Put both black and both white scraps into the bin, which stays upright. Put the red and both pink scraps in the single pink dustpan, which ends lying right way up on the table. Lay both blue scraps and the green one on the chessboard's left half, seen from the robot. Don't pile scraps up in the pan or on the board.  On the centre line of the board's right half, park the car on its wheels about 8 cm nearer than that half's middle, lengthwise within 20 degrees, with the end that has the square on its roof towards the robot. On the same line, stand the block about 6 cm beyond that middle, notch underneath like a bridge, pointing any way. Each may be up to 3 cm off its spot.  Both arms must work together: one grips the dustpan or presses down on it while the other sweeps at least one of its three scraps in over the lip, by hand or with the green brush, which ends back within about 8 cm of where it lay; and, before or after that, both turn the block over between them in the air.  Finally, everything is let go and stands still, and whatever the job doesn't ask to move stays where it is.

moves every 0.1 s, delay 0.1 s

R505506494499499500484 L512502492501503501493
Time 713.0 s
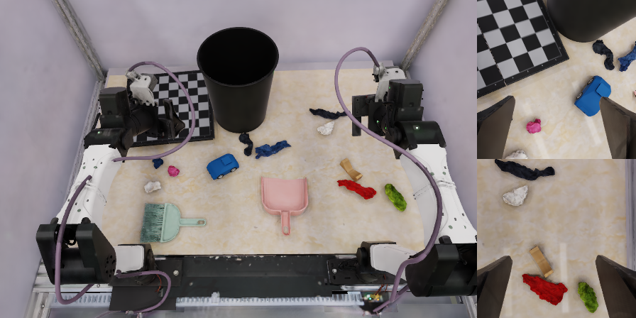C561 R586680382509565576599487499089 L447687389542553573591475466089

R511512488498497500484 L524504484502506502493
R514516483497495501488 L536507479504508502494
R515513481499493501500 L543502479507510502500
R511509482500490501500 L543499484510509502500
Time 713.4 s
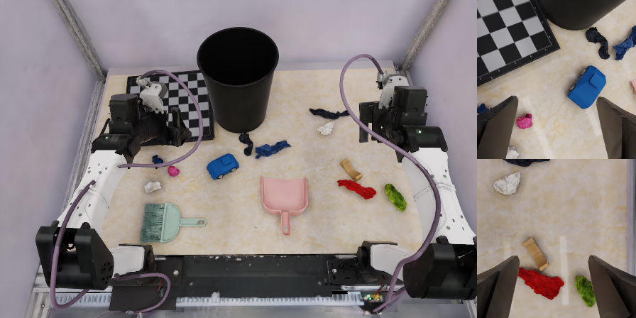C561 R591686378509569572599488499074 L456692382547556568588476459082

R504504488501490500500 L529495494509505501500
R504506488500489500500 L530497498509504501500
R506510486499489500500 L532498500509504500500
R510515482497488501500 L541501498510507500500
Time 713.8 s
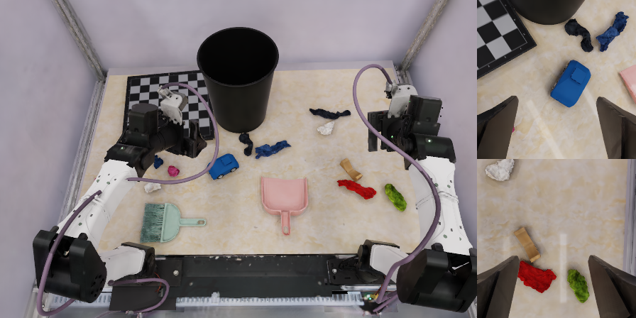C561 R595690374504570571599489505074 L466695378550555567585481452082

R508511485498490501500 L533499499508506499500
R505510485498488501500 L532500504509505499500
R504512484498487501500 L534503508509505499500
R506516481497486501500 L543508506508507500500
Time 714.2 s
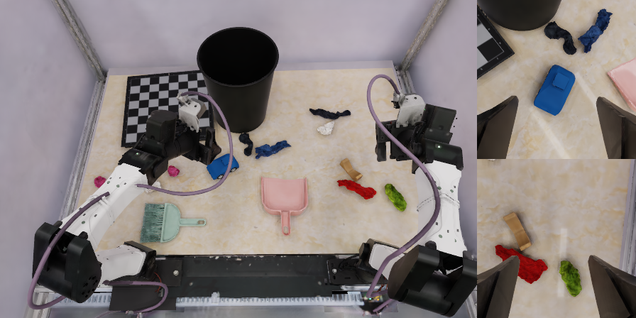C561 R600694369500573569599491511074 L476697376555552565581484444082

R505512484498489501500 L535505505507505499500
R503512485499487501500 L534503509508505498500
R503514485499486502500 L535503511509505498500
R506518482497486502500 L543507512509507498500
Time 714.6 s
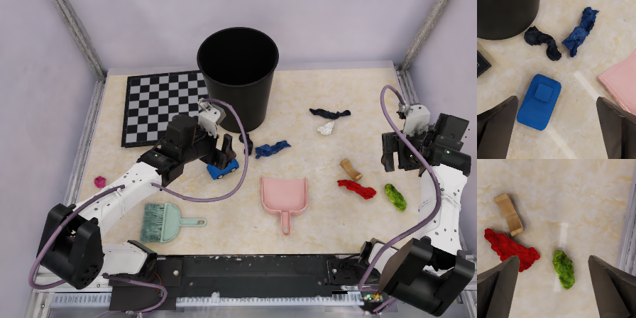C561 R604699364495575566598491517074 L486702377559551562577487438082

R503515486498488502500 L536505509508506498500
R500518487497487503500 L536502513509506497500
R500520487497486503500 L537499517511506497500
R504524484496486504500 L544502519512508497500
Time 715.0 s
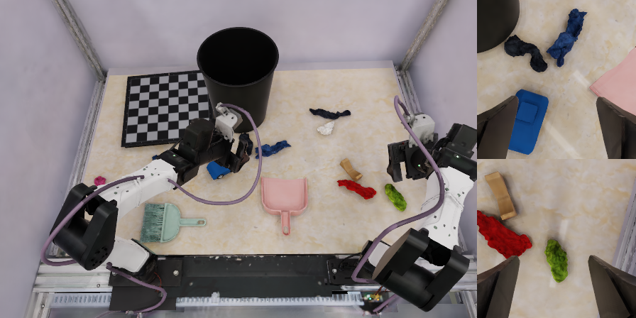C561 R608704359491577563597492524074 L496709377563551559573488432082

R502519487497489503500 L537497516511507497500
R499520488497488504500 L539491521513508496500
R498521489498487503500 L541486527514508494500
R500523488498488504500 L546489529515510494500
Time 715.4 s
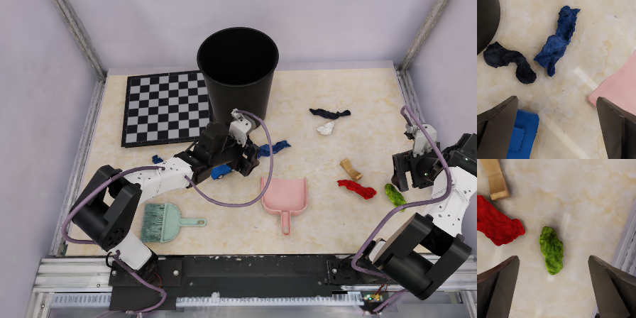C561 R612710355486580559595494531074 L505716380565551556569491428082

R499521489498490504500 L540491523512509495500
R496518492499490504500 L534492517511509495500
R494515496500491504500 L531488516511509494500
R493515497500492504500 L530487516511509494500
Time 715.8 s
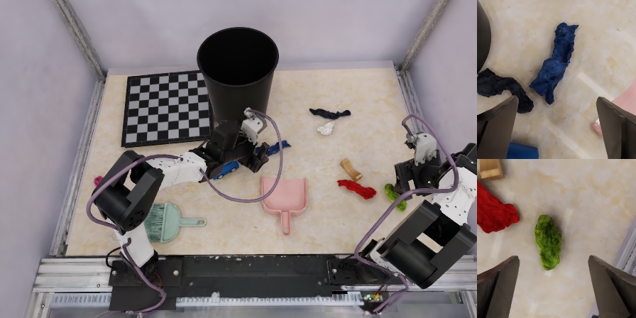C561 R614716352482582555593496536074 L511722385568549555565494424082

R493513497500493504500 L527489513510509494500
R495510499501494503500 L525488511509508495500
R496507501502495503500 L523486510509508495500
R496507501502495503500 L522484510509507495500
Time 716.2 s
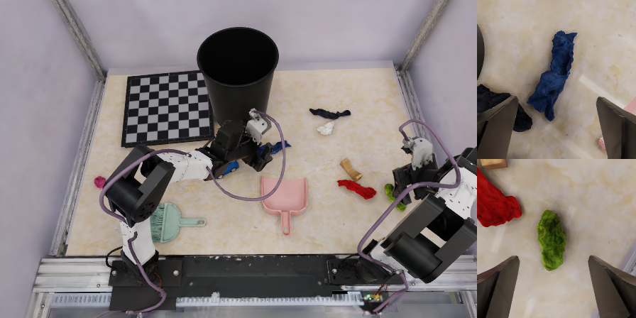C561 R614720350479583552592498540074 L515725388570547553562496422082

R496507501502496503500 L521485509508507495500
R496506502502496503500 L521486509508507495500
R495506502502496503500 L521486509508506495500
R495503503502496503500 L519485508507506495500
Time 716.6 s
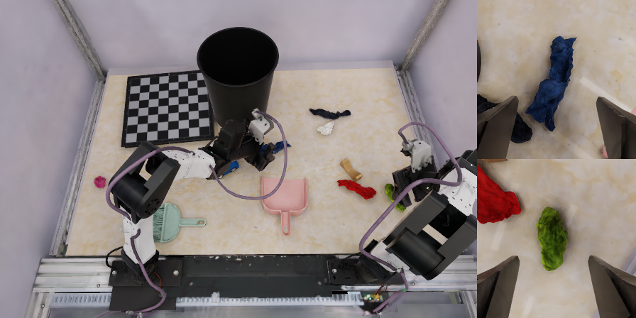C561 R614722349478584550591499541074 L517727389572546552560497420082

R495502503503497503500 L516483506507505495500
R495500503503497503500 L516480505507505495500
R495500503503498503500 L515480505507504495500
R494500503503498503500 L514481505506504495500
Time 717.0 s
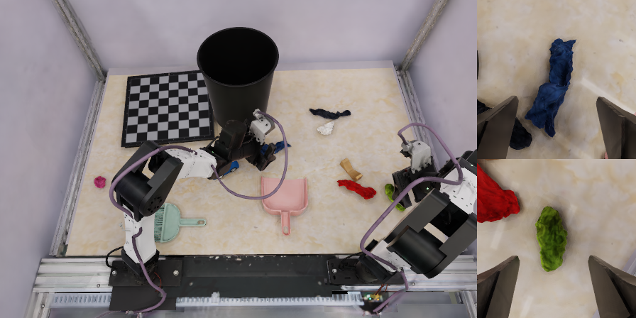C561 R614723349478584550591499542074 L517727389572545552559497420082

R494500503503498503500 L514482505506504496500
R494500503502498503500 L514482504506504496500
R494499503502498503500 L514482504506504496500
R494499504503498503500 L514482504506504496500
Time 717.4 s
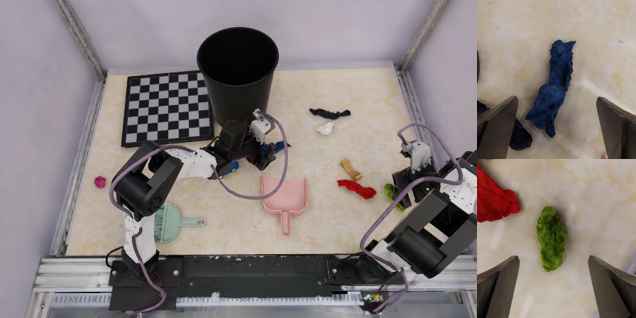C561 R614723349478584550591499542074 L517727389573545552559497420082

R495499503503498503500 L514482504506504496500
R495499503503498503500 L514482504506504496500
R494499503503498503500 L513484504505504496500
R494499503502498503500 L509489503504503497500
R494499503502498503500 L504496501
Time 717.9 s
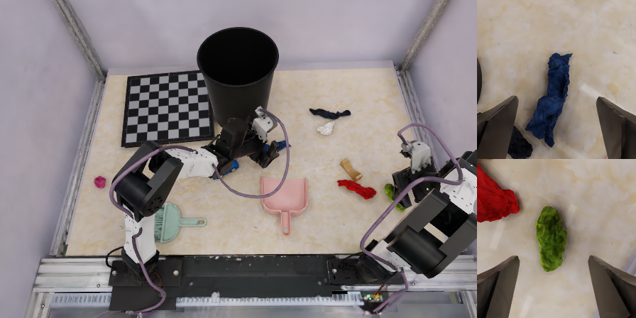C561 R614723349478584550591499542074 L521722391576540552557499418082

R494499504503498503500
R494499503502498503500 L500502499
R494499503502498503500 L500502499
R494499503502498503500 L500502499
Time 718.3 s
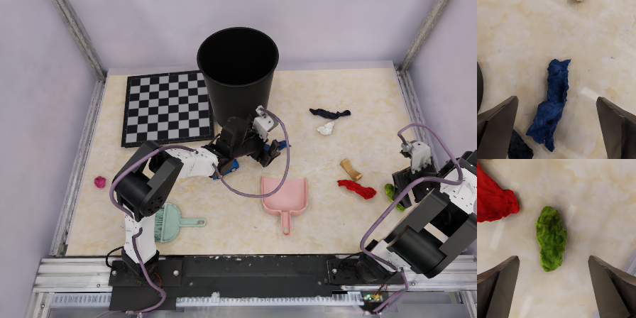C561 R614723349478584550591499542074 L521722391576539552557499418082

R495499503502498503500 L500502499
R495499503502498503500 L500503499
R495499503502499503500 L500503499
R495499502502499503500 L500503499
R495499502502499503500 L499503499
R496499502502499503500 L500503499
R495499502502498503500 L500502499
R494511504502497503500 L505515503499498500500
R493524505502496503500 L510528506499496500500
R494530504502496503500 L511533507499496500500
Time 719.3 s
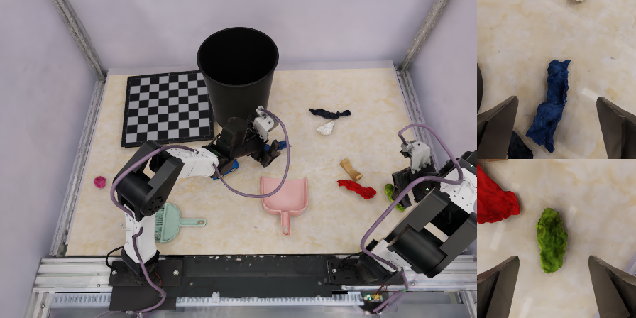C561 R614725349476583550590500543074 L522724391576539551556500417082

R496529504502497502500 L508531508499495500500
R499518507504497500500 L505516510500495499500
R501511509505497499500 L506504514502495497500
R500508508504498499500 L505500512502495497500
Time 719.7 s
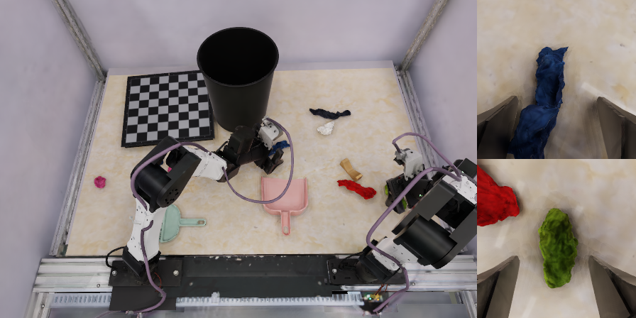C561 R613734349475583549590502544074 L525735392575542551556500417082

R498508507504498500500 L502502509501496498500
R496509504503498501500 L499506504500496499500
R495509503502498502500 L497507503499496499500
R494509502502498502500 L496508502499496499500
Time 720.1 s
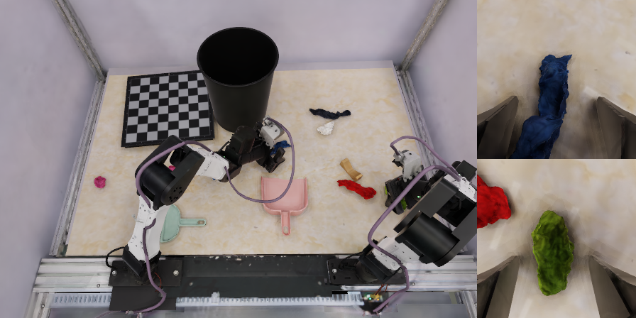C561 R614736349476583550590500544074 L526736393576540552556500417082

R494509501502498502500 L495510501499496499500
R493505501501498502500 L494512499498496500500
R494501501 L492515497498496500500
R494501501501498502460 L490518496497496501500
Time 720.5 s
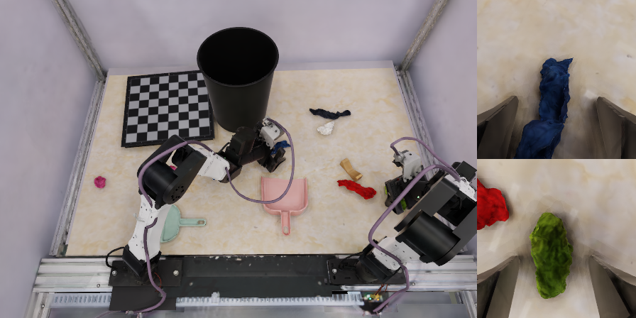C561 R614736350476582551590499544074 L527736394576537553557501418082

R494501501501498502460 L489520494497496501500
R494501501501498502460 L490511496496496502500
R494501500500498502464 L492502497495496503500
R494501500500498502465 L492502497495496503460
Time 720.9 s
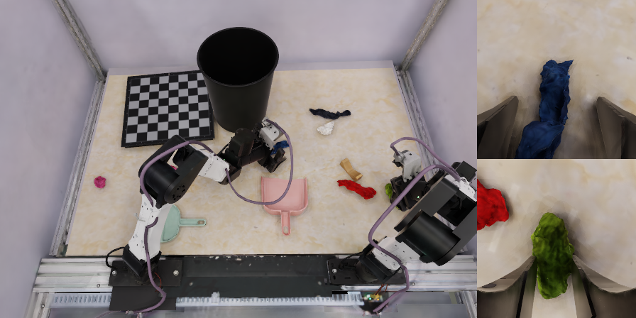C561 R614736350476582551590499544035 L527736394577535553557501418082

R494501500500498502466 L492503497494496503460
R493491500500498502466 L491502498495496504460
R493482501 L490502499496496504460
R489468501 L490502499496496504460
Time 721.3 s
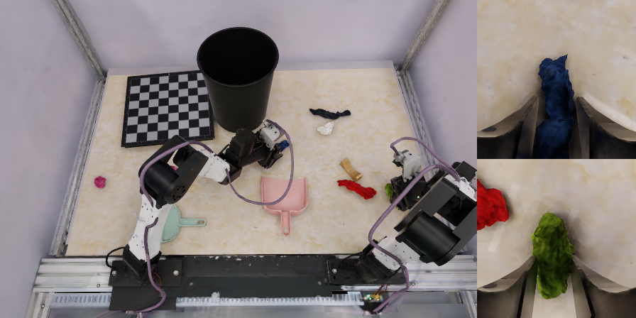C561 R613736350475582551590500544035 L527736393577536553556500417025

R486454503 L491502499496496503475
R488452506 L491502500496496503476
R482453505500499500490 L491502500496496503476
R474457501496500503490 L491502499496496503490
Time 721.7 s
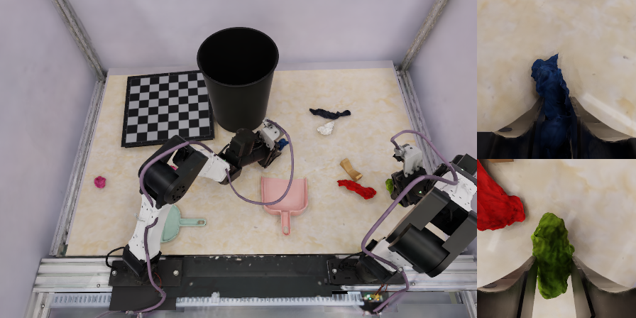C561 R611725351475582552589497546035 L527736393577536553556500417024

R471461499494501504490 L491502499496496503490
R464458499491502502490 L489491499496496503490
R458457498488503501490 L487480498496496503490
R453462497487504500490 L481468495496496503490
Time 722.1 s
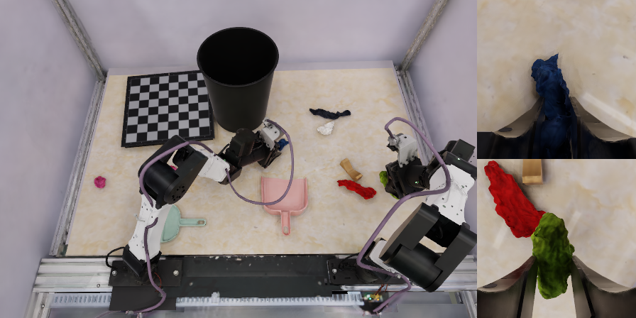C561 R599715352471584547587502550035 L527736392577538552556499417024

R456468496487506500490 L475456494498496502490
R462476494486508499490 L471452494499496501490
R465480495487509498490 L462460491498496502490
R466481497489509496490 L456472490496497503490
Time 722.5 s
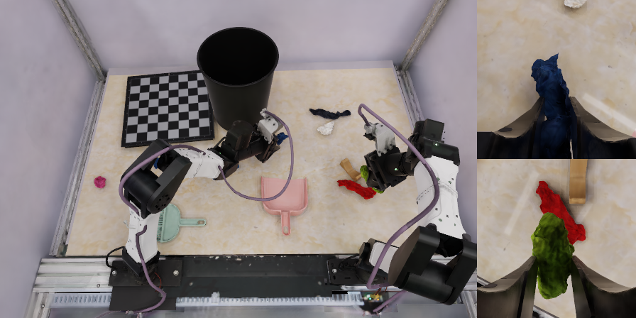C561 R584708352470588536585508551035 L524719391577534554557500418024

R466482499490509495490 L452480487495498505490
R478485499493509496490 L462490488495499504490
R478486502494510495490 L462490487495497504490
R476489503495510494490 L459491487495494503490
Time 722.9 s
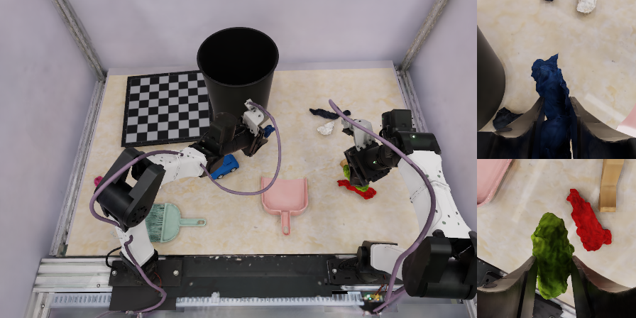C561 R574705352473592529587510548035 L513711391575535556560501420024

R466488504495508494490 L452490486495492504490
R475488505497507495490 L461491489496493503490
R477489506498509495490 L458491494496490502490
R476489506499510494490 L455496495495488503490
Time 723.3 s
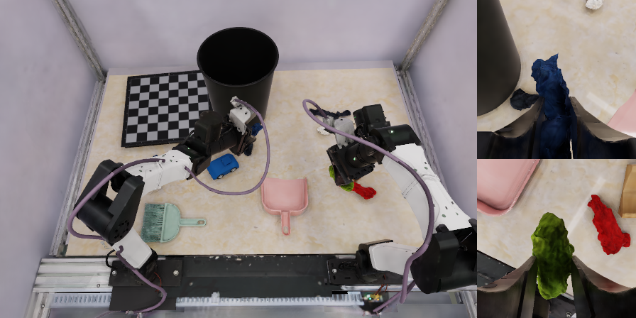C561 R564705352476594524588510547035 L504704389572535560564501423024

R466490506499508493490 L446500495494485504490
R474490506500507494490 L455500496495487503490
R475491508501509494490 L453499499495486502490
R475491509501510494490 L452503500495485502490
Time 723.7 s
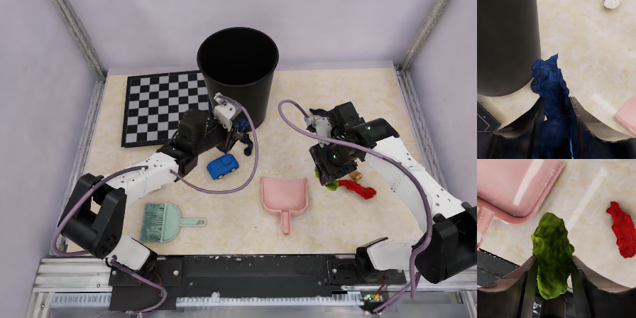C561 R554705352480596521589508545035 L493700389566535566570501429024

R466490509502509494490 L444505501493483502490
R473491508502507495490 L454506500494485502490
R474492508503508495490 L454505502494485501490
R473492508504509494490 L454508502494485501490
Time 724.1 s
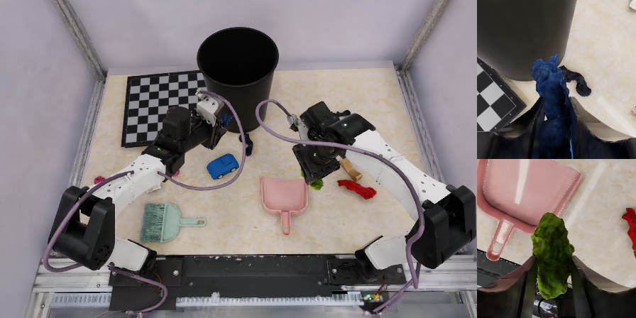C561 R544705352485597519590506543035 L481697392558536573578502438024

R465493510505508494490 L447510504493483501490
R472493509505507495490 L455509502494485501490
R473494509506508495490 L456508504495486500490
R472493510507508496490 L456510505495486500490
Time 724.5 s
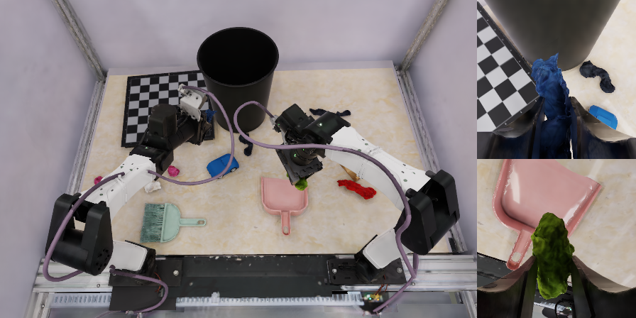C561 R534706353490598520592502540035 L470696395549537579585501447024

R464493511508508495490 L450510509495484500490
R471494509507506496490 L459510506495486500490
R472495510508507496490 L462510507495487500490
R472495510509508497490 L461511511495486499490
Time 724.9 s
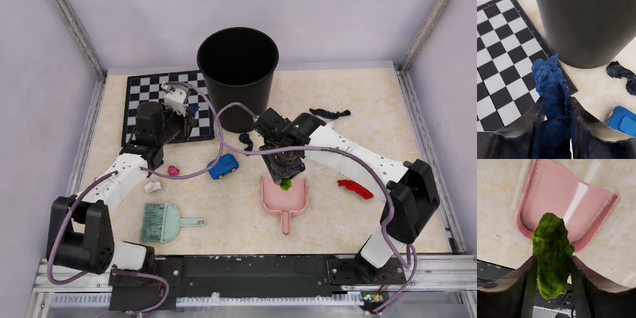C561 R523707353493597522592498538035 L458697399540538584590501457024

R464494512510508497490 L454511516495483499490
R471494510509506497490 L460510515496485499490
R471496510509506498490 L463506518497485499490
R471496510510507498490 L463503521499485499490
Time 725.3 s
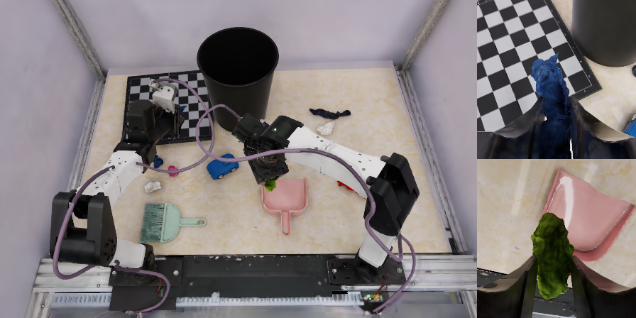C561 R513709354495597526593495536035 L448700403530541586594500467024

R463495512511507499490 L457502527500483499490
R470495510510506499490 L463502522500485499490
R471497510510506499490 L463502523500485498490
R471497511511506499490 L464501526501485498490
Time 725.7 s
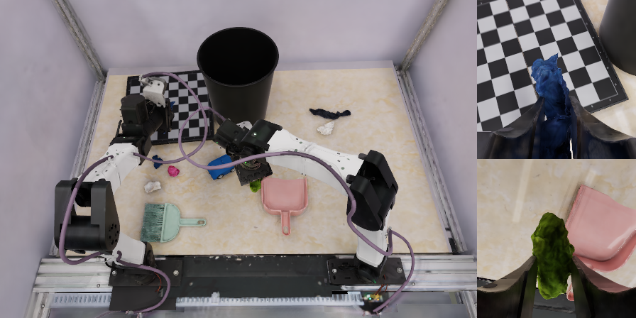C561 R503711354497595530594493533035 L438703409520542588597500477024

R462496513513506501490 L459502531502483498490
R470495510512505500490 L465502524501485499490
R470497509512505501490 L464504524501484499490
R467496512513506503490 L465503527502483499490
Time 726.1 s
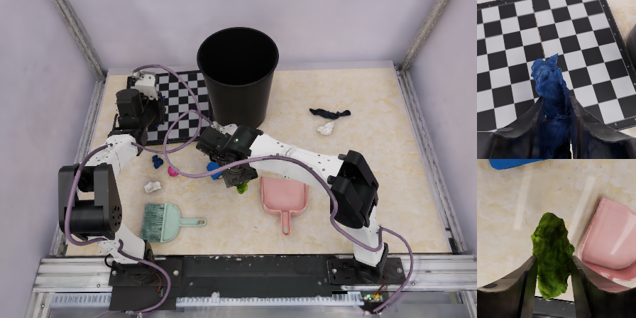C561 R494713355498594534595491531035 L430705417512543590599500487024

R459497515514507504490 L460504533502482499490
R466496513513506504490 L466504525502484499490
R465498512513505505490 L464506524501483499490
R465498512514505506490 L464505526502483499490
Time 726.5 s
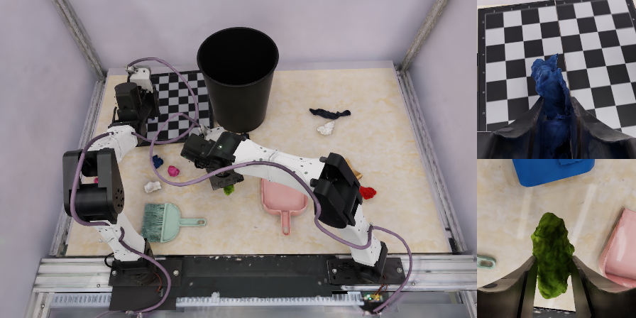C561 R485716355497592539596491528035 L423708425502542591600501498024

R457498515515506508490 L461506534502481499490
R463496514514505507490 L467506526502484499490
R463499513513505507490 L466510524501483499490
R464500513513505508490 L467510525502482499490
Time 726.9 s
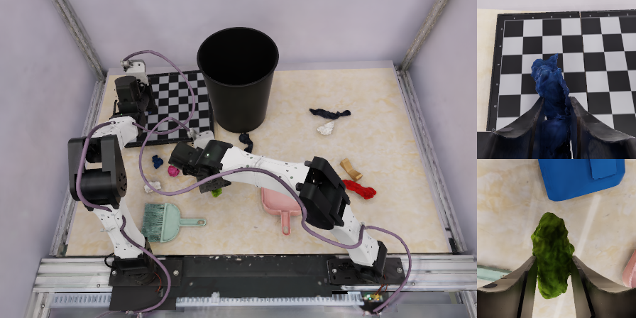C561 R476719356494589544596493526035 L418711434493542591600501507024

R460500515514505509490 L465509531502481499490
R464499513513504508490 L468509524502483499490
R469500511511504507490 L471511517501484499490
R474498511510504506490 L474510512501486499490
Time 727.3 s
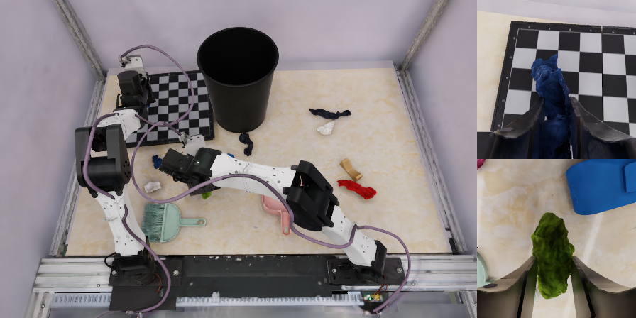C561 R467724357491587549597496525035 L412716443483541589598501518024

R477497512509504505490 L476509513502487499490
R480496511509504504490 L478509511502488499490
R482496510508503504490 L479507508501488499490
R485495508508503503490 L481504506501489499490
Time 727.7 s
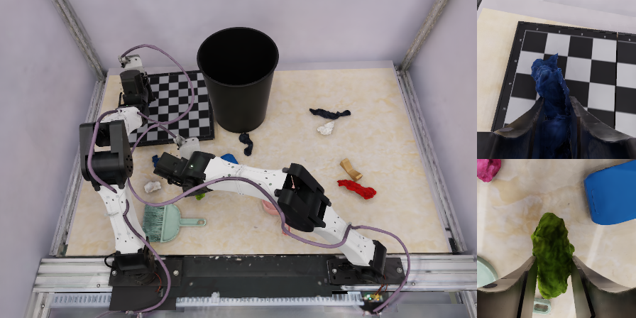C561 R463727358490586550597497524035 L409720447478541588597501524024

R485493508508503503490 L481501506502490499490
R485492509508503504490 L483503505501490499490
R486493508507503503490 L483505504501491499490
R488493507507503503490 L483506504501491499490
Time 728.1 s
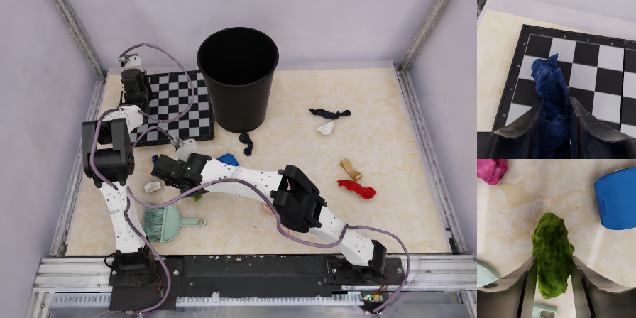C561 R461729358490586551597497524035 L408721449475540588596501527024

R488491507507503503490 L484504501501492499490
R492491506507502502490 L485500500501492499490
R492488506507502502490 L486497499501493499490
R493488507507502502490 L486496499501493499490
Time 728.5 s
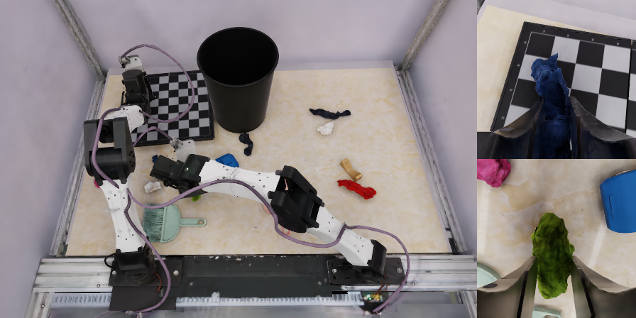C561 R460730359490586551597498523035 L407723450473541587596501529024

R493488507507502502490 L487497499501494499490
R493488506507502502490 L487499498501494499490
R494489506507502502490 L487499498501494499490
R494489506507502502490 L487499498501494499490
R494489506507502502490 L487499498501494499490
R494489506507502502490 L487500498501494499490
R494489506507502502490 L487499498501494499490
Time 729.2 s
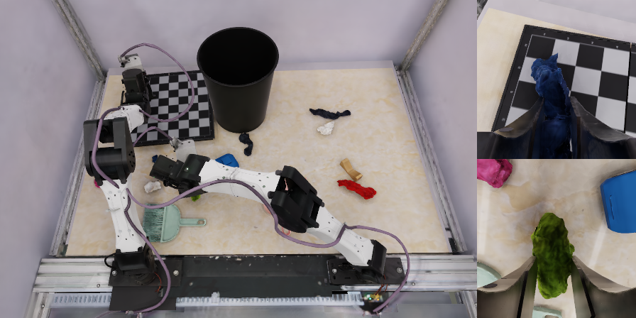C561 R460730359490585551597498523035 L407722451473540587596501529024

R494489506506502502490 L488500498500494499490
R494490505505502502490 L490500498500495500490
R496492505504502502490 L491500498500495500490
R499497504 L491500498500496500490
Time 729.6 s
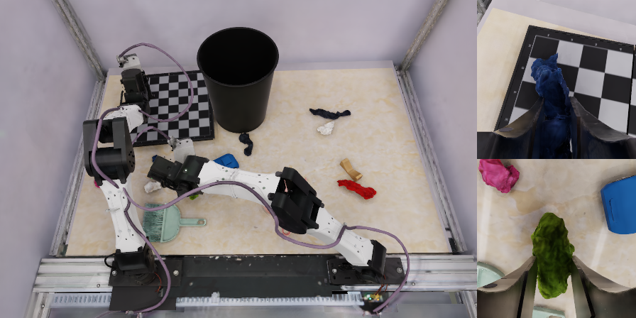C561 R458727359489583555597498522035 L406722450472540587595500531024

R500500503 L492500498500496500490
R500500502 L492500498500496499490
L492500498500496499490
L492500498500496499490
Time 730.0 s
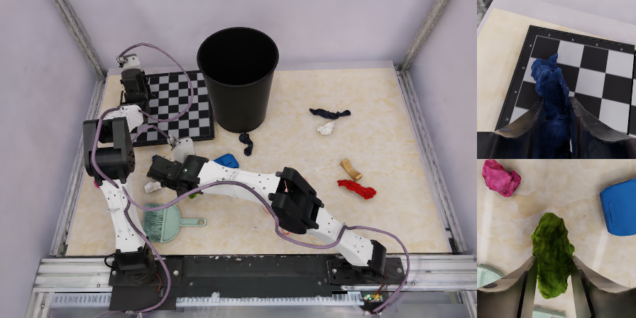C561 R458727360489582556598498522035 L406722450471540587595500531024

L492500498500496500490
L492500498500496500490
L493500498500497500490
L493500498500497500490
L494500499
L494501499
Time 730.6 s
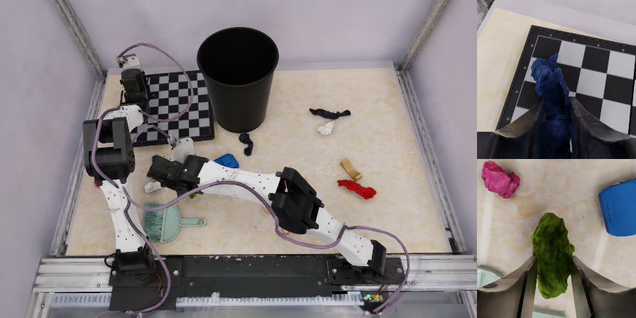C561 R458727360489582557598498521035 L405722450470540587595500532024

R500510502 L492509499
R500518504 L491518499
R500522503 L491522499
R504527502 L492523498
R506526501498500497490 L494519496
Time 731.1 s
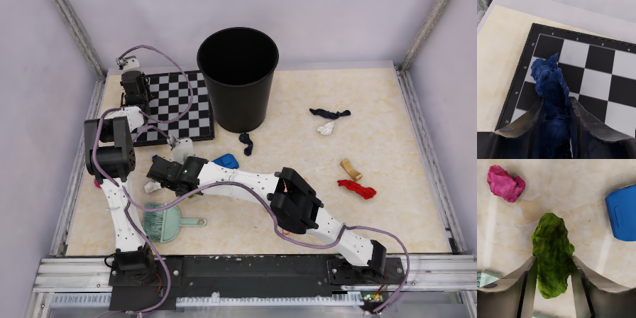C561 R456730361487581557598500521035 L404726451470540587594500533024

R506522501498500497490 L495515496
R507519501 L496515494
R508517500 L496518492
R510518500 L496522490497498499490
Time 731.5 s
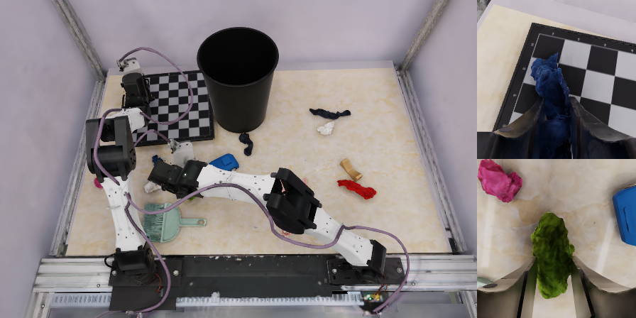C561 R456734361488581557598500521035 L404727452470537588594500533024

R511517499 L496523489497498499490
R509509500 L496516490497498499490
R507501501 L496509492497498499490
R507501501498500498518 L496506493498498499518
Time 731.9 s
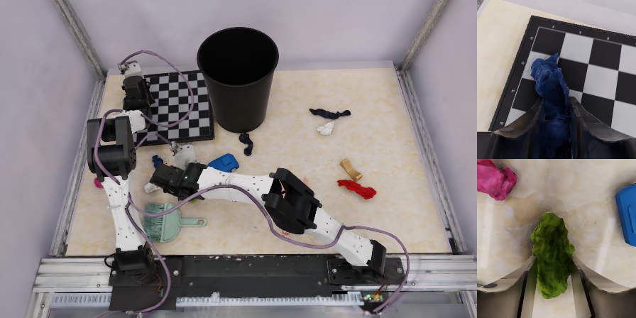C561 R457736361488581557598499521035 L404729451470538587594500533024

R507501501498500498518 L496506493498498500518
R507500501498500498517 L496506493498498500517
R507500501 L496506493
R508489501499498500500 L496494491497498499500
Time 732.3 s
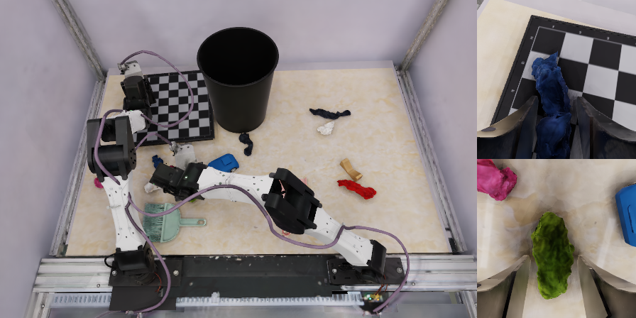C561 R457736361488581557598499521051 L404729451470538587594500533041

R508478500500497501500 L496482490496498499500
R515459499501495504500 L500465477492497497500
R521439498503493507500 L503444467490497496500
R528430500504493509528 L507438458490496495517
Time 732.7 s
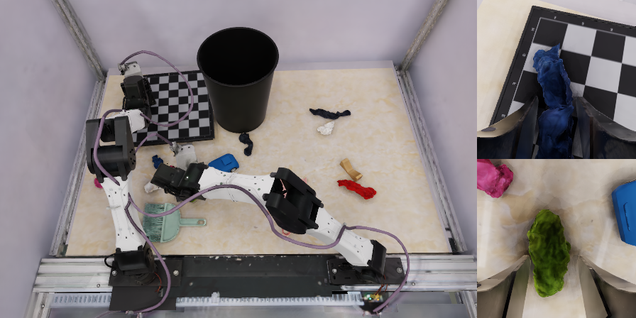C561 R460734359489581557597497523051 L404727447470545584594500534041

R527427505506493512528 L509444453491496496517
R529438508506493512520 L511464449489496496512
R524463506503493508500 L510492456487497496500
R528478510503493505500 L514506453484498496500
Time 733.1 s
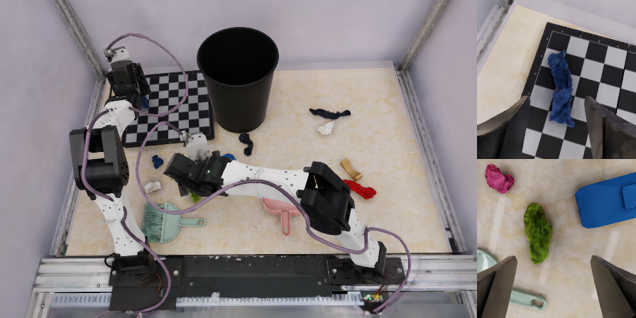C561 R468714360478575562596505528079 L405707438468547582593498537057

R530484514504492505500 L516507450485498496500
R539484515505492506500 L518501443485498496500
R529479512505492507500 L515493454490498497500
R523475519507492509500 L515490456492498497500
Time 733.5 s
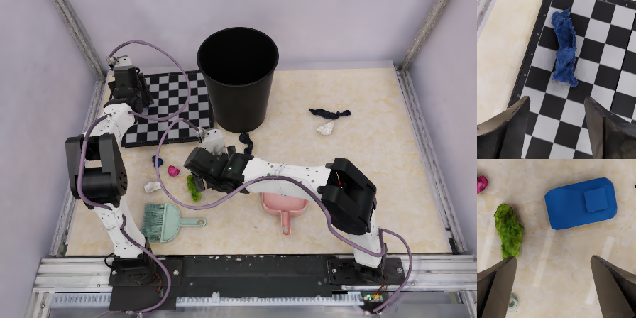C561 R480714363476574564595504531079 L410709426470558575593499537057

R521478524509492510500 L515497453491498497500
R528488526509491508500 L517505444487497496500
R523491520507491506500 L514505453489498497500
R520489526509491507500 L514504453490497497500
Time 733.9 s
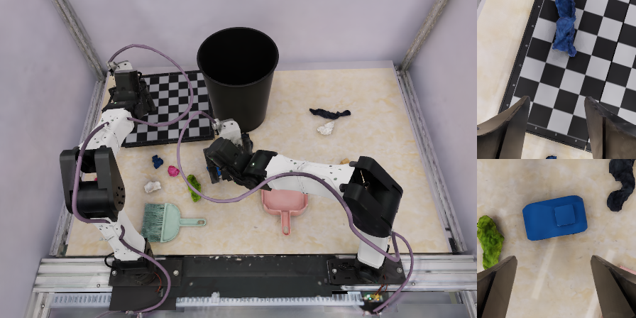C561 R489713371472568568594506533079 L414707415471564571592498538057

R516488529511490508500 L514508451490497497500
R520493530512489507500 L516513444488497497500
R515492524510491506500 L513510454490498498500
R512491529512491507500 L512512455490497498500
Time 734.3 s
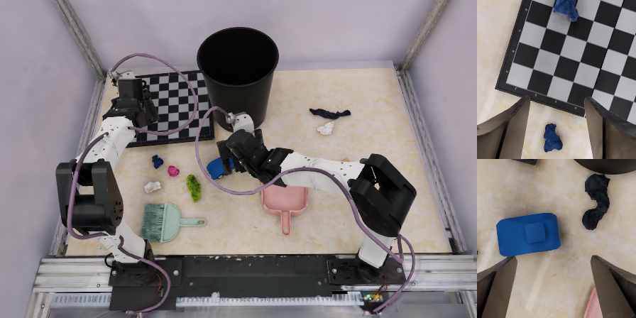C561 R496715379469563571593505537079 L419708404473570567592498539057

R509491531514490507500 L512517454489497498500
R510495532515489507500 L513523449488497497500
R509496527513491505500 L511520455489497498500
R506500524512492504500 L507519463491497498500
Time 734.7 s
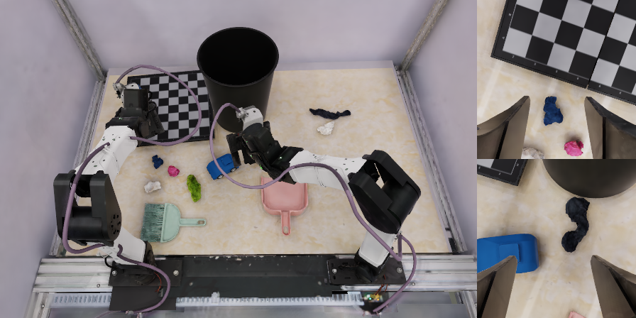C561 R500715387464555576591504540079 L422712395474574562591498540057

R501505519511492503500 L505519471492497499500
R499512513509491502500 L503522474492498499500
R502514511507492501500 L503520476493498500500
R502509510507493501500 L503516479494499500500
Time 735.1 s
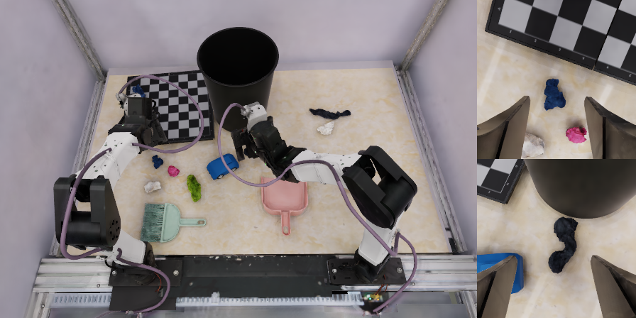C561 R501717393461547579590502543079 L423718389475579557591499542057

R502504510507494502500 L503514481495499500500
R501503508506494502500 L503511484495499500500
R502505506505495502500 L503511484496499500500
R502507504504495501500 L503510485496499500500
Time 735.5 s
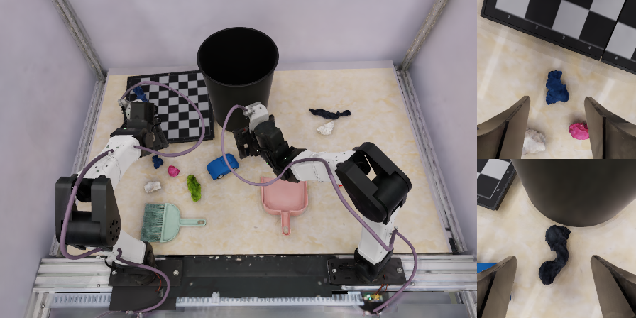C561 R502718397461543581590500544079 L424720387475580554590499543057

R503508504504495501500 L503512484496499500500
R503506502503495501500 L502509487496499500500
R502504500502495501500 L501506488497499500500
R502502498502495501500 L501504490
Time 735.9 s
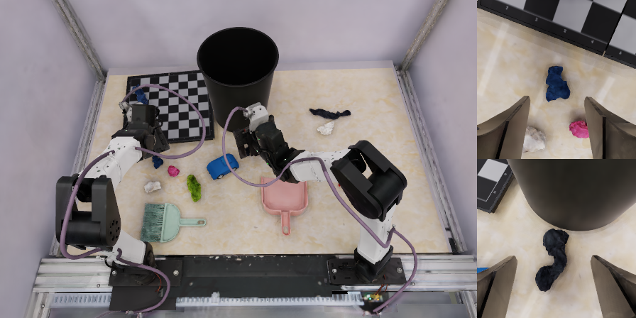C561 R502720398460541582590499544079 L425722385475581553590499543057

R501501498502495501500 L501505490
R502502498501495500500 L501504490
R502503497501495500500 L501505490
R503504497500495500500 L501505490
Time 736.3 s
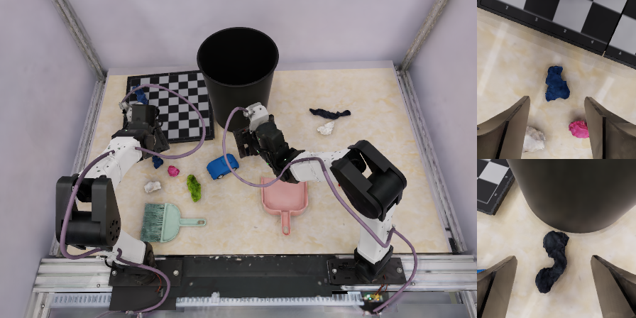C561 R502719399460540582590499544079 L425722385475581553590499544057

R503504497500495500500 L501505490
R503504497500495500500 L501505489
R502504497500495500500 L501505490
R503504497500496500500 L501504491
R503504497500496500500 L500502492
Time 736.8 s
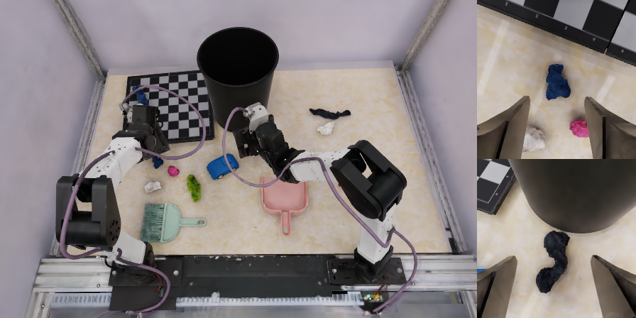C561 R502719399459540582589499545079 L425723384475582552590499544057

R503504497500496500500 L500501492
R503503497500496500500 L500501492
R503504497500496500500 L500501492
R503503497500496500500 L500501492
R502501498501496501500 L500501492
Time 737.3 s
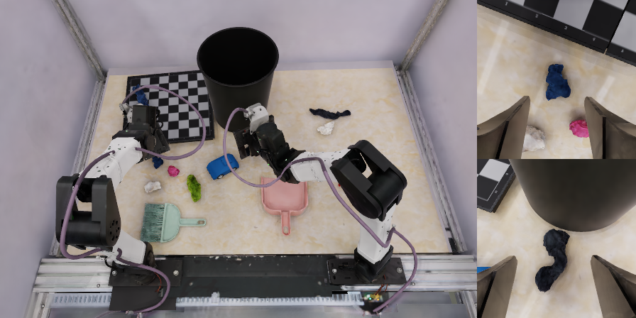C561 R502720398459541582589499545079 L425723384475582552590499544057

R501501498501497501500 L500501493
R501500498501497501500 L500501494
R500500498501497501500 L499501496
R501500499 L499502497
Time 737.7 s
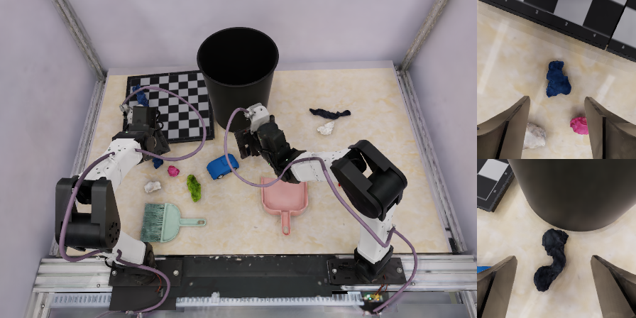C561 R502720398459540582589499546079 L425723383475582552590499544057

R502501498 L499502497
R502501498 L499501497
R502501498 L499501497
R501501498 L499501497
R501501498501497500500 L499501497
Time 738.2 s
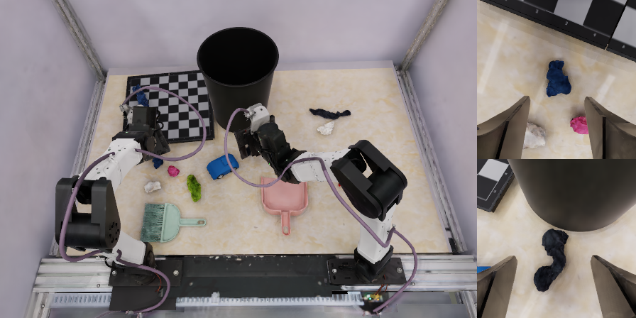C561 R502720398458540582589499546079 L425723383475582552590500544057

L499501497
L499501498
L499501498
hold
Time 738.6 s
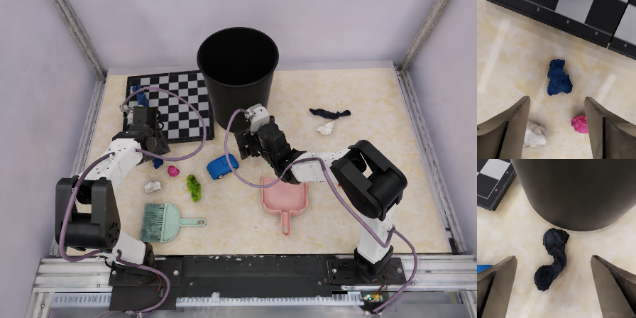C561 R502720398457540581588499547079 L425723383475582551590500544057

hold
hold
R500497500
R499497500
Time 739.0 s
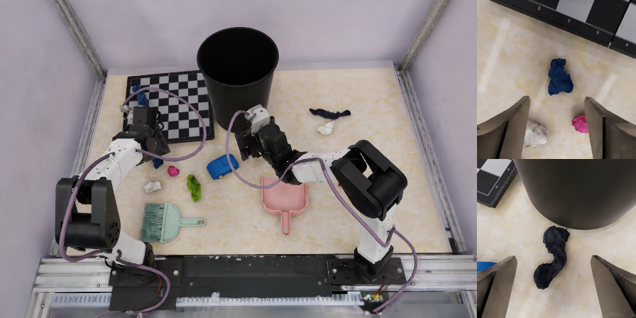C561 R502721398456540581588499548079 L425723383475582551590501544057

R500497500
R500498500
R501498501 L500500505500500500508
R500497500 L500500509500500500508
R500498500 L500513510500500500507
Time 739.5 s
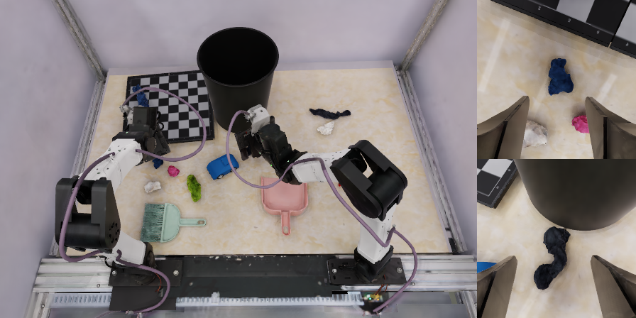C561 R502721398456540581587499548079 L425723383475582551590501544064

R500498500 L500526511
R501498500 L500532511
R501498500 L500534508
R500498500 L500525508
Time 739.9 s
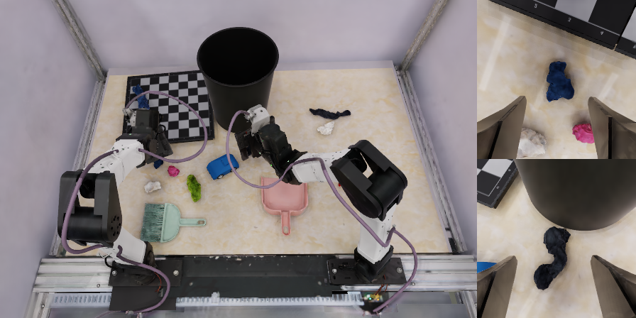C561 R502721398456540581587499548079 L425731382474584549590502544065

R500498500 L500517511503500500500
R500497501 L500512511503500500500
R501497501 L499513509
R501497501 L499514506
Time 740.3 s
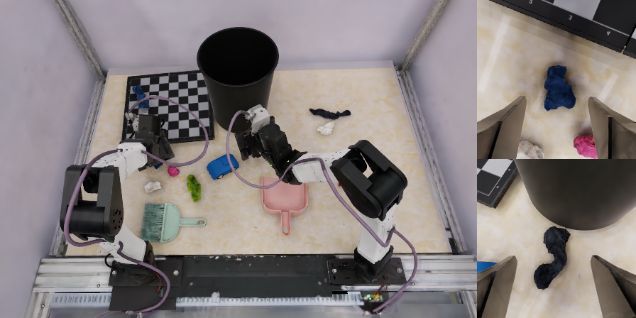C561 R502721398456540581587499548079 L425734384475583550590501544065

R500498500 L499515504
R500497500 L499514503
R500497500 L499514503
R501497501 L499514502
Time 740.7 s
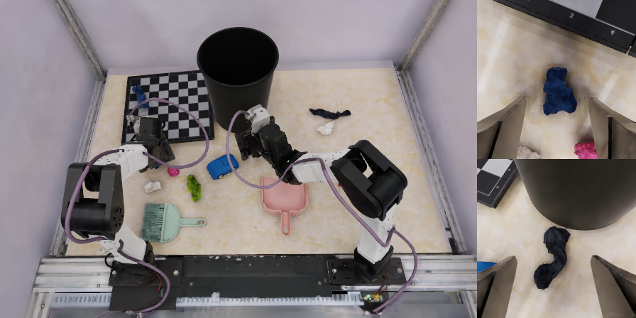C561 R502721398456540581587499548079 L425737383475583550590501544065

R501497501 L499514502
R500498501 L499507503
R500497500 L499500503
R500497500 L500501502498500500460
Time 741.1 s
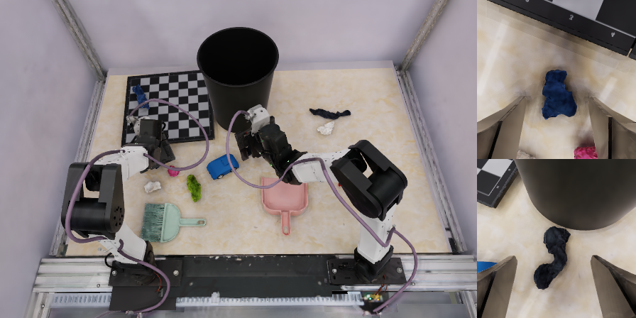C561 R502721398456540580587499548079 L425737384474581552590500544065

R500497501 L500501502499500500460
R500497501 L500501502498500500460
R500497501 L499501503499501500470
R500497501 L499501503499501500471
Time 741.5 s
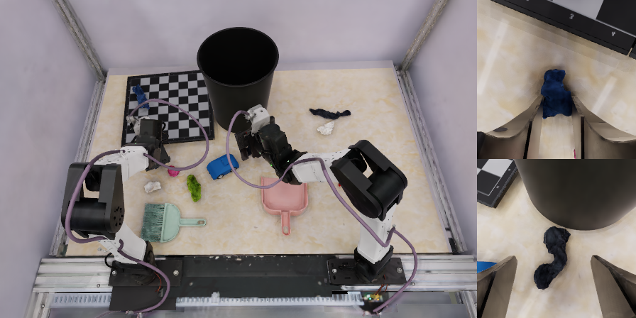C561 R502721398456540580587499548079 L425737384474582552590500544028

R500497500 L499501503499501500472
R500497501 L498490504499501500473
R500498501 L497479505499501500473
R501497501 L490464514
R500497501 L483450526501502500490
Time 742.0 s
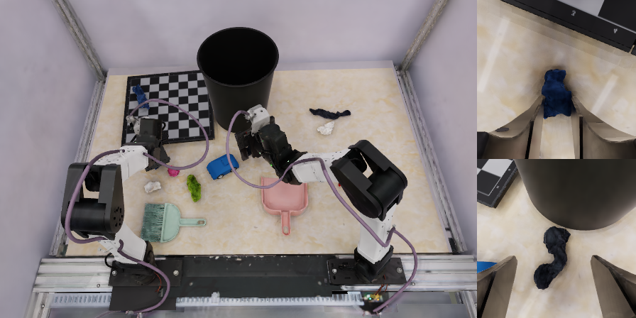C561 R502721398456540580587499548079 L425736383474583550590501544027

R500497501 L476453536502504500490
R500497500 L473464537500506499490
R500497501 L476480532497507499490
R500498501 L478493533495509499490
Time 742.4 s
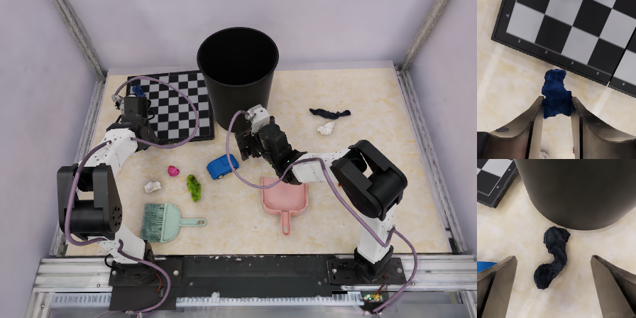C561 R502721398456540580587499548079 L416720395473580554589500545027

R501497501 L480499533495509499490
R500497501 L481498533496509498490
R500498500 L485497528498508498490
R500498500 L488501524499508498490
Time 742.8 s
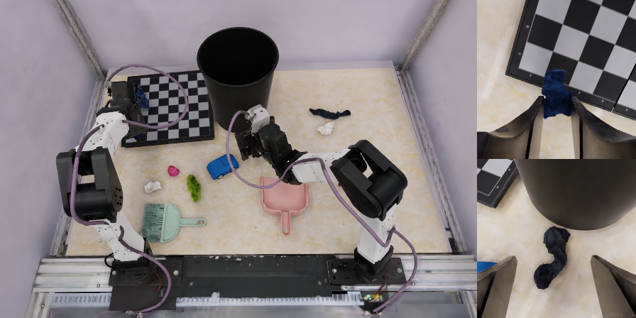C561 R502721398456540580587499548079 L409719404475582552591501542027

R500497501 L491506520499507498490
R501497501 L492509519499506498490
R501497501 L492508519500506499490
R500497501 L492506518501505499490
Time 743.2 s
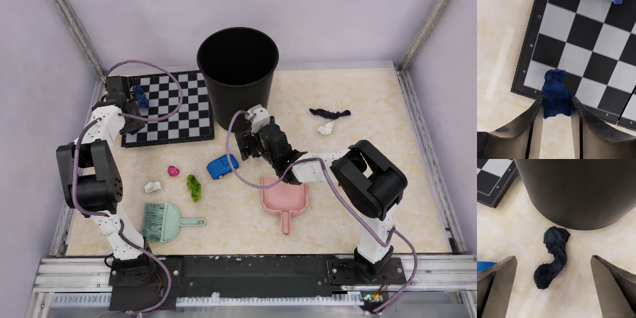C561 R502721398456540580587499548079 L407721406476583551592502540027

R500497500 L493503518502505499490
R500497500 L493502520502505499490
R500498501 L492502521503505499490
R501497501 L492502521503504498490
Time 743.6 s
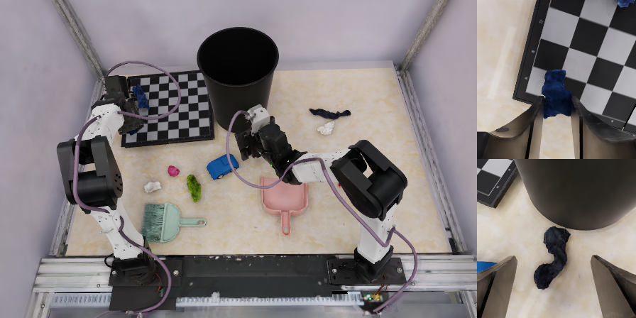C561 R502721398456540580587499548079 L405722408477583550592503538027

R501497501 L494501518503504498490
R500497500 L496499517503504498490
R500497500 L497498515503504499490
R500498500 L498498515503504499490
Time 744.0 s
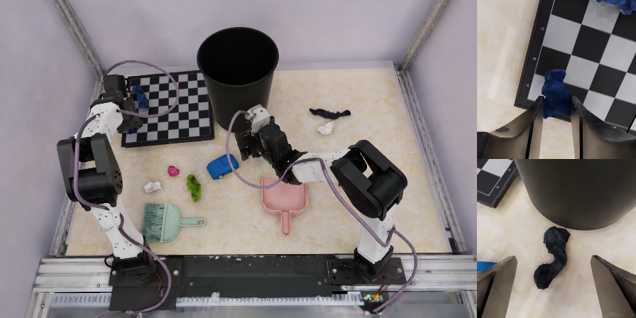C561 R502721398456540580587499548079 L404723409477583550593502538027

R501498501 L498499513503503499490
R501498501 L498499513503503499490
R500497501 L498500513503503499490
R500497500 L498499513503503499490
R500498500 L498500513503503499490
R500498500 L498499513503503499490
R500498501 L498499513503503499490
R500497501 L498500513503503499490
R501498501 L498499513503503499490
R500498500 L498499513503503499490
R500497501 L498499513503503499490
R500497501 L498499513503503499490
R501497501 L498499513503503499490
R500497501 L498499512503503499490
R500497500 L498499510502502499490
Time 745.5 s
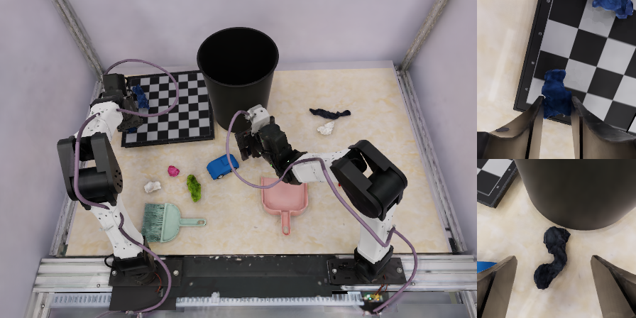C561 R502721398456540580587499548079 L404723411479583552593502536027

R500497500 L499499506
R500498501 L499499503
R501498501
R501497501
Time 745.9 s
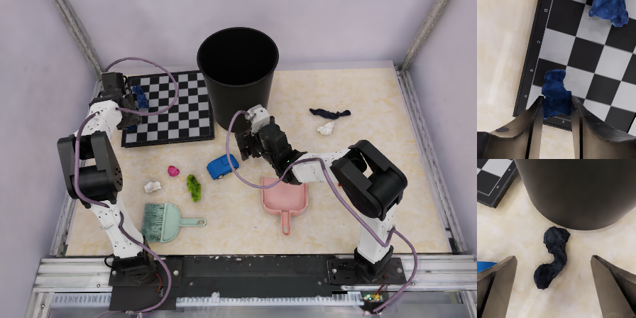C561 R502721398456540580587499548079 L404723412480583553594501535027

R500497501
R500497500
R500510506500502501493
R500523511500503500493
R498530513500503500495
R497533512
R495519512
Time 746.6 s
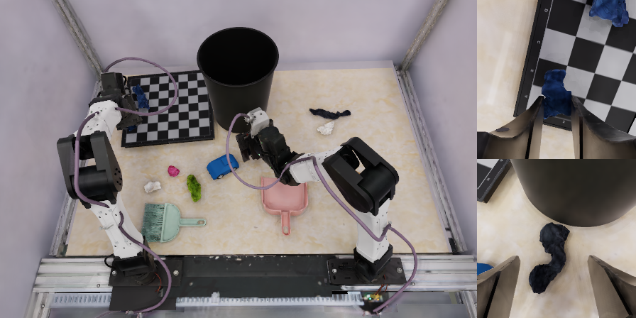C561 R503731399458543580588498547073 L404723412480583553594501535027

R492504515503501503500
R491497514504501504500
R491498512503501504500
R493500509502501503500
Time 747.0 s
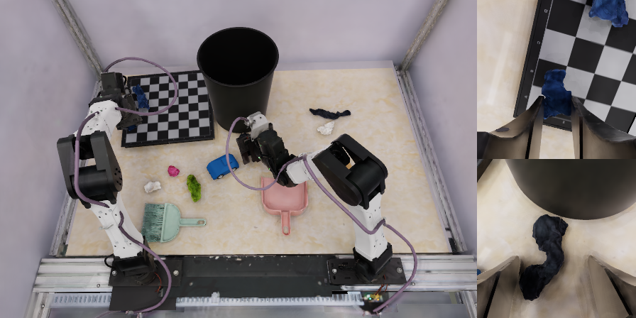C561 R503734401458541581588498547073 L404723412480582553594501535027

R495503507
R497506505 L501509502
R498508503 L501518503
R499511501 L501522503
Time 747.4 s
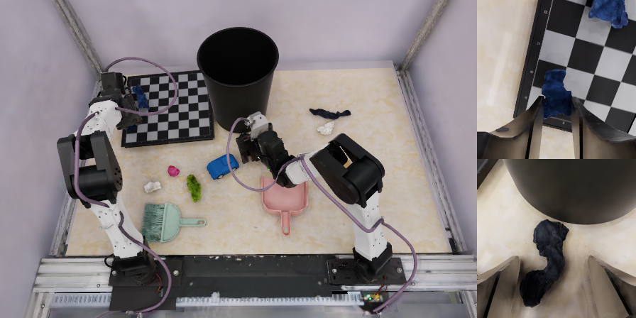C561 R502734402457539582588499547073 L404724413480582554594500535027

R501514499 L501524499
R502516498 L502522496
R504519496 L502520493
R503510497497501498500 L503519492
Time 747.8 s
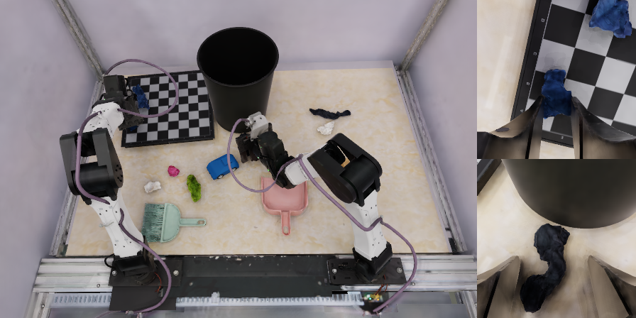C561 R501734402457536583589500547073 L403728415479581555594500535027

R502501498496501498500 L503519491
R502501498496501497460 L503520489
R502501498496501497460 L503520488
R502501498496501498460 L503514489
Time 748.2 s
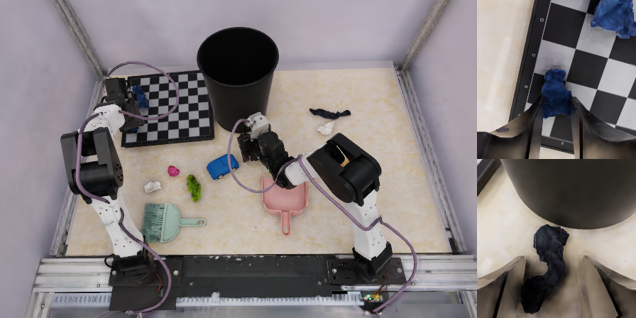C561 R502734402457536583589499546035 L403730415479581555594500535027

R501501498496501498465 L503507491
R501502498496500498469 L502505493497500500518
R501503498496500498475 L502505493497500500518
R501502498496500498475 L502505492497500500517
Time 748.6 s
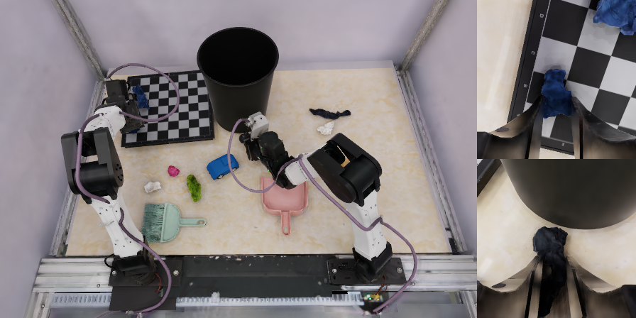C561 R502733403457536583589499546026 L403731415479581555594500535042

R501502498496501498476 L502505492
R502489494496501498490 L504496491
R503476490496501498490 L505487489
R504463485496500498490 L509481485
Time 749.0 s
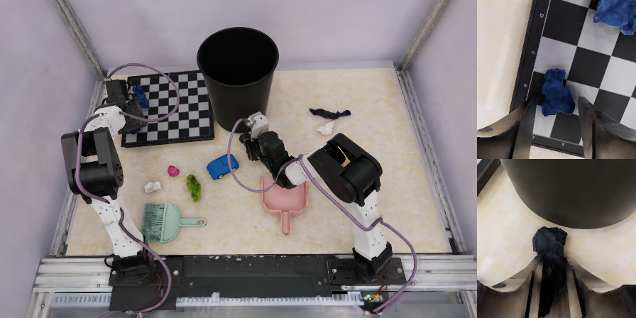C561 R502733402457538582589499546026 L403731414480582554594500535044

R503451482 L511474483
R502449479 L515468482
R501468480497500498490 L514470485
R502475479496500497490 L518472481501499500529
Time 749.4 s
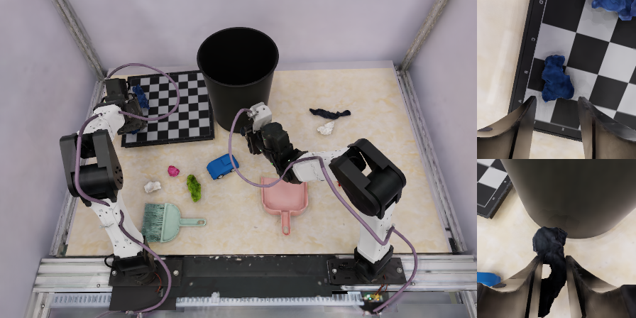C561 R503715399455534583588500548026 L406726412481582554594500534044

R504477479495501496490 L520477476500498500529
R506469478495501496490 L522480470498497499522
R504468483497502498490 L519485471497497500500
R503461485 L519489469497496500500
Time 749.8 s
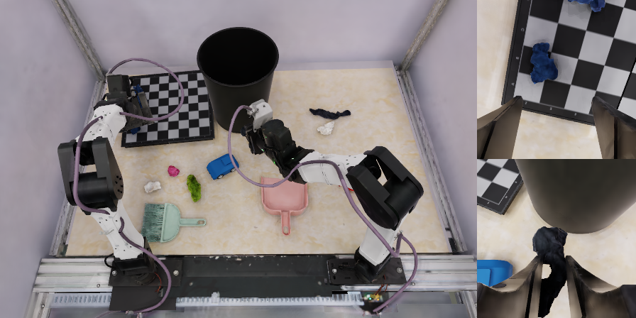C561 R504708394455538581587499549026 L411719409482581556595499532073

R502459488498502500490 L519493465497496500500
R501452488 L523495460496496501500
R500455491 L519494466497496501500
R499450491500501501490 L519493469498496501500
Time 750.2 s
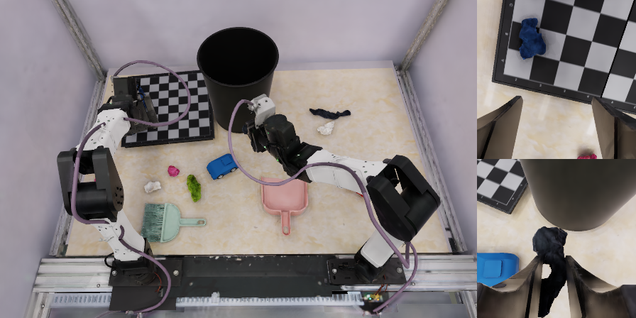C561 R505699392455539581587499549026 L418716403482581555595499532073

R501452491 L518496467498496501500
R501450490 L521499461496495501500
R501456491 L517500466497496501500
R502453493499501500490 L516498467497495501500
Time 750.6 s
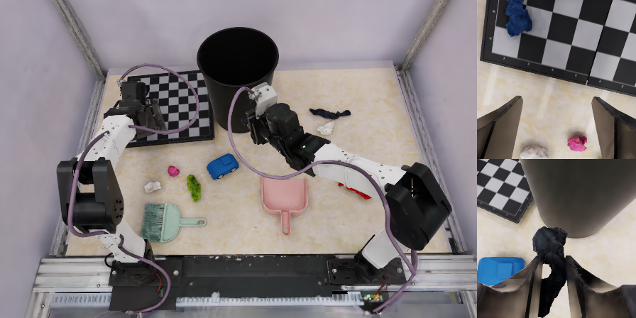C561 R505687391455538580587499549025 L424714397483581556595499532073

R503454494 L515500465497495501500
R503449496498500499490 L519502461497495502500
R503456496 L515502466497496502500
R504457498 L515502466497495502500
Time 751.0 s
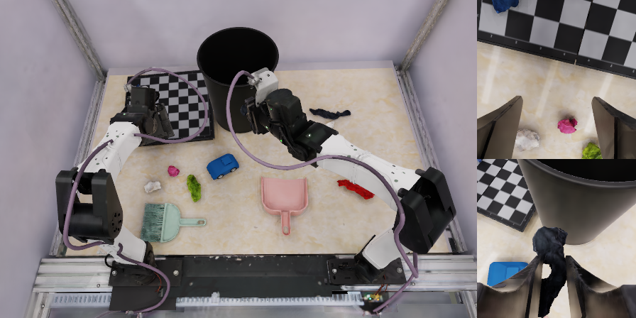C561 R504674391454538581587499550025 L431713390483581556595498531073

R505459501 L513503466497494502500
R505453506497499499490 L517505461497494502500
R503462506 L512504465497495502500
R503475513496499498490 L511504466498495502500
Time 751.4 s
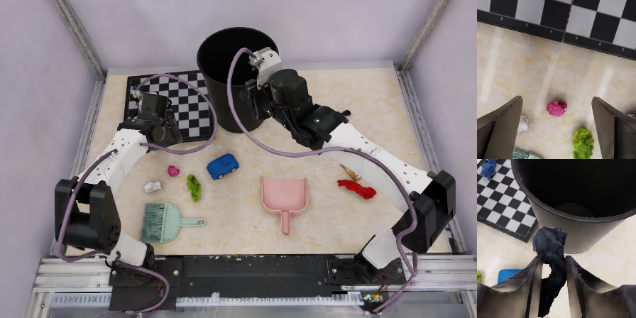C561 R505660393453535581587500550025 L437713385483582555595498532073

R501487517494498495490 L511505466498494503500
R499483525494498495490 L515508461497495503500
R498485518496498496490 L510507466497495503500
R499491521497498497490 L508508467497494503500
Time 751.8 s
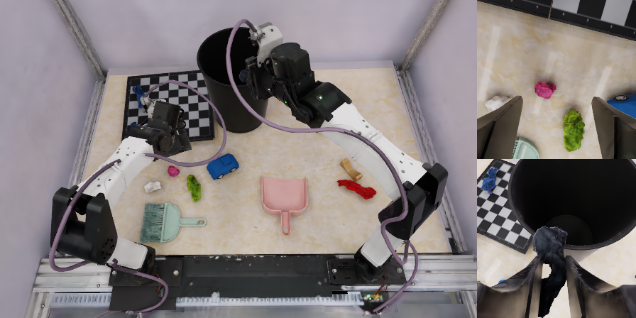C561 R504651402454536581587500550025 L445712378484581556595497531073

R498499525496497497490 L507509466497493504500
R494499536497497497490 L512512462497494504500
R494502528497497498490 L507510467497495504500
R495513526496498497490 L503512469498494504500
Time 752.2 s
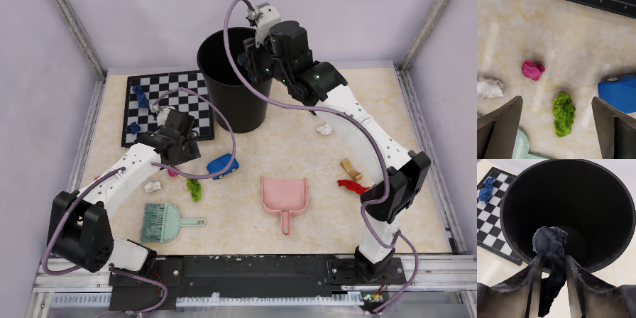C561 R504649411453536581586500550025 L450713373484582555595497531073

R493518523496498498490 L501514470499493504500
R489516527498497499490 L504517467498494504500
R490515524 L502514471498494504500
R491516519 L498514476499494504500
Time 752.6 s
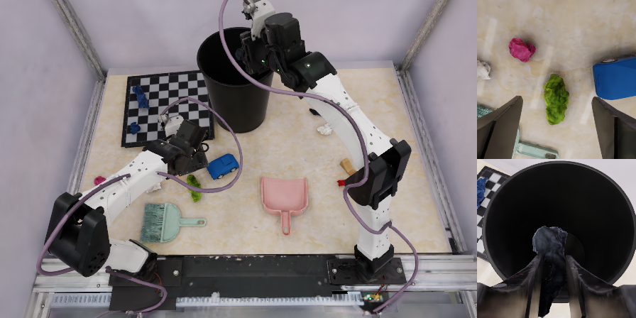C561 R501656421453540579586500551025 L456717366484583554595497532073

R493511514 L494514480500494505500
R493506512 L493516480499495505500
R492502511 L493514483500495505500
R492500511503499502490 L493512486501495505500
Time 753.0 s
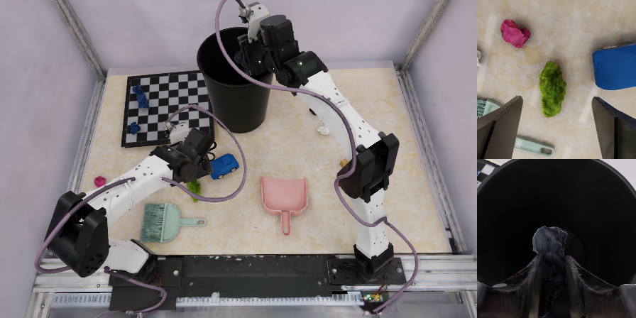C561 R500662425454543578586500552025 L458719363483583553594498533073

R493498511503500502490 L492511487501495505500
R494496510503500502490 L492511488501496505500
R494497510503500502490 L491511489500496505500
R494498510503500502490 L491512489500496505500
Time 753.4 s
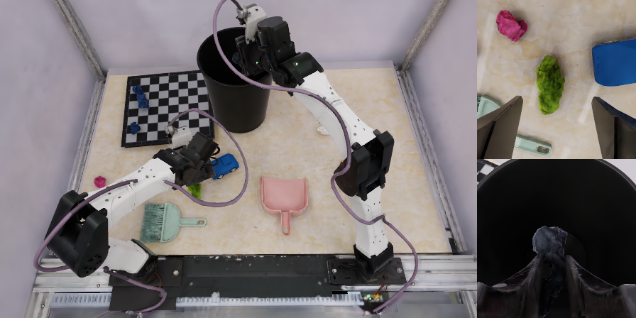C561 R499664427453542578586499552025 L459721361483583553594497534073

R495497509503500502490 L491512489500497505500
R496495507503500502490 L490511490500497505500
R497494506 L489510490500497506500
R497494505 L489508492500497506500
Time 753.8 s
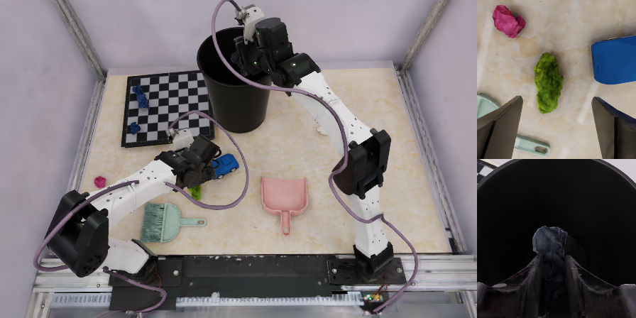C561 R498665428453541578586500552025 L460721361483583554594497535073

R497495504 L488508491500497506500
R497495504 L488508491499497506500
R497494504 L488508492499497506500
R497494504 L488508491499497506500
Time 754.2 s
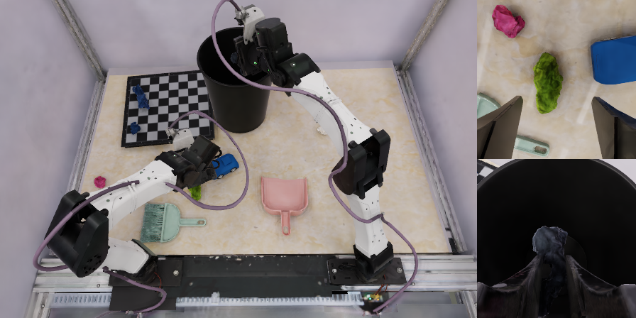C561 R498666428453542578586499552025 L460722361483583554594497535073

R497494504 L488508491499497506500
R498493503 L488508492499497505500
R498492503 L488508491499497506500
R498492503 L488508491499497506500
R498493503 L488508491499497506500
R498493503 L488508491499498506500
R498493503 L488508491499498506500
R498493503 L489508492499498505500
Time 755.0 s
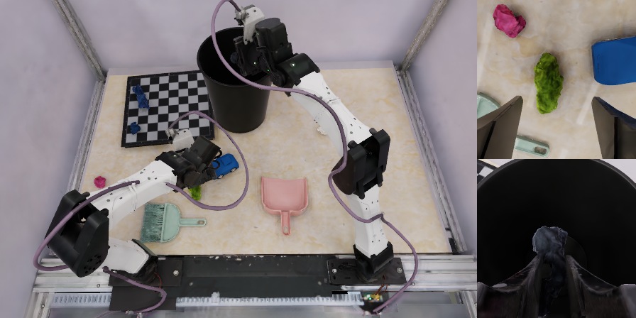C561 R498666428453541578586499552025 L460722360482582554593497536073

R498493503 L490506493499498505500
R498493503 L490506493499498504500
R498493503 L490506493499498504500
R498494503 L491506493499498504500
R498494502 L491506493499498504500
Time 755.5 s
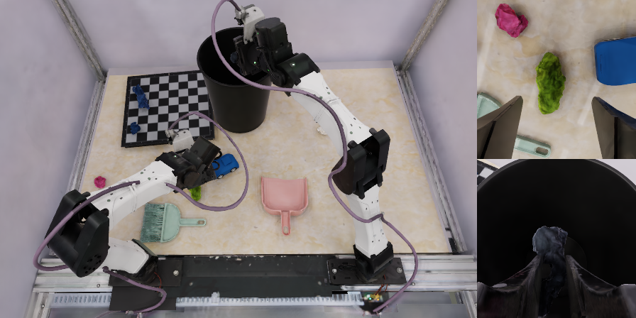C561 R498665428453541578586499552025 L460722360482582554593497536073

R498494502 L491506493499498504500
R498494502 L491505493499498504500
R499494503 L491505493499498504500
R499494503 L492505494499499504500
R499495502 L492504494499499504500
R499497501 L493504494499499504500
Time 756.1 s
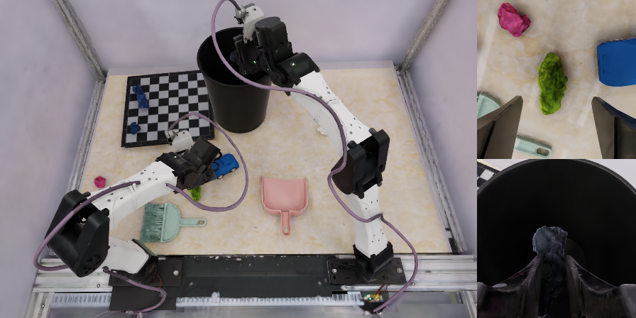C561 R498664429453540578586500552025 L459723360480582554593498537073

R499497501 L493504494499499503500
R499497501 L493504494499499503500
R499497501 L493504494499499503500
R499497501 L493503494499499503500
R499497501 L494503495499499503500
R499497501 L494503495499499503500
R499497501500500500525 L493516496499502503500
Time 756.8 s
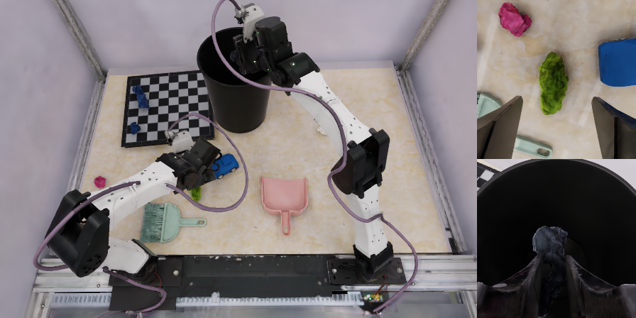C561 R498664429453540578586500552025 L459723360480582554593498537073

R499498501500500500525 L492529497499505503500
R500500500500500500523 L492535497499505503500
R501504499 L495532500500504502500
R501504498 L500521504
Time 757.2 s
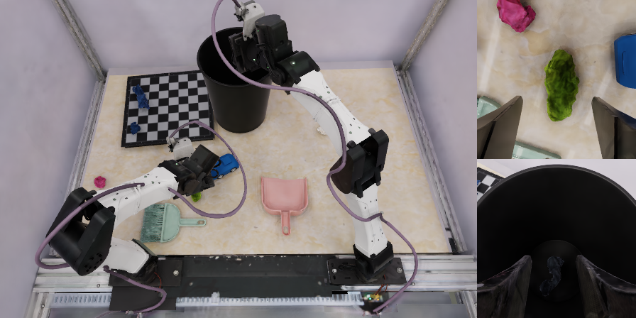C561 R497663429452538579586500552049 L457732358479582553594502534073

R501504498 L501515504
R505498493 L500512503
R509491487 L499511501
R518485477 L498511499
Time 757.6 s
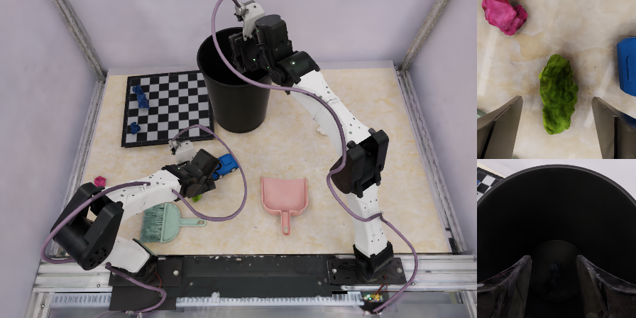C561 R497663429452538579586500552049 L458735359481581555594500533073

R526479467 L497510498
R526477467 L496508497
R530470464500498500539 L496508496
R533475463500497499539 L495509496
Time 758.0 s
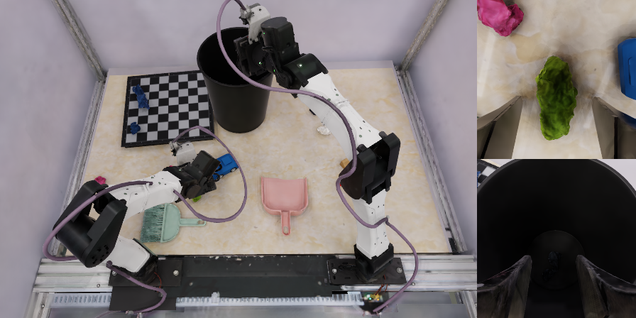C561 R502658423452539579585500552059 L458737360481581555594499533073

R531489464497496497528 L495509495
R533498462495494495500 L495509495
R533502461495492494500 L494510494
R531508461494491494500 L494511494
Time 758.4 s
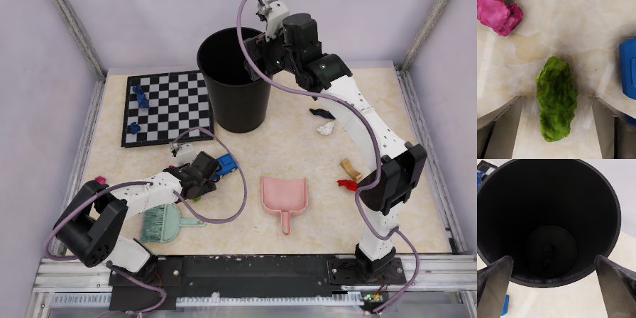C561 R512653416450539577584498555088 L458737360481581556594499533073

R532512458493490493500 L494507494
R533512457493490493500 L495504494497500502500
R530515458493490493500 L495502494497500502500
R531519457493489493500 L495502494497500502460
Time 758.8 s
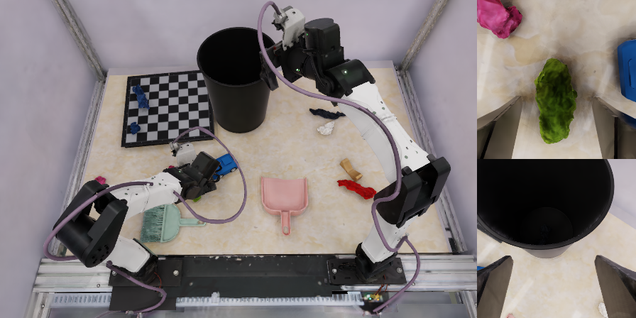C561 R522655408447544572580496560088 L458737360481580556595499533073

R531522457493489494500 L494502494497500502460
R529524460492489494500 L495502495497500501460
R529526459492489494500 L496501495497500501463
R529526459492488494500 L496501495497500501464
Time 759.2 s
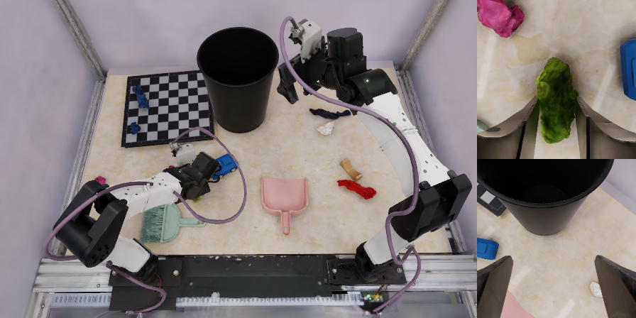C561 R531658400444549567575494566088 L458737360481581556595500533036

R526528459492489494500 L497501495497500501465
R527529457492488494500 L497501495497500501465
R527530457492487494500 L497501495
R524530459492488494500 L496501496
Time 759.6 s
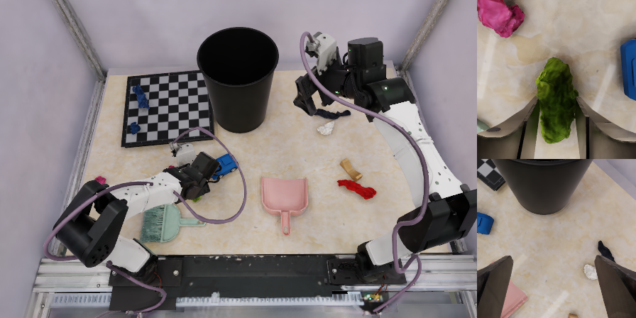C561 R541664393442554562569492572088 L458737360481581556595500533036

R524532458491487494500 L495492497
R525534457491487494500 L495483498
R523534457491487495500 L495478500498501500490
R522534457490488495500 L493468509499503499490
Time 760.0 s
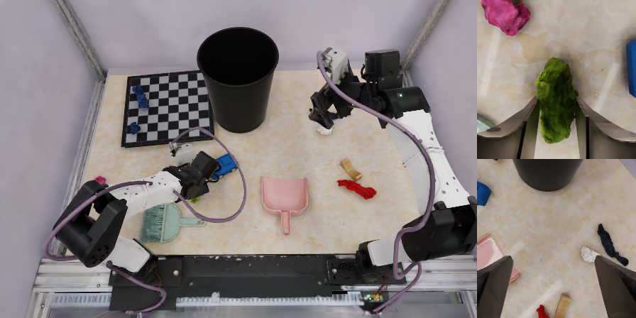C561 R550671387442559556563490577088 L456736359479582554594502534036

R520533457491487496500 L490462517500505499490
R520534457490487496500 L487459522499506499490
R519536456490487497500 L485463527499508500490
R519535456490487497500 L483468529499509500490
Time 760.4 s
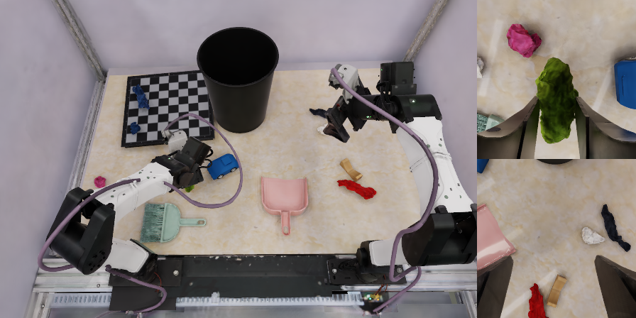C561 R559678381441564550557489582088 L452725366480581555594500533036

R517535456490487497500 L482473531498510500490
R509527461491489499500 L489481522498510500490
R508527461491489499500 L490486524498510500490
R509528460490489500500 L488490527498510500490
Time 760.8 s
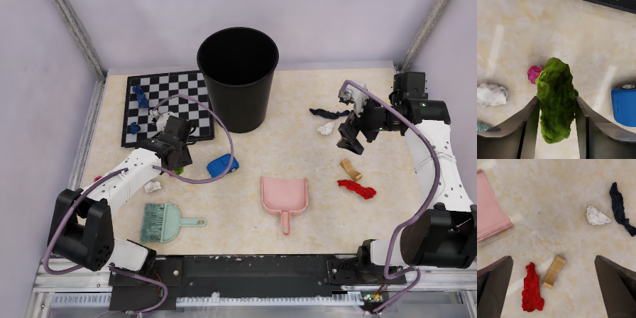C561 R567685376442569544550488586088 L446718375482581555595501530036

R512532457489489499500 L484488535498510500490
R508527461489491501500 L487489530500508499490
R506529461489490501500 L489489531501509499490
R506530461489489501500 L489491533501510499490
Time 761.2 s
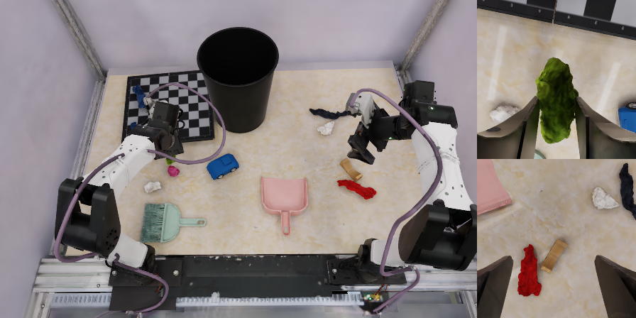C561 R573690371443572539544487589088 L439717383483583553596502527036

R509536459488489501500 L486489543502510499490
R504531463488491502500 L488490536502508499490
R503533463487491503500 L488492536503509498490
R504533463487490502500 L488492537503510498490
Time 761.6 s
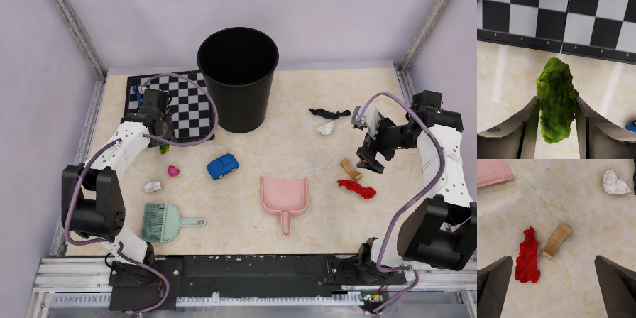C561 R579697367444575534538486592088 L433717392485584553597503523036

R508538460486490501500 L485493545504510498490
R504532462487492502500 L487493537504508498490
R503533462487492501500 L487495536504508498490
R503534462487492501500 L488495537504509498490
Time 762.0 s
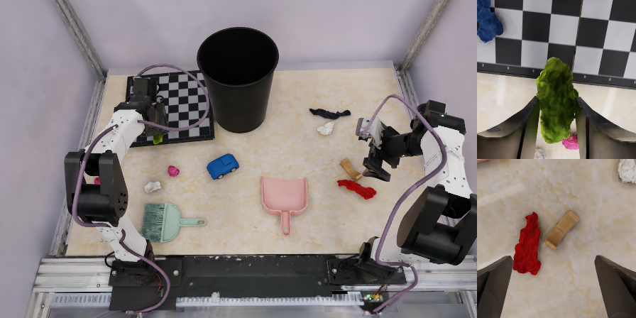C561 R584704364444577530532487594088 L427718401488584553598503519036

R505537461486492501500 L486495543504509498490
R504534463486493501500 L488497536504508499490
R500530466487494501500 L489501528503507499490
R497526469488494502500 L494503522503506499490
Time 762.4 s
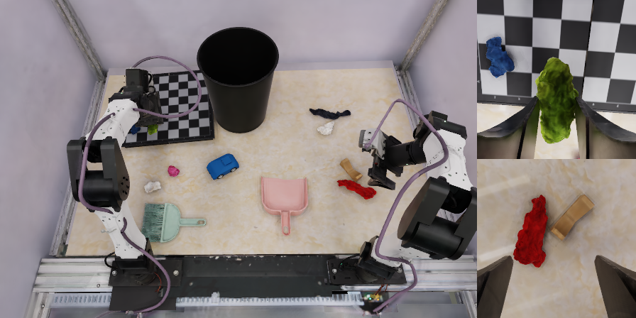C561 R588712360445580524526489596088 L422719411490584553599502515036

R495525470489495502500 L496502523504506498490
R495523472489496503500 L497501522504505498490
R494520473489497503500 L497499521505504498490
R493518474490498503500 L496496520506504499490
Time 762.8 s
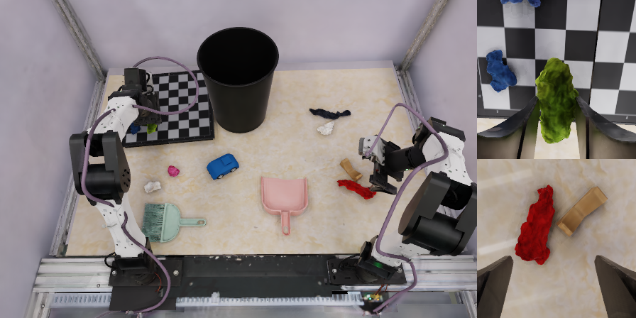C561 R590717358445581521522490597088 L421723414492585552599502513036

R492517474489498503500 L497495519506503499490
R492517473489498503500 L498495519506504499490
R492516473489498504500 L498496519505503498490
R492515473489499504500 L498495518505503498490
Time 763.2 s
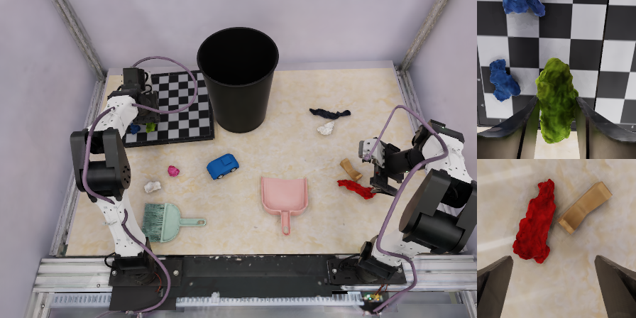C561 R591719358446582520521490597088 L420724416492585552599502512036

R490513473489499504500 L499494516505503498490
R489510474489499504500 L500492513505503498490
R488509474489499505500 L501491512505503499490
R487509474489500505500 L502491512505503499490
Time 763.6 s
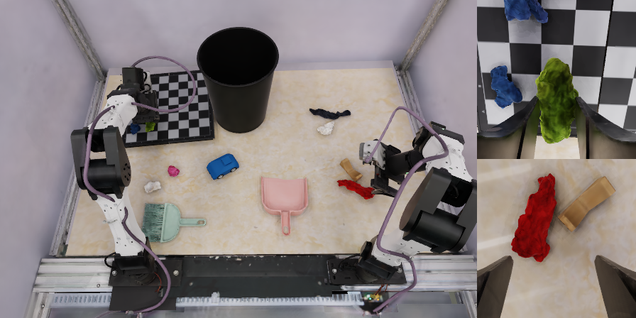C561 R592721358447582520520489597088 L419725417492585552599502512036

R487508474489500505500 L501491512505503499490
R487508474488500505500 L501491512505503499490
R487508474488500505500 L502491512505503499490
R487508474488500505500 L502491512505503499490
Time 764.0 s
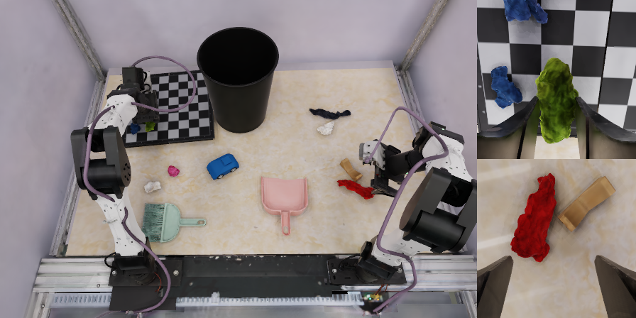C561 R592721358447583520520489597088 L419725417492585552599502512036

R487508474488500505500 L502491511505503498490
R487507474489500505500 L501492511505503498490
R487507474489500505500 L501492511505503498490
R488507474489500505500 L501492511505503499490
R487507474489500505500 L501492511505503499490
R487507474489500505500 L502492511505503499490
R487507474489500505500 L502492511505503499490
R487507474489500505500 L502492511505503499490
R487507474488500505500 L502492511505503499490
R487507474489500505500 L502492510505502499490
R487507474489500505500 L502493509504502499490
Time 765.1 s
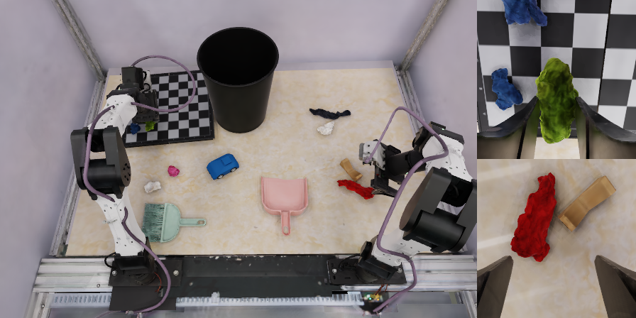C561 R592721358447583520520489597088 L419724418493584554599502511036

R487507474489501505500 L501494507503502499490
R487507474489500506500 L501494506502501499490
R487507474488500506500 L501495505
R487507474488500506500 L500496504
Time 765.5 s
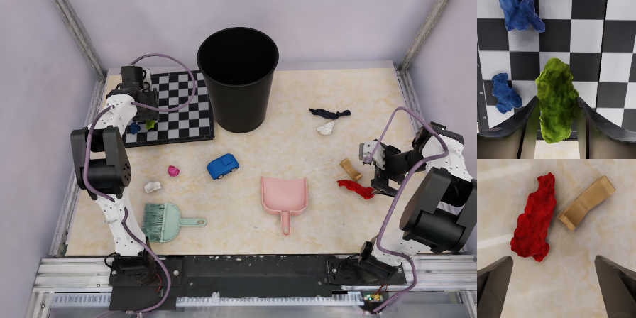C561 R592721358447583520520489597088 L419723420493583555599501510036

R486507474488500506500 L500498503
R486506474489500505500 L501499502
R486506474489500505500 L501498502
R487506474489500505500 L500498502
R485506472488501500500 L502498500
R484507471487502495500 L504498497
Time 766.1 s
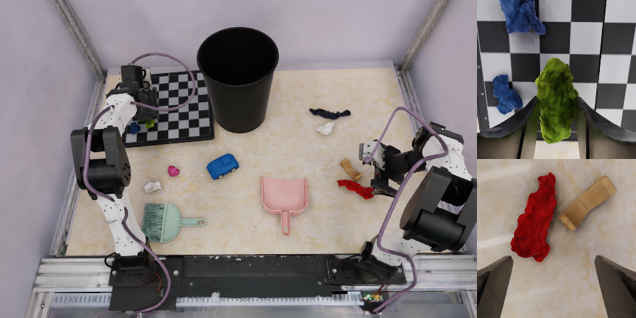C561 R592721358447583520520490597088 L419723420493583556599501510036

R482507470486503490500 L505508497
R482505471486503487500 L504517496
R487518472487504489500 L502521496
R491533472487505492500 L502522496
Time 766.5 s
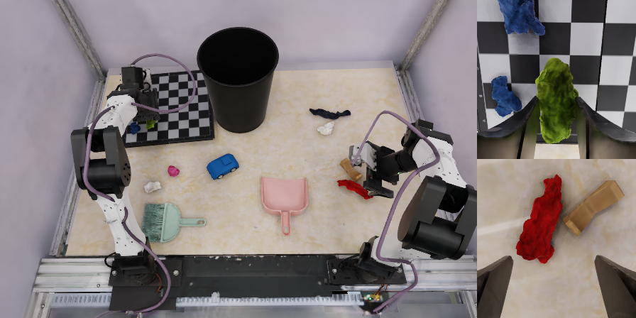C561 R588722357458589517518490598088 L419726419493583556599501510036

R494540472487505496500 L502517498
R495537476489504498500 L502516498
R494529480490502500500 L502516496
R493524480491502501500 L503517495
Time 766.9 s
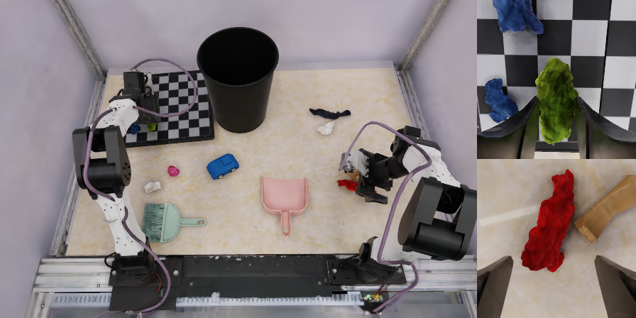C561 R589730355462591515521492597088 L419728420493582557599501510036

R492521478491501502500 L503517494
R491519476490501502500 L503518492
R490519474489501502500 L502511494
R490519472489501502500 L502505495
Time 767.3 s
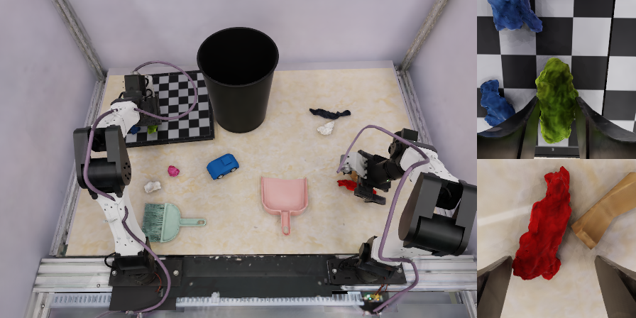C561 R590734356463591517522490597088 L419731419493582557599501510036

R489519470489501503500 L502502497498500499518
R489519469489500503500 L502501497498500499518
R489512471489500503500 L502501497498500499517
R490506473489500503500 L502501497
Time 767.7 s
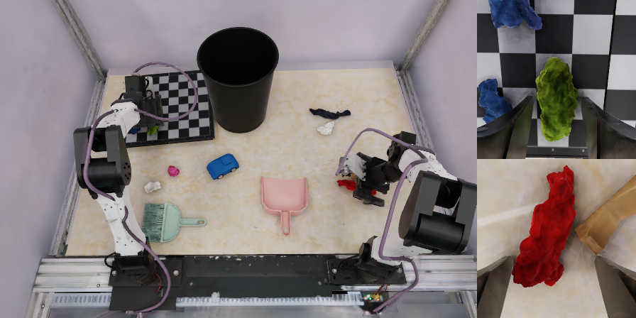C561 R589736356463591517522490597088 L419731419493582557599501510052

R490506473489500503460 L502492497499504499500
R490506473489500503460 L503483496499508499500
R490506474489500503460 L503470491499514499500
R490506474489500503460 L503457486500519499500
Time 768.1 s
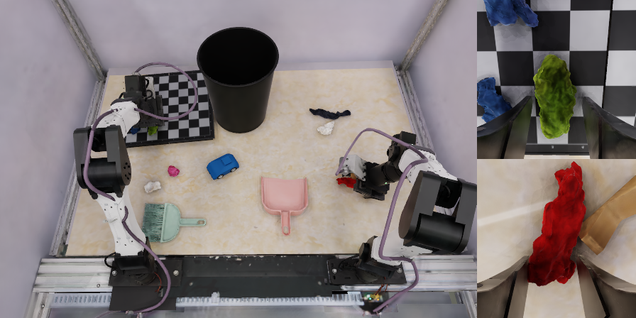C561 R589736356463591517522491597046 L420731418496583555600501505052

R490506475490500503460 L502459486501516499500
R490506475490500503460 L502452480502518499500
R490506475490500502460 L504450476503520499500
R490506475490500502460 L505458476502518499500
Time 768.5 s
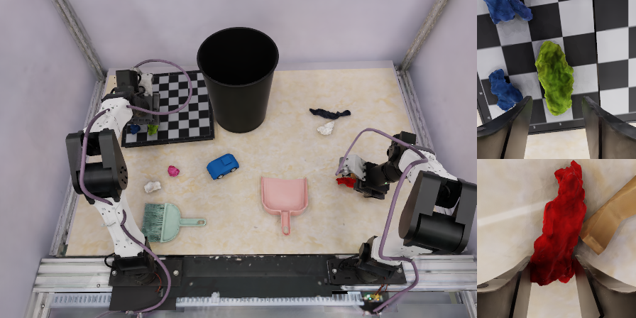C561 R589736356463591517522491597044 L420723415504584554600500492052

R489495475490500502490 L505458468502520499508
R487484475490499503490 L506460461502523499508
R478472474490498502490 L507466454501524499506
R471462476491496502490 L508473450500524498500
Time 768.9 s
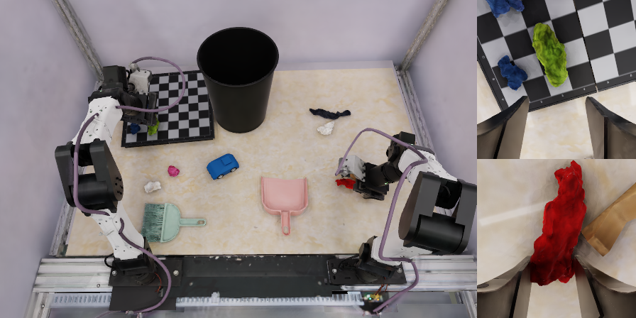C561 R588734353462592514521493598043 L419710407515582556596501473060

R468460479493496501490 L510485451498522498500
R463467475492497502490 L511494451497522498500
R460475472490498502490 L512500451496521498500
R457479471489498501490 L512500450497521498500
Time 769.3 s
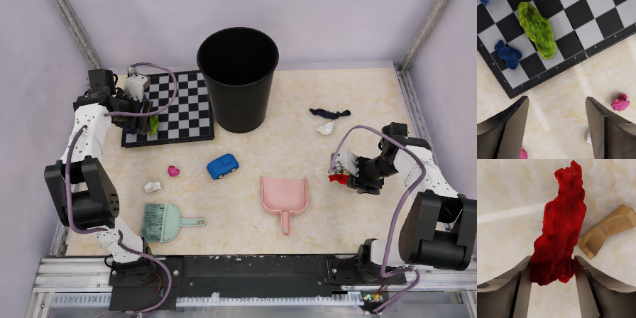C561 R578724353461591513513491599043 L420705396524582552590501456060

R455481474490498501490 L512501451498521497500
R456483476492499500490 L512503451499521497500
R458486477493500499490 L512506452499521497500
R458488478493501499490 L513511453499521497500
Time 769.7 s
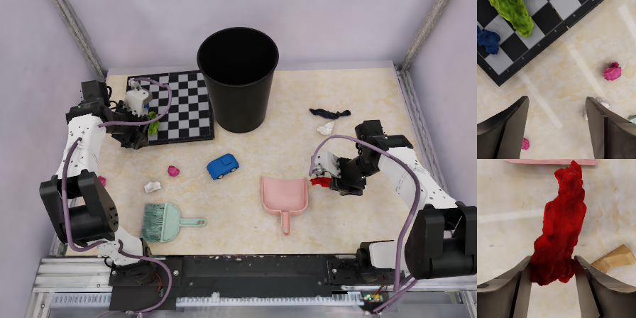C561 R562719349459591507505495600043 L420706384532583546581502442060

R459490481494501498490 L513513454499521497500
R460491484495501498490 L514516455499521496500
R459495487497501498490 L514519458499521496500
R460499490497502499490 L514522461499521496500
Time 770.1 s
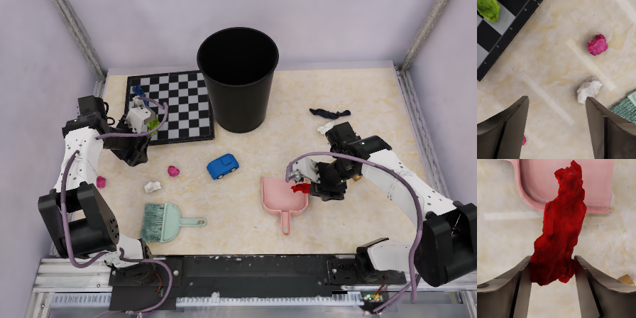C561 R548717344459591502499498600043 L421710373539583540570502429060

R464502491497502498490 L514522465499519496500
R473503494497503498490 L513517471499516495500
R480506497499503498490 L512515477500514495500
R486509498 L512513481500512495500
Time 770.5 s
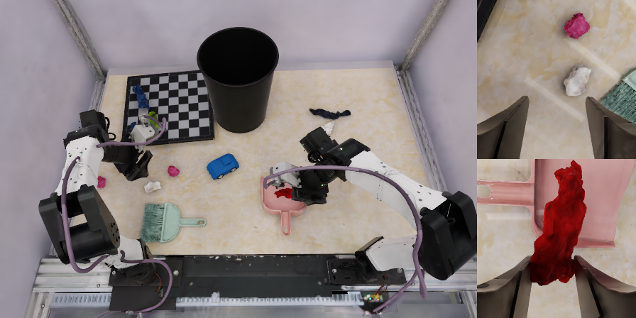C561 R538718342460592499498500600043 L422716367544583533559501419060

R489511498499502499490 L512515482499511495500
R492513496 L512514483499509495500
R495515493498500498490 L511513485499508495500
R497515491497500497490 L510513486498507495500
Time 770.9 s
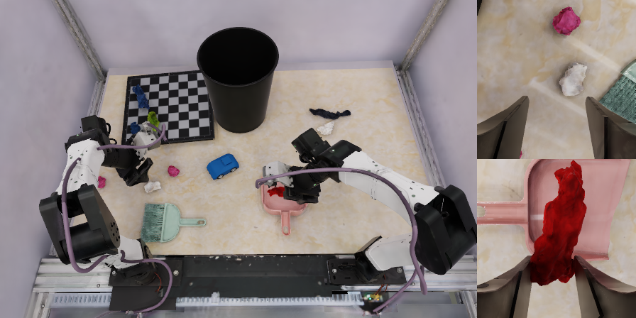C561 R534720344458591502498497600043 L423719365546583530552502415060

R498516489497500497490 L510512488498506495500
R500517488496500496490 L510512488498505494500
R500517488496500496490 L510514487497505494500
R502515488496500496490 L510512487497504494500
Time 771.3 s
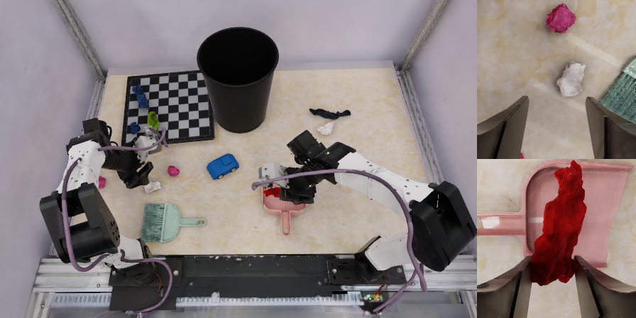C561 R531722344458591502497497600043 L423721364547583528548503412060

R503513489496501496490 L510509489497503494500
R506511489496501496490 L510507489498502494500
R506510488496501496490 L510506489497501494500
R507510488496501496490 L510506489497501494500
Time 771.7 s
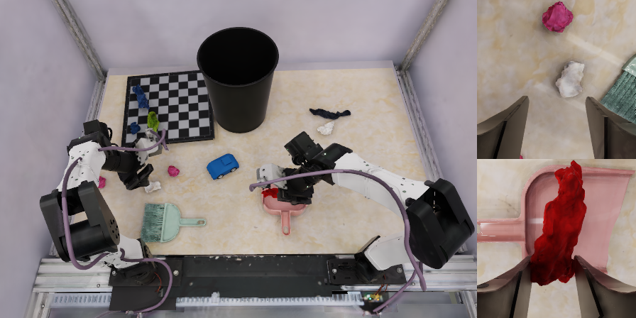C561 R530723344458591502497496600043 L423722364548583528546503411060

R507510488496500496490 L510505489497501494500
R507510487496500496490 L510505489497501494500
R507510487496500496490 L510505489497501494500
R508510487496500496490 L510505489497501494500
R507509487496500496490 L510505489497501494500
R507509487496500496490 L509504490497500494500
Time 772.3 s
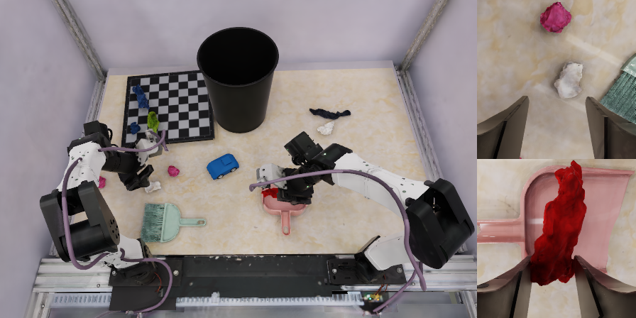C561 R530723344458591502497496600043 L424723363549583527546502411060

R507509487496500496490 L508503492497500495500
R507509487496500496490 L508503492497500496500
R507509487496500496490 L507503492497500496500
R507508489496500496490 L507503492497500496500
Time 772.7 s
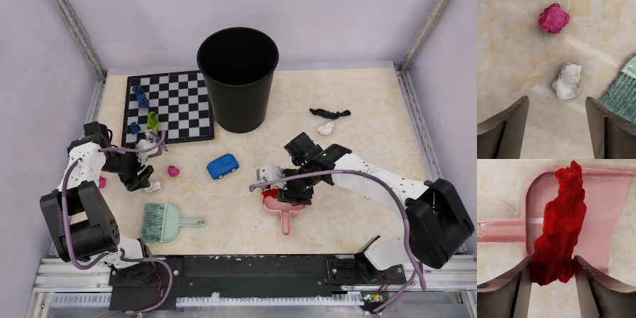C561 R531724343459591501497497600043 L424723363549583527546502411060

R506505492497501497490 L507503492497500496500
R504502495 L507503492497500496500
R504502495 L507503492497500496500
R504502496 L507503492497500496500
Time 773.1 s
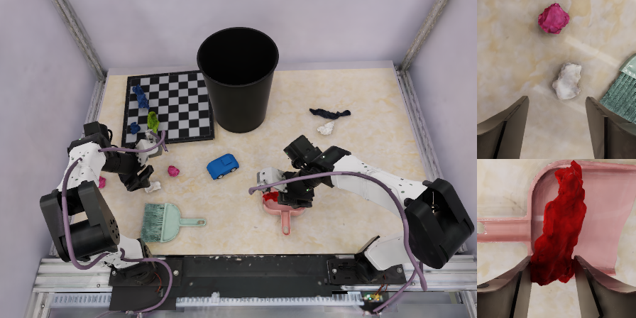C561 R531725342460591500497498600043 L424723363549583527546502411060

R504502496 L507503492497500496500
R504502496 L507503492497500496500
R504502496 L507503492497500496500
R504501496 L505502494498500497500
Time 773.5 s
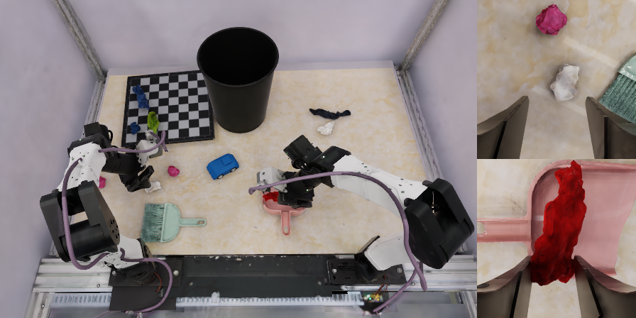C561 R531725342460592500497498600043 L425723362551582527546501411060

R504502496 L503500496
R503501496 L502500497
R503501497 L502500497
R502501497 L501500497
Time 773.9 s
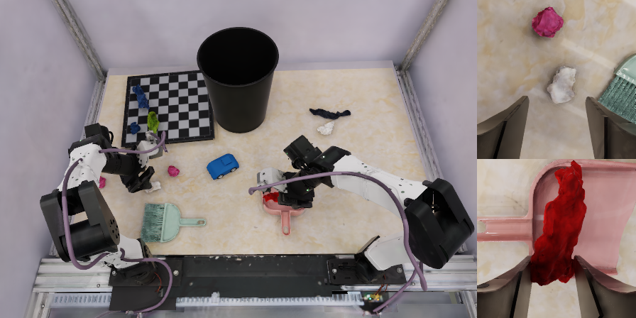C561 R532725342460592500497499600043 L425723362552581527545500411060

R502501497 L502500496499506499505
R502501497 L502500496499512499505
R502501497 L503499495499517500500
R502501497 L502496497500519500500
R502501498 L501492500502520500500
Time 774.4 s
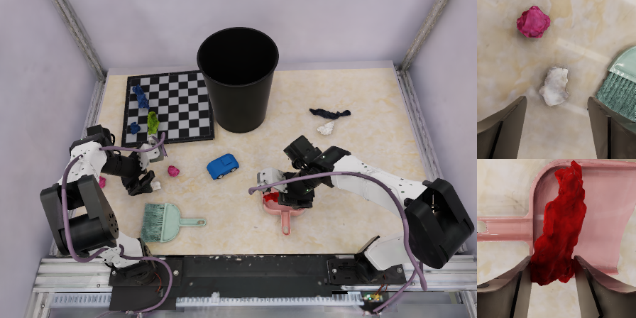C561 R532725342460592500498499600043 L426725360555581518535497406064

R501500498 L501492499502521500500
L502507498502517500500
L502520498501513500500
L501525498501508500500
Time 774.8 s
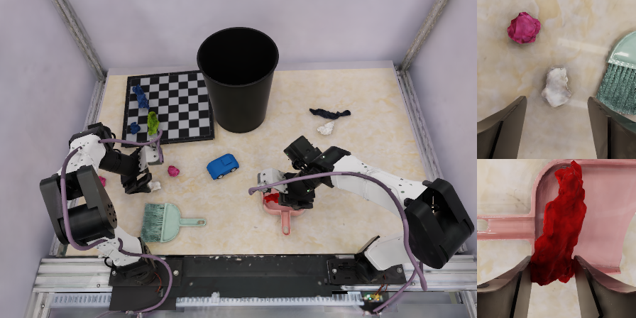C561 R532725341461592499498500600043 L426726360558581511520499402064

L500527498500505501500
L500521501502503501500
L499515504503502502500
R502510502500496501490 L499513503502502502500
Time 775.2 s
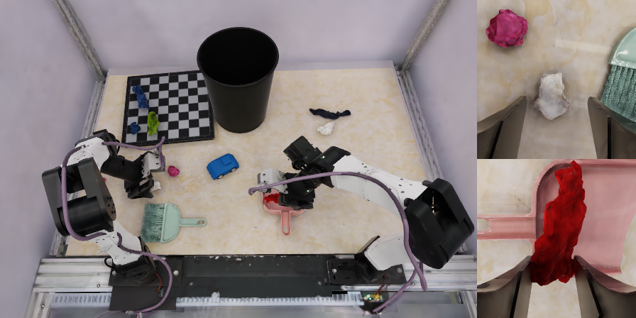C561 R532725341461592499498500600043 L426734359559581508517498401064

R504521503500493501490 L499511503
R503526503500493501490 L500511500
R500524506501494503490 L500511498
R494514509503496505490 L500511496
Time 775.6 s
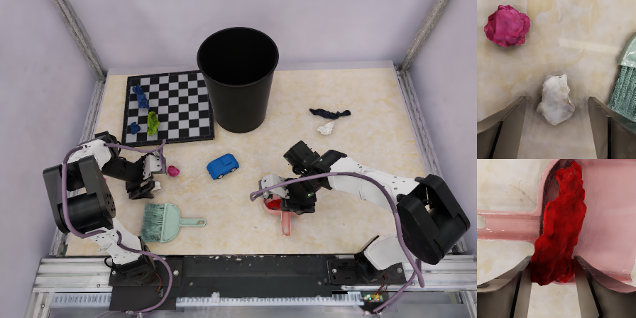C561 R534731339464593494493504600043 L426736360558581509517499401064

R494513510504497505490 L500511496
R494515510504498504490 L500505498
R495517510504498504490 L500500499
R496519510504498503490 L500500498499501501460
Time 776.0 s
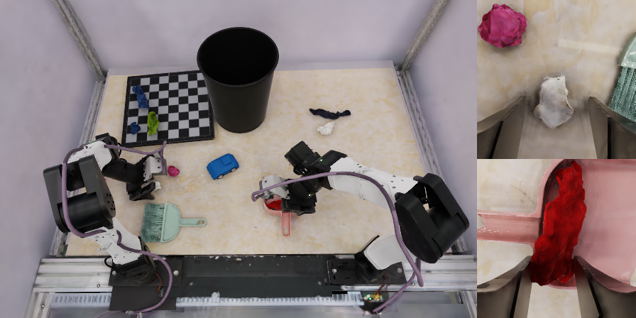C561 R534732339463593494493504600043 L426737359559581509517499401064

R496521510504498503490 L499500499500501501460
R496519510504498503490 L500500499499501501460
R496518510504498503490 L500500498499501501473
R496517510504498502514 L500500498499501501477
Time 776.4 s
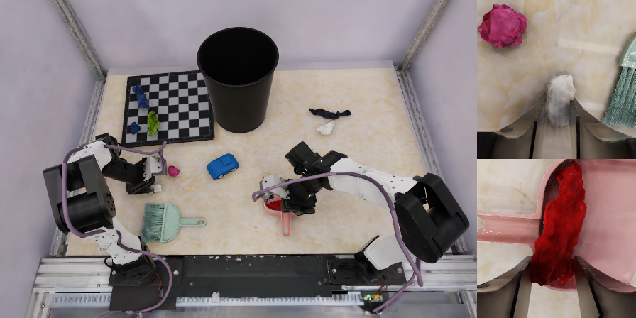C561 R534732339462592493493504600043 L426737360559581509517499401023

R496517510504498502512 L500500499499501501477
R497517510504498502512 L500490499499501501477
R497508510504498502500 L500480499
R496497511505499503500 L501465499
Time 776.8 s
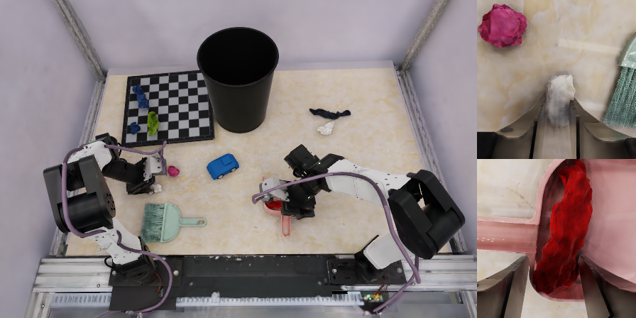C561 R534736339462592493493504600054 L427737359559580508517498401023

R497492510505499503500 L501451502
R497487510504499502500 L501444502
R498480509504500502500 L505443500
R499473509504502502500 L508445496499500500490
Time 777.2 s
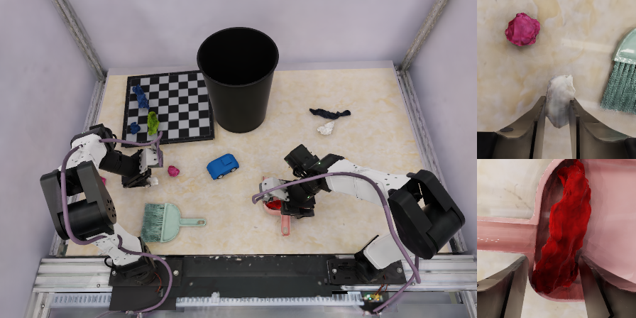C561 R534735339463593493492504600054 L426724362558581511517502401023

R499467511504504503500 L510446495498499499490
R497469512505504503500 L509456493498498499490
R499462512504508502500 L512446497499493496490
R503456510503512501500 L516436499500489494490
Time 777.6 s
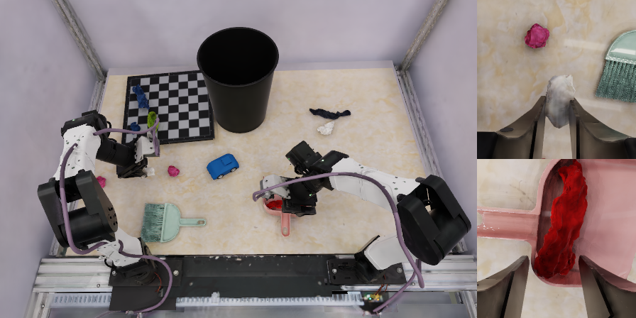C561 R535730339462593495494503600054 L427712362558581512517502402023

R508447511503517501500 L522423506503485492490
R513442512503520501500 L527416508504483491490
R518450511502519501500 L529426507503484490490
R521459510501518500500 L528438507501485490490
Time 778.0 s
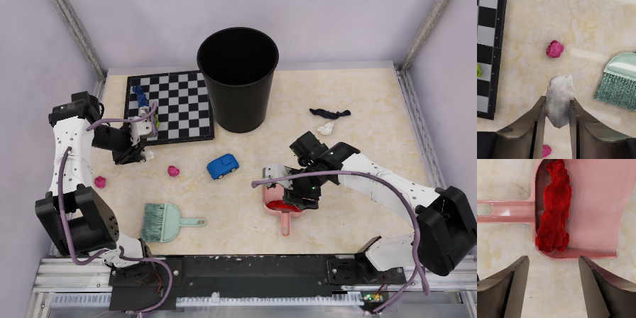C561 R537716342462592503509501600054 L432690367560576525530508405023

R521467509500516499500 L526448508499486490490
R516474507500512500500 L520462505499489493490
R516474510502511501500 L521462509500489493490
R518474512503511501500 L523463513501488494490
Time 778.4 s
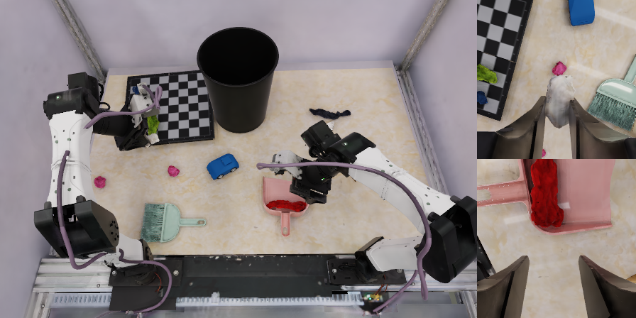C561 R542711343465593504521504598054 L438679369562572531540505408023

R521471514503513501500 L526457520504488494490
R516473514504510502500 L520463519505490495490
R518477514504510501500 L519467524505488495490
R521481514504510501500 L520470528504487496490
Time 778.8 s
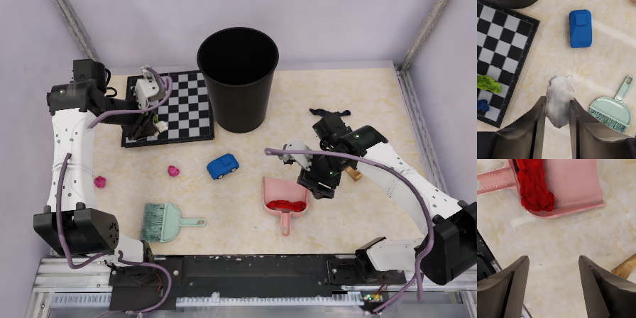C561 R547707345466594507531504595054 L445671373564568536546504411023

R525481517504512501500 L525466534505486496490
R520482516505510501500 L519471530506488498490
R519484517506509501500 L517474533506486498490
R520487517506508501500 L517476536506485498490
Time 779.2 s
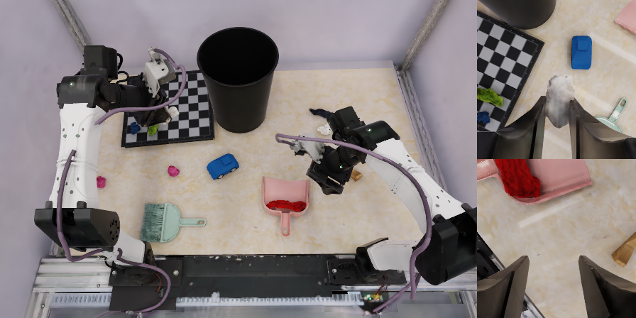C561 R555706348468594510543505590054 L453664379564564542553502415023

R524488520505510501500 L523473542507484497490
R521488519506508501500 L518476537508486498490
R519490519506507501500 L518478539509485497490
R519493520505507500500 L519478541509484497490
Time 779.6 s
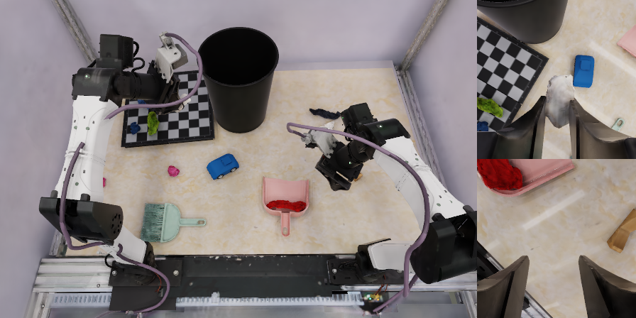C561 R561706351470594513552505585054 L461662387562563547560500420023

R523495522505509500500 L525476547511483496490
R520496521505508500500 L520477541510486497490
R519498523506507500500 L519479542511485496490
R519500525507508500500 L519478545511484496490
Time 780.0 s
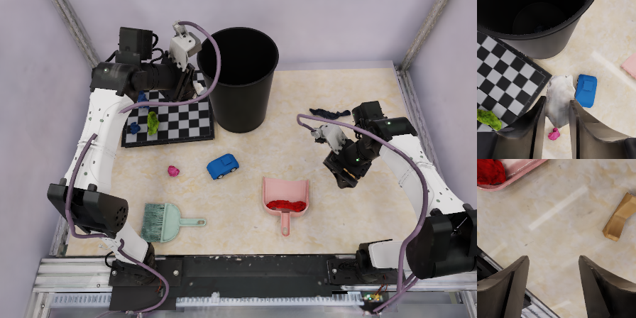C561 R567707353472595515561506579054 L468661395560561553567499425023

R523503528506509499500 L524478549513483495490
R520502525506508499500 L521478542512485496490
R519506524506508499500 L520481543512484495490
R519507524506508499500 L519480545513483495490
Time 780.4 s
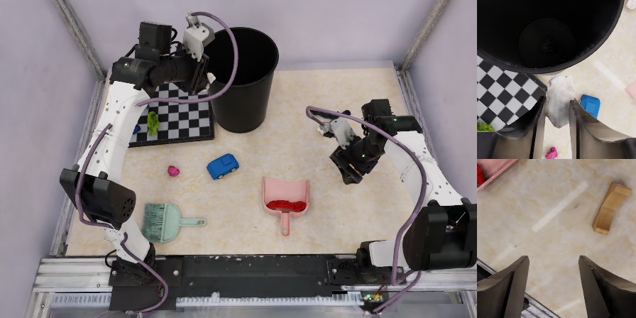C561 R573709357474595518567505574054 L476663404556559559573499431023

R522511525505510499500 L524479550514483494490
R520511520504509499500 L520479542513485494490
R519514519504510499500 L520482542513485494490
R518515518504510499500 L519483543513484493490
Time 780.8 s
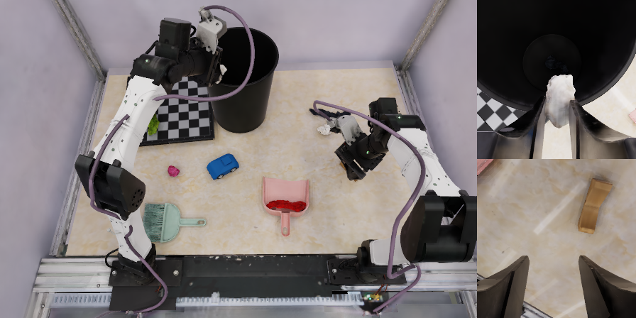C561 R578713361476595521573504568054 L483666414552556565579499438023

R519517520504511499500 L521482546515483493490
R517515518504510499500 L519481541514485493490
R516513517504510498500 L515482537513486493490
R513510516505509498500 L511479533513487493490
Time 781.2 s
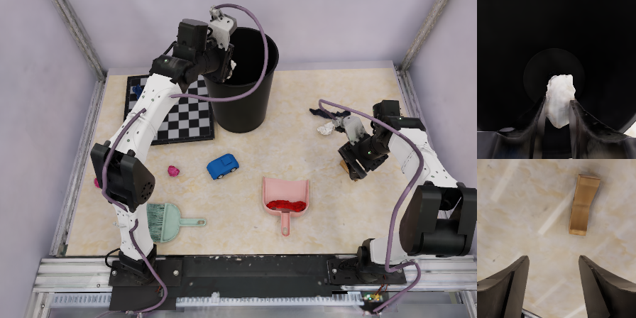C561 R581718363479595522579503561054 L490671422547553570583499445023

R512510515504508499500 L509476531514488493490
R512510514504507499500 L509476528513489494490
R511508513504506499500 L509477525512490495490
R510506512504506499500 L507477522512491495490
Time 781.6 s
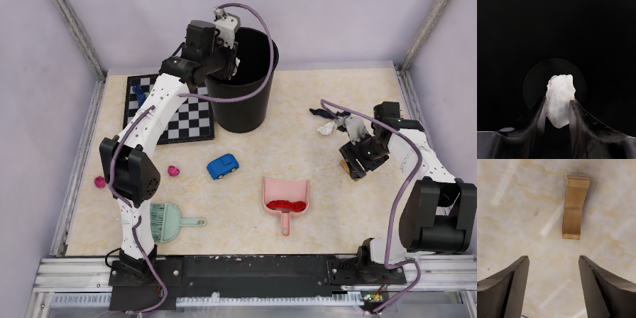C561 R583721365480595523582503557054 L492673427544550574586499449023

R509505511504505499500 L506476520512492495490
R509505511503505499500 L505476519511492495490
R510506510503505499500 L506478519511492495490
R509506510503505499500 L506482518509492496490
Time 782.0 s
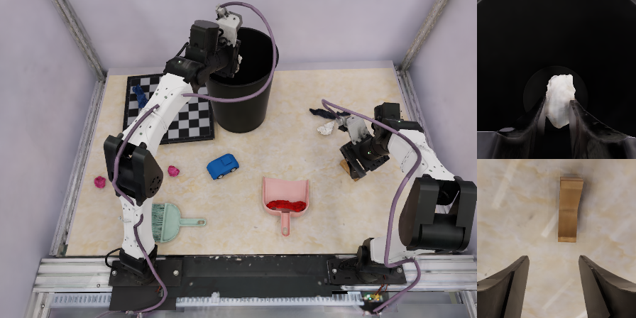C561 R584722366481595524583502555054 L493674430543548576587499451023

R509504509503504499500 L505479516509493496490
R508502509504503499500 L504475514510493496490
R507501508504502499500 L502471512510494496490
R507500508504502499500 L502469511511494496490
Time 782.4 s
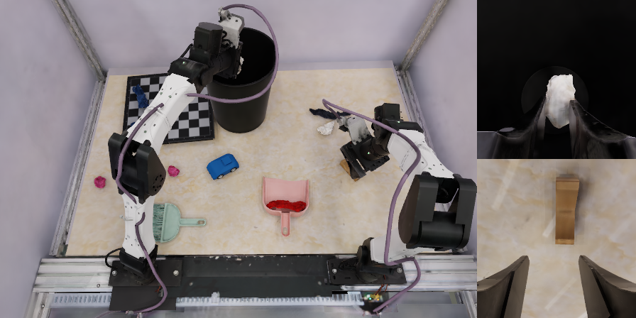C561 R584723366482595525584502554054 L494676431542549577588498452023

R506500507503502499500 L502470511510494496490
R506499508503502499500 L502470511510494496490
R506499508503502499500 L502471510510494496490
R506499508503502499500 L502471510510495496490
R507499508503502499500 L502471510510495496490
R507499508503502499500 L502472510510495496490
R506499508503502499500 L502472510510495496490
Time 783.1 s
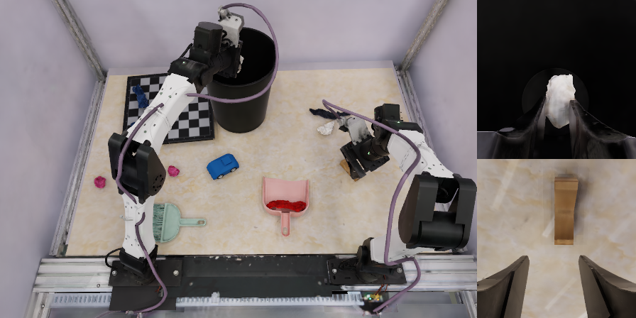C561 R585724366482595525585502553054 L494675432542548577588498453023

R505498507503501500500 L502473510509495496490
R504498507503501500500 L502473509509495497490
R504498507503501500500 L501473509509495497490
R504498507503501500500 L501473509509495497490
R503498507503501500500 L502473509509495497490
R503498507503501500500 L502473509509495497490
R503498507503501500500 L501473509509495497490
R503498507503501500500 L502473509509495497490
R504498506503501500500 L502473509509495497490
R503498506 L502473509509495497490
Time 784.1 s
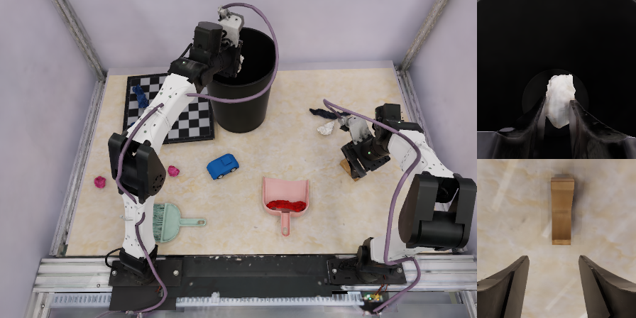C561 R585724367483595526585501552054 L494675432542547577588498453023

R502498504 L501473509509495497490
R501499503 L502473509509495497490
R501499503 L501475508508495497490
R500499503 L501480508507495497490
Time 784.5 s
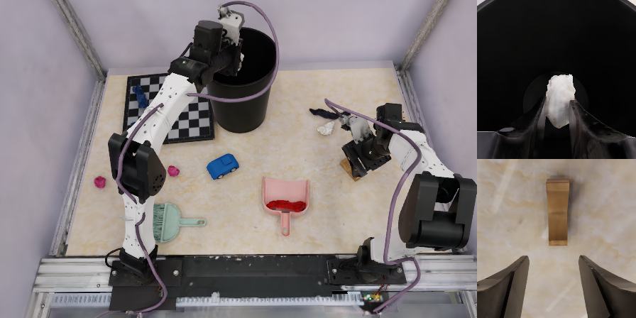C561 R586724368483595527585500552054 L494673432542546578588499453023

R500499503 L500481507507496497490
R500499503 L500482507507496497490
R501499502 L501482507506496497490
R501499502 L500483506506496497490
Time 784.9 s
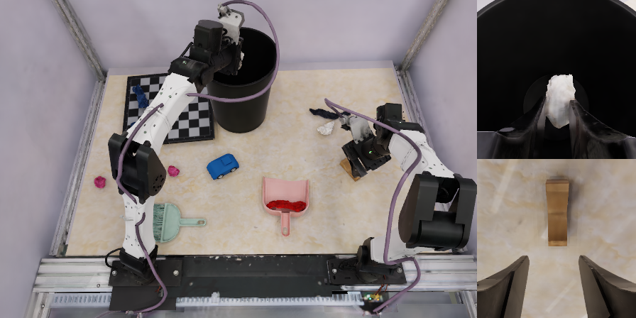C561 R586724368483595527585500552054 L494673433542545579589499454023

R500499502 L500484506506496498490
R500499502 L500484506506496498490
R501512505 L500484506506496498490
R501524507 L500484506506496498490
R501531506 L500484506506496498525
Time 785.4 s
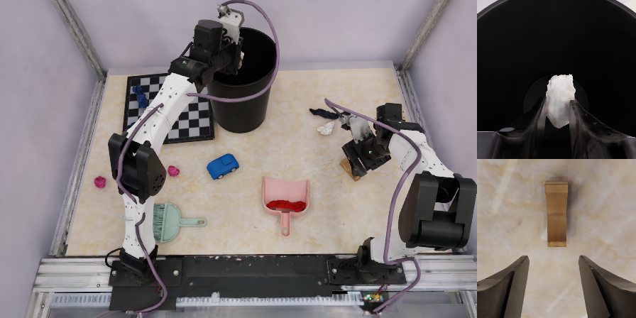C561 R586725368483595527585500552054 L494673433542545579589499454023

R500531504 L500484506506496498525
R501521505 L500485505505497498523
R501513508504499500500 L500487503504498498500
R501509507503499500500 L499490502502499498500
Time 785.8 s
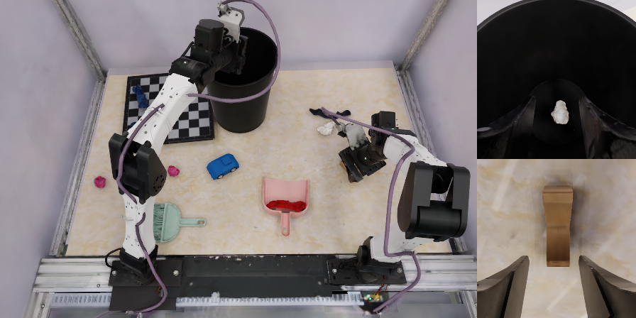C561 R586734368483595526585501552054 L495671434540542582590500456047

R501509505 L499492501
R500509502 L498486494
R500509500 L496481488
R500509498 L494475478
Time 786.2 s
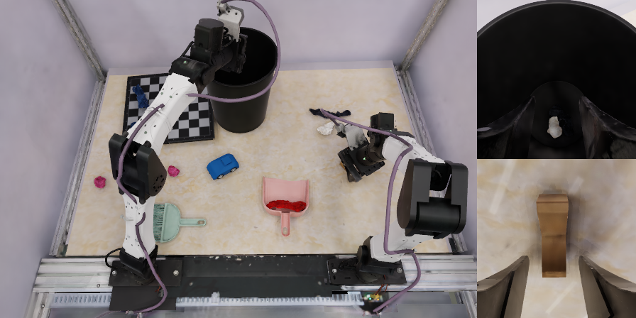C561 R586736369483595527585501552054 L495670434540541582590499457047

R500509498 L493469469499500498500
R500509498 L491464459497501497515
R500509498 L490465453494501496515
R500504499 L491477454489502495511
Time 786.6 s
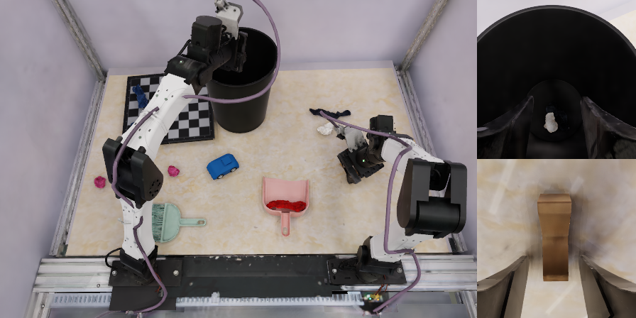C561 R586737369483595527585500552054 L494660427541539582590497456061

R500499500 L492489457483503493500
R500499500501499500460 L495498460480503492500
R500499500501499500460 L496497460478504491500
R500499500501499500460 L495496461478504490500
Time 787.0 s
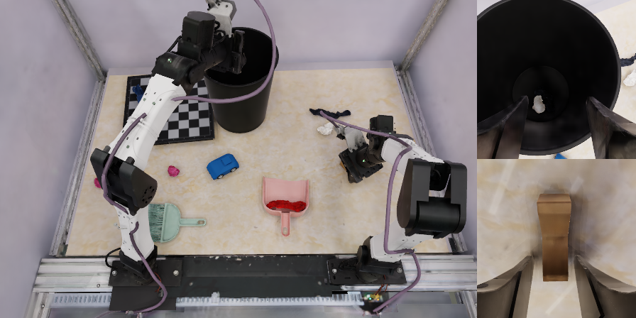C561 R586737369483595527585500552023 L493657418544546577589486457061

R500499500501499500478 L494495460478504489500
R500499500501499500478 L493500461477503489500
R500499500501499500478 L493504461476503490500
R498488500502498501490 L493502461476503489500
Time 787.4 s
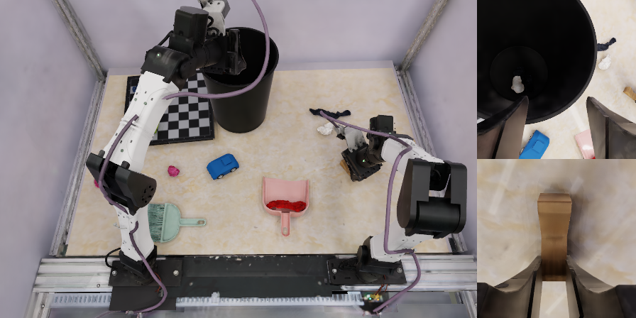C561 R586737369483595527585500552023 L493655409551554568586470459061

R496477500503498501490 L494499460477503489500
R488464500509494503490 L494501461476502489500
R480454500515490505490 L494502460476502489500
R471451501520487507490 L494500461477502489500
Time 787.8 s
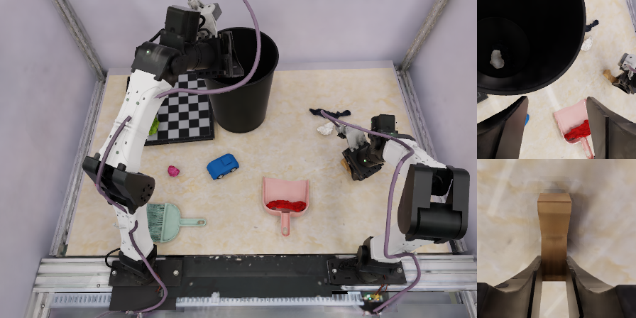C561 R585731369483593533585497553023 L492654401556559558583455466061

R462455498520484509490 L493500461477501489500
R466473495513486508490 L494497467482501491500
R465477497513486508490 L494494466483501491500
R463477499515486508490 L493492464483501490500
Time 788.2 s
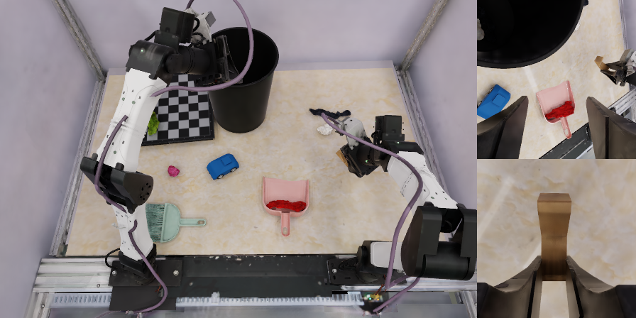C561 R578719368474584547579490561023 L491657396560564548579444476061

R468480500513488507490 L493491467486501491500
R464472504517487508490 L491491465484501491500
R462469507519487508490 L492495464482501491500
R467476505516489507490 L493498468484501492500
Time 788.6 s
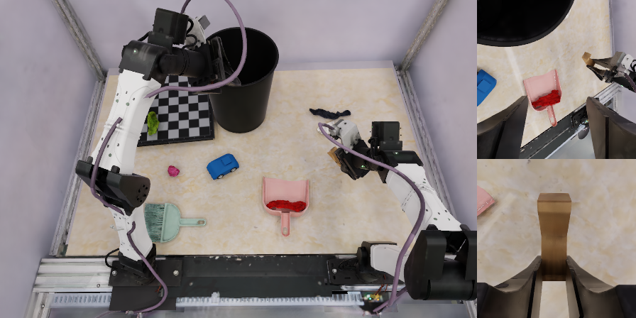C561 R569714367465576554572486568023 L490654390564564542575436482061

R462473504518488508490 L492500467482501492500
R461470506519488509490 L492499465481501491500
R466476505516490508490 L493497468484501492500
R462472505518489509490 L492498466483500491500
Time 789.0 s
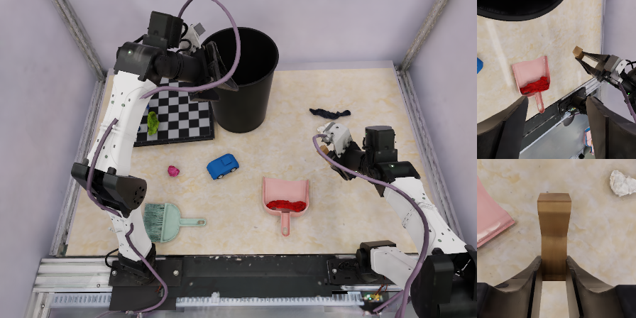C561 R560708366455566560565478573023 L489655386567565535571431492061

R461469506519489509490 L493497465481500491500
R466474505516490508490 L493497469484501492500
R463469505518489509490 L493495469483500491500
R461467506520489510490 L492498466481500490500
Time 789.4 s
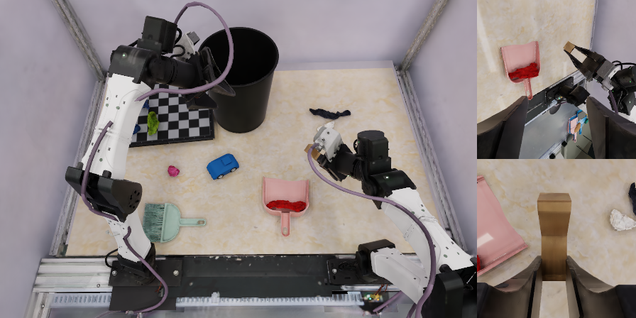C561 R552703366446555564559471575023 L488655381570565529568426501061

R466473504517491508490 L493499468483500492500
R462469504519490509490 L492497467482500491500
R462465506521490510490 L493496466482500490500
R469469506518492509490 L494497469483501491500
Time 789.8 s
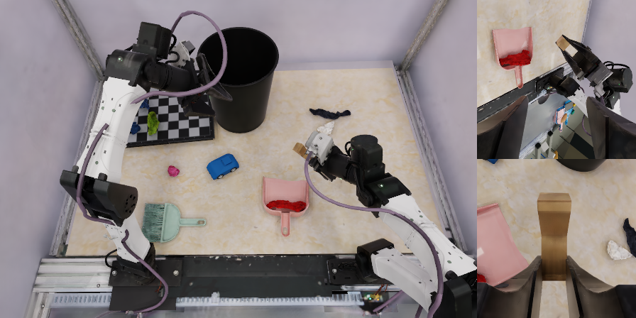C561 R541699365436543563552464577023 L486656376573564523563423512061

R466466505520491509490 L492498468482500490500
R464462506522491510490 L493496467481500489500
R468467504519492509490 L494497470483500491500
R466467505520492509490 L493495469482500490500
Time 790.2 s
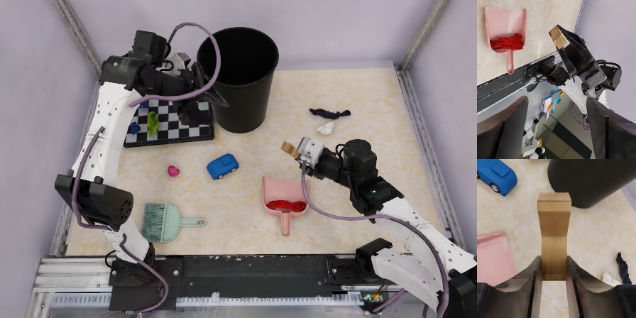C561 R533694364428531562547456577023 L484658372576563518559422522061

R465466506522492509490 L493496468481499489500
R470470505519493508490 L493497470482500490500
R466467504521492508490 L493498470481499490500
R465462504523491509490 L494498471481499489500
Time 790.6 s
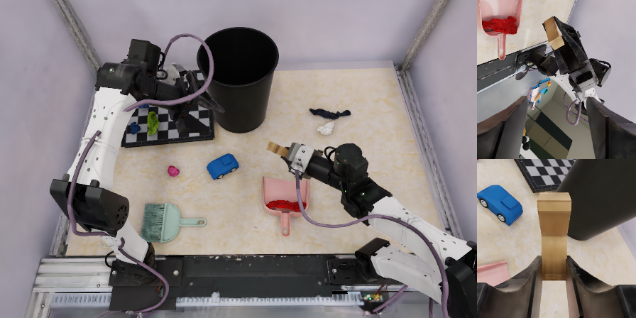C561 R523689364420518558542448574023 L483658367579560512554422533061

R470466503520493508490 L495499472482500490500
R469466502521492509490 L497499475482499490500
R471464501521492509490 L500497478483499490500
R470465500521492509490 L501498479483499490500
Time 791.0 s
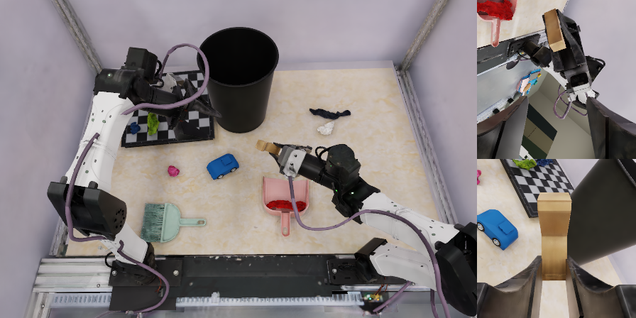C561 R514684365415505553539439569023 L482661363582558507549425544061

R471468498518492508490 L502496483485499490500
R475466498516494508490 L503494487487499490500
R478466498514495508490 L504493489489500491500
R480466498513495507490 L504493489490500491500
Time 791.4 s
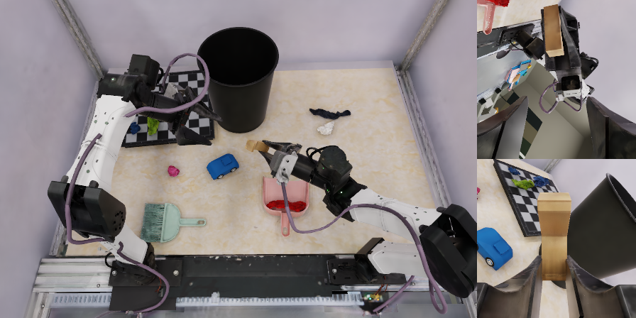C561 R508682364412498548537434566023 L483662362584555503545428552061

R482466500511496507490 L503493489491500492500
R483465501511497507490 L502495490491500493500
R483465501510497507490 L502494489491500493500
R483466501510497507490 L503494489491501493500
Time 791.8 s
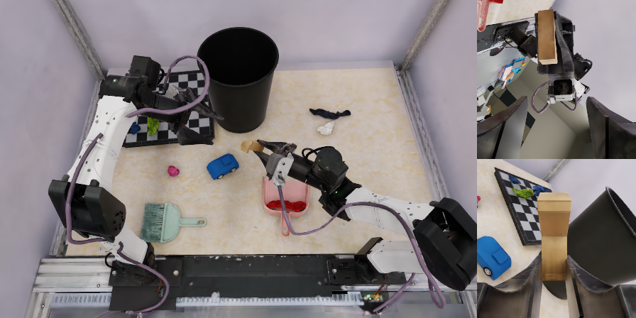C561 R505681363411495545536432564023 L483662363585553503543428555061

R485468501510497506490 L503495488491501493500
R488470502509498506490 L503494488492501493500
R490471501508498506490 L502495487492502494500
R491472500507498506490 L502494487493502494500
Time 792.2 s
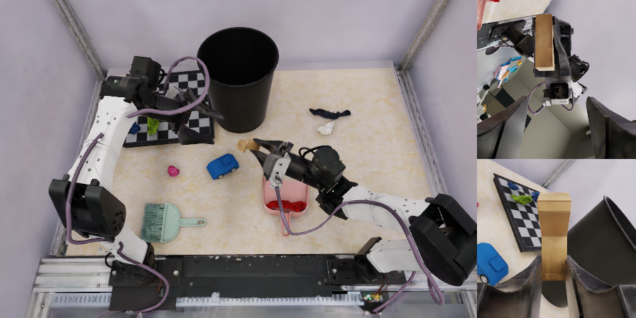C561 R503680363411494544536430562023 L484662364585552503541429557061

R491473500506498506490 L501493486494502494500
R491474500506498505490 L501493486494502494500
R491474500506498505490 L501494486494502495500
R491474500506499505490 L501494486494502495500
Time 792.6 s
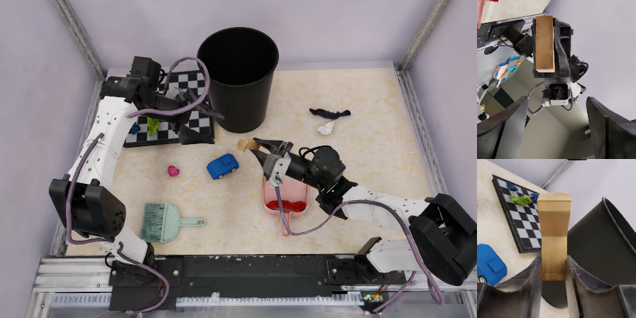C561 R503679363411493544536430562023 L484663364585552503541429557061

R491474500506499505490 L501493486494502495500
R492475501506499505490 L501493486494503495500
R493475502506499505490 L501493486494503495500
R493475502506499505490 L501493486494503495500
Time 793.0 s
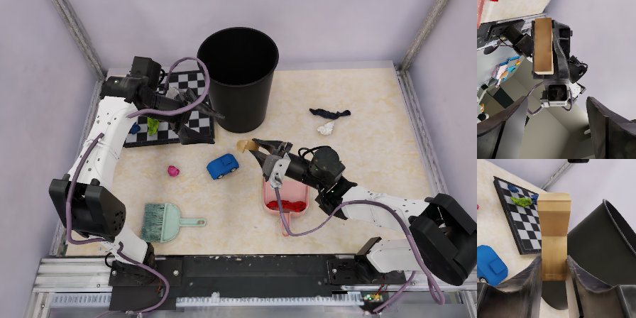C561 R503679363410493543535430562023 L484662364585552503541429558061

R493475502506499505490 L501493486494502495500
R493475502506499505490 L501493486494502495500
R493475502506499505490 L501493486494502495500
R493475502506499505490 L501493486494503495500
R493475502506499505490 L501494486494503495500
R493475502506499505490 L501494486495502495500
R494477502505499505490 L500495487495502496500
R496485500503499503490 L500495488495502496500
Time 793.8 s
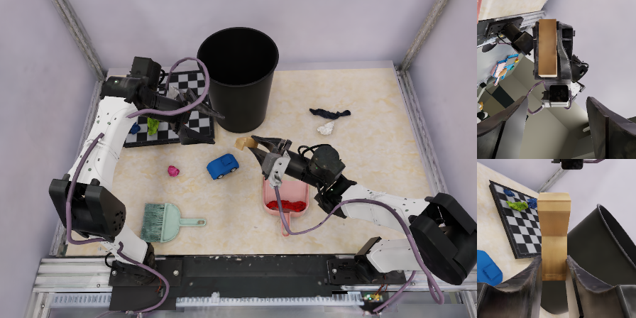C561 R502674364410488543538429559023 L484662363586551502540430558061

R498494499 L500494489496502496500
L500494489496502496500
L500495489496502496500
L500495489496502497500
L500495489496502497500
L500495489496502497500
L500495489496502497500
L500495489496502497500
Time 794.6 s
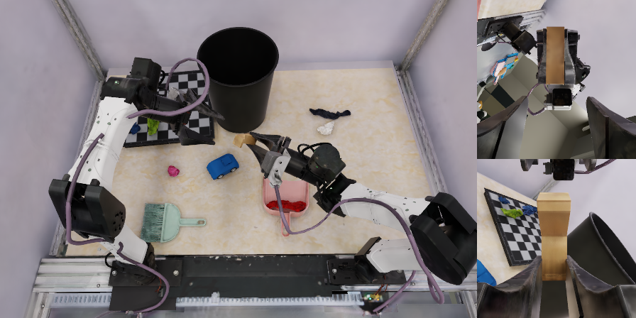C561 R501672364410487542538428558023 L484662363586550502540430559061

L500495490496502497500
L500496492497501497500
L500498495
L500500497
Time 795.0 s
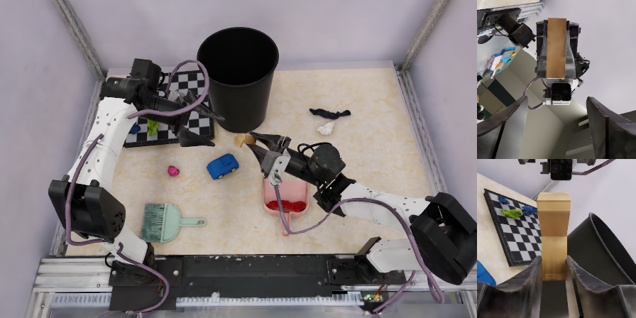C561 R501672364410487542538428558023 L484661361588548499539431561061

hold
hold
hold
hold
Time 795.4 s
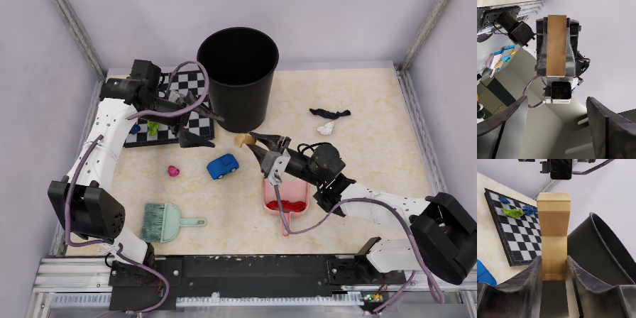C561 R501673364410487542538428559023 L484661360588548499539431561061

hold
hold
hold
hold
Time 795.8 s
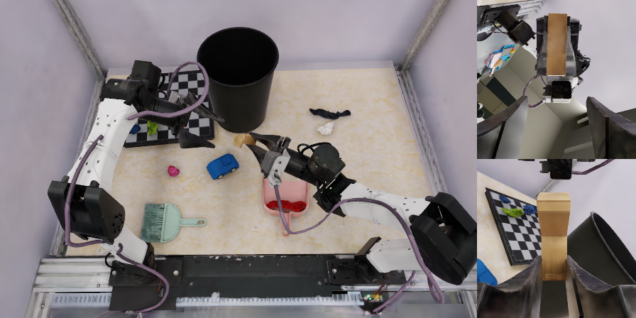C561 R501673364410487542538429559023 L484661360588548498539431561061

L509504499
L518508497
L518507497
L520507501
L517507506502497501500
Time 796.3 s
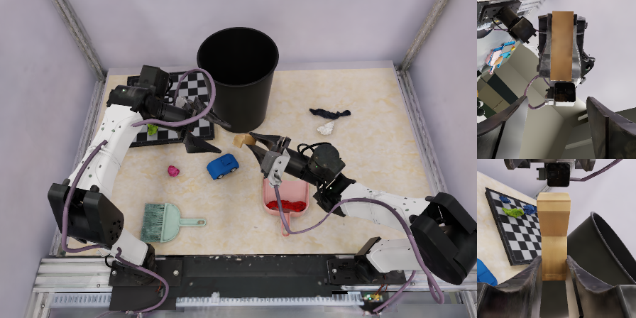C561 R501673364410487542538429559023 L489662357589546496539430560061

L517510507501497502500
L515510507501497502500
L512509509502496503500
L510509509502496503500
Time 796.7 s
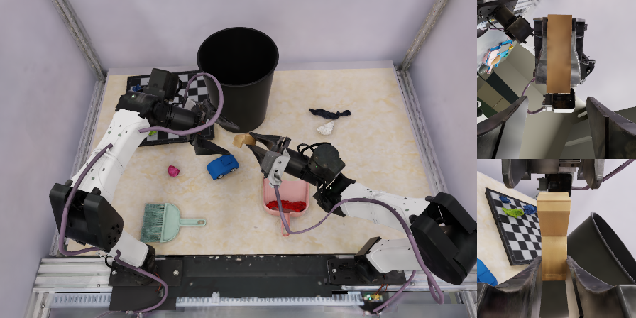C561 R501673364410487542538429559023 L493664357589545495538430561061

L509509508502496504500
L509508508502497503500
L509509508502497504500
L509509508502496504500
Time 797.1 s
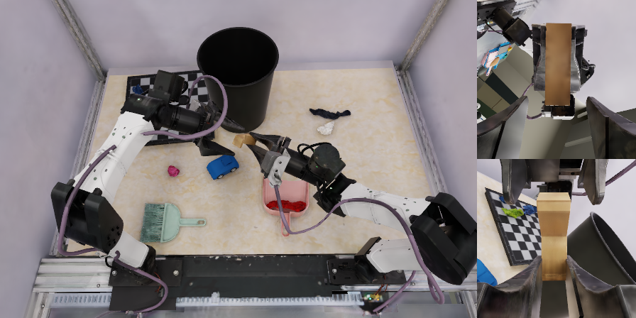C561 R501673363410487542538429559023 L496665357590544495538430561061

L506509508502496504500
L504509508502496504500
L501506508502496504500
L501505507502497503500
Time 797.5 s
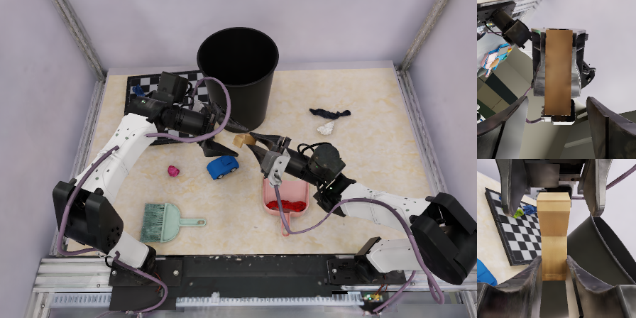C561 R501673363410487542538429559023 L498666357589545496538430561061

L500505506502497503500
L500505506502497503500
L500505506502497503500
L500505506502497503500
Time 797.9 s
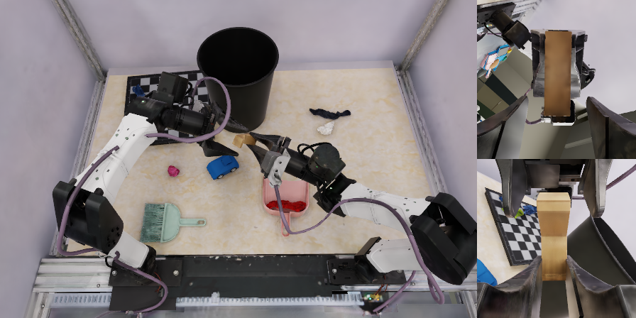C561 R501673363410487542538429559023 L498666357589545496538430561061

L500505506502497503500
L500505506502497504500
L500504506501497504500
L500504506501497504500
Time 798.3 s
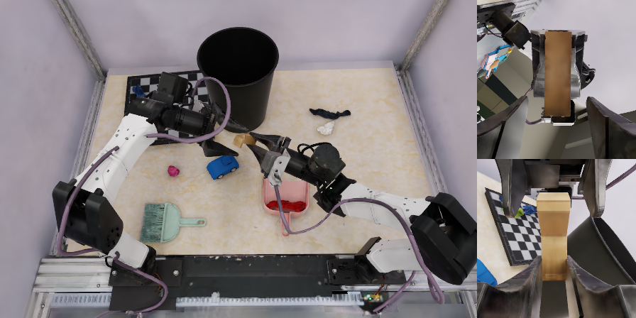C561 R501673363410487542538429559023 L498666357589545496538430561061

L500504506501497504500
L500504506501497504500
L500504506501497503500
L500504506501497504500
L500504506501497504500
L500504506501497504500
L500504506501497504500
L500504506501497504500
L501503505501497503500
L501502504
L501500503
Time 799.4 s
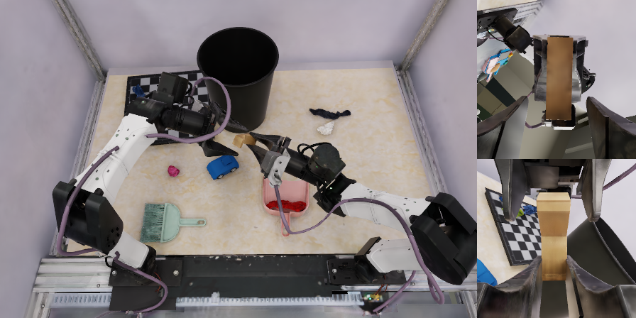C561 R501673363410487542538429559023 L498668358588547498538431561061

L501499502
L501499502
L501499502
L501499502502500500460
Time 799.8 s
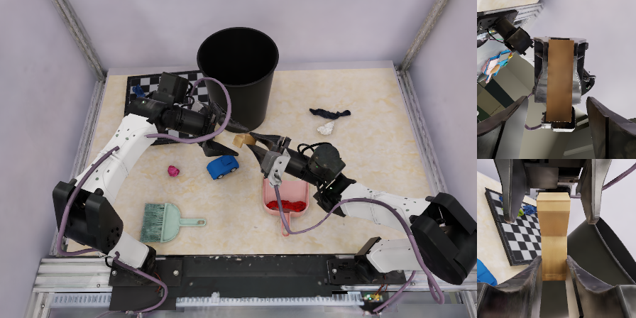C561 R501673363410487542538429559023 L498668358588548499538431562061

L501498502502500500460
L501498501501500500460
L501498501501500499476
L501498501501500499477
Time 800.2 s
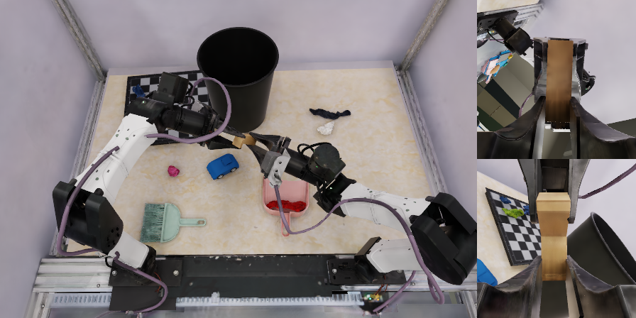C561 R501673363410487542538429559023 L498668358588548499538431562023

L501498501501501499477
L501498501
L501498501
L501498501
L501498501
L501498501
L501498501
L501498501
L501498501
L501498501
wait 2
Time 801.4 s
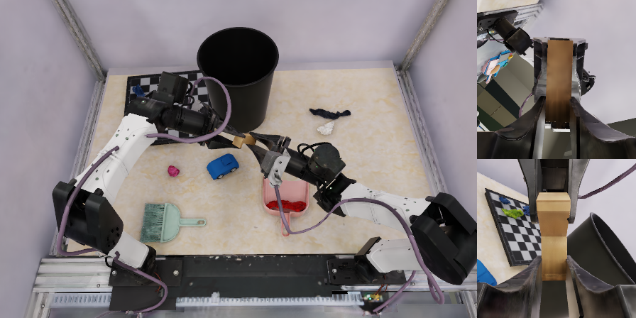C561 R501672363410487542538428559023 L498668359588548499538431561023

hold
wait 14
R500502500500500500533
R500502500500500500533
R500501500500500500531
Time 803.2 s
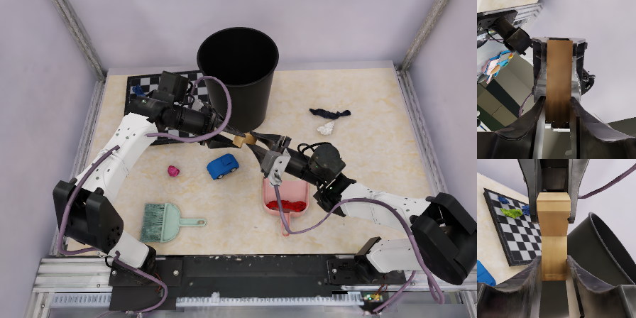C561 R501672364410487542538428559052 L498667359589546499538429560023

L499502499
L498503499
L498503499499499502490
R506503498 L493500499
R511503496 L488497499
R521505491 L478492499
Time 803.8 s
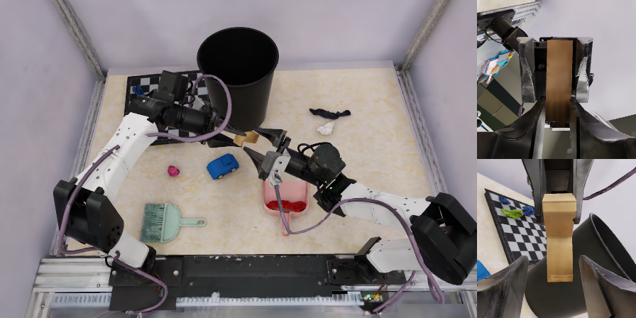C561 R501672363410486542538428558055 L498667359589546498538429560023

R530509488 L470487498
R525512491 L461487502505500503490
R516513497497501499500 L456490503510502505490
R505516500495500498500 L467497499508503505490
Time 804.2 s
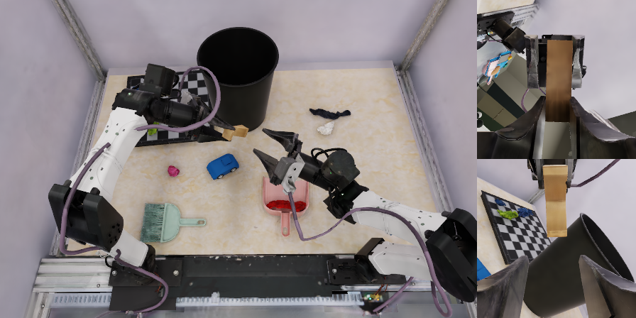C561 R508669360411482541540427555055 L489661362588547503537426556023

R502519501494500497500 L468503503510504506490
R503519502495501497500 L468509507512505507490
R503519503495501497500 L467508512513505507490
R510523500492500496500 L464512519516504507490
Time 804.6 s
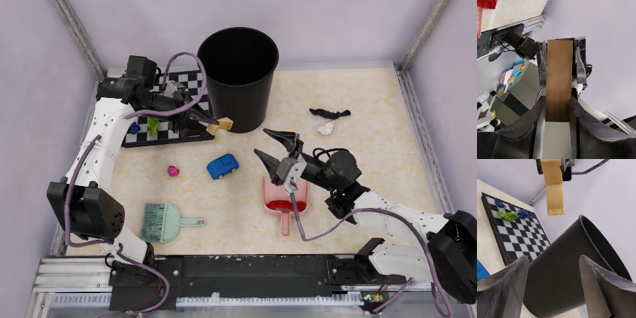C561 R508669359410482540540427556055 L480661367587549508541421545023

R516526498490500494500 L465515520516505508490
R519528497489499494500 L470516518516505508490
R515530498486498493500 L471518523516505510490
R507535500484497492500 L471520525517504511490
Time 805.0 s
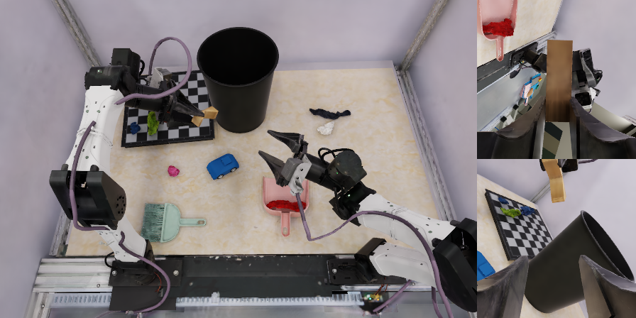C561 R512669358410484540538428557055 L471664375585551513545416530023

R502540502482497491500 L473520525516504511490
R497540505481496491500 L472523528517503512490
R493537509481496491500 L472525531518503513490
R491533511482496491500 L474523531517503513490
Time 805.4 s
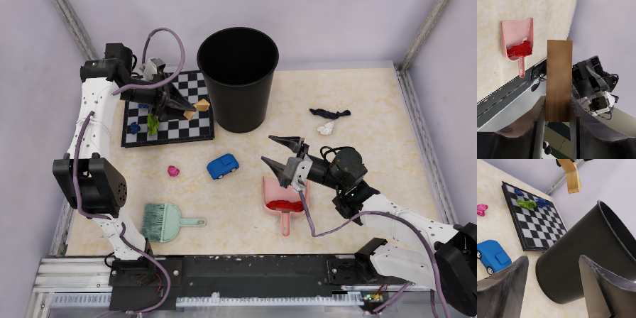C561 R511678358407496537530433568055 L465669384583553518551415515023

R489527513483497492500 L474524534518503514490
R487523513484497492500 L474526537519503514490
R487522513485497493500 L476525534518503514490
R487524514484497492500 L476526537519502515490
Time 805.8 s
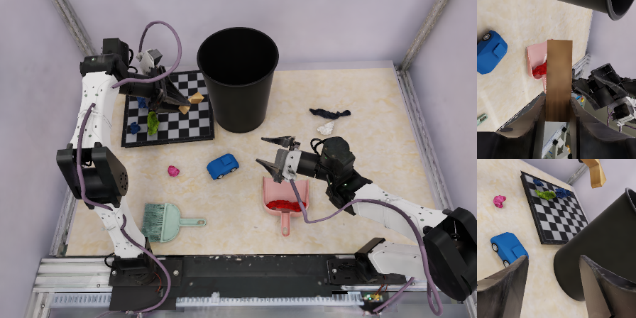C561 R507683362406506534523440576055 L460675394579556524558418500023

R486525512483496492500 L476526539519502515490
R486523510483496492500 L477524538518502515490
R485523510483496492535 L476525540519502516490
R485524508483496492535 L476527542519502517490
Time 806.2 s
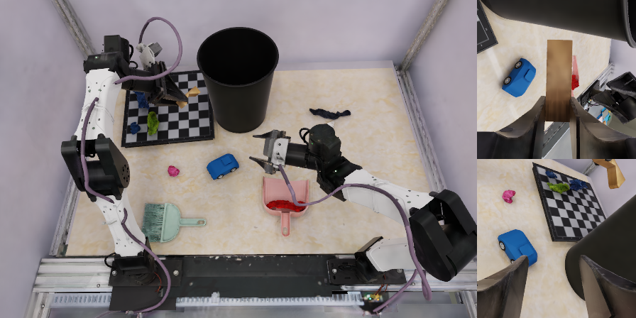C561 R502687366406515529517448583064 L457682404575559530564425485023

R485524507483495492525 L477526539518502516490
R484526505482495492500 L478526542518502517490
R483526504482494491500 L478527542518502517490
R484525503483495492500 L479525541517501517490
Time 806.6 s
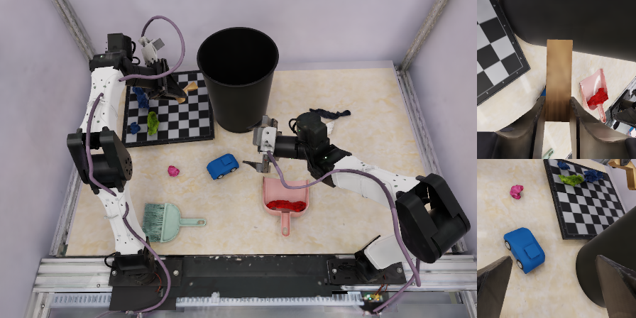C561 R497691371406524524512457590089 L453690415570561537571435472023

R484525503483494492500 L480526542517501517490
R485527502482494491500 L480527543518501518490
R486526502482494492500 L482525542518501518490
R486527501482494492500 L484527542517502519490
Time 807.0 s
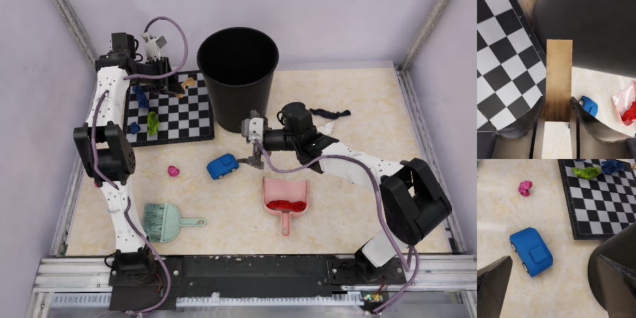C561 R492695374407532517505467594089 L449698426564563544576448462023

R487529499482494491500 L487526543518502519490
R487528498482494492500 L489524542517502519490
R488529497482494492500 L489527541517502520490
R490529496483494492500 L489526541516502520490
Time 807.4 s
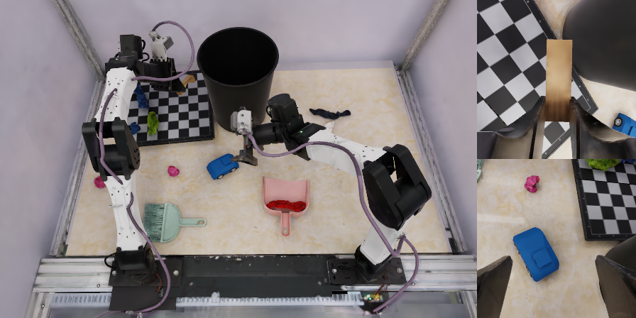C561 R487701377408539509500478597089 L448707437559564549580464452023

R492529495483494492500 L488524539516501519490
R495523494486495494500 L488517531513500516490
R497522492488495495500 L489515524511500514490
R498520491489496495500 L489512521510499513490
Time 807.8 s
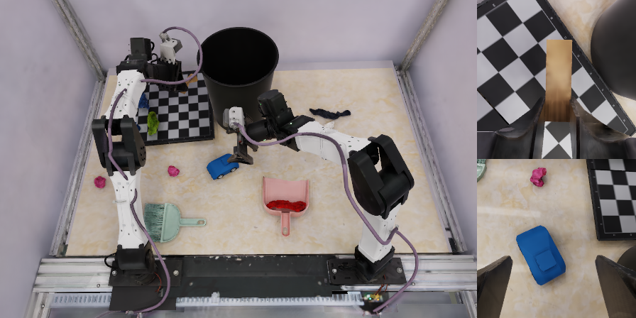C561 R485706378410544502497488599089 L448715445553565554581478446023

R497518492490496496500 L490511520510499513490
R498517493491496496500 L491511518508499512490
R498516493492496497500 L492512515507499511490
R499515493492496497500 L492513512505498510490
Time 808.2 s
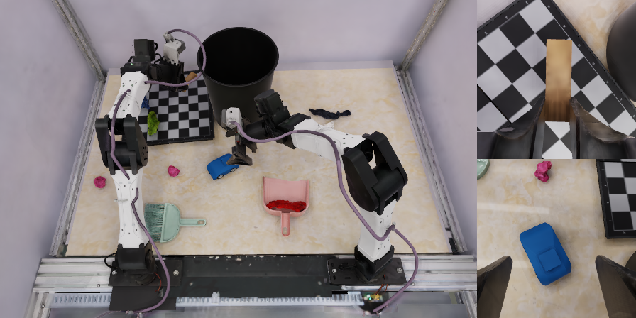C561 R484709378412547499495493600089 L448717449550565557581487443023

R498514493493496498500 L491511511505498509490
R499513493493496498500 L491510511505498509490
R499513494493496498500 L492513510504498509490
R499511494494496498500 L492515507502498508490
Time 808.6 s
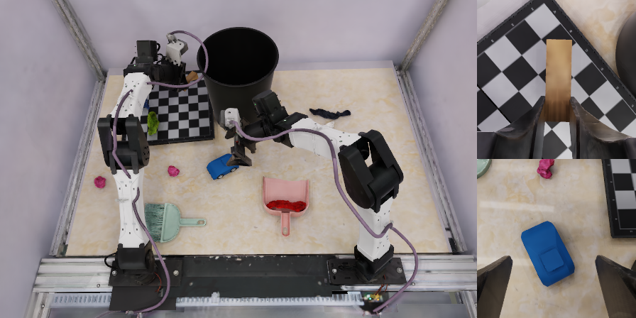C561 R484711378412547497494496600089 L447718451548564560581493442023

R500510494495497498500 L492513505501497507490
R501509493495497498500 L492509503501497506490
R501508493496497499500 L491506503501497506490
R501508493496497499500 L491506502501497505490
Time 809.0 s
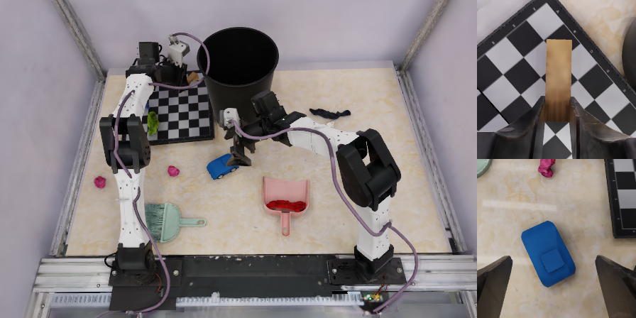C561 R483712378412548496494497600089 L448720452548564560581495442023

R500507494496497499500 L492507501500497505490
R500507494496497499500 L492507501500497505490
R500507494496497499500 L492507500499497505490
R500507494496497499500 L492507500499497505490
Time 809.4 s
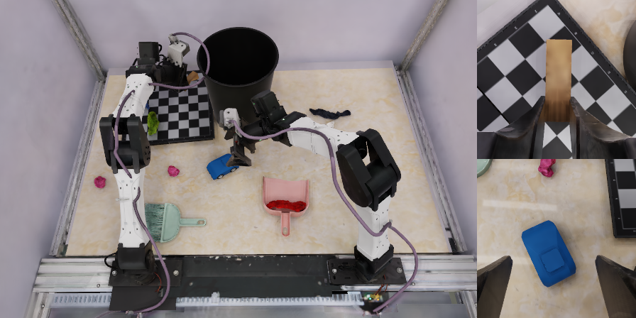C561 R483712378412548496494497600089 L448720452548564561581495442023

R500507494496497499500 L492507500500497505490
R501507494496498499500 L492507500499497505490
R501505495497498499500 L492507500499497505490
R501502497 L492507500499497505490
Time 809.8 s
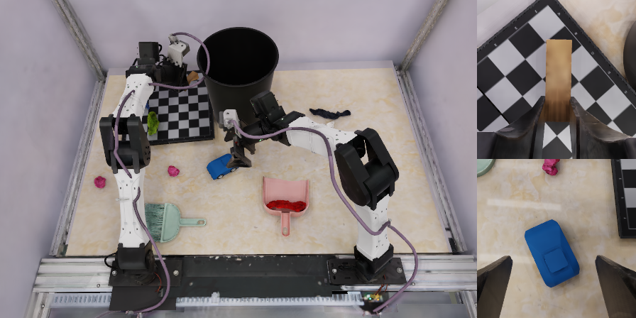C561 R483713377413549493492500600089 L448720452548564561581495442023

L492507500499497505490
L492507500499497505490
L492507500499497505490
L492507500499497505490
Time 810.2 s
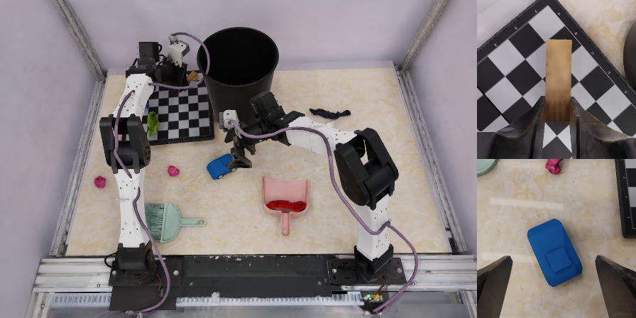C561 R483713377413549492491501600089 L447720452547564561581496442023

L493507500499497505490
L495506499499498503490
L497505498
L499505498
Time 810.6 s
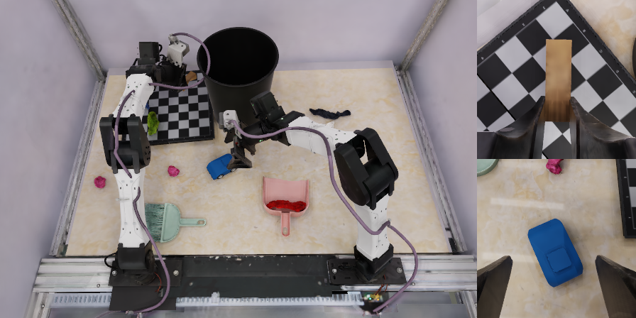C561 R483713377413549492491501600089 L446720453544565562583499444023

L499505498
L499505498
L499505498
L499505498
L499505498
L500513497
L499522497
L500523498
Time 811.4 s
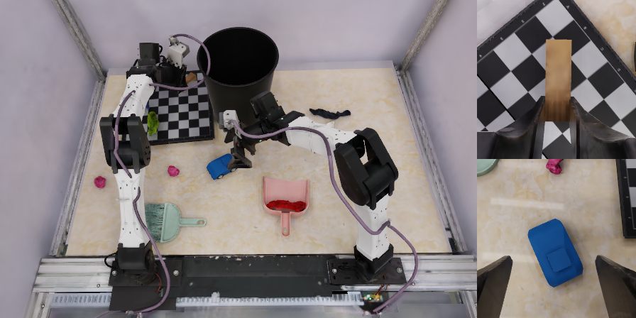C561 R483713377413549492491501600089 L446725451543567560583497444023

L500515502
L500504507505500500490
L500501508505500500490
L500502504503500500490
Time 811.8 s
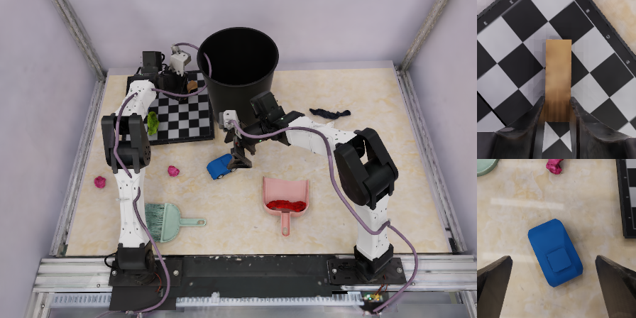C561 R483713377413549492491501600089 L445730451543567560583497444023

L500504502
L500506500
L500508498
L499510495
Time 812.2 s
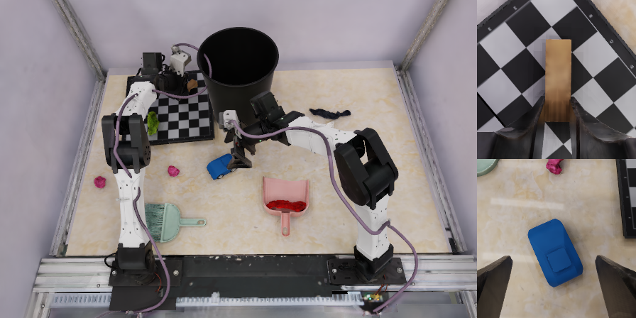C561 R483713377413549492491501600089 L446730453543565563583499444023

L499513492
L499513491497500500490
L499513491496500500490
L499508492495499500490
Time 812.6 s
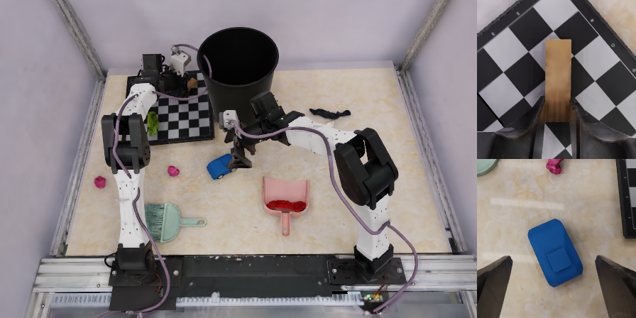C561 R483713377413549492491501600089 L446730453544563565582501443023

L499503492495499500490
L499502493495499500518
L499503492494499501518
L499503492495499500517
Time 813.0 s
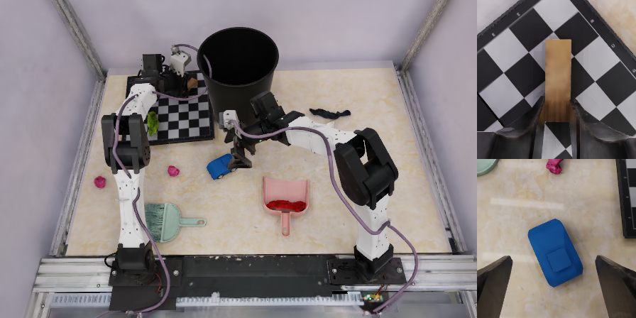C561 R483713377413549492491501600089 L446731452543564563583500444038

L499499496497500500500
R496514501500499500500 L499484497
R492527502500498500500 L498472496
R491530501 L496460487
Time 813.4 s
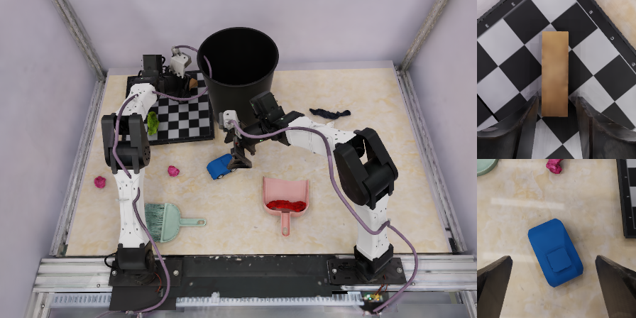C561 R483716377413549491491502600089 L445731451543566561583498444040

R490526501 L495450481
R491514500503498502500 L494444476
R491505499504498503500 L494443480504500500500
R492506497503498502500 L494445482506499499500
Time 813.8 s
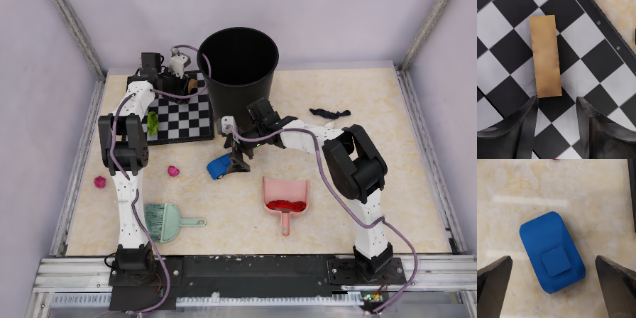C561 R482723378414550490490503599089 L445725445543569558582496443040

R493509495502498502500 L495456482505500499500
R494510494 L495468479503499499500
R495510494 L496469484504500499500
R496510493 L497467488505500499500
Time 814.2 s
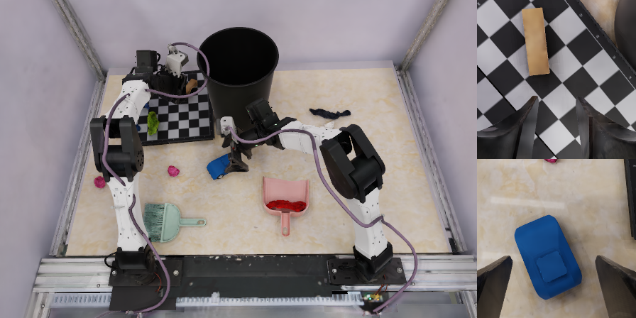C561 R481724379413549491490501599089 L445721438543570557582496443040

R496511492 L496464493507500499500
R497511491 L496464494507500499500
R497511491 L496466494507500499500
R498511491 L497467494507500499500
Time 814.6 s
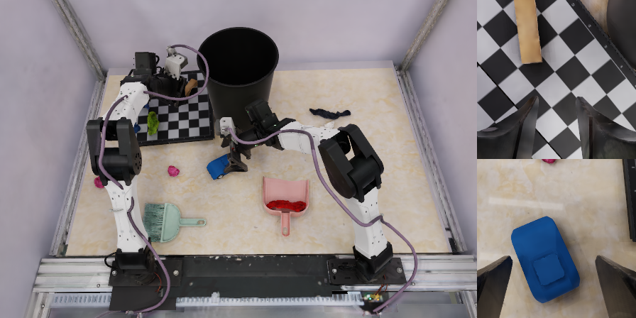C561 R480724379413548491490500599089 L445719435543570557582496443040

R498512491 L497467495507500499500
R498511490 L497468497507500499500
R499510490 L497469501507499499500
R499509490 L497471502507499499500
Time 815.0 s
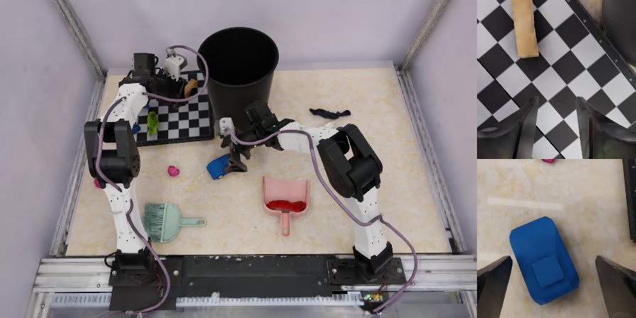C561 R480725379413548491490500599089 L445717433543570557582496443040

R499509490 L497473502507499499500
R499509490 L496473502506499499500
R499509490 L496472502506499499500
R499509490 L496471503507499499500
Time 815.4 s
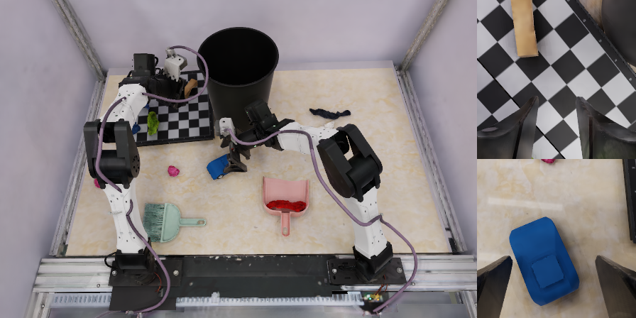C561 R480725379413548491489499599089 L445718433543570557582496443040

R500508491 L496471503507499499500
R500506494 L496471503507499499500
R500502498 L496471503506499499500
L496471502506499499500
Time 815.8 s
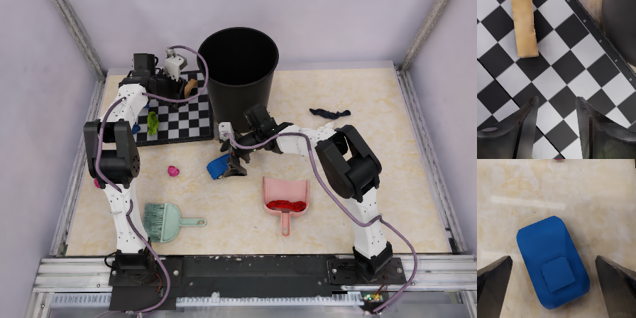C561 R479727377413548489488500599089 L445717433543570558582496443040

L497473502506500499500
L497478502505500499500
L497481502504500499500
L497482502504500499500
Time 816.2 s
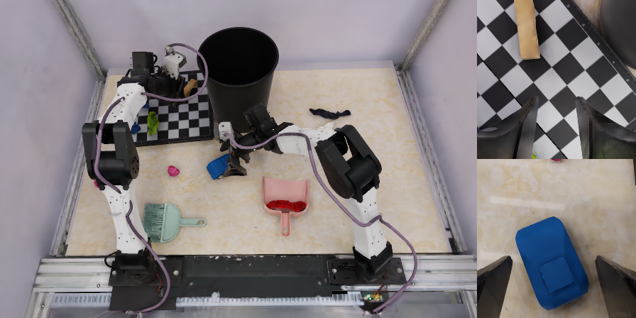C561 R479727377413548490488500599089 L445715433543568559582497443040

L497482502504500499500
L497482502504500499500
L498483502504500499500
L498482502504500499500
L498483502504500499500
L499485502503500499500
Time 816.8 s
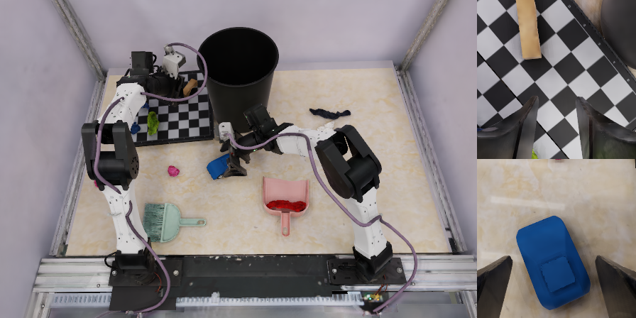C561 R479727377413548490488501599089 L445714433543568559582498443040

L499486502503500499500
L499486502503500499500
L499486502503500499500
L499486502503500499500
R501500500500500500460 L499486502503500499500
R501500500500500500460 L499487502503500499500
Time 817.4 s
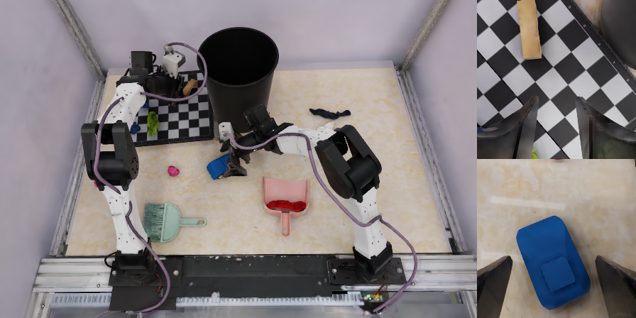C561 R479727377413548489488501599079 L444713434543568560582498444040

R500499500500500500460 L500489502
R501500500500500499460 L501492501
R501500500500500499460 L502496501
R501500500500500499460 L502497501
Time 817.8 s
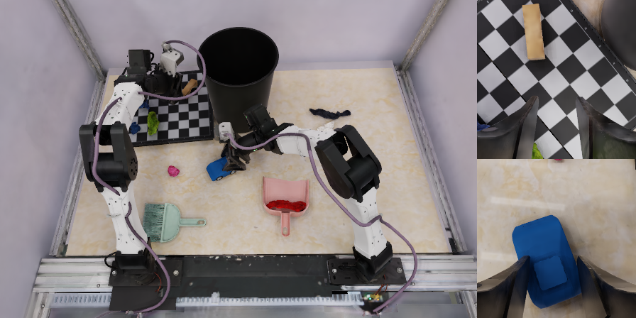C561 R479727377413548489488500599050 L444711434542567561583499444040

R501500500500500499460 L502497501
L502497501
L502497501
L502497501
L502497501
L502497501
L502498501
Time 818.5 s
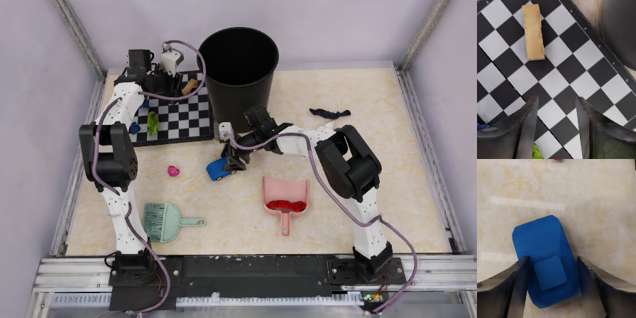C561 R479727377413548489488500599050 L444711434543567561583499444040

L501498501
L501498501
L501498502
L501498502
L501498502
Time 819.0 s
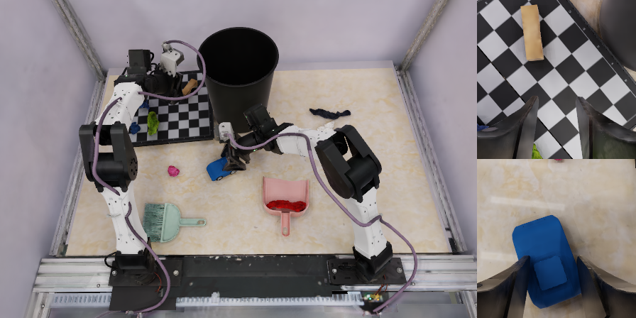C561 R479727377413548489488500599050 L444711434543567561582498443040

L501498502
L501498502
L500498502
hold
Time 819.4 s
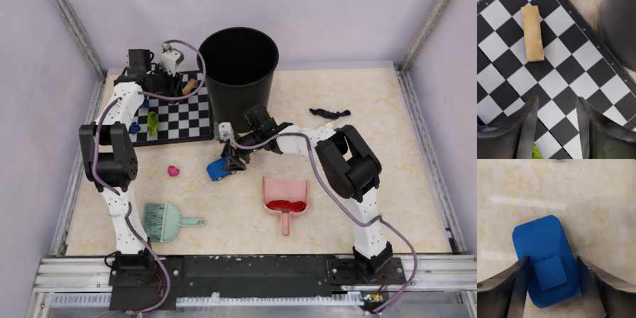C561 R479727377413548489488501599050 L444711434543566561582499443040

hold
hold
hold
R500497501500506500490
R500493502500511500490
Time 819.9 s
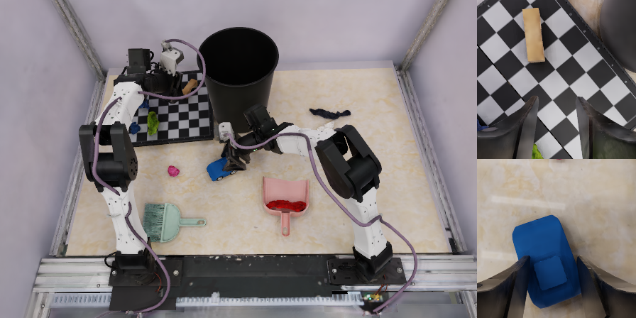C561 R479727377413549489488501599050 L444710434543566561582499443040

R500490503500518500490
R501487503501524500490
R500483506502528501490
R499480510503530502468
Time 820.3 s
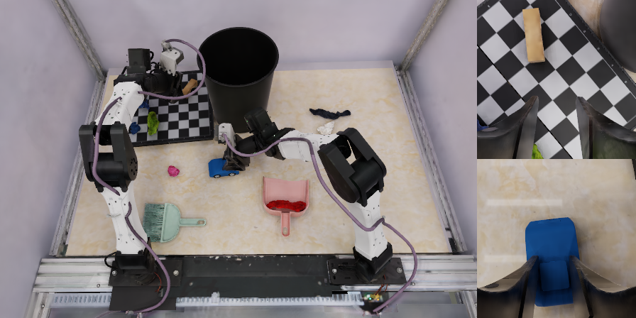C561 R480727375415552502504504600033 L444710434543566561582499443040

R498476515504532504468
R497472519506532505468
R498469521507533506490
R499466523508533506490
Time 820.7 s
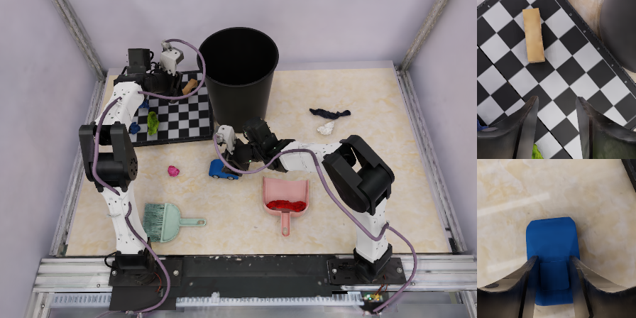C561 R481727375421557522530505595033 L444710434543566561582499443040

R499463524509533507490
R500460525510533508490
R501463526510533508490
R504467526510533508490
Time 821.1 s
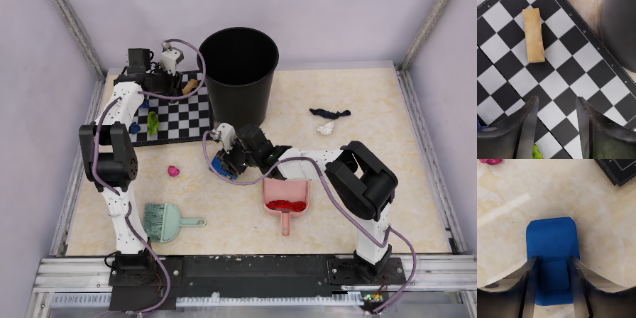C561 R481725377431559543554502584033 L444710434543566561582499443040

R503471523510526509490
R503474522510525509490
R501477520510524509490
R499478518510522509490
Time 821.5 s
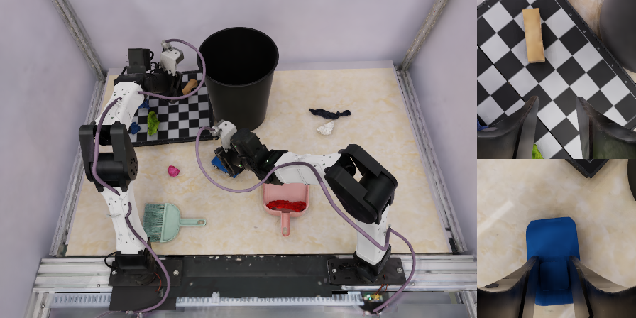C561 R483724380444559558571498571033 L444710434543566561582499443040

R497478515509516509490
R497479515509511509490
R497480515508508509490
R496480514508506509490
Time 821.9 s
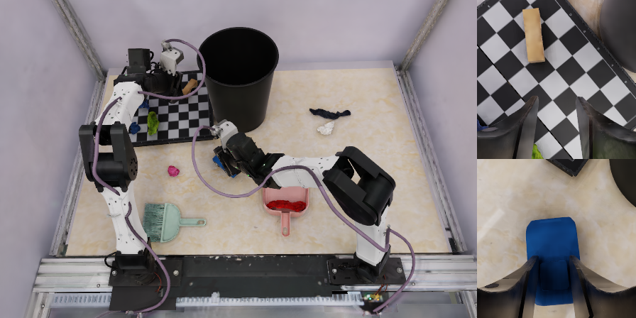C561 R484724380450558564577497563033 L444710434543566561582499443040

R495480513508505509490
R494480513508504509490
R494480512508504509490
R494481512508503509490
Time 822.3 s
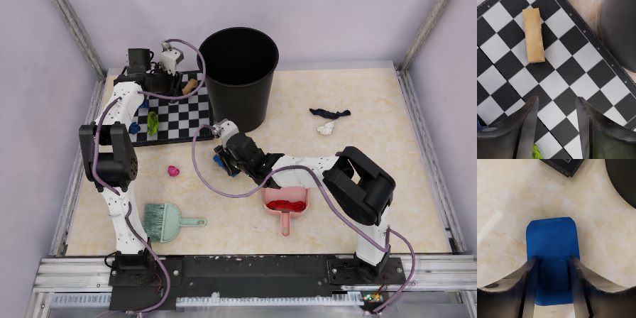C561 R484724381450557565578497562033 L444710434543566561582499443040

R494481512508503508490
R494481512508503508490
R495482512507503508490
R495481511508503508490
R495482511508503508490
R495482511508503508490
R495482511507503508490
R495482511507503508490
R495482511507503508490
R495482511507503508490
R495482511507503508490
R495482511507503508490
R495483511507503508490
R496484510506503507490
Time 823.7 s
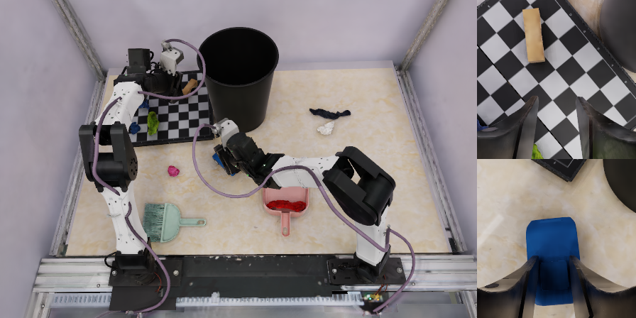C561 R484723382450555567579498561033 L444710434543566561582499443040

R496485508506502506490
R496486507505501505490
R496487506504501505490
R496487506504501504490
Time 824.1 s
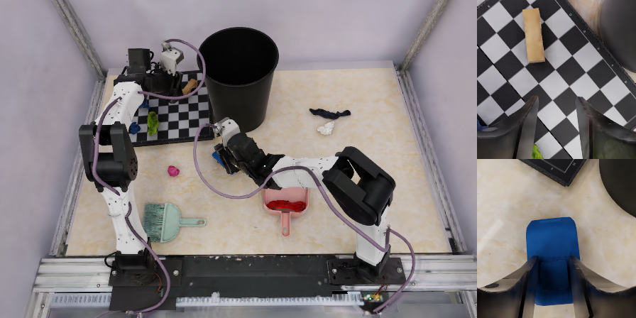C561 R483722382450554568580498561033 L444710434543566561582499443040

R496487506504501504490
R496495509504501504490
R495504511504501505490
R494507511504500505490
R496512510503500504490
R498513508502500502490
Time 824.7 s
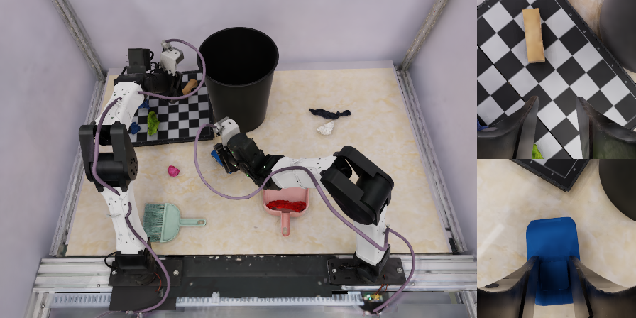C561 R483724383449552569580499560033 L444710434543566561582499443040

R498509507502500503490
R497505507503500503490
R498505507503500503490
R499507506503500503490
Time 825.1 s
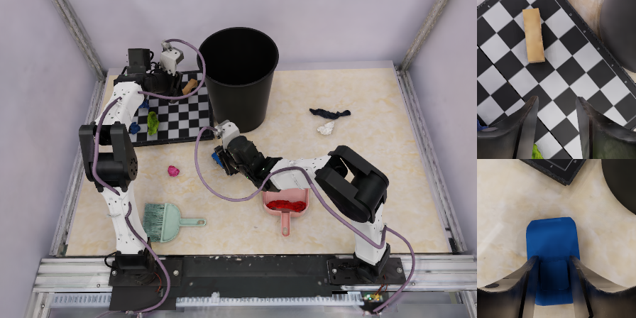C561 R483726383449552569580499560033 L444710434543566561582499443040

R500508505502500503490
R501508505502500502490
R501509504
R501509504
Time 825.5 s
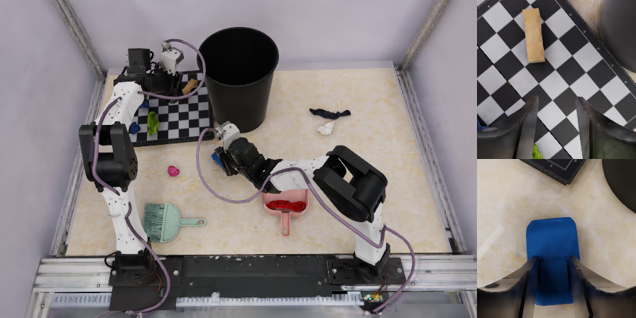C561 R483727383448550570580499560033 L444710434543566561582499443040

R501510503
R501505504
R500500505
R500500504500500500540
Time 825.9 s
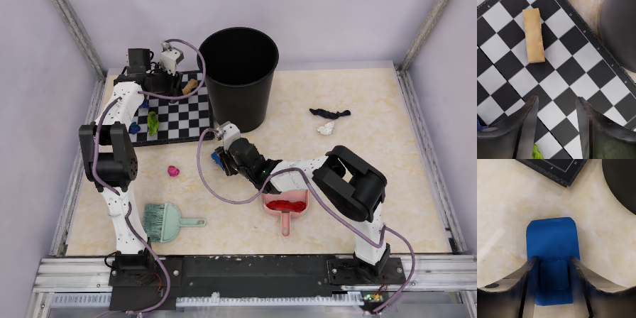C561 R482727383448549570580499560033 L444710434543566561582499443040

R501500505500500500540
R501500505500500500540
R500499505501500500507
R500499505
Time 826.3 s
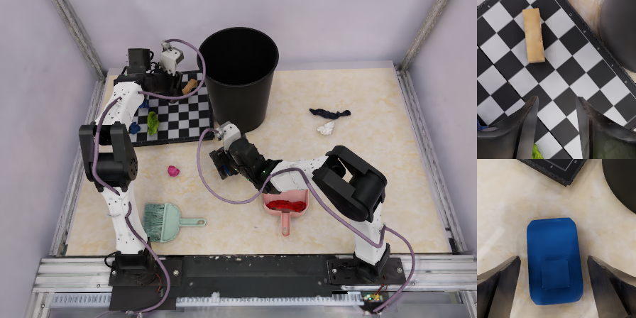C561 R483727383448550570580499560073 L444710434543566561582499443040

R500499505
R501489505500504501500
R502480506499507501500
R508466507499513501500 L500498491500496500540
R510449510499517502500 L501496483500493500540
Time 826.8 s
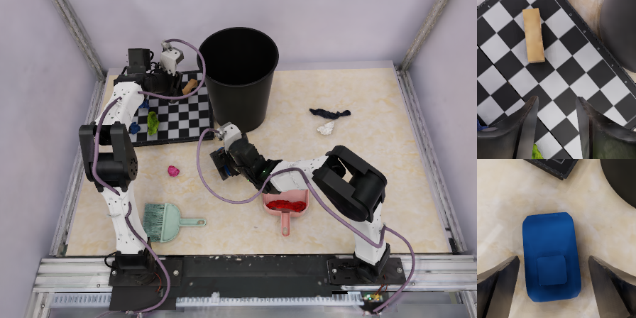C561 R485729383453554570583498556074 L444710434543566562582499443050

R509440511501516504500 L500496479500491500537
R515438512502518505500 L499488472501487501509
R524447511500519503500 L501477471504485502506
R529459510498519501500 L502476470505484502500
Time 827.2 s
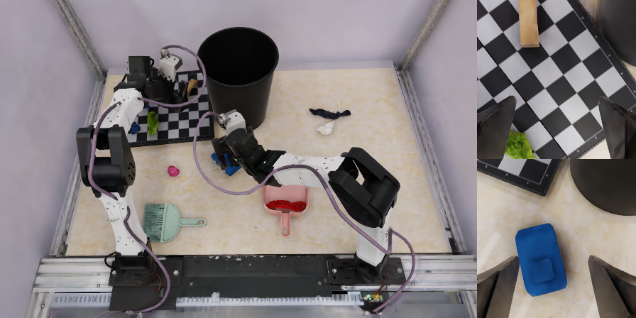C561 R489714386463552577590501543074 L444712427539567563587496451087

R536464513498519501507 L503476468505483502500
R542465516498521502507 L501480468504481502500
R543467517499520502506 L499486468502480502500
R545466519499521502500 L500487467502479501500
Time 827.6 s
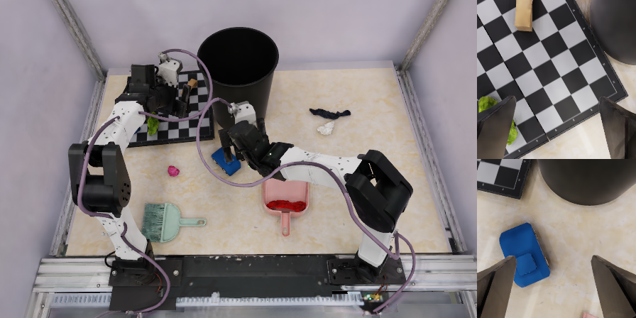C561 R499708388477556579596501527081 L446706417530566569592499462087

R545467519500521502500 L501487466502479501500
R543470517500520502500 L500489466502479501500
R546473516500520502500 L502488465502479502500
R547475517500520502500 L502488465502478502500
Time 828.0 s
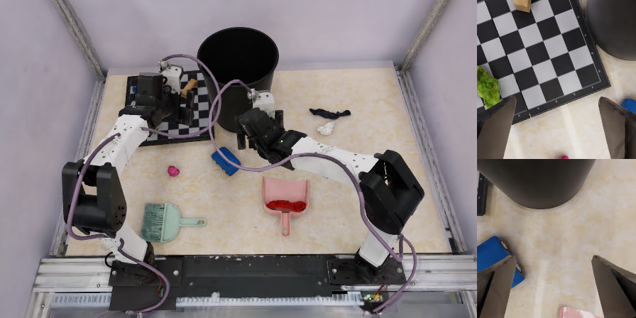C561 R512704392492558581600502509081 L450701407520564574597499475087

R546477516500520502500 L501491466501478502500
R547478518500520502500 L502494464500477502500
R548479518500521502500 L502498462499476502500
R546480517500520502500 L502502462498476503500
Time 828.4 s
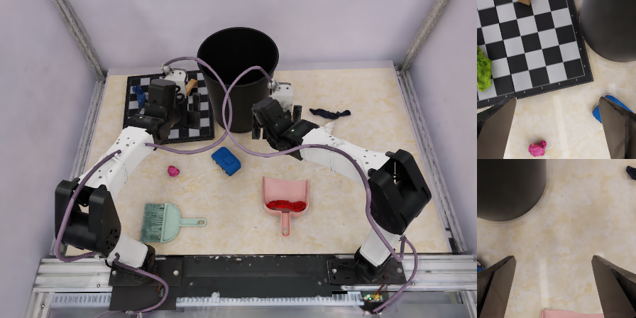C561 R525703397506561579600502491081 L455696399509562578599498489087

R546482516500520501500 L504504463498476503500
R547485517500520501500 L505505465498475504500
R546488516500519501500 L504507468498475504500
R547493517500520500500 L506508471499475505500
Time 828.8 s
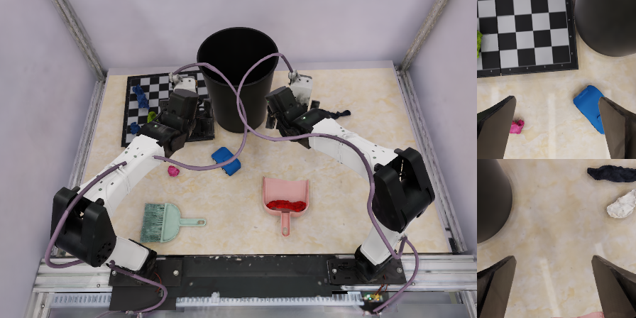C561 R538701401519563575596503473081 L463696390499563578600498504087

R547498517499520500500 L507507477501474505500
R544501517499519499500 L508506483502474505500
R543508517498519499500 L510511487502474505500
R543514517497519498500 L509515489502474506500
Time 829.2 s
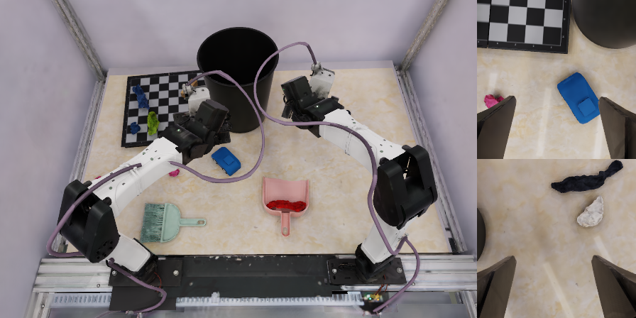C561 R551701405532564570590504456081 L472698384486564576598498520087

R541515516497519499500 L506515491502475506500
R540519516497520499500 L505519493503475506500
R537521515497519499500 L502519494503476507500
R533522514498518498500 L500518495504478507500
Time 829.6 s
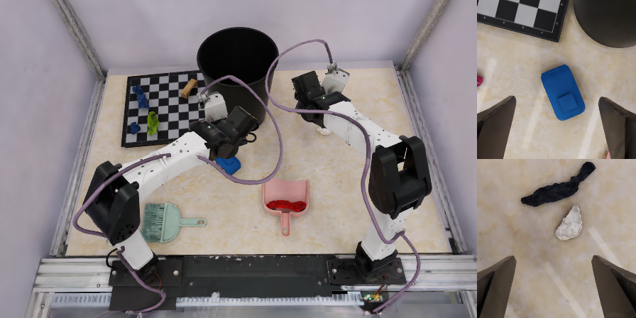C561 R563707409543567561581502441081 L480705383473565571593497538087

R525517510498514498500 L495512495504483508500
R519515507499512498500 L490510495504485508500
R513512506500511498500 L487507497505487508500
R512511506500511498500 L487507498505488509500
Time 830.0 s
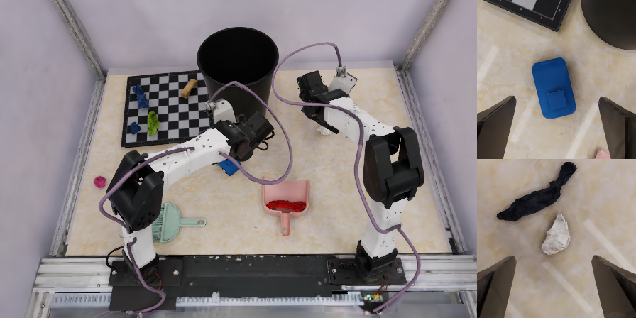C561 R568714411549569554574501432081 L484711383464566566587497550087

R512512506500510497500 L488507498504490510500
R512511505499509497500 L488505497503492510500
R511508504500508497500 L488502497504493509500
R511506504500508497500 L487501497504494510500
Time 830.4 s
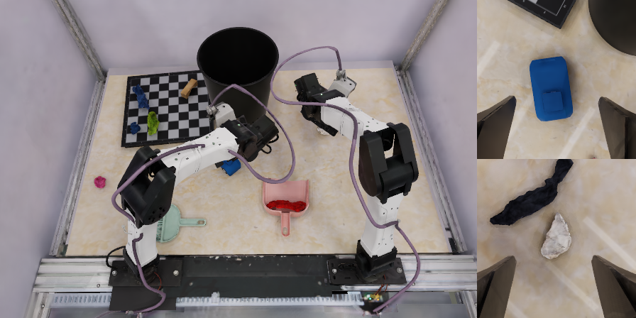C561 R568719411552569550569500428081 L484715383459566564583497556087

R511506504500507497500 L488501498504495510500
R512507504499507497500 L489502498503495510500
R512505504499506497500 L488500498503496510500
R511502504499505497500 L487497498503497510500
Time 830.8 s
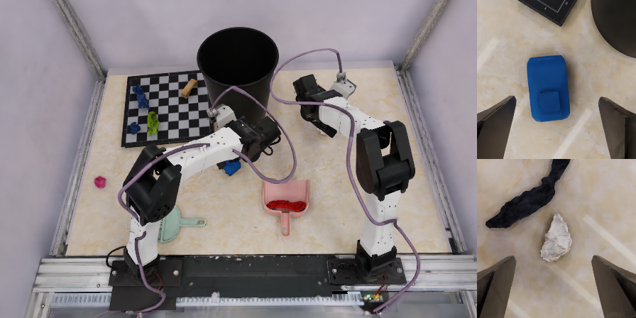C561 R569721411554570548566500425081 L485717383457566562580495560087

R510499503500504497500 L486495497503498511500
R509498503500503496500 L486494497503499511500
R509498503500503496500 L486494497503499511500
R509498503500503496500 L486495497503500511500
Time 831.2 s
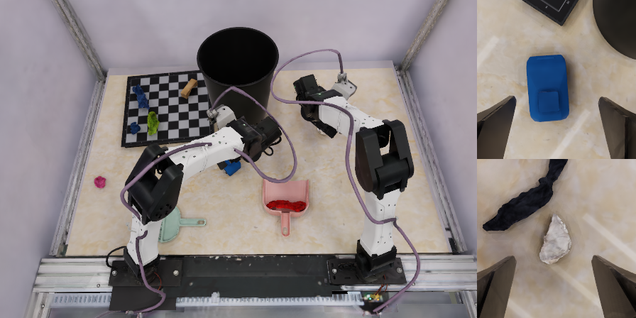C561 R569721411554570547565501424081 L485717383457566562579495561087

R510498503500503496500 L486495497503500511500
R510498503499503497500 L486495498503500511500
R510499503499503497500 L486495497503500511500
R509499503499502497500 L486495497503500511500
R508499503499502497500 L485495497503500512500
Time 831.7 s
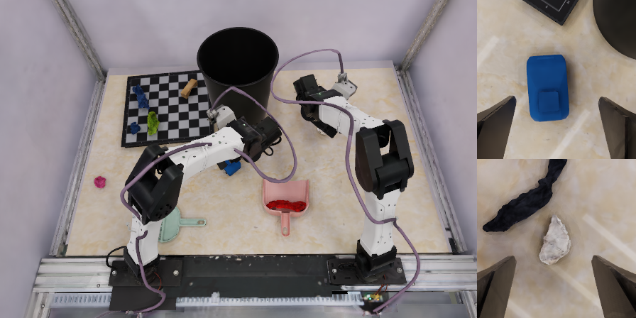C561 R569721411554569547565501424081 L485717383457566562579495561087

R508499503499502497500 L485495497502500512500
R508499503499502497500 L485495497502500512500
R508499503499502497500 L486495497502500511500
R508499503499502497500 L486495498503500511500
R508499502499502497500 L486495497503500511500
R506500500499501497500 L486495497503500511500
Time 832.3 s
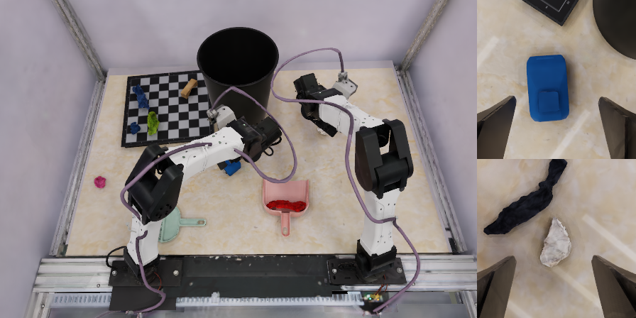C561 R570721412555569546564500423081 L485717383457566562579495561087

R503500499 L486495497503500511500
L486495497502500511500
L486495497502500511500
L485495497502500511500
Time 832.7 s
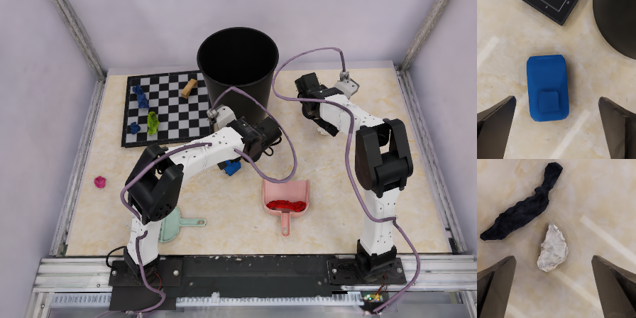C561 R572721412557569546563499423081 L485717383457566562579495561087

L486495497503500511500
L486495498503500511500
L486495497503500511500
L486495497502500511500
L485495497502500511500
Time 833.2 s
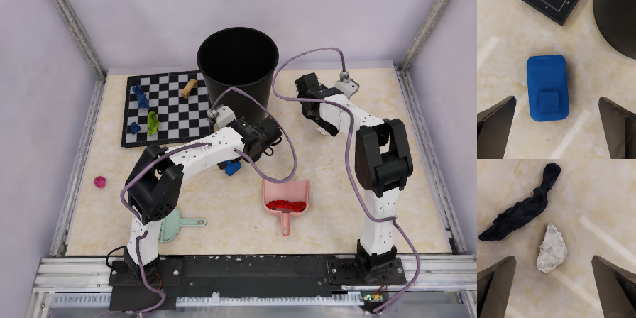C561 R572721412557568545563498423081 L485717383457566562579495561087

L485495497502500511500
L486495497503500511500
L484495497502496511500
L482496496502493511500
L481506497502493511500
L479516498502494512500
L478520498502496512500
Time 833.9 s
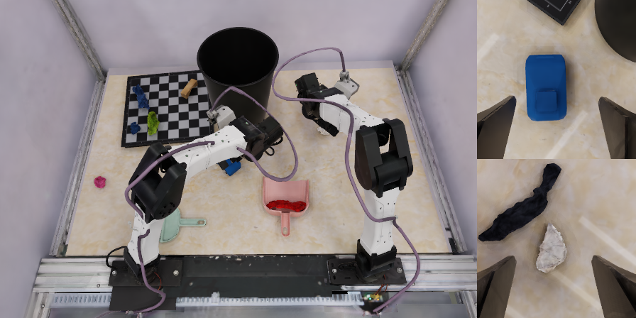C561 R572721412557568545563498423081 L486718383454566560576494565087

L477521499502497512500
L477520499502498512500
L479516501503499511500
L480510501503499511500
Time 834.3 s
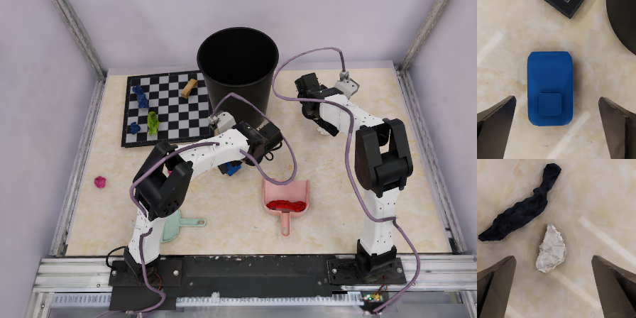C561 R572721412557568545563498423081 L485724382453566559575496565087

L479509500502499512500
L479509500502499512500
L478510499502499513500
L477511499501499513500
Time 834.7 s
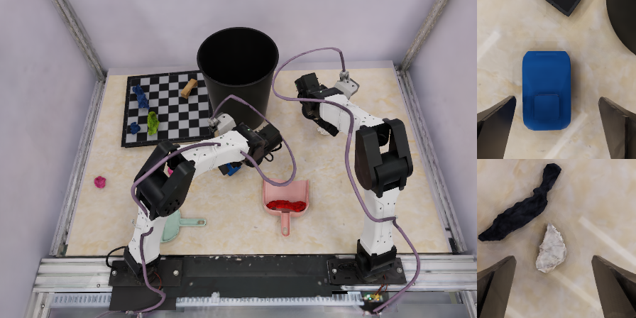C561 R572721412557568545563498423081 L485726383453566559575494566087

L477511499501499513500
L477508499501499512500
L477506498501500512500
L478503497501500512500
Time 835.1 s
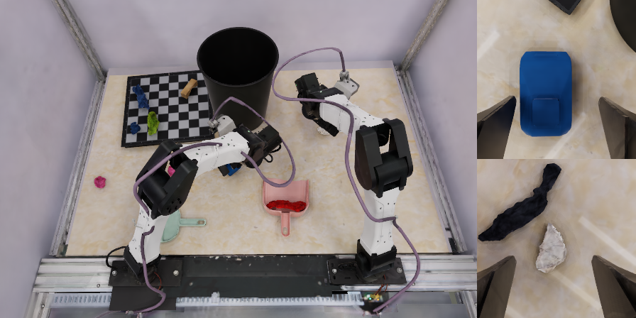C561 R572721412557568545563498423081 L485729384453566559575494566087

L478502496501500513500
L479501496501500513500
L478501496501500513500
L478501496501500513500
L478501496501500513500
L478500496501500513500
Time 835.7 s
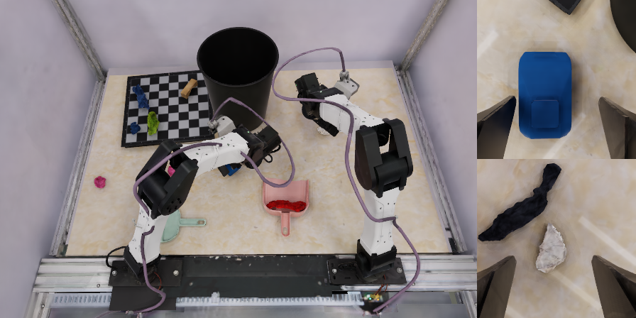C561 R572721412557568545563498423081 L485729384453566559575493566087

L477500496501500513500
L477500496501500513500
L477500496501500513500
L478500496501500513500
L478500496501500513500
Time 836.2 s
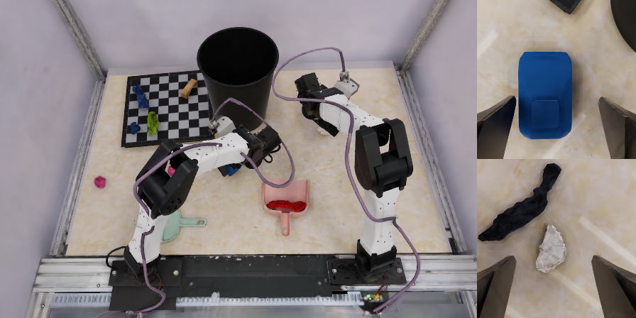C561 R572721412557568545563498423081 L485729384453566559575493566087

L478499496501500513500
L478500496500500513500
L478499496500500513500
L478499496501500513500
L478499496501500513500
L478499496501500513500
L478500496500500513500
L478499496500500513500
L480499496501500512500
L481499497501500512500
L481499497501500511500
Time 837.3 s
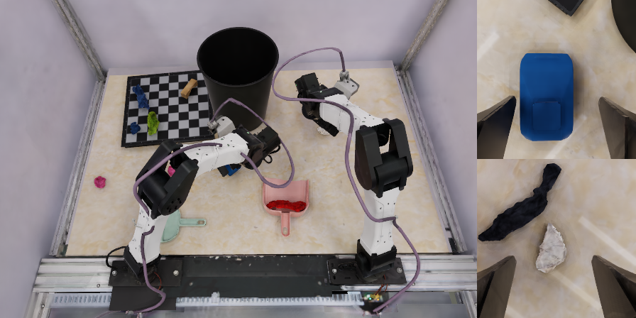C561 R572721412557568545563498423081 L484730384452565559575494566087

L482499497500500511500
L483499497500500511500
L483499497500500511500
L483499497500500511500
L480499497500500510500
L477499498501500510500
L477499498500500510500
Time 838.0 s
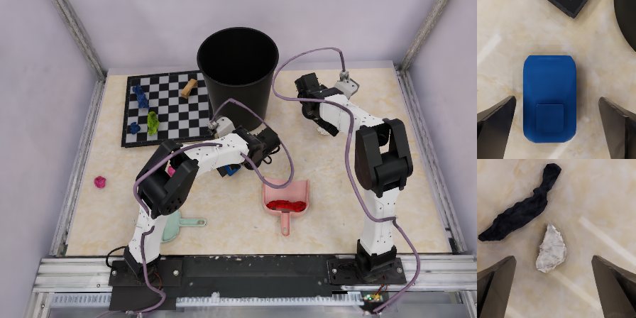C561 R572721412557568545563498423081 L482730383450564559575497566087

L480496500501500508500
L484492502502501506500
L487492501503501505500
L489491501503501504500
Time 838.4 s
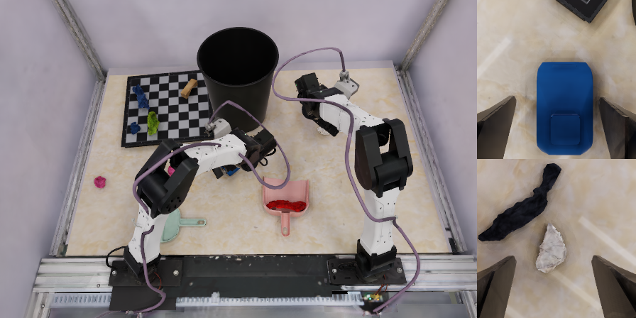C561 R572721412557568545563498423081 L478732383448563557575501567087

L492488502504501503500
L493486503504500503500
L492486502504500503460
L492486502504500503460
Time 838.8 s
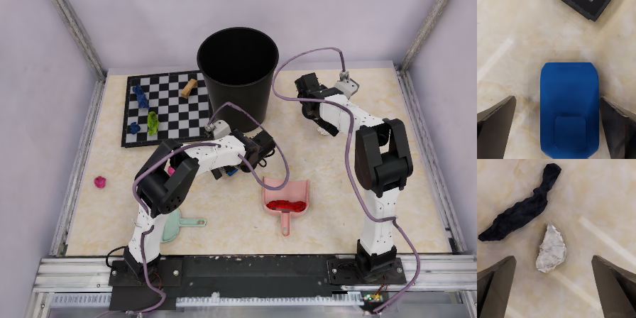C561 R572721412557568545563498423081 L478733383448563557575502566077

L493486503504500503460
L493486503504500503460
L492486503504500503460
L493486503504500503460
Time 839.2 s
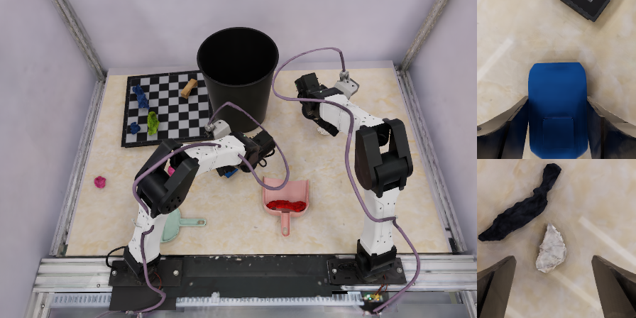C561 R572721412557568545563498423081 L478733383448563557575502566055

L493486503504500503490
L493486503504500503490
L493486503504500503490
L493486503504500503490
L493486502504500503490
L494488501503500502490
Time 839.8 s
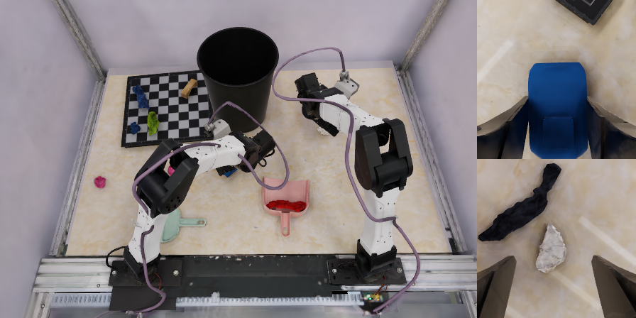C561 R572721412557568545563498423081 L478731384447561559575501566055

L495492500
L496498498
L496500498
L496500498
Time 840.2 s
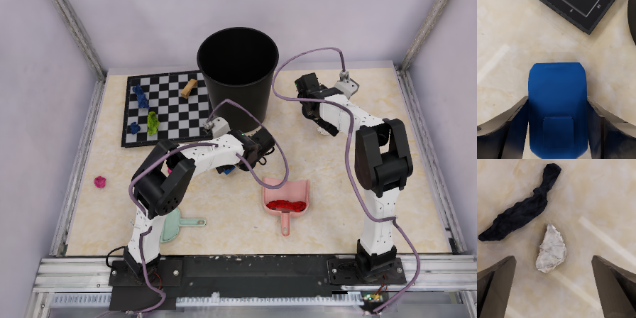C561 R572721412557568545563498423081 L477730384447560560575500566055

L496500498
L496500497
L497501497
L497500497
L497500498
L497500498
L497500498
L497500498
L497500498
L498500498
L499499499
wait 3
L500501499
L500504499
L500506500500500500514
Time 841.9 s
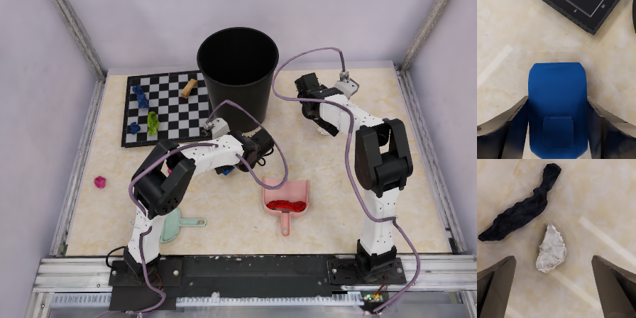C561 R572721412557568545563498423081 L476730384446560560575501566055

L500507500500500500506
L501506501500500500522
L502505501500500499513
L502505501500500499511
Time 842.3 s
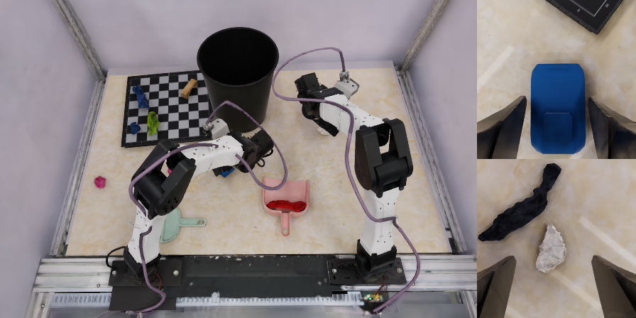C561 R572721412557568545563498423081 L476730383446559559575502566076

L502506501
L502506501
L502505501
L503503499
L504500498
L505496497
L507491497
L507491497
L509490499
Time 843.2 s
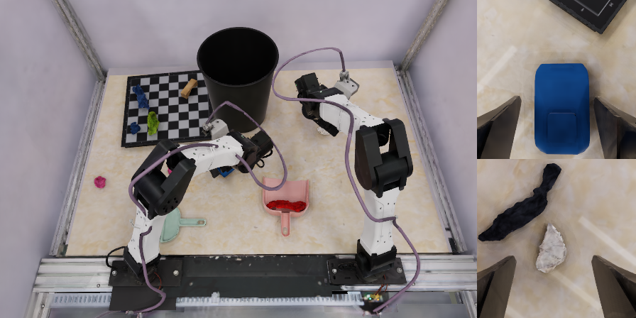C561 R572721412557568545563498423081 L475730382444559558575505566076

L510492501503500497500
L511493502503500497500
L511494502503500496500
L511495502503500496500
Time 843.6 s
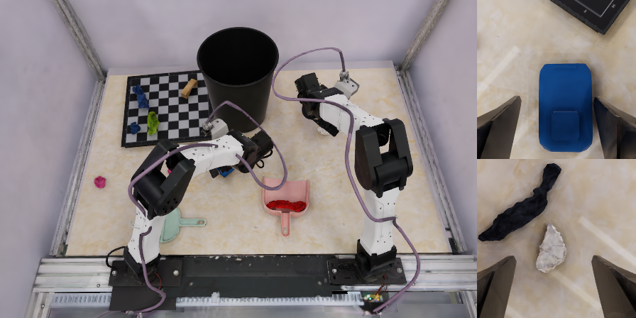C561 R572721412557568545563498423081 L475729382444559558575505566076

L511495502503500496500
L511495502502500496500
L511495502502500496500
L511495502502500496500
L511495502502500496500
L511495502503500496500
L510496502502500496500
L508498501502500497500
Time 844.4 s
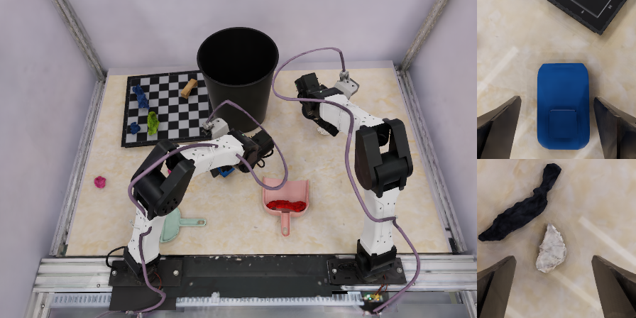C561 R572721412557568545563498423081 L475728382445559559575504566076

L507498501502500497500
L507498501502500497500
L507498501502500497500
L507498501502500497500
L507499501501500497500
L507499501501500497500
L506499502
L505499502
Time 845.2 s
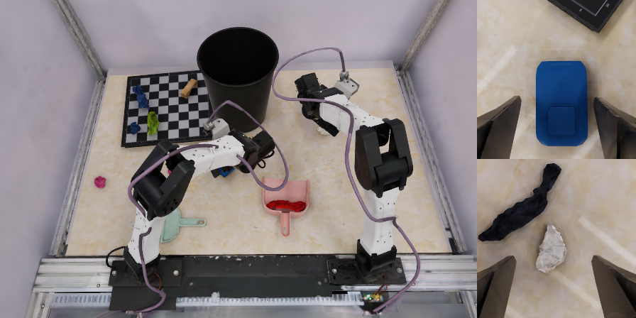C561 R572721412557568545563498423081 L476728382445559559575503566076

L505499502
L505499502
L505499502
L505499502
L504499502
L503500501
L502501500
L502501500
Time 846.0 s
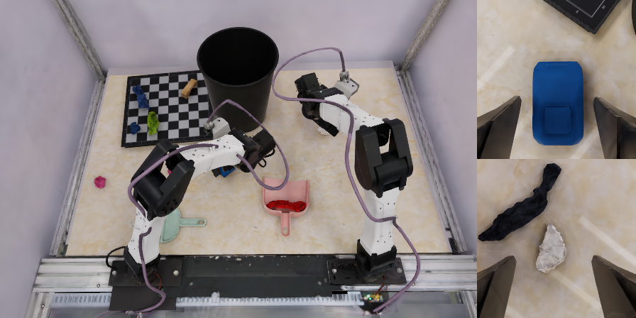C561 R572721412557568545563498423081 L477728382446559560575502566076

L501503501
L500505502
L500506502
L499506501
L497506500
L497506499
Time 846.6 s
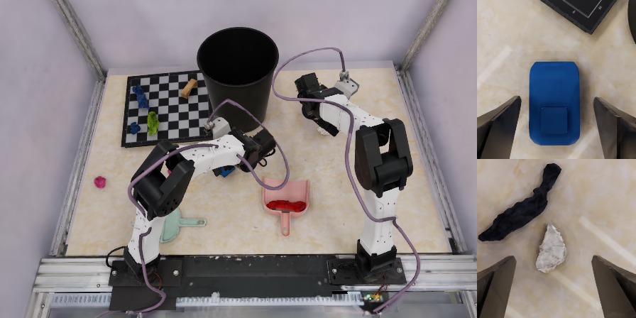C561 R572721412557568545563498423081 L477728383446559560575500566076

L496506499
L496506498
L496506498
L496506498
L496506498
L495506498
L496506498
L496506498
L496506498
L496506498
L496506498
L496506497
L496506497
L496506498
L495506498
L495506498
L496506497
L496506497
L496506497
L495506498
L495506497498500502500
L495506497
L496506497
L493507497497499502500
L491507496497499502500
L490507495497499502500
L491508495497499502500
L492507495497500502500
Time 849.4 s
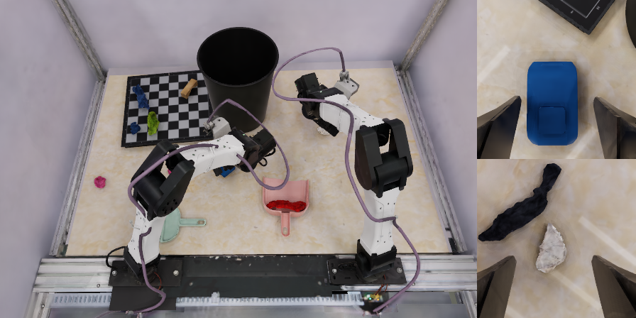C561 R572721412557568545563498423081 L477728383447559561575500566076

L493506496497500502500
L493506496
L493506496
L493506496
L493506496
L493506496
L493506496498500502500
L494505497
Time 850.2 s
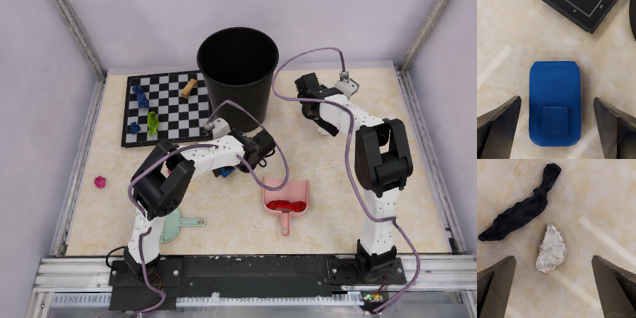C561 R572721412557568545563498423081 L477729383446559560575501566076

L497503498
hold
hold
hold
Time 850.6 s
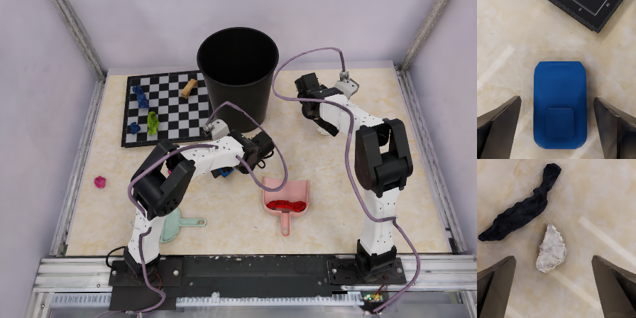C561 R572721412557568545563498423081 L476729382446559560575501567076

hold
hold
L499500499499500500460
L499500500499500500460
L499500500499500500460
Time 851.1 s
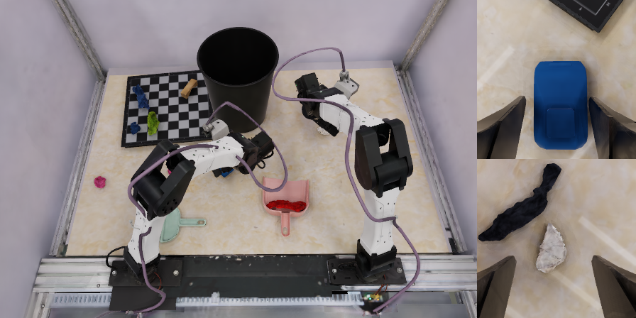C561 R572721412557568545563498423081 L476730382446559560575502566038

L500500500499500500461
L500500500500500500466
L500499499500500500469
L500500499500500500469
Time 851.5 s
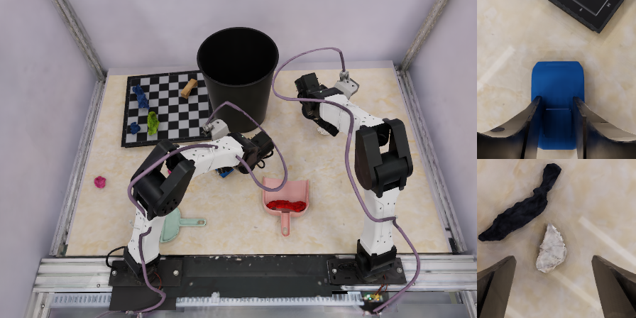C561 R572721412557568545563498423081 L476730382445559560575502566032

L500500499500500500469
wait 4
R500501500500508500493
R499502500500516500493
R501515500500517500495
R503530496499514498500
R506536490497509497500
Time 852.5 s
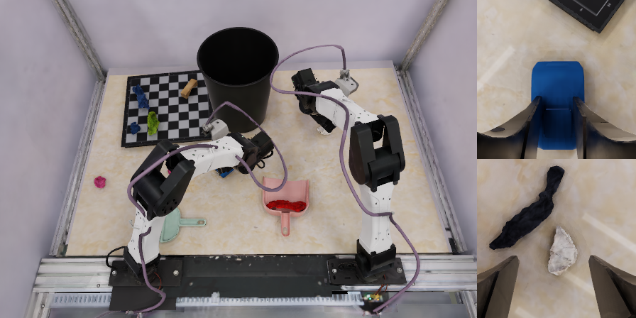C561 R571723415561569540554501416075 L476730382445559560575502566032

R507533492498505497500
R507527493499503497500
R507522495499502497500
R506517498500502498500
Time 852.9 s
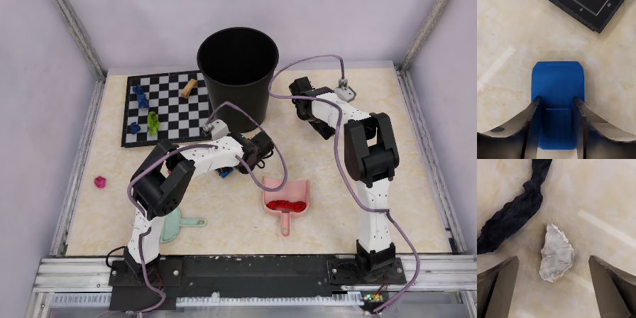C561 R572731413562569536551499414075 L476730382445559560575502566032

R506516498
R506516496
R507517494499502497500
R507518493499502497500
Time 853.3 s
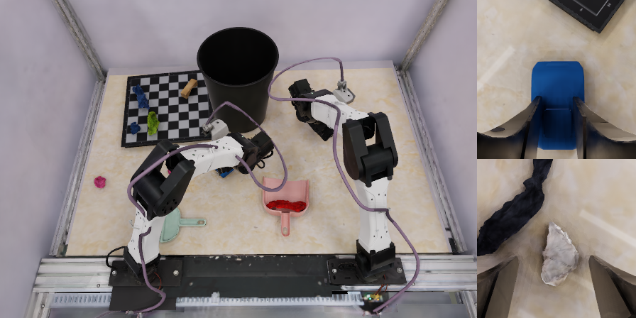C561 R571733414562569537551500414075 L476730382445559560575502566032

R507518492499502497500
R507517492499501497500
R506516492
R506516492
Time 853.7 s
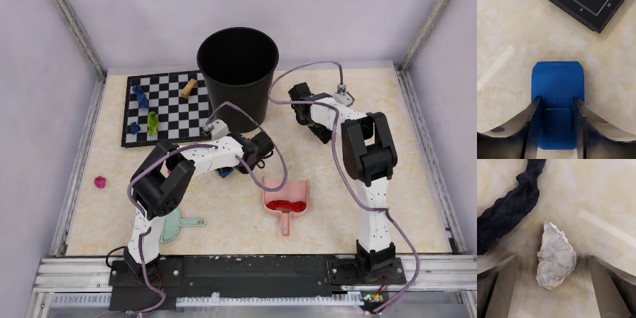C561 R572735413563569537551500414075 L476730382445559560575502566032

R506518491
R504510492
R504502494497501500500
R504502494497501501460
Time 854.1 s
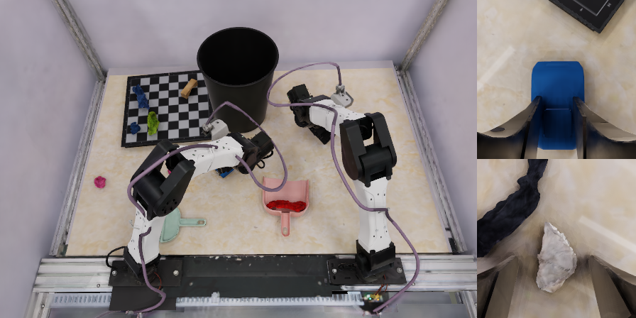C561 R572735413565566538551500414075 L476730382445559560575502566032

R504502494497501501460
R504502494497501502460
R503502495497501502463
R503502495497501502468
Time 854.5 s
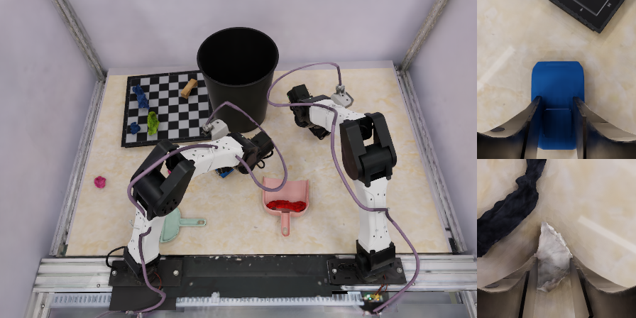C561 R572735413565566538551499414029 L476730382445559560575502566032

R503502495497501502472
R503502495498501502472
R503502495497501502472
R502492495497501502490
R502481495498501502490
R500466494498501502490
R499453494
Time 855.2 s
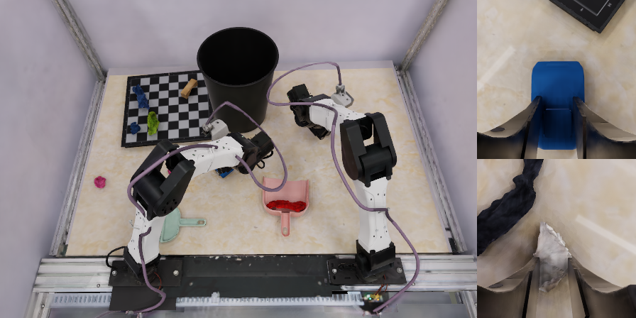C561 R572734412565567536551497414029 L476729382445559559575502566032

R497445494
R494439492502500502490
R490438489502498502490
R487439486501496501490
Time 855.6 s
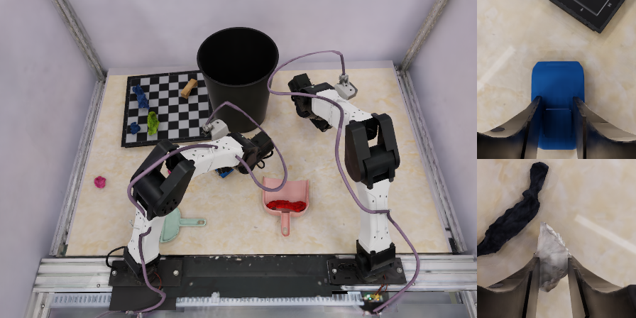C561 R572721412565567537550498414029 L476729382445559559575502566032

R490454487500496501490
R490454487502493499490 L499493499500501499490
R490453486503489498490 L498487497500502499490
R487448486505486497490 L497482495500503500490
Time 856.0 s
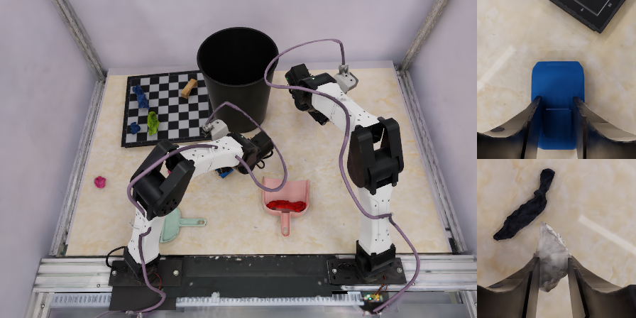C561 R568709411563566541555500416029 L475729382446559560575502566032

R481438484507481496490 L494474491499507500490
R477433485508478495490 L490470487499510501490
R472432488509476493490 L483466484498514501490
R469433490510475493490 L483461486499517500490
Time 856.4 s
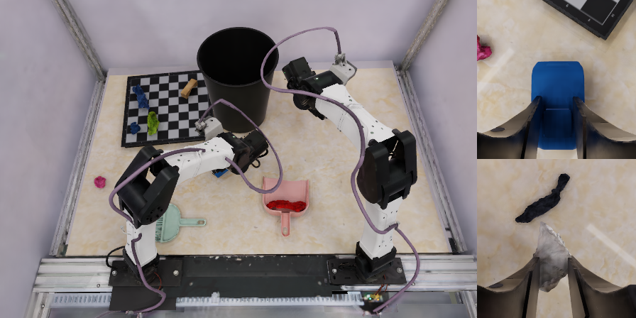C561 R560691407553562558570506429029 L470720377449559562578502562032

R470442493509477492490 L482467495499518500490
R472448496508479493490 L483475505499518501490
R475452499508482493490 L483484513499517501490
R473452502509483495490 L487492522499517502490
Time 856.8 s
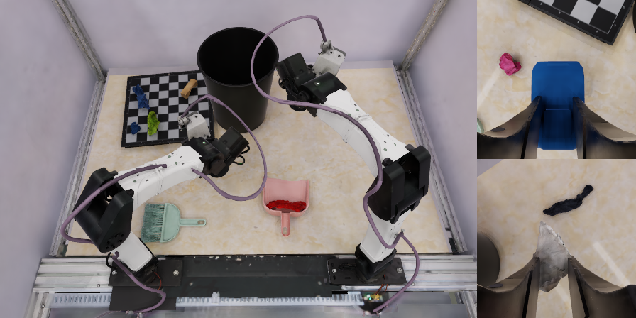C561 R550679405543556570583505445029 L463709374458560568585501552032

R469447504511483497490 L492494528499518501490
R467445504512483498490 L495493533500519500490
R464446506512483499490 L498495538501519499490
R462449508512482499490 L500496541502520499490
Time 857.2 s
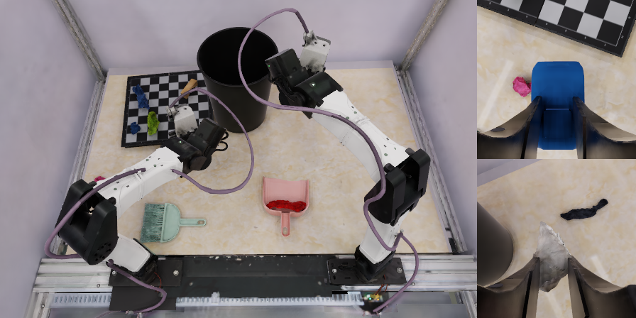C561 R540668406533549581592502461029 L454708380465561571591504541032

R461454511511482499490 L502496543503520498490
R456463515510481499490 L504497545503520498490
R452472520509480498490 L506499547503520498490
R449480523508480498490 L508502548503520498490
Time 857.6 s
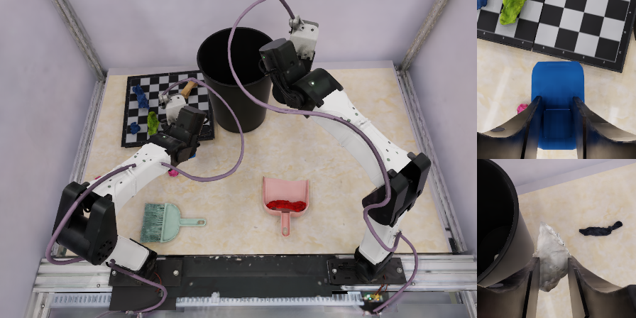C561 R530656408521540589597504475029 L449707389475562574595503530032

R447488526507479498490 L510503551504521498490
R447490529508479498490 L511498554505521497490
R448489530509479499490 L512492557508520497490
R449493532509479500490 L513490559509519497490
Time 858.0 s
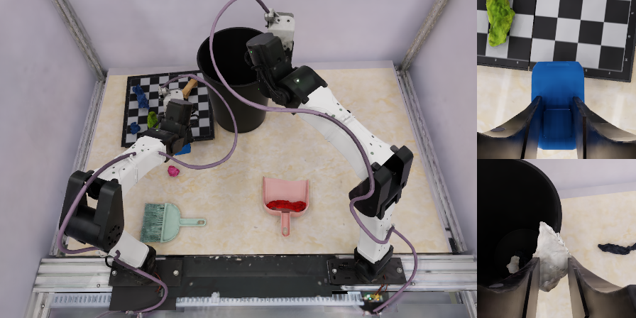C561 R517656415509537593600499491029 L447713398484566573598504517032

R450497532510479500490 L513493557509517497490
R454498531510480501490 L513495554508516497490
R464496525509484502490 L513493545508513497490
R471495522508488503490 L512492541509511497490
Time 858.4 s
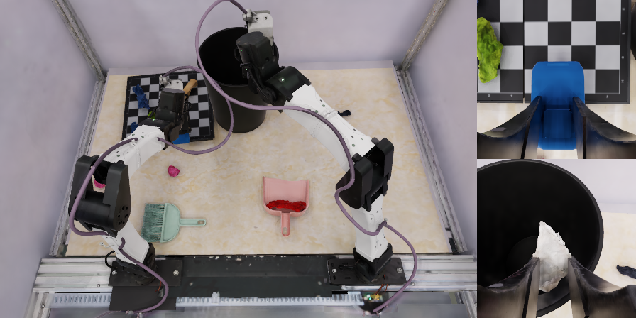C561 R506661423495534594600496506029 L446715408493567574600503507032

R477493520507492504490 L512491538509509497490
R481492520507495505490 L511492538509507497490
R484494519506496505490 L510493536509506498490
R486496517505496504490 L509492533509506498490
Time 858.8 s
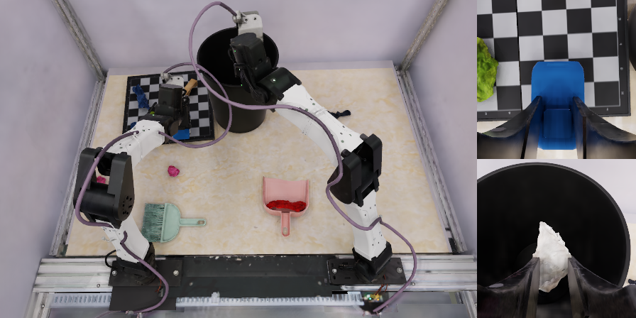C561 R501663427492532594599496510029 L446717412495566575600502504032

R488495515504497504490 L509491531509505498490
R490493514505497504490 L509489531509505498490
R491492513505497504490 L509489531509505498490
R492494512504497504490 L509491530509505498490
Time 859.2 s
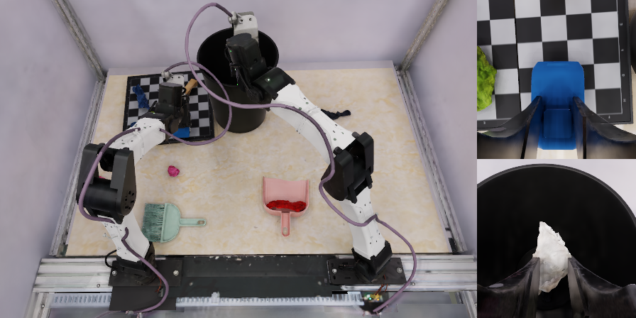C561 R499665429491532594599496511029 L446718415496566575600502503032

R491494513504497504490 L509491529508505498490
R492493512504497504490 L509491527508504498490
R494492509504497504490 L509489525508504498490
R496491507504497503490 L509489523508504498490
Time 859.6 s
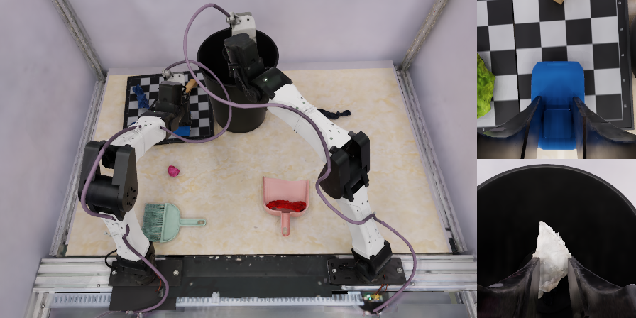C561 R498666431491532594599496511029 L446718416496566575600502503032

R497489507504497504490 L509489523508504498490
R497489507504497504490 L509489522508504498490
R497489507504497504490 L509489523508504498490
R496489507504497504490 L509489523508504498490
R496489507504498504490 L508489523508504498490
R496490505504498503490 L509489522508504498490
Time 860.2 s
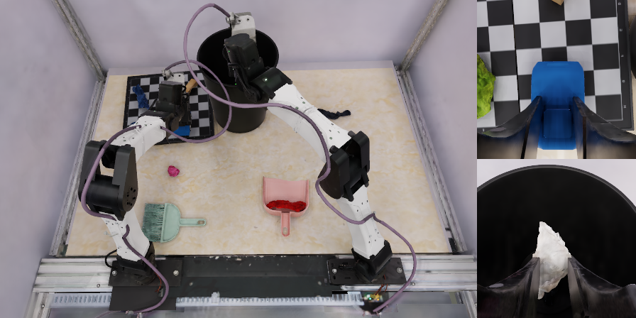C561 R497666431490531594599497512029 L446718416496566575600502503032

R497491505503498503490 L509489522508504498490
R498491505503498502490 L509489522508504498490
R498492505503498502490 L509489522508504498490
R497492504503498502490 L509489522508504498490
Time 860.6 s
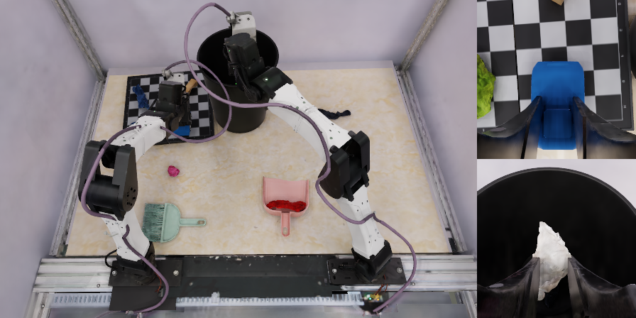C561 R498666431490531595599497512029 L446718417497566575600502502032

R498492505503499502490 L508490521508504498490
R497492504503499502490 L506491516506503498490
R497492504503499502490 L503493510505502499490
R498492504503499502490 L501494506503501499490
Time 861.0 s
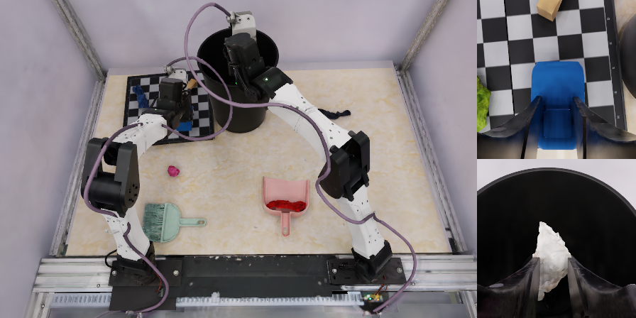C561 R498666431490531595599497512029 L448717421500563578600501499032

R497492504503498502490 L501495505
R497492504503498502490 L501496504
R497492504503499502490 L501496504
R497492504503499503490 L501496504
R497492504503499503490 L501496504
R497492504503499503490 L501496504
R498492504503499503490 L501496504
R497492504503499503490 L501496504
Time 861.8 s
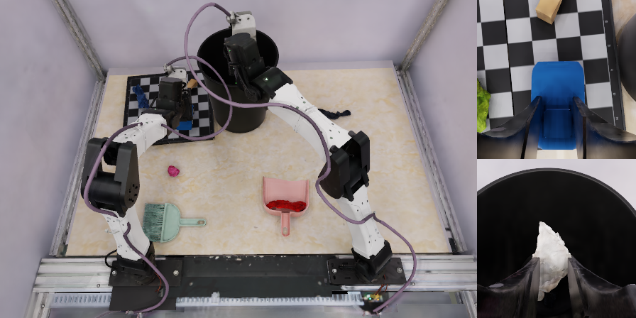C561 R498665431490530595599497512028 L448716421501562578600501499032

R498493504502499502490 L500497503
R498495503 L500499502
R498495503
R498497503
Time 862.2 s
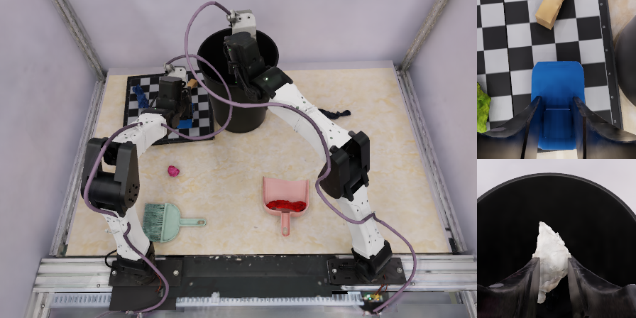C561 R497664432489529595599498512028 L448715422501561579600500499032

R499498503
R499499503
R499499502
R499499502
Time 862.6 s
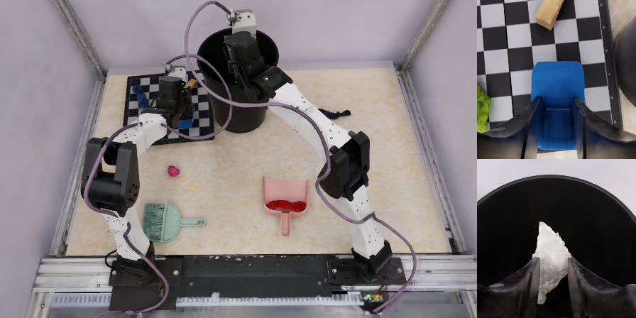C561 R497664432489529595599498512028 L448716422501561579600500499032

R499499502
R499499502
R499499502501499501525 L502509499
R499499502501499501525 L504518498
R499499502501499501523 L504522497
R499499502 L502526495
L500524493
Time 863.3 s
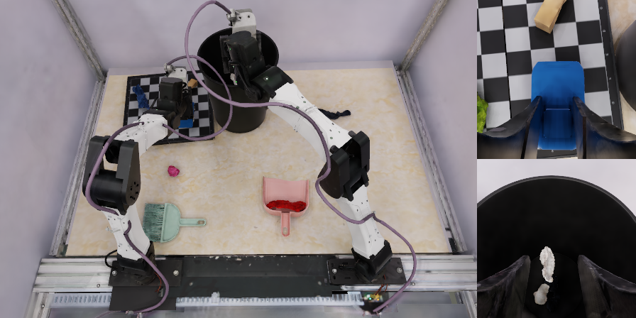C561 R497664432488529595599499512052 L449718423501560580600500499032

L500520493
R502494496 L500517493
R505488490499499501500 L500516492
R510481479496499502500 L500517491
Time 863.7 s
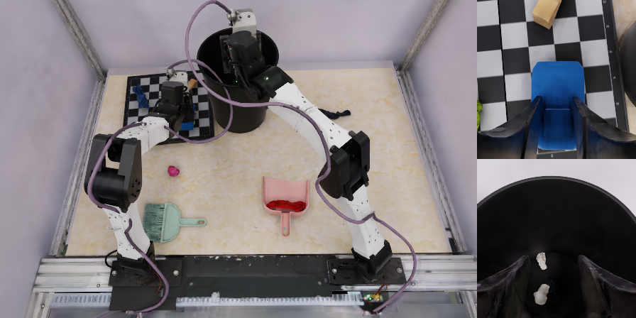C561 R497664432488529595599499513052 L449721424501559581600500499032

R514475468493499503500 L500519490
R519469456490500504507 L499519489
R522462447489501506507 L499519489
R518463453492500506506 L500517489
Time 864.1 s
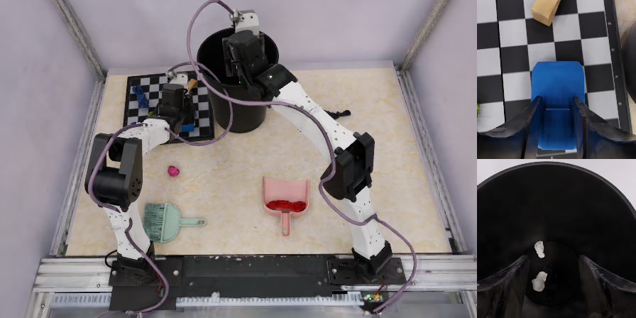C561 R501662426489537592599500512058 L449723423501559581600500499032

R515469449492500506500 L500514490
R513479446490500505500 L500513491
R510488451490500504500 L500512491
R511497447489500502500 L500508492
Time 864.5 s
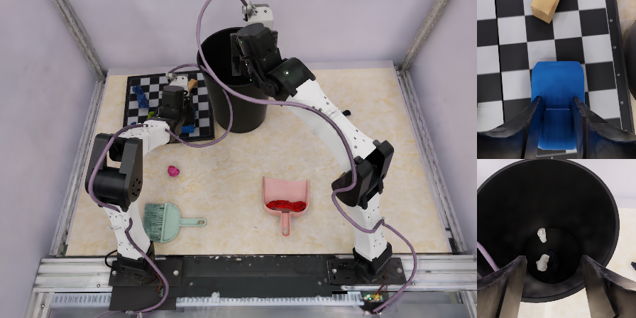C561 R505653415487541590599506511059 L449724423501559581600500499032

R513504445488501501500 L500504492497499501490
R513508451488501500500 L500503492497499501490
R514507449489502500500 L500503492497499501540
R516507448490503500500 L501503492497499501540
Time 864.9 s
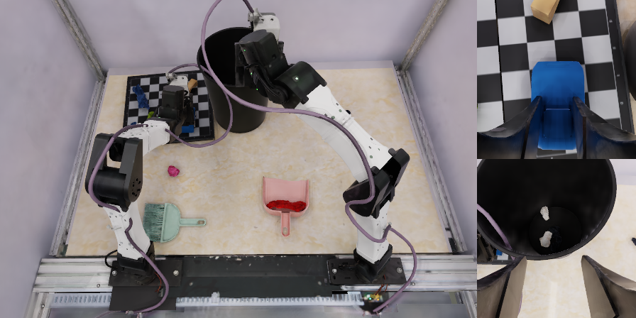C561 R506653404486548587599509511059 L449724423501559581600500499032

R516510452491503499500 L501503493497500501540
R517510450491504499500 L501503493497500501507
R519509450492506499500 L501503493
R519511456493506498500 L501503493
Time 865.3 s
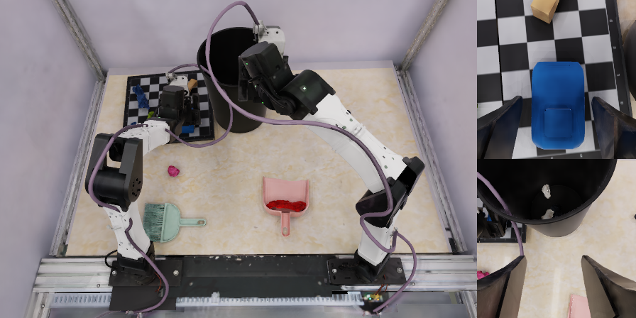C561 R508656392485555583599511510059 L449724423501559581600500499073

R520513454494506497500 L501503493
R522515453494506496500 L501502493
R521515458495506496500 L501501495
R522515457495506496500 L498490490
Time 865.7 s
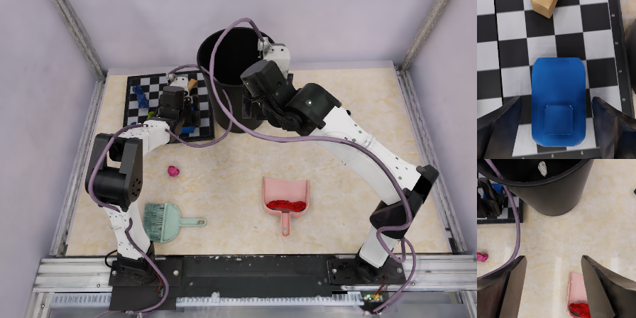C561 R510660380487560579599511508059 L448725422501561579600500499073

R523517456496507496500 L495479485499501500500
R523517461496507495500 L495476484
R523520459497507495500 L492469478495506501500
R524520460498507495500 L488471472490510502500
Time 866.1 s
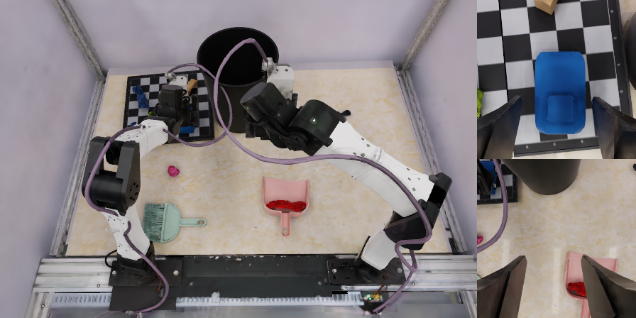C561 R512663369489563577599511505059 L448719419501561579600501498073

R524521464498507494500 L488480471487511502500
R524522463499507494500 L487477469486513502500
R525522463500508494500 L488475465484515503500
R525523467500507493500 L492479467486514502500
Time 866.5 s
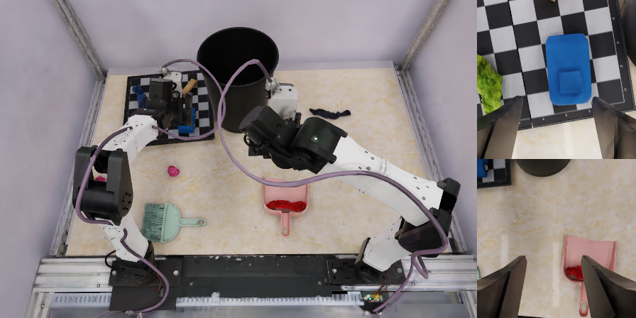C561 R514670359492565576599510502059 L444713412507571571599502487073

R526524466501507493500 L491477464485516502500
R527525467502507493500 L490478459483517502500
R527523471503507493500 L492482462484515502500
R527526470504506493500 L491481459484516502500
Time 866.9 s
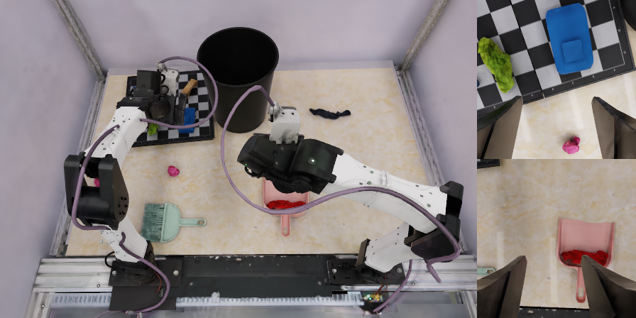C561 R516677348495567574600507500059 L440706405513579559597503475073

R528527472505507493500 L491482454483517502500
R527525476505506493500 L492485458484515501500
R527527477506506493500 L491491455484515501460
R527528479507506494500 L491499452483516501460
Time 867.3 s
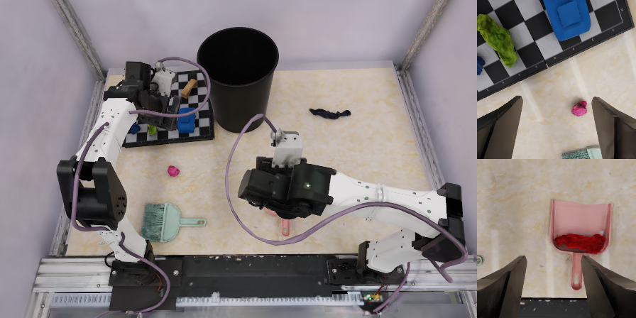C561 R518685340498566575600506498059 L437702396517587547593502462063

R527526482507505493500 L493502455484515500460
R526528483508505493500 L495512464484515500465
R525530485509505494500 L498522472484516500469
R525527488509504494500 L500525479486515500485
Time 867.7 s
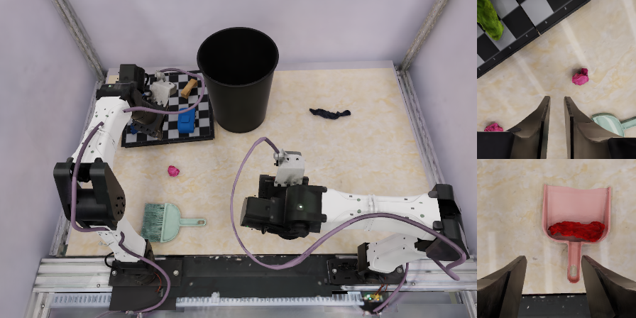C561 R521695333501565576600504496059 L434704386520593532587498450000

R523530489509503493500 L501535484484515500500
R520527494510503494500 L501538487483514500500
R519528495511502494500 L501537488483513500500
R516521498510501494500 L502526490487510499500
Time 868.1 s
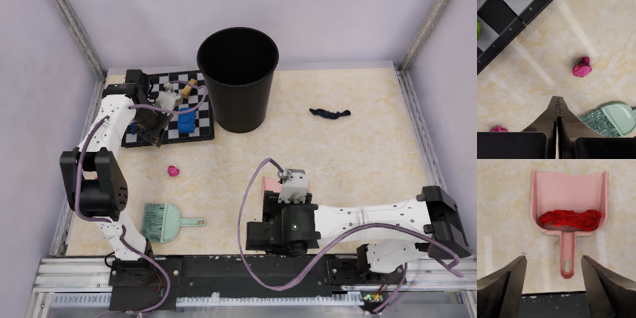C561 R524704328503563577600502494059 L434715384521597516580493440000

R514517501509501495500 L502519491490508499500
R513514503509500496500 L502514492491507498500
R514515504509500495500 L502514492491507499500
R514514503509499494500 L502516492491506499500
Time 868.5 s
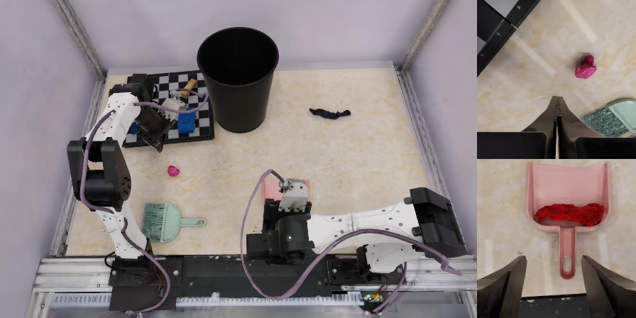C561 R524709327503562579600504493059 L433719384521597509576490435000

R513511504509499494500 L502515490491505499500
R513509504509499494500 L503512490492505499500
R515509504509499493500 L503511491492504499500
R515509504509499493500 L503511491492504499500
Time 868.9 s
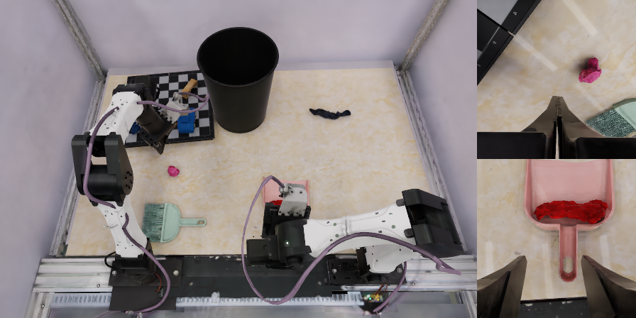C561 R524713327503560580600505492059 L433723384520598505573488433000

R515508504508499492500 L503511490492504499500
R515505504508499493500 L503508490492503499500
R515502504507499493500 L503505489493502499500
R516500505507498493500 L503503490494502499500
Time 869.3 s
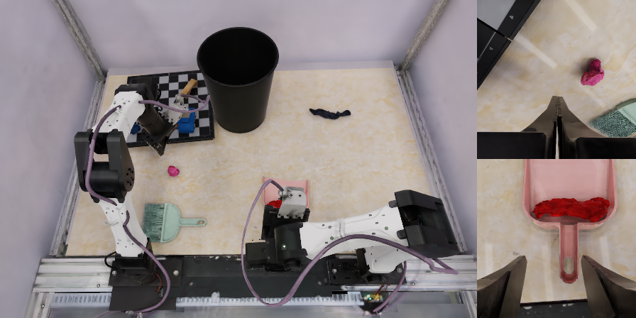C561 R523715327503560580600505492059 L433725385520598502572487432000

R516500505507498492500 L503503490495502499500
R517500505507498492500 L503503490494501499500
R517499505507498492500 L503503490494501499500
R517499505507498492500 L504503489494501499500
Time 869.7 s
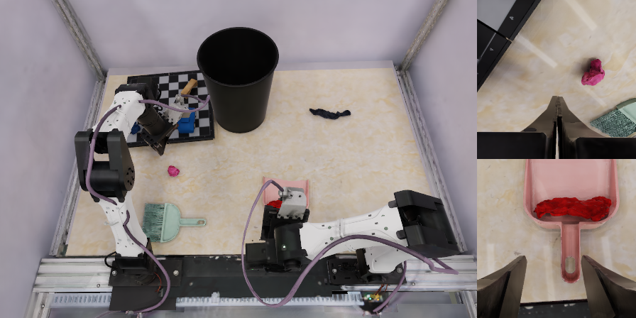C561 R523715327503560580600506492059 L433725385520598502571487431000

R517499505507498492500 L504503489494501499500
R517499505507498492500 L503504489494501499500
R518499505507498491500 L503504489494501499500
R518499505507498491500 L503504489494501499500
R518498505507498491500 L503504489494501499500
R518499505507498491500 L503504489494501499500
R518499505507498491500 L503503490495501499500
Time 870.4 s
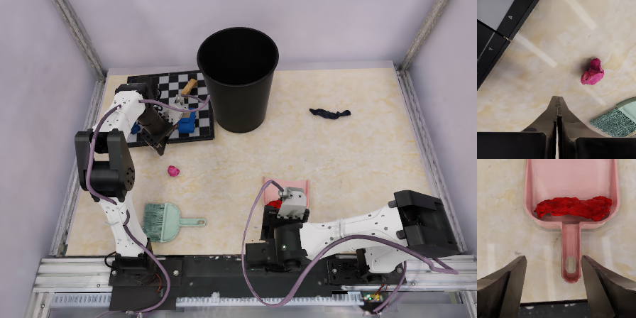C561 R523715327503560580599506492059 L433725384520598500571485431000

R518499505507498491500 L503502493496500499500
R518499505507498491500 L503501496
R518499505507498491500 L502501497
R516498504506498492500 L502500498
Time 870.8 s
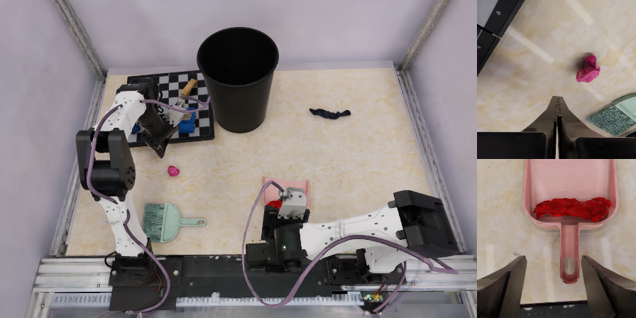C561 R524715327504558581600504493059 L433725382520598497571484431000

R512497504505499494500 L502500499
R508497503503500496500 L502500499
R506497502502500497500 L502500499
R505498501 L502500499
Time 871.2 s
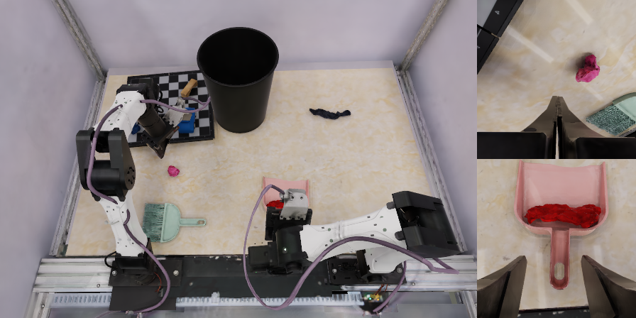C561 R526715328505555583600501494059 L433725382520598497571483431000

R505498501 L502500499
R504499501 L502500499
R504499501 L502500499
R504499500 L502500499
R505511503501502499500 L502500499
R507524506501505499500 L502500499
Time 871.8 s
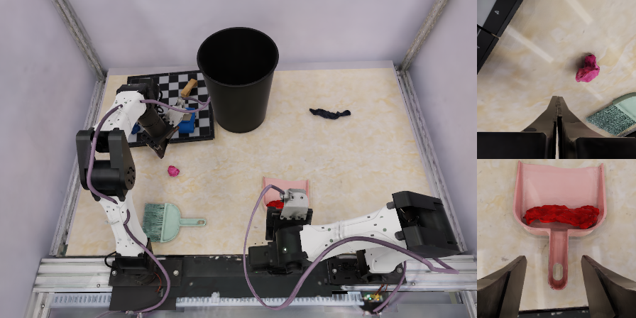C561 R527715328505555584600500494059 L433725382520598497571483431000

R506530508501505499500
R502530509500504501500
R498521509500503504500
R496515508500502504500
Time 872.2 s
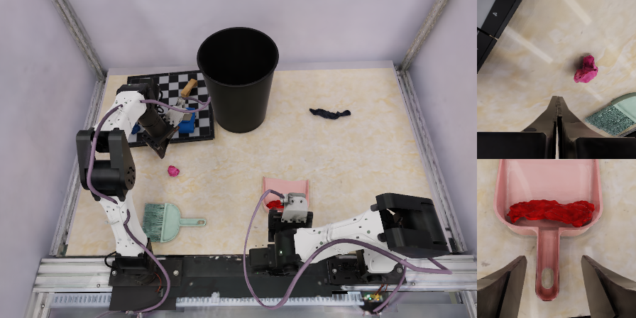C561 R529724329509554584600497491059 L434725382521598497571483431000

R495512506500501503500
R496511505
R498510503
R500509503
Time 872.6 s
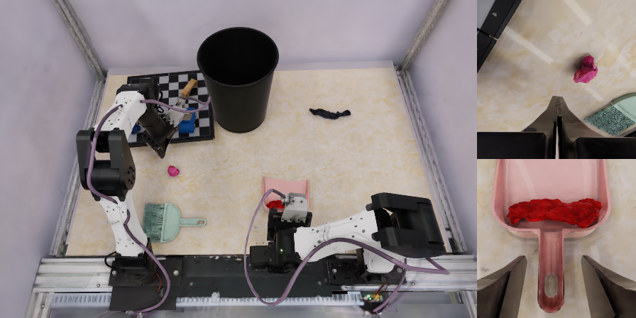C561 R529727330509555583600499490059 L434725382521598497570483431000

R500507503501500500460
R501506503501501500460
R500504503501501500460
R500504503500501499475
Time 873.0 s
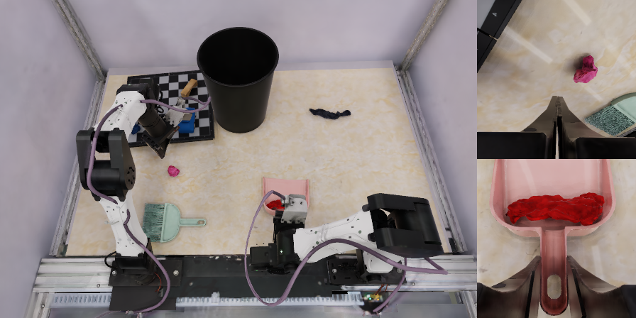C561 R528728330508554584600500491026 L434725382521598497571483431000

R501503502500501500476
R501503502499501500476
R501503502
R501503502
R500493502499499500490
R498483502499497500490
R490471505500491500490
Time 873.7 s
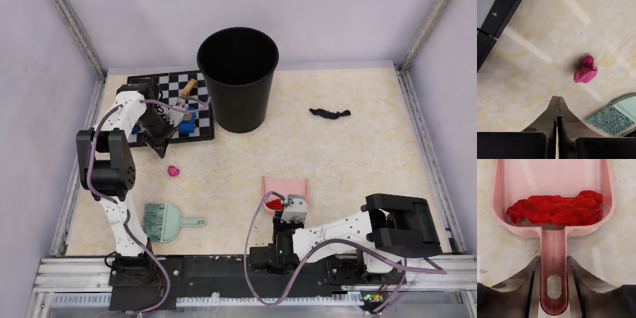C561 R528728330508553584600499492026 L434725382521598497571482432000

R481460507500486500490
R479462508500486500490
R468465511500484501490
R458468513501483501490
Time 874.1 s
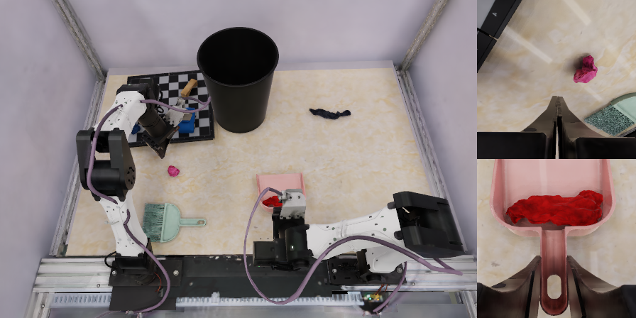C561 R526720331498554584600497504026 L434725382521598497571482432000

R456471513500483502490
R448471512500481505490
R442472512499480506490
R443473511498481507490
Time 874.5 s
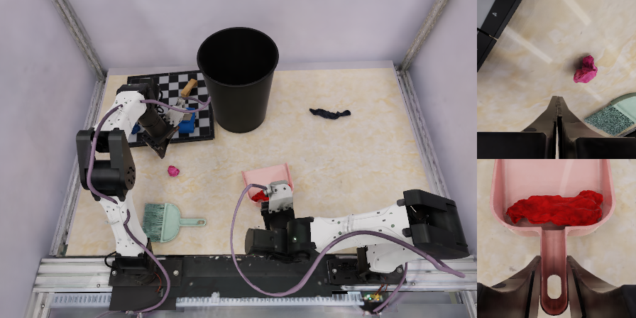C561 R517716335488553584598491519026 L434725382521598497571482432000

R438473513498480508490
R435476513499478508490
R439481512499479507490
R436481512499478508490
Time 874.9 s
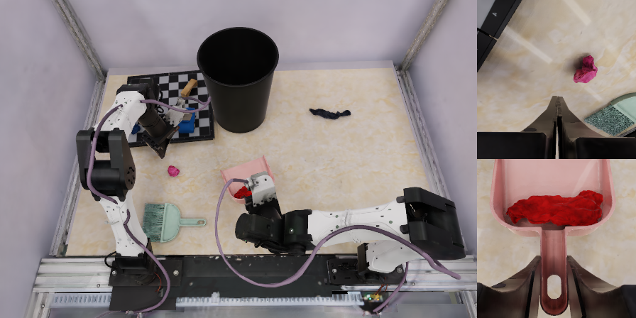C561 R505713338476554580593491534026 L434725382521598497571482432000

R432479513499477509490
R434477512499478511490
R432480513500477511490 L501500496
R432484513500476511490 L502500493
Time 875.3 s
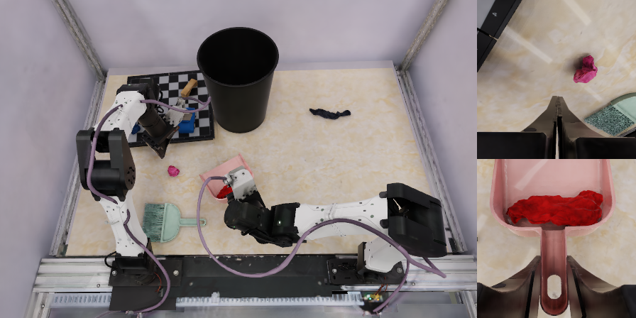C561 R493714341464557574586490549026 L434725382521598497571482432000

R434484512500478512490 L502500491
R441490510500479512490 L502506493
R449492508501482513490 L502509498503500500500
R455493507501484514490 L501510502505500500500
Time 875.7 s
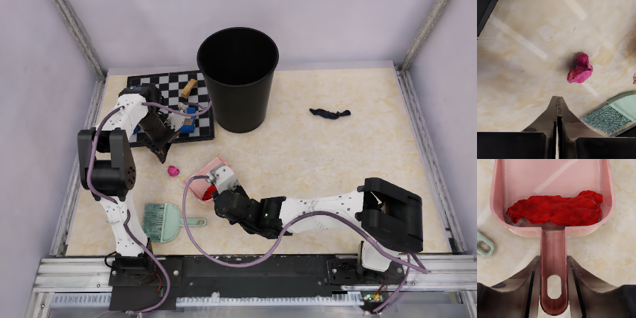C561 R483719344454559566578490562026 L434729378521597492571479432000

R459490506501487514490 L501506506506500500500
R466490505497490509490 L501505508507500500500
R472490504493493505490 L501505508506500500500
R475490504491495503490 L501506507505500500500
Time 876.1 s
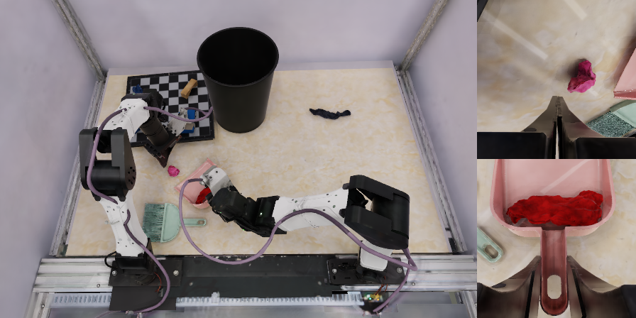C561 R479723344450561561573492568026 L434733377521597493571480432000

R477488503492496503490 L501503507505500500500
R482491502492497502490 L501504506505500500500
R485495501491497501490 L501506505504500500500
R487499501490497500490 L501507504503500500500
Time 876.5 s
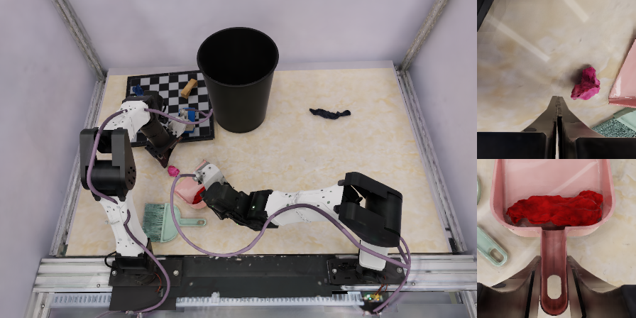C561 R476722345451565558572493569026 L434735378521598494571481432000

R489502499489497498490 L501507505503500500500
R491503497490497498490 L501506505
R493504496491497499490 L501504504
R495504497493497500490 L501503504
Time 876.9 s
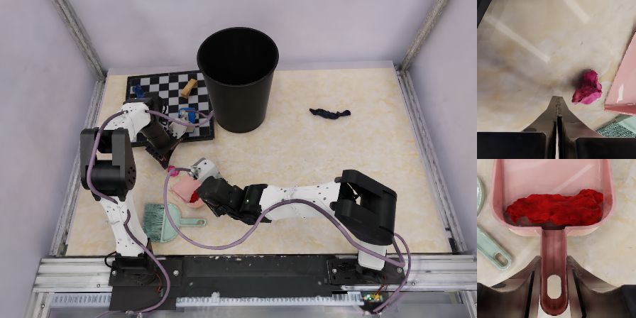C561 R474722346453569555573495569026 L434736378521598495571481432000

R496504497494497500490 L500503503
R496504497494497500490 L500503502
R495503497495497500490 L500503502
R495503497495497500490 L500503502
R495503497495496500490 L500503502
R495503498495496500490 L500503502
R495503498495496500490 L500503502
R495502498495497500490 L500503502
R495502497495497500490 L500503502
R495503497495497500490 L500503502
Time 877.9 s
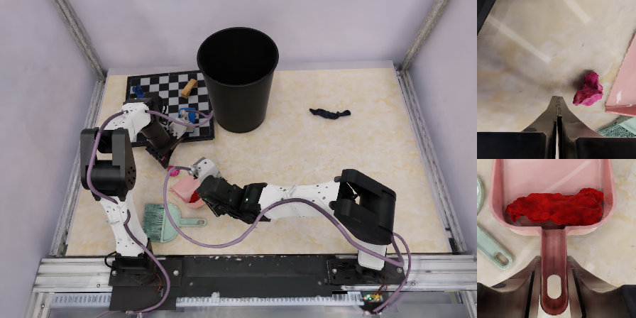C561 R475722346453569554573496568026 L434736378521598496571482432000

R495502497495497500490 L500502501
R495503498495496500490
R495502498495496500490
R495503497495496500490
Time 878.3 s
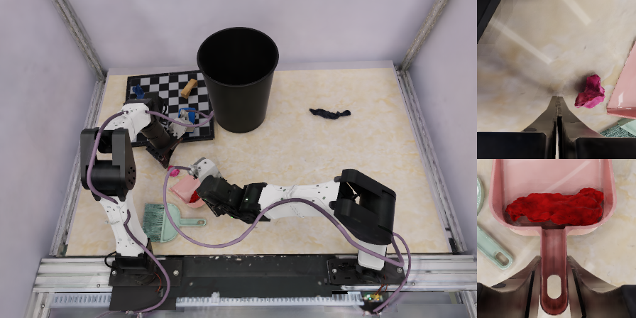C561 R475722346453570554573496568026 L434736379521598496571482432000

R495502498496496500490
R495503498496496500490
R495502497496496500490
R495502498496497500490
R495502498496496500490
R495503498496496500490
R495502498496496500490
R495502498496497500490
R495502498496497500490
R499503498497498499490 L504496501502502500500
R502503498498500498490 L508491502503504500500
R504505497498500498490 L514492497503504500500
R505507495497500497490 L518491494503504500500
R505507495497500497490 L518492489503503500500
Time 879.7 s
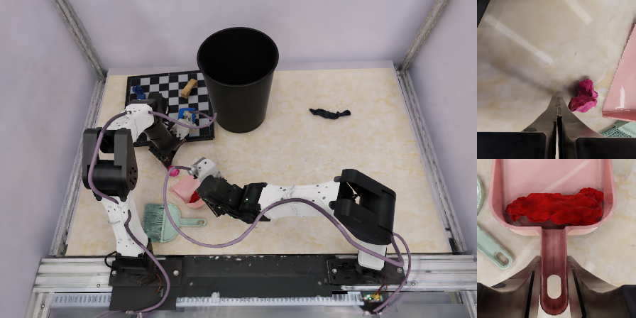C561 R475722346453570554573496568026 L438738377521598495568481429000

R506508495497499496490 L518489488504501499500
R506508495497499496490 L517487489506500499500
R506508495497499496490 L517486490506499499500
R506508495497499496490 L518488490506498499500
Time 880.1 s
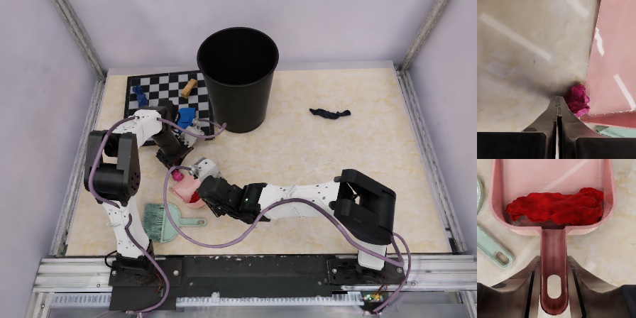C561 R475723346454570554574496568026 L443738372521598494566482427000

R505508496497499497490 L519489487504498499500
R504507496497498497490 L513490492504498499500
R504507496497498497490 L511490496504498499500
R504507496497498497490 L510489498505498499500
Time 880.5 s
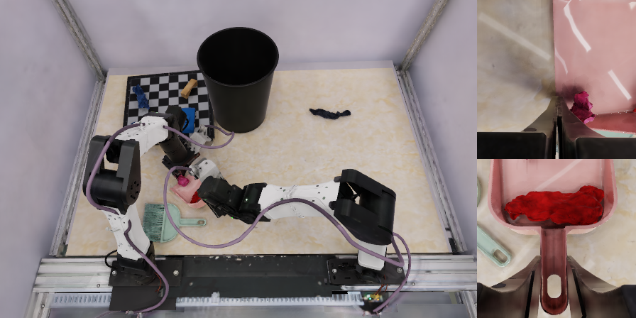C561 R476723345454571554574496567026 L448738366520598492566481428000

R504507495497498497490 L510490497505498499500
R504507495497498497490 L509490497504499499500
R504507496497498497490 L508491497504499499500
R504507495497498497490 L508492497503499499500
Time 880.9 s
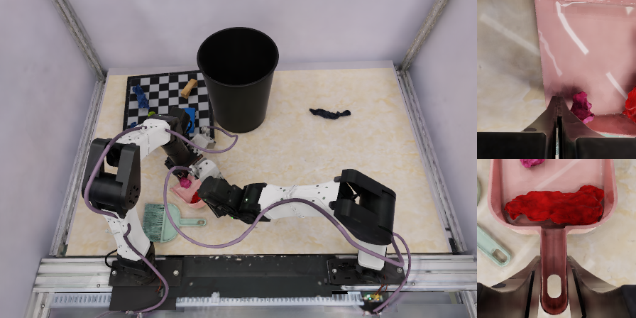C561 R476723345455571554574496567026 L450737365520598494567482428000

R504508495497498497490 L508493495503499499500
R503507496497498497490 L509493494
R503507496497498497490 L508494494
R503507496497498497490 L507494495
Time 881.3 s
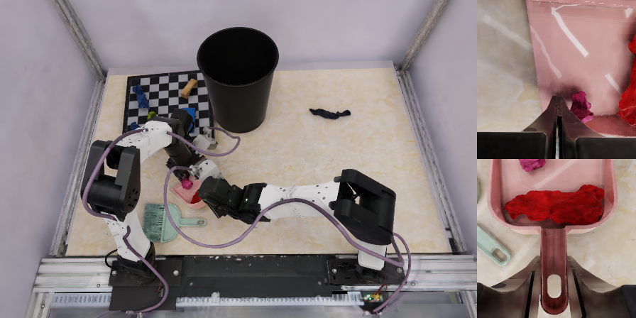C561 R476723345455571554574496567026 L452737364519598496567484428000

R503507496497498497490 L506495496
R503507496497498497490 L504495497
R503506496497498497490 L503495498
R503506496497498497490 L503495498
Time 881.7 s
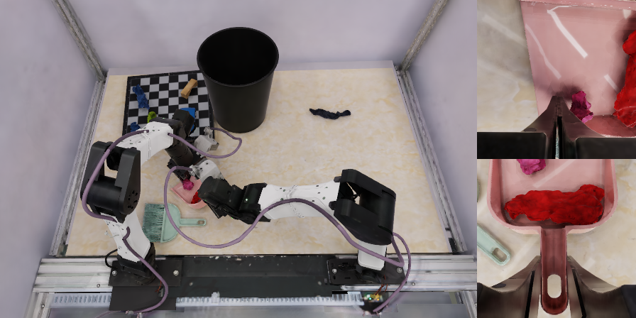C561 R476724345455572554574496567026 L452737363519598496567484428000

R503506496498498497490 L503495498
R502506497498498498490 L503495498
R502506496498498498490 L503495498
R502506496498498498490 L503495498
R502506496498498498490 L503495499
R502506497498498497490 L501496501
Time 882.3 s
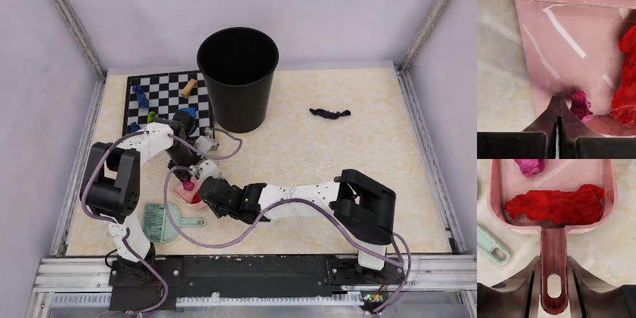C561 R476724345455572554574496567026 L453736362520598496567483428000

R502506497498498498490 L500496503
R502506497498498498490 L499497503
R502506497498498498490 L499497503
R502506497498498498490 L499497503
R502506497498498498490 L499497503
R502506497498498498490 L499497503
R502506497498498498490 L499497503
R502506497498498498490 L499498503
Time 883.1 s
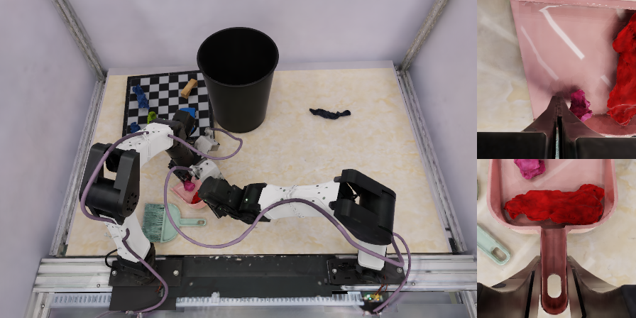C561 R476724345455572554574496567026 L453736362521598496567483428000

R502505497498498498490 L499499503
R502505497498498498490 L499499502
R502504497498498498490 L499499502
R502503498 L499499502
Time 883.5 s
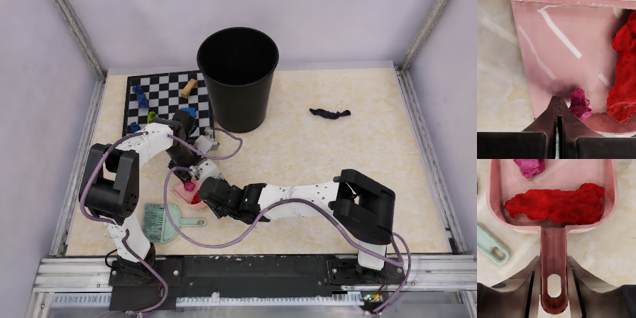C561 R476724345456572553574496567026 L453736362521598496567483428000

R502503498 L499499502
R501502498 L499499502
R501502499 L499499502
L499499502
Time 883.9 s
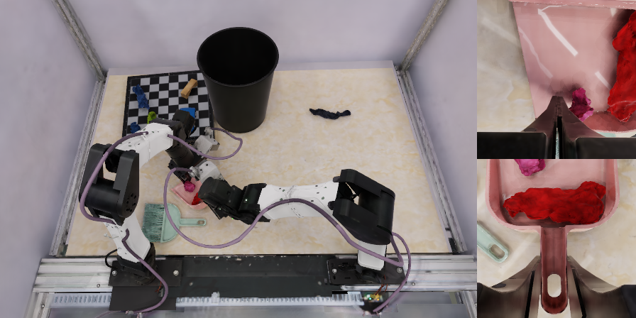C561 R477725344456573552573495568026 L453736362521598496567483428000

L499499502
L499500502
L499500503
L499500502
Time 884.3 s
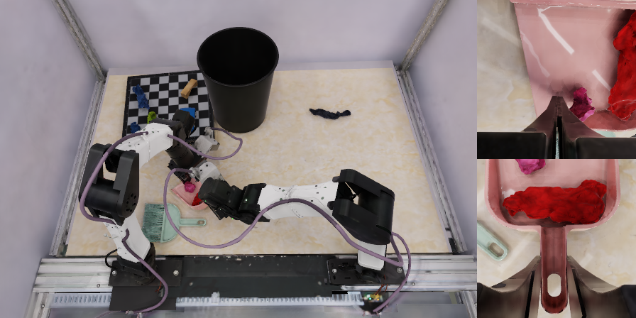C561 R477726344457574552573495568026 L453736362521598496567483428000

R498498501 L499500502
R498498501
R498498500
R498498501
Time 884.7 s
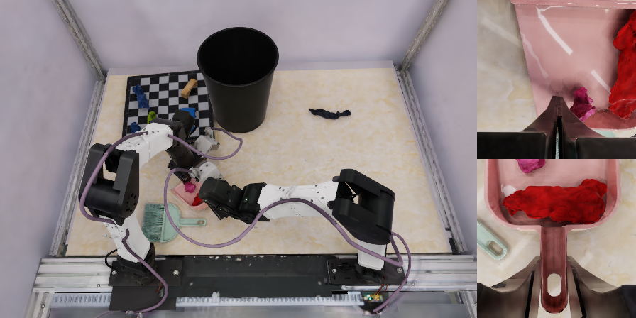C561 R477726344457574551573495569026 L453736362521598496567483428000

R498501501 L496496505
R498504501 L493492508
R498506501 L488481515
R498507501 L483471521
R497505501501500502525 L486477516
R497502501501500502525 L491489506498503500500
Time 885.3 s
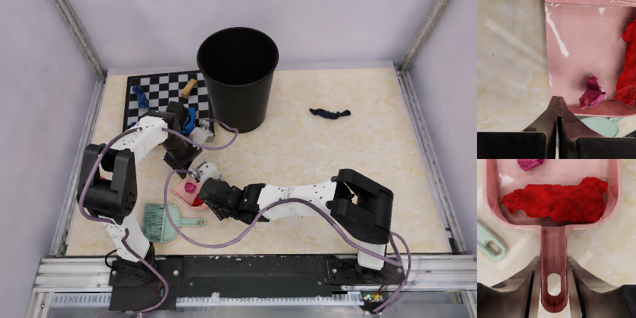C561 R478728344457575550572495569026 L450728369522598502569486429000

R496499502501500503523 L496501495495503501500
R492492504502502505500 L499504493495503501500
R489487506503502507500 L500504496497503500500
R489487506503503507500 L501505498498502500500
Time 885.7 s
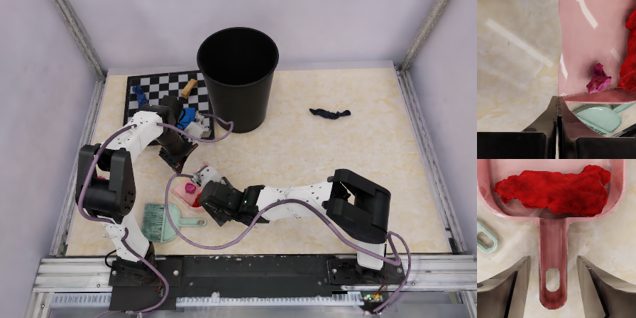C561 R479731342460578548571493570049 L448727368521598499569484429000

R492476504503503507500 L501505499498502500500
R496466502503503507500 L501505499
R501452503503503508500 L501505499
R503437504504503510500 L501504499
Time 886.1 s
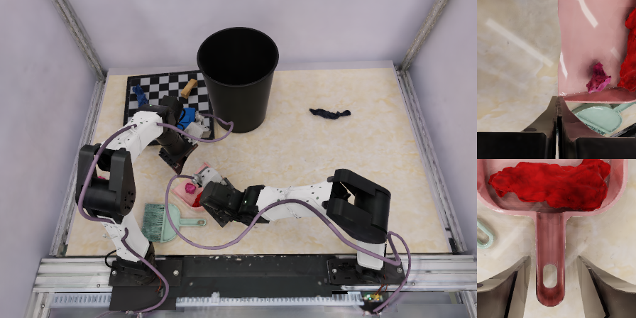C561 R482732341463580547570491570049 L448727368521598499569484429000

R504425506505503512500 L501505499
R507424513505502513517 L501504499
R511428519505502512517 L501504499
R513432524504502511512 L501504499
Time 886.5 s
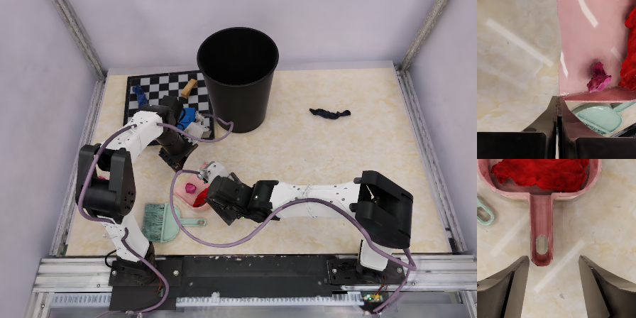C561 R488719341462579547570492571065 L448727368521598499568484429000

R507441522505502511500 L501504499
R507443523506500512500 L501504499
R510446525506498514500 L501504500
R515445529507496515500 L502503500
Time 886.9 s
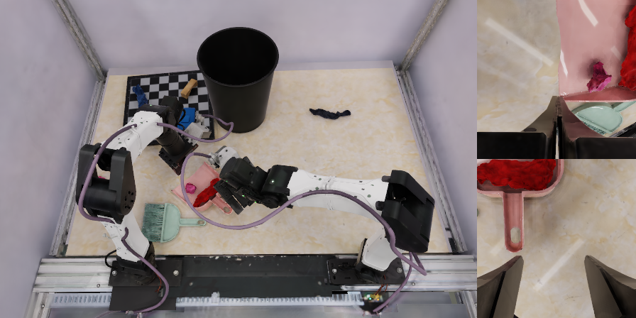C561 R495711346461579547570493571066 L448728368521598498568484429000

R511449526507497515500 L502501501
R513456526507496513500 L497494504501499500500
R515464524507494511500 L493489507501498500500
R521468528506494511500 L489485510501496500500
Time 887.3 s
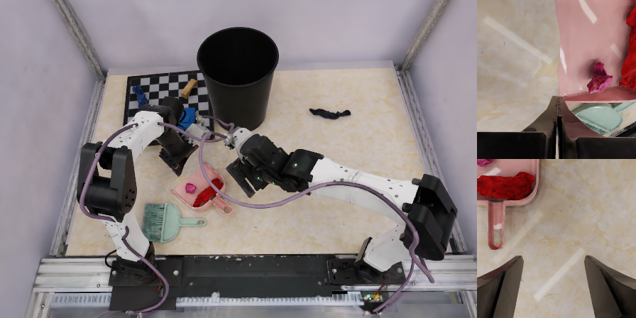C561 R502702354454576547569496573066 L448727368521598497568483428000

R517469526507496511500 L489486508501497500500
R516467526508495512500 L484488506500495501500
R514467527509493512500 L481488503500494501500
R519468531509493512500 L478486504500493502500
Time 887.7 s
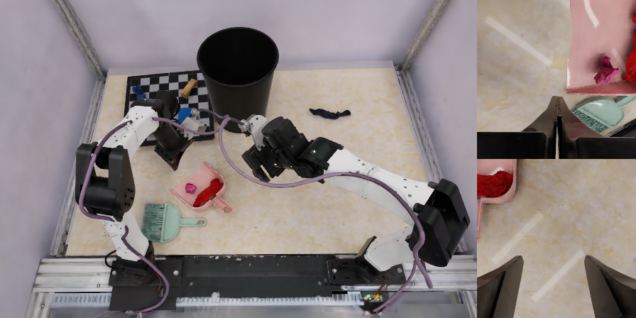C561 R511700362451574546567498574066 L444723370521598499571484431000

R515469529509495512500 L481487504501494502500
R514469528510494512500 L478486504502493502540
R513470528510492512500 L475486503502492502540
R518470533511492513500 L469484503503490503540
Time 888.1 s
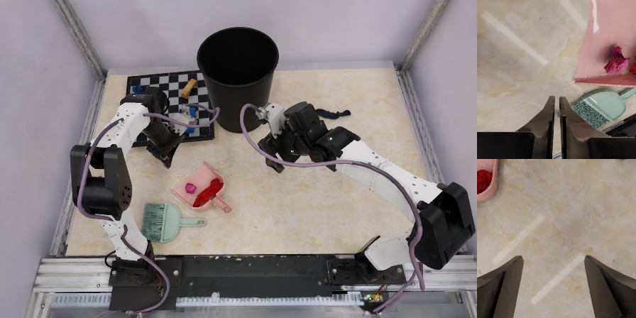C561 R520698369447573544565501576066 L439721371521598500576484437037

R514470531511494512500 L473484504503492503528
R512471531512493511500 L473485502504492504524
R510473533512491511500 L471484500504492504514
R515474539513491512500 L466484499505491505500
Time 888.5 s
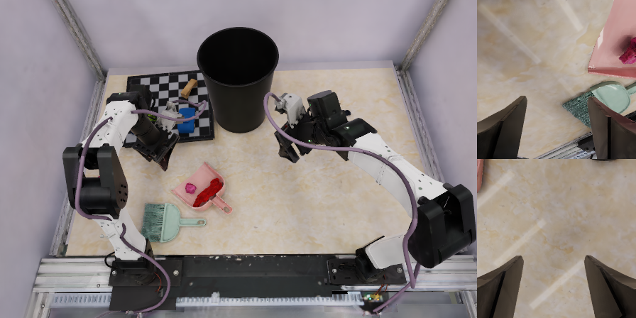C561 R529698376442570543562504578066 L432719372520598501581484444064

R513473538513493510500 L470485500505492505500
R512470540514493511500 L469486499505492505500
R510466542516491511500 L469488499505492505500
R515467546516491511500 L465488498505491505500
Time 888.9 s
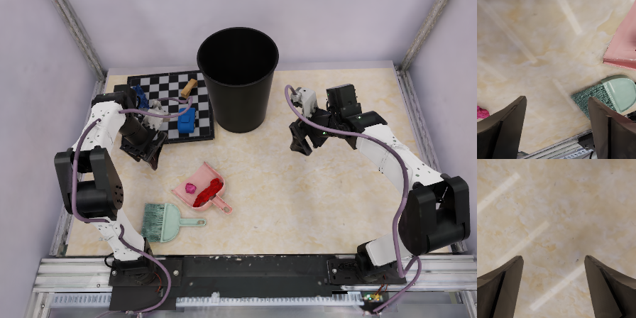C561 R537700383437567540559507580066 L424718372519598505586486451064

R514470540515493509500 L469488498504492505500
R514473538515492509500 L469489497504492505500
R514475537514491509500 L469490497504492506500
R519477542514491509500 L465490496505491506500
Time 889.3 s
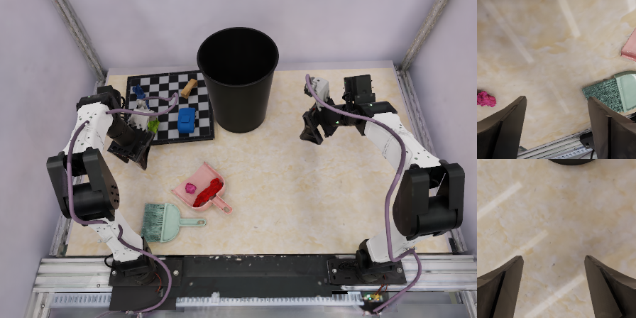C561 R544700392432562540556508583066 L416717371517598507590487459064

R517478536513493507500 L469490497505492506500
R518480534513493507500 L468491497505492506500
R517481533513492507500 L469493496504492506500
R520482539513491508500 L465494496504491506500
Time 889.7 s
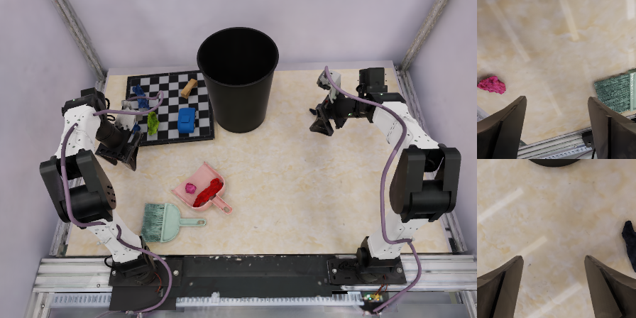C561 R552702401428557539552508585066 L408716369515598510594489467064

R518483534512493507500 L469494497504492506500
R520487531512494506500 L468495497504492506500
R518488530512493506500 L468497498504492506500
R520488535513492507500 L464499498505491507500
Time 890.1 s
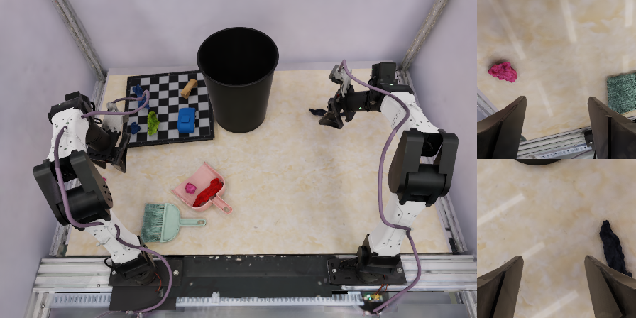C561 R561706409424553538549508587066 L400716367513598512596490475064

R517487532512493506500 L469499499504492506500
R519493528510493506500 L469503499504492506500
R518496526510493506500 L471507499503492506500
R518497530511492507500 L470510499503492506500
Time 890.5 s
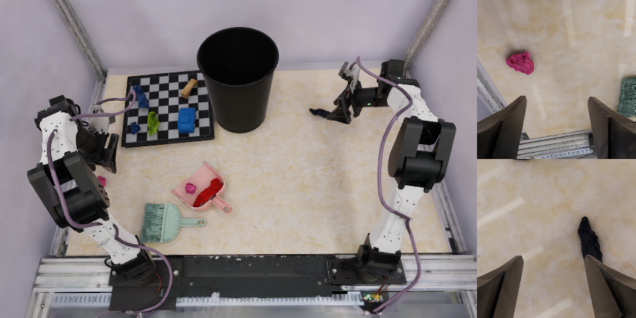C561 R569711417421549536545507589066 L392716367510598516598493483064

R514497525510494506500 L474512497502493506500
R510499518509495506500 L478516496500493505500
R506496514509496505500 L483518496499494504500
R504492515510496505500 L484518497499494504500
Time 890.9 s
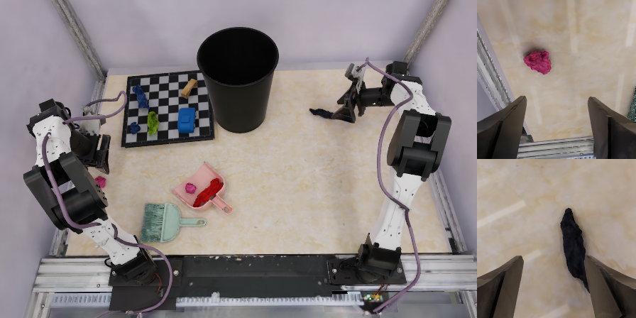C561 R574718421418546534542508591066 L386718366506598519599496488064

R502491516510496504500 L485517496499494504500
R502491515509497504500 L486515496499495503500
R501489514509497504500 L488513497500495503500
R502487514509498504500 L489512497500495503500
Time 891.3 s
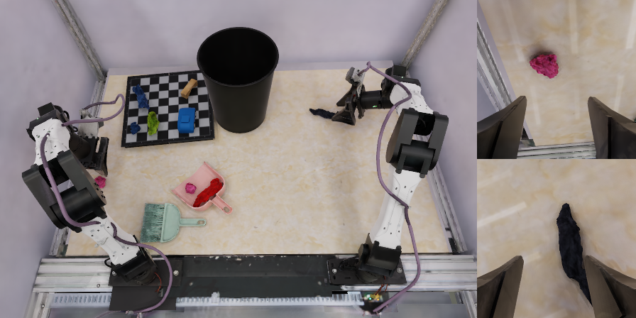C561 R574722422416544532538507592066 L384721366505598520600497491064

R503486514509498503500 L490512496499495503500
R503486513508499503500 L490512496499495503500
R503486514508499503500 L490512496499495503500
R501484513508499503500 L492511496499495503500
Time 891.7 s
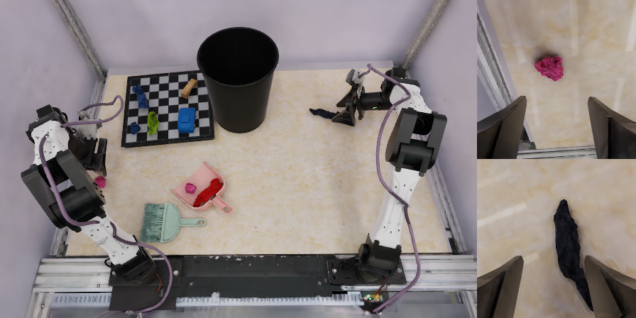C561 R575725423416543531537506593066 L382722366504598521600497492064

R501482513508499503500 L493509496498496502500
R500480512507499503500 L494508496498496502500
R500479512507500503500 L494507496498496502500
R500479511507500503500 L494506496499496502500
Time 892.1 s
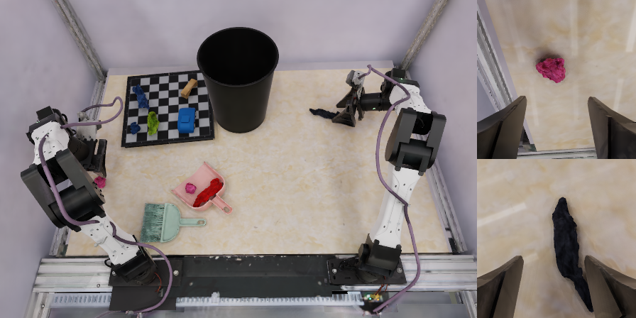C561 R575725423415543531537506593066 L382723366504598520600497492064

R500480510507500503500 L494505497499496503500
R500480510507500503500 L494505497499496503500
R500480510507500503500 L494505497499496503500
R500480510507500503500 L495505496499496502500
R500480510507500503500 L495505496499496502500
R500481510507500502500 L496505496499497502500
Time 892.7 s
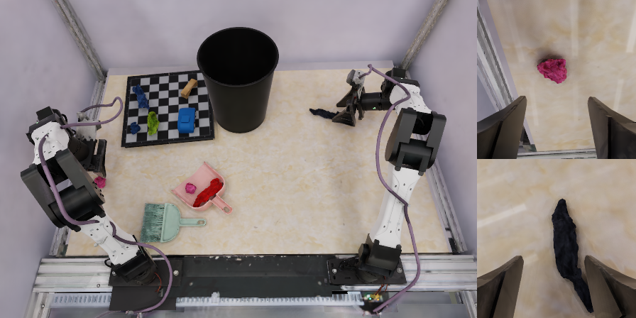C561 R575724423415542531537506593066 L382724366504598520600498493064

R501483510506500501500 L496504497499497502500
R501486508505500500500 L496504497499497502500
R501489506504500500500 L497503497499497502500
R500492504 L497503497499498502500
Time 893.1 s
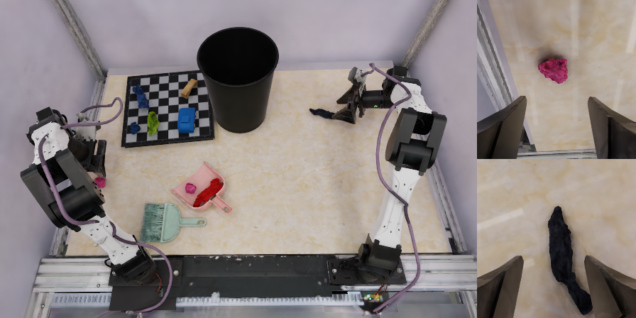C561 R575722425414539532536503593066 L381724366503598520600498494064

R500493504 L497503497
R501493504 L497503497
R501493504 L497503497
R501493504 L497503497
R501493504 L498503497
R501493504 L498501498
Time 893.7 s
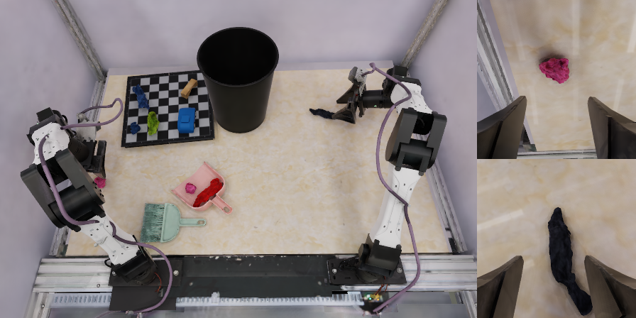C561 R575722425414539532536503593066 L381725365502598519600499494064

R501494503
R500495503
R500496502
R500496501
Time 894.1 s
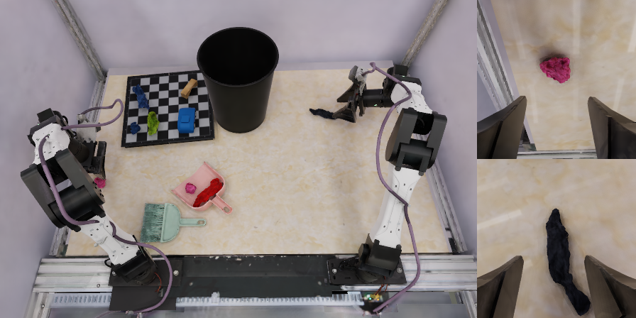C561 R575721425414539533536502593066 L381725365502598519600499495064

R500496501
R500496501
R500496501
R500496501
R498509503 L500499501500492500500
R496521506501499500500 L500499502500484500500
R493528506 L499499503500477500500
R492535503 L499499504500473500500
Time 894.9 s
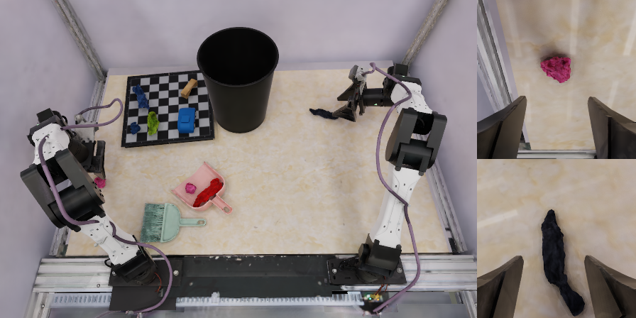C561 R576722427414538534536498593066 L381725365499598519600499506064

R489535501497500500500 L499512504500478500500
R486532498496499501500 L499524504501483500500
R486530496495499501500 L499530503500490500500
R487529495495499500500 L500532503500495500500
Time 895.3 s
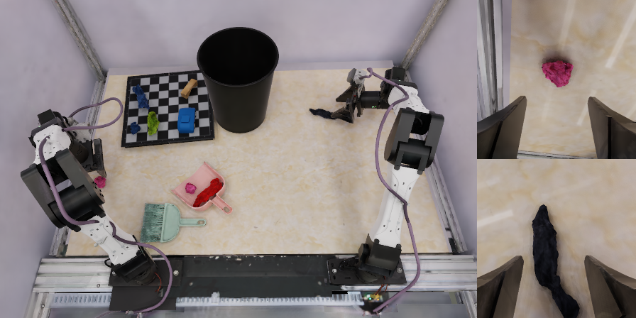C561 R575726430414538535537496593066 L381729364496598518597499525064

R489530493494499501500 L498525505
R491530490494499501500 L498519506
R491531489494499500500 L498514505
R491531487494499501500 L498513505
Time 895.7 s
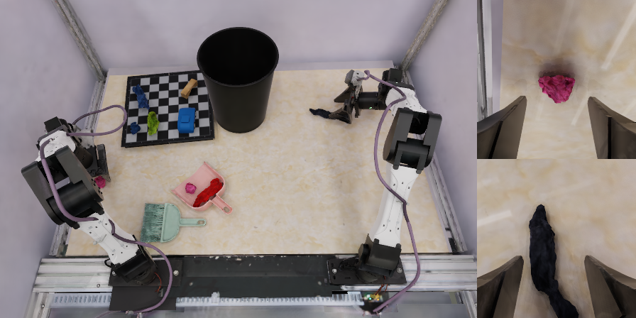C561 R575729430414537536537496593066 L381734365495598519596500527064

R491530487494499500500 L500514502
R492529488495499500500 L501514500
R492529488495499500500 L502514499
R492529488495499500500 L502513499
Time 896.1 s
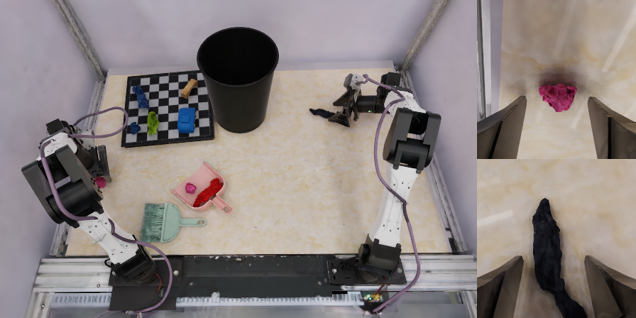C561 R575732429414538535537497593066 L381737365495598519596500527064

R492517491495499500500 L502514499
R493506494495499500500 L502514498
R493504494495499500460 L501506500
R493504494495499500460 L500500501
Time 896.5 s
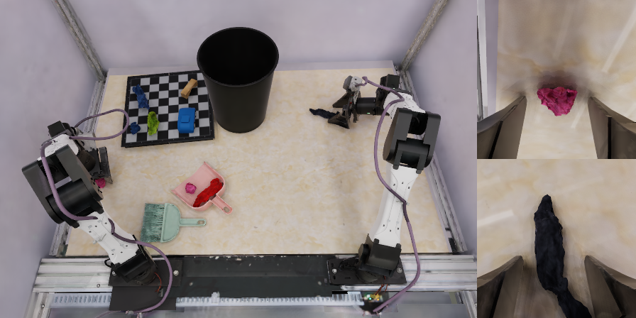C561 R574732428414538535537497593056 L381738365495598520596500527064

R493505495495499500460 L501500501499501499460
R493506495496499500472 L500500501499501499460
R493506495496499500476 L501500501499501499460
R493507495496499500479 L501500502499501499470
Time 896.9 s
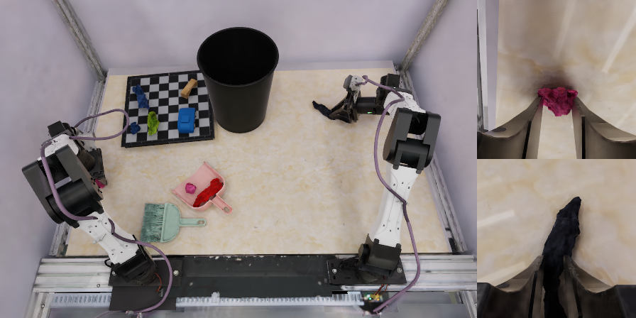C561 R574732428414537535536498593017 L381738365494598520596500527030

R493496493496499499485 L501500502499501499471
R493486490495500498500 L501500502499501499471
R490473485495500498500 L502495502
R488459481496500498500 L504490502
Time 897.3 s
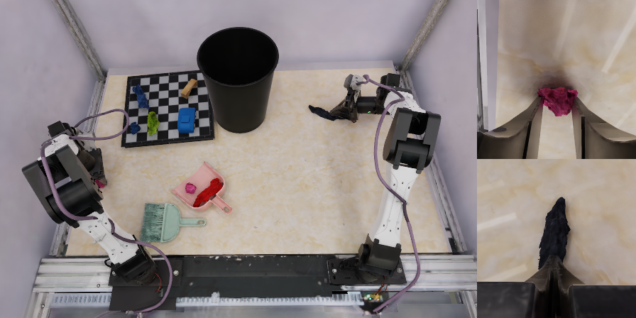C561 R574730427413536534536500593000 L381738364495598519596500527030

R486449478497500497500 L504484502499500500490
R486460480497499497500 L502484503
R484467477495499498500 L506480504501498501490
R482475474493500498500 L511476505501497501490
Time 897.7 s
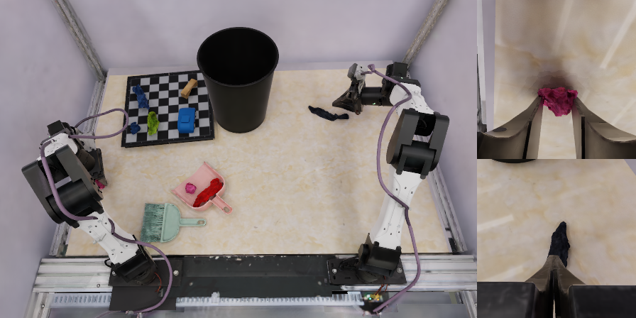C561 R572713425413535536536494593000 L382737363496599517596499529030

R481474471491500499500 L515470506502495502490
R483476474493501498500 L513471507502496502490
R482469477495502498500 L515472506503495502490
R481471475495504498500 L519473505502494502490
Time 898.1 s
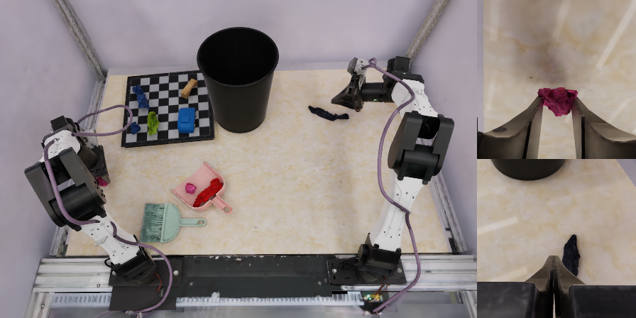C561 R568704420413535535536497593000 L386732364495598517595499532030

R479469475495506498500 L524473504501493501490
R483476482496505498500 L521476503501494501490
R483473486498506497500 L523478502501493501490
R483474488498507498500 L523479502502492502490
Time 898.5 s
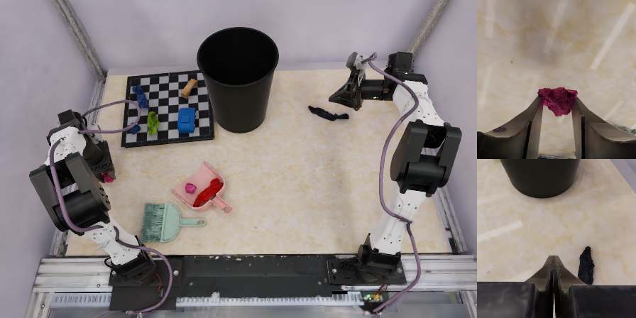C561 R563693414413534536538499592000 L392728364495599516593499536030

R480474485497508498500 L528479503502491502490
R483478488497507497500 L524482502502493502490
R482474491499508497500 L526486499501492501490
R481475492498508497500 L527489497499491501490
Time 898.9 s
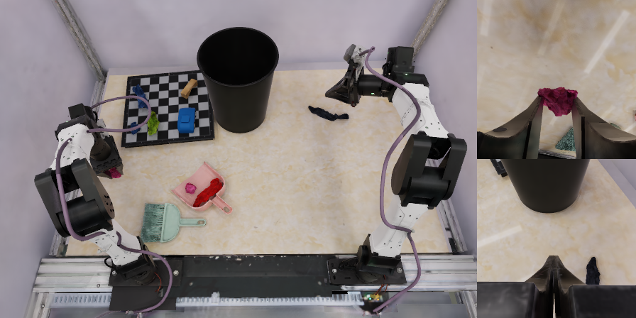C561 R557682410414533540542499591000 L400723366492598518590499543030

R478475491498509498500 L532490496499490501490
R481480492498508498500 L527492495499492500490
R481479494498509498500 L526493494499491500490
R480478496498510498500 L526493493499490501490
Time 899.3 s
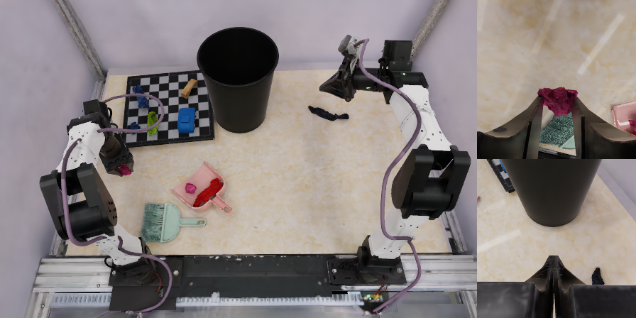C561 R551672407415532543545499589000 L408720367492598517587499549030

R476476498498511498500 L531494494499490501490
R480479499499510498500 L527494494499492501490
R479473502501511498500 L525494494499491501490
R478467506503512498500 L525495494499490502490
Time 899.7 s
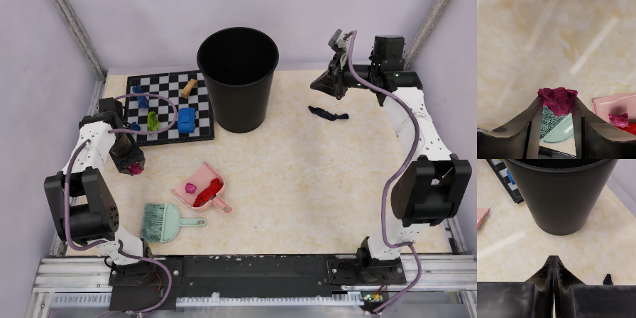C561 R543667404417534545549504587000 L417719367491598516584499555030

R473461508504512498500 L530495494499490502490
R477465508505510499500 L525494495499492502490
R477467510505511499500 L524494495500491502490
R476471513504513499500 L523494495500490502490
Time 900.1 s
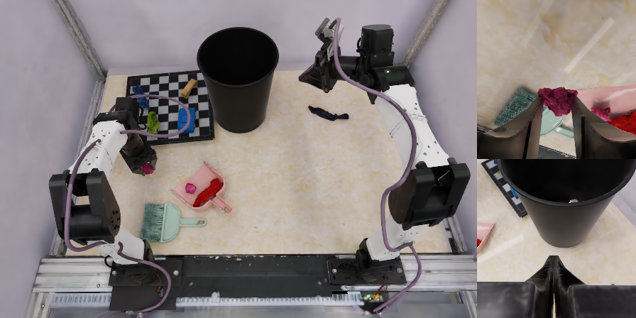C561 R534658404419533548552503585000 L426719366489598514580500560030

R470469516504513499500 L528493497500490502490
R474476515503512499500 L523493497501492502490
R474487522501512499500 L523493498501491502490
R473500529498514499500 L524493500501490502490
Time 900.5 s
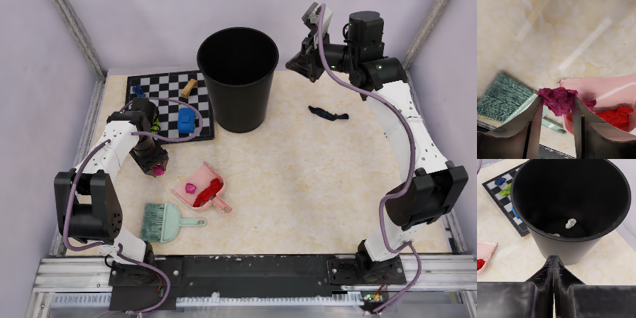C561 R525646405420529553555499583000 L434719365488599512576501565030

R466502533498514499500 L529493501501490502490
R471504527498512499500 L523493502502492502490
R473506528499513499500 L523496503501491502490
R475508532500514499500 L523499502500490503490
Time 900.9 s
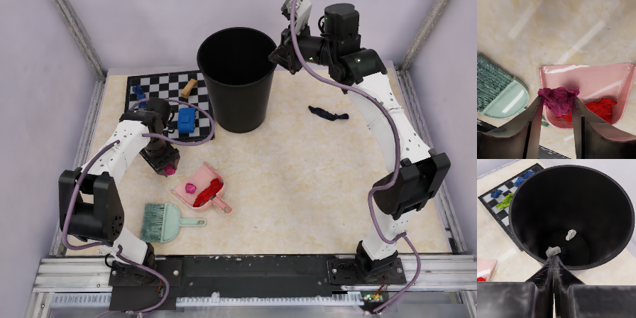C561 R514646410423529556559501581000 L442718364488598513571499570030

R470510537501514500500 L528500502500490503490
R474512532500512499500 L523500502500492503490
R476518533501512500500 L521502502500491503490
R478517536503513500500 L520503503500491503490
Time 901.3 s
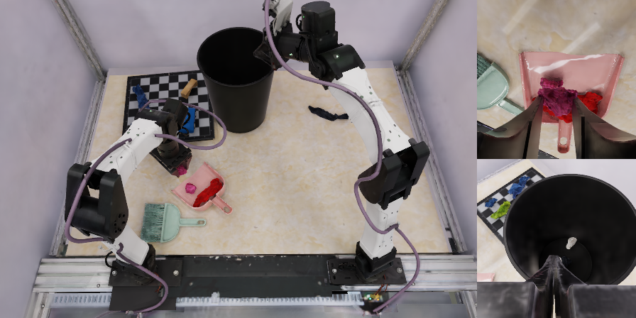C561 R505650417426531560563502577000 L451719365487598512566500575030

R477517538504513501500 L523505503500491503490
R478513535505512501500 L520505502500493503490
R482514531505510501500 L515506502501493503490
R487511527505509501500 L511506502501494503490
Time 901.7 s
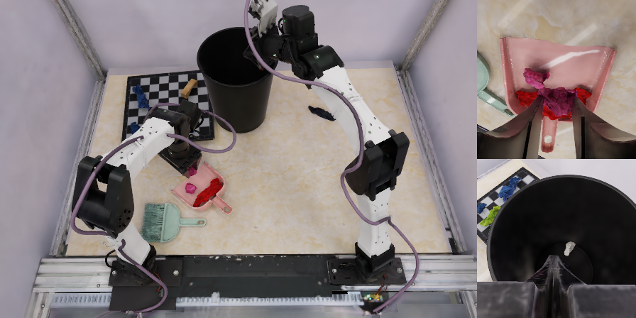C561 R499657424430533563567503574000 L458722365486598510561501579030

R490505526506508502500 L509507503501495503490
R490503524506507502500 L509507503501497503490
R490504521506507502500 L507507503501497503490
R491503518505506502500 L506506503501498503490
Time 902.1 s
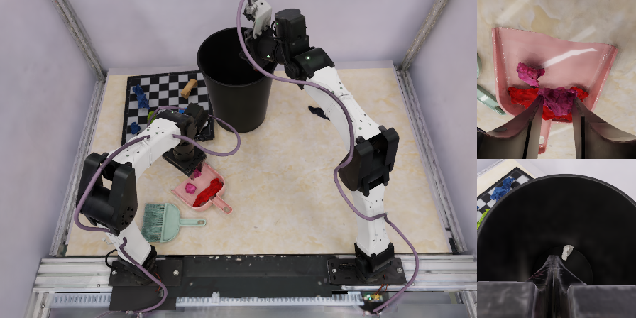C561 R497661429431532564569503573000 L460724364485598508557502582030

R491503517505506501500 L505505503501499502490
R491503516505506501500 L504505503501499503490
R491504516505506501500 L504505502
R491504516505506501500 L505506502
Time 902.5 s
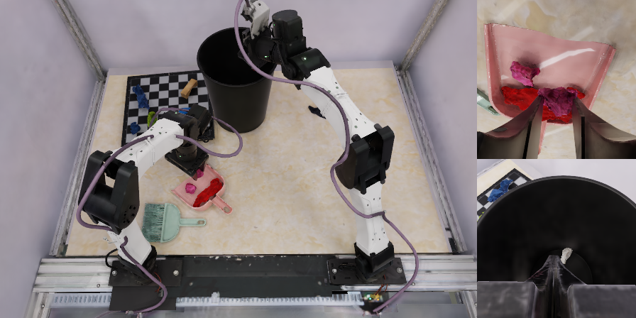C561 R496663431431532565569502572000 L462725365485598509555501583030

R492502514505506501500 L503505501
R494500513505506501500 L501503502
R495498511505506501500 L500502501
R495496510505506501500 L499502501
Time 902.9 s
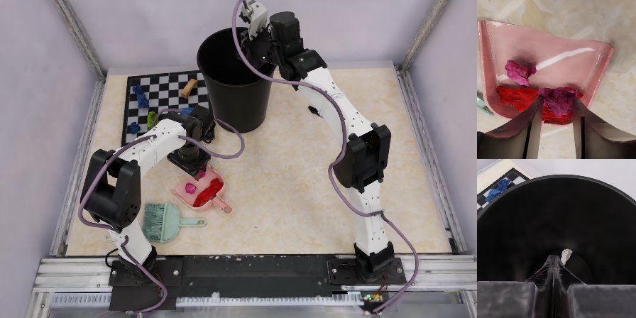C561 R495664432431531565569502572000 L463725365485598509555501583030

R495497510504506501500 L499502501
R495498510504505501500 L499502501
R495498509504505501500 L499502501
R496499509504505501500
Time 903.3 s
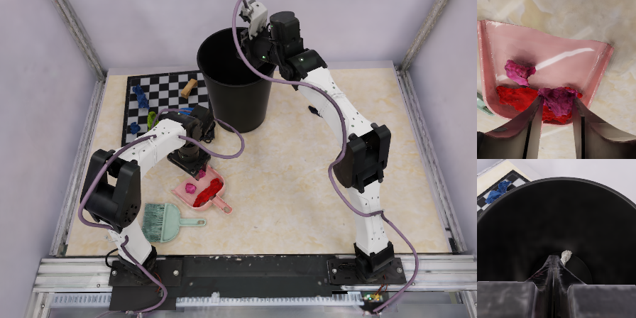C561 R495663432431531565569502572000 L463726365484598509555501583030

R496499510504505500500
R496499510504506500500
R496500510504506500500 L500498501
R496500509504505500500 L500498502
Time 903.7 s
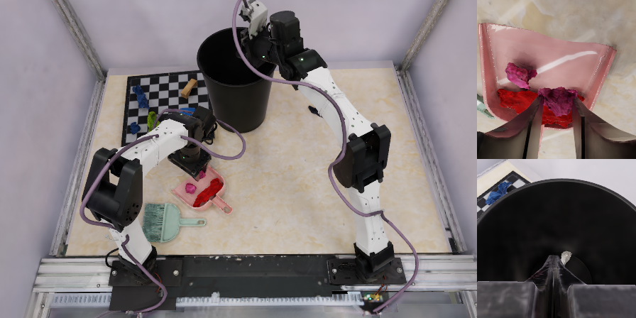C561 R495663432431530566569502572000 L462727365482598509556503583030

R496500509503505500500 L501498502
R496501509503505500500 L501498502
R496500509503505500500 L502498502
R496502508503505500500 L502498502
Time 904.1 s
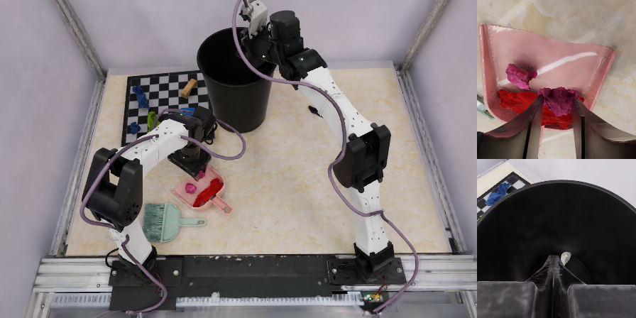C561 R495663432431530566569502572000 L462727365481598509556503583030

R496502509503505500500 L502498502
R496502509503506500500 L502498502
R496502509503506500500 L502498502
R496502508503505500500 L501498502
R496502508503505500500 L501499501
R496503508503505500500
R496502508503505500500
R496502508503505500500
R496503508503505500500
R496502508503505500500
R505497499503505500540 L502510501
R514491489503505500540 L503522503
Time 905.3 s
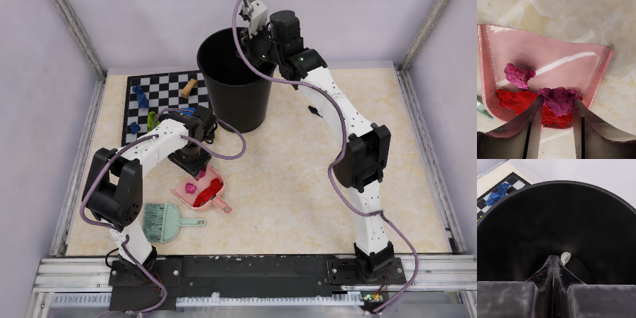C561 R495663432431530566569502572007 L463726365482598510556502583030

R524486480503506500540 L503525502
R533471474505506501529 L501526499
R538454474509506503525 L499522495
R530456484510505503514 L498515494
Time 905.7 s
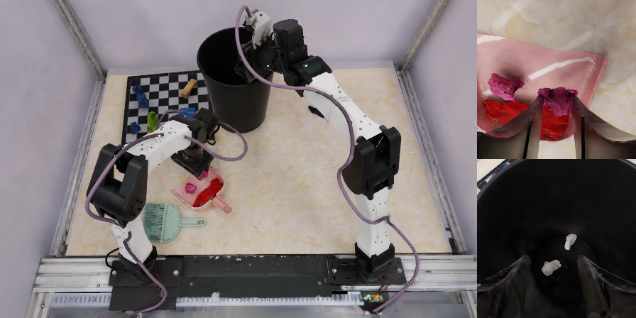C561 R501664423432535564570504572066 L464732367482598511556501583030

R532466487509505503500 L498513494
R532480487506504501500 L497512493
R537493482503503500500 L497513492
R529492487504503500500 L496512491
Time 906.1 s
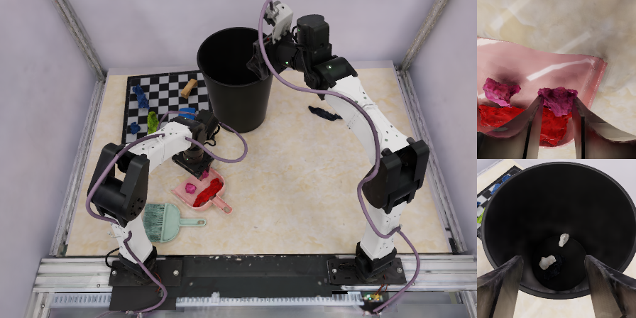C561 R510656418432531567571504570066 L464733368483598512556500583030

R532489487504502496500 L496512491497499501490
R536489488504502492500 L496513491
R542496484502501487500 L496514491497499501490
R533501486500501489500 L496513491497500501490
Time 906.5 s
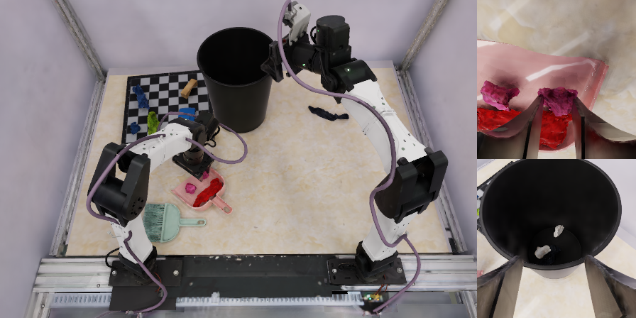C561 R520653414433532567571500570066 L464734368483598512555500583030

R537506488499500487500 L496513491
R539509491499499485500 L496513490
R545512491498499483500 L495513489497500501490
R536505493500499486500 L495512490497500501490
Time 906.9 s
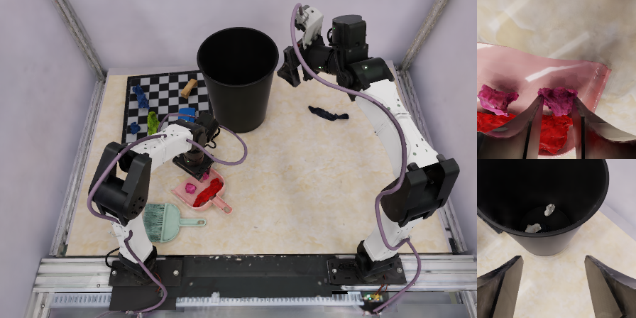C561 R531656411436542565570495572066 L464736368483598512555499583030

R536509496500498486500 L496509491497500501490
R535514499499497486500 L497507492497500501490
R539520501497496484500 L496506491497500501490
R531518503498497487500 L496506491497500501490
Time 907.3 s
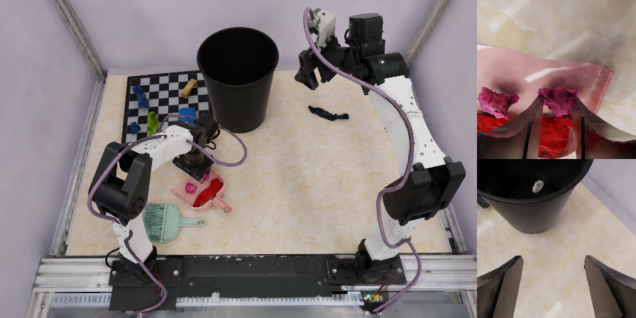C561 R541658410440550563567489573066 L464736368483598512555499583030

R530529508496496487500 L496506492497500501514
R527539510494495487500 L497505492497500501512
R530543513493494486500 L497505491497500501511
R524534511494496488500 L497505492497500501500
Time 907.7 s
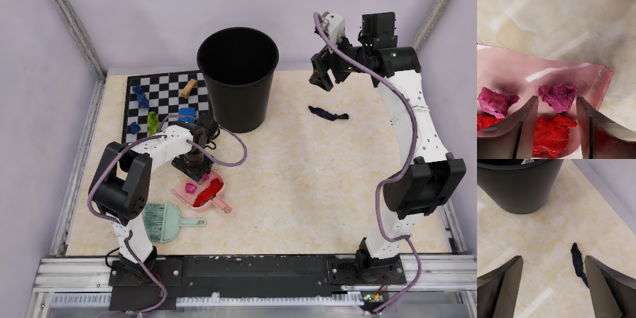C561 R550665412443558558563486576066 L464736368483598512555499583041

R525535511494495489500 L497505492
R523535511495494489500 L497505492
R524540514494493489500 L497505493
R519536511495494490500 L497505493
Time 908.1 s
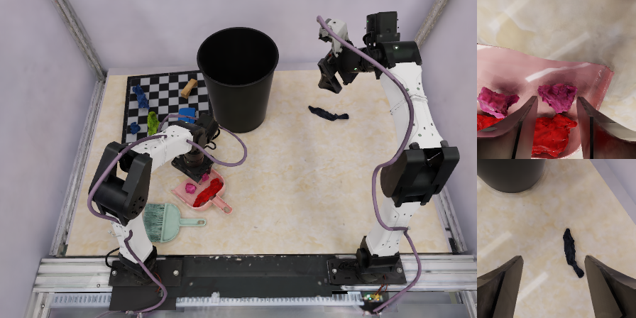C561 R557673416445565553558485580066 L464736368483598512555499583041

R520540511493495491500 L496499493
R518541511493494491500 L495493492
R520542515493493491500 L495486493
R515537511494494492500 L495486493
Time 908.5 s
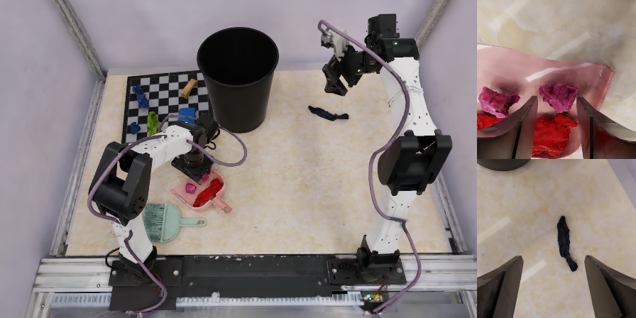C561 R562682420447571547554486583066 L464736367482598511555501583041

R515542509493493493500 L494479492
R515543507492493494500 L491474488
R517545512493492494500 L489468485
R512539508493494495500 L490472488
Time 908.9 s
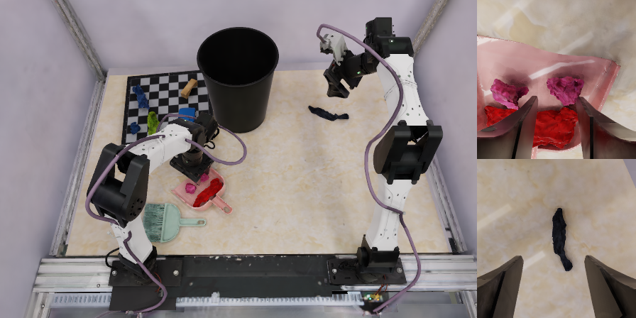C561 R566692424448575540548488587066 L463732365482598510555501583041

R511545505492494495500 L489474484
R509545503491493496500 L487476480
R510544506493493496500 L485475476
R508540505493494497500 L485478477
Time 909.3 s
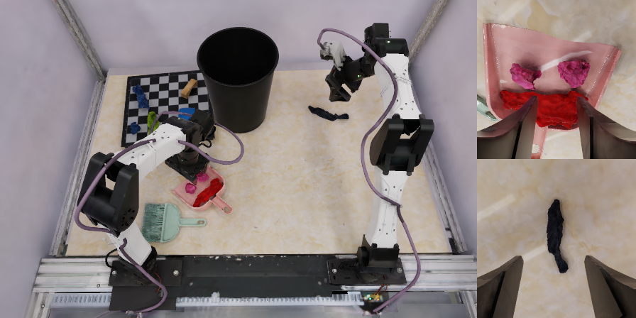C561 R569703428448578533544491589066 L461724363483598512555499583041

R506541498492494498500 L485485475
R505533497493495498500 L486492474496500501500
R504528497495495499500 L486496473495500502500
R502526497495496499500 L487497474496500501500
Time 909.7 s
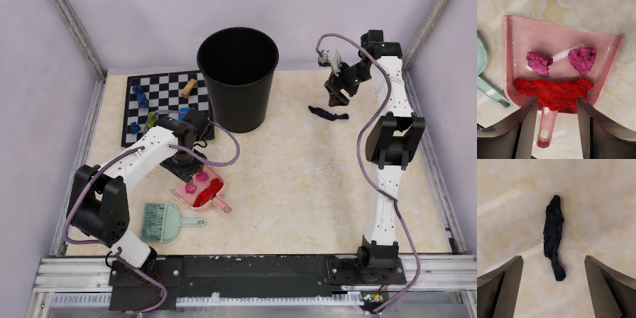C561 R570712429447580527540495592066 L459720359483598513555498583041

R502525496495496499500 L488497477496500501500
R502523496495497499500 L490498478497500501500
R502522497495497499500 L491498480497500501500
R503521496495497499500 L491499481497500501500
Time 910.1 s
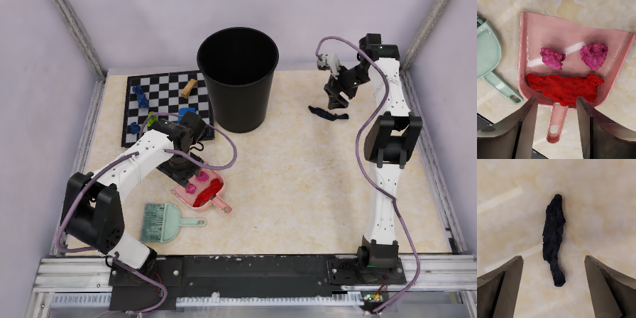C561 R570716429446580525538497593066 L458718356483598513555498583041

R503521496495497499500 L492499481496500501500
R502521494495498499500 L492500481497500501500
R502518494495498498500 L493501483496500501500
R501515494496498498500 L494502485497500501500
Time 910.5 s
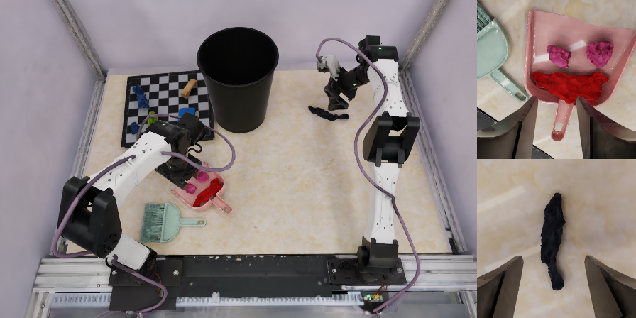C561 R571718429445580523537498593066 L457717354483598513555499583041

R501515494496499498500 L495502487497500501500
R502514494496499498500 L495503488497500501500
R502514494496499499500 L495503488497500501500
R502514494496499499500 L495503488
R502515494496499499500 L495502488
R501515494496499498500 L495503488497500501500
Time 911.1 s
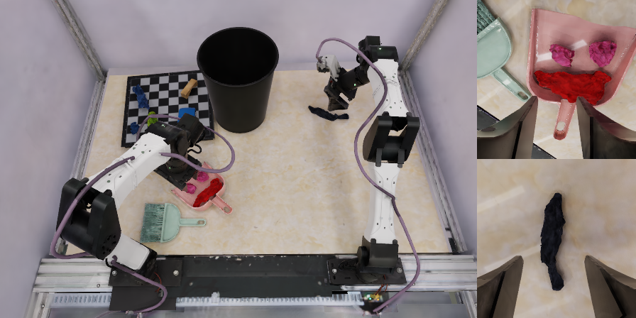C561 R571718429445580523536498593066 L457717353483598512555499583041

R501515494496499498500 L496502490
R501515494495499498500 L497501492
R502515494495499498500 L497501492
R502514494496499498500 L497501492
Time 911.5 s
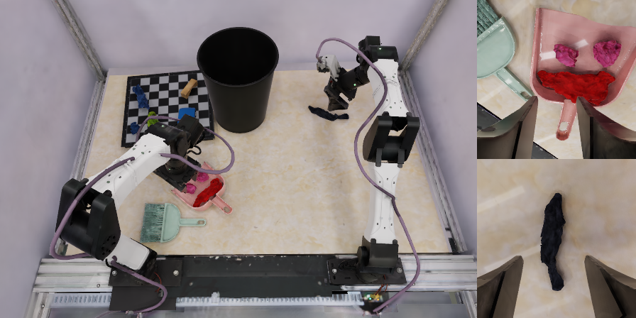C561 R571718429445580523536498593066 L456717352483598511555500583041

R502514494496499498500 L497501492
R502514494496499498500 L497501493
R502514494496499498500 L497501493
R502514494496499498500 L497501494
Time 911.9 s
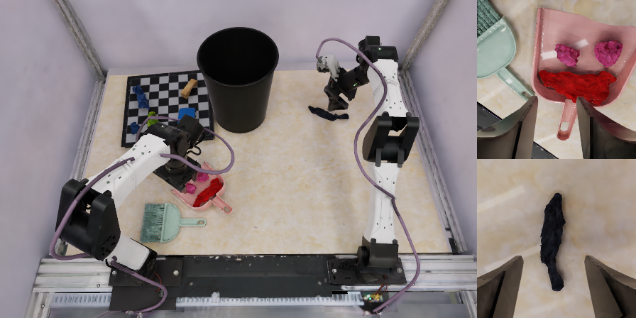C561 R571719429445580523536498593066 L456717352483598511555500583041

R502514494496499498500 L498501495
R503514494496499498500 L498502495
R502513494496500498500 L498501495
R502512494496500498500 L498501495
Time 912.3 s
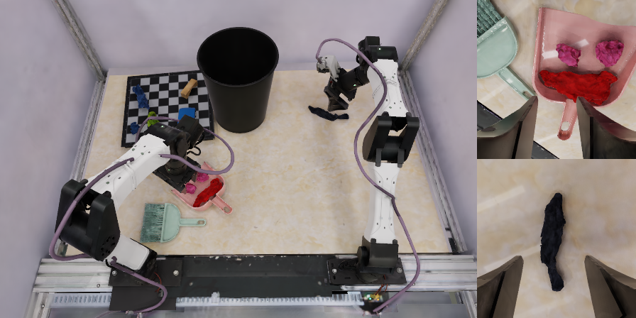C561 R571719429445580522536498593066 L456717352482598511555500583041

R502511495496500499500 L498501495
R503508497 L498501495
R503507498 L498501495
R502507498 L499501496
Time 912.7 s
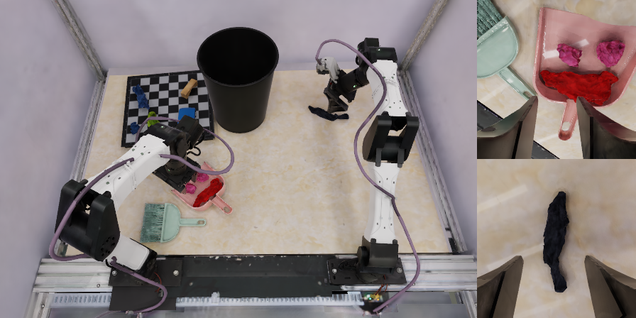C561 R571720428445581521536500593066 L456717351482598511555501583041

R502507498 L499501497
R502505498
R502502499
R502502499
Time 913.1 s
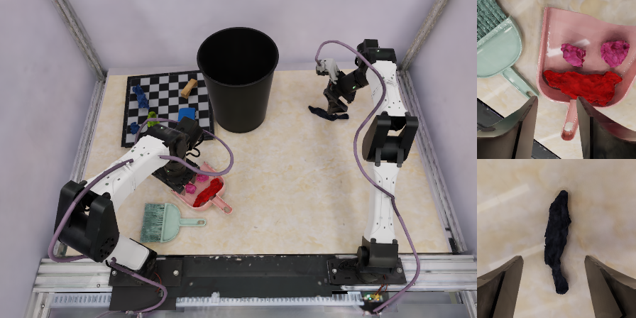C561 R571722428445581520535501594066 L455718351482598510555501583041

R502502499
R502502499
R502502499
R505515498
R508528497499501498500
R507535497
R506525501503501498500
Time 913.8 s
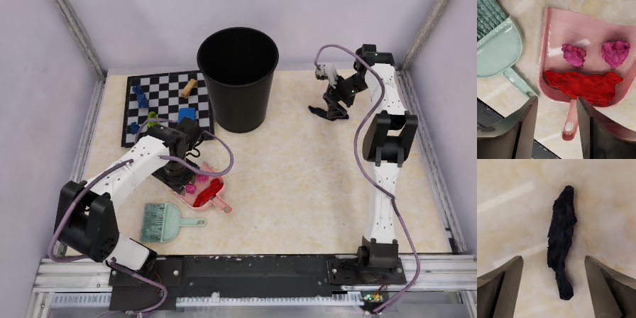C561 R571733424444582513536509593066 L455718350482598510555502583041

R505503512509500498500
R500500500500500500500
R500500500
R499499497
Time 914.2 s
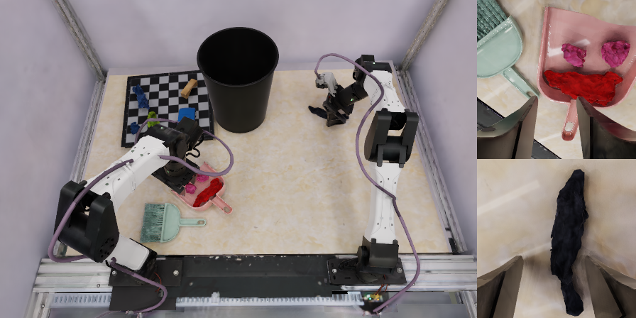C561 R572735425444582515536508593066 L455718350482598510555502583041

hold
hold
hold
R499501499499500500460
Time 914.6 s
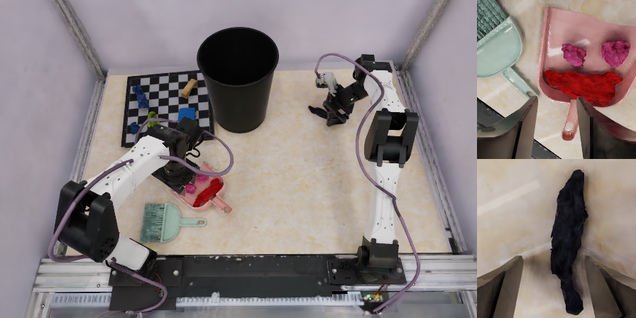C561 R572735425444582515536508593066 L455718350482598510555502583041

R499501499499500500460
R500502499499500500460
R500502499499500500472
R499502499499500500477
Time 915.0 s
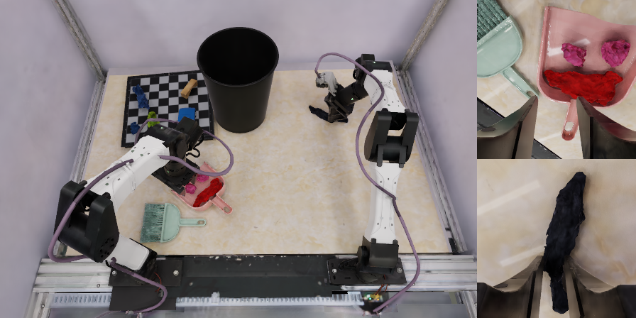C561 R572734425444582515536508593014 L456718350482598510555501583041

R500503499499500500488
R501506496
R501507496
R501507496
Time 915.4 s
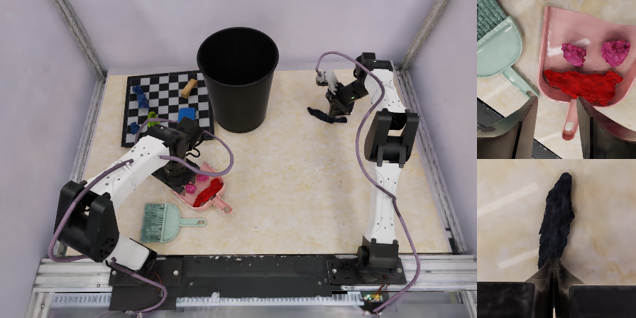C561 R572733425443581516536507593000 L456718350482598510555501583041

R501507496
R501507496
R501507496
R501507496
R501507496
R501507496
R501507496
R501506496
R501506496
R501506496
R501506496
R501506496
R501506496
R501506496
R501506496
R501506496
R501506496
R501506496
R501506497
R501505497
R501505497
R501505497
R501505497
R501505497
R501505497
R501505497
R500501498498500499540
R499497498498500499540
R495498500498500499540
R491496502499500499524
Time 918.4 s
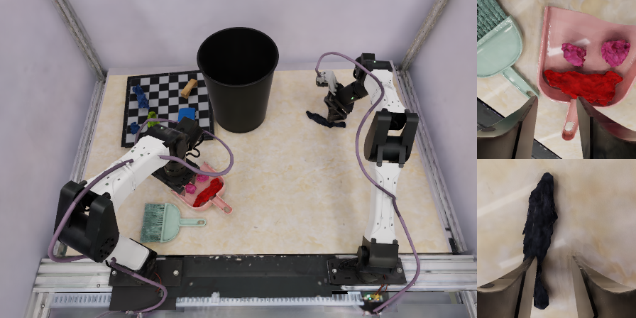C561 R572734425443581515536508593041 L456718350482598510555501583041

R488496504500500499520
R486496504500500499511
R486494505
R489494508
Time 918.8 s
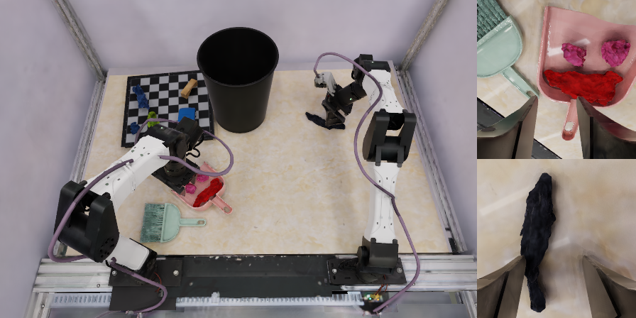C561 R571735424444582513536511592061 L456718350482598510555501583041

R490496508503500499500
R491498508503500499500
R491500508
R491502507
R491504507
R491504507
R491504507
R491504507
R491504507
R491504507
R491504507
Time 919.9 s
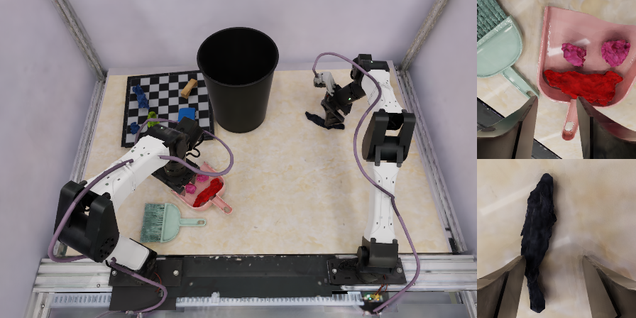C561 R570735424444582513537511592061 L456718350482598510555501583041

R491504507
R491504507
R495490503
R500477499
R486474498503499499505
R475473498503499499505
R473472498503499499500
R471476500504499500500
R473479504505500500500
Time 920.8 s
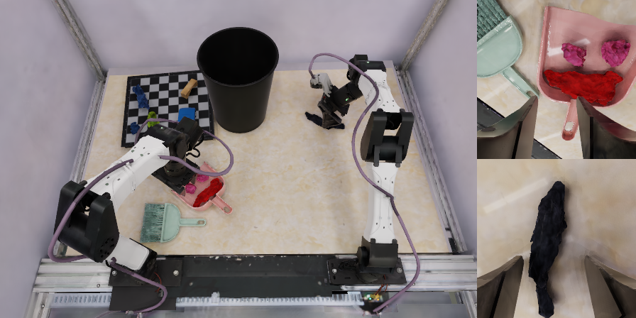C561 R566735422444583509536513592066 L456718350482598510555501583041

R482483505506501500500
R487486507506501500500
R489489508506500501500
R489492508506500501500
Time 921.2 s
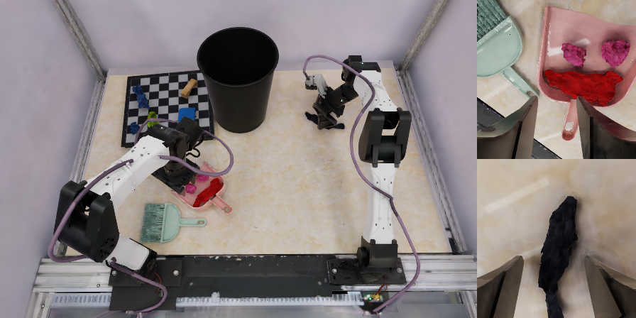C561 R564735421445583510536513592066 L456718350482598510555501583041

R489494508506500500500
R489496508506500500500
R489498508505500500500
R489500508505499500500
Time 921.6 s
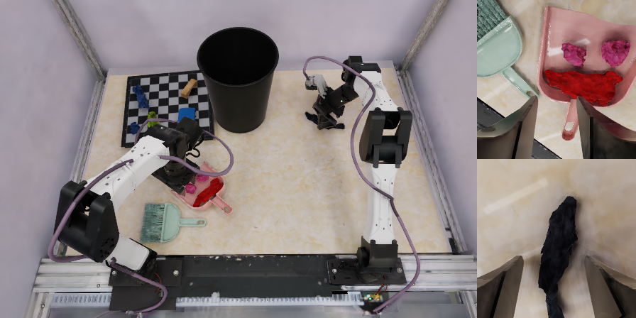C561 R564735421445583511537512592066 L456718350482598510555501583041

R489502508505499500500
R490504508505499500500
R490506508504499500500
R489507508504499500500
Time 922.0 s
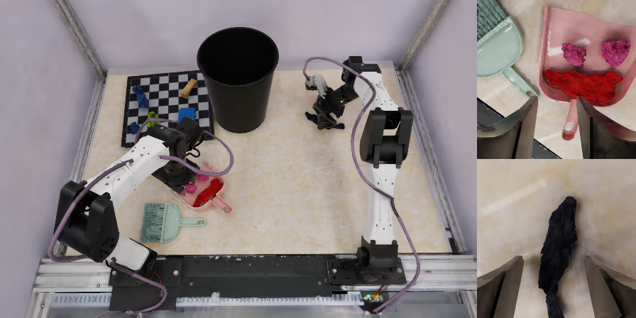C561 R564735421445582512537512592066 L456718350482598510555501583041

R489507508504499500500
R489507508504499500500
R490507508504499500500
R490507508503499500500
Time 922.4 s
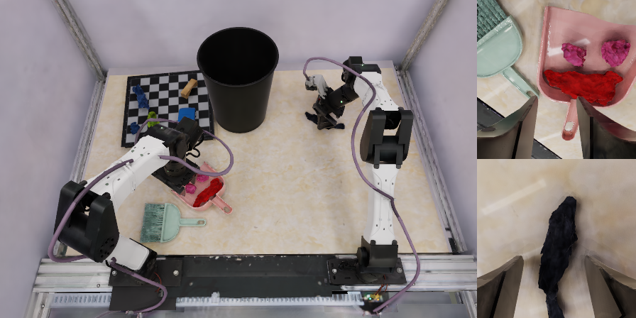C561 R564735421445582512537511592066 L456718350482598510555501583041

R489507508503499500500
R490507508504499500500
R490507508504499500500
R489507508503499500500
R489507508503499500460
R489507508503499500460
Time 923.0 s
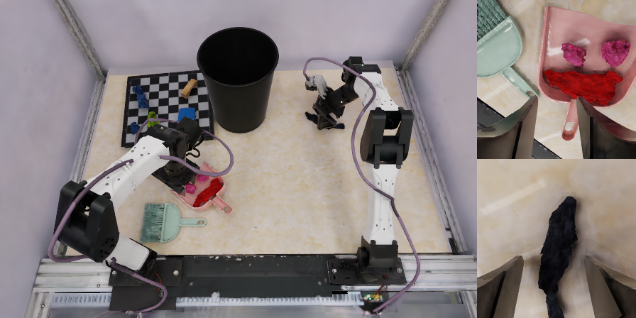C561 R564735422445582513537510592055 L456718350482598510555501583041

R490506506502499500460
R490504502501499501472
R490504501500499501475
R490504501500499501477
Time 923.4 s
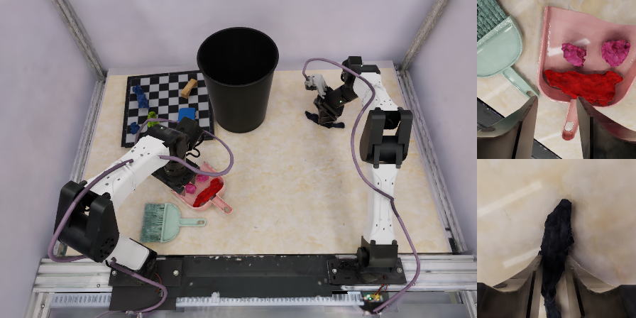C561 R564736423445582514537509592024 L456718350482598510555501583041

R490504501500499500478
R490504501500499500478
R490504501
R490504501
R490504501
R490504501
R490504501
R490504501
R490504501
R490504501
R489492500
R488480499
R482458497
R476437496
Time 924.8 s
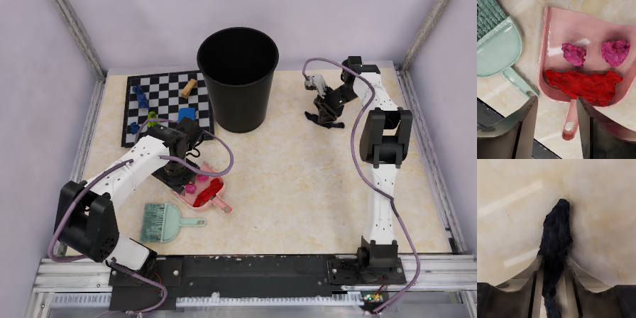C561 R563735422445583512537511592022 L456718350482598510555501583041

R471418497507502500490
R477430499509503500490
R478426494511506500490
R477413495516509501490
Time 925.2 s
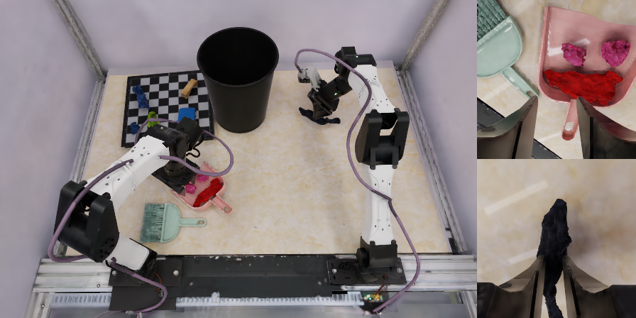C561 R556723419445583511537512592020 L456718350482598510555501583041

R482422500517508501490
R476412503522509502490
R482430509520507502490
R478427506520509503490
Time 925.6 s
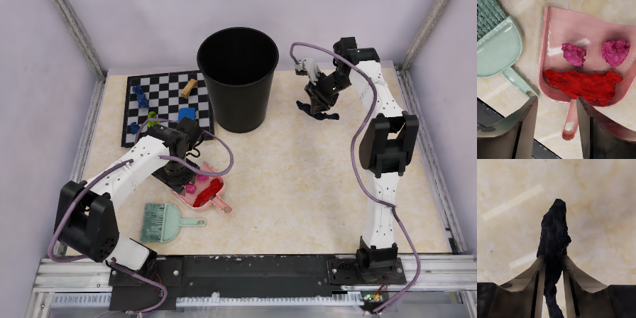C561 R551707415447582520543505590019 L456718350482598510555501583041

R474418505522511505490
R478427505520509505490
R474413503524510508490
R481427507522508508490
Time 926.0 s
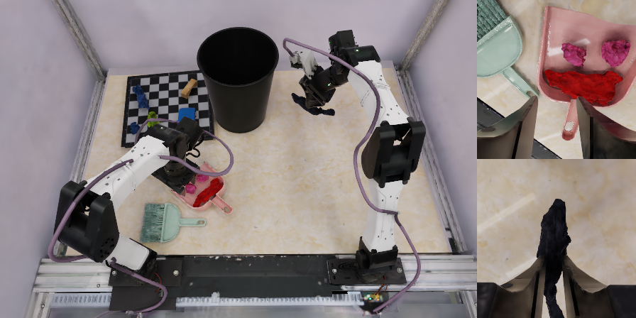C561 R545696414447579531549499587019 L456718350482598510555501583041

R478422504522510509490
R472412503524510513490
R476422504522508511490
R472411500524509514490
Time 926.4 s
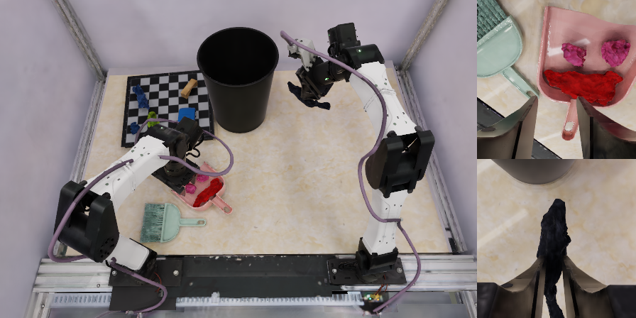C561 R540684412445573541556494583019 L456718350482598510555501583041

R482425503521508511490
R477417501521509515490
R482429502519507513490
R476417499521508517490
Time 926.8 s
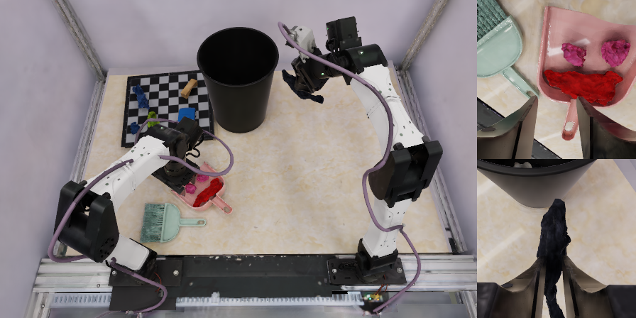C561 R535673411443565550561493579018 L456718350482598510555501583041

R481425500520506514490
R475411497523507519490
R481421498521505516490
R476410496522506520490
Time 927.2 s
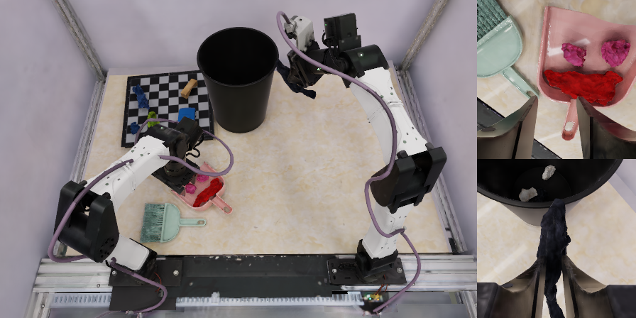C561 R530664411441558556565493576018 L456718350482598510555501583041

R482421496520505517490
R476410495521506522490
R482418496520504518490
R488425497519504516490
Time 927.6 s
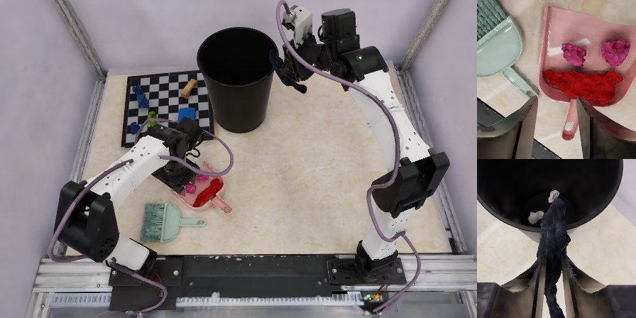C561 R523655410437547562569498572018 L456718350482598510555501583041

R483413494521504519490
R487417495521504517490
R489420493521503516490
R495424493520502513490
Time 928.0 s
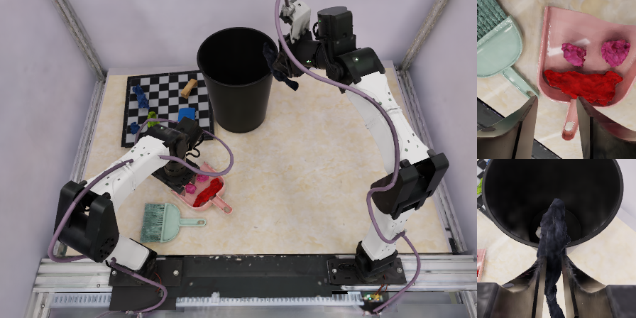C561 R519651410435542564571502571018 L456718350482598510555501583041

R500428494519502511490
R486417495520502514490
R486418495520502514490
R487422495519502513490
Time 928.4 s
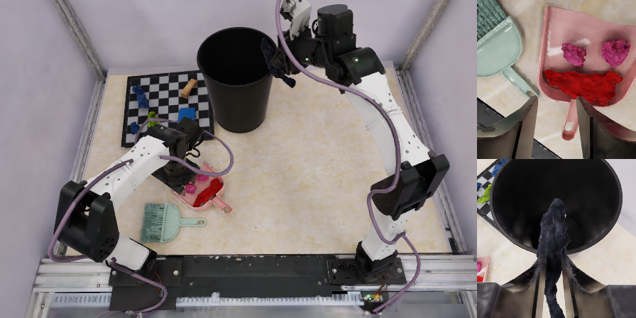C561 R517644410434535567572502570018 L456718350482598510555501583041

R477426499517502515490
R473446509514502513490
R467457517514502512490
R468476521512502509490
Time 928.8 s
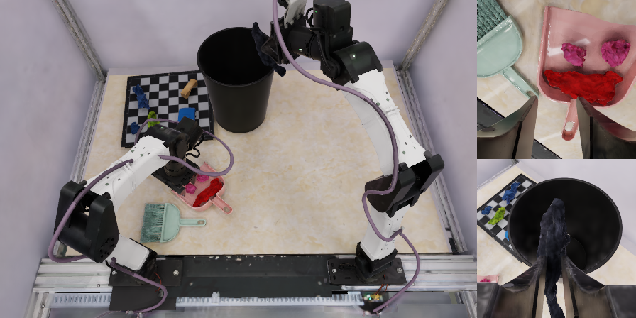C561 R510638411432529567571503571018 L456718350482598510555501583041

R480474517512503508490
R485474519514503509490
R487471518516502510490
R484476521517502511490
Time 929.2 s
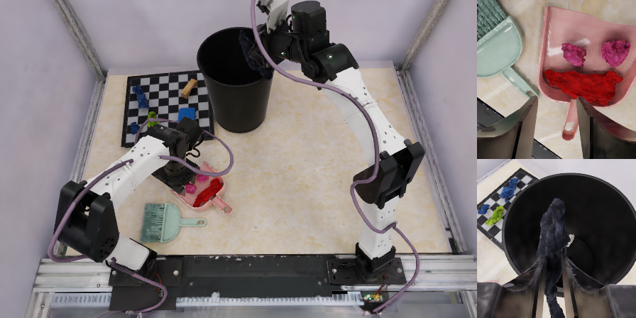C561 R504647417433531567572504570018 L456718350482598510555501583041

R486478518515501509490
R484485521513501509490
R483488522513501509490
R482490523514501509490
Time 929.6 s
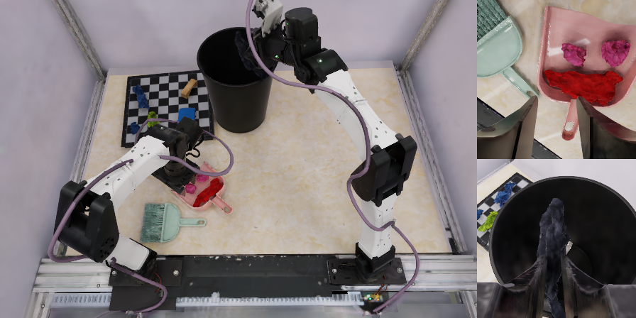C561 R501653423433529568572504570016 L456718350482598510555501583041

R484490520513501508485
R484495519510501506486
R486488516511501506500
R487475514513501508500
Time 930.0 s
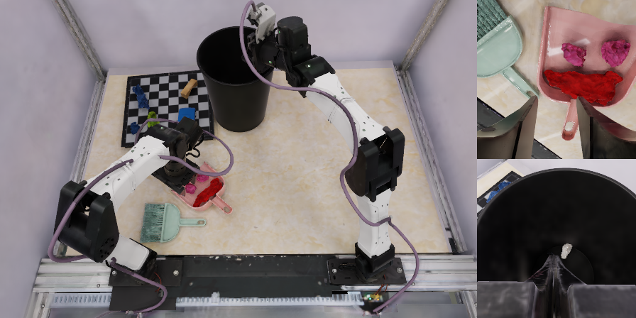C561 R498665428433530568572504569000 L456718350482598510555501583041

R500500500500500500500
R500500500
R501497498
R500489502503501502500
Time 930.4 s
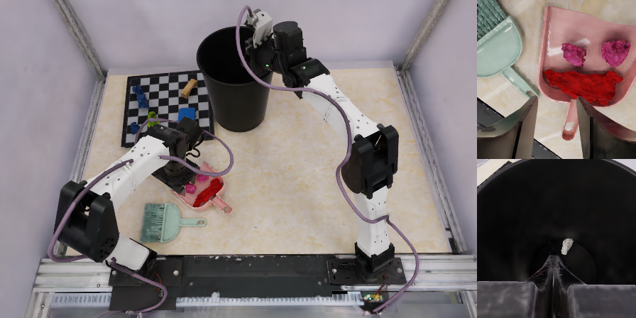C561 R498670429434534566572505569000 L456718350482598510555501583041

R499481502506501503500
R499475503507501504500
R499475503507501504500
R499463503507501504540
R499450503507501504540
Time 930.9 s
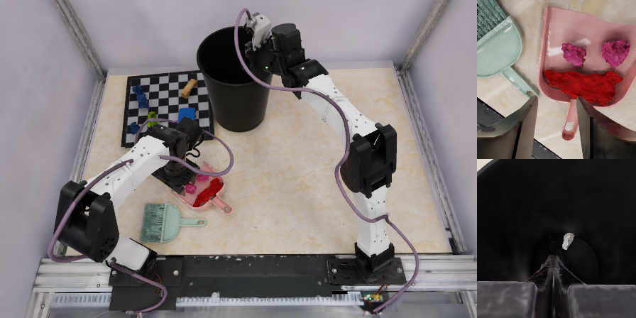C561 R498672429434537566572506569006 L456718350482598510555501583041

R499435503507501504540
R499424503508501504534
R502422498509501504530
R505428492508501504518
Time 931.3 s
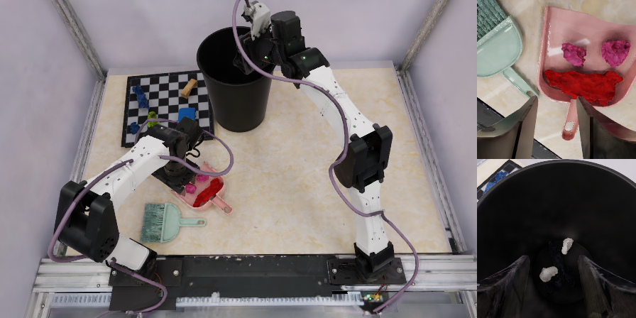C561 R497660431434535566572505569070 L456718350482598510555501583041

R506450490505501503500
R504466491504501502500
R503479493503501501500
R502479495504501502500
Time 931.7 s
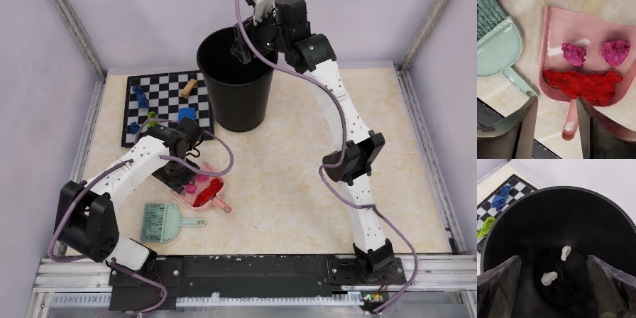C561 R498655429434537566572506569071 L456718350482598510555501583041

R501470497507501504500
R501461498510501505500
R501457498511501506500
R500456499512501506500
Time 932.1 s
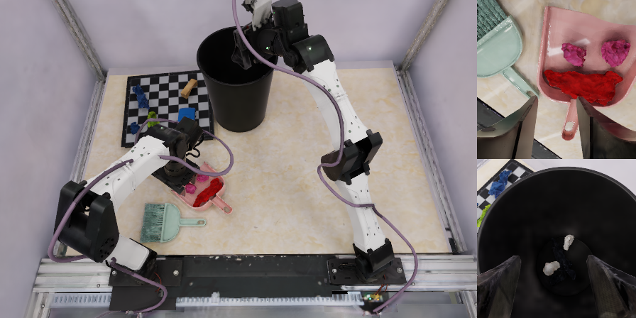C561 R499658429435540564572507569071 L456718350482598510555501583041

R500458500512501506500
R500459500511501506500
R500459500511501506500
R500459500511501506500
R500459500511501506500
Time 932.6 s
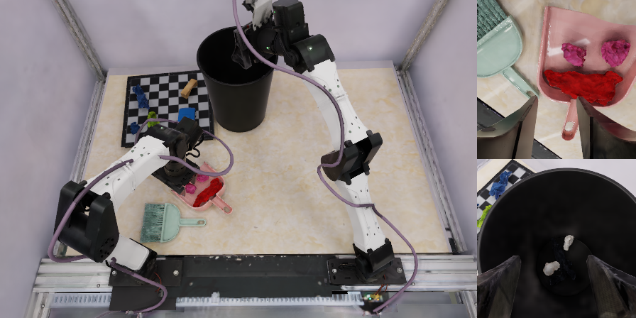C561 R499658429435540564572507569071 L456718350482598510555501583041

R500459500512501506500
R500459500512501506500
R500459500512501506500
R500459500512501506500
R500459500512501506500
R499461500511501506500
R499469500509500505500
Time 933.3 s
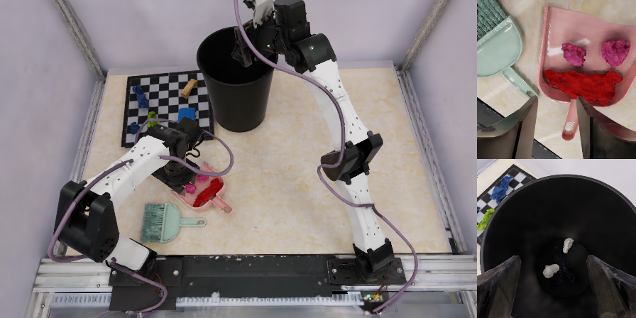C561 R499653428434536566572506569071 L456718350482598510555501583041

R499478500506500503500
R499483499505500503500
R499483499504500502500
R499483499504500502500
R499483499504500502500
R499483499504500502500
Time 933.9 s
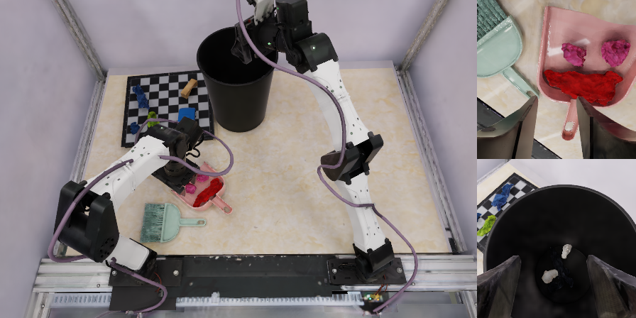C561 R499652429434534566572505569071 L456718350482598510555501583041

R499484499504500502500
R500486498503500502500
R500488497
R500489497
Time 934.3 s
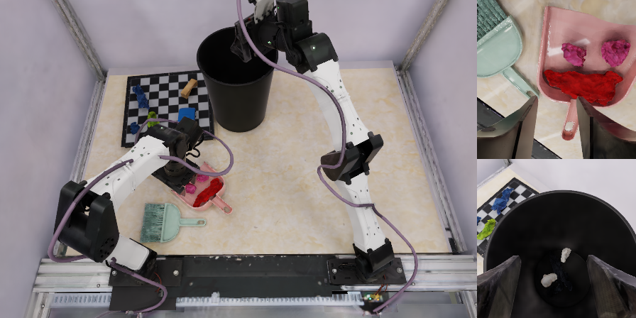C561 R498650429433532567572505569071 L456718350482598510555501583041

R501490496
R500490496
R501490496
R501490496
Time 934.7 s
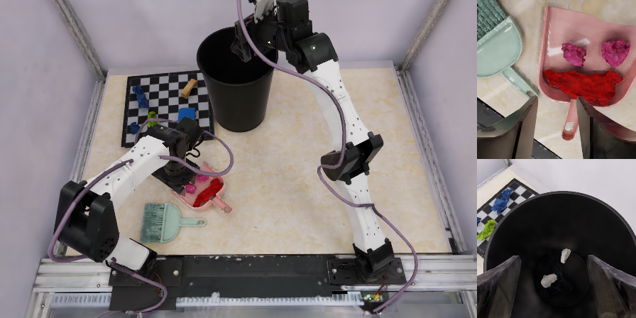C561 R498650429433532567572504569071 L456718350482598510555501583041

R501490496
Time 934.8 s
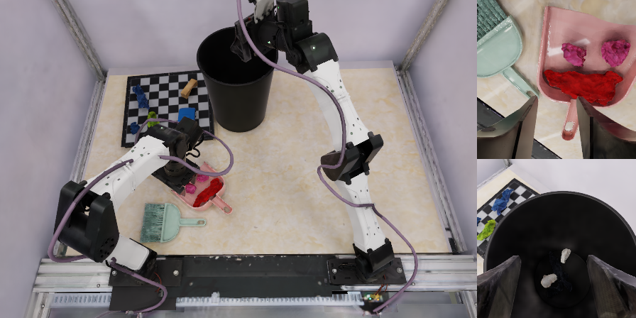C561 R498650429433532567572504569071 L456718350482598510555501583041

done
